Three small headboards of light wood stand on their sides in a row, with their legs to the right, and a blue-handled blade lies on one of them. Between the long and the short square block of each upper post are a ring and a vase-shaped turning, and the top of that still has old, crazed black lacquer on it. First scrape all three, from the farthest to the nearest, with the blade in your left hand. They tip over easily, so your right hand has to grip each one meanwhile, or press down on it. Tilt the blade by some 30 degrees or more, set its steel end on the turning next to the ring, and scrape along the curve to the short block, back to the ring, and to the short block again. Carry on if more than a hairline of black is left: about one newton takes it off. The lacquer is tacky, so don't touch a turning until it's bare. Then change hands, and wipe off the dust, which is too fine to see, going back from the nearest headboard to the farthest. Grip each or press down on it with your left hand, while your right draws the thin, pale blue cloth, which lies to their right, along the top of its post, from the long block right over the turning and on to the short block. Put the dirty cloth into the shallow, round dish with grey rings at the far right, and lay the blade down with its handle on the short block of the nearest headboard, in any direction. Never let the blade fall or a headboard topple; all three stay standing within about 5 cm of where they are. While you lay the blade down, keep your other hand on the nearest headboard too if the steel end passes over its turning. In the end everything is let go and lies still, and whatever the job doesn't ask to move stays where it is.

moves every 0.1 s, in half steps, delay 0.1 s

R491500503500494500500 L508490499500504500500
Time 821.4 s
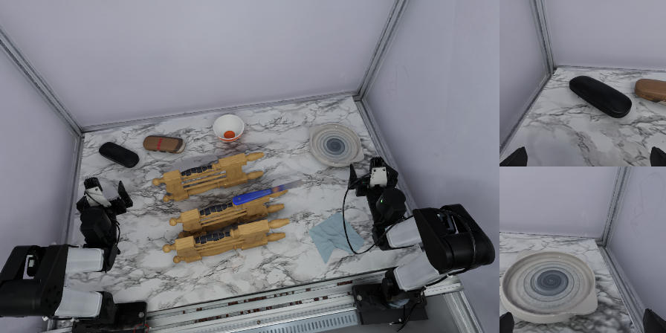C560 R587713382498510599599488503095 L380716363470521593595501531095

R485498506498488500500 L518480499498508502500
R466498510498476500500 L537456498495516503492
R451494514496466499500 L553432499495522503492
R457486517500468500500 L554438503495524503494
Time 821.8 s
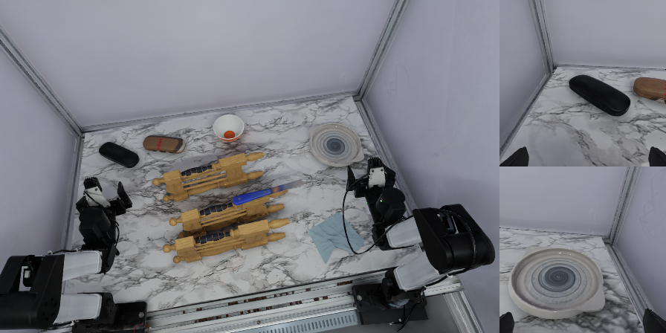C560 R583715381489514599599489512095 L382712362472522594596502528087

R452478522502464500493 L558442506491526505492
R447472525504462501493 L560458502483528505493
R447472523504462501495 L561462500483528505495
R445472525504460501500 L567442499487530506493
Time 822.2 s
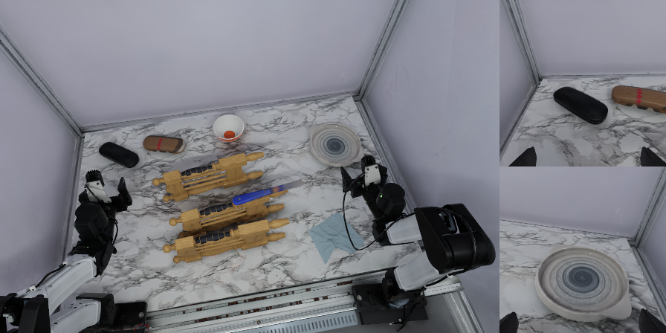C560 R576714384473515595595491528088 L390702362483523596599504517080

R443478523502458500500 L567440499487530506493
R448482521500460500500 L563448499487528506495
R444486521498458500494 L570448496487532506493
R440490518498456500494 L576450493487534506493
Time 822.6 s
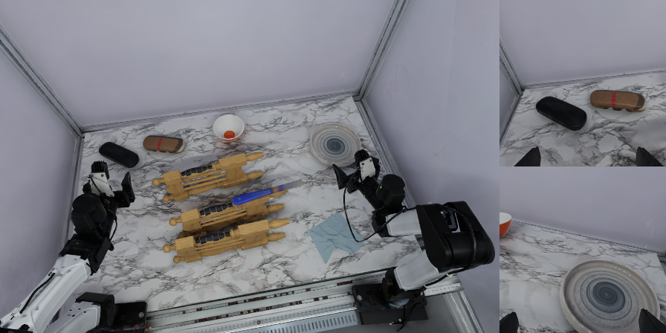C560 R568712386456515589589492545087 L398693363494527596600506505071

R446490517498460500500 L572456494489532506495
R446492517498460498500 L583462492489534504500
R447490515498460498500 L589474491489534506500
R449488516498460500500 L593482490491536505500
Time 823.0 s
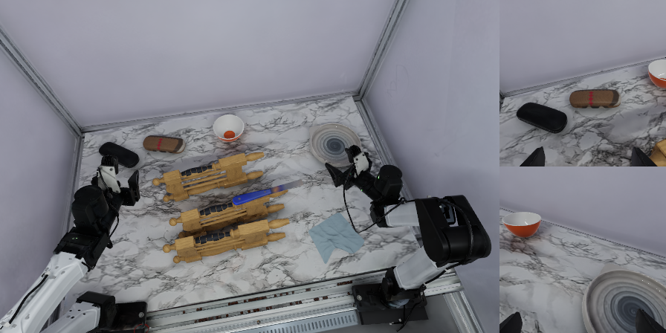C560 R561712388440516579579493561083 L409689362507533594599508489067

R447490515498460500494 L599484493491538505495
R445492513496458499494 L599490493491536505495
R445494513496458499500 L603488493491538505500
R445492513498458500500 L607484494493538505500
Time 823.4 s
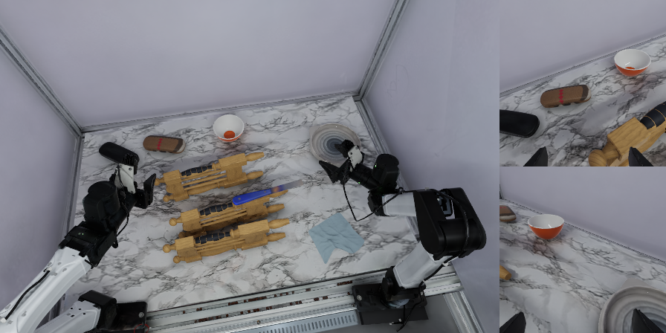C560 R554710391428517567567494574078 L423690360523540589595510471062

R443492511496458499500 L605484494493538505500
R442494506496456499500 L603484493493538503500
R438492506496454499494 L605484492493540503500
R437494503496454499494 L605482492493540503500
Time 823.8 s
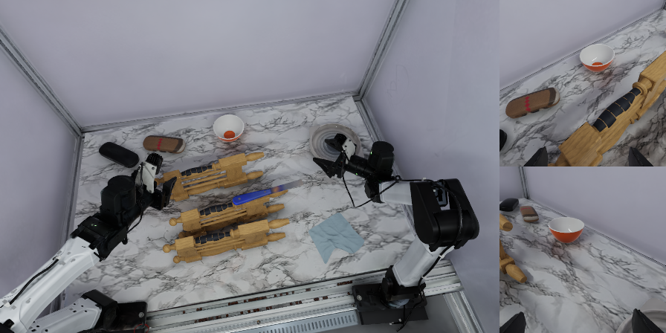C560 R548709393417518553553495585076 L438691360536546581588510455062

R439496502494454499500 L605482490493540503500
R439498500494454501500 L608482488493540503493
R439498500494454501500 L608484488494540501493
R440498498494456501500 L606484488494540501500
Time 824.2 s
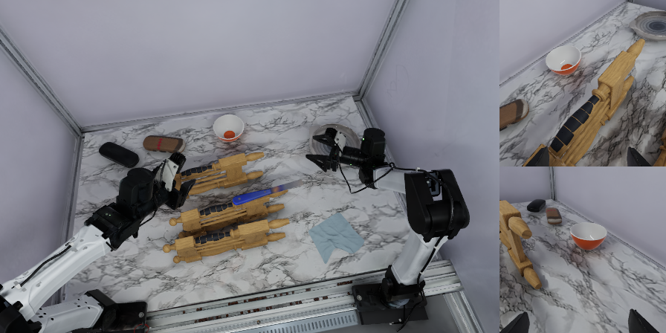C560 R541709395409518538538496592073 L450691359547550573580510441058

R440498496492454501494 L608484486494540501500
R440496494492454501494 L608484484493542503500
R442496494492454501500 L608482484494542501500
R443502488492458501500 L606484484491542503495
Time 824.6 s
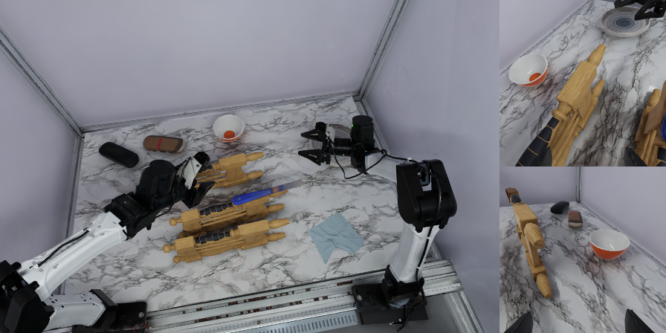C560 R532707398403518518518497598067 L467691358559555559567508426056

R441506480490460500500 L607488482491542503495
R442508474490462500500 L605488479491542503500
R434506468489462502494 L606492475489542502500
R431506466489464502494 L604494475489542502500
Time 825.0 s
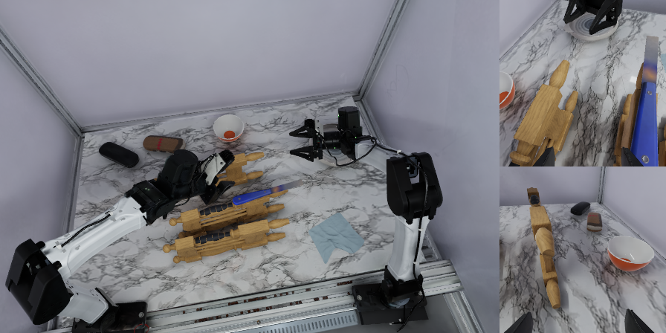C560 R525708398402520504504498600066 L480691358566559547554506416051

R439506465489468502500 L589494477492536501500
R435506463489468502500 L581500477492530501500
R435504463491470503500 L571506476494526499500
R445500466491474503500 L560502480496522499500
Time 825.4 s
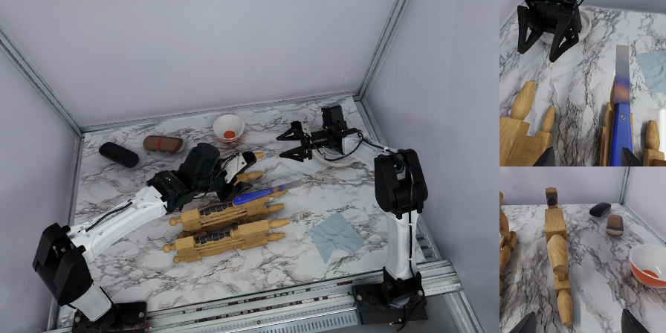C560 R514710395403520489489500599062 L494693357571562534541503409051

R453500468491476505494 L556502481496520497500
R464498472491480505494 L549498484496516497500
R471496477493482505500 L547492488499514496500
R475494480493484505500 L543492487499514496500
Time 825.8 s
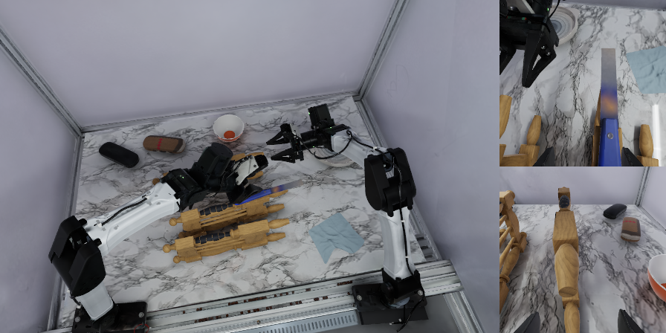C560 R509711392404521482482502598057 L500696356571564529536502407051

R477492480493486505500 L537490486499512496500
R481490481493488505500 L533488487499512496500
R487490482493490505500 L531488487499512496500
R488488486493490505500 L533490487499512496500
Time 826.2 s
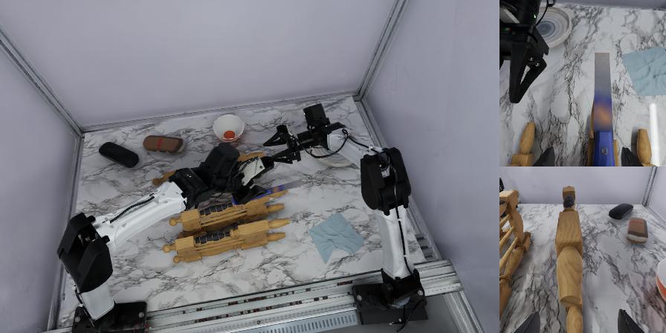C560 R507712391405521479479502598057 L503698355572564526534501406051

R490488486495490505500 L533490487499512496500
R490488486495492505500 L528490489499510496500
R491490484493492505500 L522488488499510496500
R491490484493492507500 L518484489501508496500
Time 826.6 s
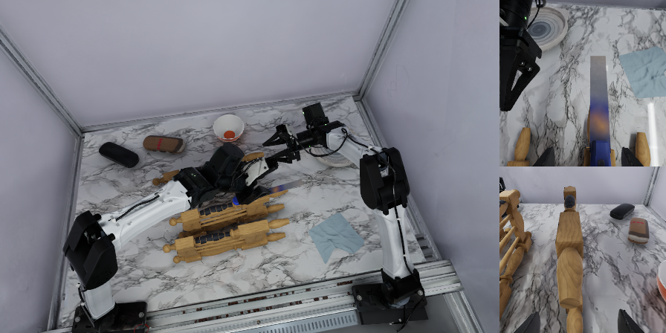C560 R506711391405521478478502597057 L505699355572565525532500405051

R492492486493494505500 L518482489501508496500
R495494493497496504500 L518482489501508494500
R498496498 L518482491501508494500
L514486490501506496500
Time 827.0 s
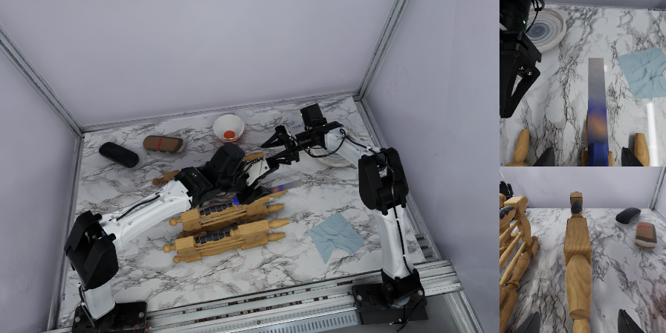C560 R505710389405518474475504597057 L506698355573564524531500405051

L509490493
L505496497
hold
hold
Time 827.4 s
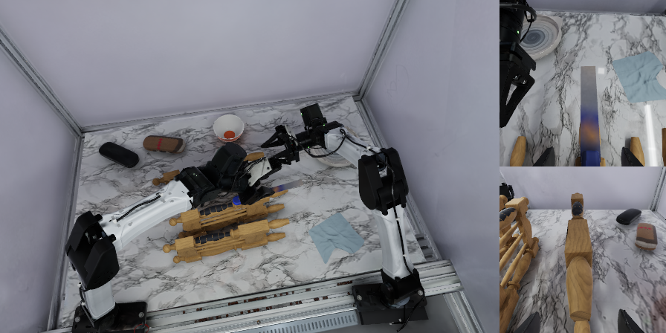C560 R505710389405518474475504597057 L508696354574563522529500404051

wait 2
R490502500 L504508501498500500500
R480502497 L510514502
R467504492500500500494 L516524503496500497495
R460508487498500500494 L518526501497500495495
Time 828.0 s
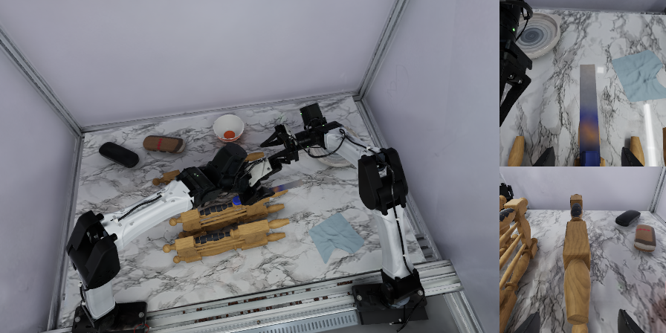C560 R504710389405517474474502597056 L508698354574564521528499404051

R460512487496502497495 L520520501497502493500
R471510493 L516512501499500492500
R478508498499506496500 L512514500499500494500
R484508501499506496500 L508516499
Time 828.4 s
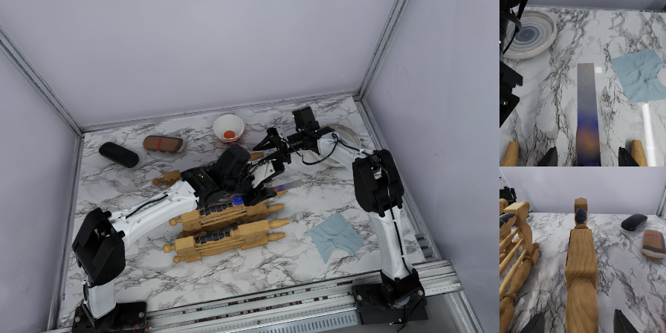C560 R498710387405516472472503596051 L510701354575563520527499404047

R484510499499506496500 L505522497
R482510497499506496500 L503528496
R480514497499506494500 L501530496
R484514497499506494500 L501526496
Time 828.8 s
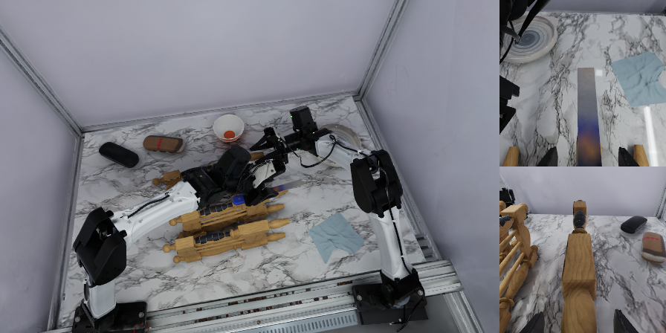C560 R495710386405516472472503596051 L511702355576562521527500404047

R490512500499506494500 L501522496
R493512503499506494500 L499520496
R495512503499506496500 L499518496
R497512504499506496500 L499520496
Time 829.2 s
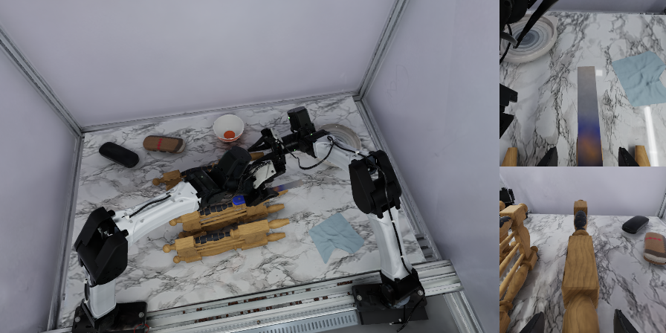C560 R494710386405516472472503596051 L511702355576562521527500404047

R497512504499506496500 L499518496
R498514502499506494500 L499516496
R498514502499506494500 L501508496
R498514500499506496500
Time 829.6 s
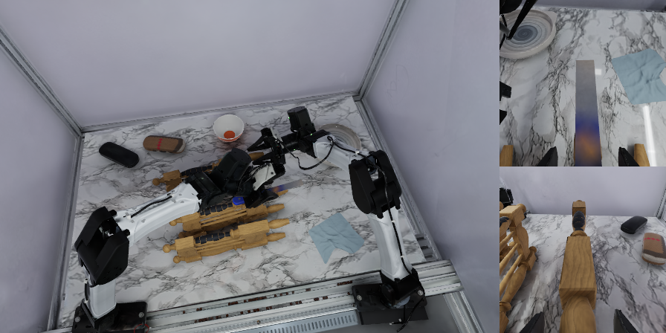C560 R494710386405517473473503596050 L511705354576562520527498404047

R500508500
hold
R499488504
R500486502
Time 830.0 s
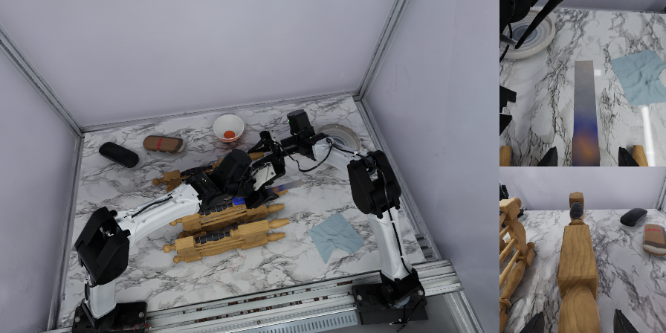C560 R494713386405518474475505597050 L511705354576562520527498404047

R500486500
R500488500
R500488500
R500490498
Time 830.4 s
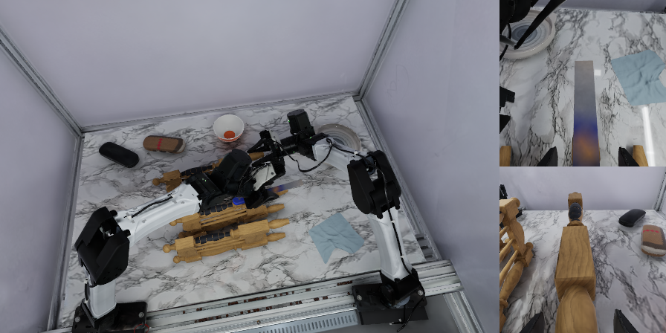C560 R494713386405518475475505597050 L511705354576562520527498404047

R500490498
R500490498
R500490498
R502490498
R500492498
R500498500
R500502500
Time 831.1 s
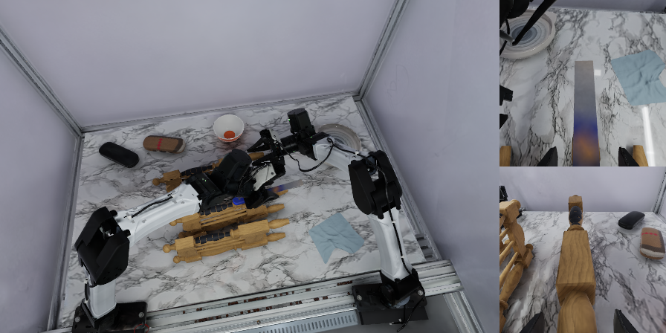C560 R494711386405518475475503597050 L511705354576562520527498404047

R500504500
R500504500
R500504500
hold
R500504500498498500460
R500504500498498500460
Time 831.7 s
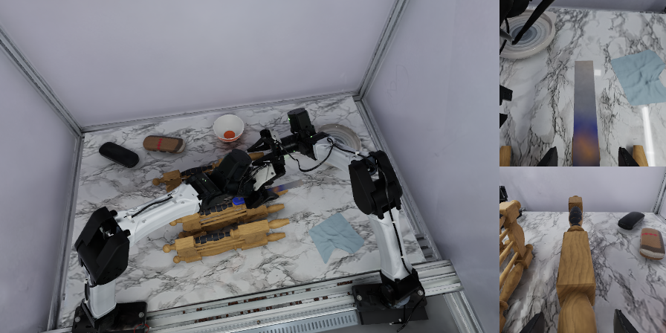C560 R494711386405518475475503597044 L511705354576562520527498404047

R500504500498498500463
R500502500498500498475
R500502500498500500475
R500502500498500500475
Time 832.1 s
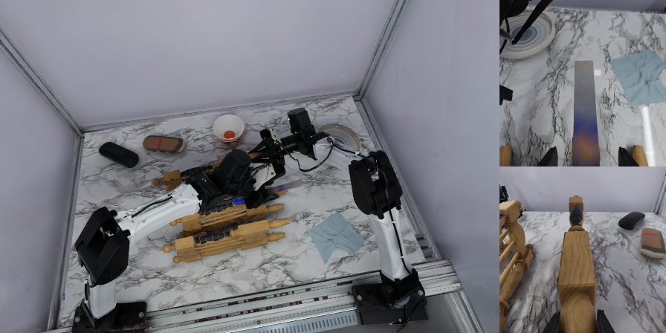C560 R494711386405518475475503597026 L511705354576562520527498404047

L498500500500500500460
L498502500500500500460
L498500500500500500469
L498500500500500500482
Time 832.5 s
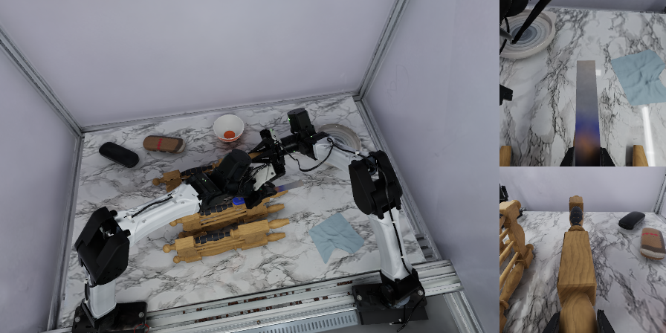C560 R494711386405518475475503597026 L511705354576562520527498404019

L498500500500500500482
L498500500498500500482
hold
R500504500
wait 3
L500498498
L498482498
L494466497
L482444497498498502490
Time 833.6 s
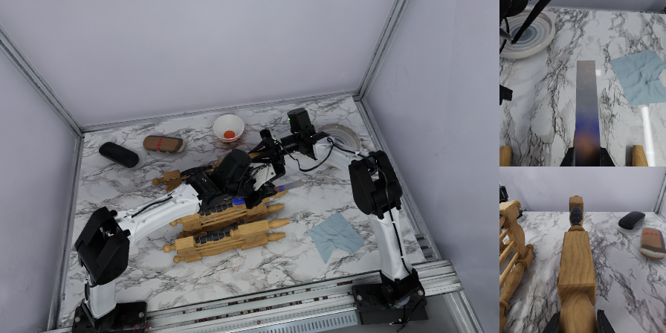C560 R494711386405518475475504597026 L511705354576562520527497404019

L472422497497494506490
L447416499494486511490
L426408508494478513490
L432414517498478510490
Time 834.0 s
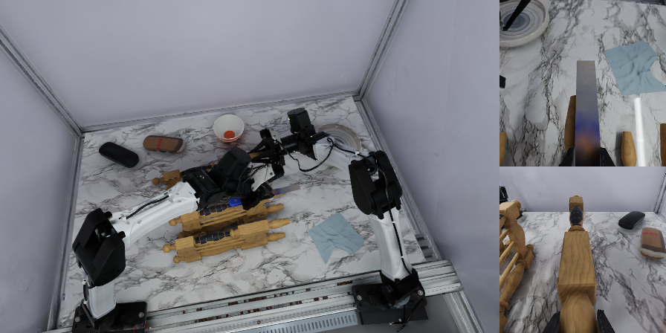C560 R494711386405518475475504597026 L507702350571569515528492404019

L420420527498472512490
L416430530497468516490
L427442526497470516490
L416436528497468518490
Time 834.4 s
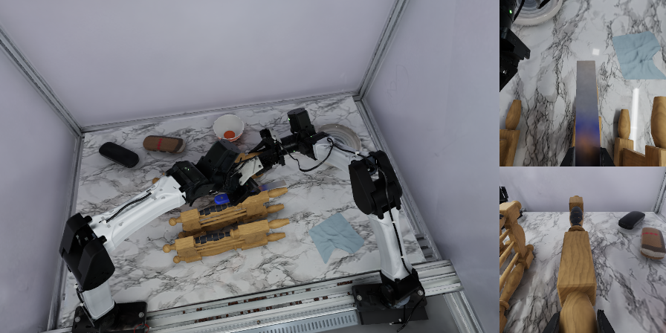C560 R494711386405518475475504597026 L496697352563576518539490408019

L412432528497466520490
L423436525500470514490
L414436526499468518490
L407438525496466522490
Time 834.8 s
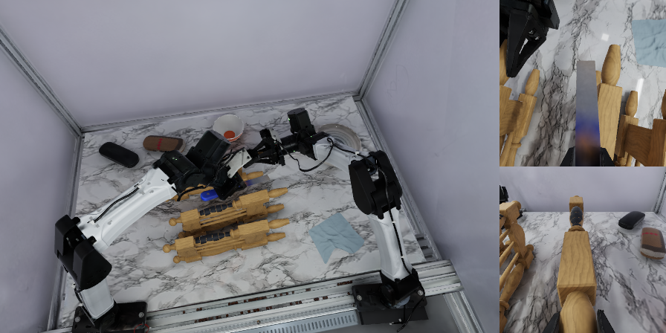C560 R494711386405518475475504597026 L487694353554582520548489413019

L423442523499472518490
L416446528497470520490
L406464527492466525490
L423470523492472523490
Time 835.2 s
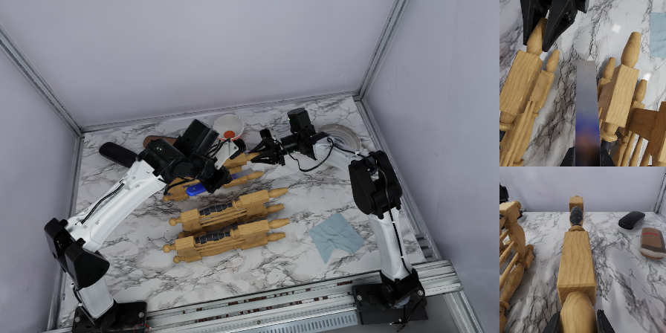C560 R494711386405518475475504597026 L476686355544587522560490420019

L416476528491468527490
L414488526487468530490
L425494522489472527490
L423498523490474525490
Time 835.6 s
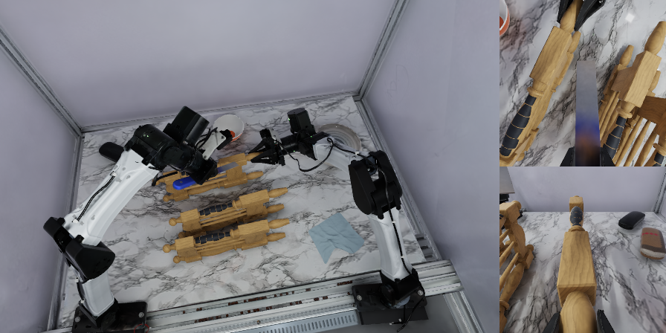C560 R494711386405518475475504597026 L467682359533592522569492428019

L426504518490478525490
L436500519492482521490
L445508523495486517490
L452514518497490516490
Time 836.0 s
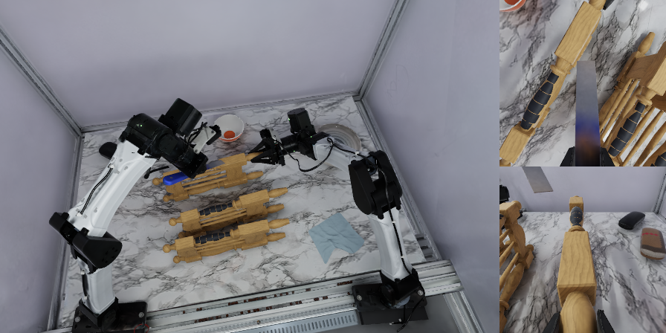C560 R494711386405517475475504597026 L459682360525595518575493434019

L460514518500492512490
L466516519500494510490
L471516517500496510490
L472510520503496509490
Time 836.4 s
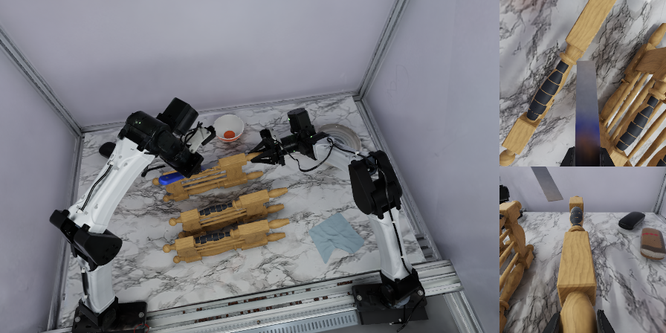C560 R494711386405517475475504597026 L456685360522596515577493436019

L474508522505498509490
L472512520503498509490
L476510520505498509490
L481506519505498507490
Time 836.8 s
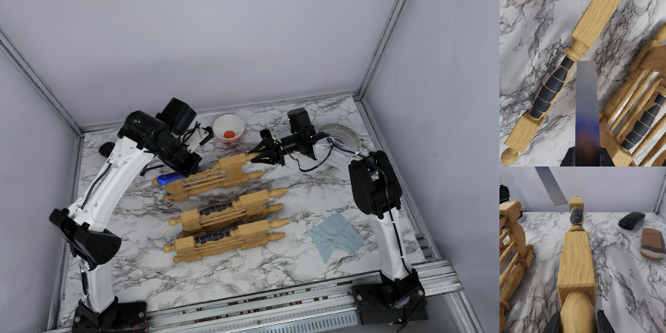C560 R494711386405517475475504597026 L454686361520597514577493437019

L485500518507500507490
L487498518507500505490
L487498518507498505490
L487498518507498505490
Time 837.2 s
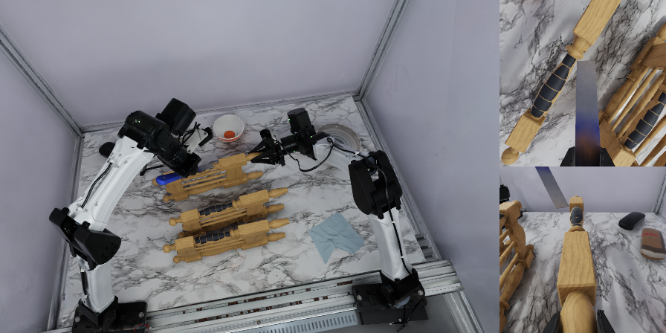C560 R494711386405517475475504597026 L454687361520597514577493436019

L487498518507498505490
L491498515505498505490
L496498510
L501498506
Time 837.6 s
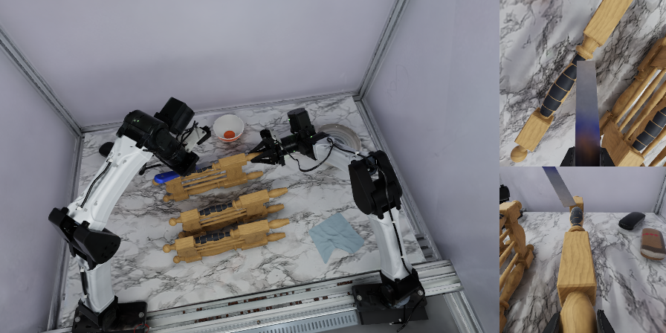C560 R494711386405517475475504597026 L452687363517597516577497437019

L502498502
L502496500
L502496498
L502498498
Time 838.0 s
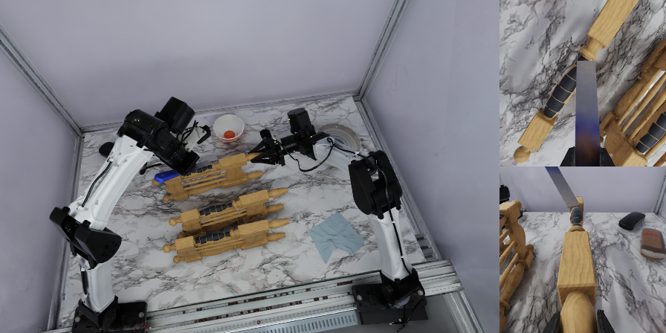C560 R494711386405517475475504597026 L452686363517597517578498437019

hold
hold
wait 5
L505512507505500497490
L509520516509500493490
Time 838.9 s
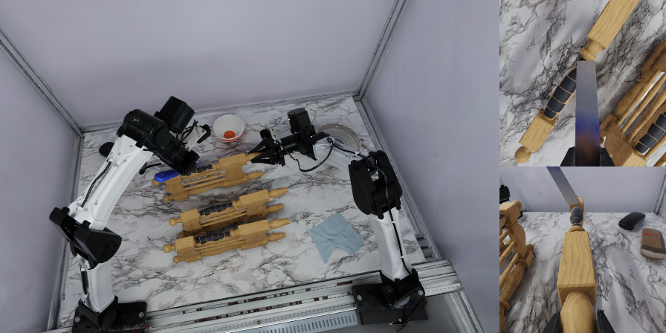C560 R494711386405517475475504597026 L452687364517597517578498437019

L508528512509498493490
L507512509514498492490
L503494505516498491490
L504498503514498492490
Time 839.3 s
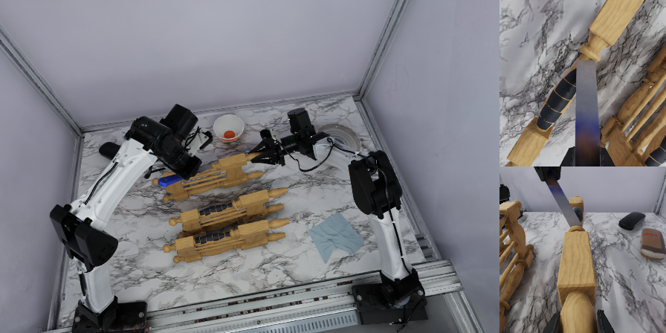C560 R494711386405517475475504597026 L452694364516597516578498437019

L504500503511498494490
L504504501509498495490
L487512492500498502490
L470522483494496509490
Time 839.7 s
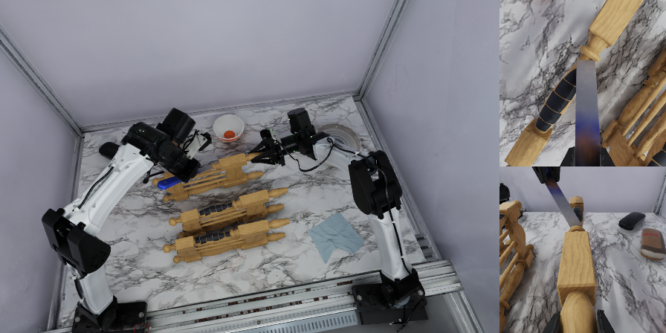C560 R494711386405517475475504597026 L452695363518596520578498437019

L461520481492496511490
L453518476492496511490
L442516472490498510490
L432512470490496510490
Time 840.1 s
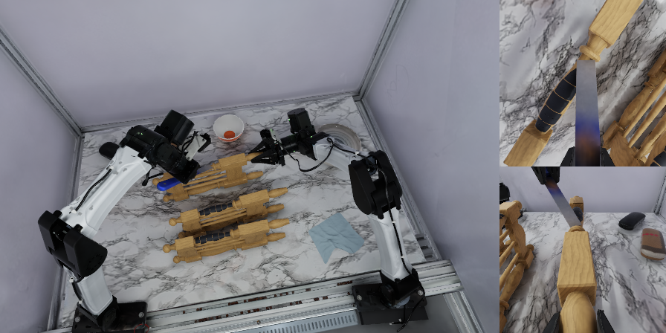C560 R494711386405517474475504597026 L451695363520596521577498436019

L421510464488496512490
L417506461487496514490
L420504460489496514490
L424504459490498512490
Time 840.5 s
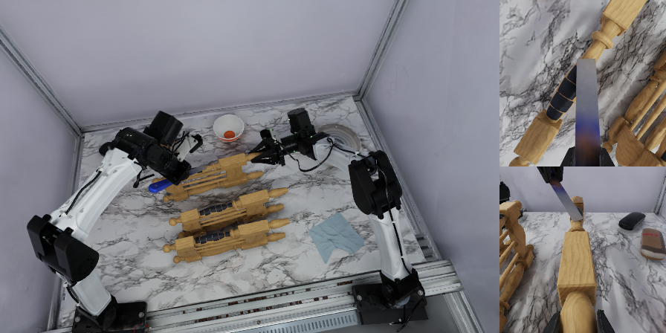C560 R494711386405517474475503597026 L446695362520596521577497437019

L426506457490498512490
L426506459490498510490
L430508460490498510490
L432510460490498510490
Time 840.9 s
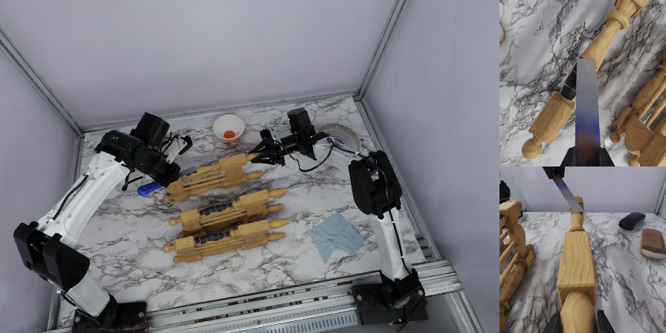C560 R494711386405517474475503597026 L438695360520596521578498437019

L438512461490498510490
L444514462490498510490
L450514463488498510490
L455514464488496510490
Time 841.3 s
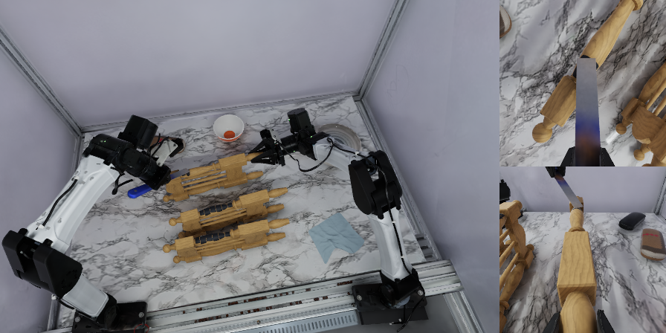C560 R494711386405517474475503597026 L433695358520596521578498437019

L478500476493496507490
L498488487498498502490
L515486494
L528484501
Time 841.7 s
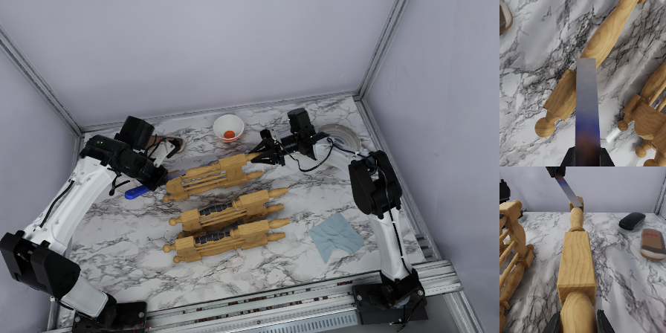C560 R494711386405517474475503597026 L431695358519596521578498438019

L539490507
L549498510
L552506507
L552508507496498499490
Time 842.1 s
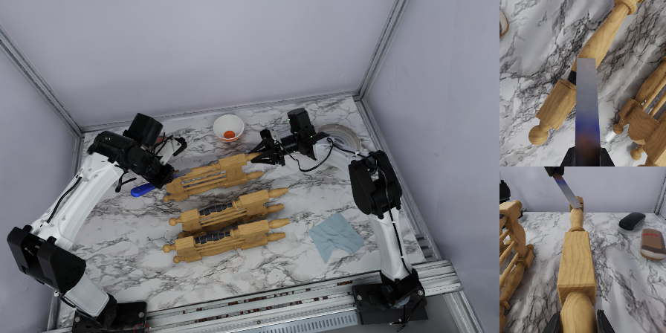C560 R494711386405517474475503597026 L437694359519596520578498437019

L553510509
L553510511
L555512513
L555510513
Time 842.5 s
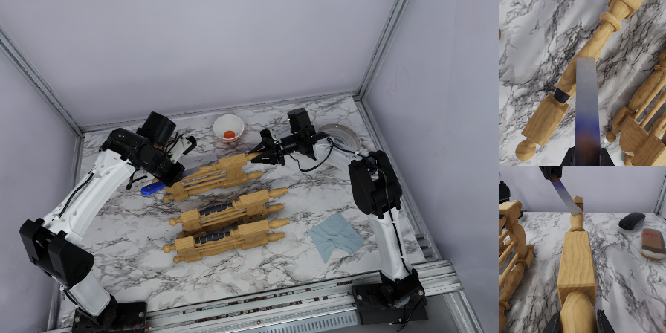C560 R494711386405517474475503597026 L444695361519596519578497437019

L546500516500496500490
L540490517502496500490
L528490513
L519492507504498501490
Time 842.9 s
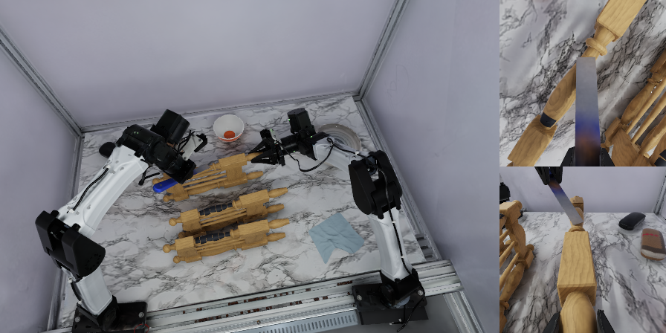C560 R494711386405517474475503597026 L450696363519596520578497437019

L493506491497496508490
L473516479492496513490
L462516475492496513490
L452514470490498510490
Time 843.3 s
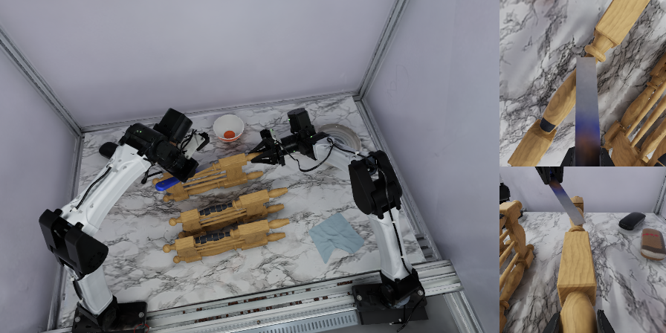C560 R494711386405517474475503597026 L450696364518596520578498437019

L443508466492498509490
L431504462490500509490
L420500458490498510490
L416498455490498510490
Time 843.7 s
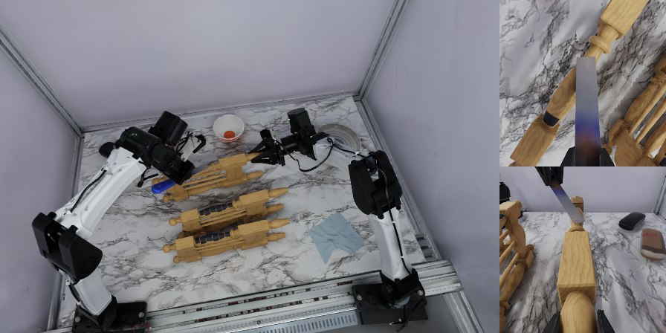C560 R494711386405517474475503597026 L447696363519596521578498437019

L420500456490500509490
L423502454492500509490
L428504457492500509490
L432508460490500509490
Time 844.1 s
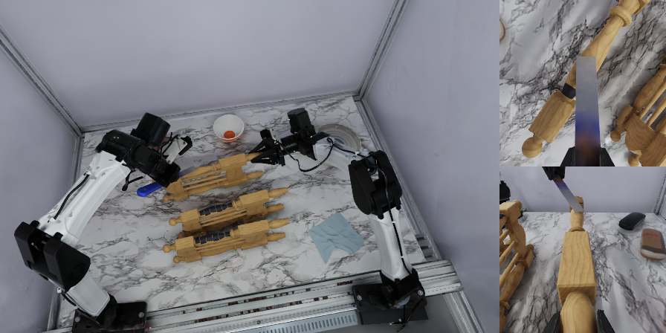C560 R494711386405517474475503597026 L437695360519596521578498438019

L441508464490500509490
L449510465491498507490
L455510464490498509490
L460510463490496509490
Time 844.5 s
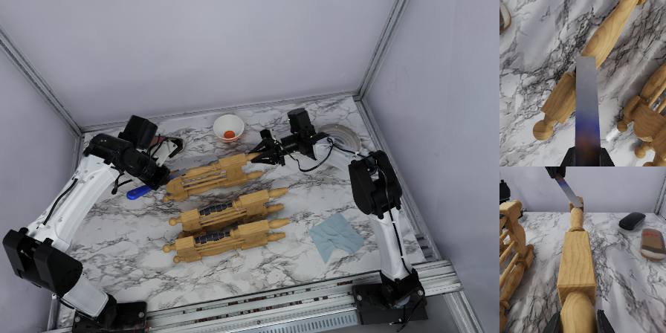C560 R494711386405517474475503597026 L432695358519596520578498438019

L478492472491498505490
L494478477494500501490
L497476479
L504466490
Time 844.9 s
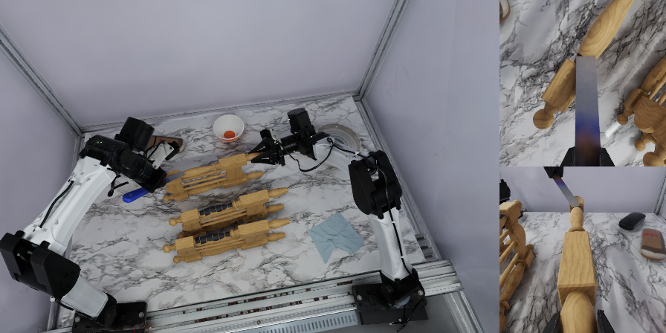C560 R494711386405517474475503597026 L430695356518597518579497438019

L510462500502500500490
L513464504
L510472502502500500490
L508478499
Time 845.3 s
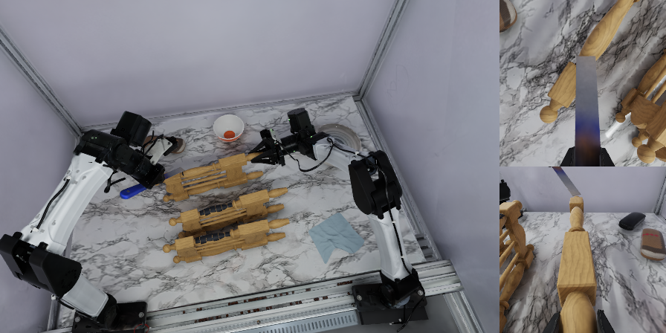C560 R494711386405517474475503597026 L431690357518596520578498438019

L511480498
L510478500500500500490
L512478502
L510482500
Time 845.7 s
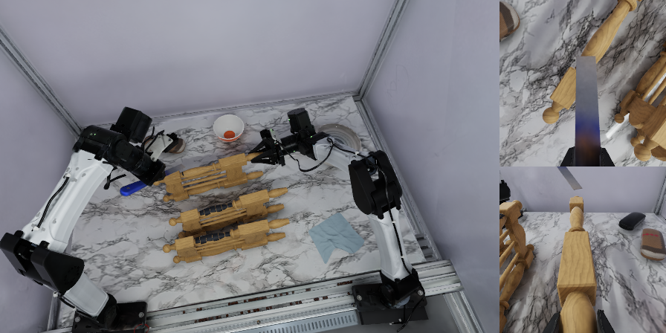C560 R494711386405517474475503597026 L432687358519596521578498438019

L509486497
L507492495
L505494493
L505494495
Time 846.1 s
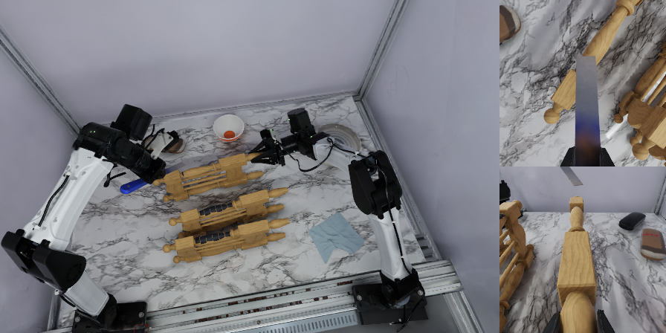C560 R494711386405517474475503597026 L432686358519596520578498437019

L505494497
L507494497
L505496497
L502498498
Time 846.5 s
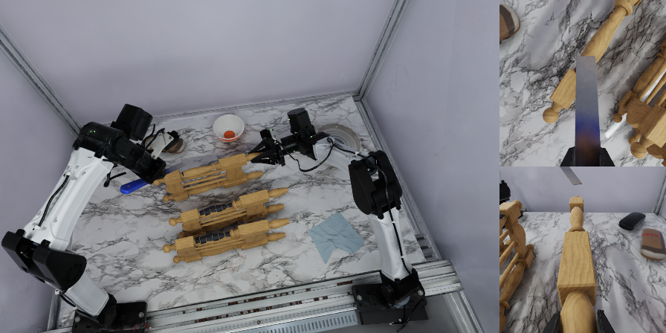C560 R494711386405517474475503597026 L433685358519596520578498438019

hold
hold
hold
hold
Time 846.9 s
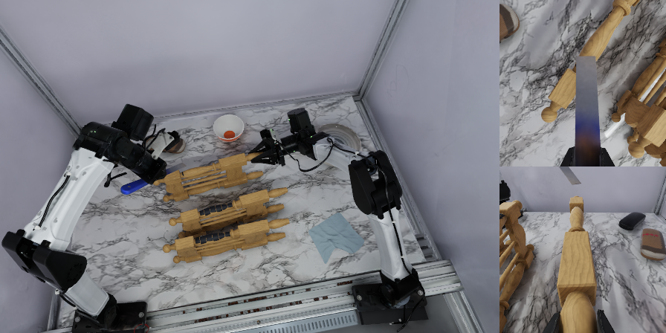C560 R494711386405517474475503597026 L433685358518596520578498438019

L498512498495500505490
L497526495488500512490
L501534496485500514490
L503536496483500515490
L503526496488500510490
L502516498493500507490
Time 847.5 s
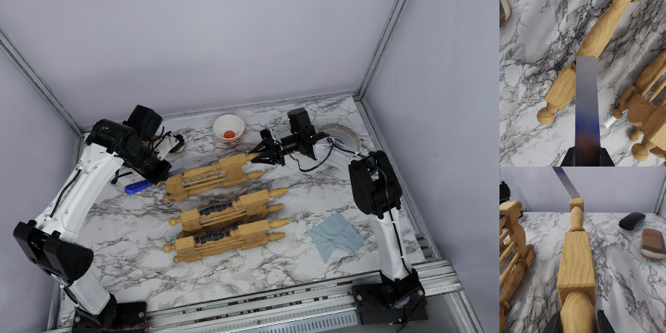C560 R494711386405517474475503597026 L434690358513598513578498438019

L506510499
L514506502500498502490
L527508507
L537510510502498498490
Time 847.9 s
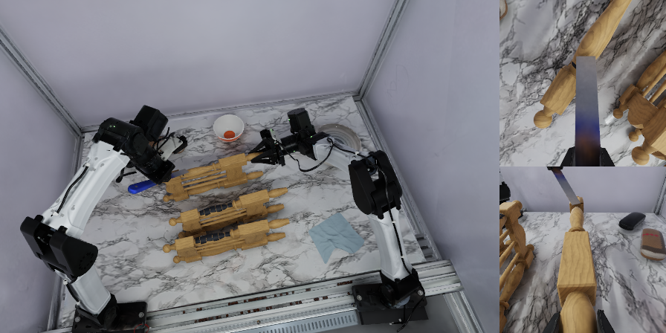C560 R494711386405517474475503597026 L435692358510599511579499438019

L545514512501500496490
L549516512
L552516515
L556520516
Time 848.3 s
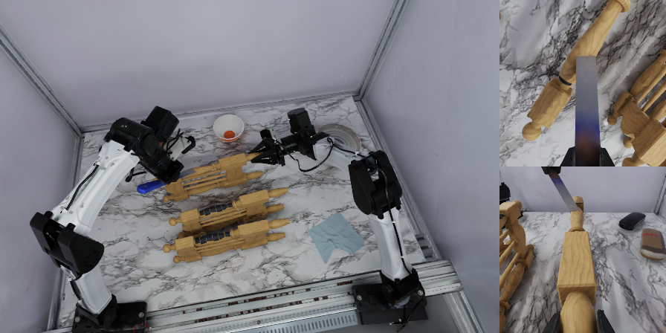C560 R494711386405517474475504597026 L441693359510599512579499438019

L554520515501502494490
L554520515501502494490
L544510518503504494490
L539502519503506496490
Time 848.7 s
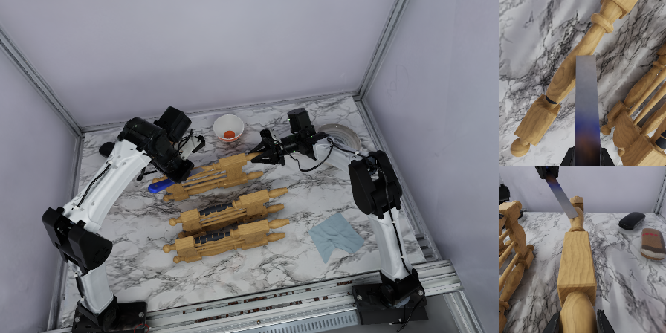C560 R494711386405517475475504597026 L448694361511599513578500438019

L530502517503512496490
L518502513503516496490
L490510496495520503490
L469516489491524507490
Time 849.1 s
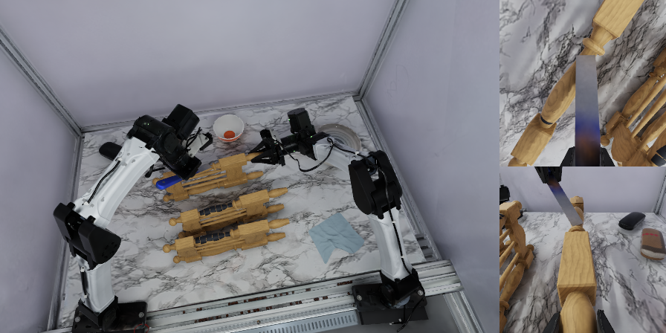C560 R494711386405517475475504597026 L451695364512598514576500435019

L456514486488530508490
L446512485489534506490
L430508482486534508490
L421506478486534508490
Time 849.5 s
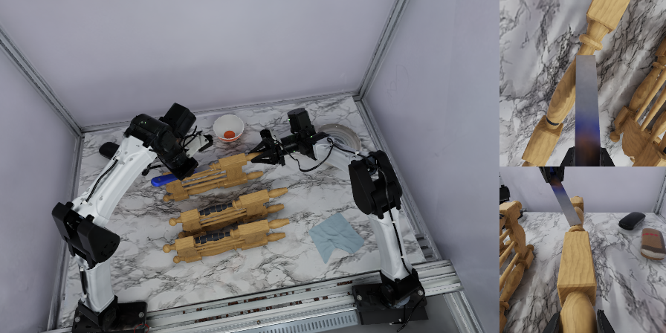C560 R494711386405517475475504597026 L448695365514598512566500425019

L411502473486534510490
L406498470488534512490
L404498467488532512490
L404500465490532512490
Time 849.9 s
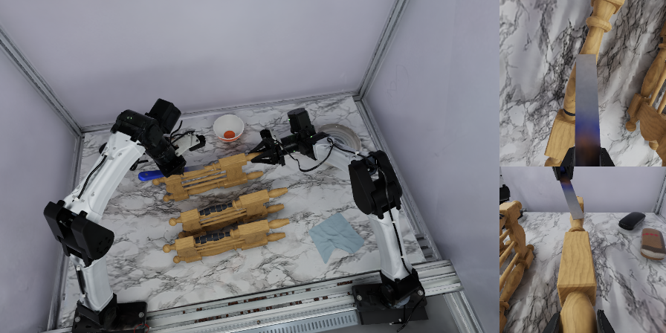C560 R494711386405517475475504597026 L440695366515598510554500416019

L407506462488528512490
L411510460488526512490
L419512462485520514490
L429512464485518514490
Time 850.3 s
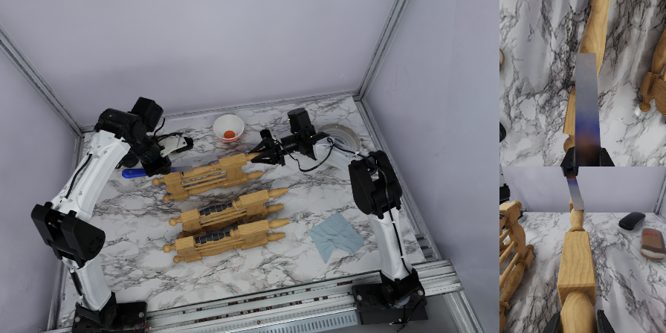C560 R494711386405517475475504597026 L431694366516598508545500411019

L437512463485512514490
L442512460485506514490
L448510461488502512490
L450510459486500512490
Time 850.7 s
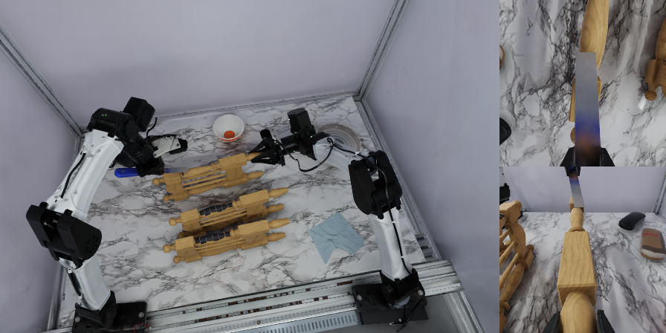C560 R494711386405517475475504597026 L428695365515599507542500409019

L471498467491500503490
L490488474495498495490
L500480476497498491490
L504472478499496492490
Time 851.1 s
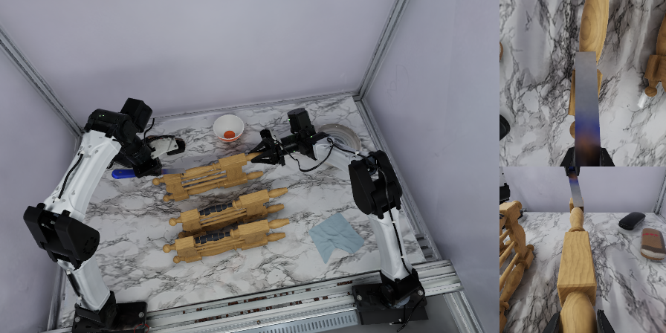C560 R494711386405517475475504597026 L427695365515599506542500409019

L506466479500496490490
L509460481502496488490
L511456484504496489490
L513456486506496487490
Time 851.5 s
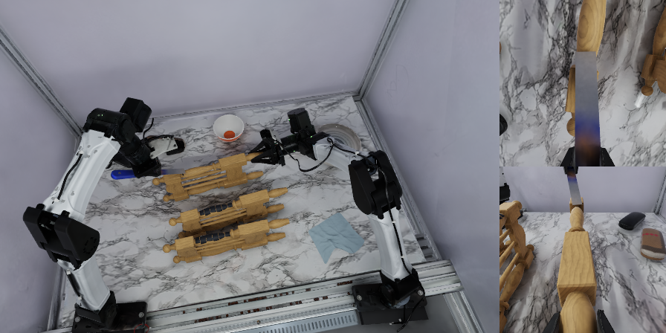C560 R494711386405517474475504597026 L427693364515599506544499410019

L513456486504496489490
L511458486504496489490
L511458486504496489490
L509472483502498490490
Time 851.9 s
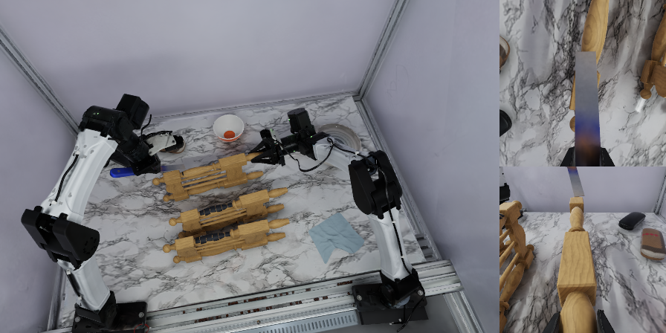C560 R494711386405517474475504597026 L427690365517598509546500411019

L509478483502500490490
L509478483502500490490
L509478483502500490490
L507478485501500492490
L507478485501502492490
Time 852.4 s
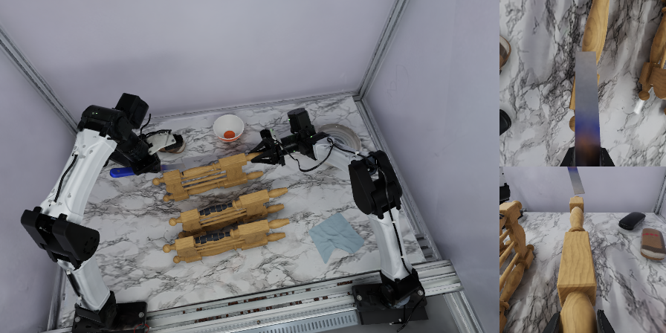C560 R494711386405517474475504597026 L427689365518598509547500412019

L507480485501502492490
L504484489501502494490
L501492492
hold
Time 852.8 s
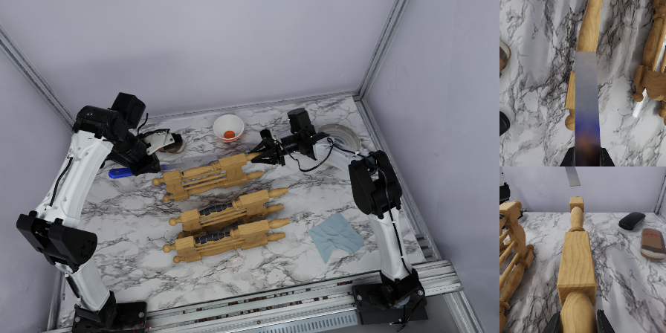C560 R494711386405517474475504597026 L428686363521597510546499411019

L498508502
L498508502
L498508502
L500508502
L500508502
L500508502
L500508502
L500508502
L500508502
L498508502
L498508502
L500506502
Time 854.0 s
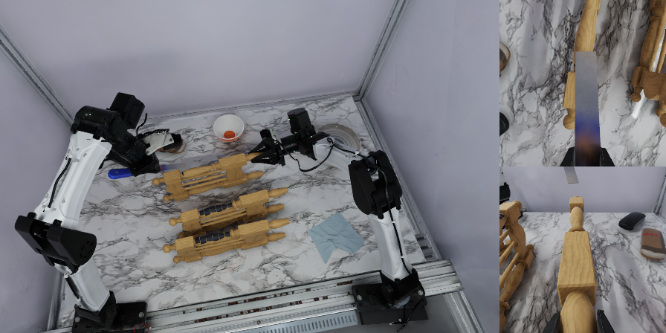C560 R494711386405517474475504597026 L429686362522597510546499411019

L499504504
L499504504
hold
hold
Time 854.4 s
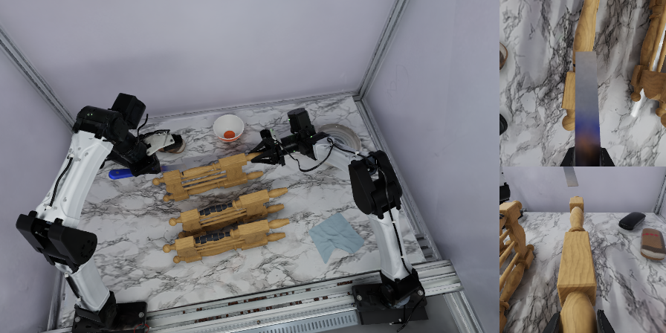C560 R494711386405517474475504597026 L429687362521597508546498411019

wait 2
L500498502504492501490
L497500504504486499490
L497504508509472497490
L492498511513458496490
L492490513519446493490
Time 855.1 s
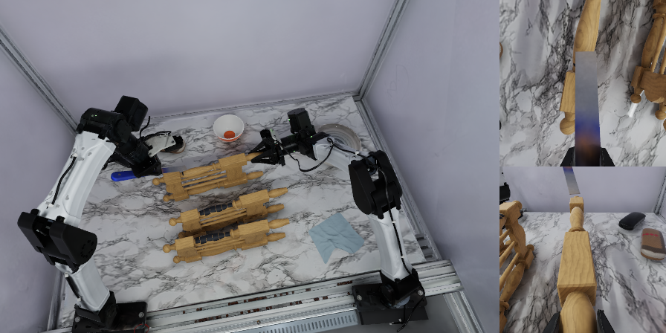C560 R494711386405517474475504597026 L428691363521598507550496414019

L493478517526440492490
L494476521526438492490
L496480524526436492490
L497484528526436492490
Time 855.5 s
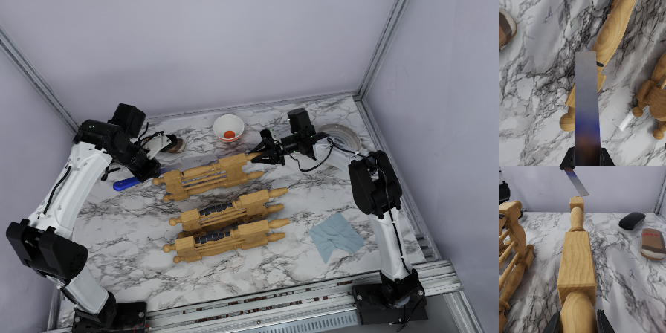C560 R494711386405517474475504597026 L427692363518597519572500431019

L496488526524436492490
L493484527526434492490
L493480527528434491490
L491480527528434491490
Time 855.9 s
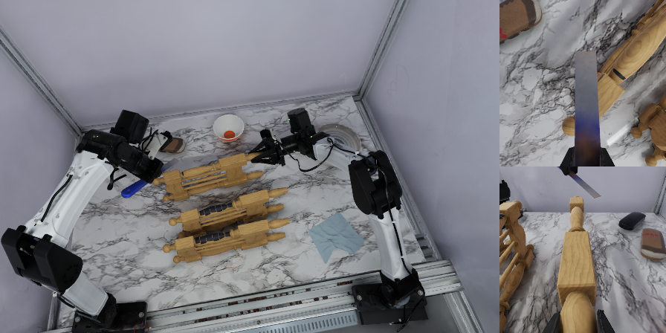C560 R494711386405517474475504597026 L426695364512595528588502453019

L491480527528434491490
L491478527528434491490
L491480527528432491490
L489480527528432493490
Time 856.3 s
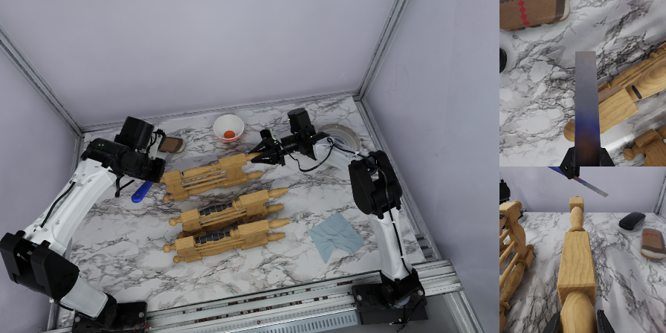C560 R494711386405517474475504597026 L426697366505593536598503478019

L487478526530432493490
L485478526529432497490
L484480524531432499490
L482482523530432501490
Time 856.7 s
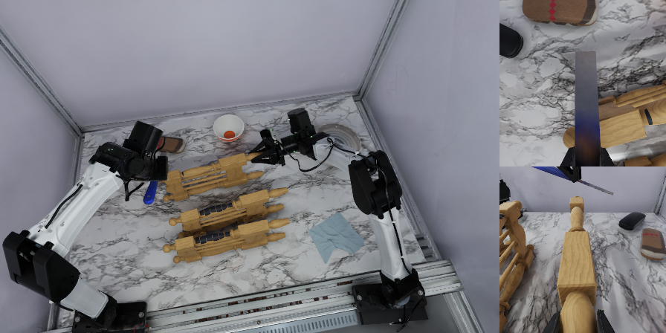C560 R494711386405517474475504597026 L426697367495590543600503506019

L482488523528432503490
L480494523526432504490
L480500523525430506490
L480494523525430506490
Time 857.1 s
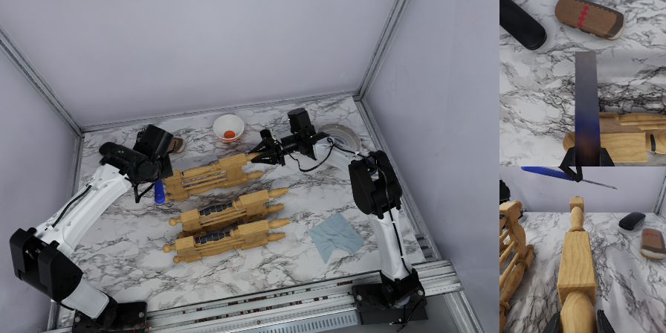C560 R494711386405517474475504597026 L425698368483587546596504529019

L478484521529430507490
L476476520529432507490
L475478516529432507490
L475482514527432509490
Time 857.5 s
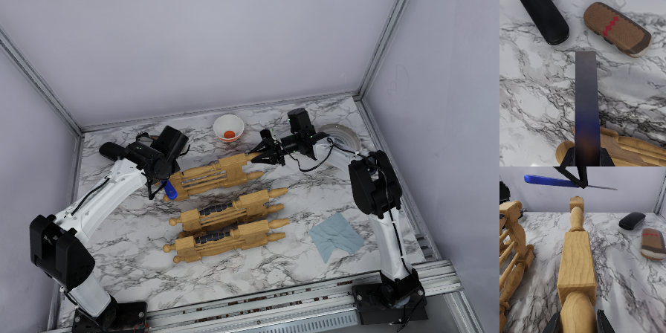C560 R494711386405517474475504597026 L424701371466583544581503558019

L474484512527432511490
L474486508524434512490
L473484505524434512490
L473486502524438512490
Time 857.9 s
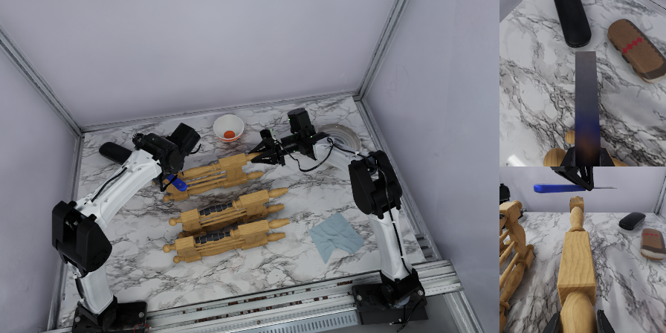C560 R494711386405517474475504597026 L424702374454580538564500577019

L472486499524442514490
L475488494518456513490
L477490494516470513490
L481488493512480512490
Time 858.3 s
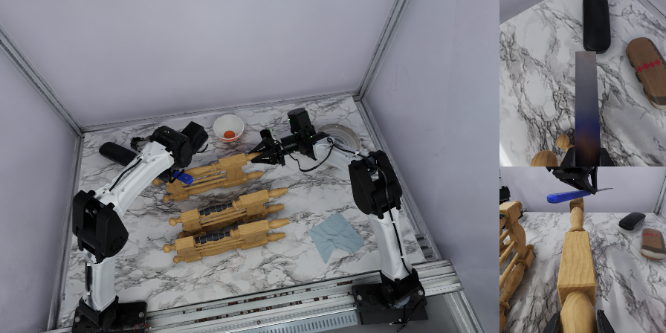C560 R494711386405517474475504597026 L423705375444577530542496591019

L482486497512488512490
L486490498510492514490
L488488500508496514490
L488488500506498513490
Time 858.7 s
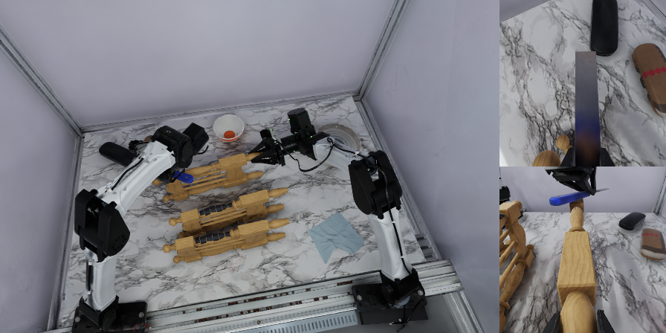C560 R494711386405517474475504597026 L422705374443577529538493592019

L488488500506498513490
L488488500506498513490
L488488500506498513490
L488490500504500513490
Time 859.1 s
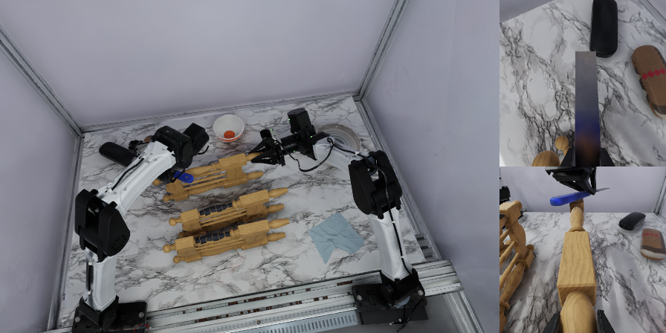C560 R494711386405517474475504597026 L422705374442576530538493592019

L490492498502500511490
L492496499501500506490
L494498497
L496502497
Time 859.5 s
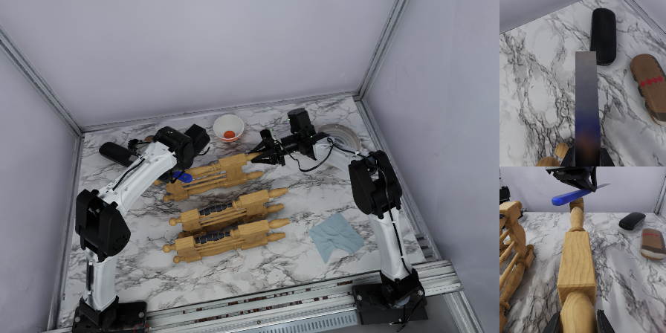C560 R494711386405517474475504597026 L421703374438572531538493592019

hold
hold
hold
hold
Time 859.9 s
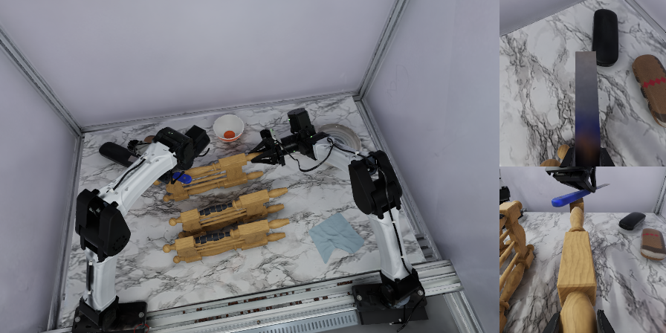C560 R494711386405517474475504597026 L420704374438572531538494592019

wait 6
L502498500500500498514
L502498500500500498513
L502498500500500498512
hold
hold
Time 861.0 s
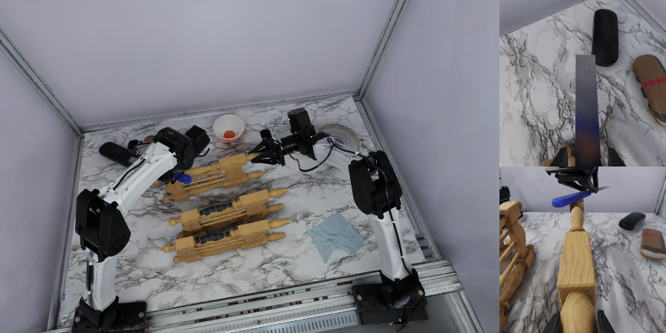C560 R494711386405517474475504597026 L420704374438572531538494592031

hold
L502498500500500498509
L502498500500500498509
L502498500500500498506
hold
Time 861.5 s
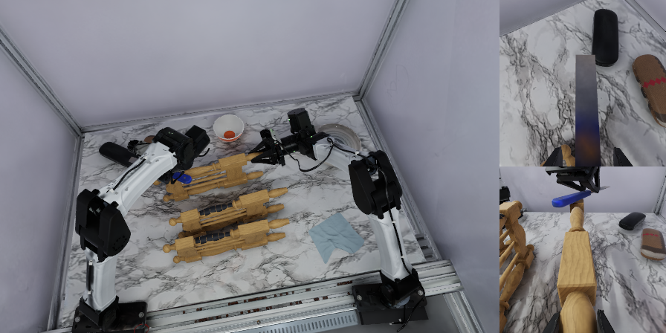C560 R494711386405517474475504597026 L420704374438572531538494592040

hold
hold
L502492500
L502488500
L502474502500502500500
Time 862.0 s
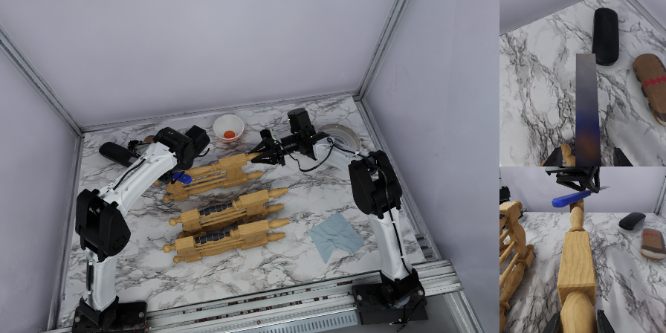C560 R494711386405517474475504597026 L421704374438572530538494592040

L500462500500506500500
L498462498496520501500
L497472493491532503500
L497478491489544502506
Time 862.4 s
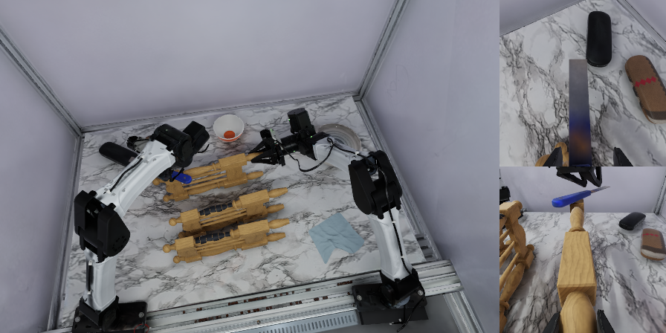C560 R494711386405517474475504597026 L421699374441573534543493590040

L501484496490552500506
L506492503490558500507
L510498510490560500500
L512500514490560500505
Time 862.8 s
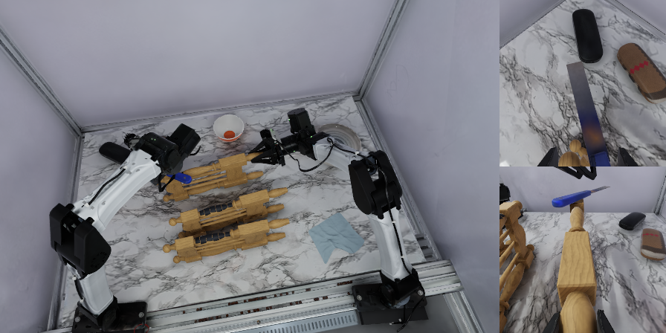C560 R494711386405517474475504597026 L421696371451575543564498577048

L509500518490560500500
L507498517490560498505
L507498515492562499500
L510498514492562499505
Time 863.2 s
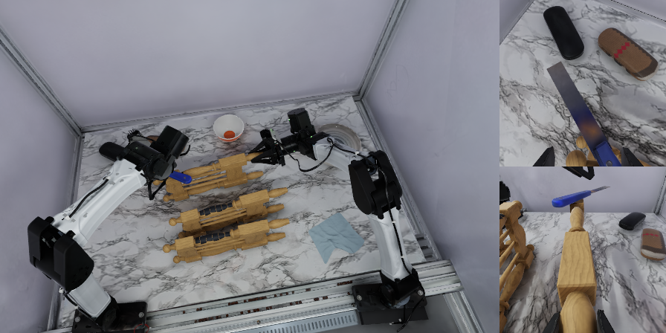C560 R494711386405517474475504597026 L421696371464579550582502557053

L512498514492564499500
L516498515492564499505
L516500513492564497500
L516500511492564497500
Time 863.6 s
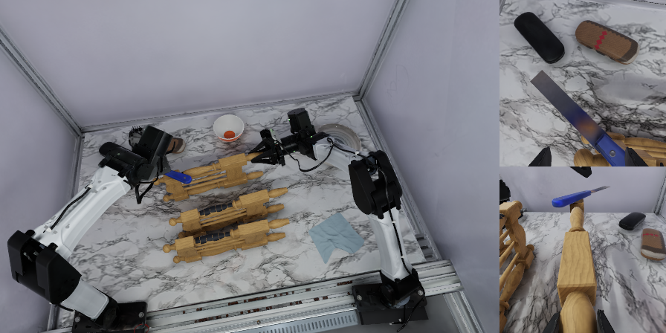C560 R494711386405517474475504597026 L421695371477581553594503535058

L517500509492564497500
L517498509492564497505
L517500507492564497505
L517500507492564497506
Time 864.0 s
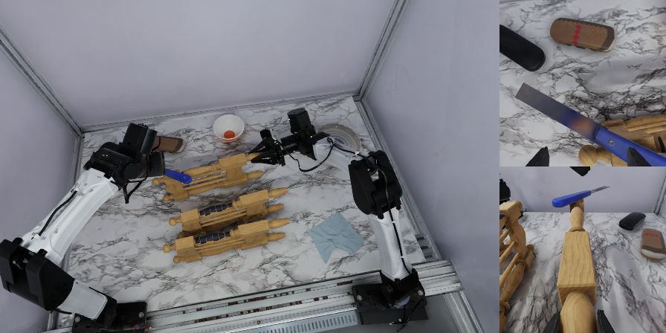C560 R494711386405517474475504597026 L421694371495585552600503505063

L517498505495564495500
L517498505499566492505
L518496503504566490500
L518496501506566487500
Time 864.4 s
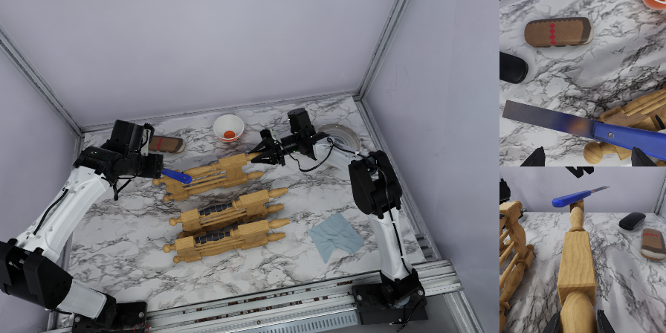C560 R494711386405517474475503597026 L421695371509587548597502478068

L520498501508566487500
L522502502511568486505
L524504504511568486505
L524504504511568484505
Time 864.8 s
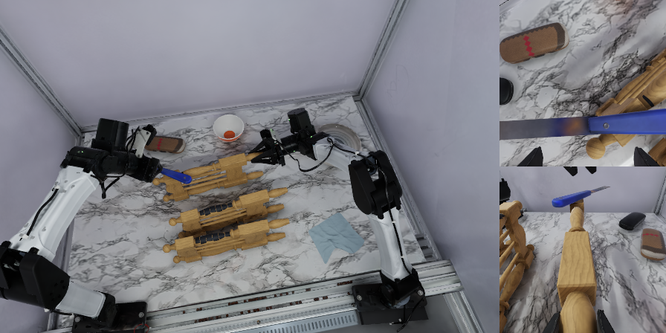C560 R494711386405517474475503597026 L421695370526586544588498452073

L524506502511568484500
L524510502509568483500
L522514502505568483500
L522512502505568483505
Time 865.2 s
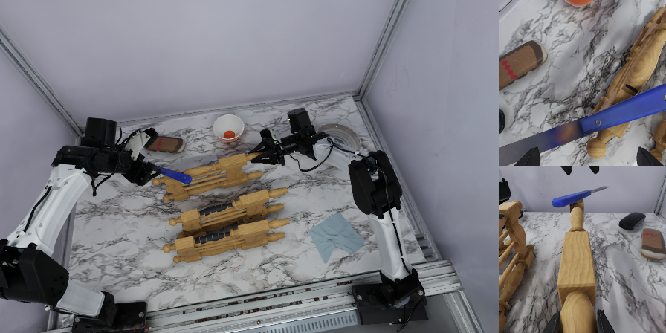C560 R494711386405517474475503597026 L421695370541583537571496429075

L522504500505568481505
L523502496507568481506
L521502494505568481500
L520504491503566480500
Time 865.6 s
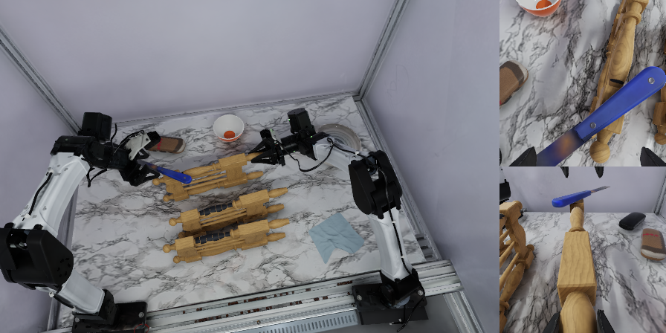C560 R494711386405517474475503597026 L422696370554581525547496412081

L518506489504566478500
L517506485502564478505
L516506480502564478505
L516504480500558478505
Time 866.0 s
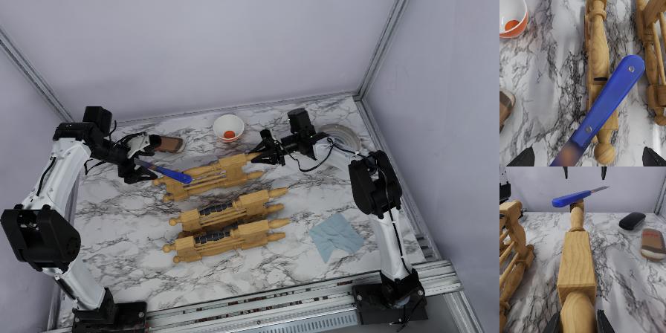C560 R494711386405517474475503597026 L423697371562578510520497402086

L514504480497552479500
L513502482495536481500
L511500484495522483500
L511498486493510483500
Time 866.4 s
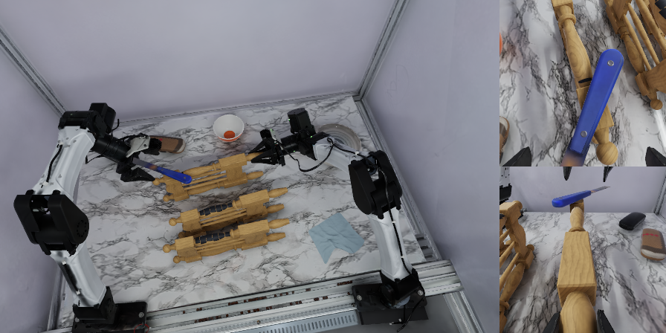C560 R494711386405517474475503597026 L423697370564577498500498400088

L510498491494504485500
L509498497494502485500
L508498499494500485500
L506500501494498487500
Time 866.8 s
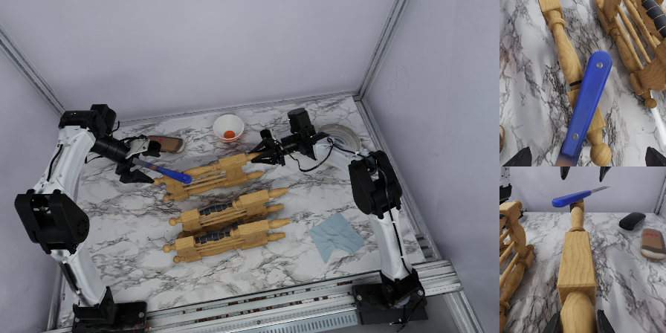C560 R494711386405517474475503597026 L424697369566575495496498400088

L506502503493498491500
L504502503497498495500
hold
hold
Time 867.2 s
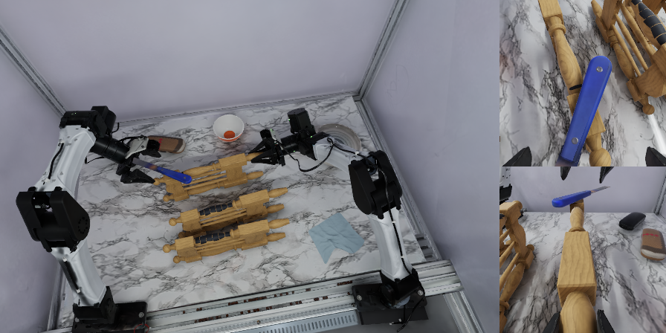C560 R494711386405517474475503597026 L424697369570572494496495400088

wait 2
L500506500
L500512500
L500522500502500500491
L500528500502500500491
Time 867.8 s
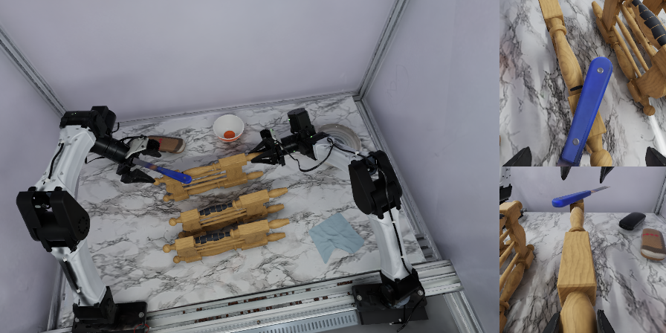C560 R494711386405517474475503597026 L424698369570571494496496400086

L500528498504500501493
L500520502506500501500
L500512502506500501500
L500508502508498501500
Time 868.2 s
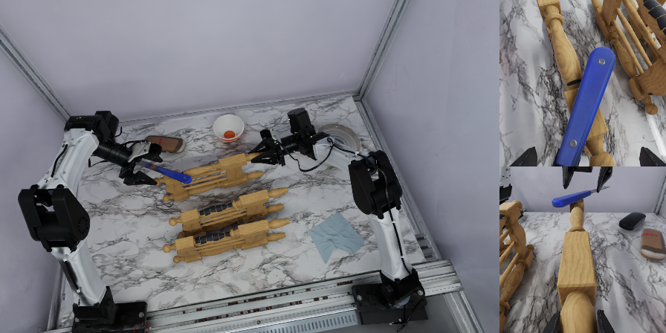C560 R494711386405517474475503597026 L424703369570571493496494400079

L500510500508498501500
L501510496
L500498498506498501500
L500488500508498501500
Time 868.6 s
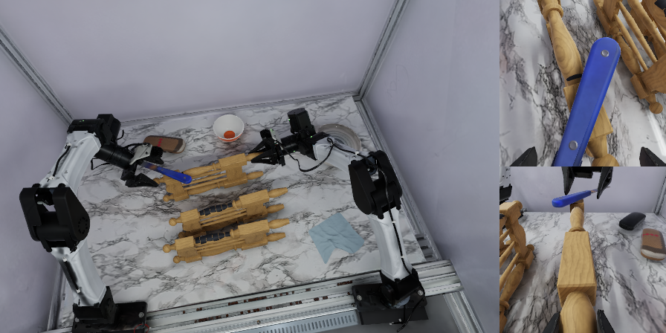C560 R494711386405517474475503597026 L424706369570571494496494400079

L500484498506498501500
L500484498506498501500
L501484496
L501486496
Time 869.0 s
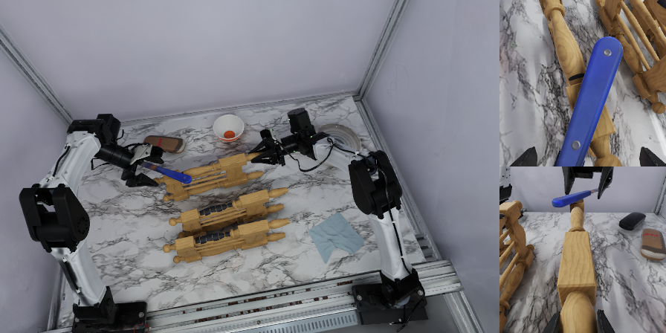C560 R494711386405517474475503597026 L424706369570571495497496400079

L501494496
hold
L500508500
L500506500
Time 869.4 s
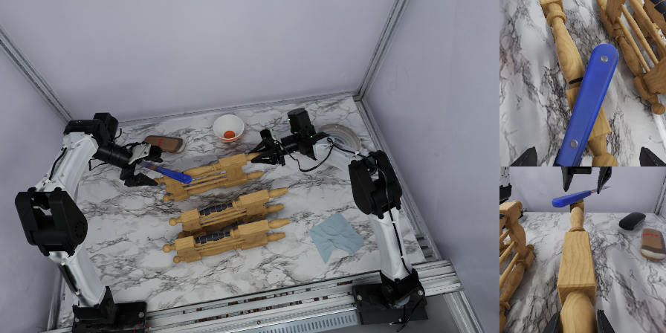C560 R494711386405517474475503597026 L424704369570572497498498400079

L500504500
L500504500
L500504500
L500504500
L500504500
L500504500
L500504500
L500504500
L500504500
L500504500
L500504500
L498504500
hold
L498504500
hold
L500504500
L500506500
L500508500
L500510500
L500508500
L500506500
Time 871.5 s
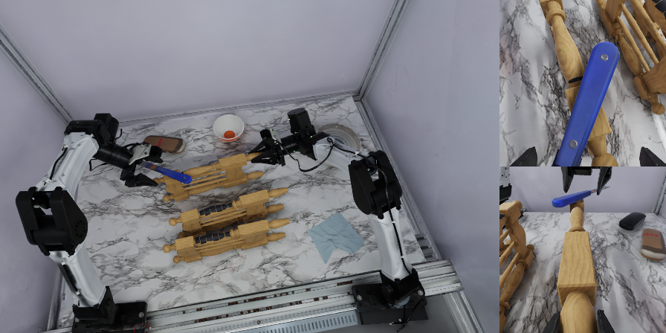C560 R494711386405517474475503597026 L424704369570572496498497400079

L500504502
L500504502
L500504502502500500460
L500502502502500500460
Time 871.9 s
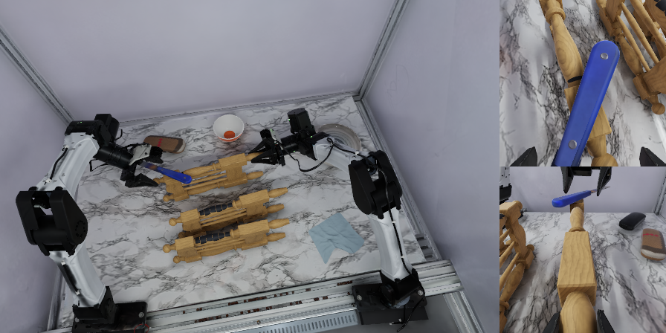C560 R494711386405517474475503597026 L424705369570572496498497400072

L500500502500500500460
L498500498500500500461
L500498498500500500466
L500498500500500500482
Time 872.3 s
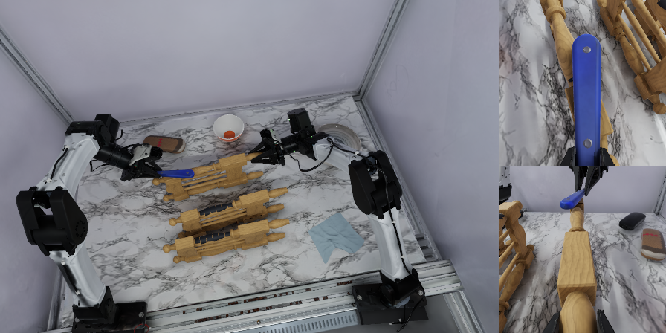C560 R494711386405517474475503597026 L424705369570572497498498400019

L500498500500502500482
L498498500500500500482
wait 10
L498484502502496500490
L495470503502494500490
L491442503502486500490
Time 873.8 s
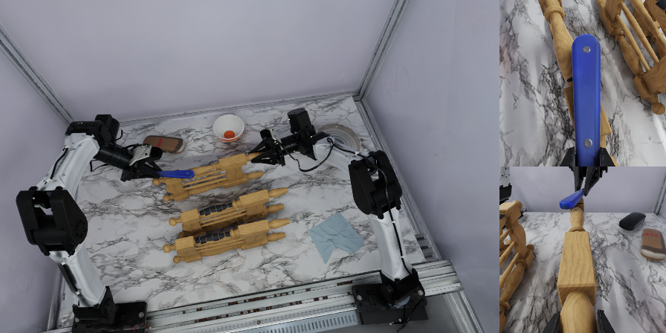C560 R494711386405517474475503597026 L424705369570572496498497400019

L487414504502478500490
L494404509503470496490
L504396511507466493490
L530406517513464484490
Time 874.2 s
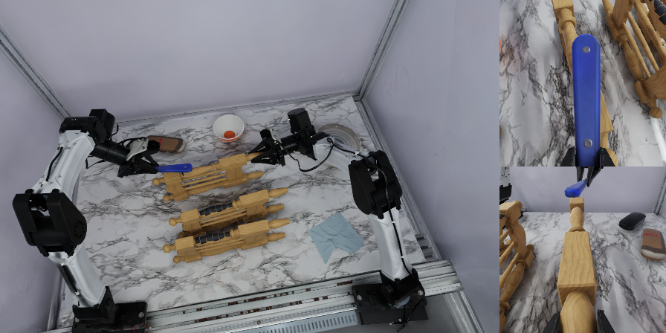C560 R494711386405517474475503597026 L423699370570572500505495400019

L550418531519462475490
L566432540522462467490
L581438546525462462490
L584434555529464458490
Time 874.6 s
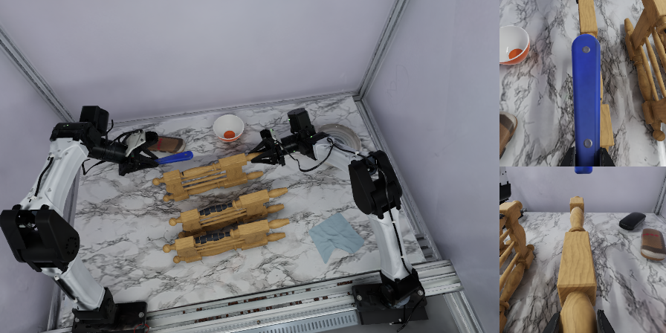C560 R494711386405517474475503597026 L428692372572567517526497403019

L581424559534464455490
L577412562538462454490
L573406559540462454490
L569402557540462456490
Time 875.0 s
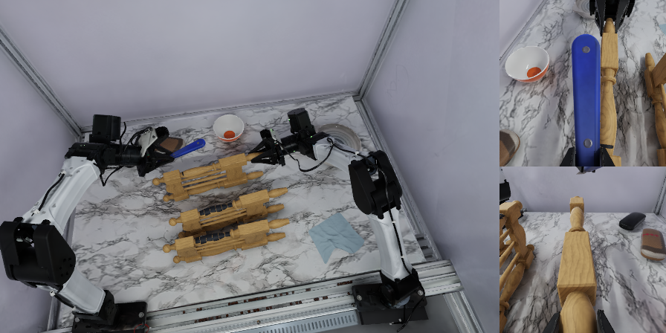C560 R494711386405517474475503597026 L439691377576555534542498409019

L563400557542460458490
L557398558544458459490
L551398555544456459490
L546396549546456459490
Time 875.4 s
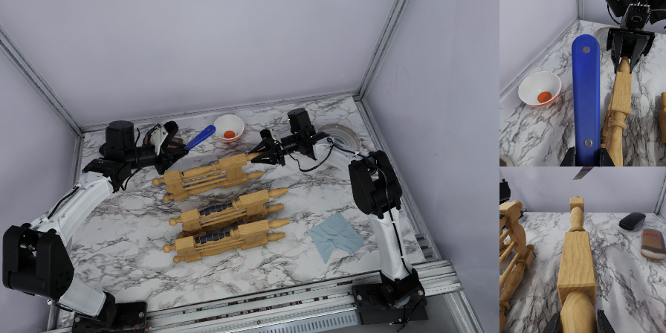C560 R494711386405517474475503597026 L449689382576541550556498417019

L543390544546454457490
L540390541546454457490
L536390539546454455490
L538406537543460461490
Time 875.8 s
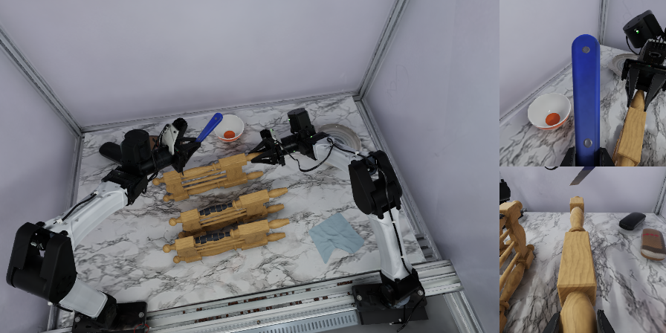C560 R494711386405517474475503597026 L458684385570526566569499428019

L542430538536466466490
L547458536529474474490
L543468532524480480490
L538458529523484482490
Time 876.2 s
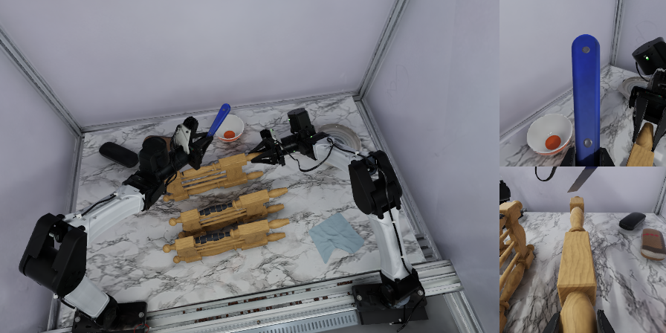C560 R494711386405517474475503597026 L465686388565519573575499434019

L522434524526488480490
L521418522528490478490
L521416520528490478490
L524422516528492480490
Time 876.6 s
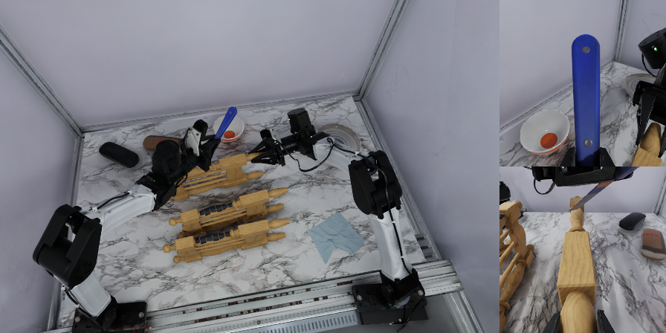C560 R494711386405517474475503597026 L469690391563519575577499436019

L526430515525494482490
L522432512523494482490
L518430513525494482490
L514424513525494482490
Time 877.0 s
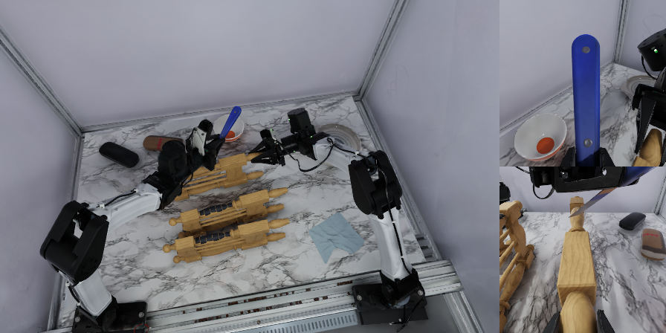C560 R494711386405517474475503597026 L473692392563519576577499436019

L514424511525494482490
L514424511525494482490
L512424510523494482490
L510424510523494482490
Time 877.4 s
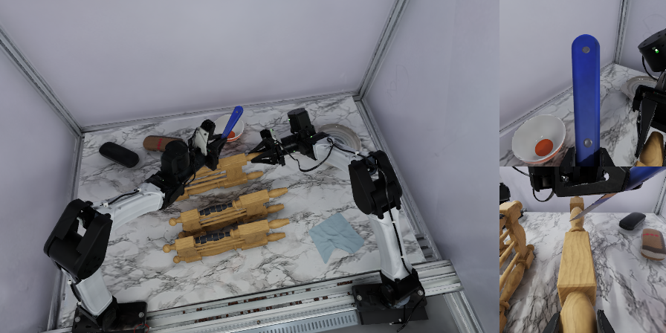C560 R494711386405517474475503597026 L474692392562518576577499437019

L507422509523494482490
L505422507523494482490
L505422507523494482490
L505422507523494482490
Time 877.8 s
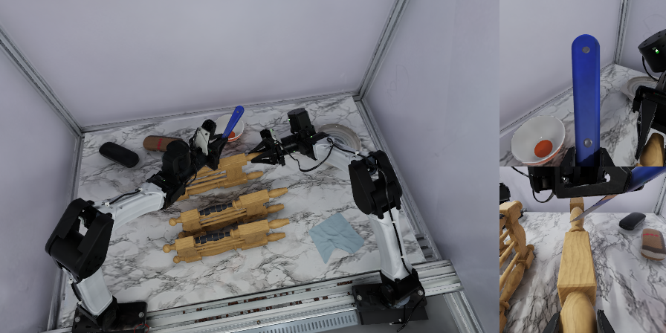C560 R494711386405517474475503597026 L474692393562518576578499437019

L505426505523496484490
L503436505521498485490
L500454502514498490490
L498468500509500493490
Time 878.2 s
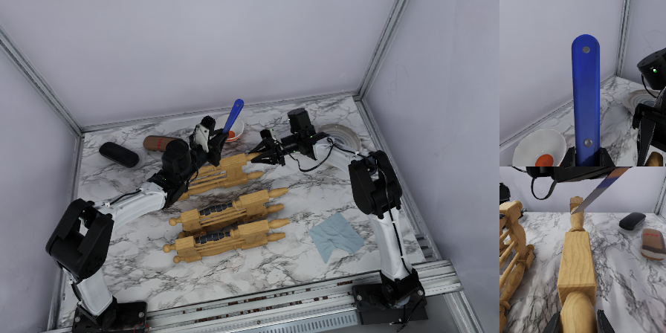C560 R494711386405517474475503597026 L475685394561509578579499438019

L498480500507500495490
L500486498
L500492498
hold
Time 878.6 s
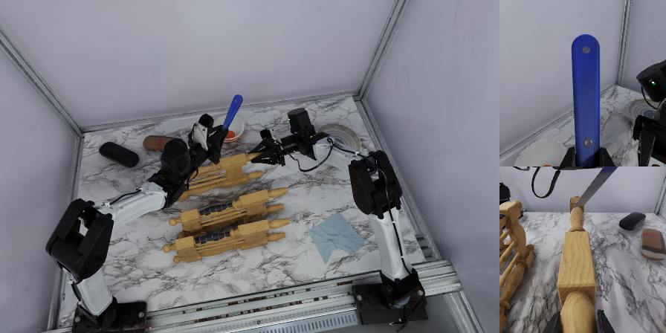C560 R494711386405517474475503597026 L475683394561505579579500439019

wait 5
L499518492501506496490
L501534484501512492490
L500542486501512492490
L500554488499510496490
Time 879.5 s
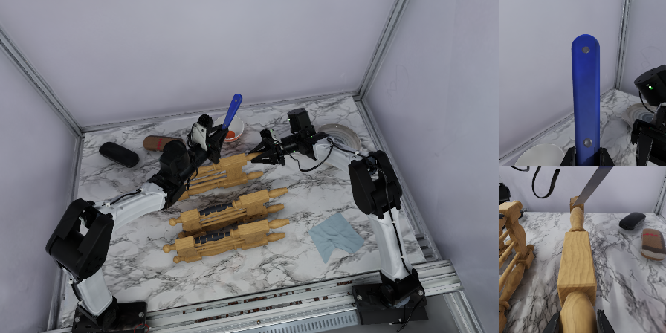C560 R494711386405517474475503597026 L476682392563501577577498437019

L503578494489508502490
L501600496482504509490
L490596496480502511490
L478584496482500511490
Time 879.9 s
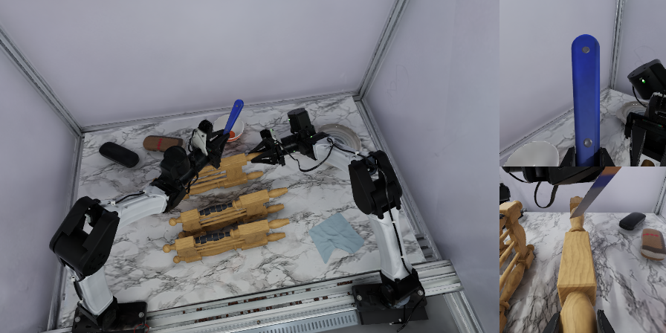C560 R494711386405517474475503597026 L476688392565502576576497435019

L466566494486498510490
L458554495488498508490
L449548491488498508490
L439546490486498508490
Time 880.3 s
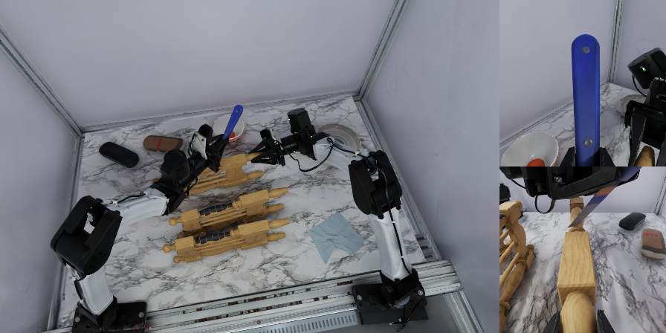C560 R494711386405517474475503597026 L474690391565502576576497435019

L433546487486498510490
L434544485486498510490
L436544483486498510490
L438544481486500510490
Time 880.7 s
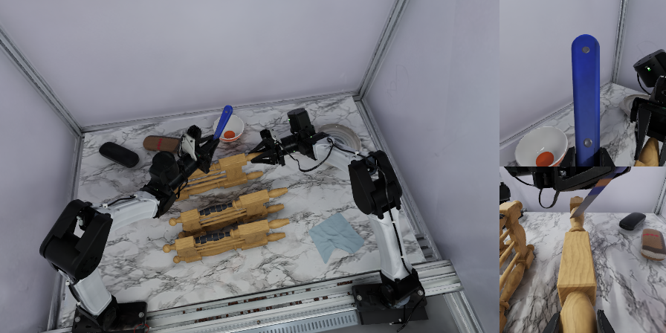C560 R494711386405517474474503597026 L466689389564502577577496436019

L440546482486500510490
L441546480488502510490
L443548480488502510490
L445548478488502508490
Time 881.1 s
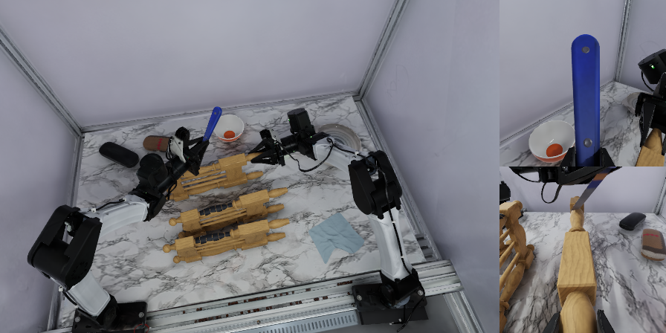C560 R493711386405517474474503597026 L460689387564503577577495437019

L450548481488502508490
L455548480488502508490
L459546481490502509490
L459542481491502507490
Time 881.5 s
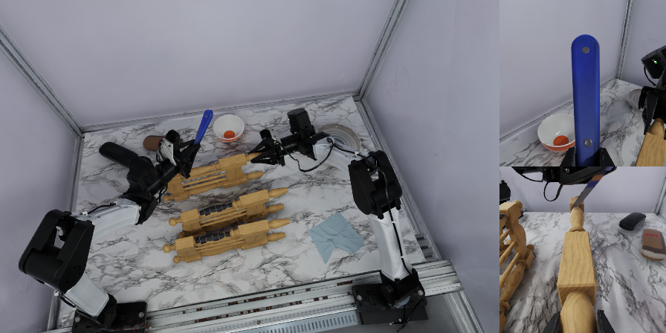C560 R493711386405517474474503597026 L454690386564504577577495437019

L464540484491502507490
L464540486491500507490
R503500505 L491526494493500505490
R503500505 L518512503498502502490
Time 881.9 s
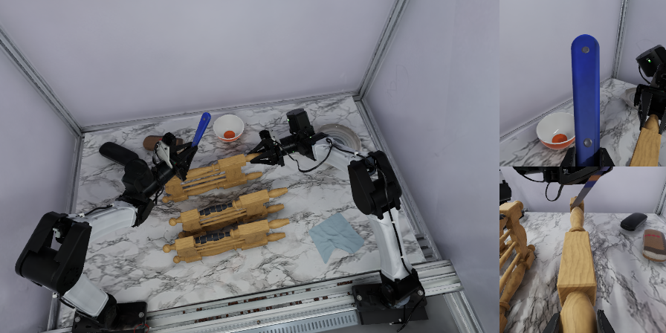C560 R493711385405517474474503596026 L452690384566502575575495434019

L521508506
L534506512
L542508517
L551518523495500505490
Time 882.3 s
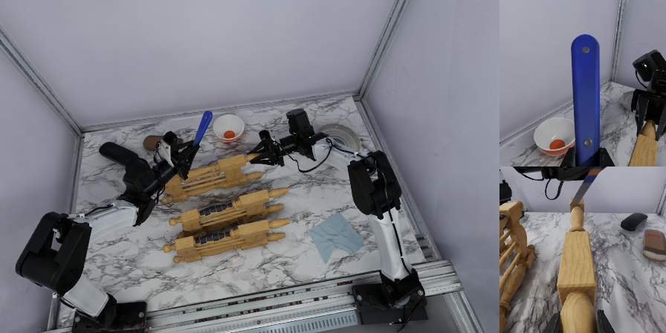C560 R493711385405517474474503596026 L456686384567499574574496433019

L552530527491498507490
L554536530491496507490
L554540530491496507490
L554542530491494507490
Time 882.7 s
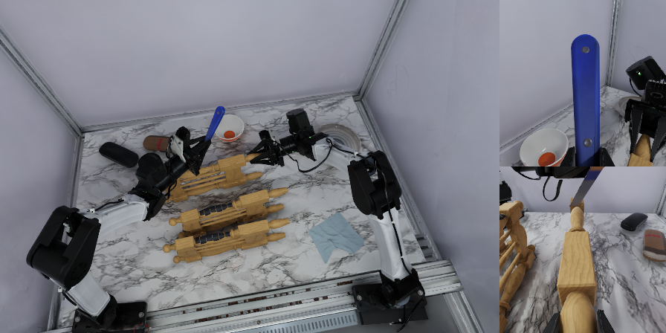C560 R493711385405517474474503596026 L465686387568499573573496432019

L554544530491494507490
L548538528493494507490
L542534526495494505490
L532532524495494507490
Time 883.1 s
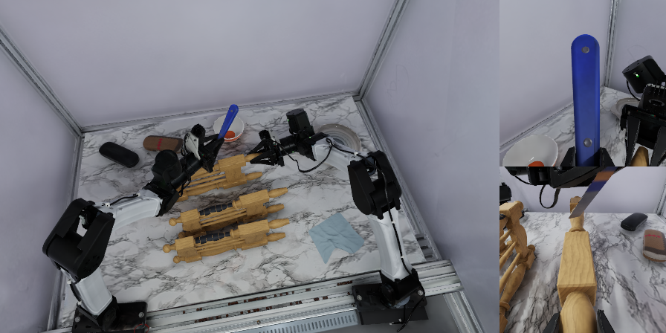C560 R493711385405517474474503596026 L474687390568500573573496432019

L527530521495494507490
L493552515488492510490
L462572510483490515490
L456576507483490515490
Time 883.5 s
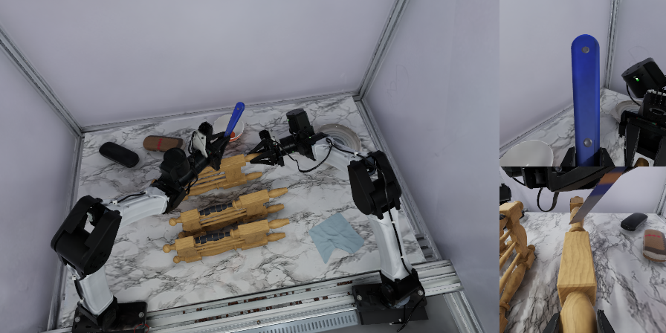C560 R493711385405517474474503596026 L477687391567500574574496433019

L452570498483492515490
L442556494487494514490
L431546488488494512490
L421540485488496510490
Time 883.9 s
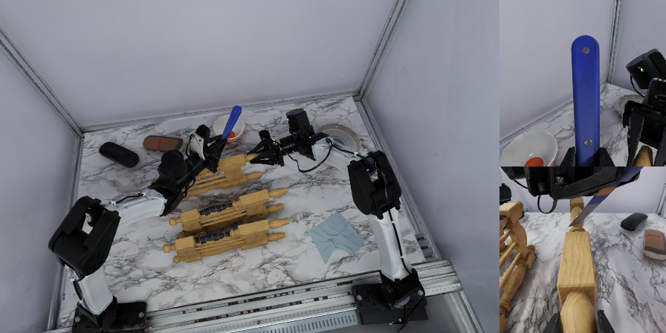C560 R493711386405517474474504596026 L472690390565503576576495435019

L422540483488496510490
L424540479488498510490
L431542478488500510490
L435544477488502510490
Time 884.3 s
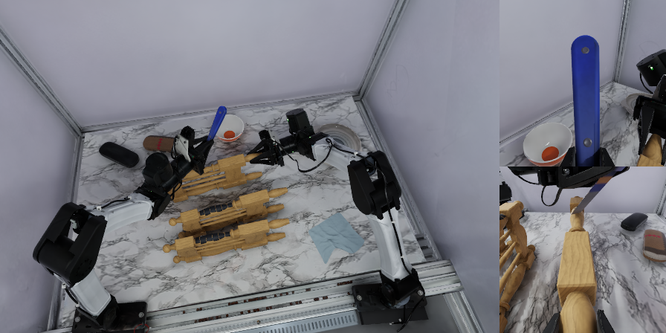C560 R493711385405517474474503596026 L463689388563503577577495437019

L439546477488502508490
L443548478490502509490
L449546477490504509490
L453546478490504509490
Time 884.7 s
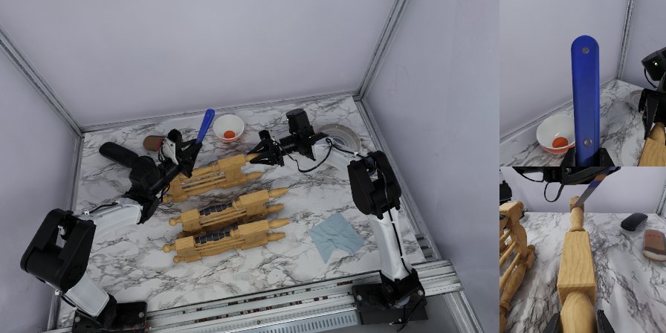C560 R493711385405517474474503596026 L455689386563503577578494437019

L459542481490504509490
L465538482491502507490
L488512490497502506490
L503488494502502502490
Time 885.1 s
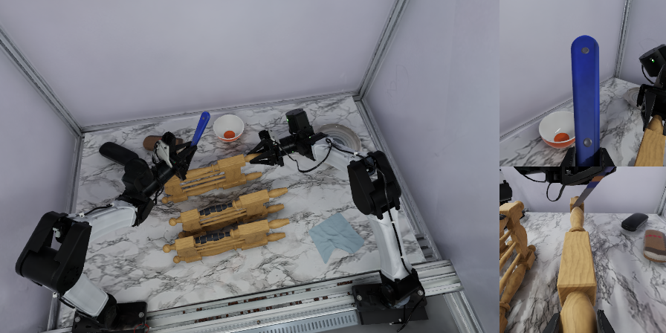C560 R492711385405517473473503596026 L452690384565503576576494435019

L516470501506502501490
R504498503 L516466503506502501490
L515450507506500499490
L518450503
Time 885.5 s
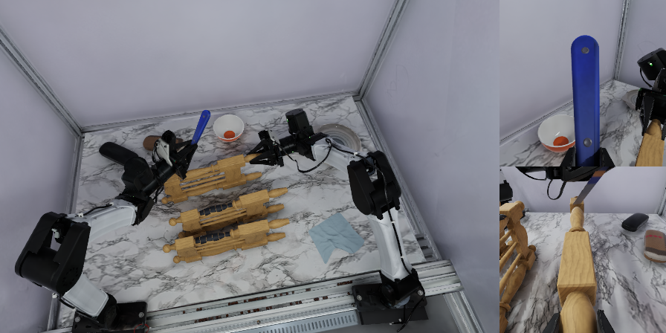C560 R492711385405517473473503596026 L453686385566501575575495434019

L516454503
L513462504
L507474505
L505486505495498505490
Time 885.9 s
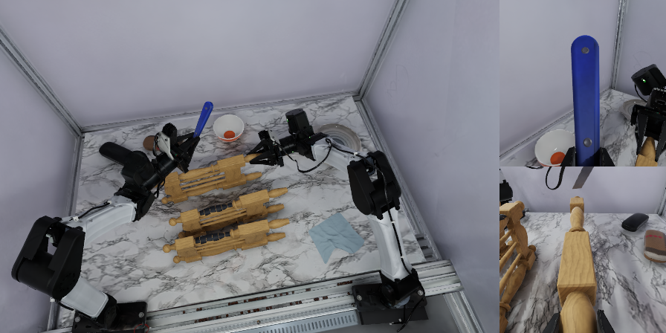C560 R492711385405517473473503596026 L456679385566498575575496434019

L506490503495498505490
L506488503497498506490
L506484501
L506480501
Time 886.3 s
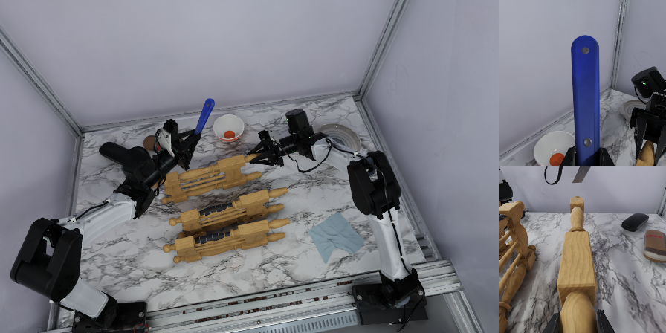C560 R492711385405517473473503596026 L457677386566500575575496434019

L502486500
L502490500
L500496500
hold
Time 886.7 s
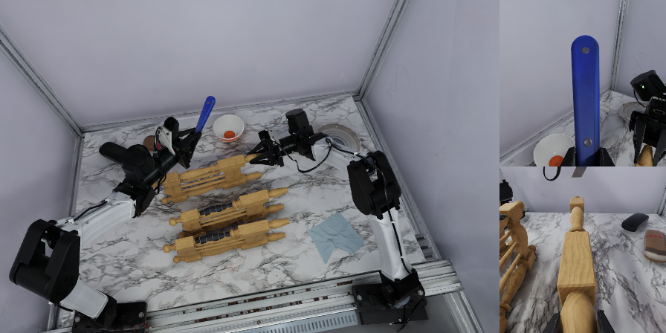C560 R492711385405517473473503596026 L457676386566500575575495434019

L500496500
L500496500
L498494500
L498494500
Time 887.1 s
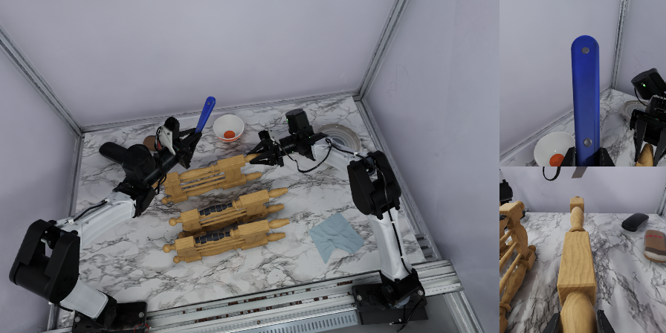C560 R492711385405517473473503596026 L457676386566501575575496434019

L498496500
hold
hold
hold
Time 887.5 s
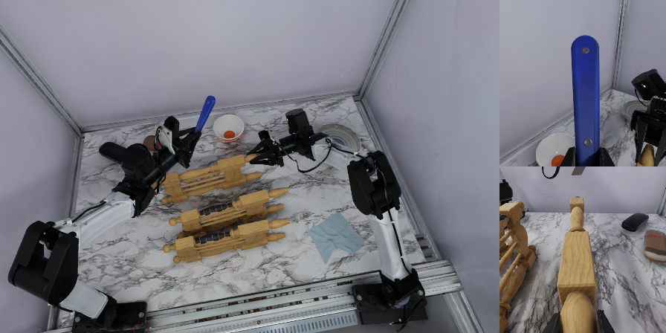C560 R492711385405517473473503596026 L457675386566501575575497434019

R502500500502500500540 L502500498
R502500500502500500540 L503496494
R500498500502500500540 L507490485
R488490488506494503514 L512484478
R479480478507492505510 L513480472
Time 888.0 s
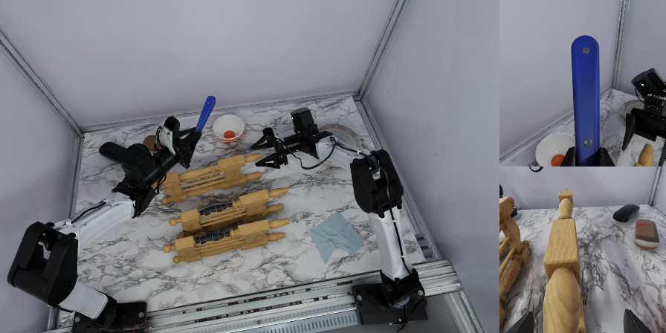C560 R497713389404519478479507598068 L458674385566501575575497434019

R485472479507494505505 L513484472
R502448486507500505500 L517494472
R523424494507508505500 L523504471
R525420494507508505500 L520514479494498501490
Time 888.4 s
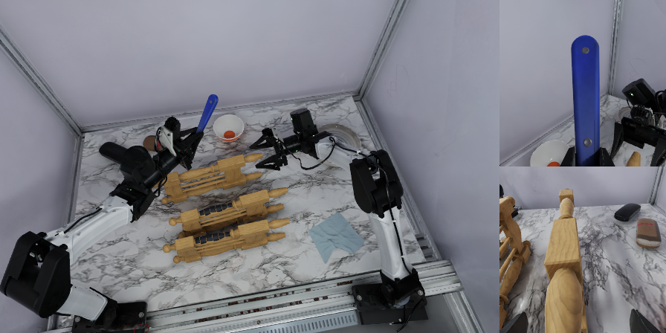C560 R496714388405520478479510597075 L461668380566498575575498434019

R533394499513512508500 L530520477494498501490
R543380511517516509500 L536524478494496501490
R541396509513516506500 L534526477494496501490
R542406501511516506500 L544524471494496501490
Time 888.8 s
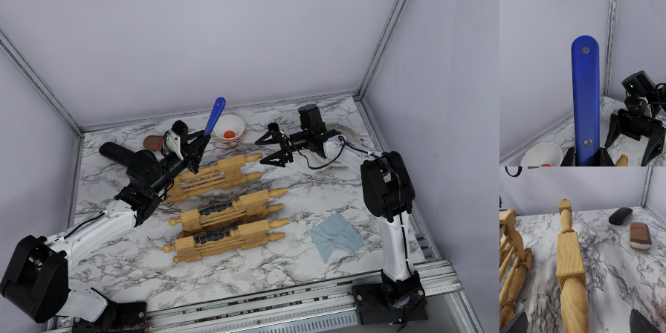C560 R502703389403520485486509599075 L468667376567498574574498433019

R540416489511514506500 L546524471496496501490
R542440456508510503500 L550524468495494503490
R545452437511508504500 L554522469496496501490
R537458437513504506500 L540522480495494503490
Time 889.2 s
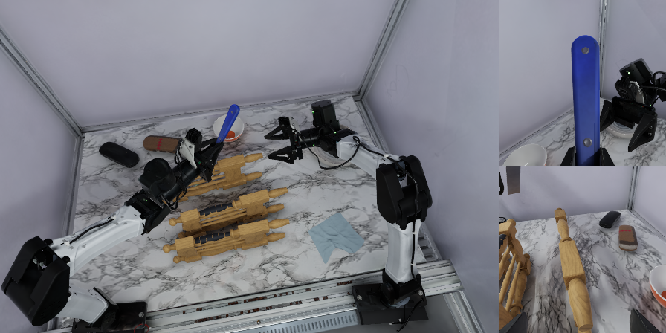C560 R508698385403521491493511599075 L477667369567498574574498433019

R536462433515504507500 L535522486496494501490
R538464433517504507500 L537522488498492502490
R540472430513504506500 L539520488498494502490
R543468426515504507500 L543522487
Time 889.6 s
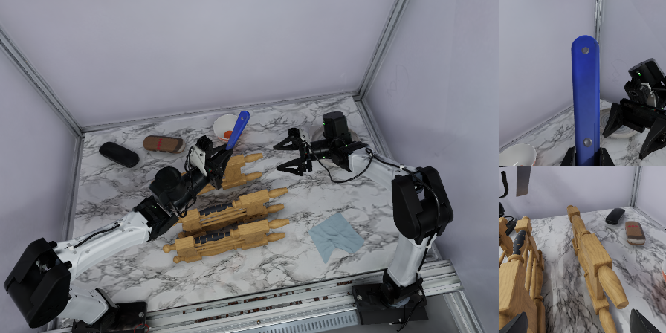C560 R514698376402521493495511599075 L482667365567498575575498433019

R543466426517502507500 L540526493
R538470429515502507500 L533530498497496504490
R532478434515500507500 L531536497
R523486439515496507500 L527538497
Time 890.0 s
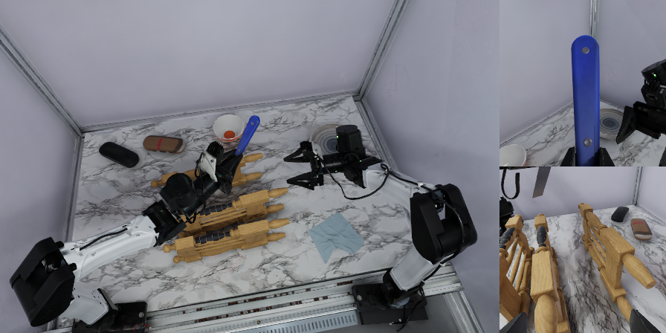C560 R521696364402520496498510599075 L488668362566499575575498434019

R498506451513488506500 L525540496
R478520462513478506500 L525540496
R459530469515470507500 L523538498
R450540469513464506500 L518538499
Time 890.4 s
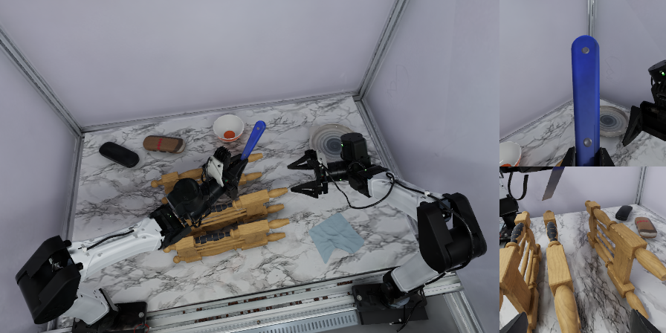C560 R521700359402521493495510599075 L491671360566499575575498434019

R452524472513466508500 L514536500
R458506474514470511500 L508532503
R466498476514474513500 L505532505
R468498476512476512500 L505534505
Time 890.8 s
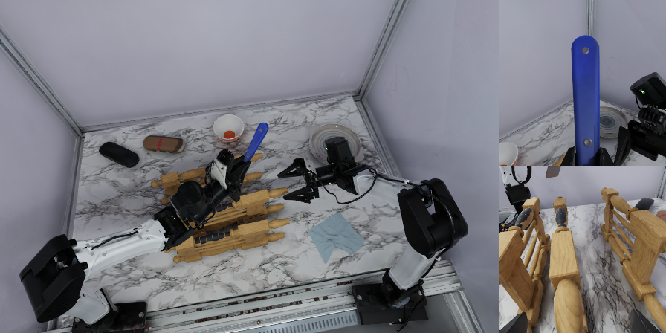C560 R516707358404521483485510598075 L492671359566498575575498434019

R471498477510478510500 L505534505
R475494480510482510481 L505536505
R477490480510486510481 L506534503
R477490480510486510487 L502528500
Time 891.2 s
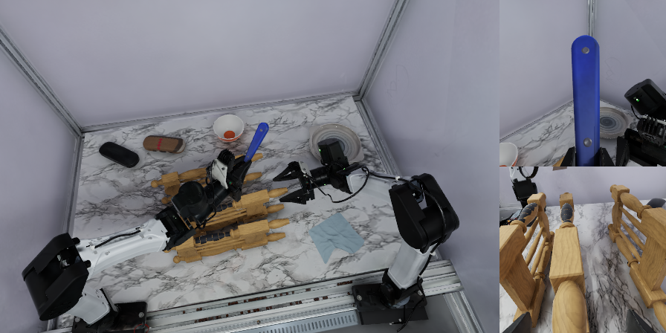C560 R513710356405521479480509598063 L493672360565498576576498435019

R477492482510488510500 L500516498
R477494482509488510492 L498506498
R478494484509490510492
R482492485507492509495
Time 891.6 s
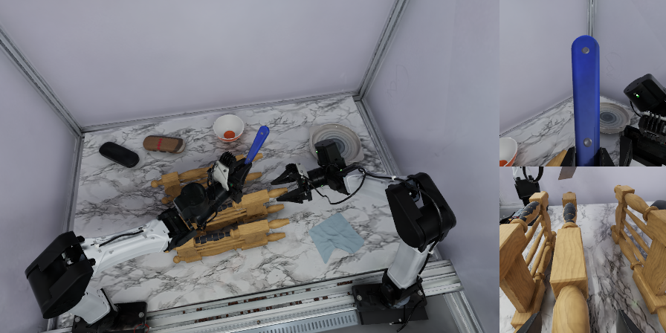C560 R511711356405521477478507597049 L493675360565500576576499435019

R486492485505492509500
R489492484505492507500
R491496482503492507500
R493496481503492507500
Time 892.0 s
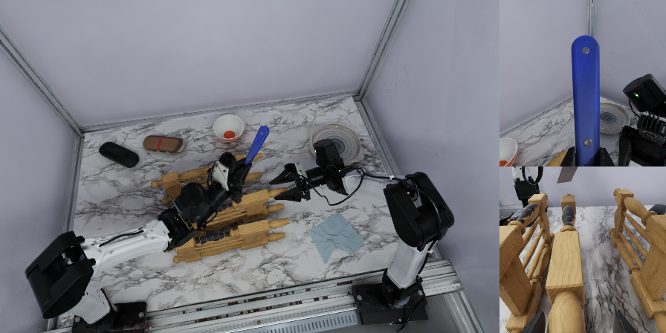C560 R510711356405520477478505597049 L493675360565500576576499435019

R493496481503492507500
R493496483501492504500
R496496487501494504500
R499496492
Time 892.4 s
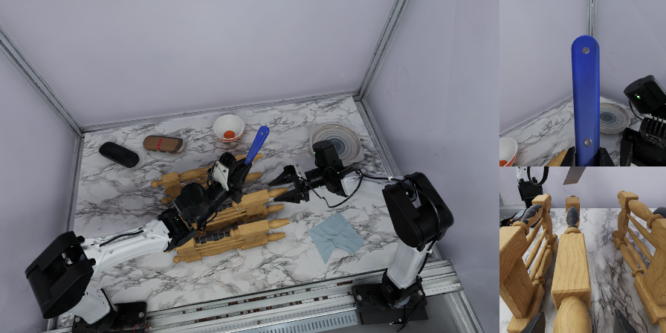C560 R509710354405519475475504597049 L493675360565500576576499435019

hold
hold
hold
hold
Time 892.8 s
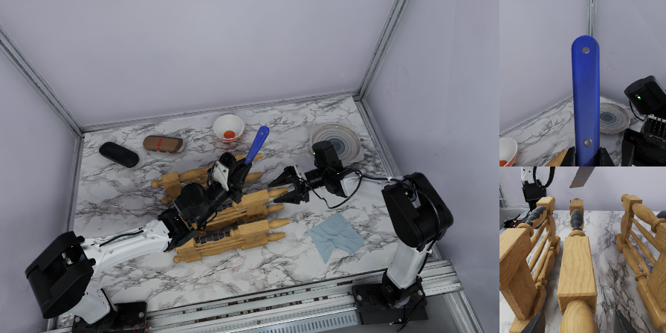C560 R509710354405517474474503597049 L493675360565500576576499435019

hold
R500500502498500498460
R500500502498500498460
R500500502498500498464
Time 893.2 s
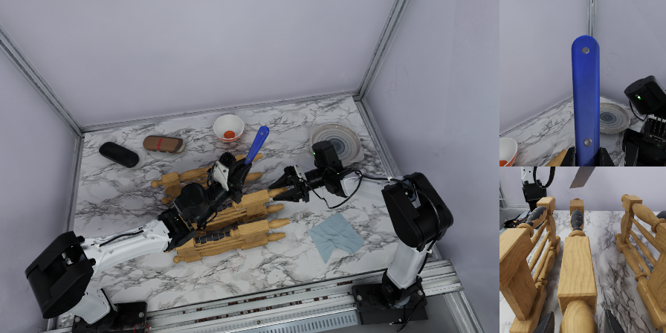C560 R509710354405517474474503596025 L493675360565500576576499435019

R500500502500500498475
R500500502498500498475
R500500502498502498475
L500522500498498500490
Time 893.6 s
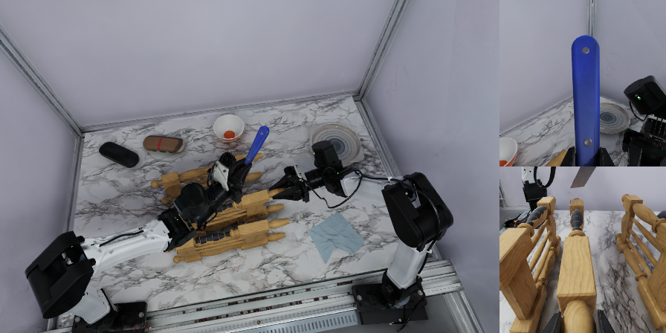C560 R509710353405518474474503596025 L493675360565500576576499435019

L498546502
L496566501
L497576504500496498490
L499558506501496496490
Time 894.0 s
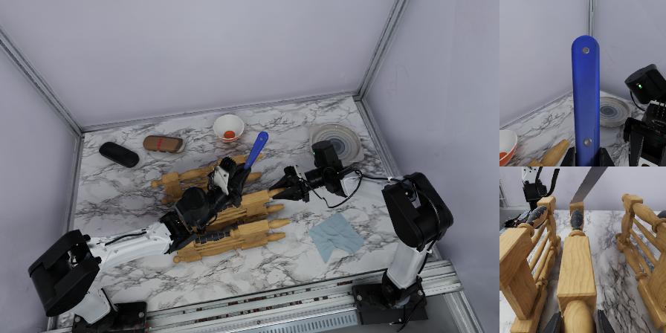C560 R509710353405518474474503596025 L492685359565503576576499435019

L499530506503496492490
L501524504501498496490
L500536502496498501490
L492540501495498505490
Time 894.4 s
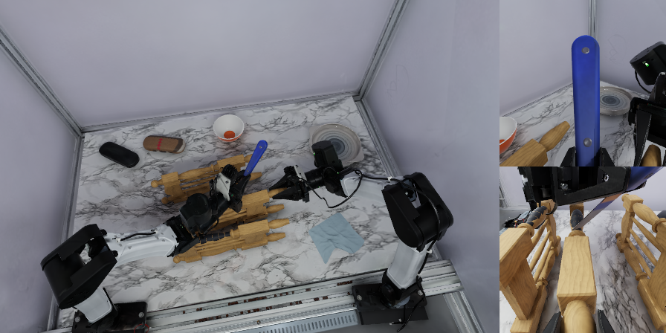C560 R509710353405518474474504596025 L492690360564504576577499436019

L484542501494496509490
L474544498492496511490
L464546496492496513490
L454546494490496512490
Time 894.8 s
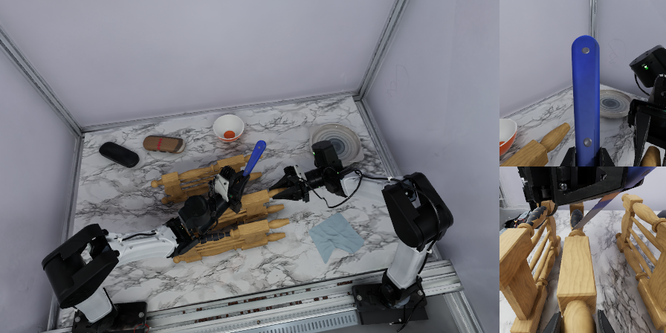C560 R509710353405518474474504596025 L490690359564501577577499436019

L449546489487496514490
L447546491487496514490
L442546492487496516490
R504502503 L440546496487496516490
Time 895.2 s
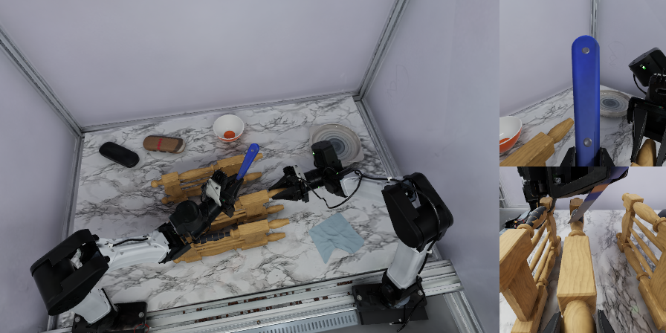C560 R509710353405518474474505596025 L485689356564500577577498436019

L438546495487496516490
L438548493487496516490
L440550494487498516490
L444550493489498516490
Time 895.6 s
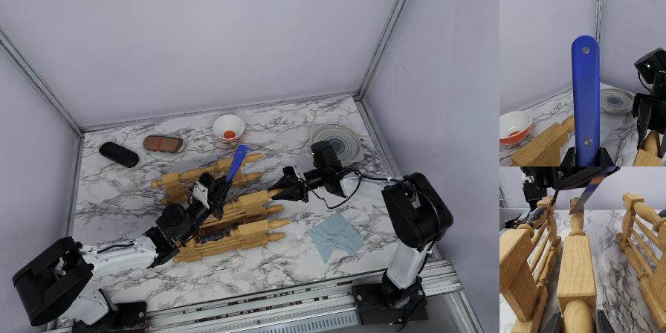C560 R509710353405518473474504596025 L477688354563500578578497437019

L448552493489500516490
L452550494489500514490
L455548492489500514490
L458546495490500512490
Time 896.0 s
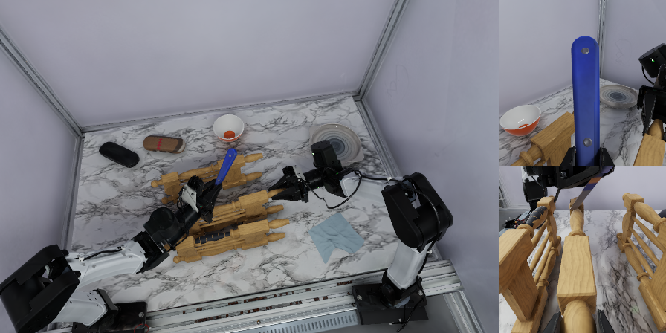C560 R509710353405518473474504596025 L471690352563501578578498437019

L462544496490500512490
L466540498490500512490
R504500503 L463540502490496512490
R505500505 L488522512495496507490
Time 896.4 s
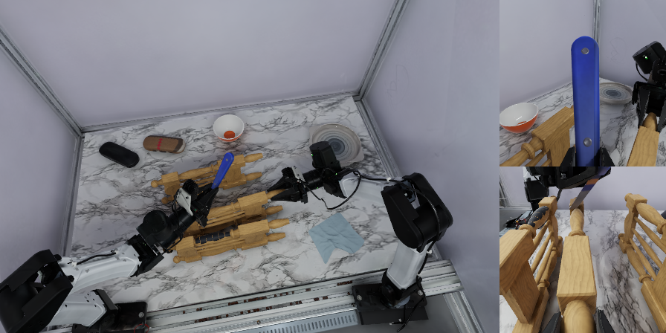C560 R508710352406518472473504596025 L469690349567502574574497433019

R507500507 L512506522498496502490
R509500508 L516502527
R509500508 L529500531
R503502505 L540498529
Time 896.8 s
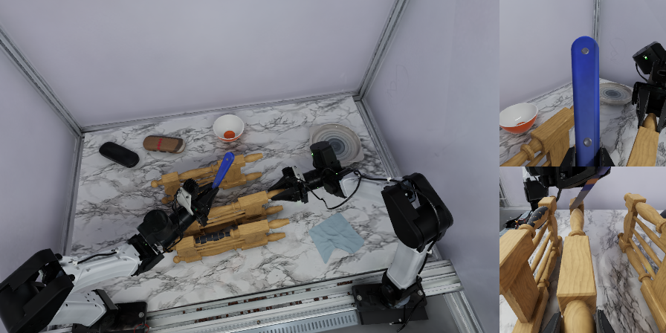C560 R509710353405518474474505596025 L470690351565502576576497435019

R500502500 L550496529
L562496527
R497502495 L566498528
R496500497 L566502528
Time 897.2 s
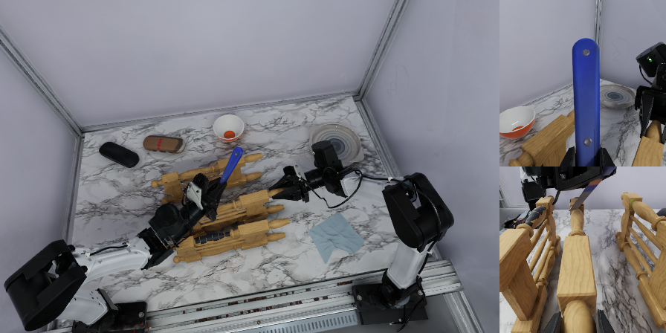C560 R509710353405518474475505597025 L478690354565502576576498435019

R496500497 L564506527
R496500497 L564508527
R496500497 L558506526
R498502498 L553502523
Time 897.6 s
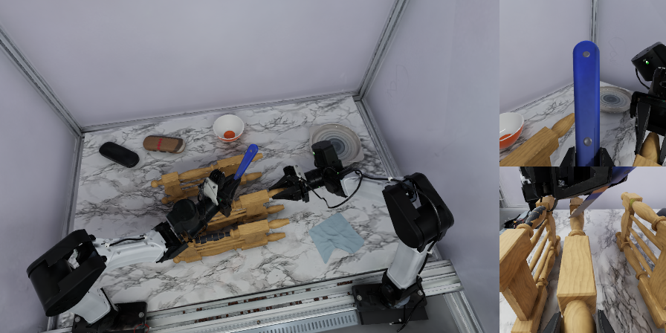C560 R509710353405518474475505597025 L487691357565502576576498435019

L543498520
L537496519
L504516513497496506490
L475538506494492513490
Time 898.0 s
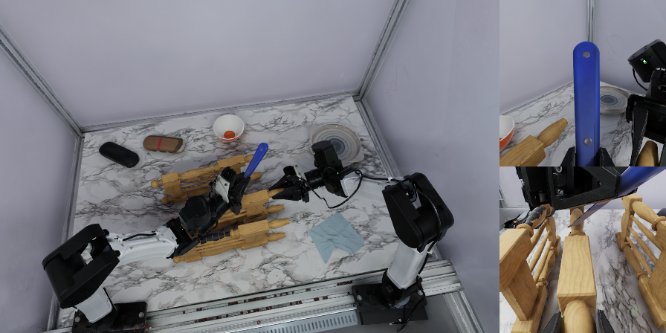C560 R509710353405518474474505597025 L492692359565504576576499435019

L469534505494492511490
L458534499492492511490
L452532494492494511490
L441532490492494513490
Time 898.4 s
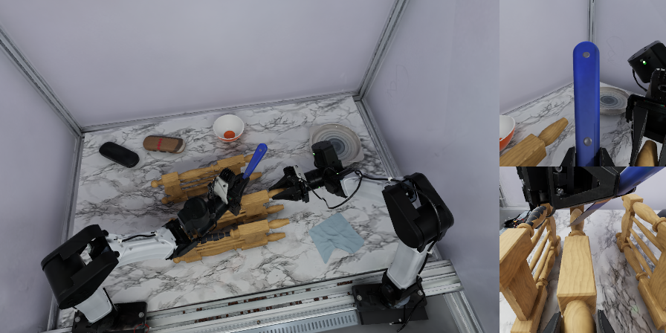C560 R509710353405518474474504597025 L490691357565502576576498435019

L433530490492494513490
L428530494492494513490
L426528495492496513490
L428528494492496511490
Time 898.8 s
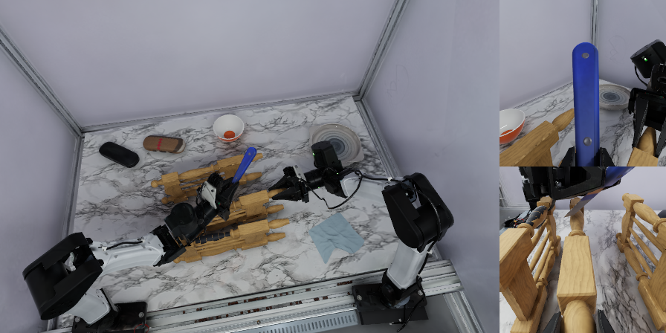C560 R509710353405518474474503596025 L481691354564504577577498436019

L432526492492498509490
L441526492494498509490
L449522491495500507490
L455516492
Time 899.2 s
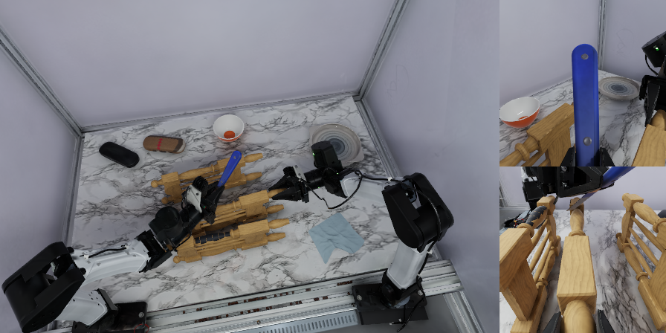C560 R509710353405518474474504596025 L472694352562507578578498438019

L457510493
R503500505 L452510498
R507500507 L446512505499492504490
R512500512 L466486519504490501490
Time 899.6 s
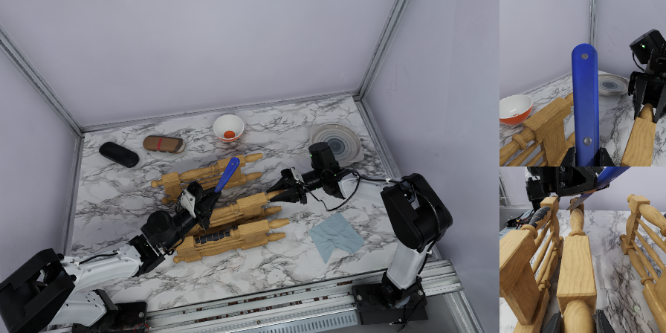C560 R507710351406518472472502596025 L471693348568506573573496432019

R514500515 L485462530509488497490
R516500515 L498444536511488494490
R515500517 L500440536512488492490
R516500515 L504424535512488492490
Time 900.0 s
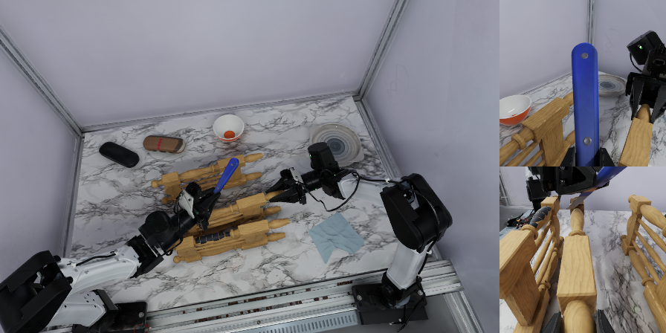C560 R508710352406518473473503596025 L471691349567504574574496433019

R509500510 L507428528509492495490
L508434524507494497490
L507438517506496499490
L506444513504496499490
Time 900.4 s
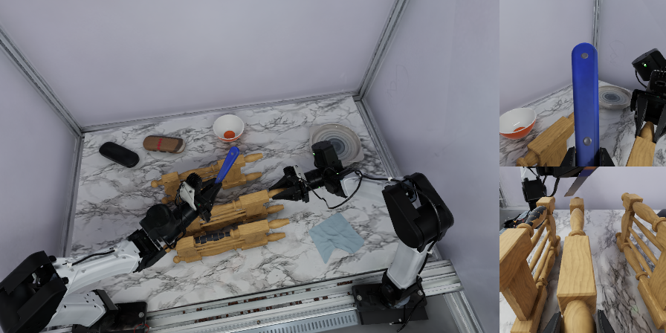C560 R509710353405518474474504597025 L473684352566502575575497434019

L504450513
L504452513504496499490
L504454513505496497490
L504452511505496497490
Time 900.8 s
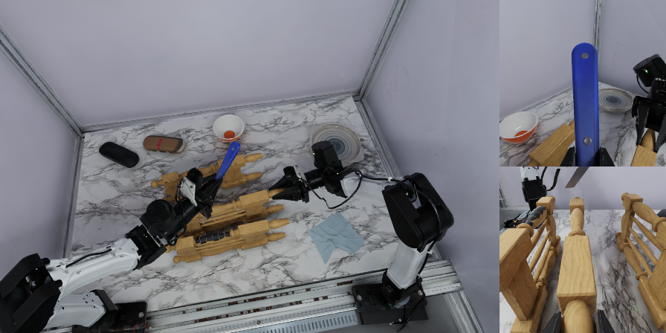C560 R509710353405518474474504597025 L473682353565503576576497435019

L505450509505498497490
L503452507507498497490
L501456504507498495490
L501462504507498495490
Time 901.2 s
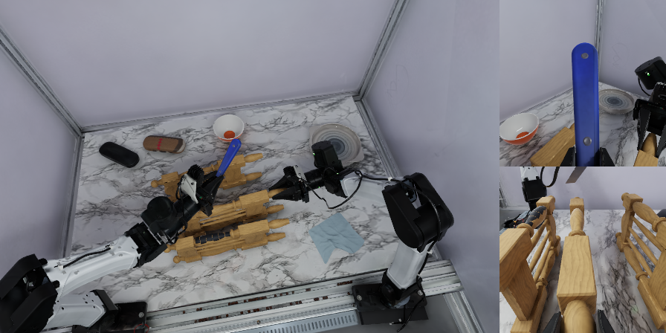C560 R509710353405518474474504597025 L474680354564503576576497436019

L501464504507498495490
L501464504507498495490
L501464504507500495490
L502466502507500495490
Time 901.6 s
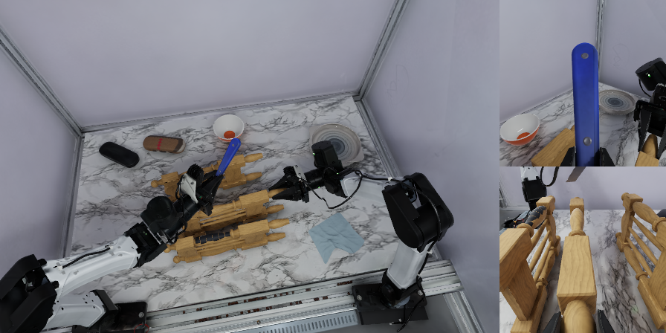C560 R509710353405518474474504597025 L474679354564502577577497436019

L502474500
L500486500
L500496500
hold
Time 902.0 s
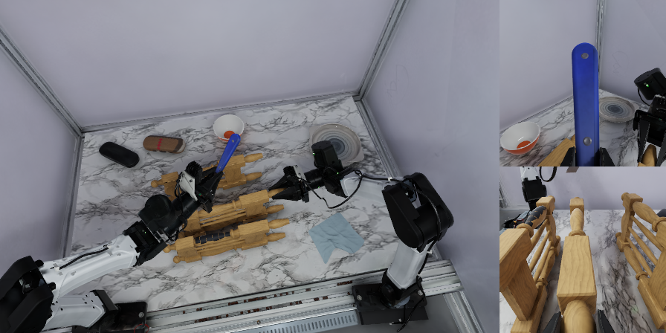C560 R509710353405518474474504597025 L474675354564500577577497436019

hold
R500500500500500502540 L502500498
R500500500500500502540 L505498497
R500500500502500502540 L512494492
R500494498504498503514 L516490489
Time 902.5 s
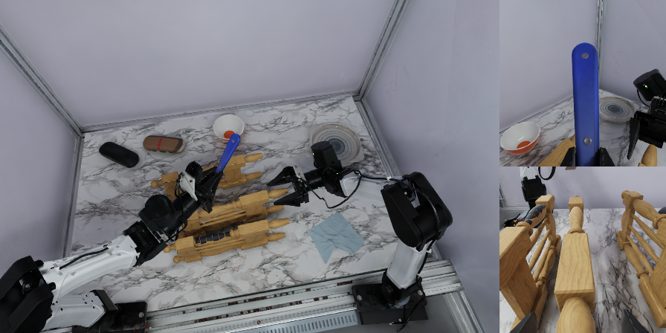C560 R509712354405519474474506597065 L474675354564499577577497436019

R506482501504502503510 L519486485
R512478502504504503505 L518488487
R529456507504512503500 L517492487
R547434510504520503500 L517494487
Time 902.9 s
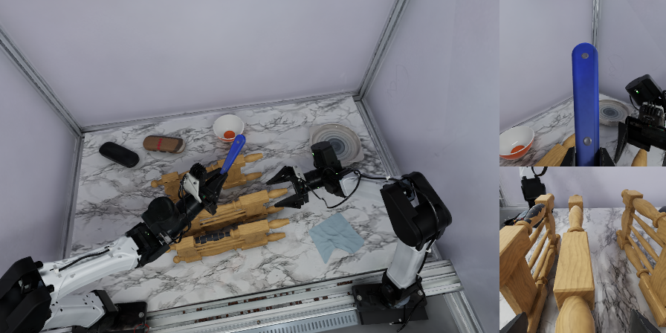C560 R509711354405519474475506597074 L478672351565498576576497435019

R547432510504518503500 L512498490
R551424513504522503500 L510500490500498500490
R553430513500522500500 L512502488502500498490
R549450508494522499500 L510502490
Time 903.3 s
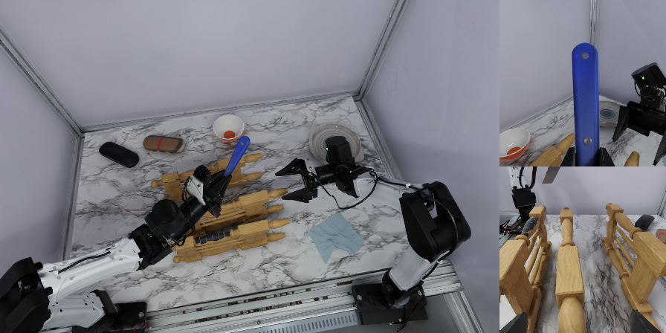C560 R516701357403517485485501599074 L480671349565498576576497435019

R547452498494520499500 L515500486505502497490
R542460483494516499500 L517502485505502497490
R529478450492506497500 L521502481505502495490
R521490426494500497500 L523508482505504497490
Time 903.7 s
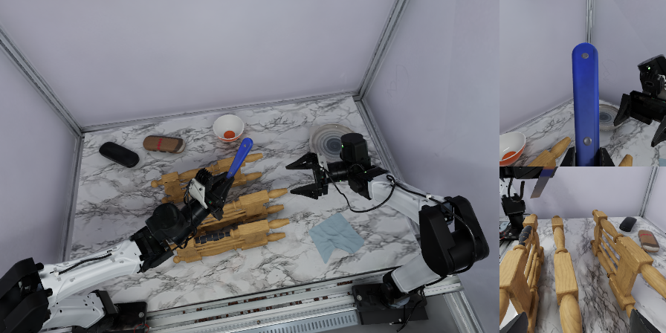C560 R522693356402517493493501600074 L482669346566494575575497433019

R511500425494496497500 L518514487
R506508418494492499500 L518518491502502498490
R501508411496490499500 L518518491502500498490
R499510411496488499500 L518520489502502500490
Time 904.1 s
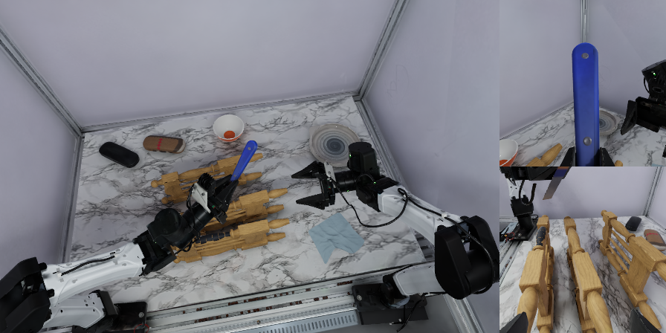C560 R524694346402518491491503600074 L485667343568490573573497432019

R494508418498490500500 L520524487502502500490
R489510433498490500500 L520526487502502500490
R474532451498490500500 L523534486
R461544467498492500500 L523542486
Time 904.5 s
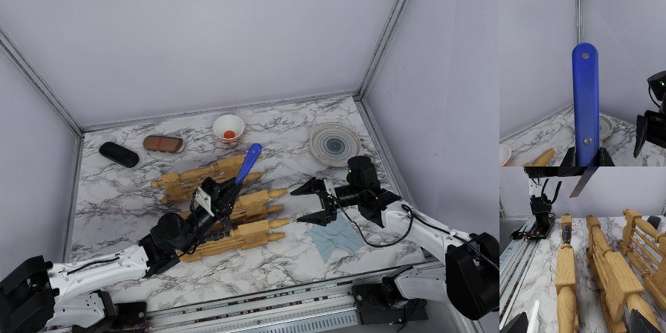C560 R523695335403518486486504599074 L488667341568488572572497431019

R453550480502492500500 L520546487
R451550488502494500500 L516548491
R461536493504496503500 L511548494
R466524496505498505494 L509546495497498506490
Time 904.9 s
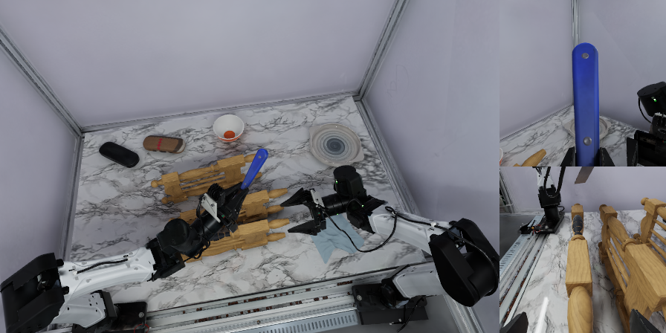C560 R516705331404520479480507598074 L491669338569486571572497430019

R472518495507500505494 L507546495497498506490
R477516494505500505495 L507546497497498508490
R481514493 L507548497497498508490
R483512495504500503485 L504548499497498508490
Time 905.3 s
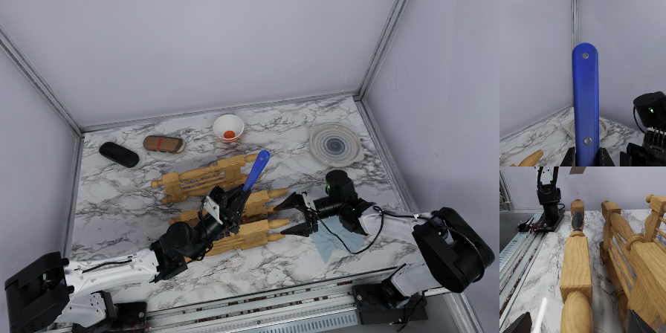C560 R512708331404519479479505598069 L492669338568485572572497431019

R485510493504500503485 L502546500497498508490
R485512493504500503490 L500544500497500508490
R489510492 L500546500496500510490
R491510492502500500494 L502546500496500510490
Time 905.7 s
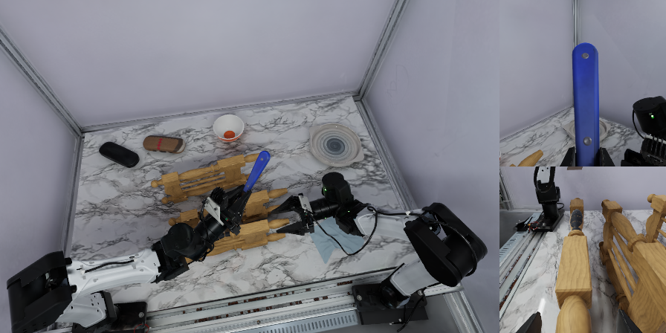C560 R510709331404519479479504598055 L492669337568485572572497431019

R491510492500500500494 L502542500496500510490
R493506493 L502526500497500506490
R495506493 L500508500
R497502495
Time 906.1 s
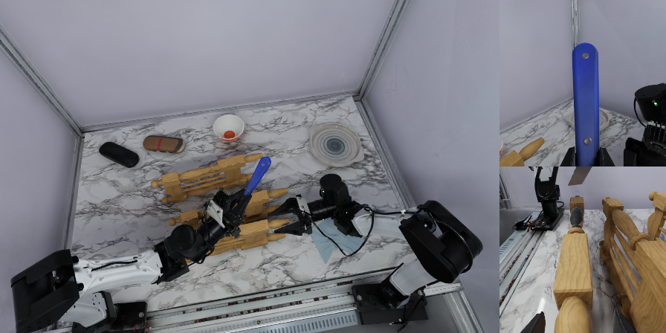C560 R509711330404519479479504598049 L492675338568489572573499431019

R499500494 L500496500
R499500494 L500496500
R499500494 L500496500
R499500494 L500496500
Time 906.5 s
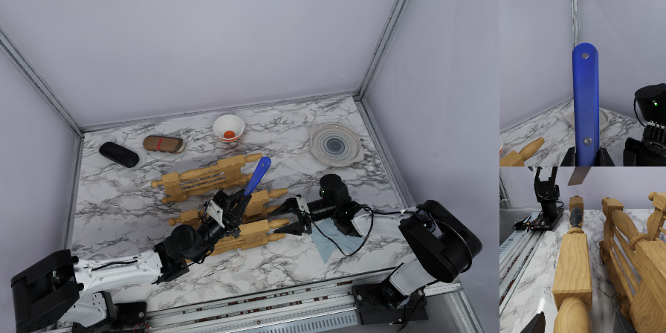C560 R509711331404519479479504598049 L492675338568489572573499431019

R499502496
hold
hold
hold
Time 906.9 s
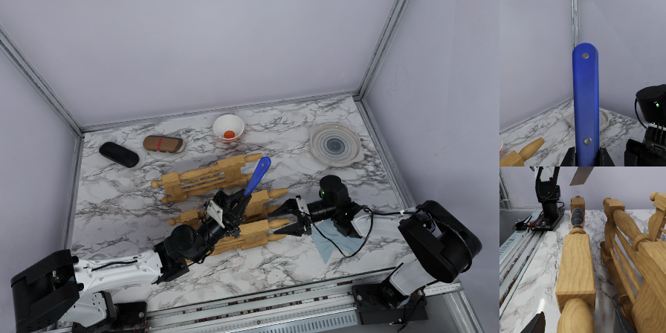C560 R509711330404518479479504598049 L492675338568489572573499431019

hold
hold
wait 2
R500500498500500500460
R500500498500500500460
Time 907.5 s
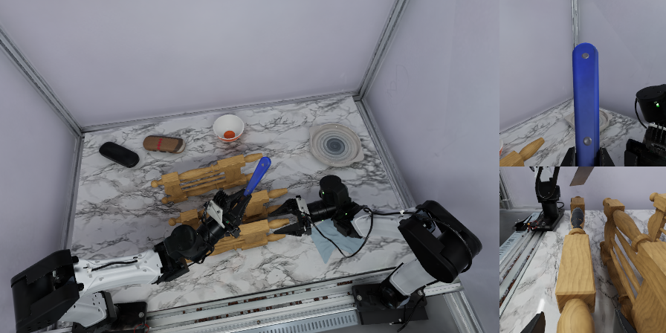C560 R509711330404518479479504598036 L492675338568489572573499431019

R500500500500500500464
R500500500500500500475
R500500500500500500475
R500500500500500500475
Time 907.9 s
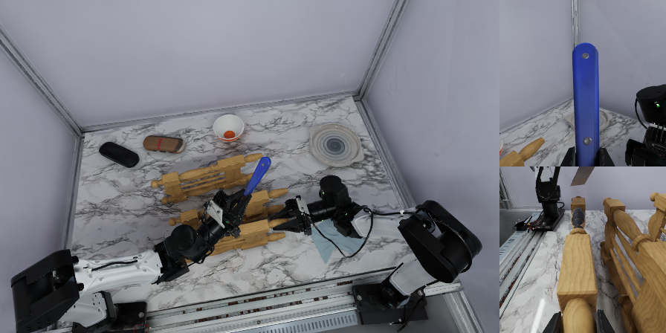C560 R509711330404518479479504598025 L492675338568489572573499431019

L500522502498500502490
L500546502
L499568504495498503490
R500502500 L499594506493498507490
L497582504493498505490
L496556501
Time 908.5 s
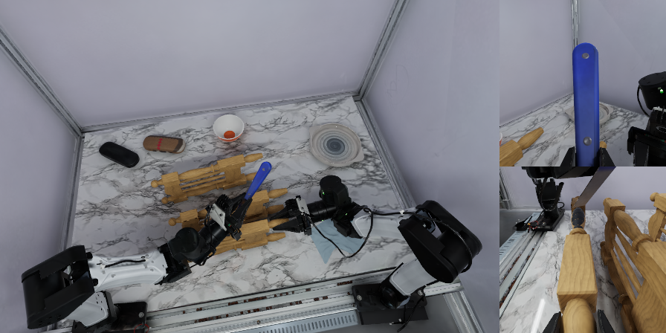C560 R509711330404518479479504598025 L493684338568492573573500431019

L494546501495500503490
L494554499492500509490
L486554500492498513490
L480552499492496513490
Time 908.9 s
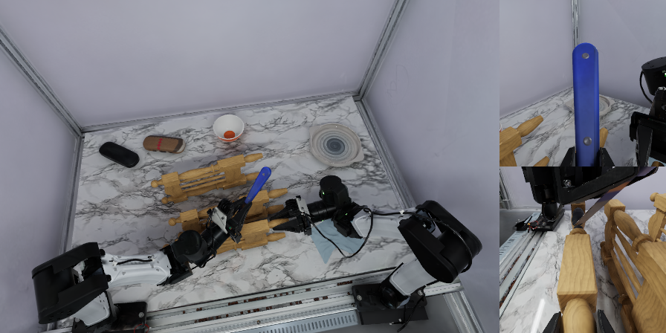C560 R509711330404518479479504598025 L492690338568495573573500432019

L470542497494496511490
L462538496494496511490
L452532494494496511490
L448534493494496511490
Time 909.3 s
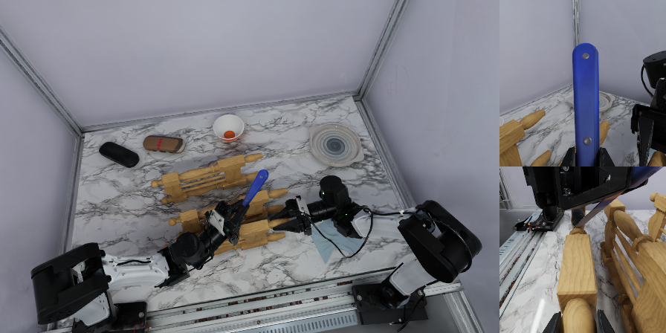C560 R509711330404518479479504598025 L489690337568494573573500432019

L447532491494498511490
L444530493494498511490
L440532494492498513490
L440534496492498513490
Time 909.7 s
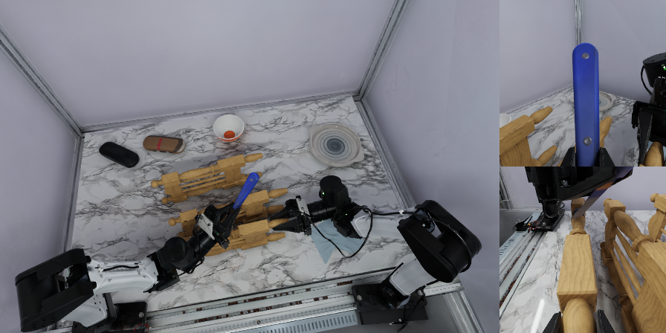C560 R509711330404518479479503598025 L482689334568494573574500432019

L442536494492498513490
L447538491492500513490
L449538491492500513490
L451538492492502511490
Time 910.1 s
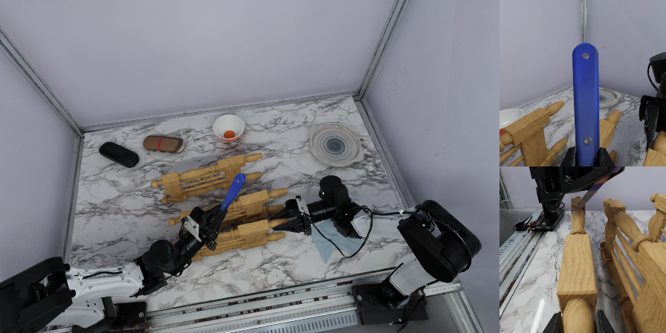C560 R509711330404518479479503598025 L475689333567495574575500433019

L457538493494502511490
L459536493494502509490
L465534492494502509490
L465532494495502507490
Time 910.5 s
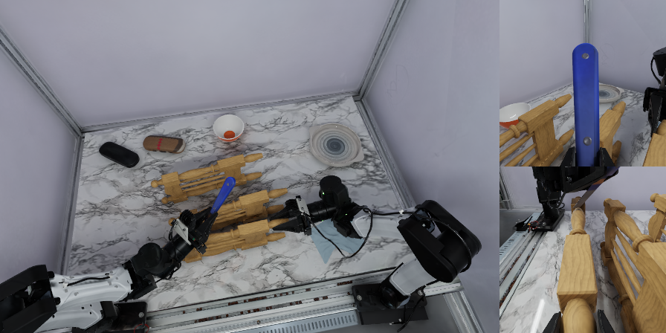C560 R508711329404518478478503598025 L470690331568495573573500432019

R504502503 L464532498494498509490
R504502503 L461534503494496509490
R505502505 L487518514497494506490
R509502508 L512500522500494500490
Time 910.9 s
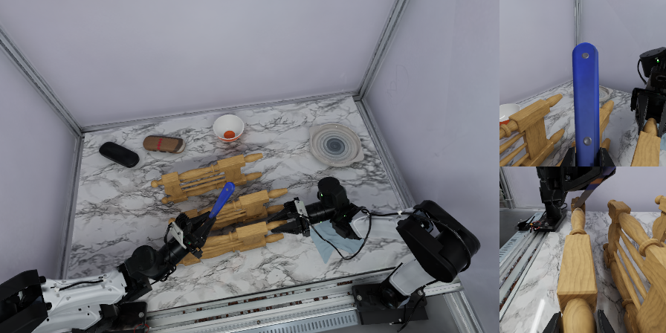C560 R507711328404518477477502597025 L469690328572495569569497428019

R509502508 L514500527502492502490
R509502508 L528496527502492502490
R507502507 L535496522
R507502505 L547494522
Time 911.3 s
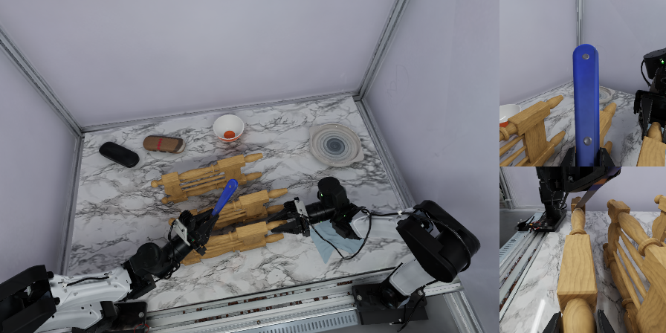C560 R507711328404518478478503597025 L472690332570495572572498430019

R507502505 L553494523
R507502505 L559496520
R505502505 L560500518
R504502503 L560502518
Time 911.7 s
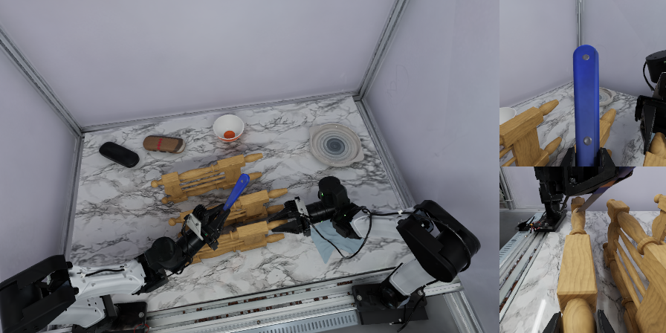C560 R508711329404518477478503597025 L479690334569496572572498431019

L560504518
L554500517
L548498516
L538494515
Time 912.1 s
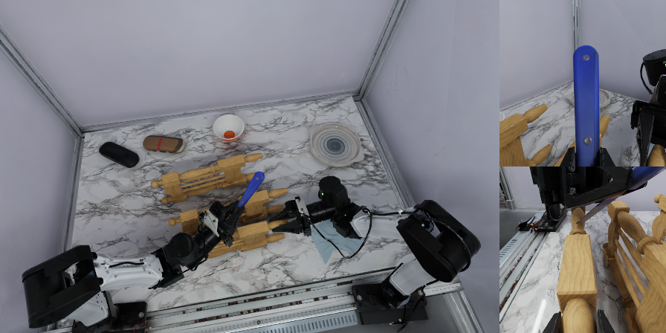C560 R508711329404518477477503597025 L489691337569496572572498431019

L532494512
L501516506501496506490
L473538502498494514490
L456538497497494516490
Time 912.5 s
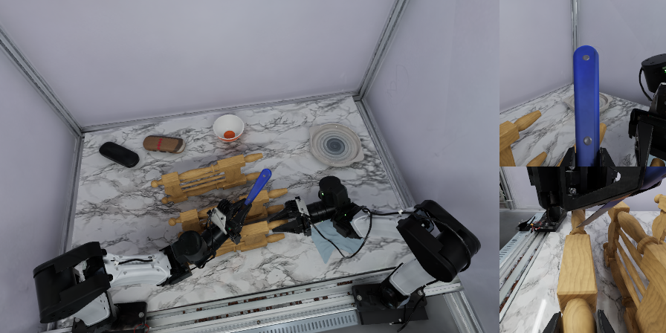C560 R508711329404518477477503597025 L492691338569495572572498431019

L444534493498494514490
L437524489498496512490
L435522489496496511490
L433522490496496511490
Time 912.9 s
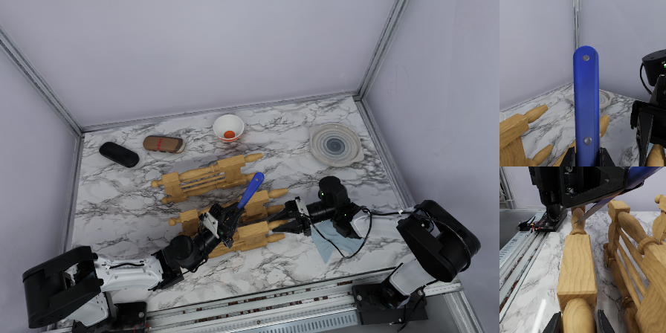C560 R508711329404518477477503597025 L485691335569495573573499431019

L430524492496496513490
L432526492496496511490
L437530491496498511490
L442532492496500511490
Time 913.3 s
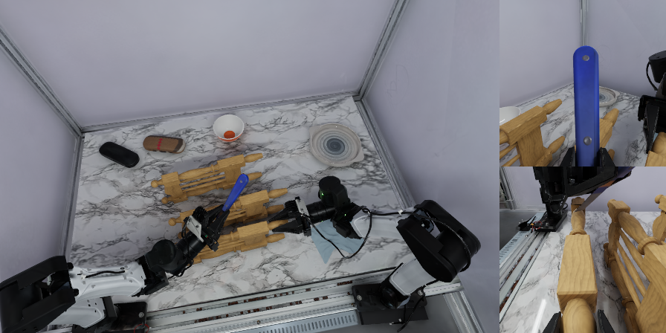C560 R508711329404518477477503597025 L477690333567495574574499433019

L449532491496502511490
L453532492496502510490
L457532491496502510490
L465528492496504510490
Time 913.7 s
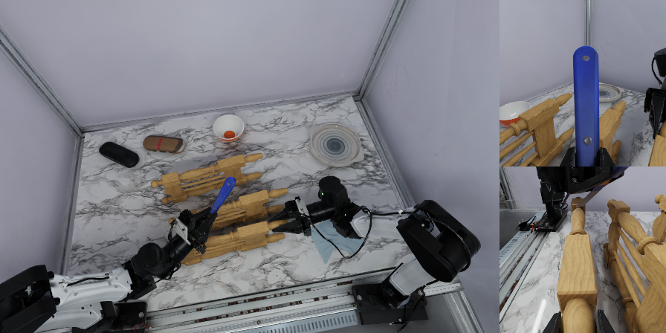C560 R508711328404518476476502597025 L470691331568496573573499431019

R501500504 L458532499496498510490
R501500506 L474510510499494506490
R501500506 L493492517500492502490
R501500506496504497490 L508478524502490500490
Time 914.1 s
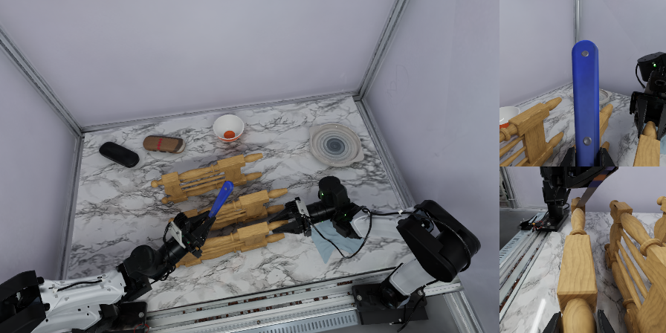C560 R508711328405517476476502597025 L469689329572493569569497428019

R501500506 L514462525502490500490
R501500506 L516452523502492500490
R499500506 L515460517501494504490
R499500506 L510472514499496506490
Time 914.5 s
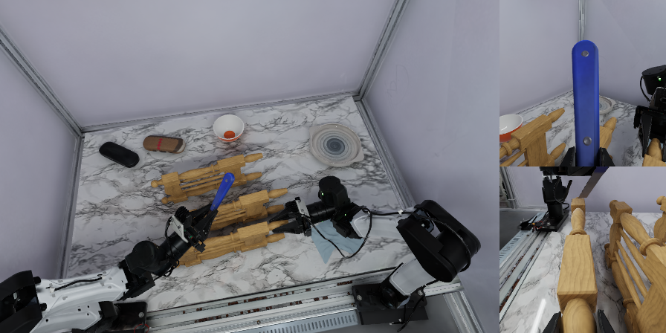C560 R508711328405517476476502597025 L471682332569490572572496431019

R499500506 L507478509499496506490
R499500506 L507482507499498506490
R499500504 L507484507499498506490
R499500504 L507484505
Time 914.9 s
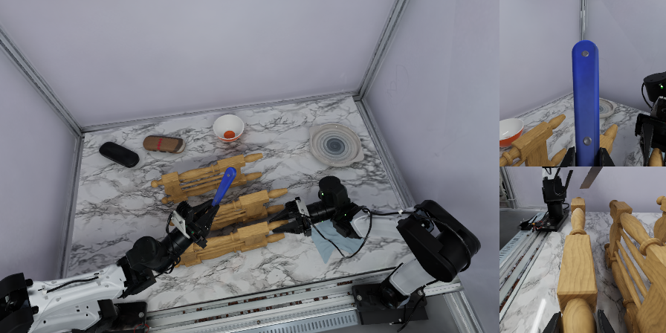C560 R508711328405517476476502597025 L472678333568491572572497431019

R499500504 L507482505
R499500504 L507480505
R499500504 L506482503
R499500504 L504486503
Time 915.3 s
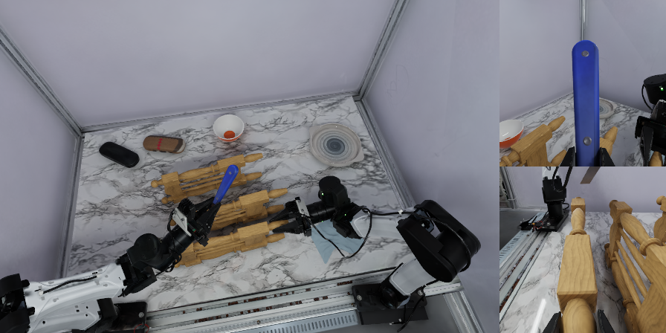C560 R508711328405517476476502597025 L473676333568492572572497431019

R499500504 L500492502
R499500504 L500494502
R499500504 L500492502
R499500504 L500492502
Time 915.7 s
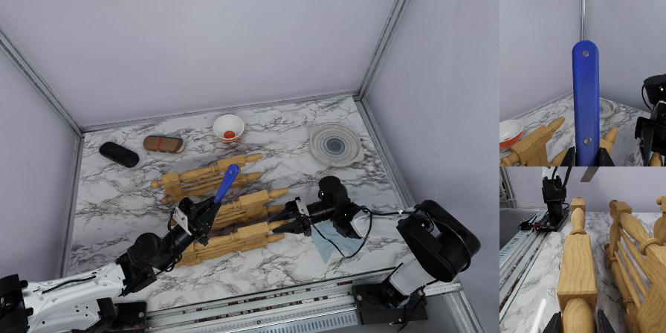C560 R508711328405517476476502597025 L474677333568493572573497431019

R499500504 L500492502
R499500504 L500492500
R499500504
R499500504
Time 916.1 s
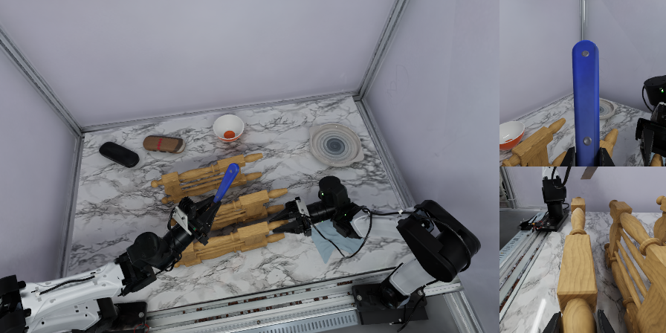C560 R508711328405517476476502597025 L473675333568492573573498431019

R499500504
R499500504
R499500504
R499500504
R499500504498504498540 L494502501494502499490
R499500504498504498540 L487502502490506498490
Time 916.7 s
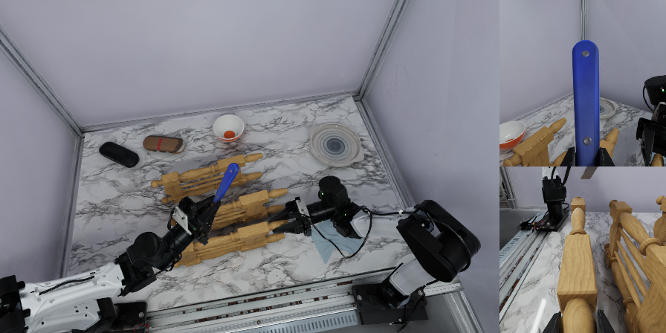C560 R508711328405518476476502597027 L473676333568493573573498432019

R499500504498504498540 L472506499478512496490
R494492497502500502514 L460512495466520494490
R497484495505500505510 L449524491454524494490
R503482496503504505505 L448542481444528496490
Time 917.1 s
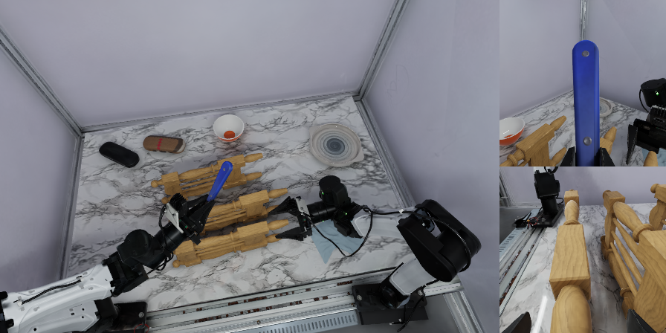C560 R509713330404521479480506598072 L468673333570495571571492430019

R522474500504516501500 L455560468438530497490
R540468501502526498500 L458572458431530498490
R560462506499538494500 L460576450429528498490
R571464514495546491500 L459576444428528496490
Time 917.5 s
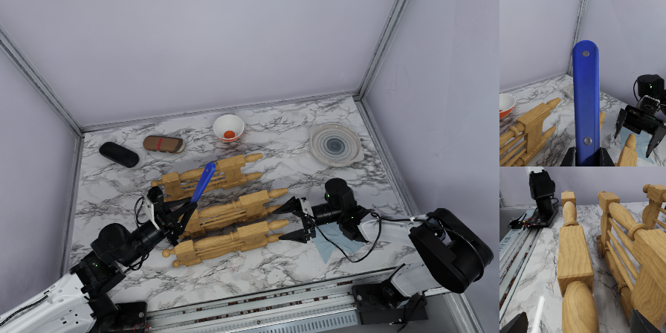C560 R513710329403521486487505599074 L458674330576505565564473428019

R575478515490552486500 L462574439426526493490
R575490515485554483500 L462572435426524491490
R565514511481554479494 L465572429426522491490
R557532510478554476494 L466568425425520489490
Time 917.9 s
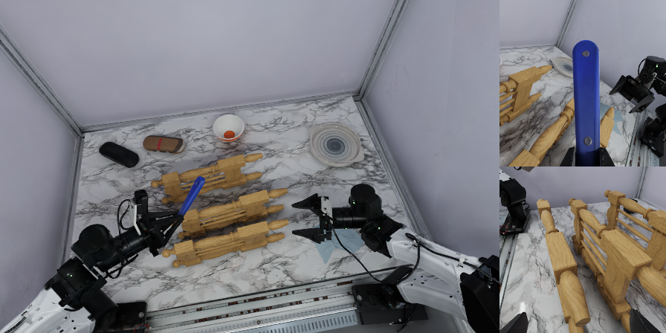C560 R524702331403524510512504599074 L451678323581517556556451433019

R542558505474554473485 L472572428431516490490
R534574502474556473489 L479574433435516491490
R525578496476554474483 L490584452448512495490
R526574502480558474490 L495594469458510499490
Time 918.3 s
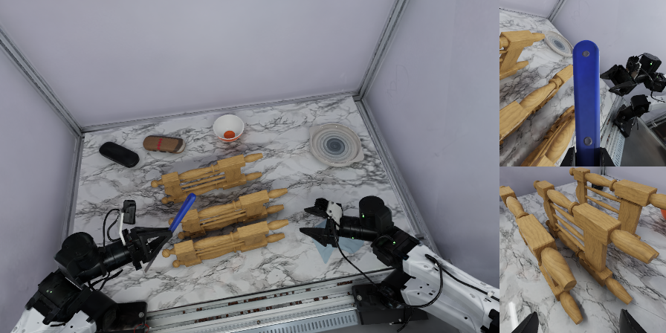C560 R530707330412536530536509593058 L445681314586522547548433443019

R531564509484562475483 L501592482467508501490
R534560512486564477489 L502578490475506502490
R541558509488564478489 L503552494484504501490
R545556508489566480500 L503536496488504500490
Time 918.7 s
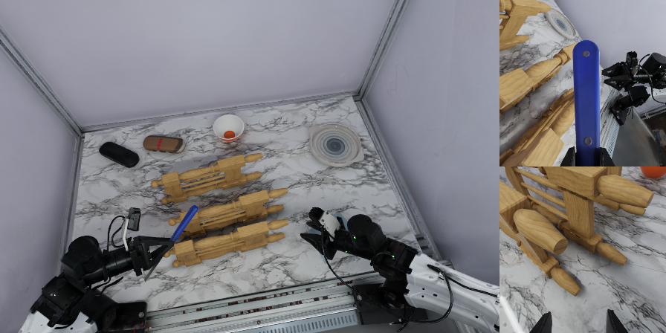C560 R533718327429552546559510580038 L444691311587528542547427450019

R550552504493566481500 L502528498490504500490
R555550501495568483500 L502528498490504500490
R559546498496566485500 L502528498490502500490
R562544496498562487500 L502528498490502500490
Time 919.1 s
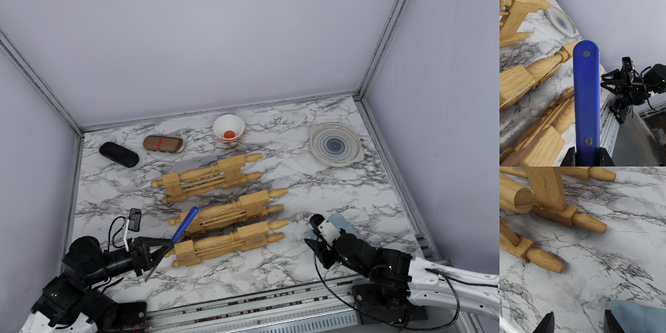C560 R538726324447561559578506563036 L444691311587528541547427450019

R550528503501550492500 L502526498490502500490
R544516503503544496500 L502516500494502499490
R538508504504536499500 L502506500
R531506499504530501500
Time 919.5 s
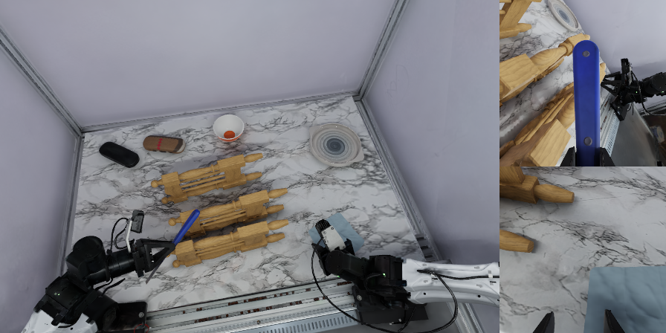C560 R545731323462566565588502548036 L445694310587529540547425453019

R523500498506526501500
R514496500506522503500
R512494502506518503500
R508490501506518503500
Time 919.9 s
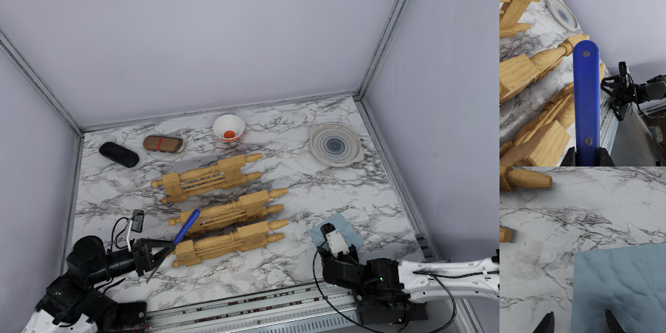C560 R549734321472568568592500539036 L445694311587529539546425453019

R506488499507516505500
R502488498508514503500
R497482504507512505500
R495480507507510505500
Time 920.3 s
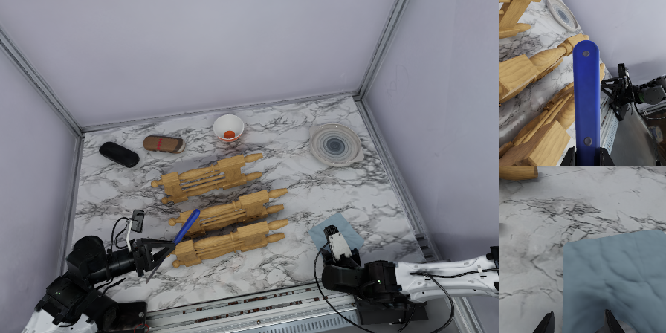C560 R552736320476568569594499534036 L445694311587529539546425453019

R491478507509506506500
R489478506509504506500
R487478506509504506500
R486478508509502506500
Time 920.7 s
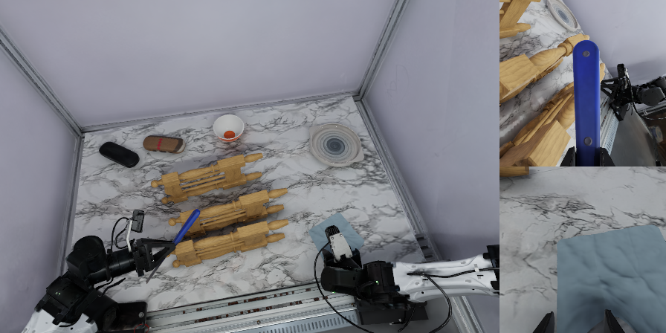C560 R553736320478568569595498532036 L445694311587529539546425453019

R487480506507502505500
R491486505505502505500
R495494503
hold
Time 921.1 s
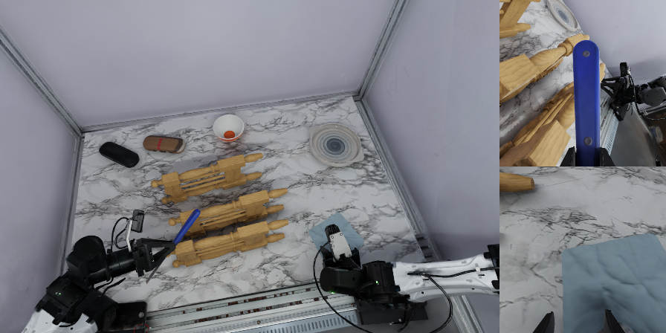C560 R551733321477565572595500531036 L445694311587529539546425453019

hold
hold
hold
hold
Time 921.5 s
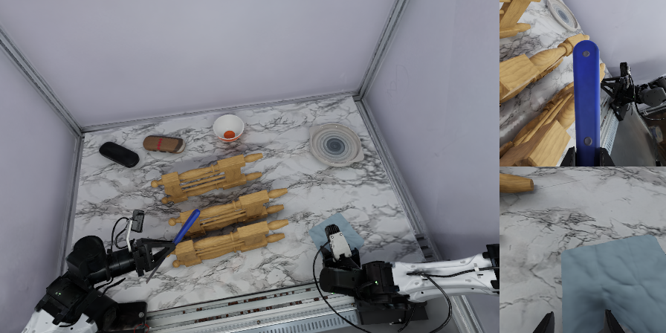C560 R551733321477565572595499531036 L445694311587529539546425453019

hold
hold
hold
hold
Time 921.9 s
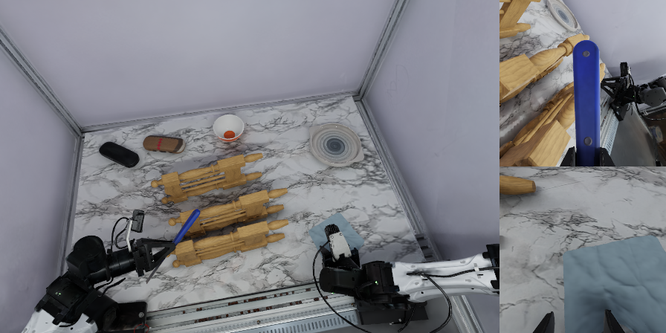C560 R551733321477565572595500531036 L445694311587529539546425453019

hold
R498516498
R492530499
R492548499498502498500
R496564499
R503562496
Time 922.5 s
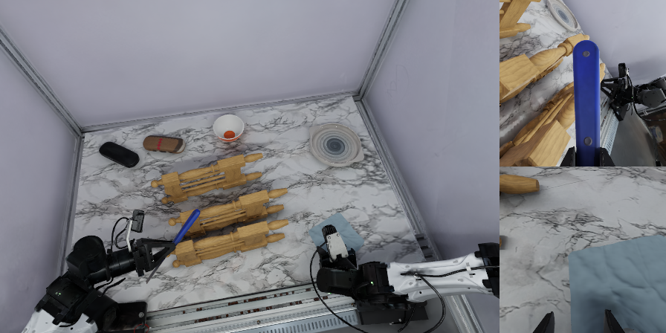C560 R549738321478566572595498530036 L445694311587529539546425453019

R503548494
R501532492500502510500
R504528490500502510500
R510524491501502506464
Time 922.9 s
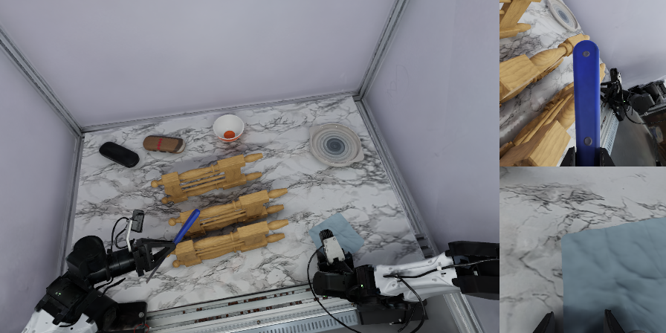C560 R550744321479566572595497530036 L445694311587529539546425453019

R514522492499502504464
R512522490496500501479
R514524488492498499492
R516522491492498497492
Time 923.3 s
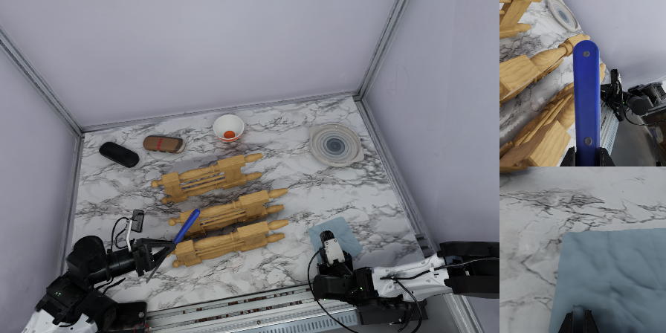C560 R549744321478562575596500529008 L445694311587529539546425453019

R516520491492498497492
R516520491493498495492
R516518491493498495492
R509498493493498495492
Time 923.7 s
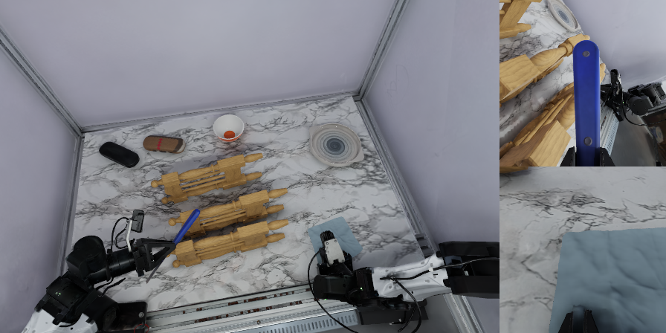C560 R549744321477562575596501529008 L445694311587529539546425453019

R504480499493498495492
R496448510489492492492
R488418520490488490492
R478388535491476490492
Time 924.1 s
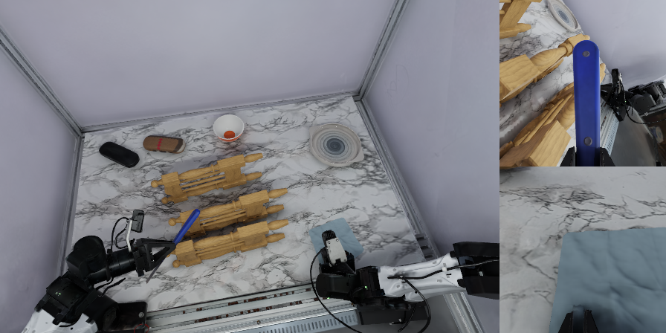C560 R549740321476566571596504529008 L445694311587529539546425453019

R475378540490464486492
R483382540495452483492
R484386534499442484492
R482394523505434493492
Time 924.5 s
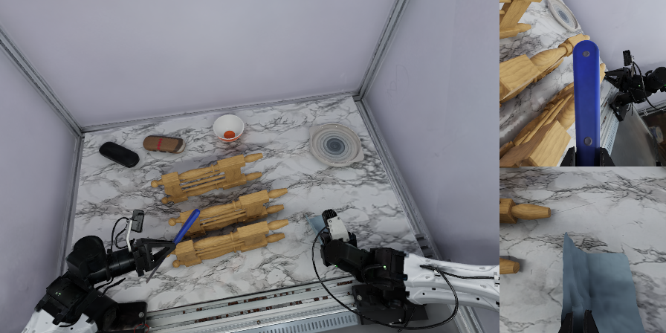C560 R547722329467568565592507539008 L445694311587529539546425453019

R481400517512432500492
R480402513521432510492
R476402510526432517492
R472402511531432522492
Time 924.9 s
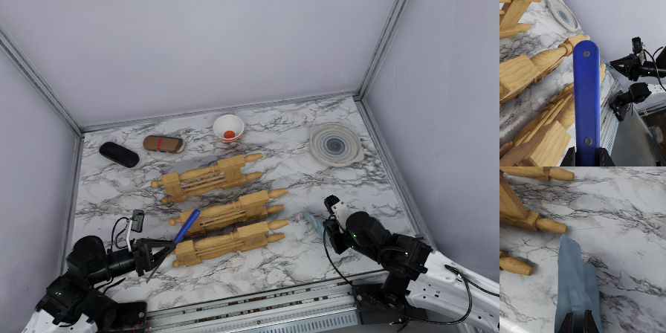C560 R548713332453567558582508557008 L445694311587529539546425453019

R469396513536434526492
R463388516540434529492
R460380518543434532492
R458382517543440532492
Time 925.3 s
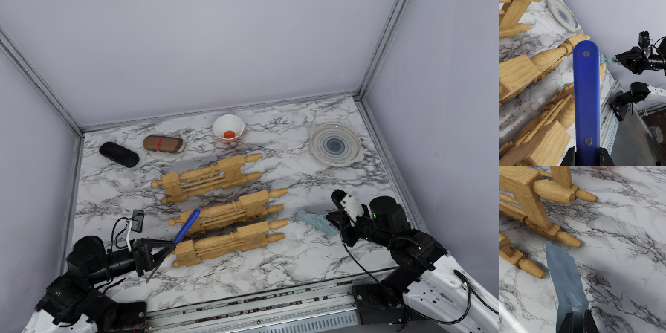C560 R548706335435558550567510574008 L445694311587529539546425453019

R463392514542446527492
R466410506537458523492
R475422504532470516492
R481432505528480513492
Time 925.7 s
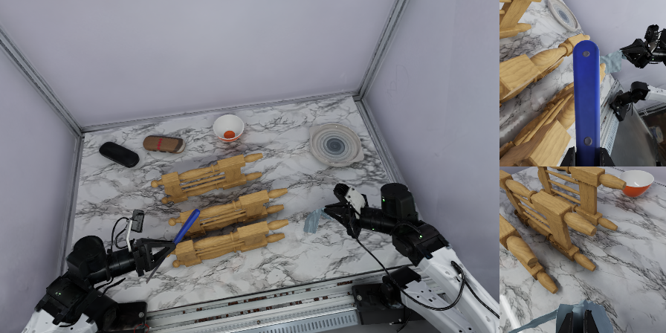C560 R544699336420546539549510587008 L445694311587529539546425453019

R486438508525488510492
R492444511523492508492
R494446513521494508492
R496452513519496505492
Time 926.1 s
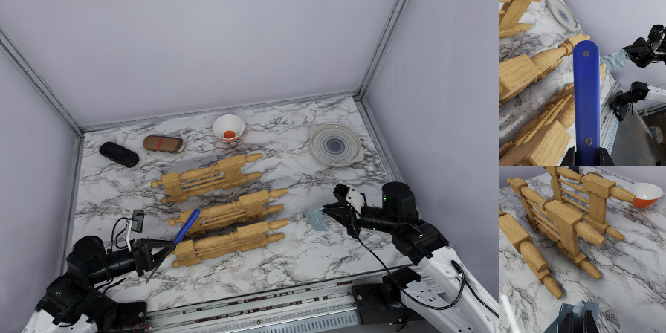C560 R543695336418542538545507589008 L445694311587529539546425453019

R496468510513498504492
R497490504506500501492
hold
R502506498
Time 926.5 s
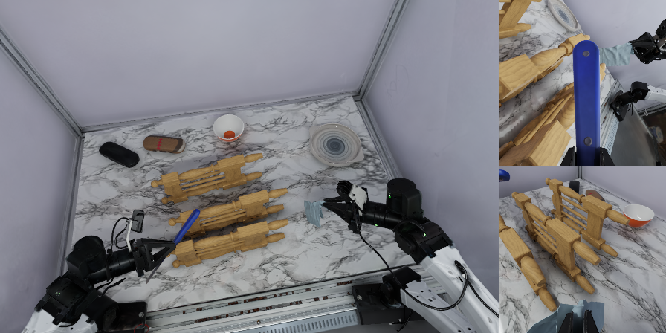C560 R543690338416537540543501590008 L445694311587529539546425453019

R502508498
R502508498
R502508498
R502508498
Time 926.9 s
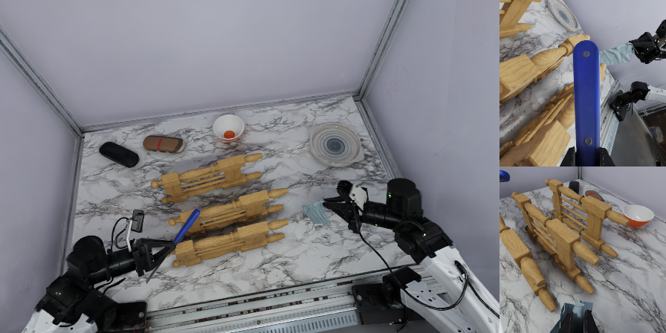C560 R543690338416537540543501590008 L445694311587529539546425453019

R502508498
R502508500
R502508500
R502508500
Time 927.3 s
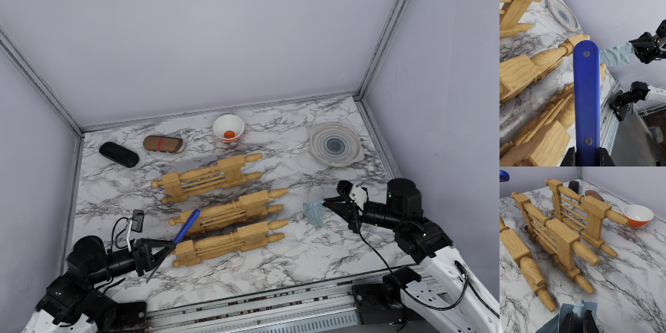C560 R543690338416537540544501590008 L445694311587529539546425453019

R500508498
R500506498
R500506498
R500506500
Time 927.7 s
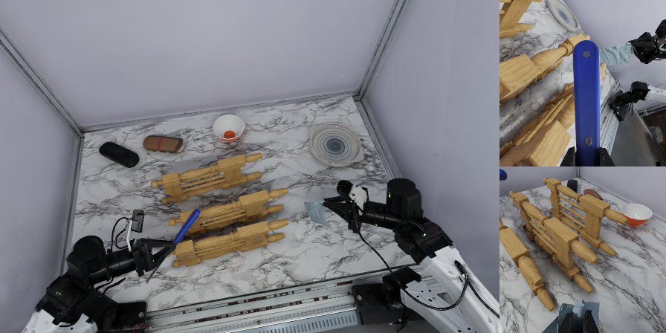C560 R543691338417538541544501590008 L445694311587529539546425453019

R500504498
R500504498
hold
hold
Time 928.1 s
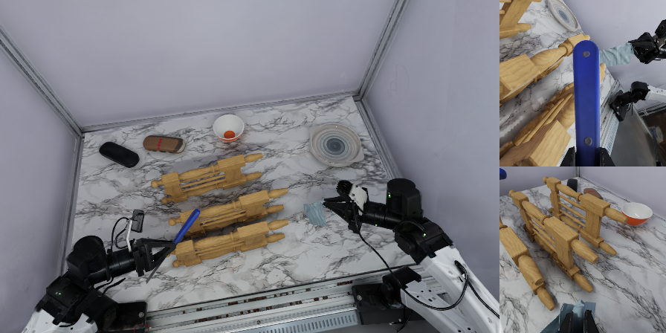C560 R543691338417538541544501590008 L445694311587529539546425453019

R500504500
hold
hold
hold
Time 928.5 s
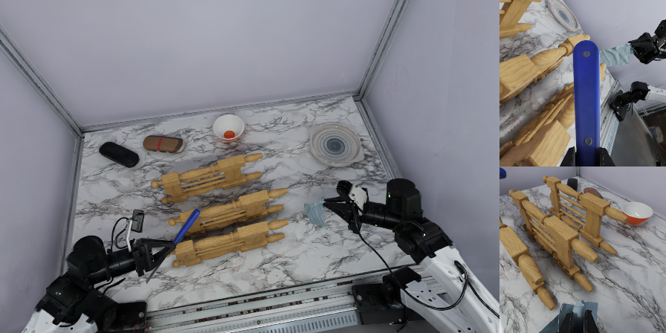C560 R543691338417538541544502590008 L445694311587529539546425453019

hold
hold
hold
hold
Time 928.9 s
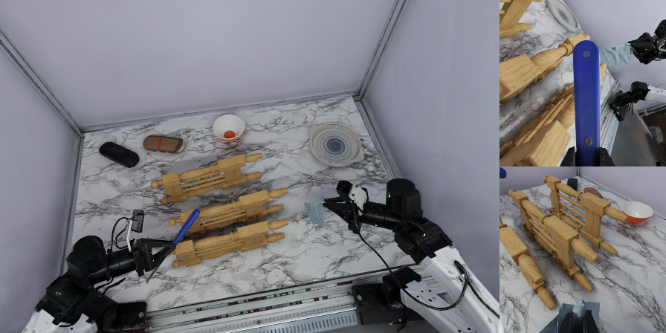C560 R543691338417538541544502590008 L445694311587529539546425453019

hold
hold
hold
hold
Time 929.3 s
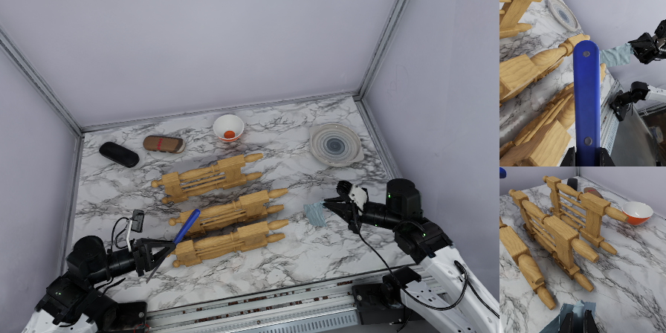C560 R543691338417538541544502590008 L445694311587529539546425453019

hold
hold
hold
hold
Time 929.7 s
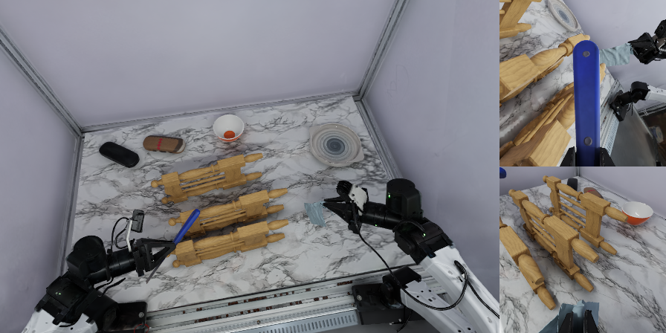C560 R543691338417538541544502590008 L445694311587529539546425453019

hold
hold
hold
hold
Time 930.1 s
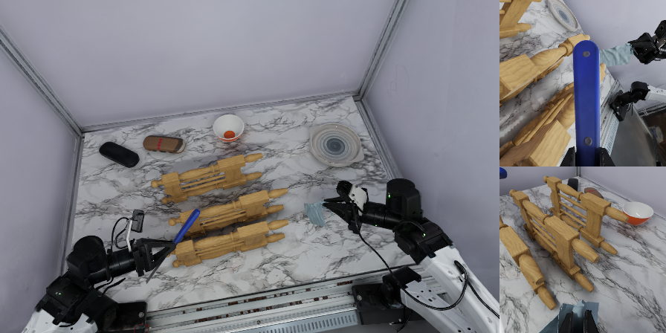C560 R543691338417538540544502590008 L445694311587529539546425453019

hold
hold
hold
hold
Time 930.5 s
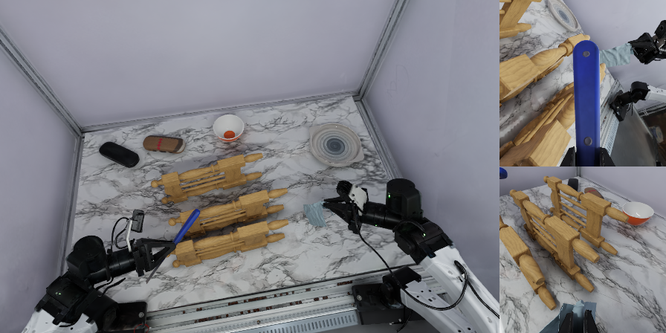C560 R543691338417538540544502590008 L445694311587529539546425453019

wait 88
L500506502
L500514502
R502502502 L499530504500498502490
R504502503 L499544504
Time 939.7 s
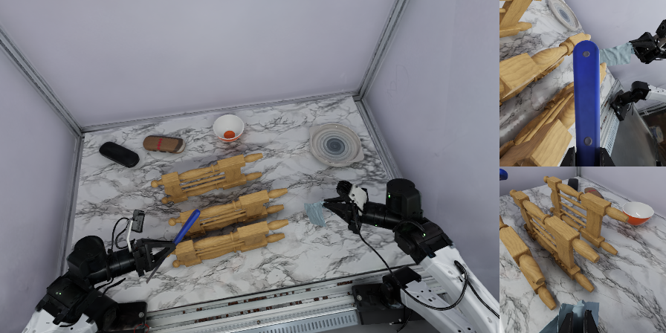C560 R543691338417538540544502590008 L445696311587530539547425454019

R503502505 L497544504
R503502505 L495540505504498501490
R486504500 L497530504506498499490
R466504494 L495528503508498499490
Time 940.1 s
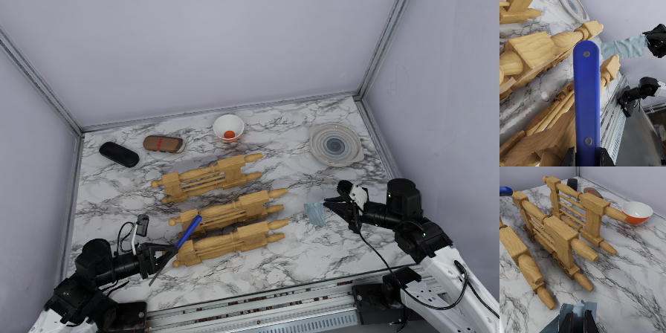C560 R543691338417538541545502589008 L444703310587531539548424455019

R440506486 L496530501
R422508483 L496534499
R442508494500508500492 L496534499495498505490
R444506505500514500492 L494536501493498507490
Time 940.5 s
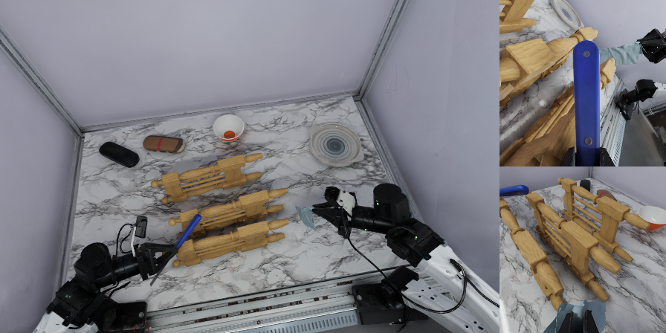C560 R534692333414539534538502592008 L444703311587527541545426451019

R442502508502516500492 L494534501493498507490
R450502508502514500492 L494536501493498507490
R439496500502512502492 L494536499493498507490
R436490505504516503492 L494536499493498507490
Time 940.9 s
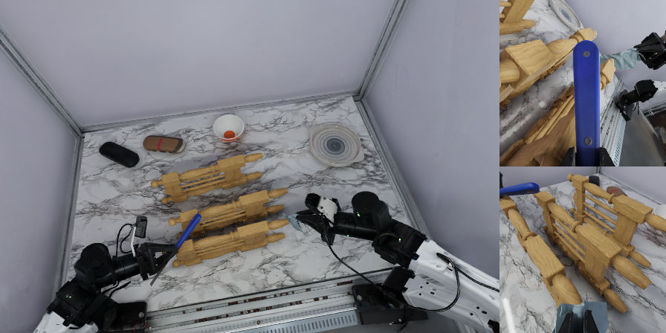C560 R523696330416543533538504592008 L444703311587526541545426450019

R446482505505514505492 L494534497490500509490
R435474499506514503492 L496534497490500509490
R430464504506518503492 L496534497488500508490
R440458508508516503492 L496534497488498508490
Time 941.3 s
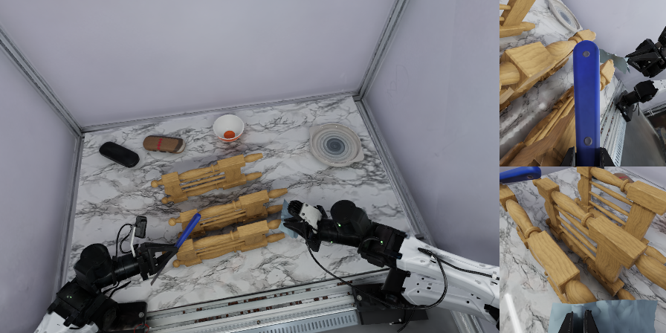C560 R514699327419547534541503591008 L444703311588525541545426449019

R431466498504514501492 L496534497488498508490
R433472501502518498492 L496534497488498508490
R441472500502516498492 L496534497488500508490
R435480491499514496492 L497534495488500508490
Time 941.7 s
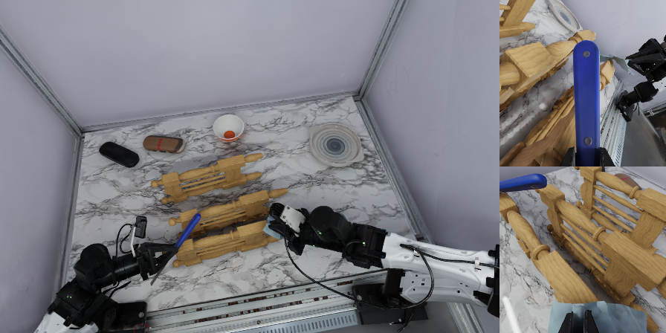C560 R503698324421550535542502591008 L444703311588525541545427449019

R436486493497518491492 L497532495488500508490
R446484497499516494492 L496534497486498508490
R439492490497516491492 L496534497486498508490
R441496490496518489492 L496534497486498508490
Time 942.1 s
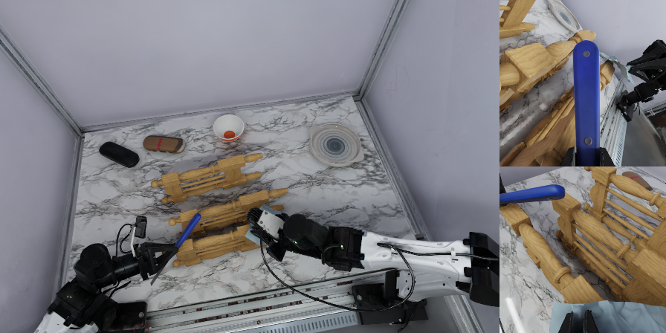C560 R494699321424553537545502589008 L444703311588525541545427449019

R448492493498516489492 L496534497486498508490
R441494488498518489492 L496532497486498508490
R443500488496520487492 L497534495486500508490
R453496492498518489492 L497534495486500508490
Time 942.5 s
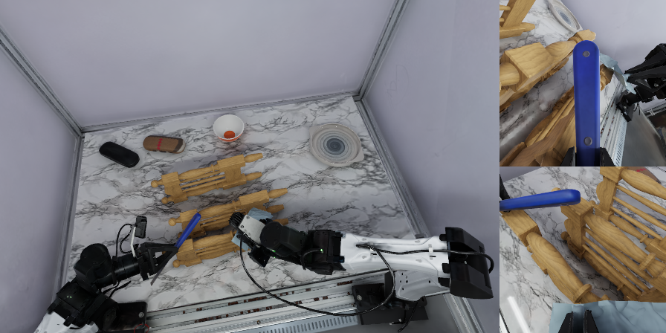C560 R484699318428558538549502587008 L444703311588525541545427449019

R444500486498518487492 L497532495486500508490
R445502487496520485492 L496534497486498508490
R453496490498518487492 L496534497486498508490
R446502485498516489492 L496534497486498508490
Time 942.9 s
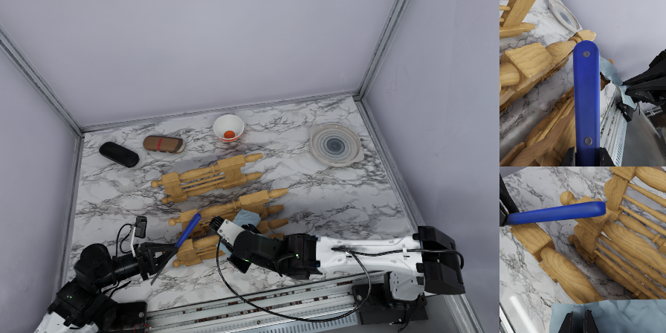C560 R472700314433563539553503585008 L444703311588525541545427449019

R450510485500516488492 L496532497486498508490
R436508481502516490492 L496534497486498508490
R427510477503514492492 L496532497486498508490
R437516477503512494492 L497534495486500508490
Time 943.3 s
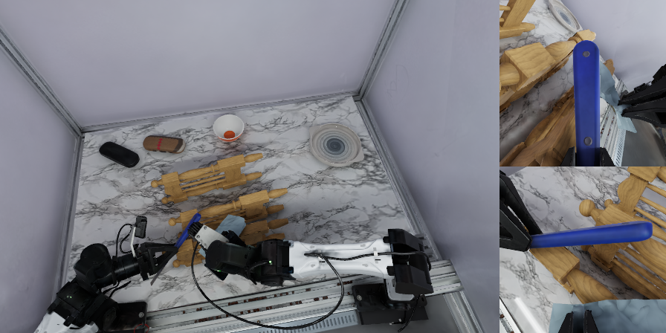C560 R461702310437566540556503583008 L444703311588525541545427449019

R442514482505512495492 L497532495486500508490
R449514487507512497492 L497532495486500508490
R453514488507510497492 L496534497486498508490
R469510493507510497492 L496534497486498508490
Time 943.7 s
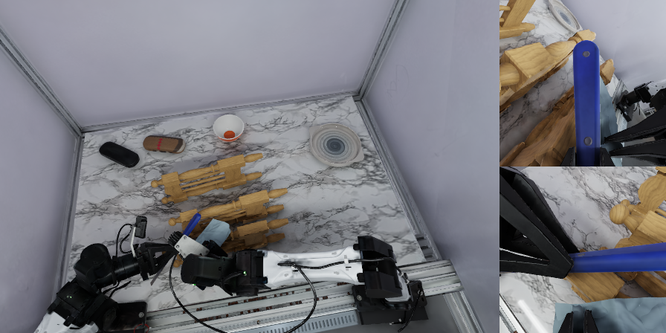C560 R451706307438567541558503582008 L444703311588525541545427449019

R480504497507508497492 L496534497486498508490
R497480506507508497492 L496534497486498508490
R508458512506508499492 L496534497486498508490
R516434515506506499492 L497534495486498508490
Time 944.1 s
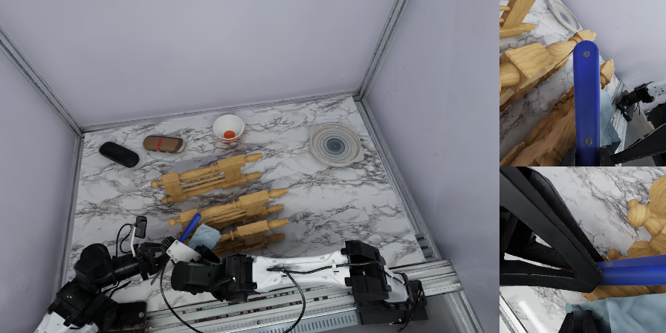C560 R448706305439567542558502581008 L444703311588525541545427449019

R521416518506506499492 L497534495486500508490
R526396525508506501492 L497534495486500508490
R530380527511506506492 L497532495486498508490
R530388525511506506492 L496534497486498508490
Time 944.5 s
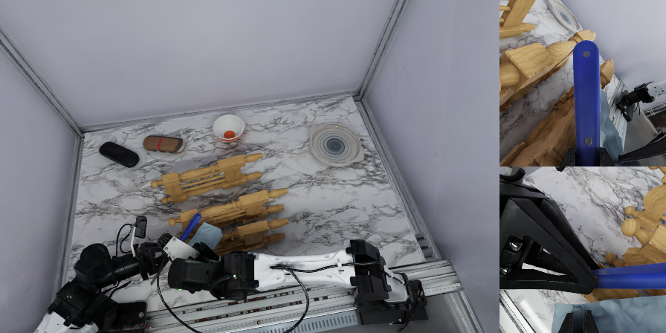C560 R448699305439567542558503581008 L444703311588525541545427449019

R535380534513506508492 L496534497486498508490
R534368540514506511492 L494534497486498508490
R535360545516506511492 L497532495486500508490
R544358550518506513492 L497522495486500508490
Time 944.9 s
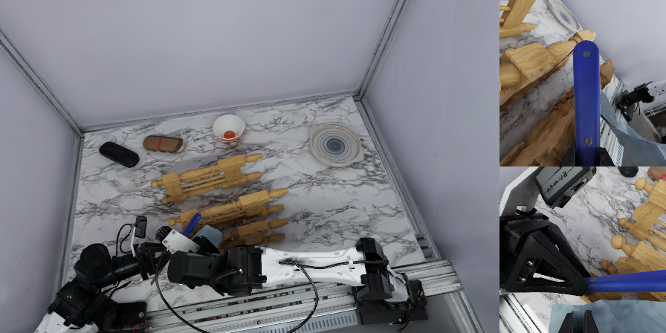C560 R450687307437564543558503581008 L444703311588525541545427449019

R554362552518504511492 L496510497486498508490
R557384548517504509492 L496506497486498508490
R568404552517502509492 L498476500487498506490
R578426554515500509492 L500446502489498506490
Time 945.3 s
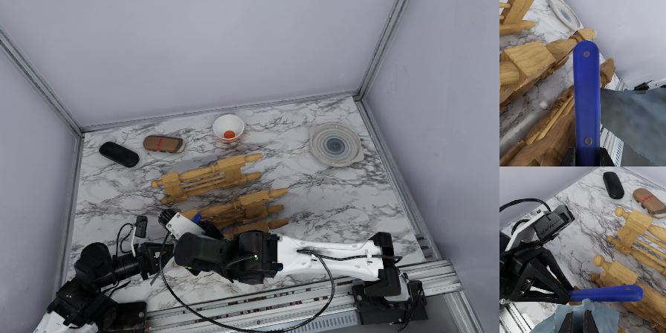C560 R453676312434560545558503581008 L444703311587527540546426450019

R588446556513498506492 L499420504493498505490
R588452558510494510492 L505402521498500502490
R582454557512492514492 L508384536507502497490
R575462549510490514492 L513384545511502496490
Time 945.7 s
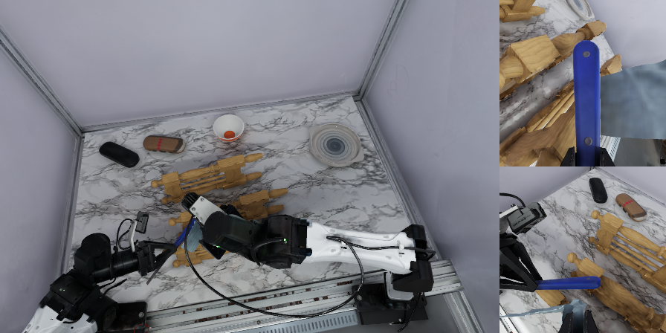C560 R466672320434558547558501581008 L444700312584538538552424460019

R571462545510490514492 L516404560511508496490
R568460544510490514492 L518420570511512496490
R570464544512488512492 L518432584511514496490
R550468531510490510492 L519434564515514494490
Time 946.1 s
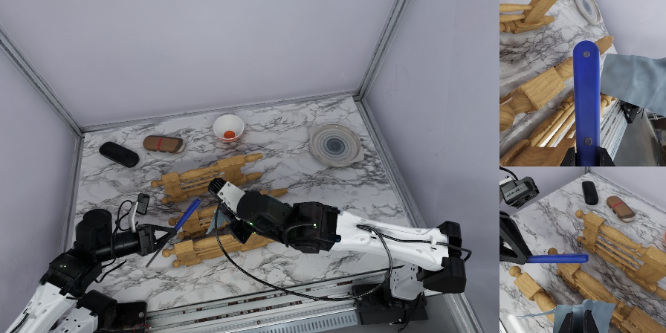C560 R478670327430556545556503583008 L444696322581545537557424468019

R551470531510490510492 L520434550522516490490
R555470532510488510492 L519436544527516486490
R570480540510488510492 L518438552527514486490
R583474551510490510492 L518446548527512486490
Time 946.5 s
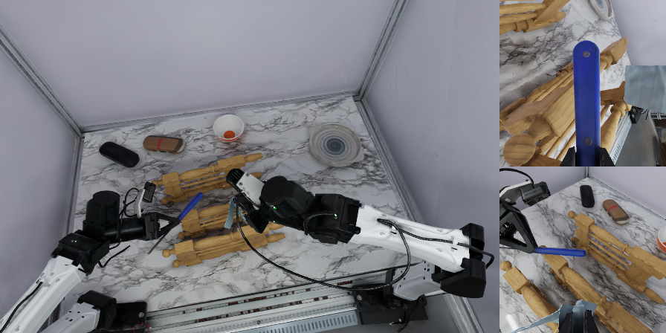C560 R489670334427553544553503585008 L444699330581550531558424472019

R580468544512488512492 L519448534529512487490
R574470539512486512492 L519448521531512485490
R552478525511486508492 L518446515531510485490
R552482525511486508492 L516454513527510486490
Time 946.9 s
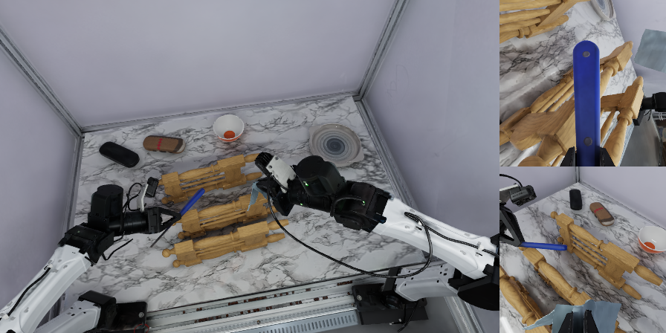C560 R502668343425549544552504585008 L444701333582549531557424469019

R554482528511484508492 L514456511522508488490
R571488536511486508492 L514454513522508488490
R560482531511488506492 L514454511522508488490
R555480524511484506492 L512452510520508489490
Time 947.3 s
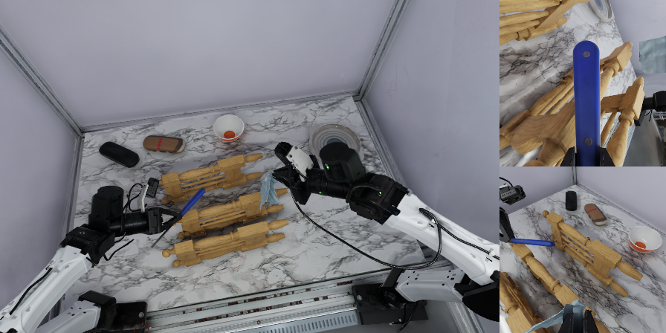C560 R512668350423546543551505586008 L444702333582548531557424468019

R555482522511482506492 L512450510520508489490
R568488530509482506492 L512450510520508489490
R559492522509486506492 L512448510520508489490
R555502513510484504492 L512450510518506489490
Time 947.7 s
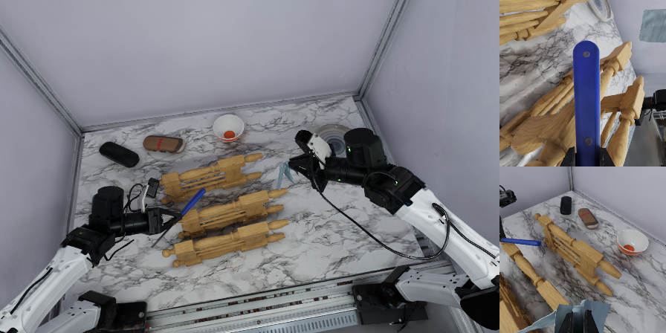C560 R522666357420542543549505587008 L445701333583547531555424467019

R555516509508482503492 L510456510516504491490
R564522517508484503492 L507462509513502494490
R565538521508488503492 L505472507511502496490
R551552511508486501492 L501482504
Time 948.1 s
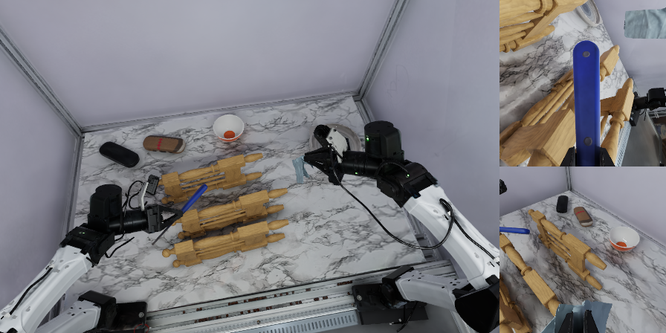C560 R532670361418541541547506588008 L446697334585541532552424460019

R538560502508486501492 L500494500
R524558500510488502492
R512550500512490502492 L498504500
R502544498514490502492 L498504500
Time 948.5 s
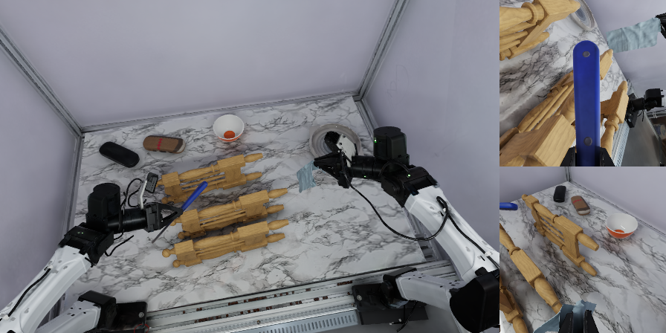C560 R538682362417542537544508589008 L446695334586540532551424459019

R502534500514492502492 L498506500
R502516502512494502492 L498506500
R501512504510496502492 L498506500
R499512504510496502492 L498506500
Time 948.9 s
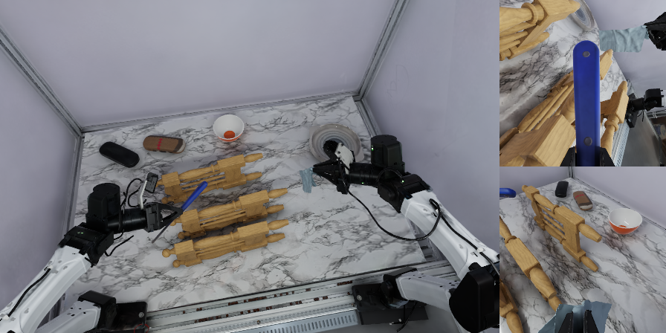C560 R538687362416541537543506590008 L446695334586540532551424459019

R502520500506496501492 L498504500
R502524500 L498506500
R502520502 L498504500
R502522502
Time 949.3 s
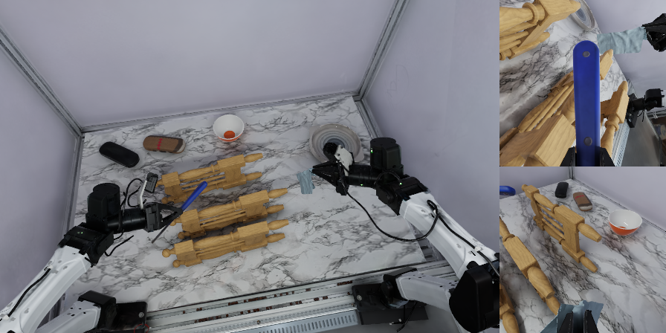C560 R538689362416540537542505591008 L446696334586540532551424459019

R502522502
R502518500
R502512500
R502508500
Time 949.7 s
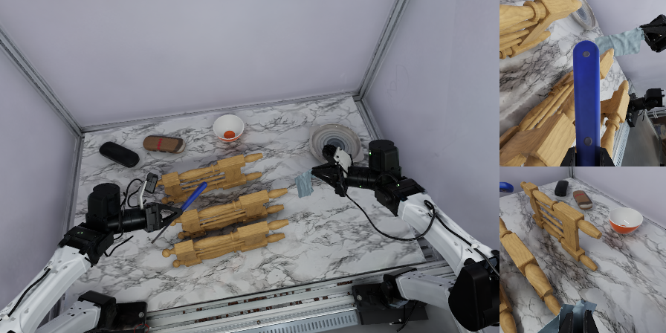C560 R538691362416539537542504591008 L446696334586541532551424459019

R502506500
R502506500
R502508500
R502508498
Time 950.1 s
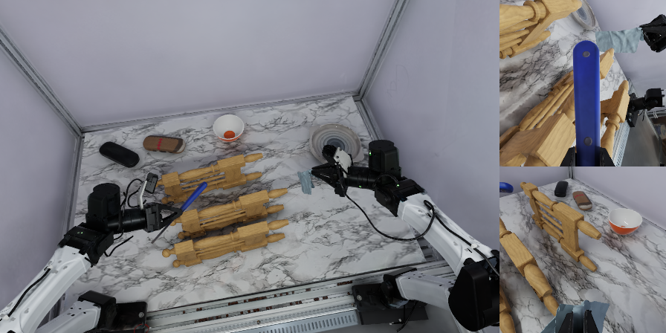C560 R538691362416539537542504591008 L446696334586541532551424459019

R502508498
R500506498
hold
hold
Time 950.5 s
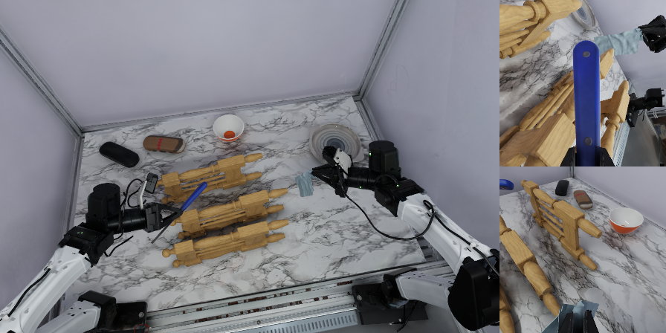C560 R538692362416539537541503591008 L446696334586541532551424459019

hold
hold
hold
hold
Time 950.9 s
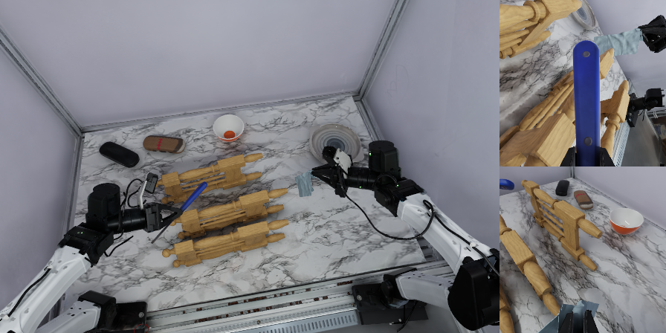C560 R538692362415539536541503591008 L446696334585541532551424459019

hold
hold
hold
hold
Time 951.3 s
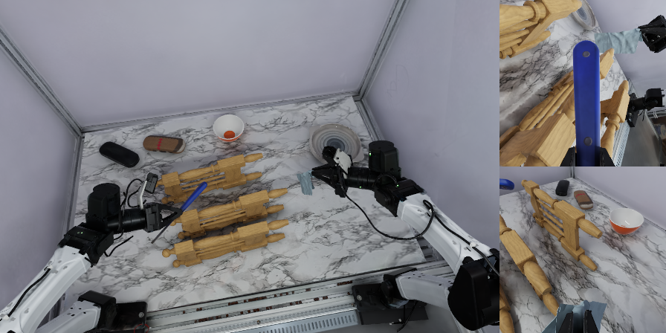C560 R538692362415539536541503591008 L446696334585541532551424459019

hold
hold
hold
hold
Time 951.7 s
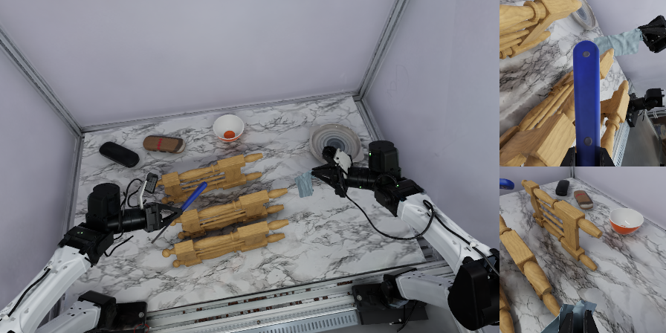C560 R538692362415539536541503591008 L446696334586541532551424459019

hold
hold
hold
hold
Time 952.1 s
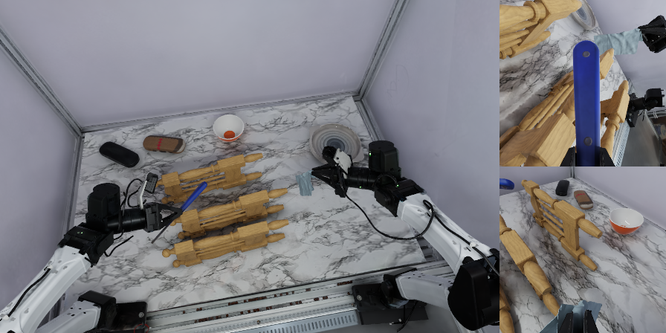C560 R538692362415539536541503591008 L446696334586541532551424459019

hold
hold
hold
hold
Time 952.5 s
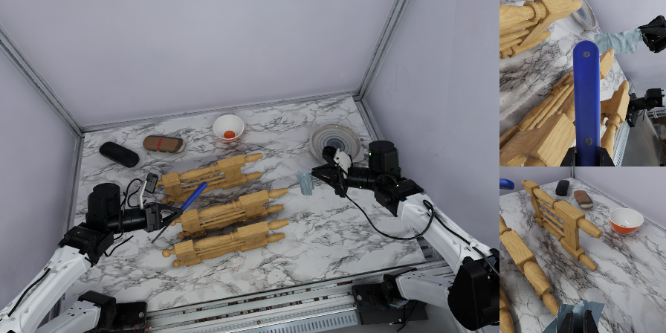C560 R538692362415539536541503591008 L446696334585541532551424459019

hold
hold
hold
hold
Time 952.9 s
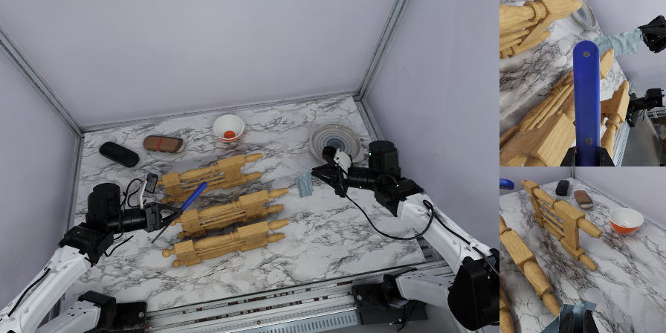C560 R538692362415539536541503591008 L446696334585541532551424459019

hold
hold
hold
hold
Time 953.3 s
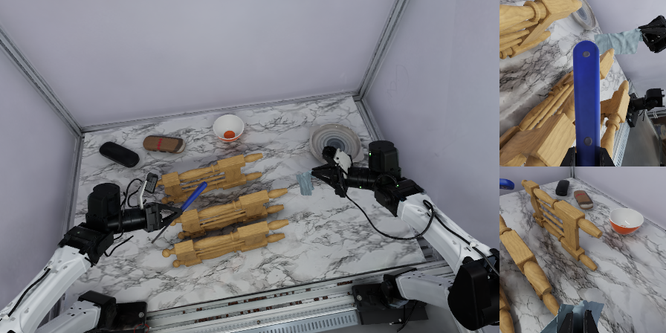C560 R538692362415539536541503591008 L446696334585541532551424459019

hold
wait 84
R500498500 L500508500
L500516500
R502498500 L498530500
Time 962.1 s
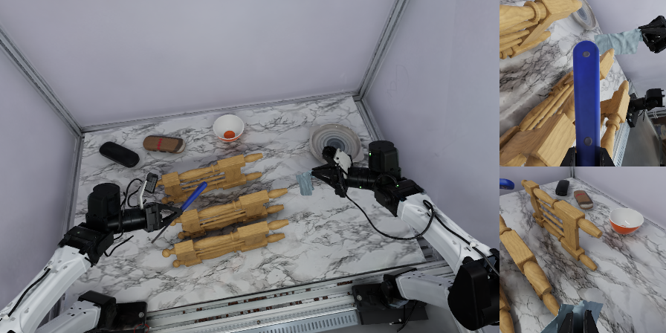C560 R538692362416539537541503591008 L446696334585541532551424459019

L498546500
R496496497 L495558495500502500490
R490496496 L493560491
R466498488 L494548489
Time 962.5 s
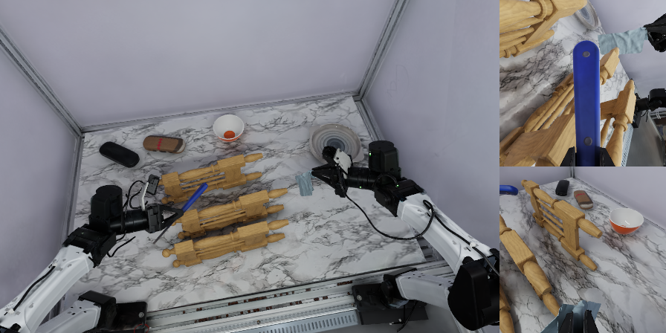C560 R538692362416539537541503591008 L446700335585541533552424460019

R445498480 L496536487
R420498472 L498526489
R413498473 L500526488
R441498488504508503492 L501526484
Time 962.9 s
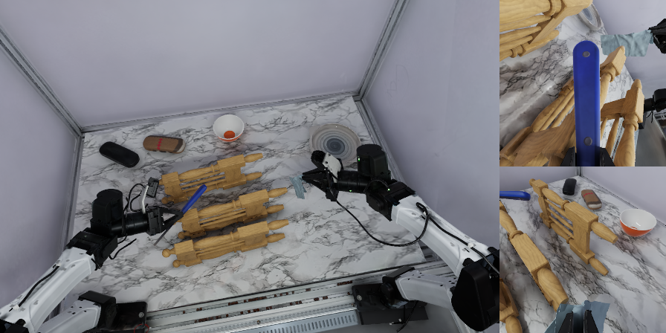C560 R528693357415541533538503593008 L445703335585539535552426457019

R440498494502510502492 L501526484494504501490
R436504493500512500492 L501526482494504501490
R444504494500510500492 L501526482492504501490
R435502489501510496492 L501526482492504501490
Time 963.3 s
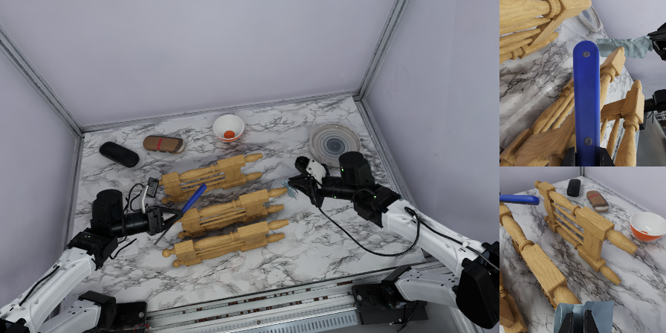C560 R517695353416543533538504592008 L445703335585539535551426457019

R434494495501514494492 L499526484491504503490
R443488498501514496492 L498524486491502503490
R430480492501512496492 L498524487491500505490
R432482494499516494492 L498524487489500502490
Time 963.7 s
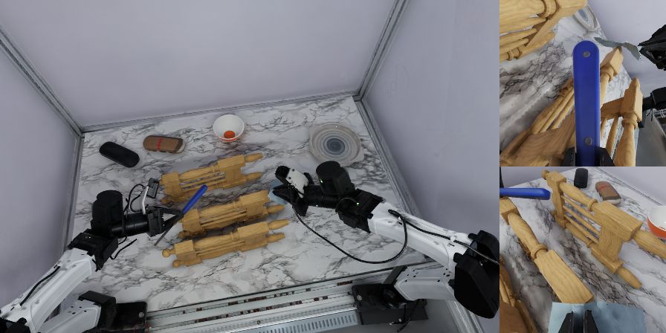C560 R510697349418547534540503592008 L445703335586537534550426454019

R441484498499516494492 L496524487487500504490
R433490489497514491492 L496524489487498504490
R435496489496518489492 L496524489487498504490
R446492495497516491492 L498524487487498504490
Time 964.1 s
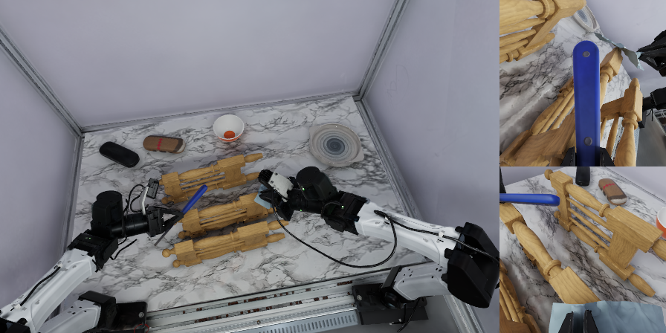C560 R499698347423552537544502590008 L445703335586537534550427454019

R435492487495516491492 L496524489487498504490
R437496489496522489492 L496524489485498504490
R446492495497520491492 L495524491485498504490
R436494485495520491492 L495522491485498504490
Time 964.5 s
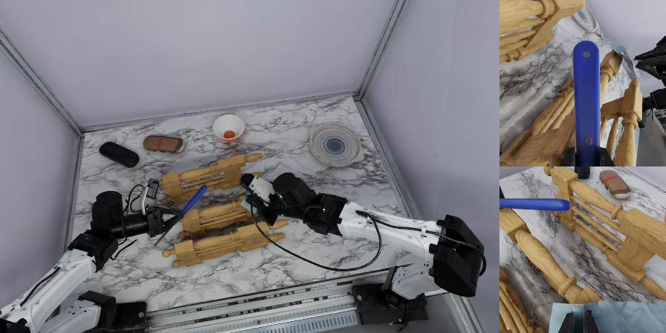C560 R490698344427557538548502588008 L445703335586537534550427453019

R437500487494522489492 L495522491487498504490
R446494493495520493492 L495522491487498504490
R438496485495520491492 L497522491487498504490
R440502482494522489492 L497522491487498504490
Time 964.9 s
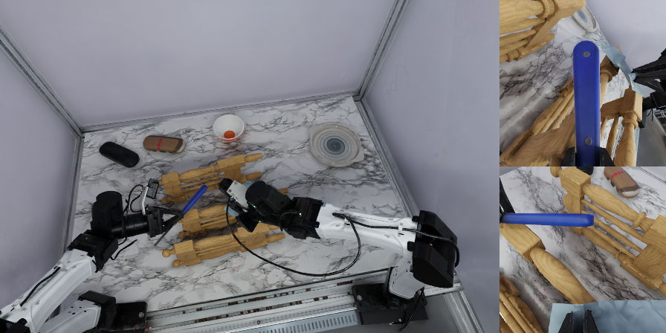C560 R480699340432561541553502585008 L445703335586537534550427453019

R449494489495520491492 L497520491487498504490
R442500482497518493492 L495520493487498504490
R447508479497518493492 L495522493487498504490
R433506478501518496492 L495520493487498504490
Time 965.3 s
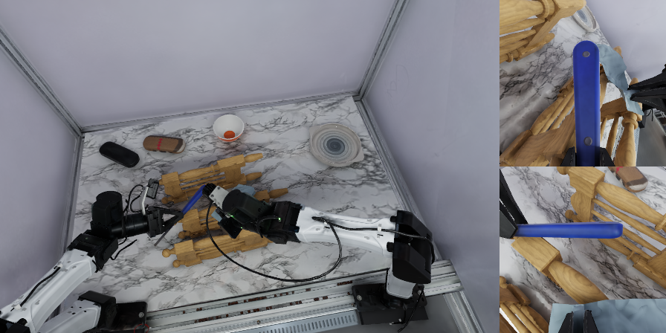C560 R469701337439566543559501581008 L445703335586537534550427453019

R424508471500516498492 L495520491487498504490
R430512470502514498492 L497520491487498504490
R437512475502514500492 L497520491487498504490
R446512483504512501492 L495520491487498504490
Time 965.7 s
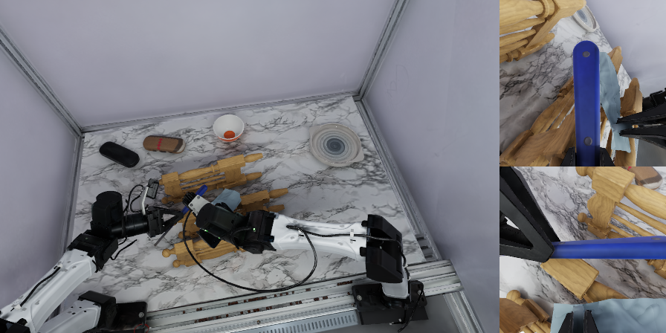C560 R457704331441567545561501579008 L445703335586537534550427453019

R452512486504510501492 L495520493487498504490
R467504492504508501492 L495522493487498504490
R480500497502508500492 L495520491487498504490
R499476506502508498492 L497522491487498504490
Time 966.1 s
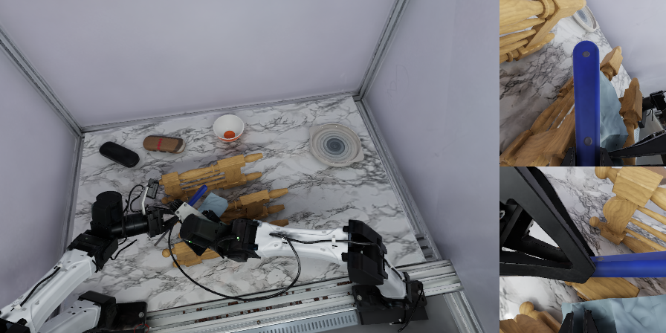C560 R451706328441567546562501578008 L445703335586537534550427454019

R508454512504508501492 L495520491487498504490
R513428517504506501492 L497520491487498504490
R519410519506506503492 L495520493487498504490
R521392522507506505492 L495520491487498504490
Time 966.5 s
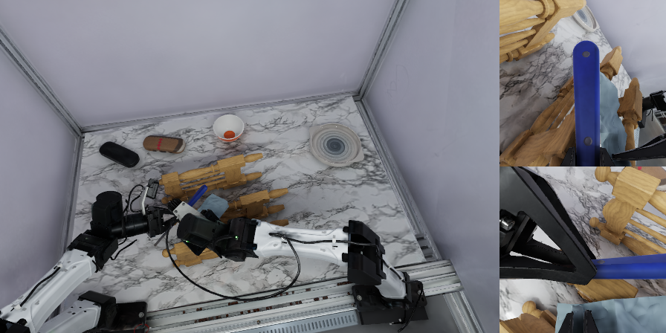C560 R451703328442568546563501578008 L445703335586537534550427454019

R522380526510504510492 L495520493487498504490
R526384529512504510492 L497520491487498504490
R529374533514504513492 L497520491487498504490
R528362535516504515492 L497522491487498504490
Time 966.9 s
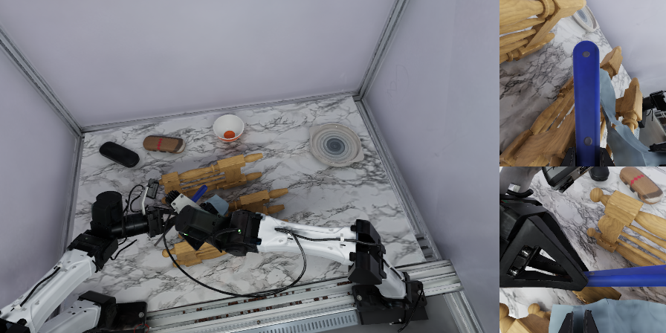C560 R452693330441566547563501577008 L445703335586537534550427454019

R528350535519504518492 L495520493487498504490
R545350548519502519492 L495500495487498504490
R561356561521498520492 L497480495487498504490
R577384572517496517492 L498454498487498504490
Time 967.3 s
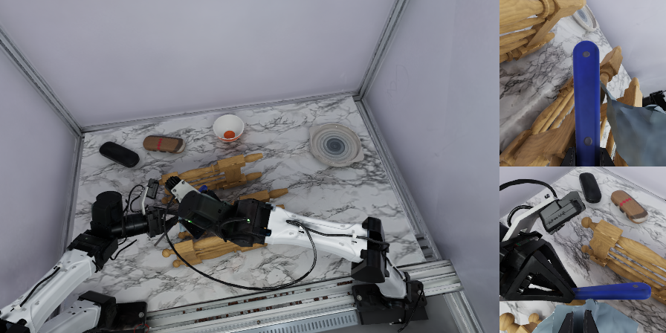C560 R453680334438560550563502577008 L445704334586538534550426455019

R583412575514492515492 L501426504493498503490
R575442570512488514492 L502400513
R545458544510486512492 L503400517511496498490
R540464541510484512492 L499402532515490494490
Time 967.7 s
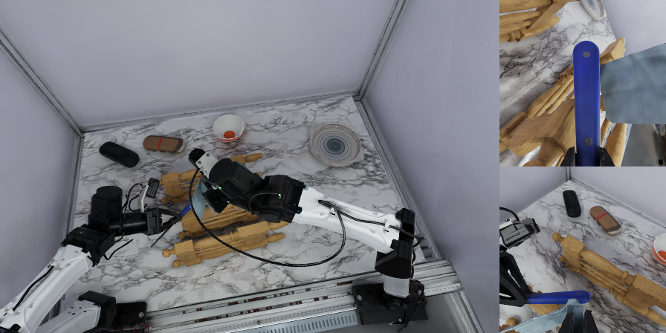C560 R468671348436556552563501577008 L445699333585545529553423464019

R542458542512482514492 L492416545515484494490
R556458552512482514492 L490418559513478494490
R551450547511486516492 L492418558517480495490
R549440547513486518492 L484426570515474493490
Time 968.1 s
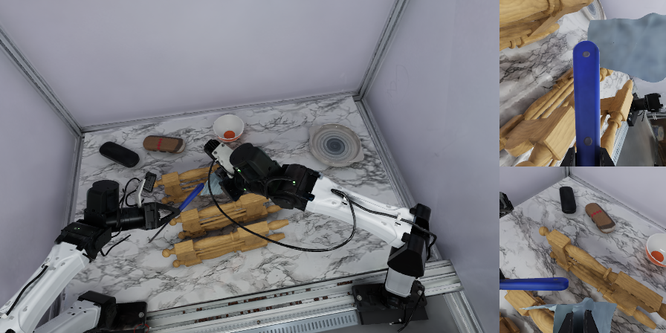C560 R476673356433556549560502580008 L444695336583546532555423469019

R546446540513482518492 L476436579515468493490
R555456548511480516492 L472440591515464493490
R546460540512484514492 L478434583519470493490
R547456543514484515492 L477426587524468490490
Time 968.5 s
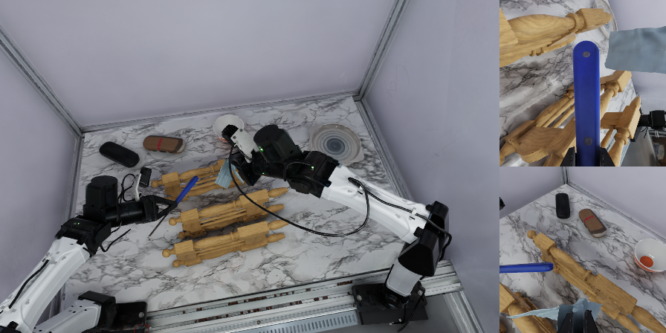C560 R485671365429553547557504582008 L440698341577550539560422481019

R546456538514482515492 L472418593526466490490
R553456544514480515492 L467418600528462489490
R547456536514482513492 L472418591528468491490
R550456539514482513492 L470416590528466489490
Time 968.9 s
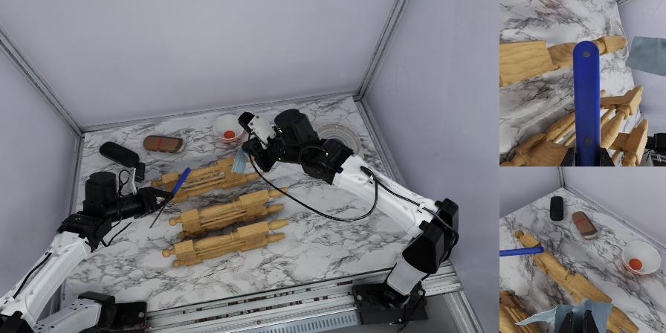C560 R491671372426550544554505584008 L437699348572551547561422490019

R549458535514480513492 L468412590530466489490
R556460540514478513492 L461412597531462487490
R547462534514482511492 L467410588531468487490
R549468535514482511492 L472414580532472489490
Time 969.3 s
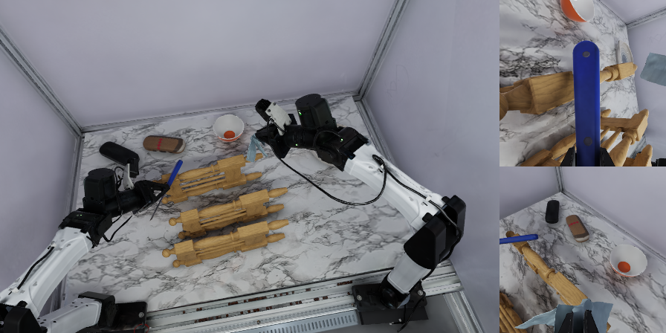C560 R502669382422547542550506586008 L432700356565551557561421502019

R543472534514480511492 L475418575532474489490
R551476543514480511492 L475424573534476490490
R538480537513484508492 L479424565532480491490
R539502535511486506492 L485436554532484493490
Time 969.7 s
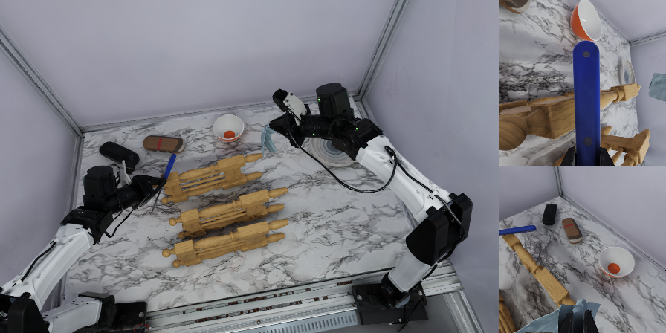C560 R512668388419544540547506588008 L430700361560549563559420506019

R532516526511484506492 L491448543530488493490
R540526525513484506492 L493458539530492493490
R541554523511488506492 L494460535527492495490
R535570520508490503492 L494450535527494495490
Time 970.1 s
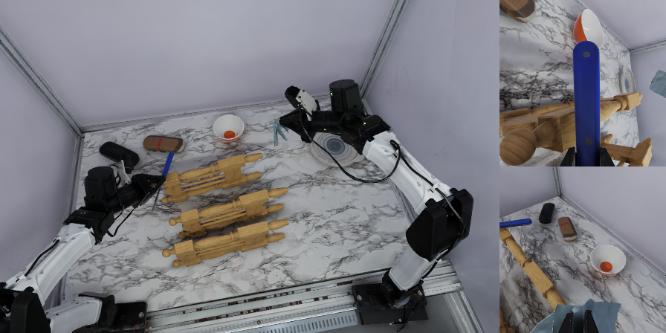C560 R518673393418542538544506590008 L429702362559548565559419506019

R518566511510490504492 L494444534527494495490
R503548507511490504492 L495444532525494496490
R497536506513492506492 L495444532525494496490
R495530507511494506492 L495444532523494496490
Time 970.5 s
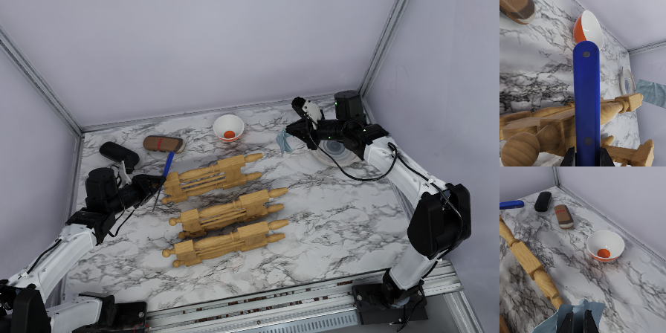C560 R521684393417543536543507590008 L429703362559547566559419505019

R497526508511494504492 L495444530523494496490
R497520508510494504492 L495444530523494496490
R497518506508494503492 L498448526521496495490
R499514504508494503492 L498454522519498497490
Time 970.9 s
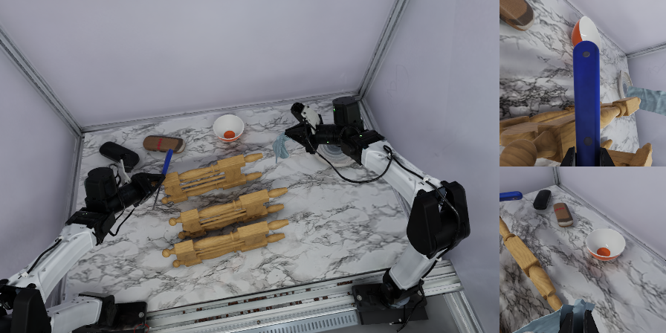C560 R521688393417541536542505591008 L428701364558545568558419504019

R499516504506496503492 L501460516514500498490
R500518502506496503492 L502470511511500498490
R500520502506496503492 L501482506506500499490
R499516504504496501492 L500494500
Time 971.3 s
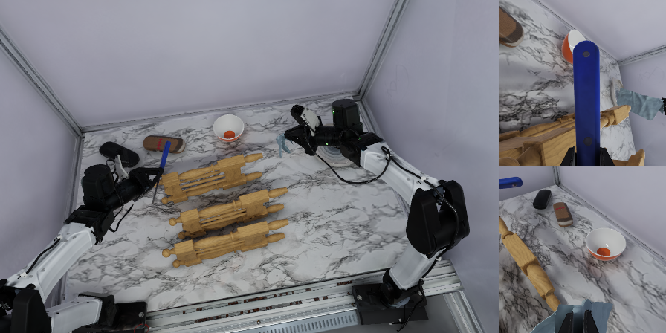C560 R521690393416541537542505591008 L428696366558538572557418498019

R499510504504496501492
R499504504504496503492 L501502496
R499500504506496503492
R500500502506496503492 L501502496
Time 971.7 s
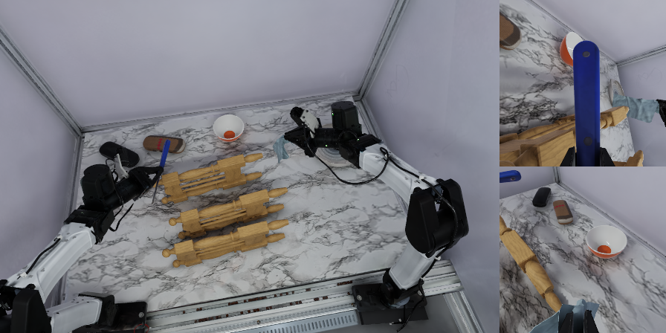C560 R521691394416541536542505591008 L428696366558538572557418498019

R500500502506496501492
hold
R500504500 L501502496
hold
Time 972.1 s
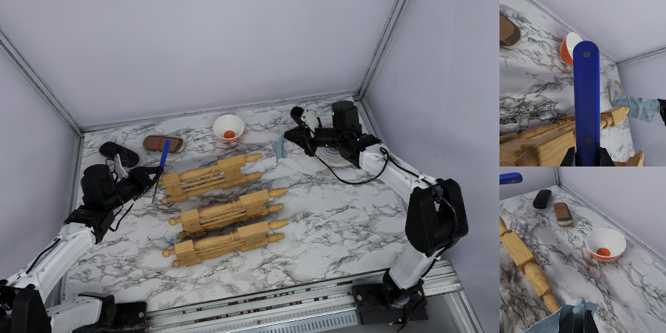C560 R520691394415539536540503591008 L428696366558538572557418498019

hold
hold
hold
hold
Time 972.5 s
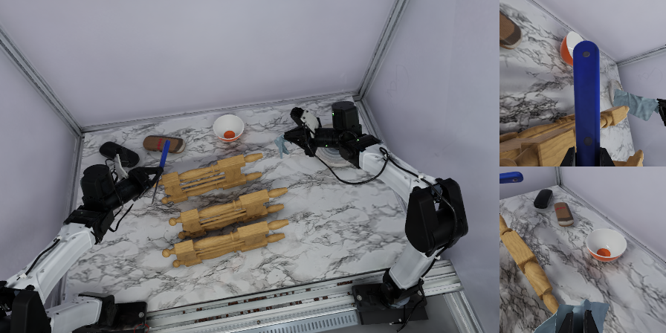C560 R520691394415539536540502592008 L428696366558539572557418498019

hold
hold
hold
hold
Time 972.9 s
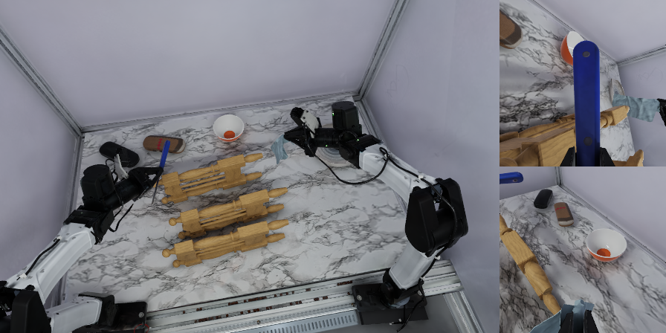C560 R520691394415539536540502592008 L428696366558539572557418499019

hold
hold
hold
hold
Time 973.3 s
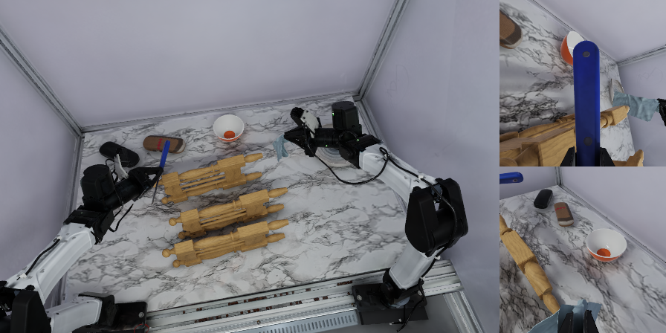C560 R520691394415539536540502592008 L428696366558539572557418499019

hold
hold
hold
hold
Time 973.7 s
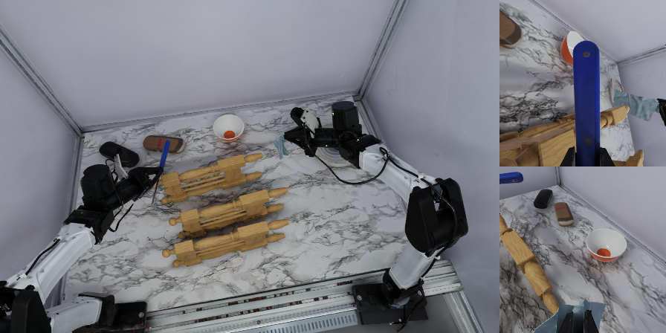C560 R520691394415539536540502592008 L428696366558539572557418499019

hold
hold
hold
hold
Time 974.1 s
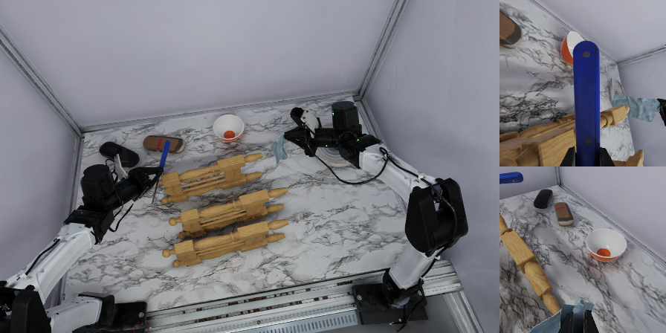C560 R520691394415539536540502592008 L428696366558539572557418499019

hold
hold
hold
hold
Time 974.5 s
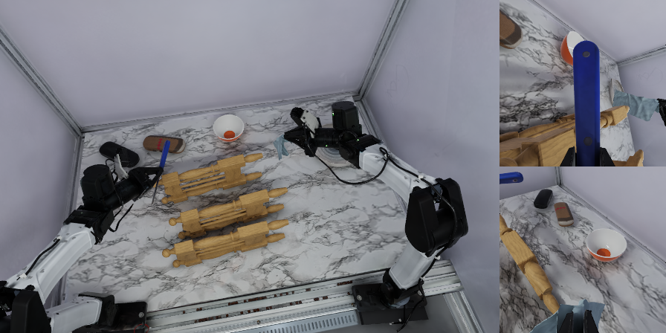C560 R520691394415539536540502592008 L428696366558539572557418499019

hold
hold
hold
hold
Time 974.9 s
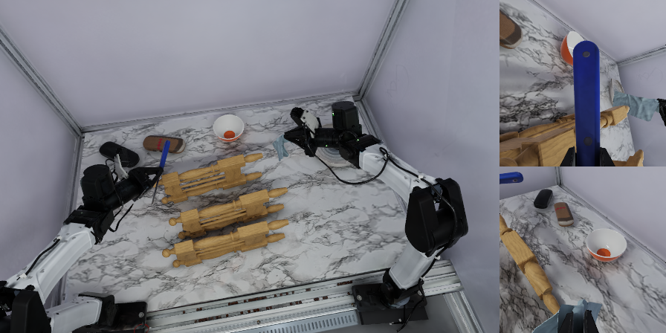C560 R520691394415539536540502592008 L428696366558539572557418499019

hold
hold
hold
hold
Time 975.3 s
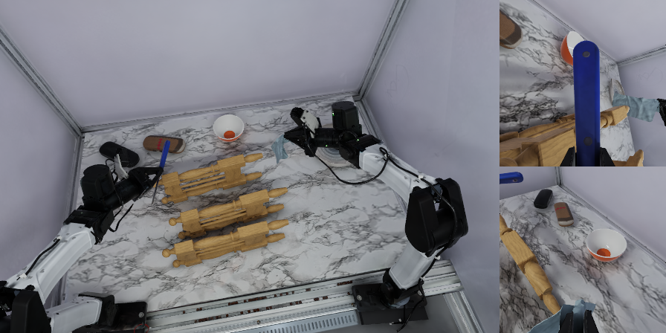C560 R520691394415539536540502592008 L428696366558539572557418499019

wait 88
L500508500
R500500502 L500516500
L498532500502500498490
R502502502 L496544499
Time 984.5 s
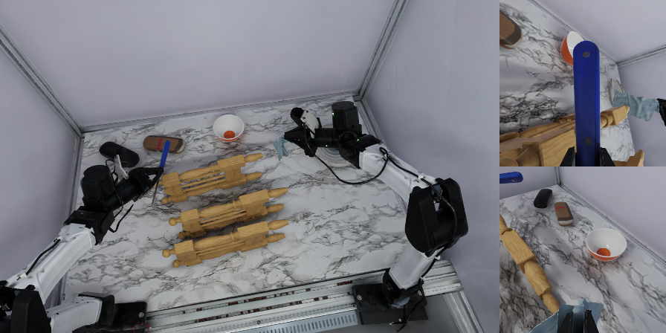C560 R520692394415539536540503592008 L428697366558538572557418498019

R496502501 L496552497
R492502501 L496550497
R467504492 L496538497
R442506484 L494536497
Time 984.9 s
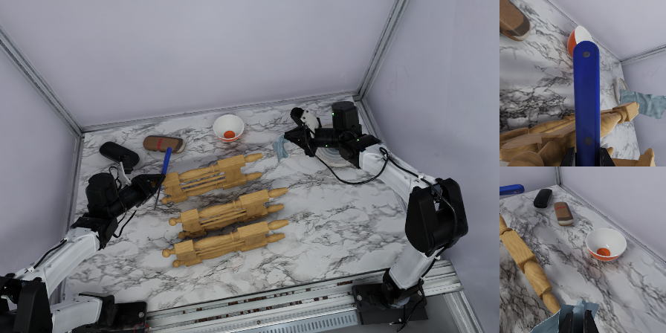C560 R521692394416540536540502591008 L428703365558536573556417497019

R421506476 L495536495
R401506471 L495538495
R426506481 L495538493490500500490
R429506486 L495538493487500502490
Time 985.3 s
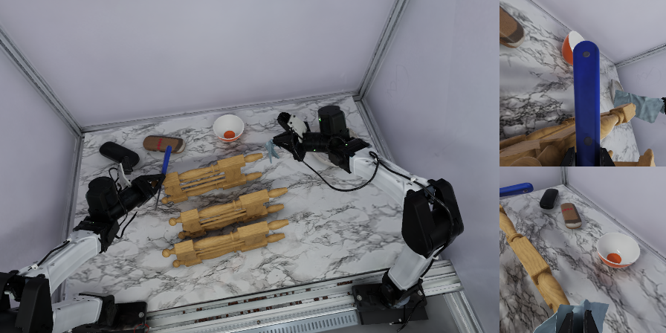C560 R510693389415541534538502592008 L428703365559533574556417492019

R429502490499506504492 L495540493487500502490
R437498491 L495540493487500502490
R422498483500500502492 L495538493487500502490
R418492482502498500492 L495538491486500502490
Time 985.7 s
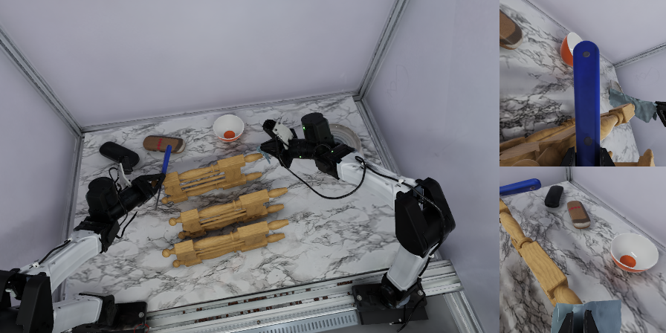C560 R500697385416543533538503592008 L428703365559531574555417491019

R433482490 L496538489485500504490
R426484483502496500492 L496538489485498504490
R423492477498496500492 L495536491485498504490
R434492485 L495538491485498504490
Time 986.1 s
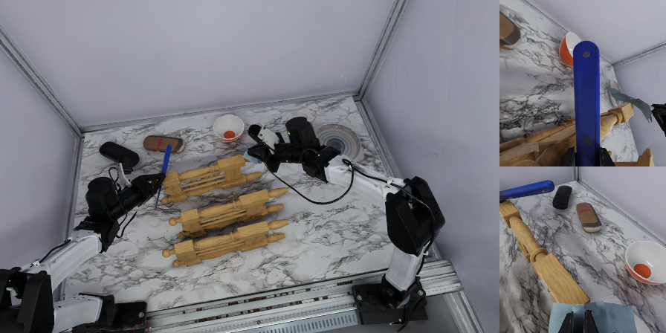C560 R490696382416543532536501593008 L428703365560531574555417490019

R425500475496494497492 L495538491485498504490
R422502470497494495492 L495538491485498504490
R434496481 L496536489485498504490
R427500473496492497492 L496538489485498504490
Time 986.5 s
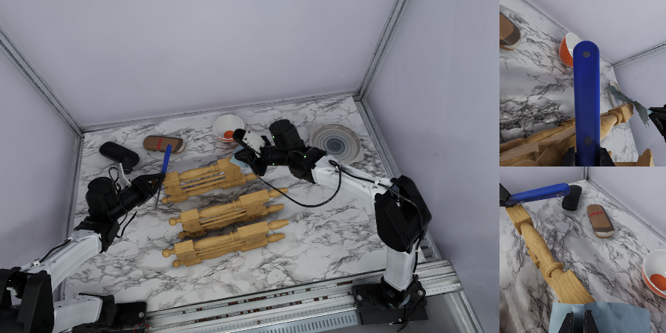C560 R481697379416545528532501595008 L428703365560531574555417490019

R424502469495490495492 L496538489485498504490
R437498479496492497492 L496538489485498504490
R428502469497490495492 L496538489485498504490
R423506463497488495492 L496538489483498503490
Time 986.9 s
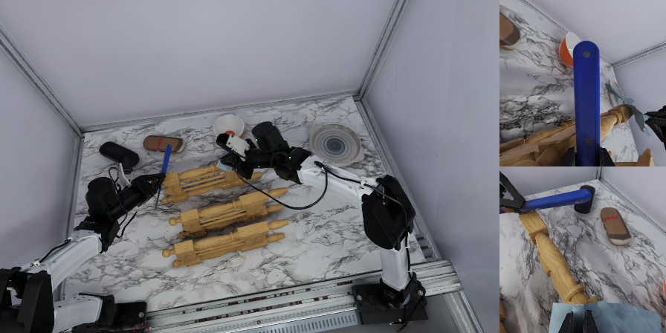C560 R471698375415548523527502596008 L428703365560530574555417490019

R434500470497490495492 L496538489483498503490
R427502465497488495492 L496538489483498503490
R426506461497486493492 L496538489483498503490
R438500471499490496492 L496538489483498503490
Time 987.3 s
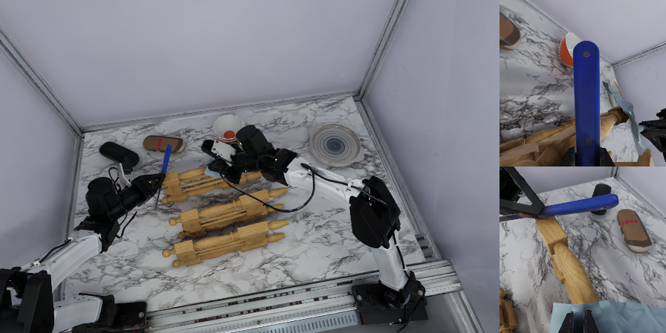C560 R461699371415550517521502598008 L428703365560530574555417490019

R431508464499490496492 L496536489483498503490
R430514458499490496492 L496538489483498503490
R420512456500490498492 L496538489483498503490
R415516451500490498492 L496538489483498503490
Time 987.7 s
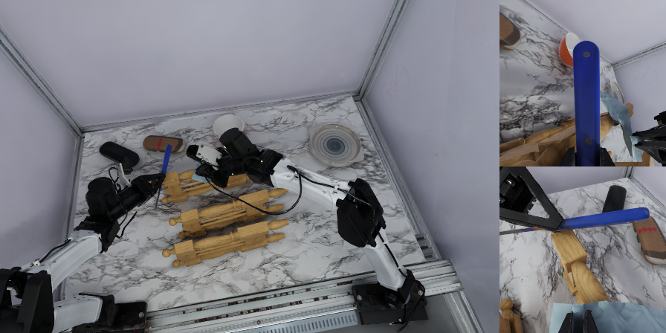C560 R451701366415552512516502599008 L428703365560530574555417490019

R421520452500492498492 L496538489483498503490
R426520459 L496538489483498503490
R439520467 L495538491483498503490
R448520475 L496538489483498503490
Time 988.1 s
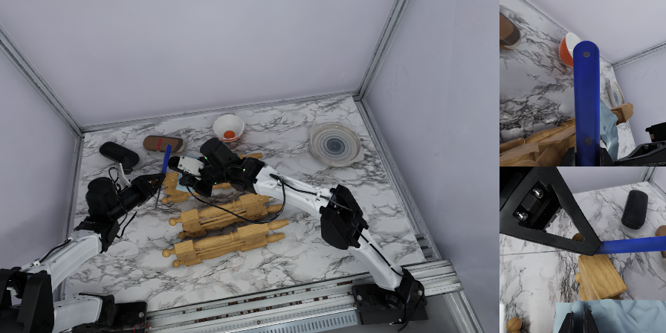C560 R440705360415552509511501599008 L428703365560530574555417490019

R465506482 L496538489483498503490
R477490490497502504492 L496538489483498503490
R493462495499502508492 L496538489483498503490
R500436500500502512492 L496536489485498504490
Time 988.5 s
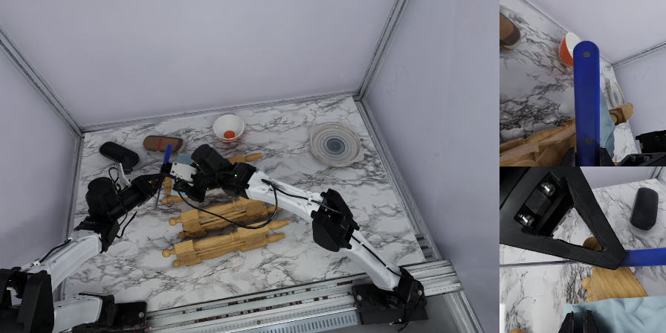C560 R437707358416553508511502599008 L428703365560530574555417490019

R509412506499502516492 L496538489483498503490
R517386509501502518492 L496538489483498503490
R528362513502502523492 L495538491483498503490
R539342521504500525492 L496538489483498503490
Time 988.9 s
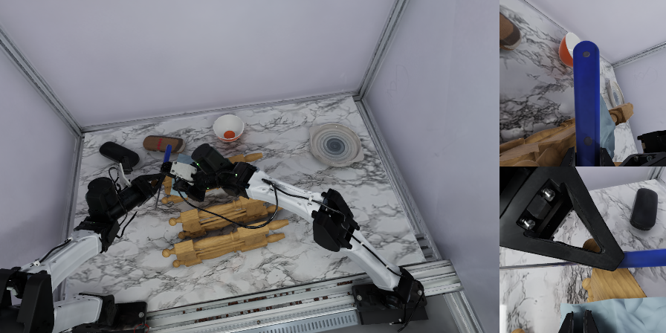C560 R437706358415553508511503599008 L428703365560530574555417490019

R533358518504500523492 L496538489483498503490
R534374516503500521492 L496538489483498503490
R534388512501498518492 L495538491483498503490
R539386511499496518492 L496538489483498503490
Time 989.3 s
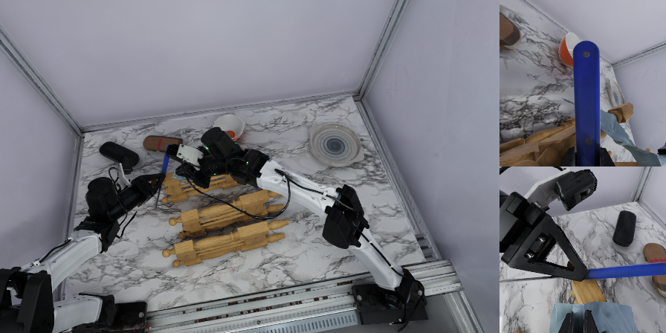C560 R442691364412546511513502599008 L428703365560530574555417490019

R546372516501496518492 L496538489483498503490
R557358524503500521492 L495528491483498503490
R565350525504502523492 L495518491483498503490
R564360519505502521492 L497510493483498503490
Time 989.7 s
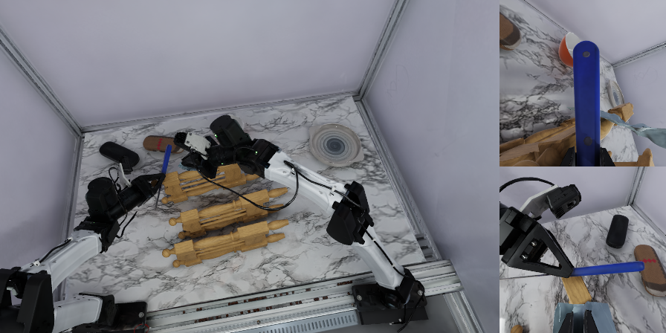C560 R449683369410543511514503599008 L428703365560530574554417490019

R572384520503506517492 L497482495485498504490
R579416524500510512492 L498454500487498504490
R586446529499514508492 L498428502489496504490
R563456523499512508492 L497426504
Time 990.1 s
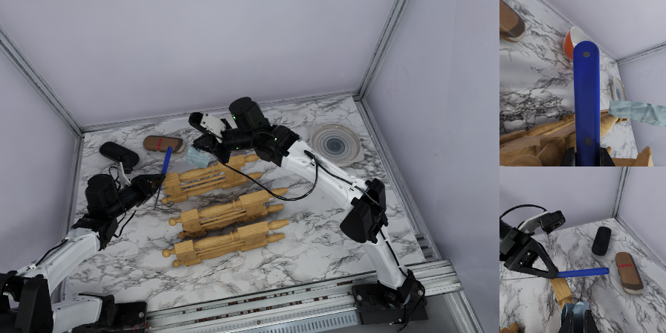C560 R460673375410541516519504598008 L428703364559539570556417499019

R560452529503512509492 L501412504507500505490
R562446531504514511492 L506404501515504507490
R575452535503518509492 L510396502519508509490
R566448532505516509492 L510396504523508508490
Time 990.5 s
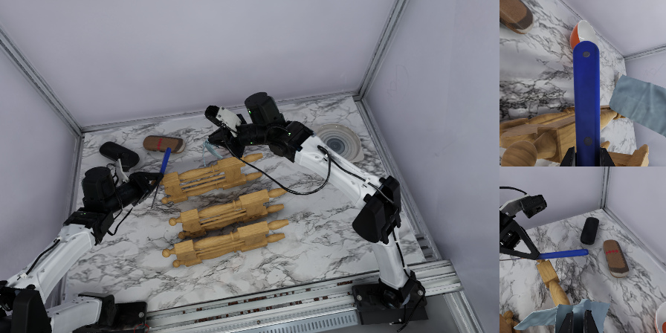C560 R469674380412543521526505596008 L428699364558545568558418504019

R569440536506518511492 L515410494528514513490
R569442536507518509492 L519428483528518517490
R578454540505520507492 L522438475529524521490
R567454536505518507492 L521434481530522517490
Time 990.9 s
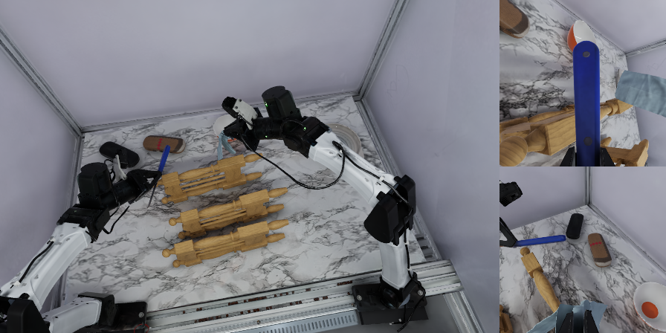C560 R479672386414542528533505594008 L427696362558548566563422500019

R571458536505520507492 L526430480531526518490
R571458535505520507492 L530428477533528518490
R579462538505520505492 L533428471535532520490
R565456534507518507492 L533428475534530516490
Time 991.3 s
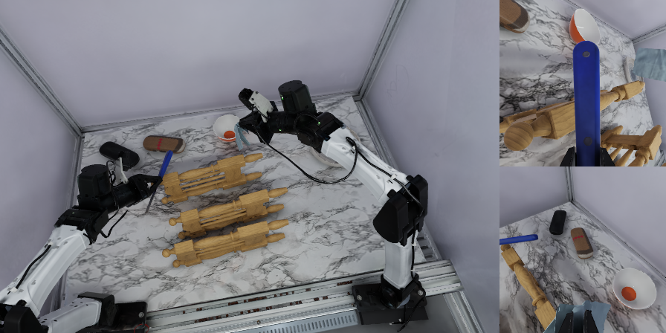C560 R490672392417544535542506591008 L428697358559551562570429492019

R569460534507518507492 L531430475534530516490
R572468531505520505492 L531432473534532516490
R580472532505522505492 L532434467535536518490
R566468528507518505492 L531430475534530512490
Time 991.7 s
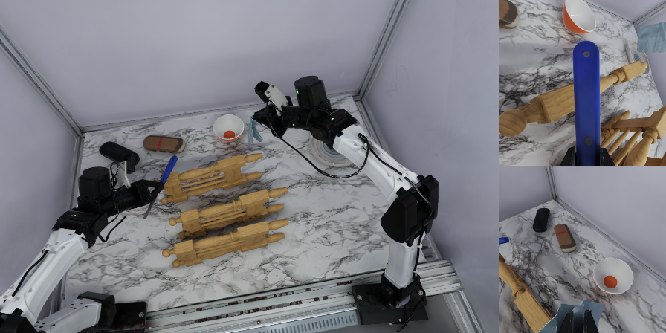C560 R499672397421544541549506587008 L430697354560554559574435483019

R569472526507518505492 L531432473534532512490
R569480522507518505492 L529434471534532512490
R579490522507520505492 L532436465534536514490
R568484520509518506492 L529434473533532510490
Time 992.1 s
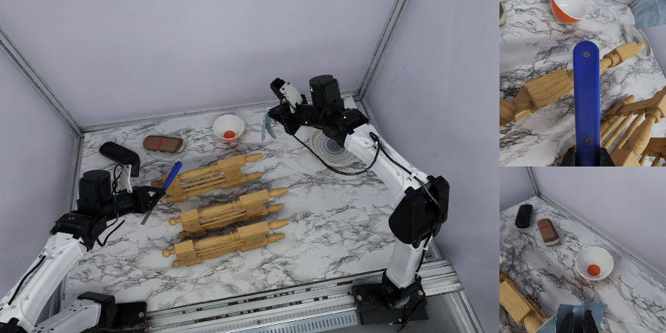C560 R512676402426547548557507582008 L432697349563556554577443470019

R567480522511518506492 L529436471533534510490
R567480524511518506492 L528436468533534510490
R577488523511520506492 L529438462534536512490
R567484522511518506492 L530434469533532508490
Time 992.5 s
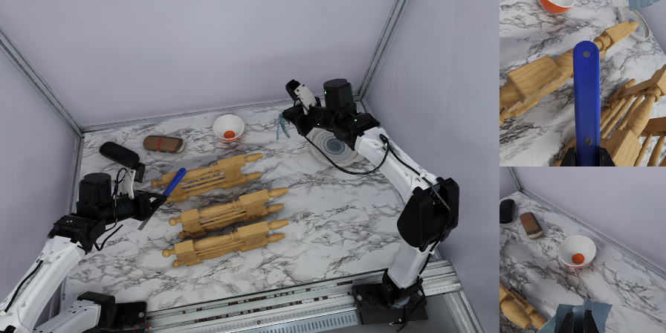C560 R522680405431548554564507576008 L433698344564559549577451459019

R567484524511518504492 L528436468533534508490
R567484524511518504492 L528438468533536508490
R577490525511520504492 L527440462535538510490
R567486522511518504492 L526440466531534507490
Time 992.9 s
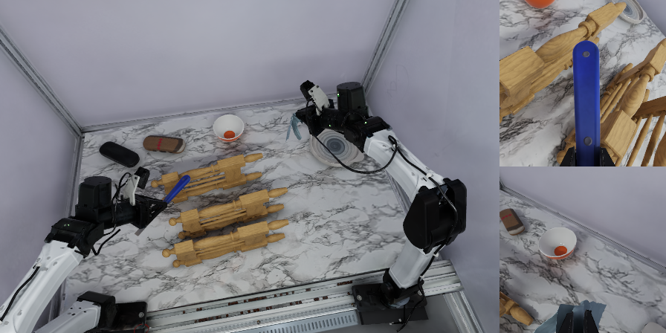C560 R533684409436549560571507570008 L434698339566561544574458447019

R569486524511518504492 L526440464532534505490
R567484524512518502492 L524442464532536505490
R577492525512520502492 L526444458534538506490
R565486521512516502492 L524442464530534503490
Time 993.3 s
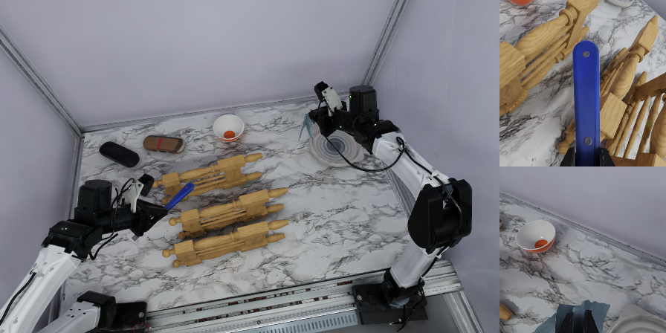C560 R543688412441549564576507565008 L435698335567563540570465438019

R567488522512516502492 L525442462532536503490
R567488524512516500492 L525444462530538503490
R577496525512520500492 L524446455532540503490
R565492521510516500492 L523446463530534501490
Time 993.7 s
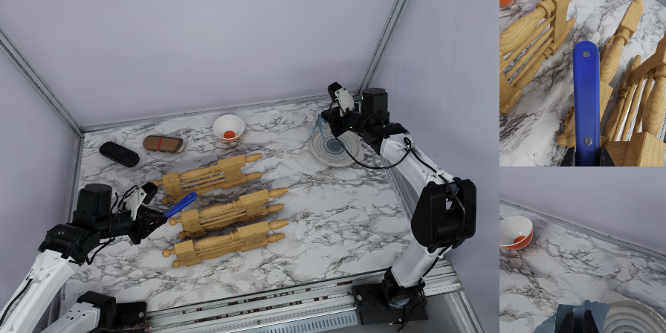C560 R555692415448550569582506557008 L436697329568565535563474427019

R567496524510516500492 L523446459530536501490
R567496526511516498492 L522448457530538501490
R578508530511518498492 L523450451530540501490
R565510525509516497492 L521448459527534498490
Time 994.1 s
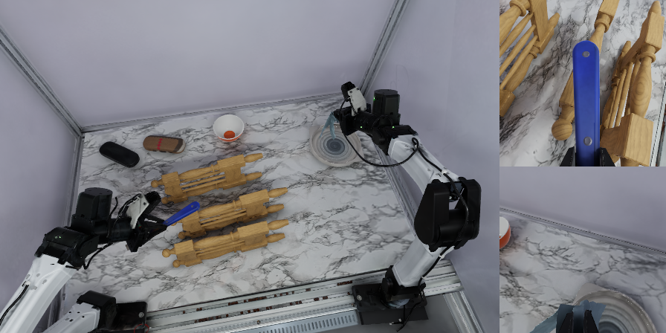C560 R564693418453550573586506551008 L436697324569566531555480419019

R566518528507516497492 L520448457529536499490
R560522529507516497492 L519450459527536498490
R560528529505514497492 L519450459527536497490
R558530526503514496492 L519450461525534496490
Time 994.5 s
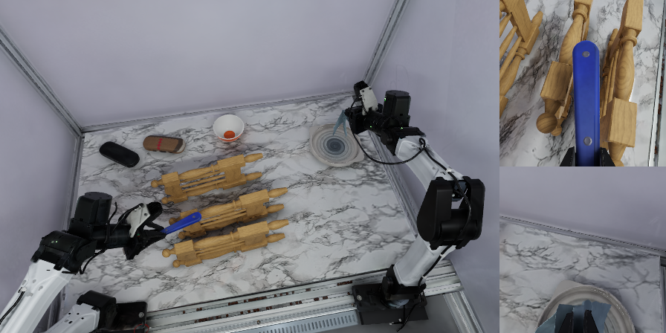C560 R575696421461549578590505543008 L436697319569567525544488411019

R547522522503510496492 L520450467523530494490
R535514520505508497492 L520454469523528494490
R530510517507508497492 L519458473522526492490
R526506517507506497492 L517460472522524492490
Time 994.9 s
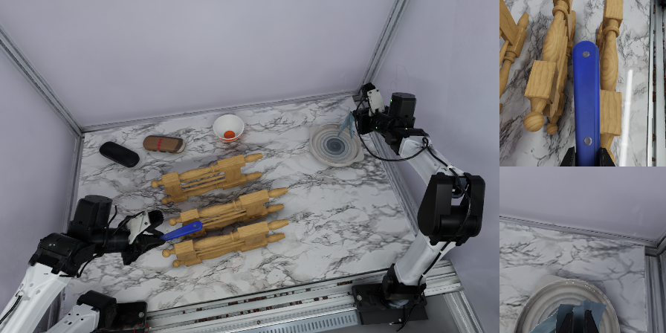C560 R582699423465550579592504538008 L436697315570568522536493407019

R526508517505506497492 L517464474520522491490
R524510514504506499492 L517468474516522491490
R520510514504506499492 L518472477514520492490
R514504513504504499492 L518480481510516491490
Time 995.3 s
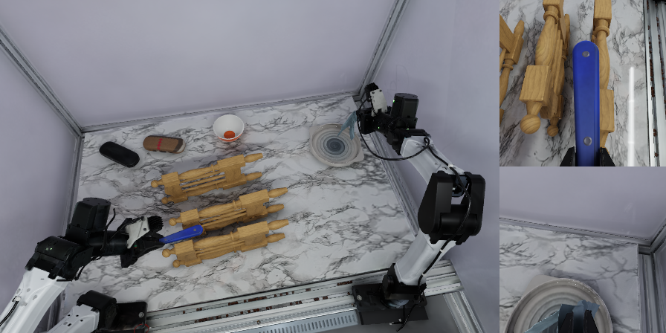C560 R584700424467550580593504536008 L436696313571567521531498405019

R510502512 L517484483510514491490
R507502509 L515484484510512490490
R507502509 L514480488510512490490
R507500509 L516472491510510490490
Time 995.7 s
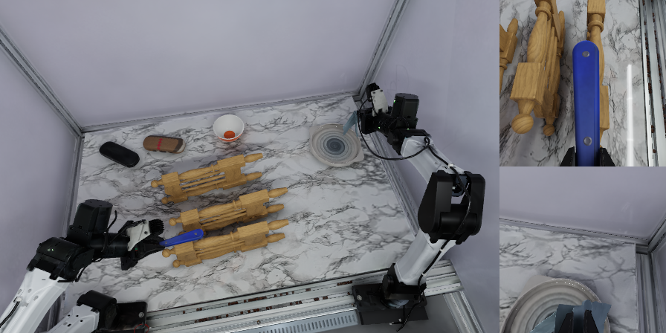C560 R585700424468550580593504535008 L436698312570568520530497405019

R507500509 L517470493510510490490
R507500509 L517470493510510490490
R505500507 L517470495510510490490
R503496505 L515470494510508490490
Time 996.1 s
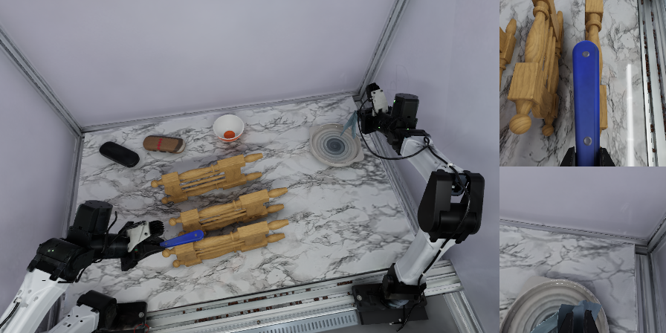C560 R585701425468549581594503535008 L437698311571567519528498404019

R500496502 L511474498510506491490
L508480501507504493490
L506486503505502497490
L503490505
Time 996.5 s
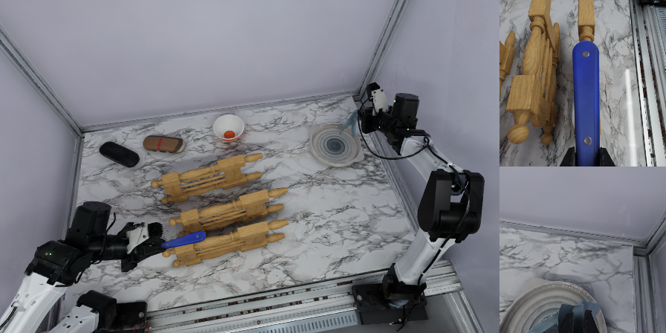C560 R586701425468549581594503535008 L438695311575564519525500403019

L499492504
L499494504
hold
hold
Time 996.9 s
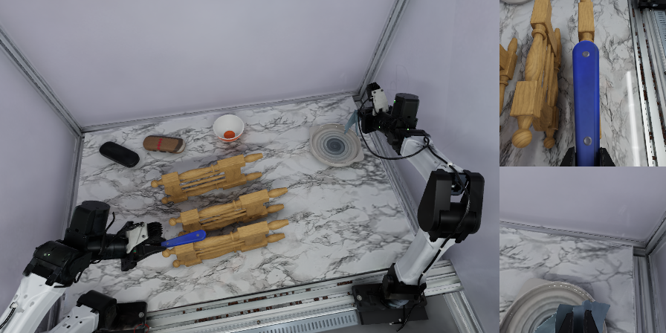C560 R586701425468549581594503535008 L439694311575563520525501403019

L498504502
L498504502
L498504502
L498504502
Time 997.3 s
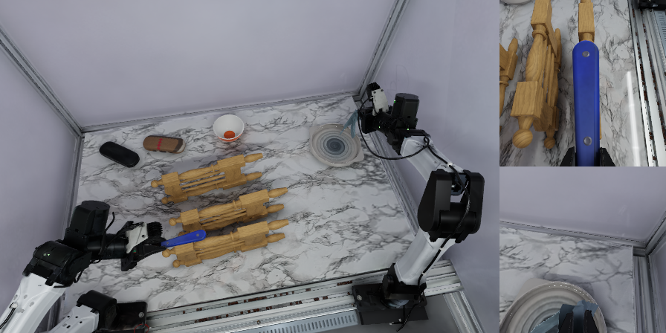C560 R586701425468549581594503535008 L439694311575563520525501403019

L498504502
L498504502
hold
hold
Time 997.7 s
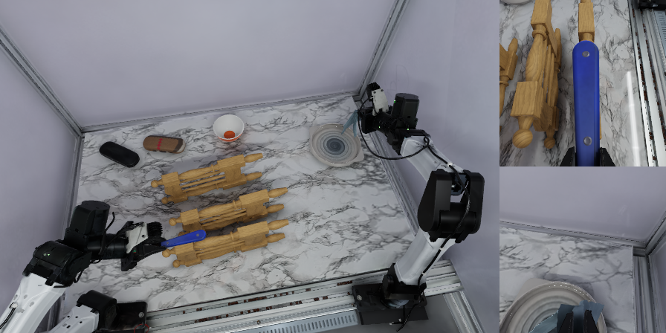C560 R586701425468549581594503535008 L439694311575563520525501403019

hold
hold
hold
hold
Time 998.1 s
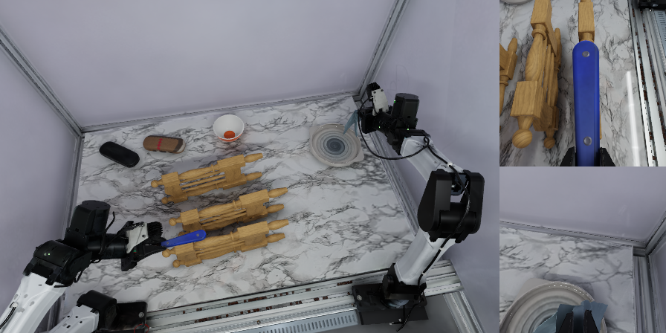C560 R586701425468549581594503535008 L439694311575563520525501403019

hold
hold
hold
hold
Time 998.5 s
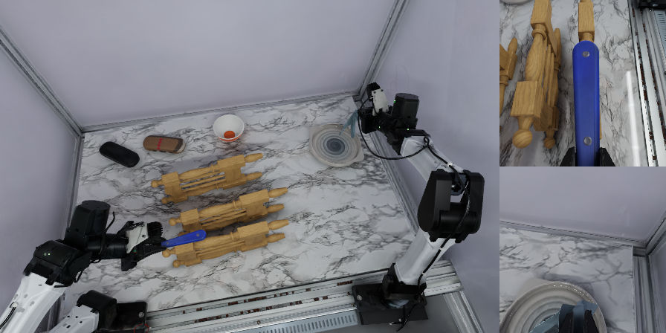C560 R586701425468549581594503535008 L439694311575563520525501403019

hold
hold
hold
hold
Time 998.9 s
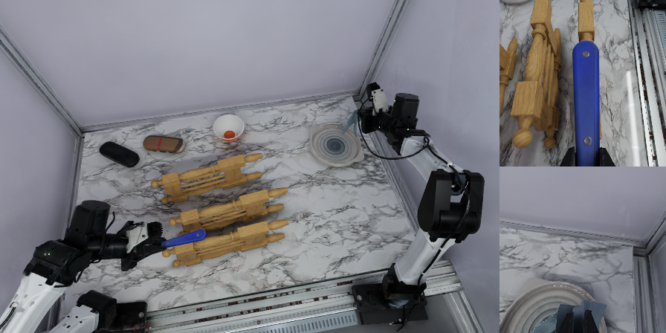C560 R586701425468549581594503535008 L439694311575563520525501403019

hold
hold
hold
hold
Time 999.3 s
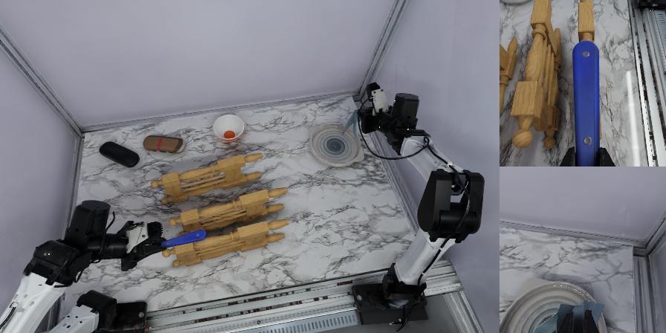C560 R586701425468549581594503535008 L439694311575563520525501403019

hold
hold
hold
hold
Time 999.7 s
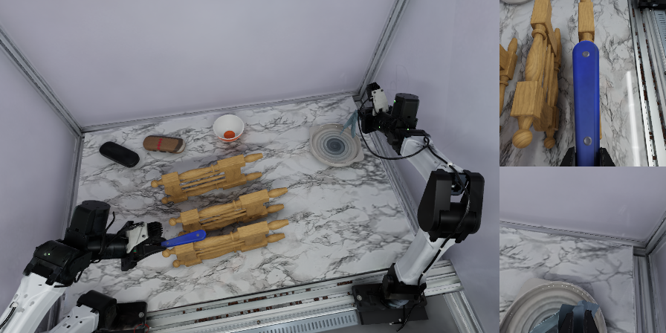C560 R586701425468549581594503535008 L439694311575563520525501403019

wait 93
R496514499
R490526498498500498492
R483554495494500497492
R477574494491500494492
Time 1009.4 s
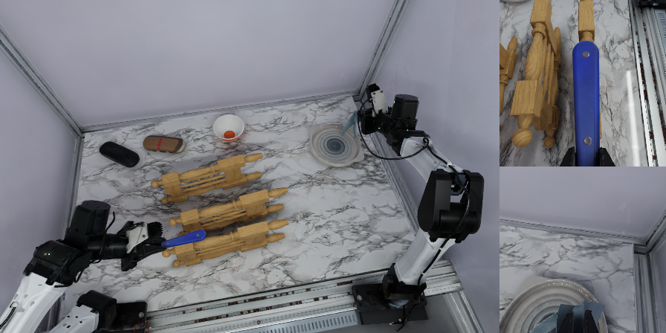C560 R586703424469550581594503534008 L439694311575563520525501403019

R472570497492500497492
R460580495492498497492
R454590494490500496492
R458584495490500496492
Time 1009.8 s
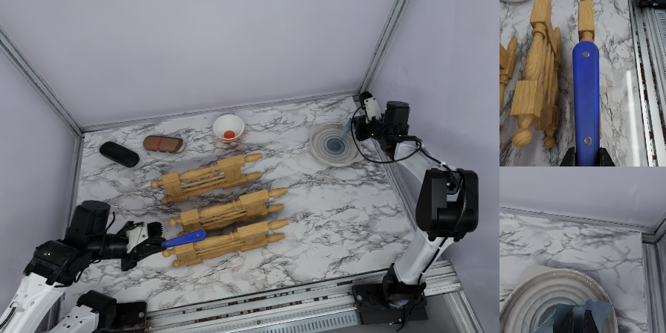C560 R581711422470554579594502535008 L439694311575563520525501403019

R453588492490502496492
R453590490488504498492
R461576491492504499492
R459578491490504498492
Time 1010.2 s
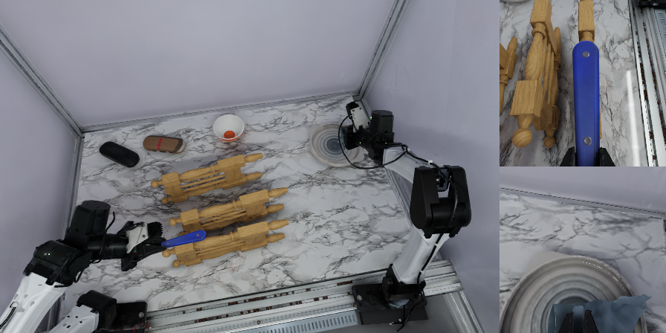C560 R575720420470557576593501536008 L439694311575563520525501403019

R459580491490504498492 L500502500
R457582491490506498492 L500508498
R453584488490504500492 L502516498498500502490
R465570490492504501492 L502524498
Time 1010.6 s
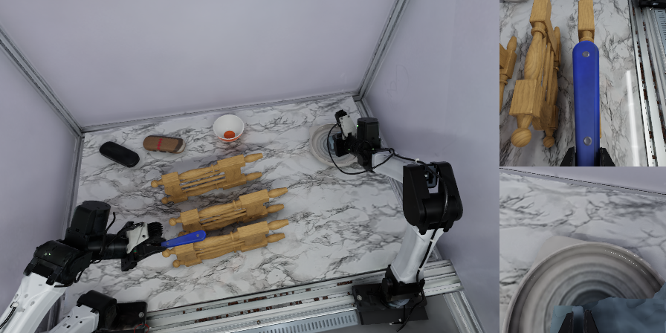C560 R568730417471562573593500536008 L439696311574564519525500403019

R479552494494504501492 L504526503500500502490
R492532501498506502530 L506526503500500502490
R495522503500506502530 L508524503
R494518499498504502526 L507518505
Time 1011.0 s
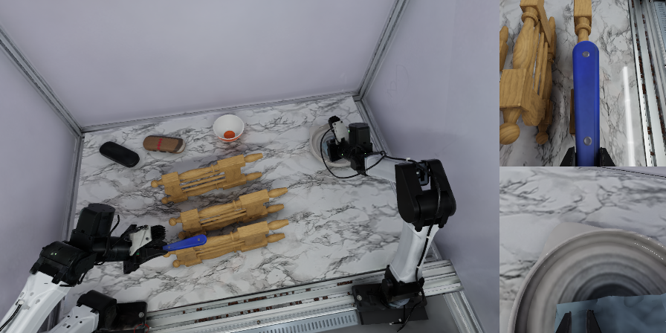C560 R566734417472563573593500536023 L439700310574566517524498403019

R495514493 L505516507
R497488481 L505508509
R501460470 L505504509
R504444464 L505500507
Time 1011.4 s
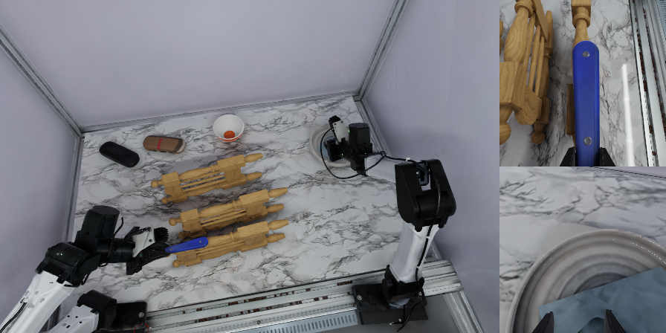C560 R566734416473564572594500535037 L439703310573566516524497403019

R506420463 L503500507
R508422465 L503500505
R509444461493502503500 L503500505
R509464461489500502500 L503498505
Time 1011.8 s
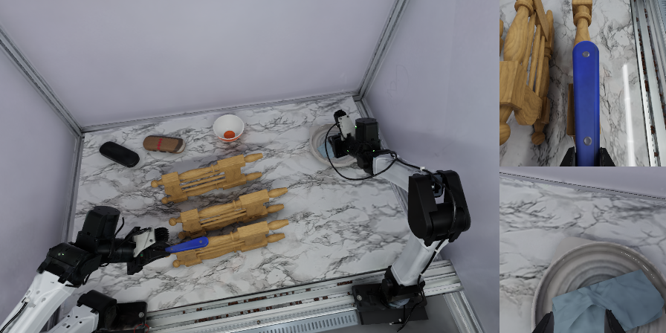C560 R567720413472560575594500535037 L439704310573566516524497403019

R505482468490500500500 L503498505
R505488472490500500500 L503498505
R504488478492500501500 L503498505
R505484481494500501500 L503498505
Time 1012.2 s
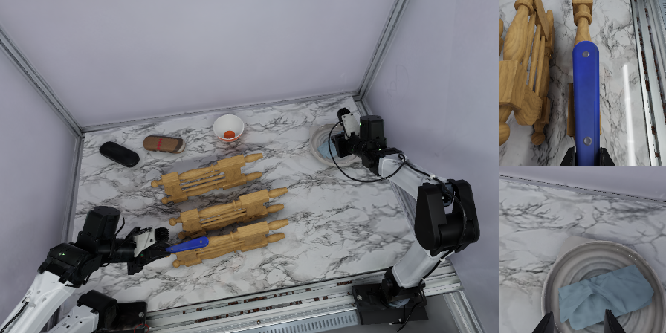C560 R567715408473562573594500535037 L439704310573566517524498403019

R505480485 L501498504
R504478489
R504480490
R503480492
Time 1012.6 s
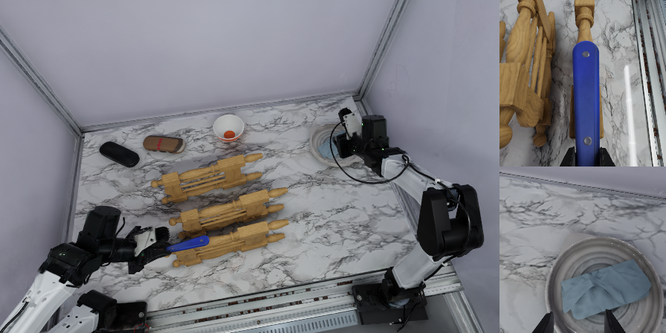C560 R568712406473563572594501535037 L439704311573566518525498403019

R505480495
R505482497
R504482501
R504484503
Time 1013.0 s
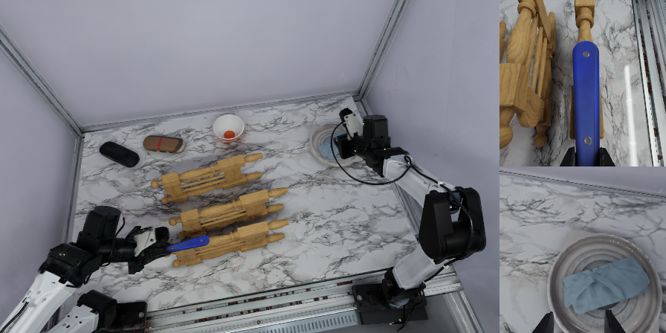C560 R568711405473564572594501535037 L439704311573566518525498403019

R503486505
R503484505
R503484505
R501484506
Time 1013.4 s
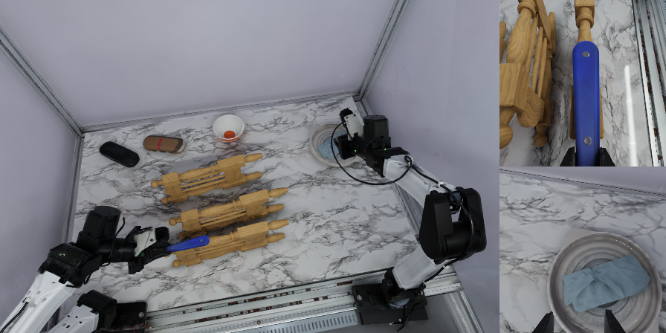C560 R569712404473565571594501534037 L439704311573566518525498403019

R499484506
R497486506
R497492504
hold
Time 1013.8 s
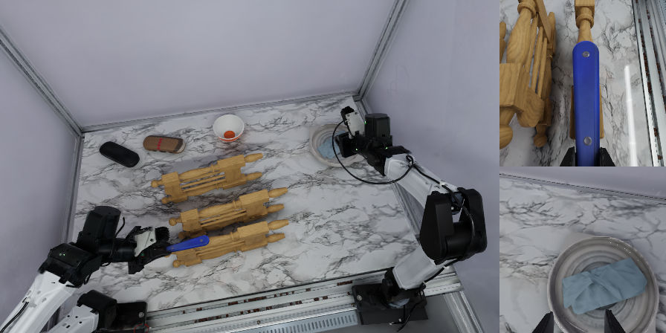C560 R569710405473564572594501535037 L439704311573566518525498403019

hold
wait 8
L500502498498500502514
L500502498498500502510
L500500498498500502510
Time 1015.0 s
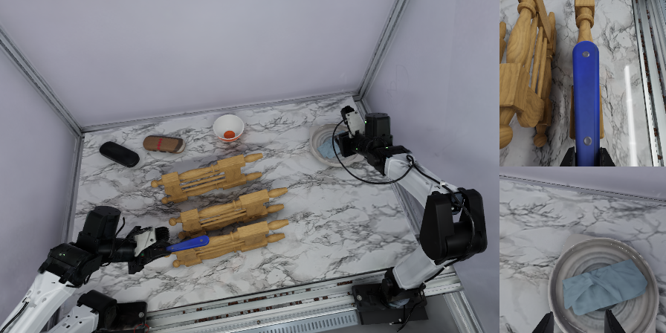C560 R568709405472563572594501535037 L439704311573566518525498403030

hold
hold
hold
L500498500500498500520
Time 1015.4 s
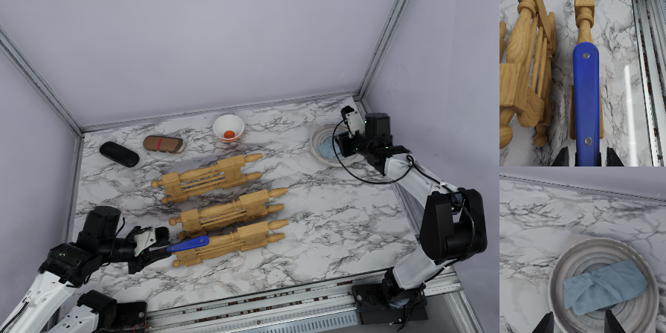C560 R568709405472563572594501535037 L439704311573566518525498403030

L500498500500498500520
L500498500500498500514
hold
hold
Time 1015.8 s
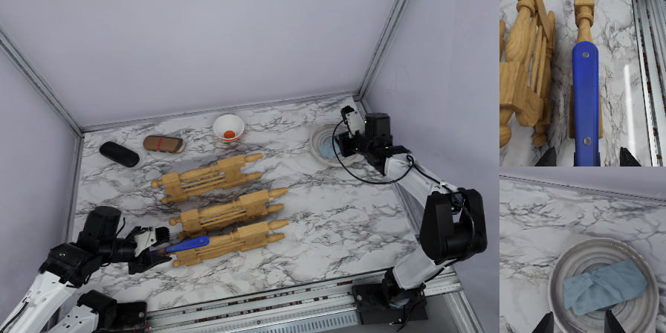C560 R568709405472563572594501535037 L439704311573566517525498403049

hold
hold
hold
hold
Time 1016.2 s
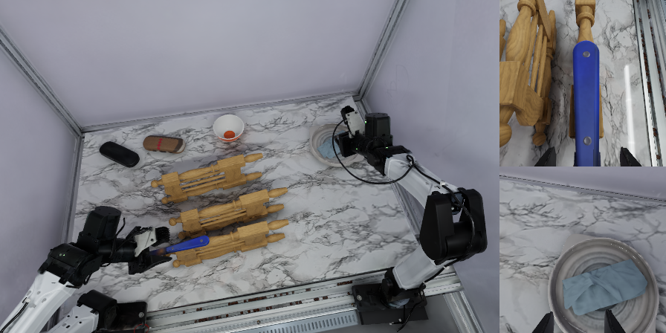C560 R568709405472563572594501535037 L439704311573566518526498403049

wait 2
L498492500
L494484499
L488464498
L482444497
L469420493
L458408487
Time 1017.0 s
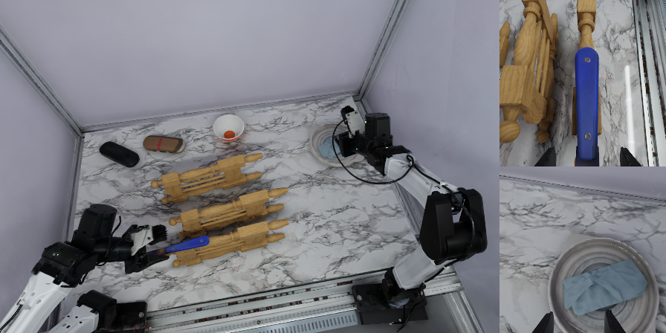C560 R568709405472563572594501535037 L438699311572566519527499404049

L449400475496508497500
L449404465492510497500
L464434459489514496500
L481458456489516494500
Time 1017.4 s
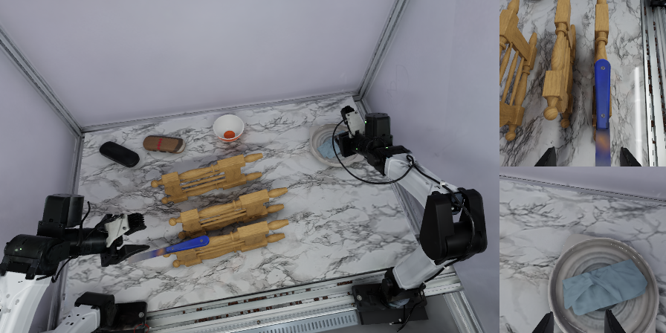C560 R568709405472563572594501535037 L429682313570566526531504405049

L499482459489516494500
L505490470493512493500
L507492483495508491500
L508492489497506491500
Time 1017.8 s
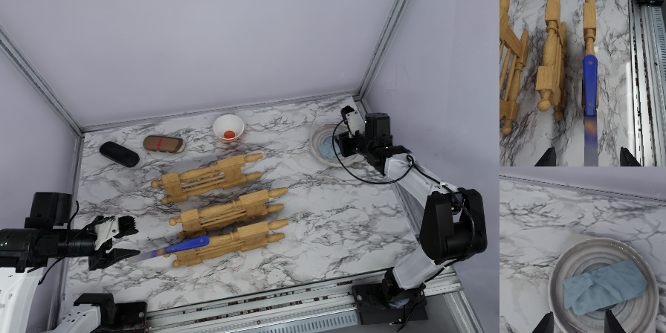C560 R568709405472563572594501535037 L427680308570568519526500404049

L507490493497504491500
L507490495497504491500
L505490497497502491500
L504492499499502494500
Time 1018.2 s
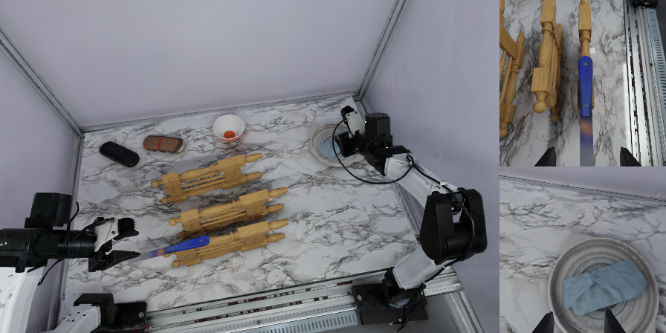C560 R568709405472563572594501535037 L427679307572567518525499403049

L502496500
hold
hold
hold
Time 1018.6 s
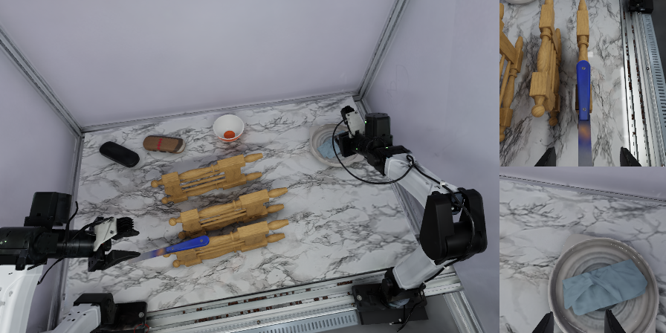C560 R568709405472563572594501535037 L428679307574565517524498403049

hold
hold
hold
hold
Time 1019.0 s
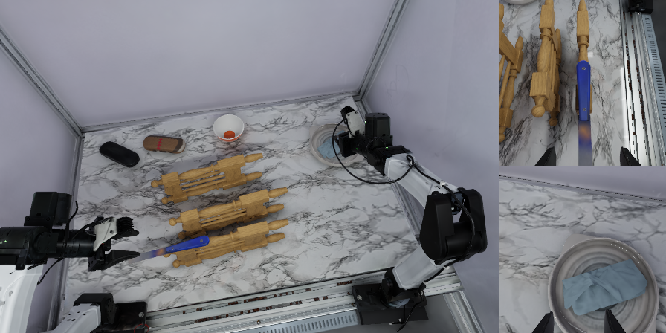C560 R568709405472563572594501535037 L428679307574565517524498403049

hold
hold
hold
hold
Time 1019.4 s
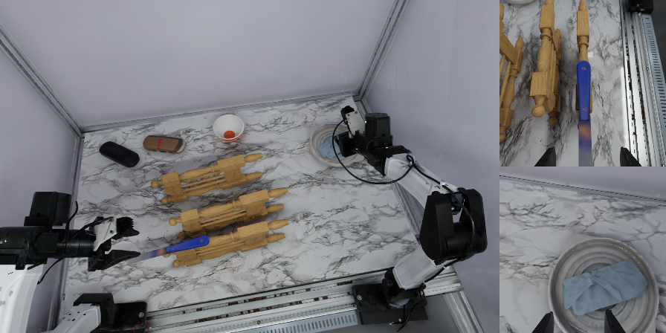C560 R568709405472563572594501535037 L428679307574565517524498403049

hold
hold
hold
hold
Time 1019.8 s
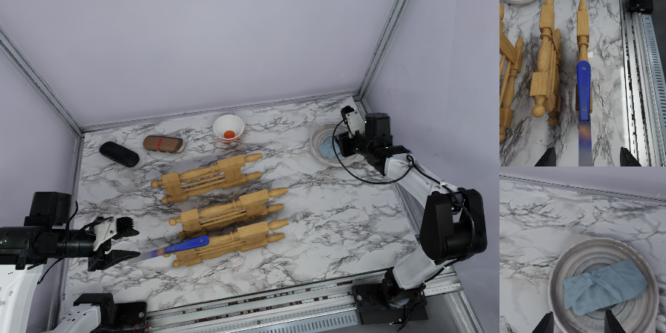C560 R568709405472563572594501535037 L428679307574565517524498403049

done
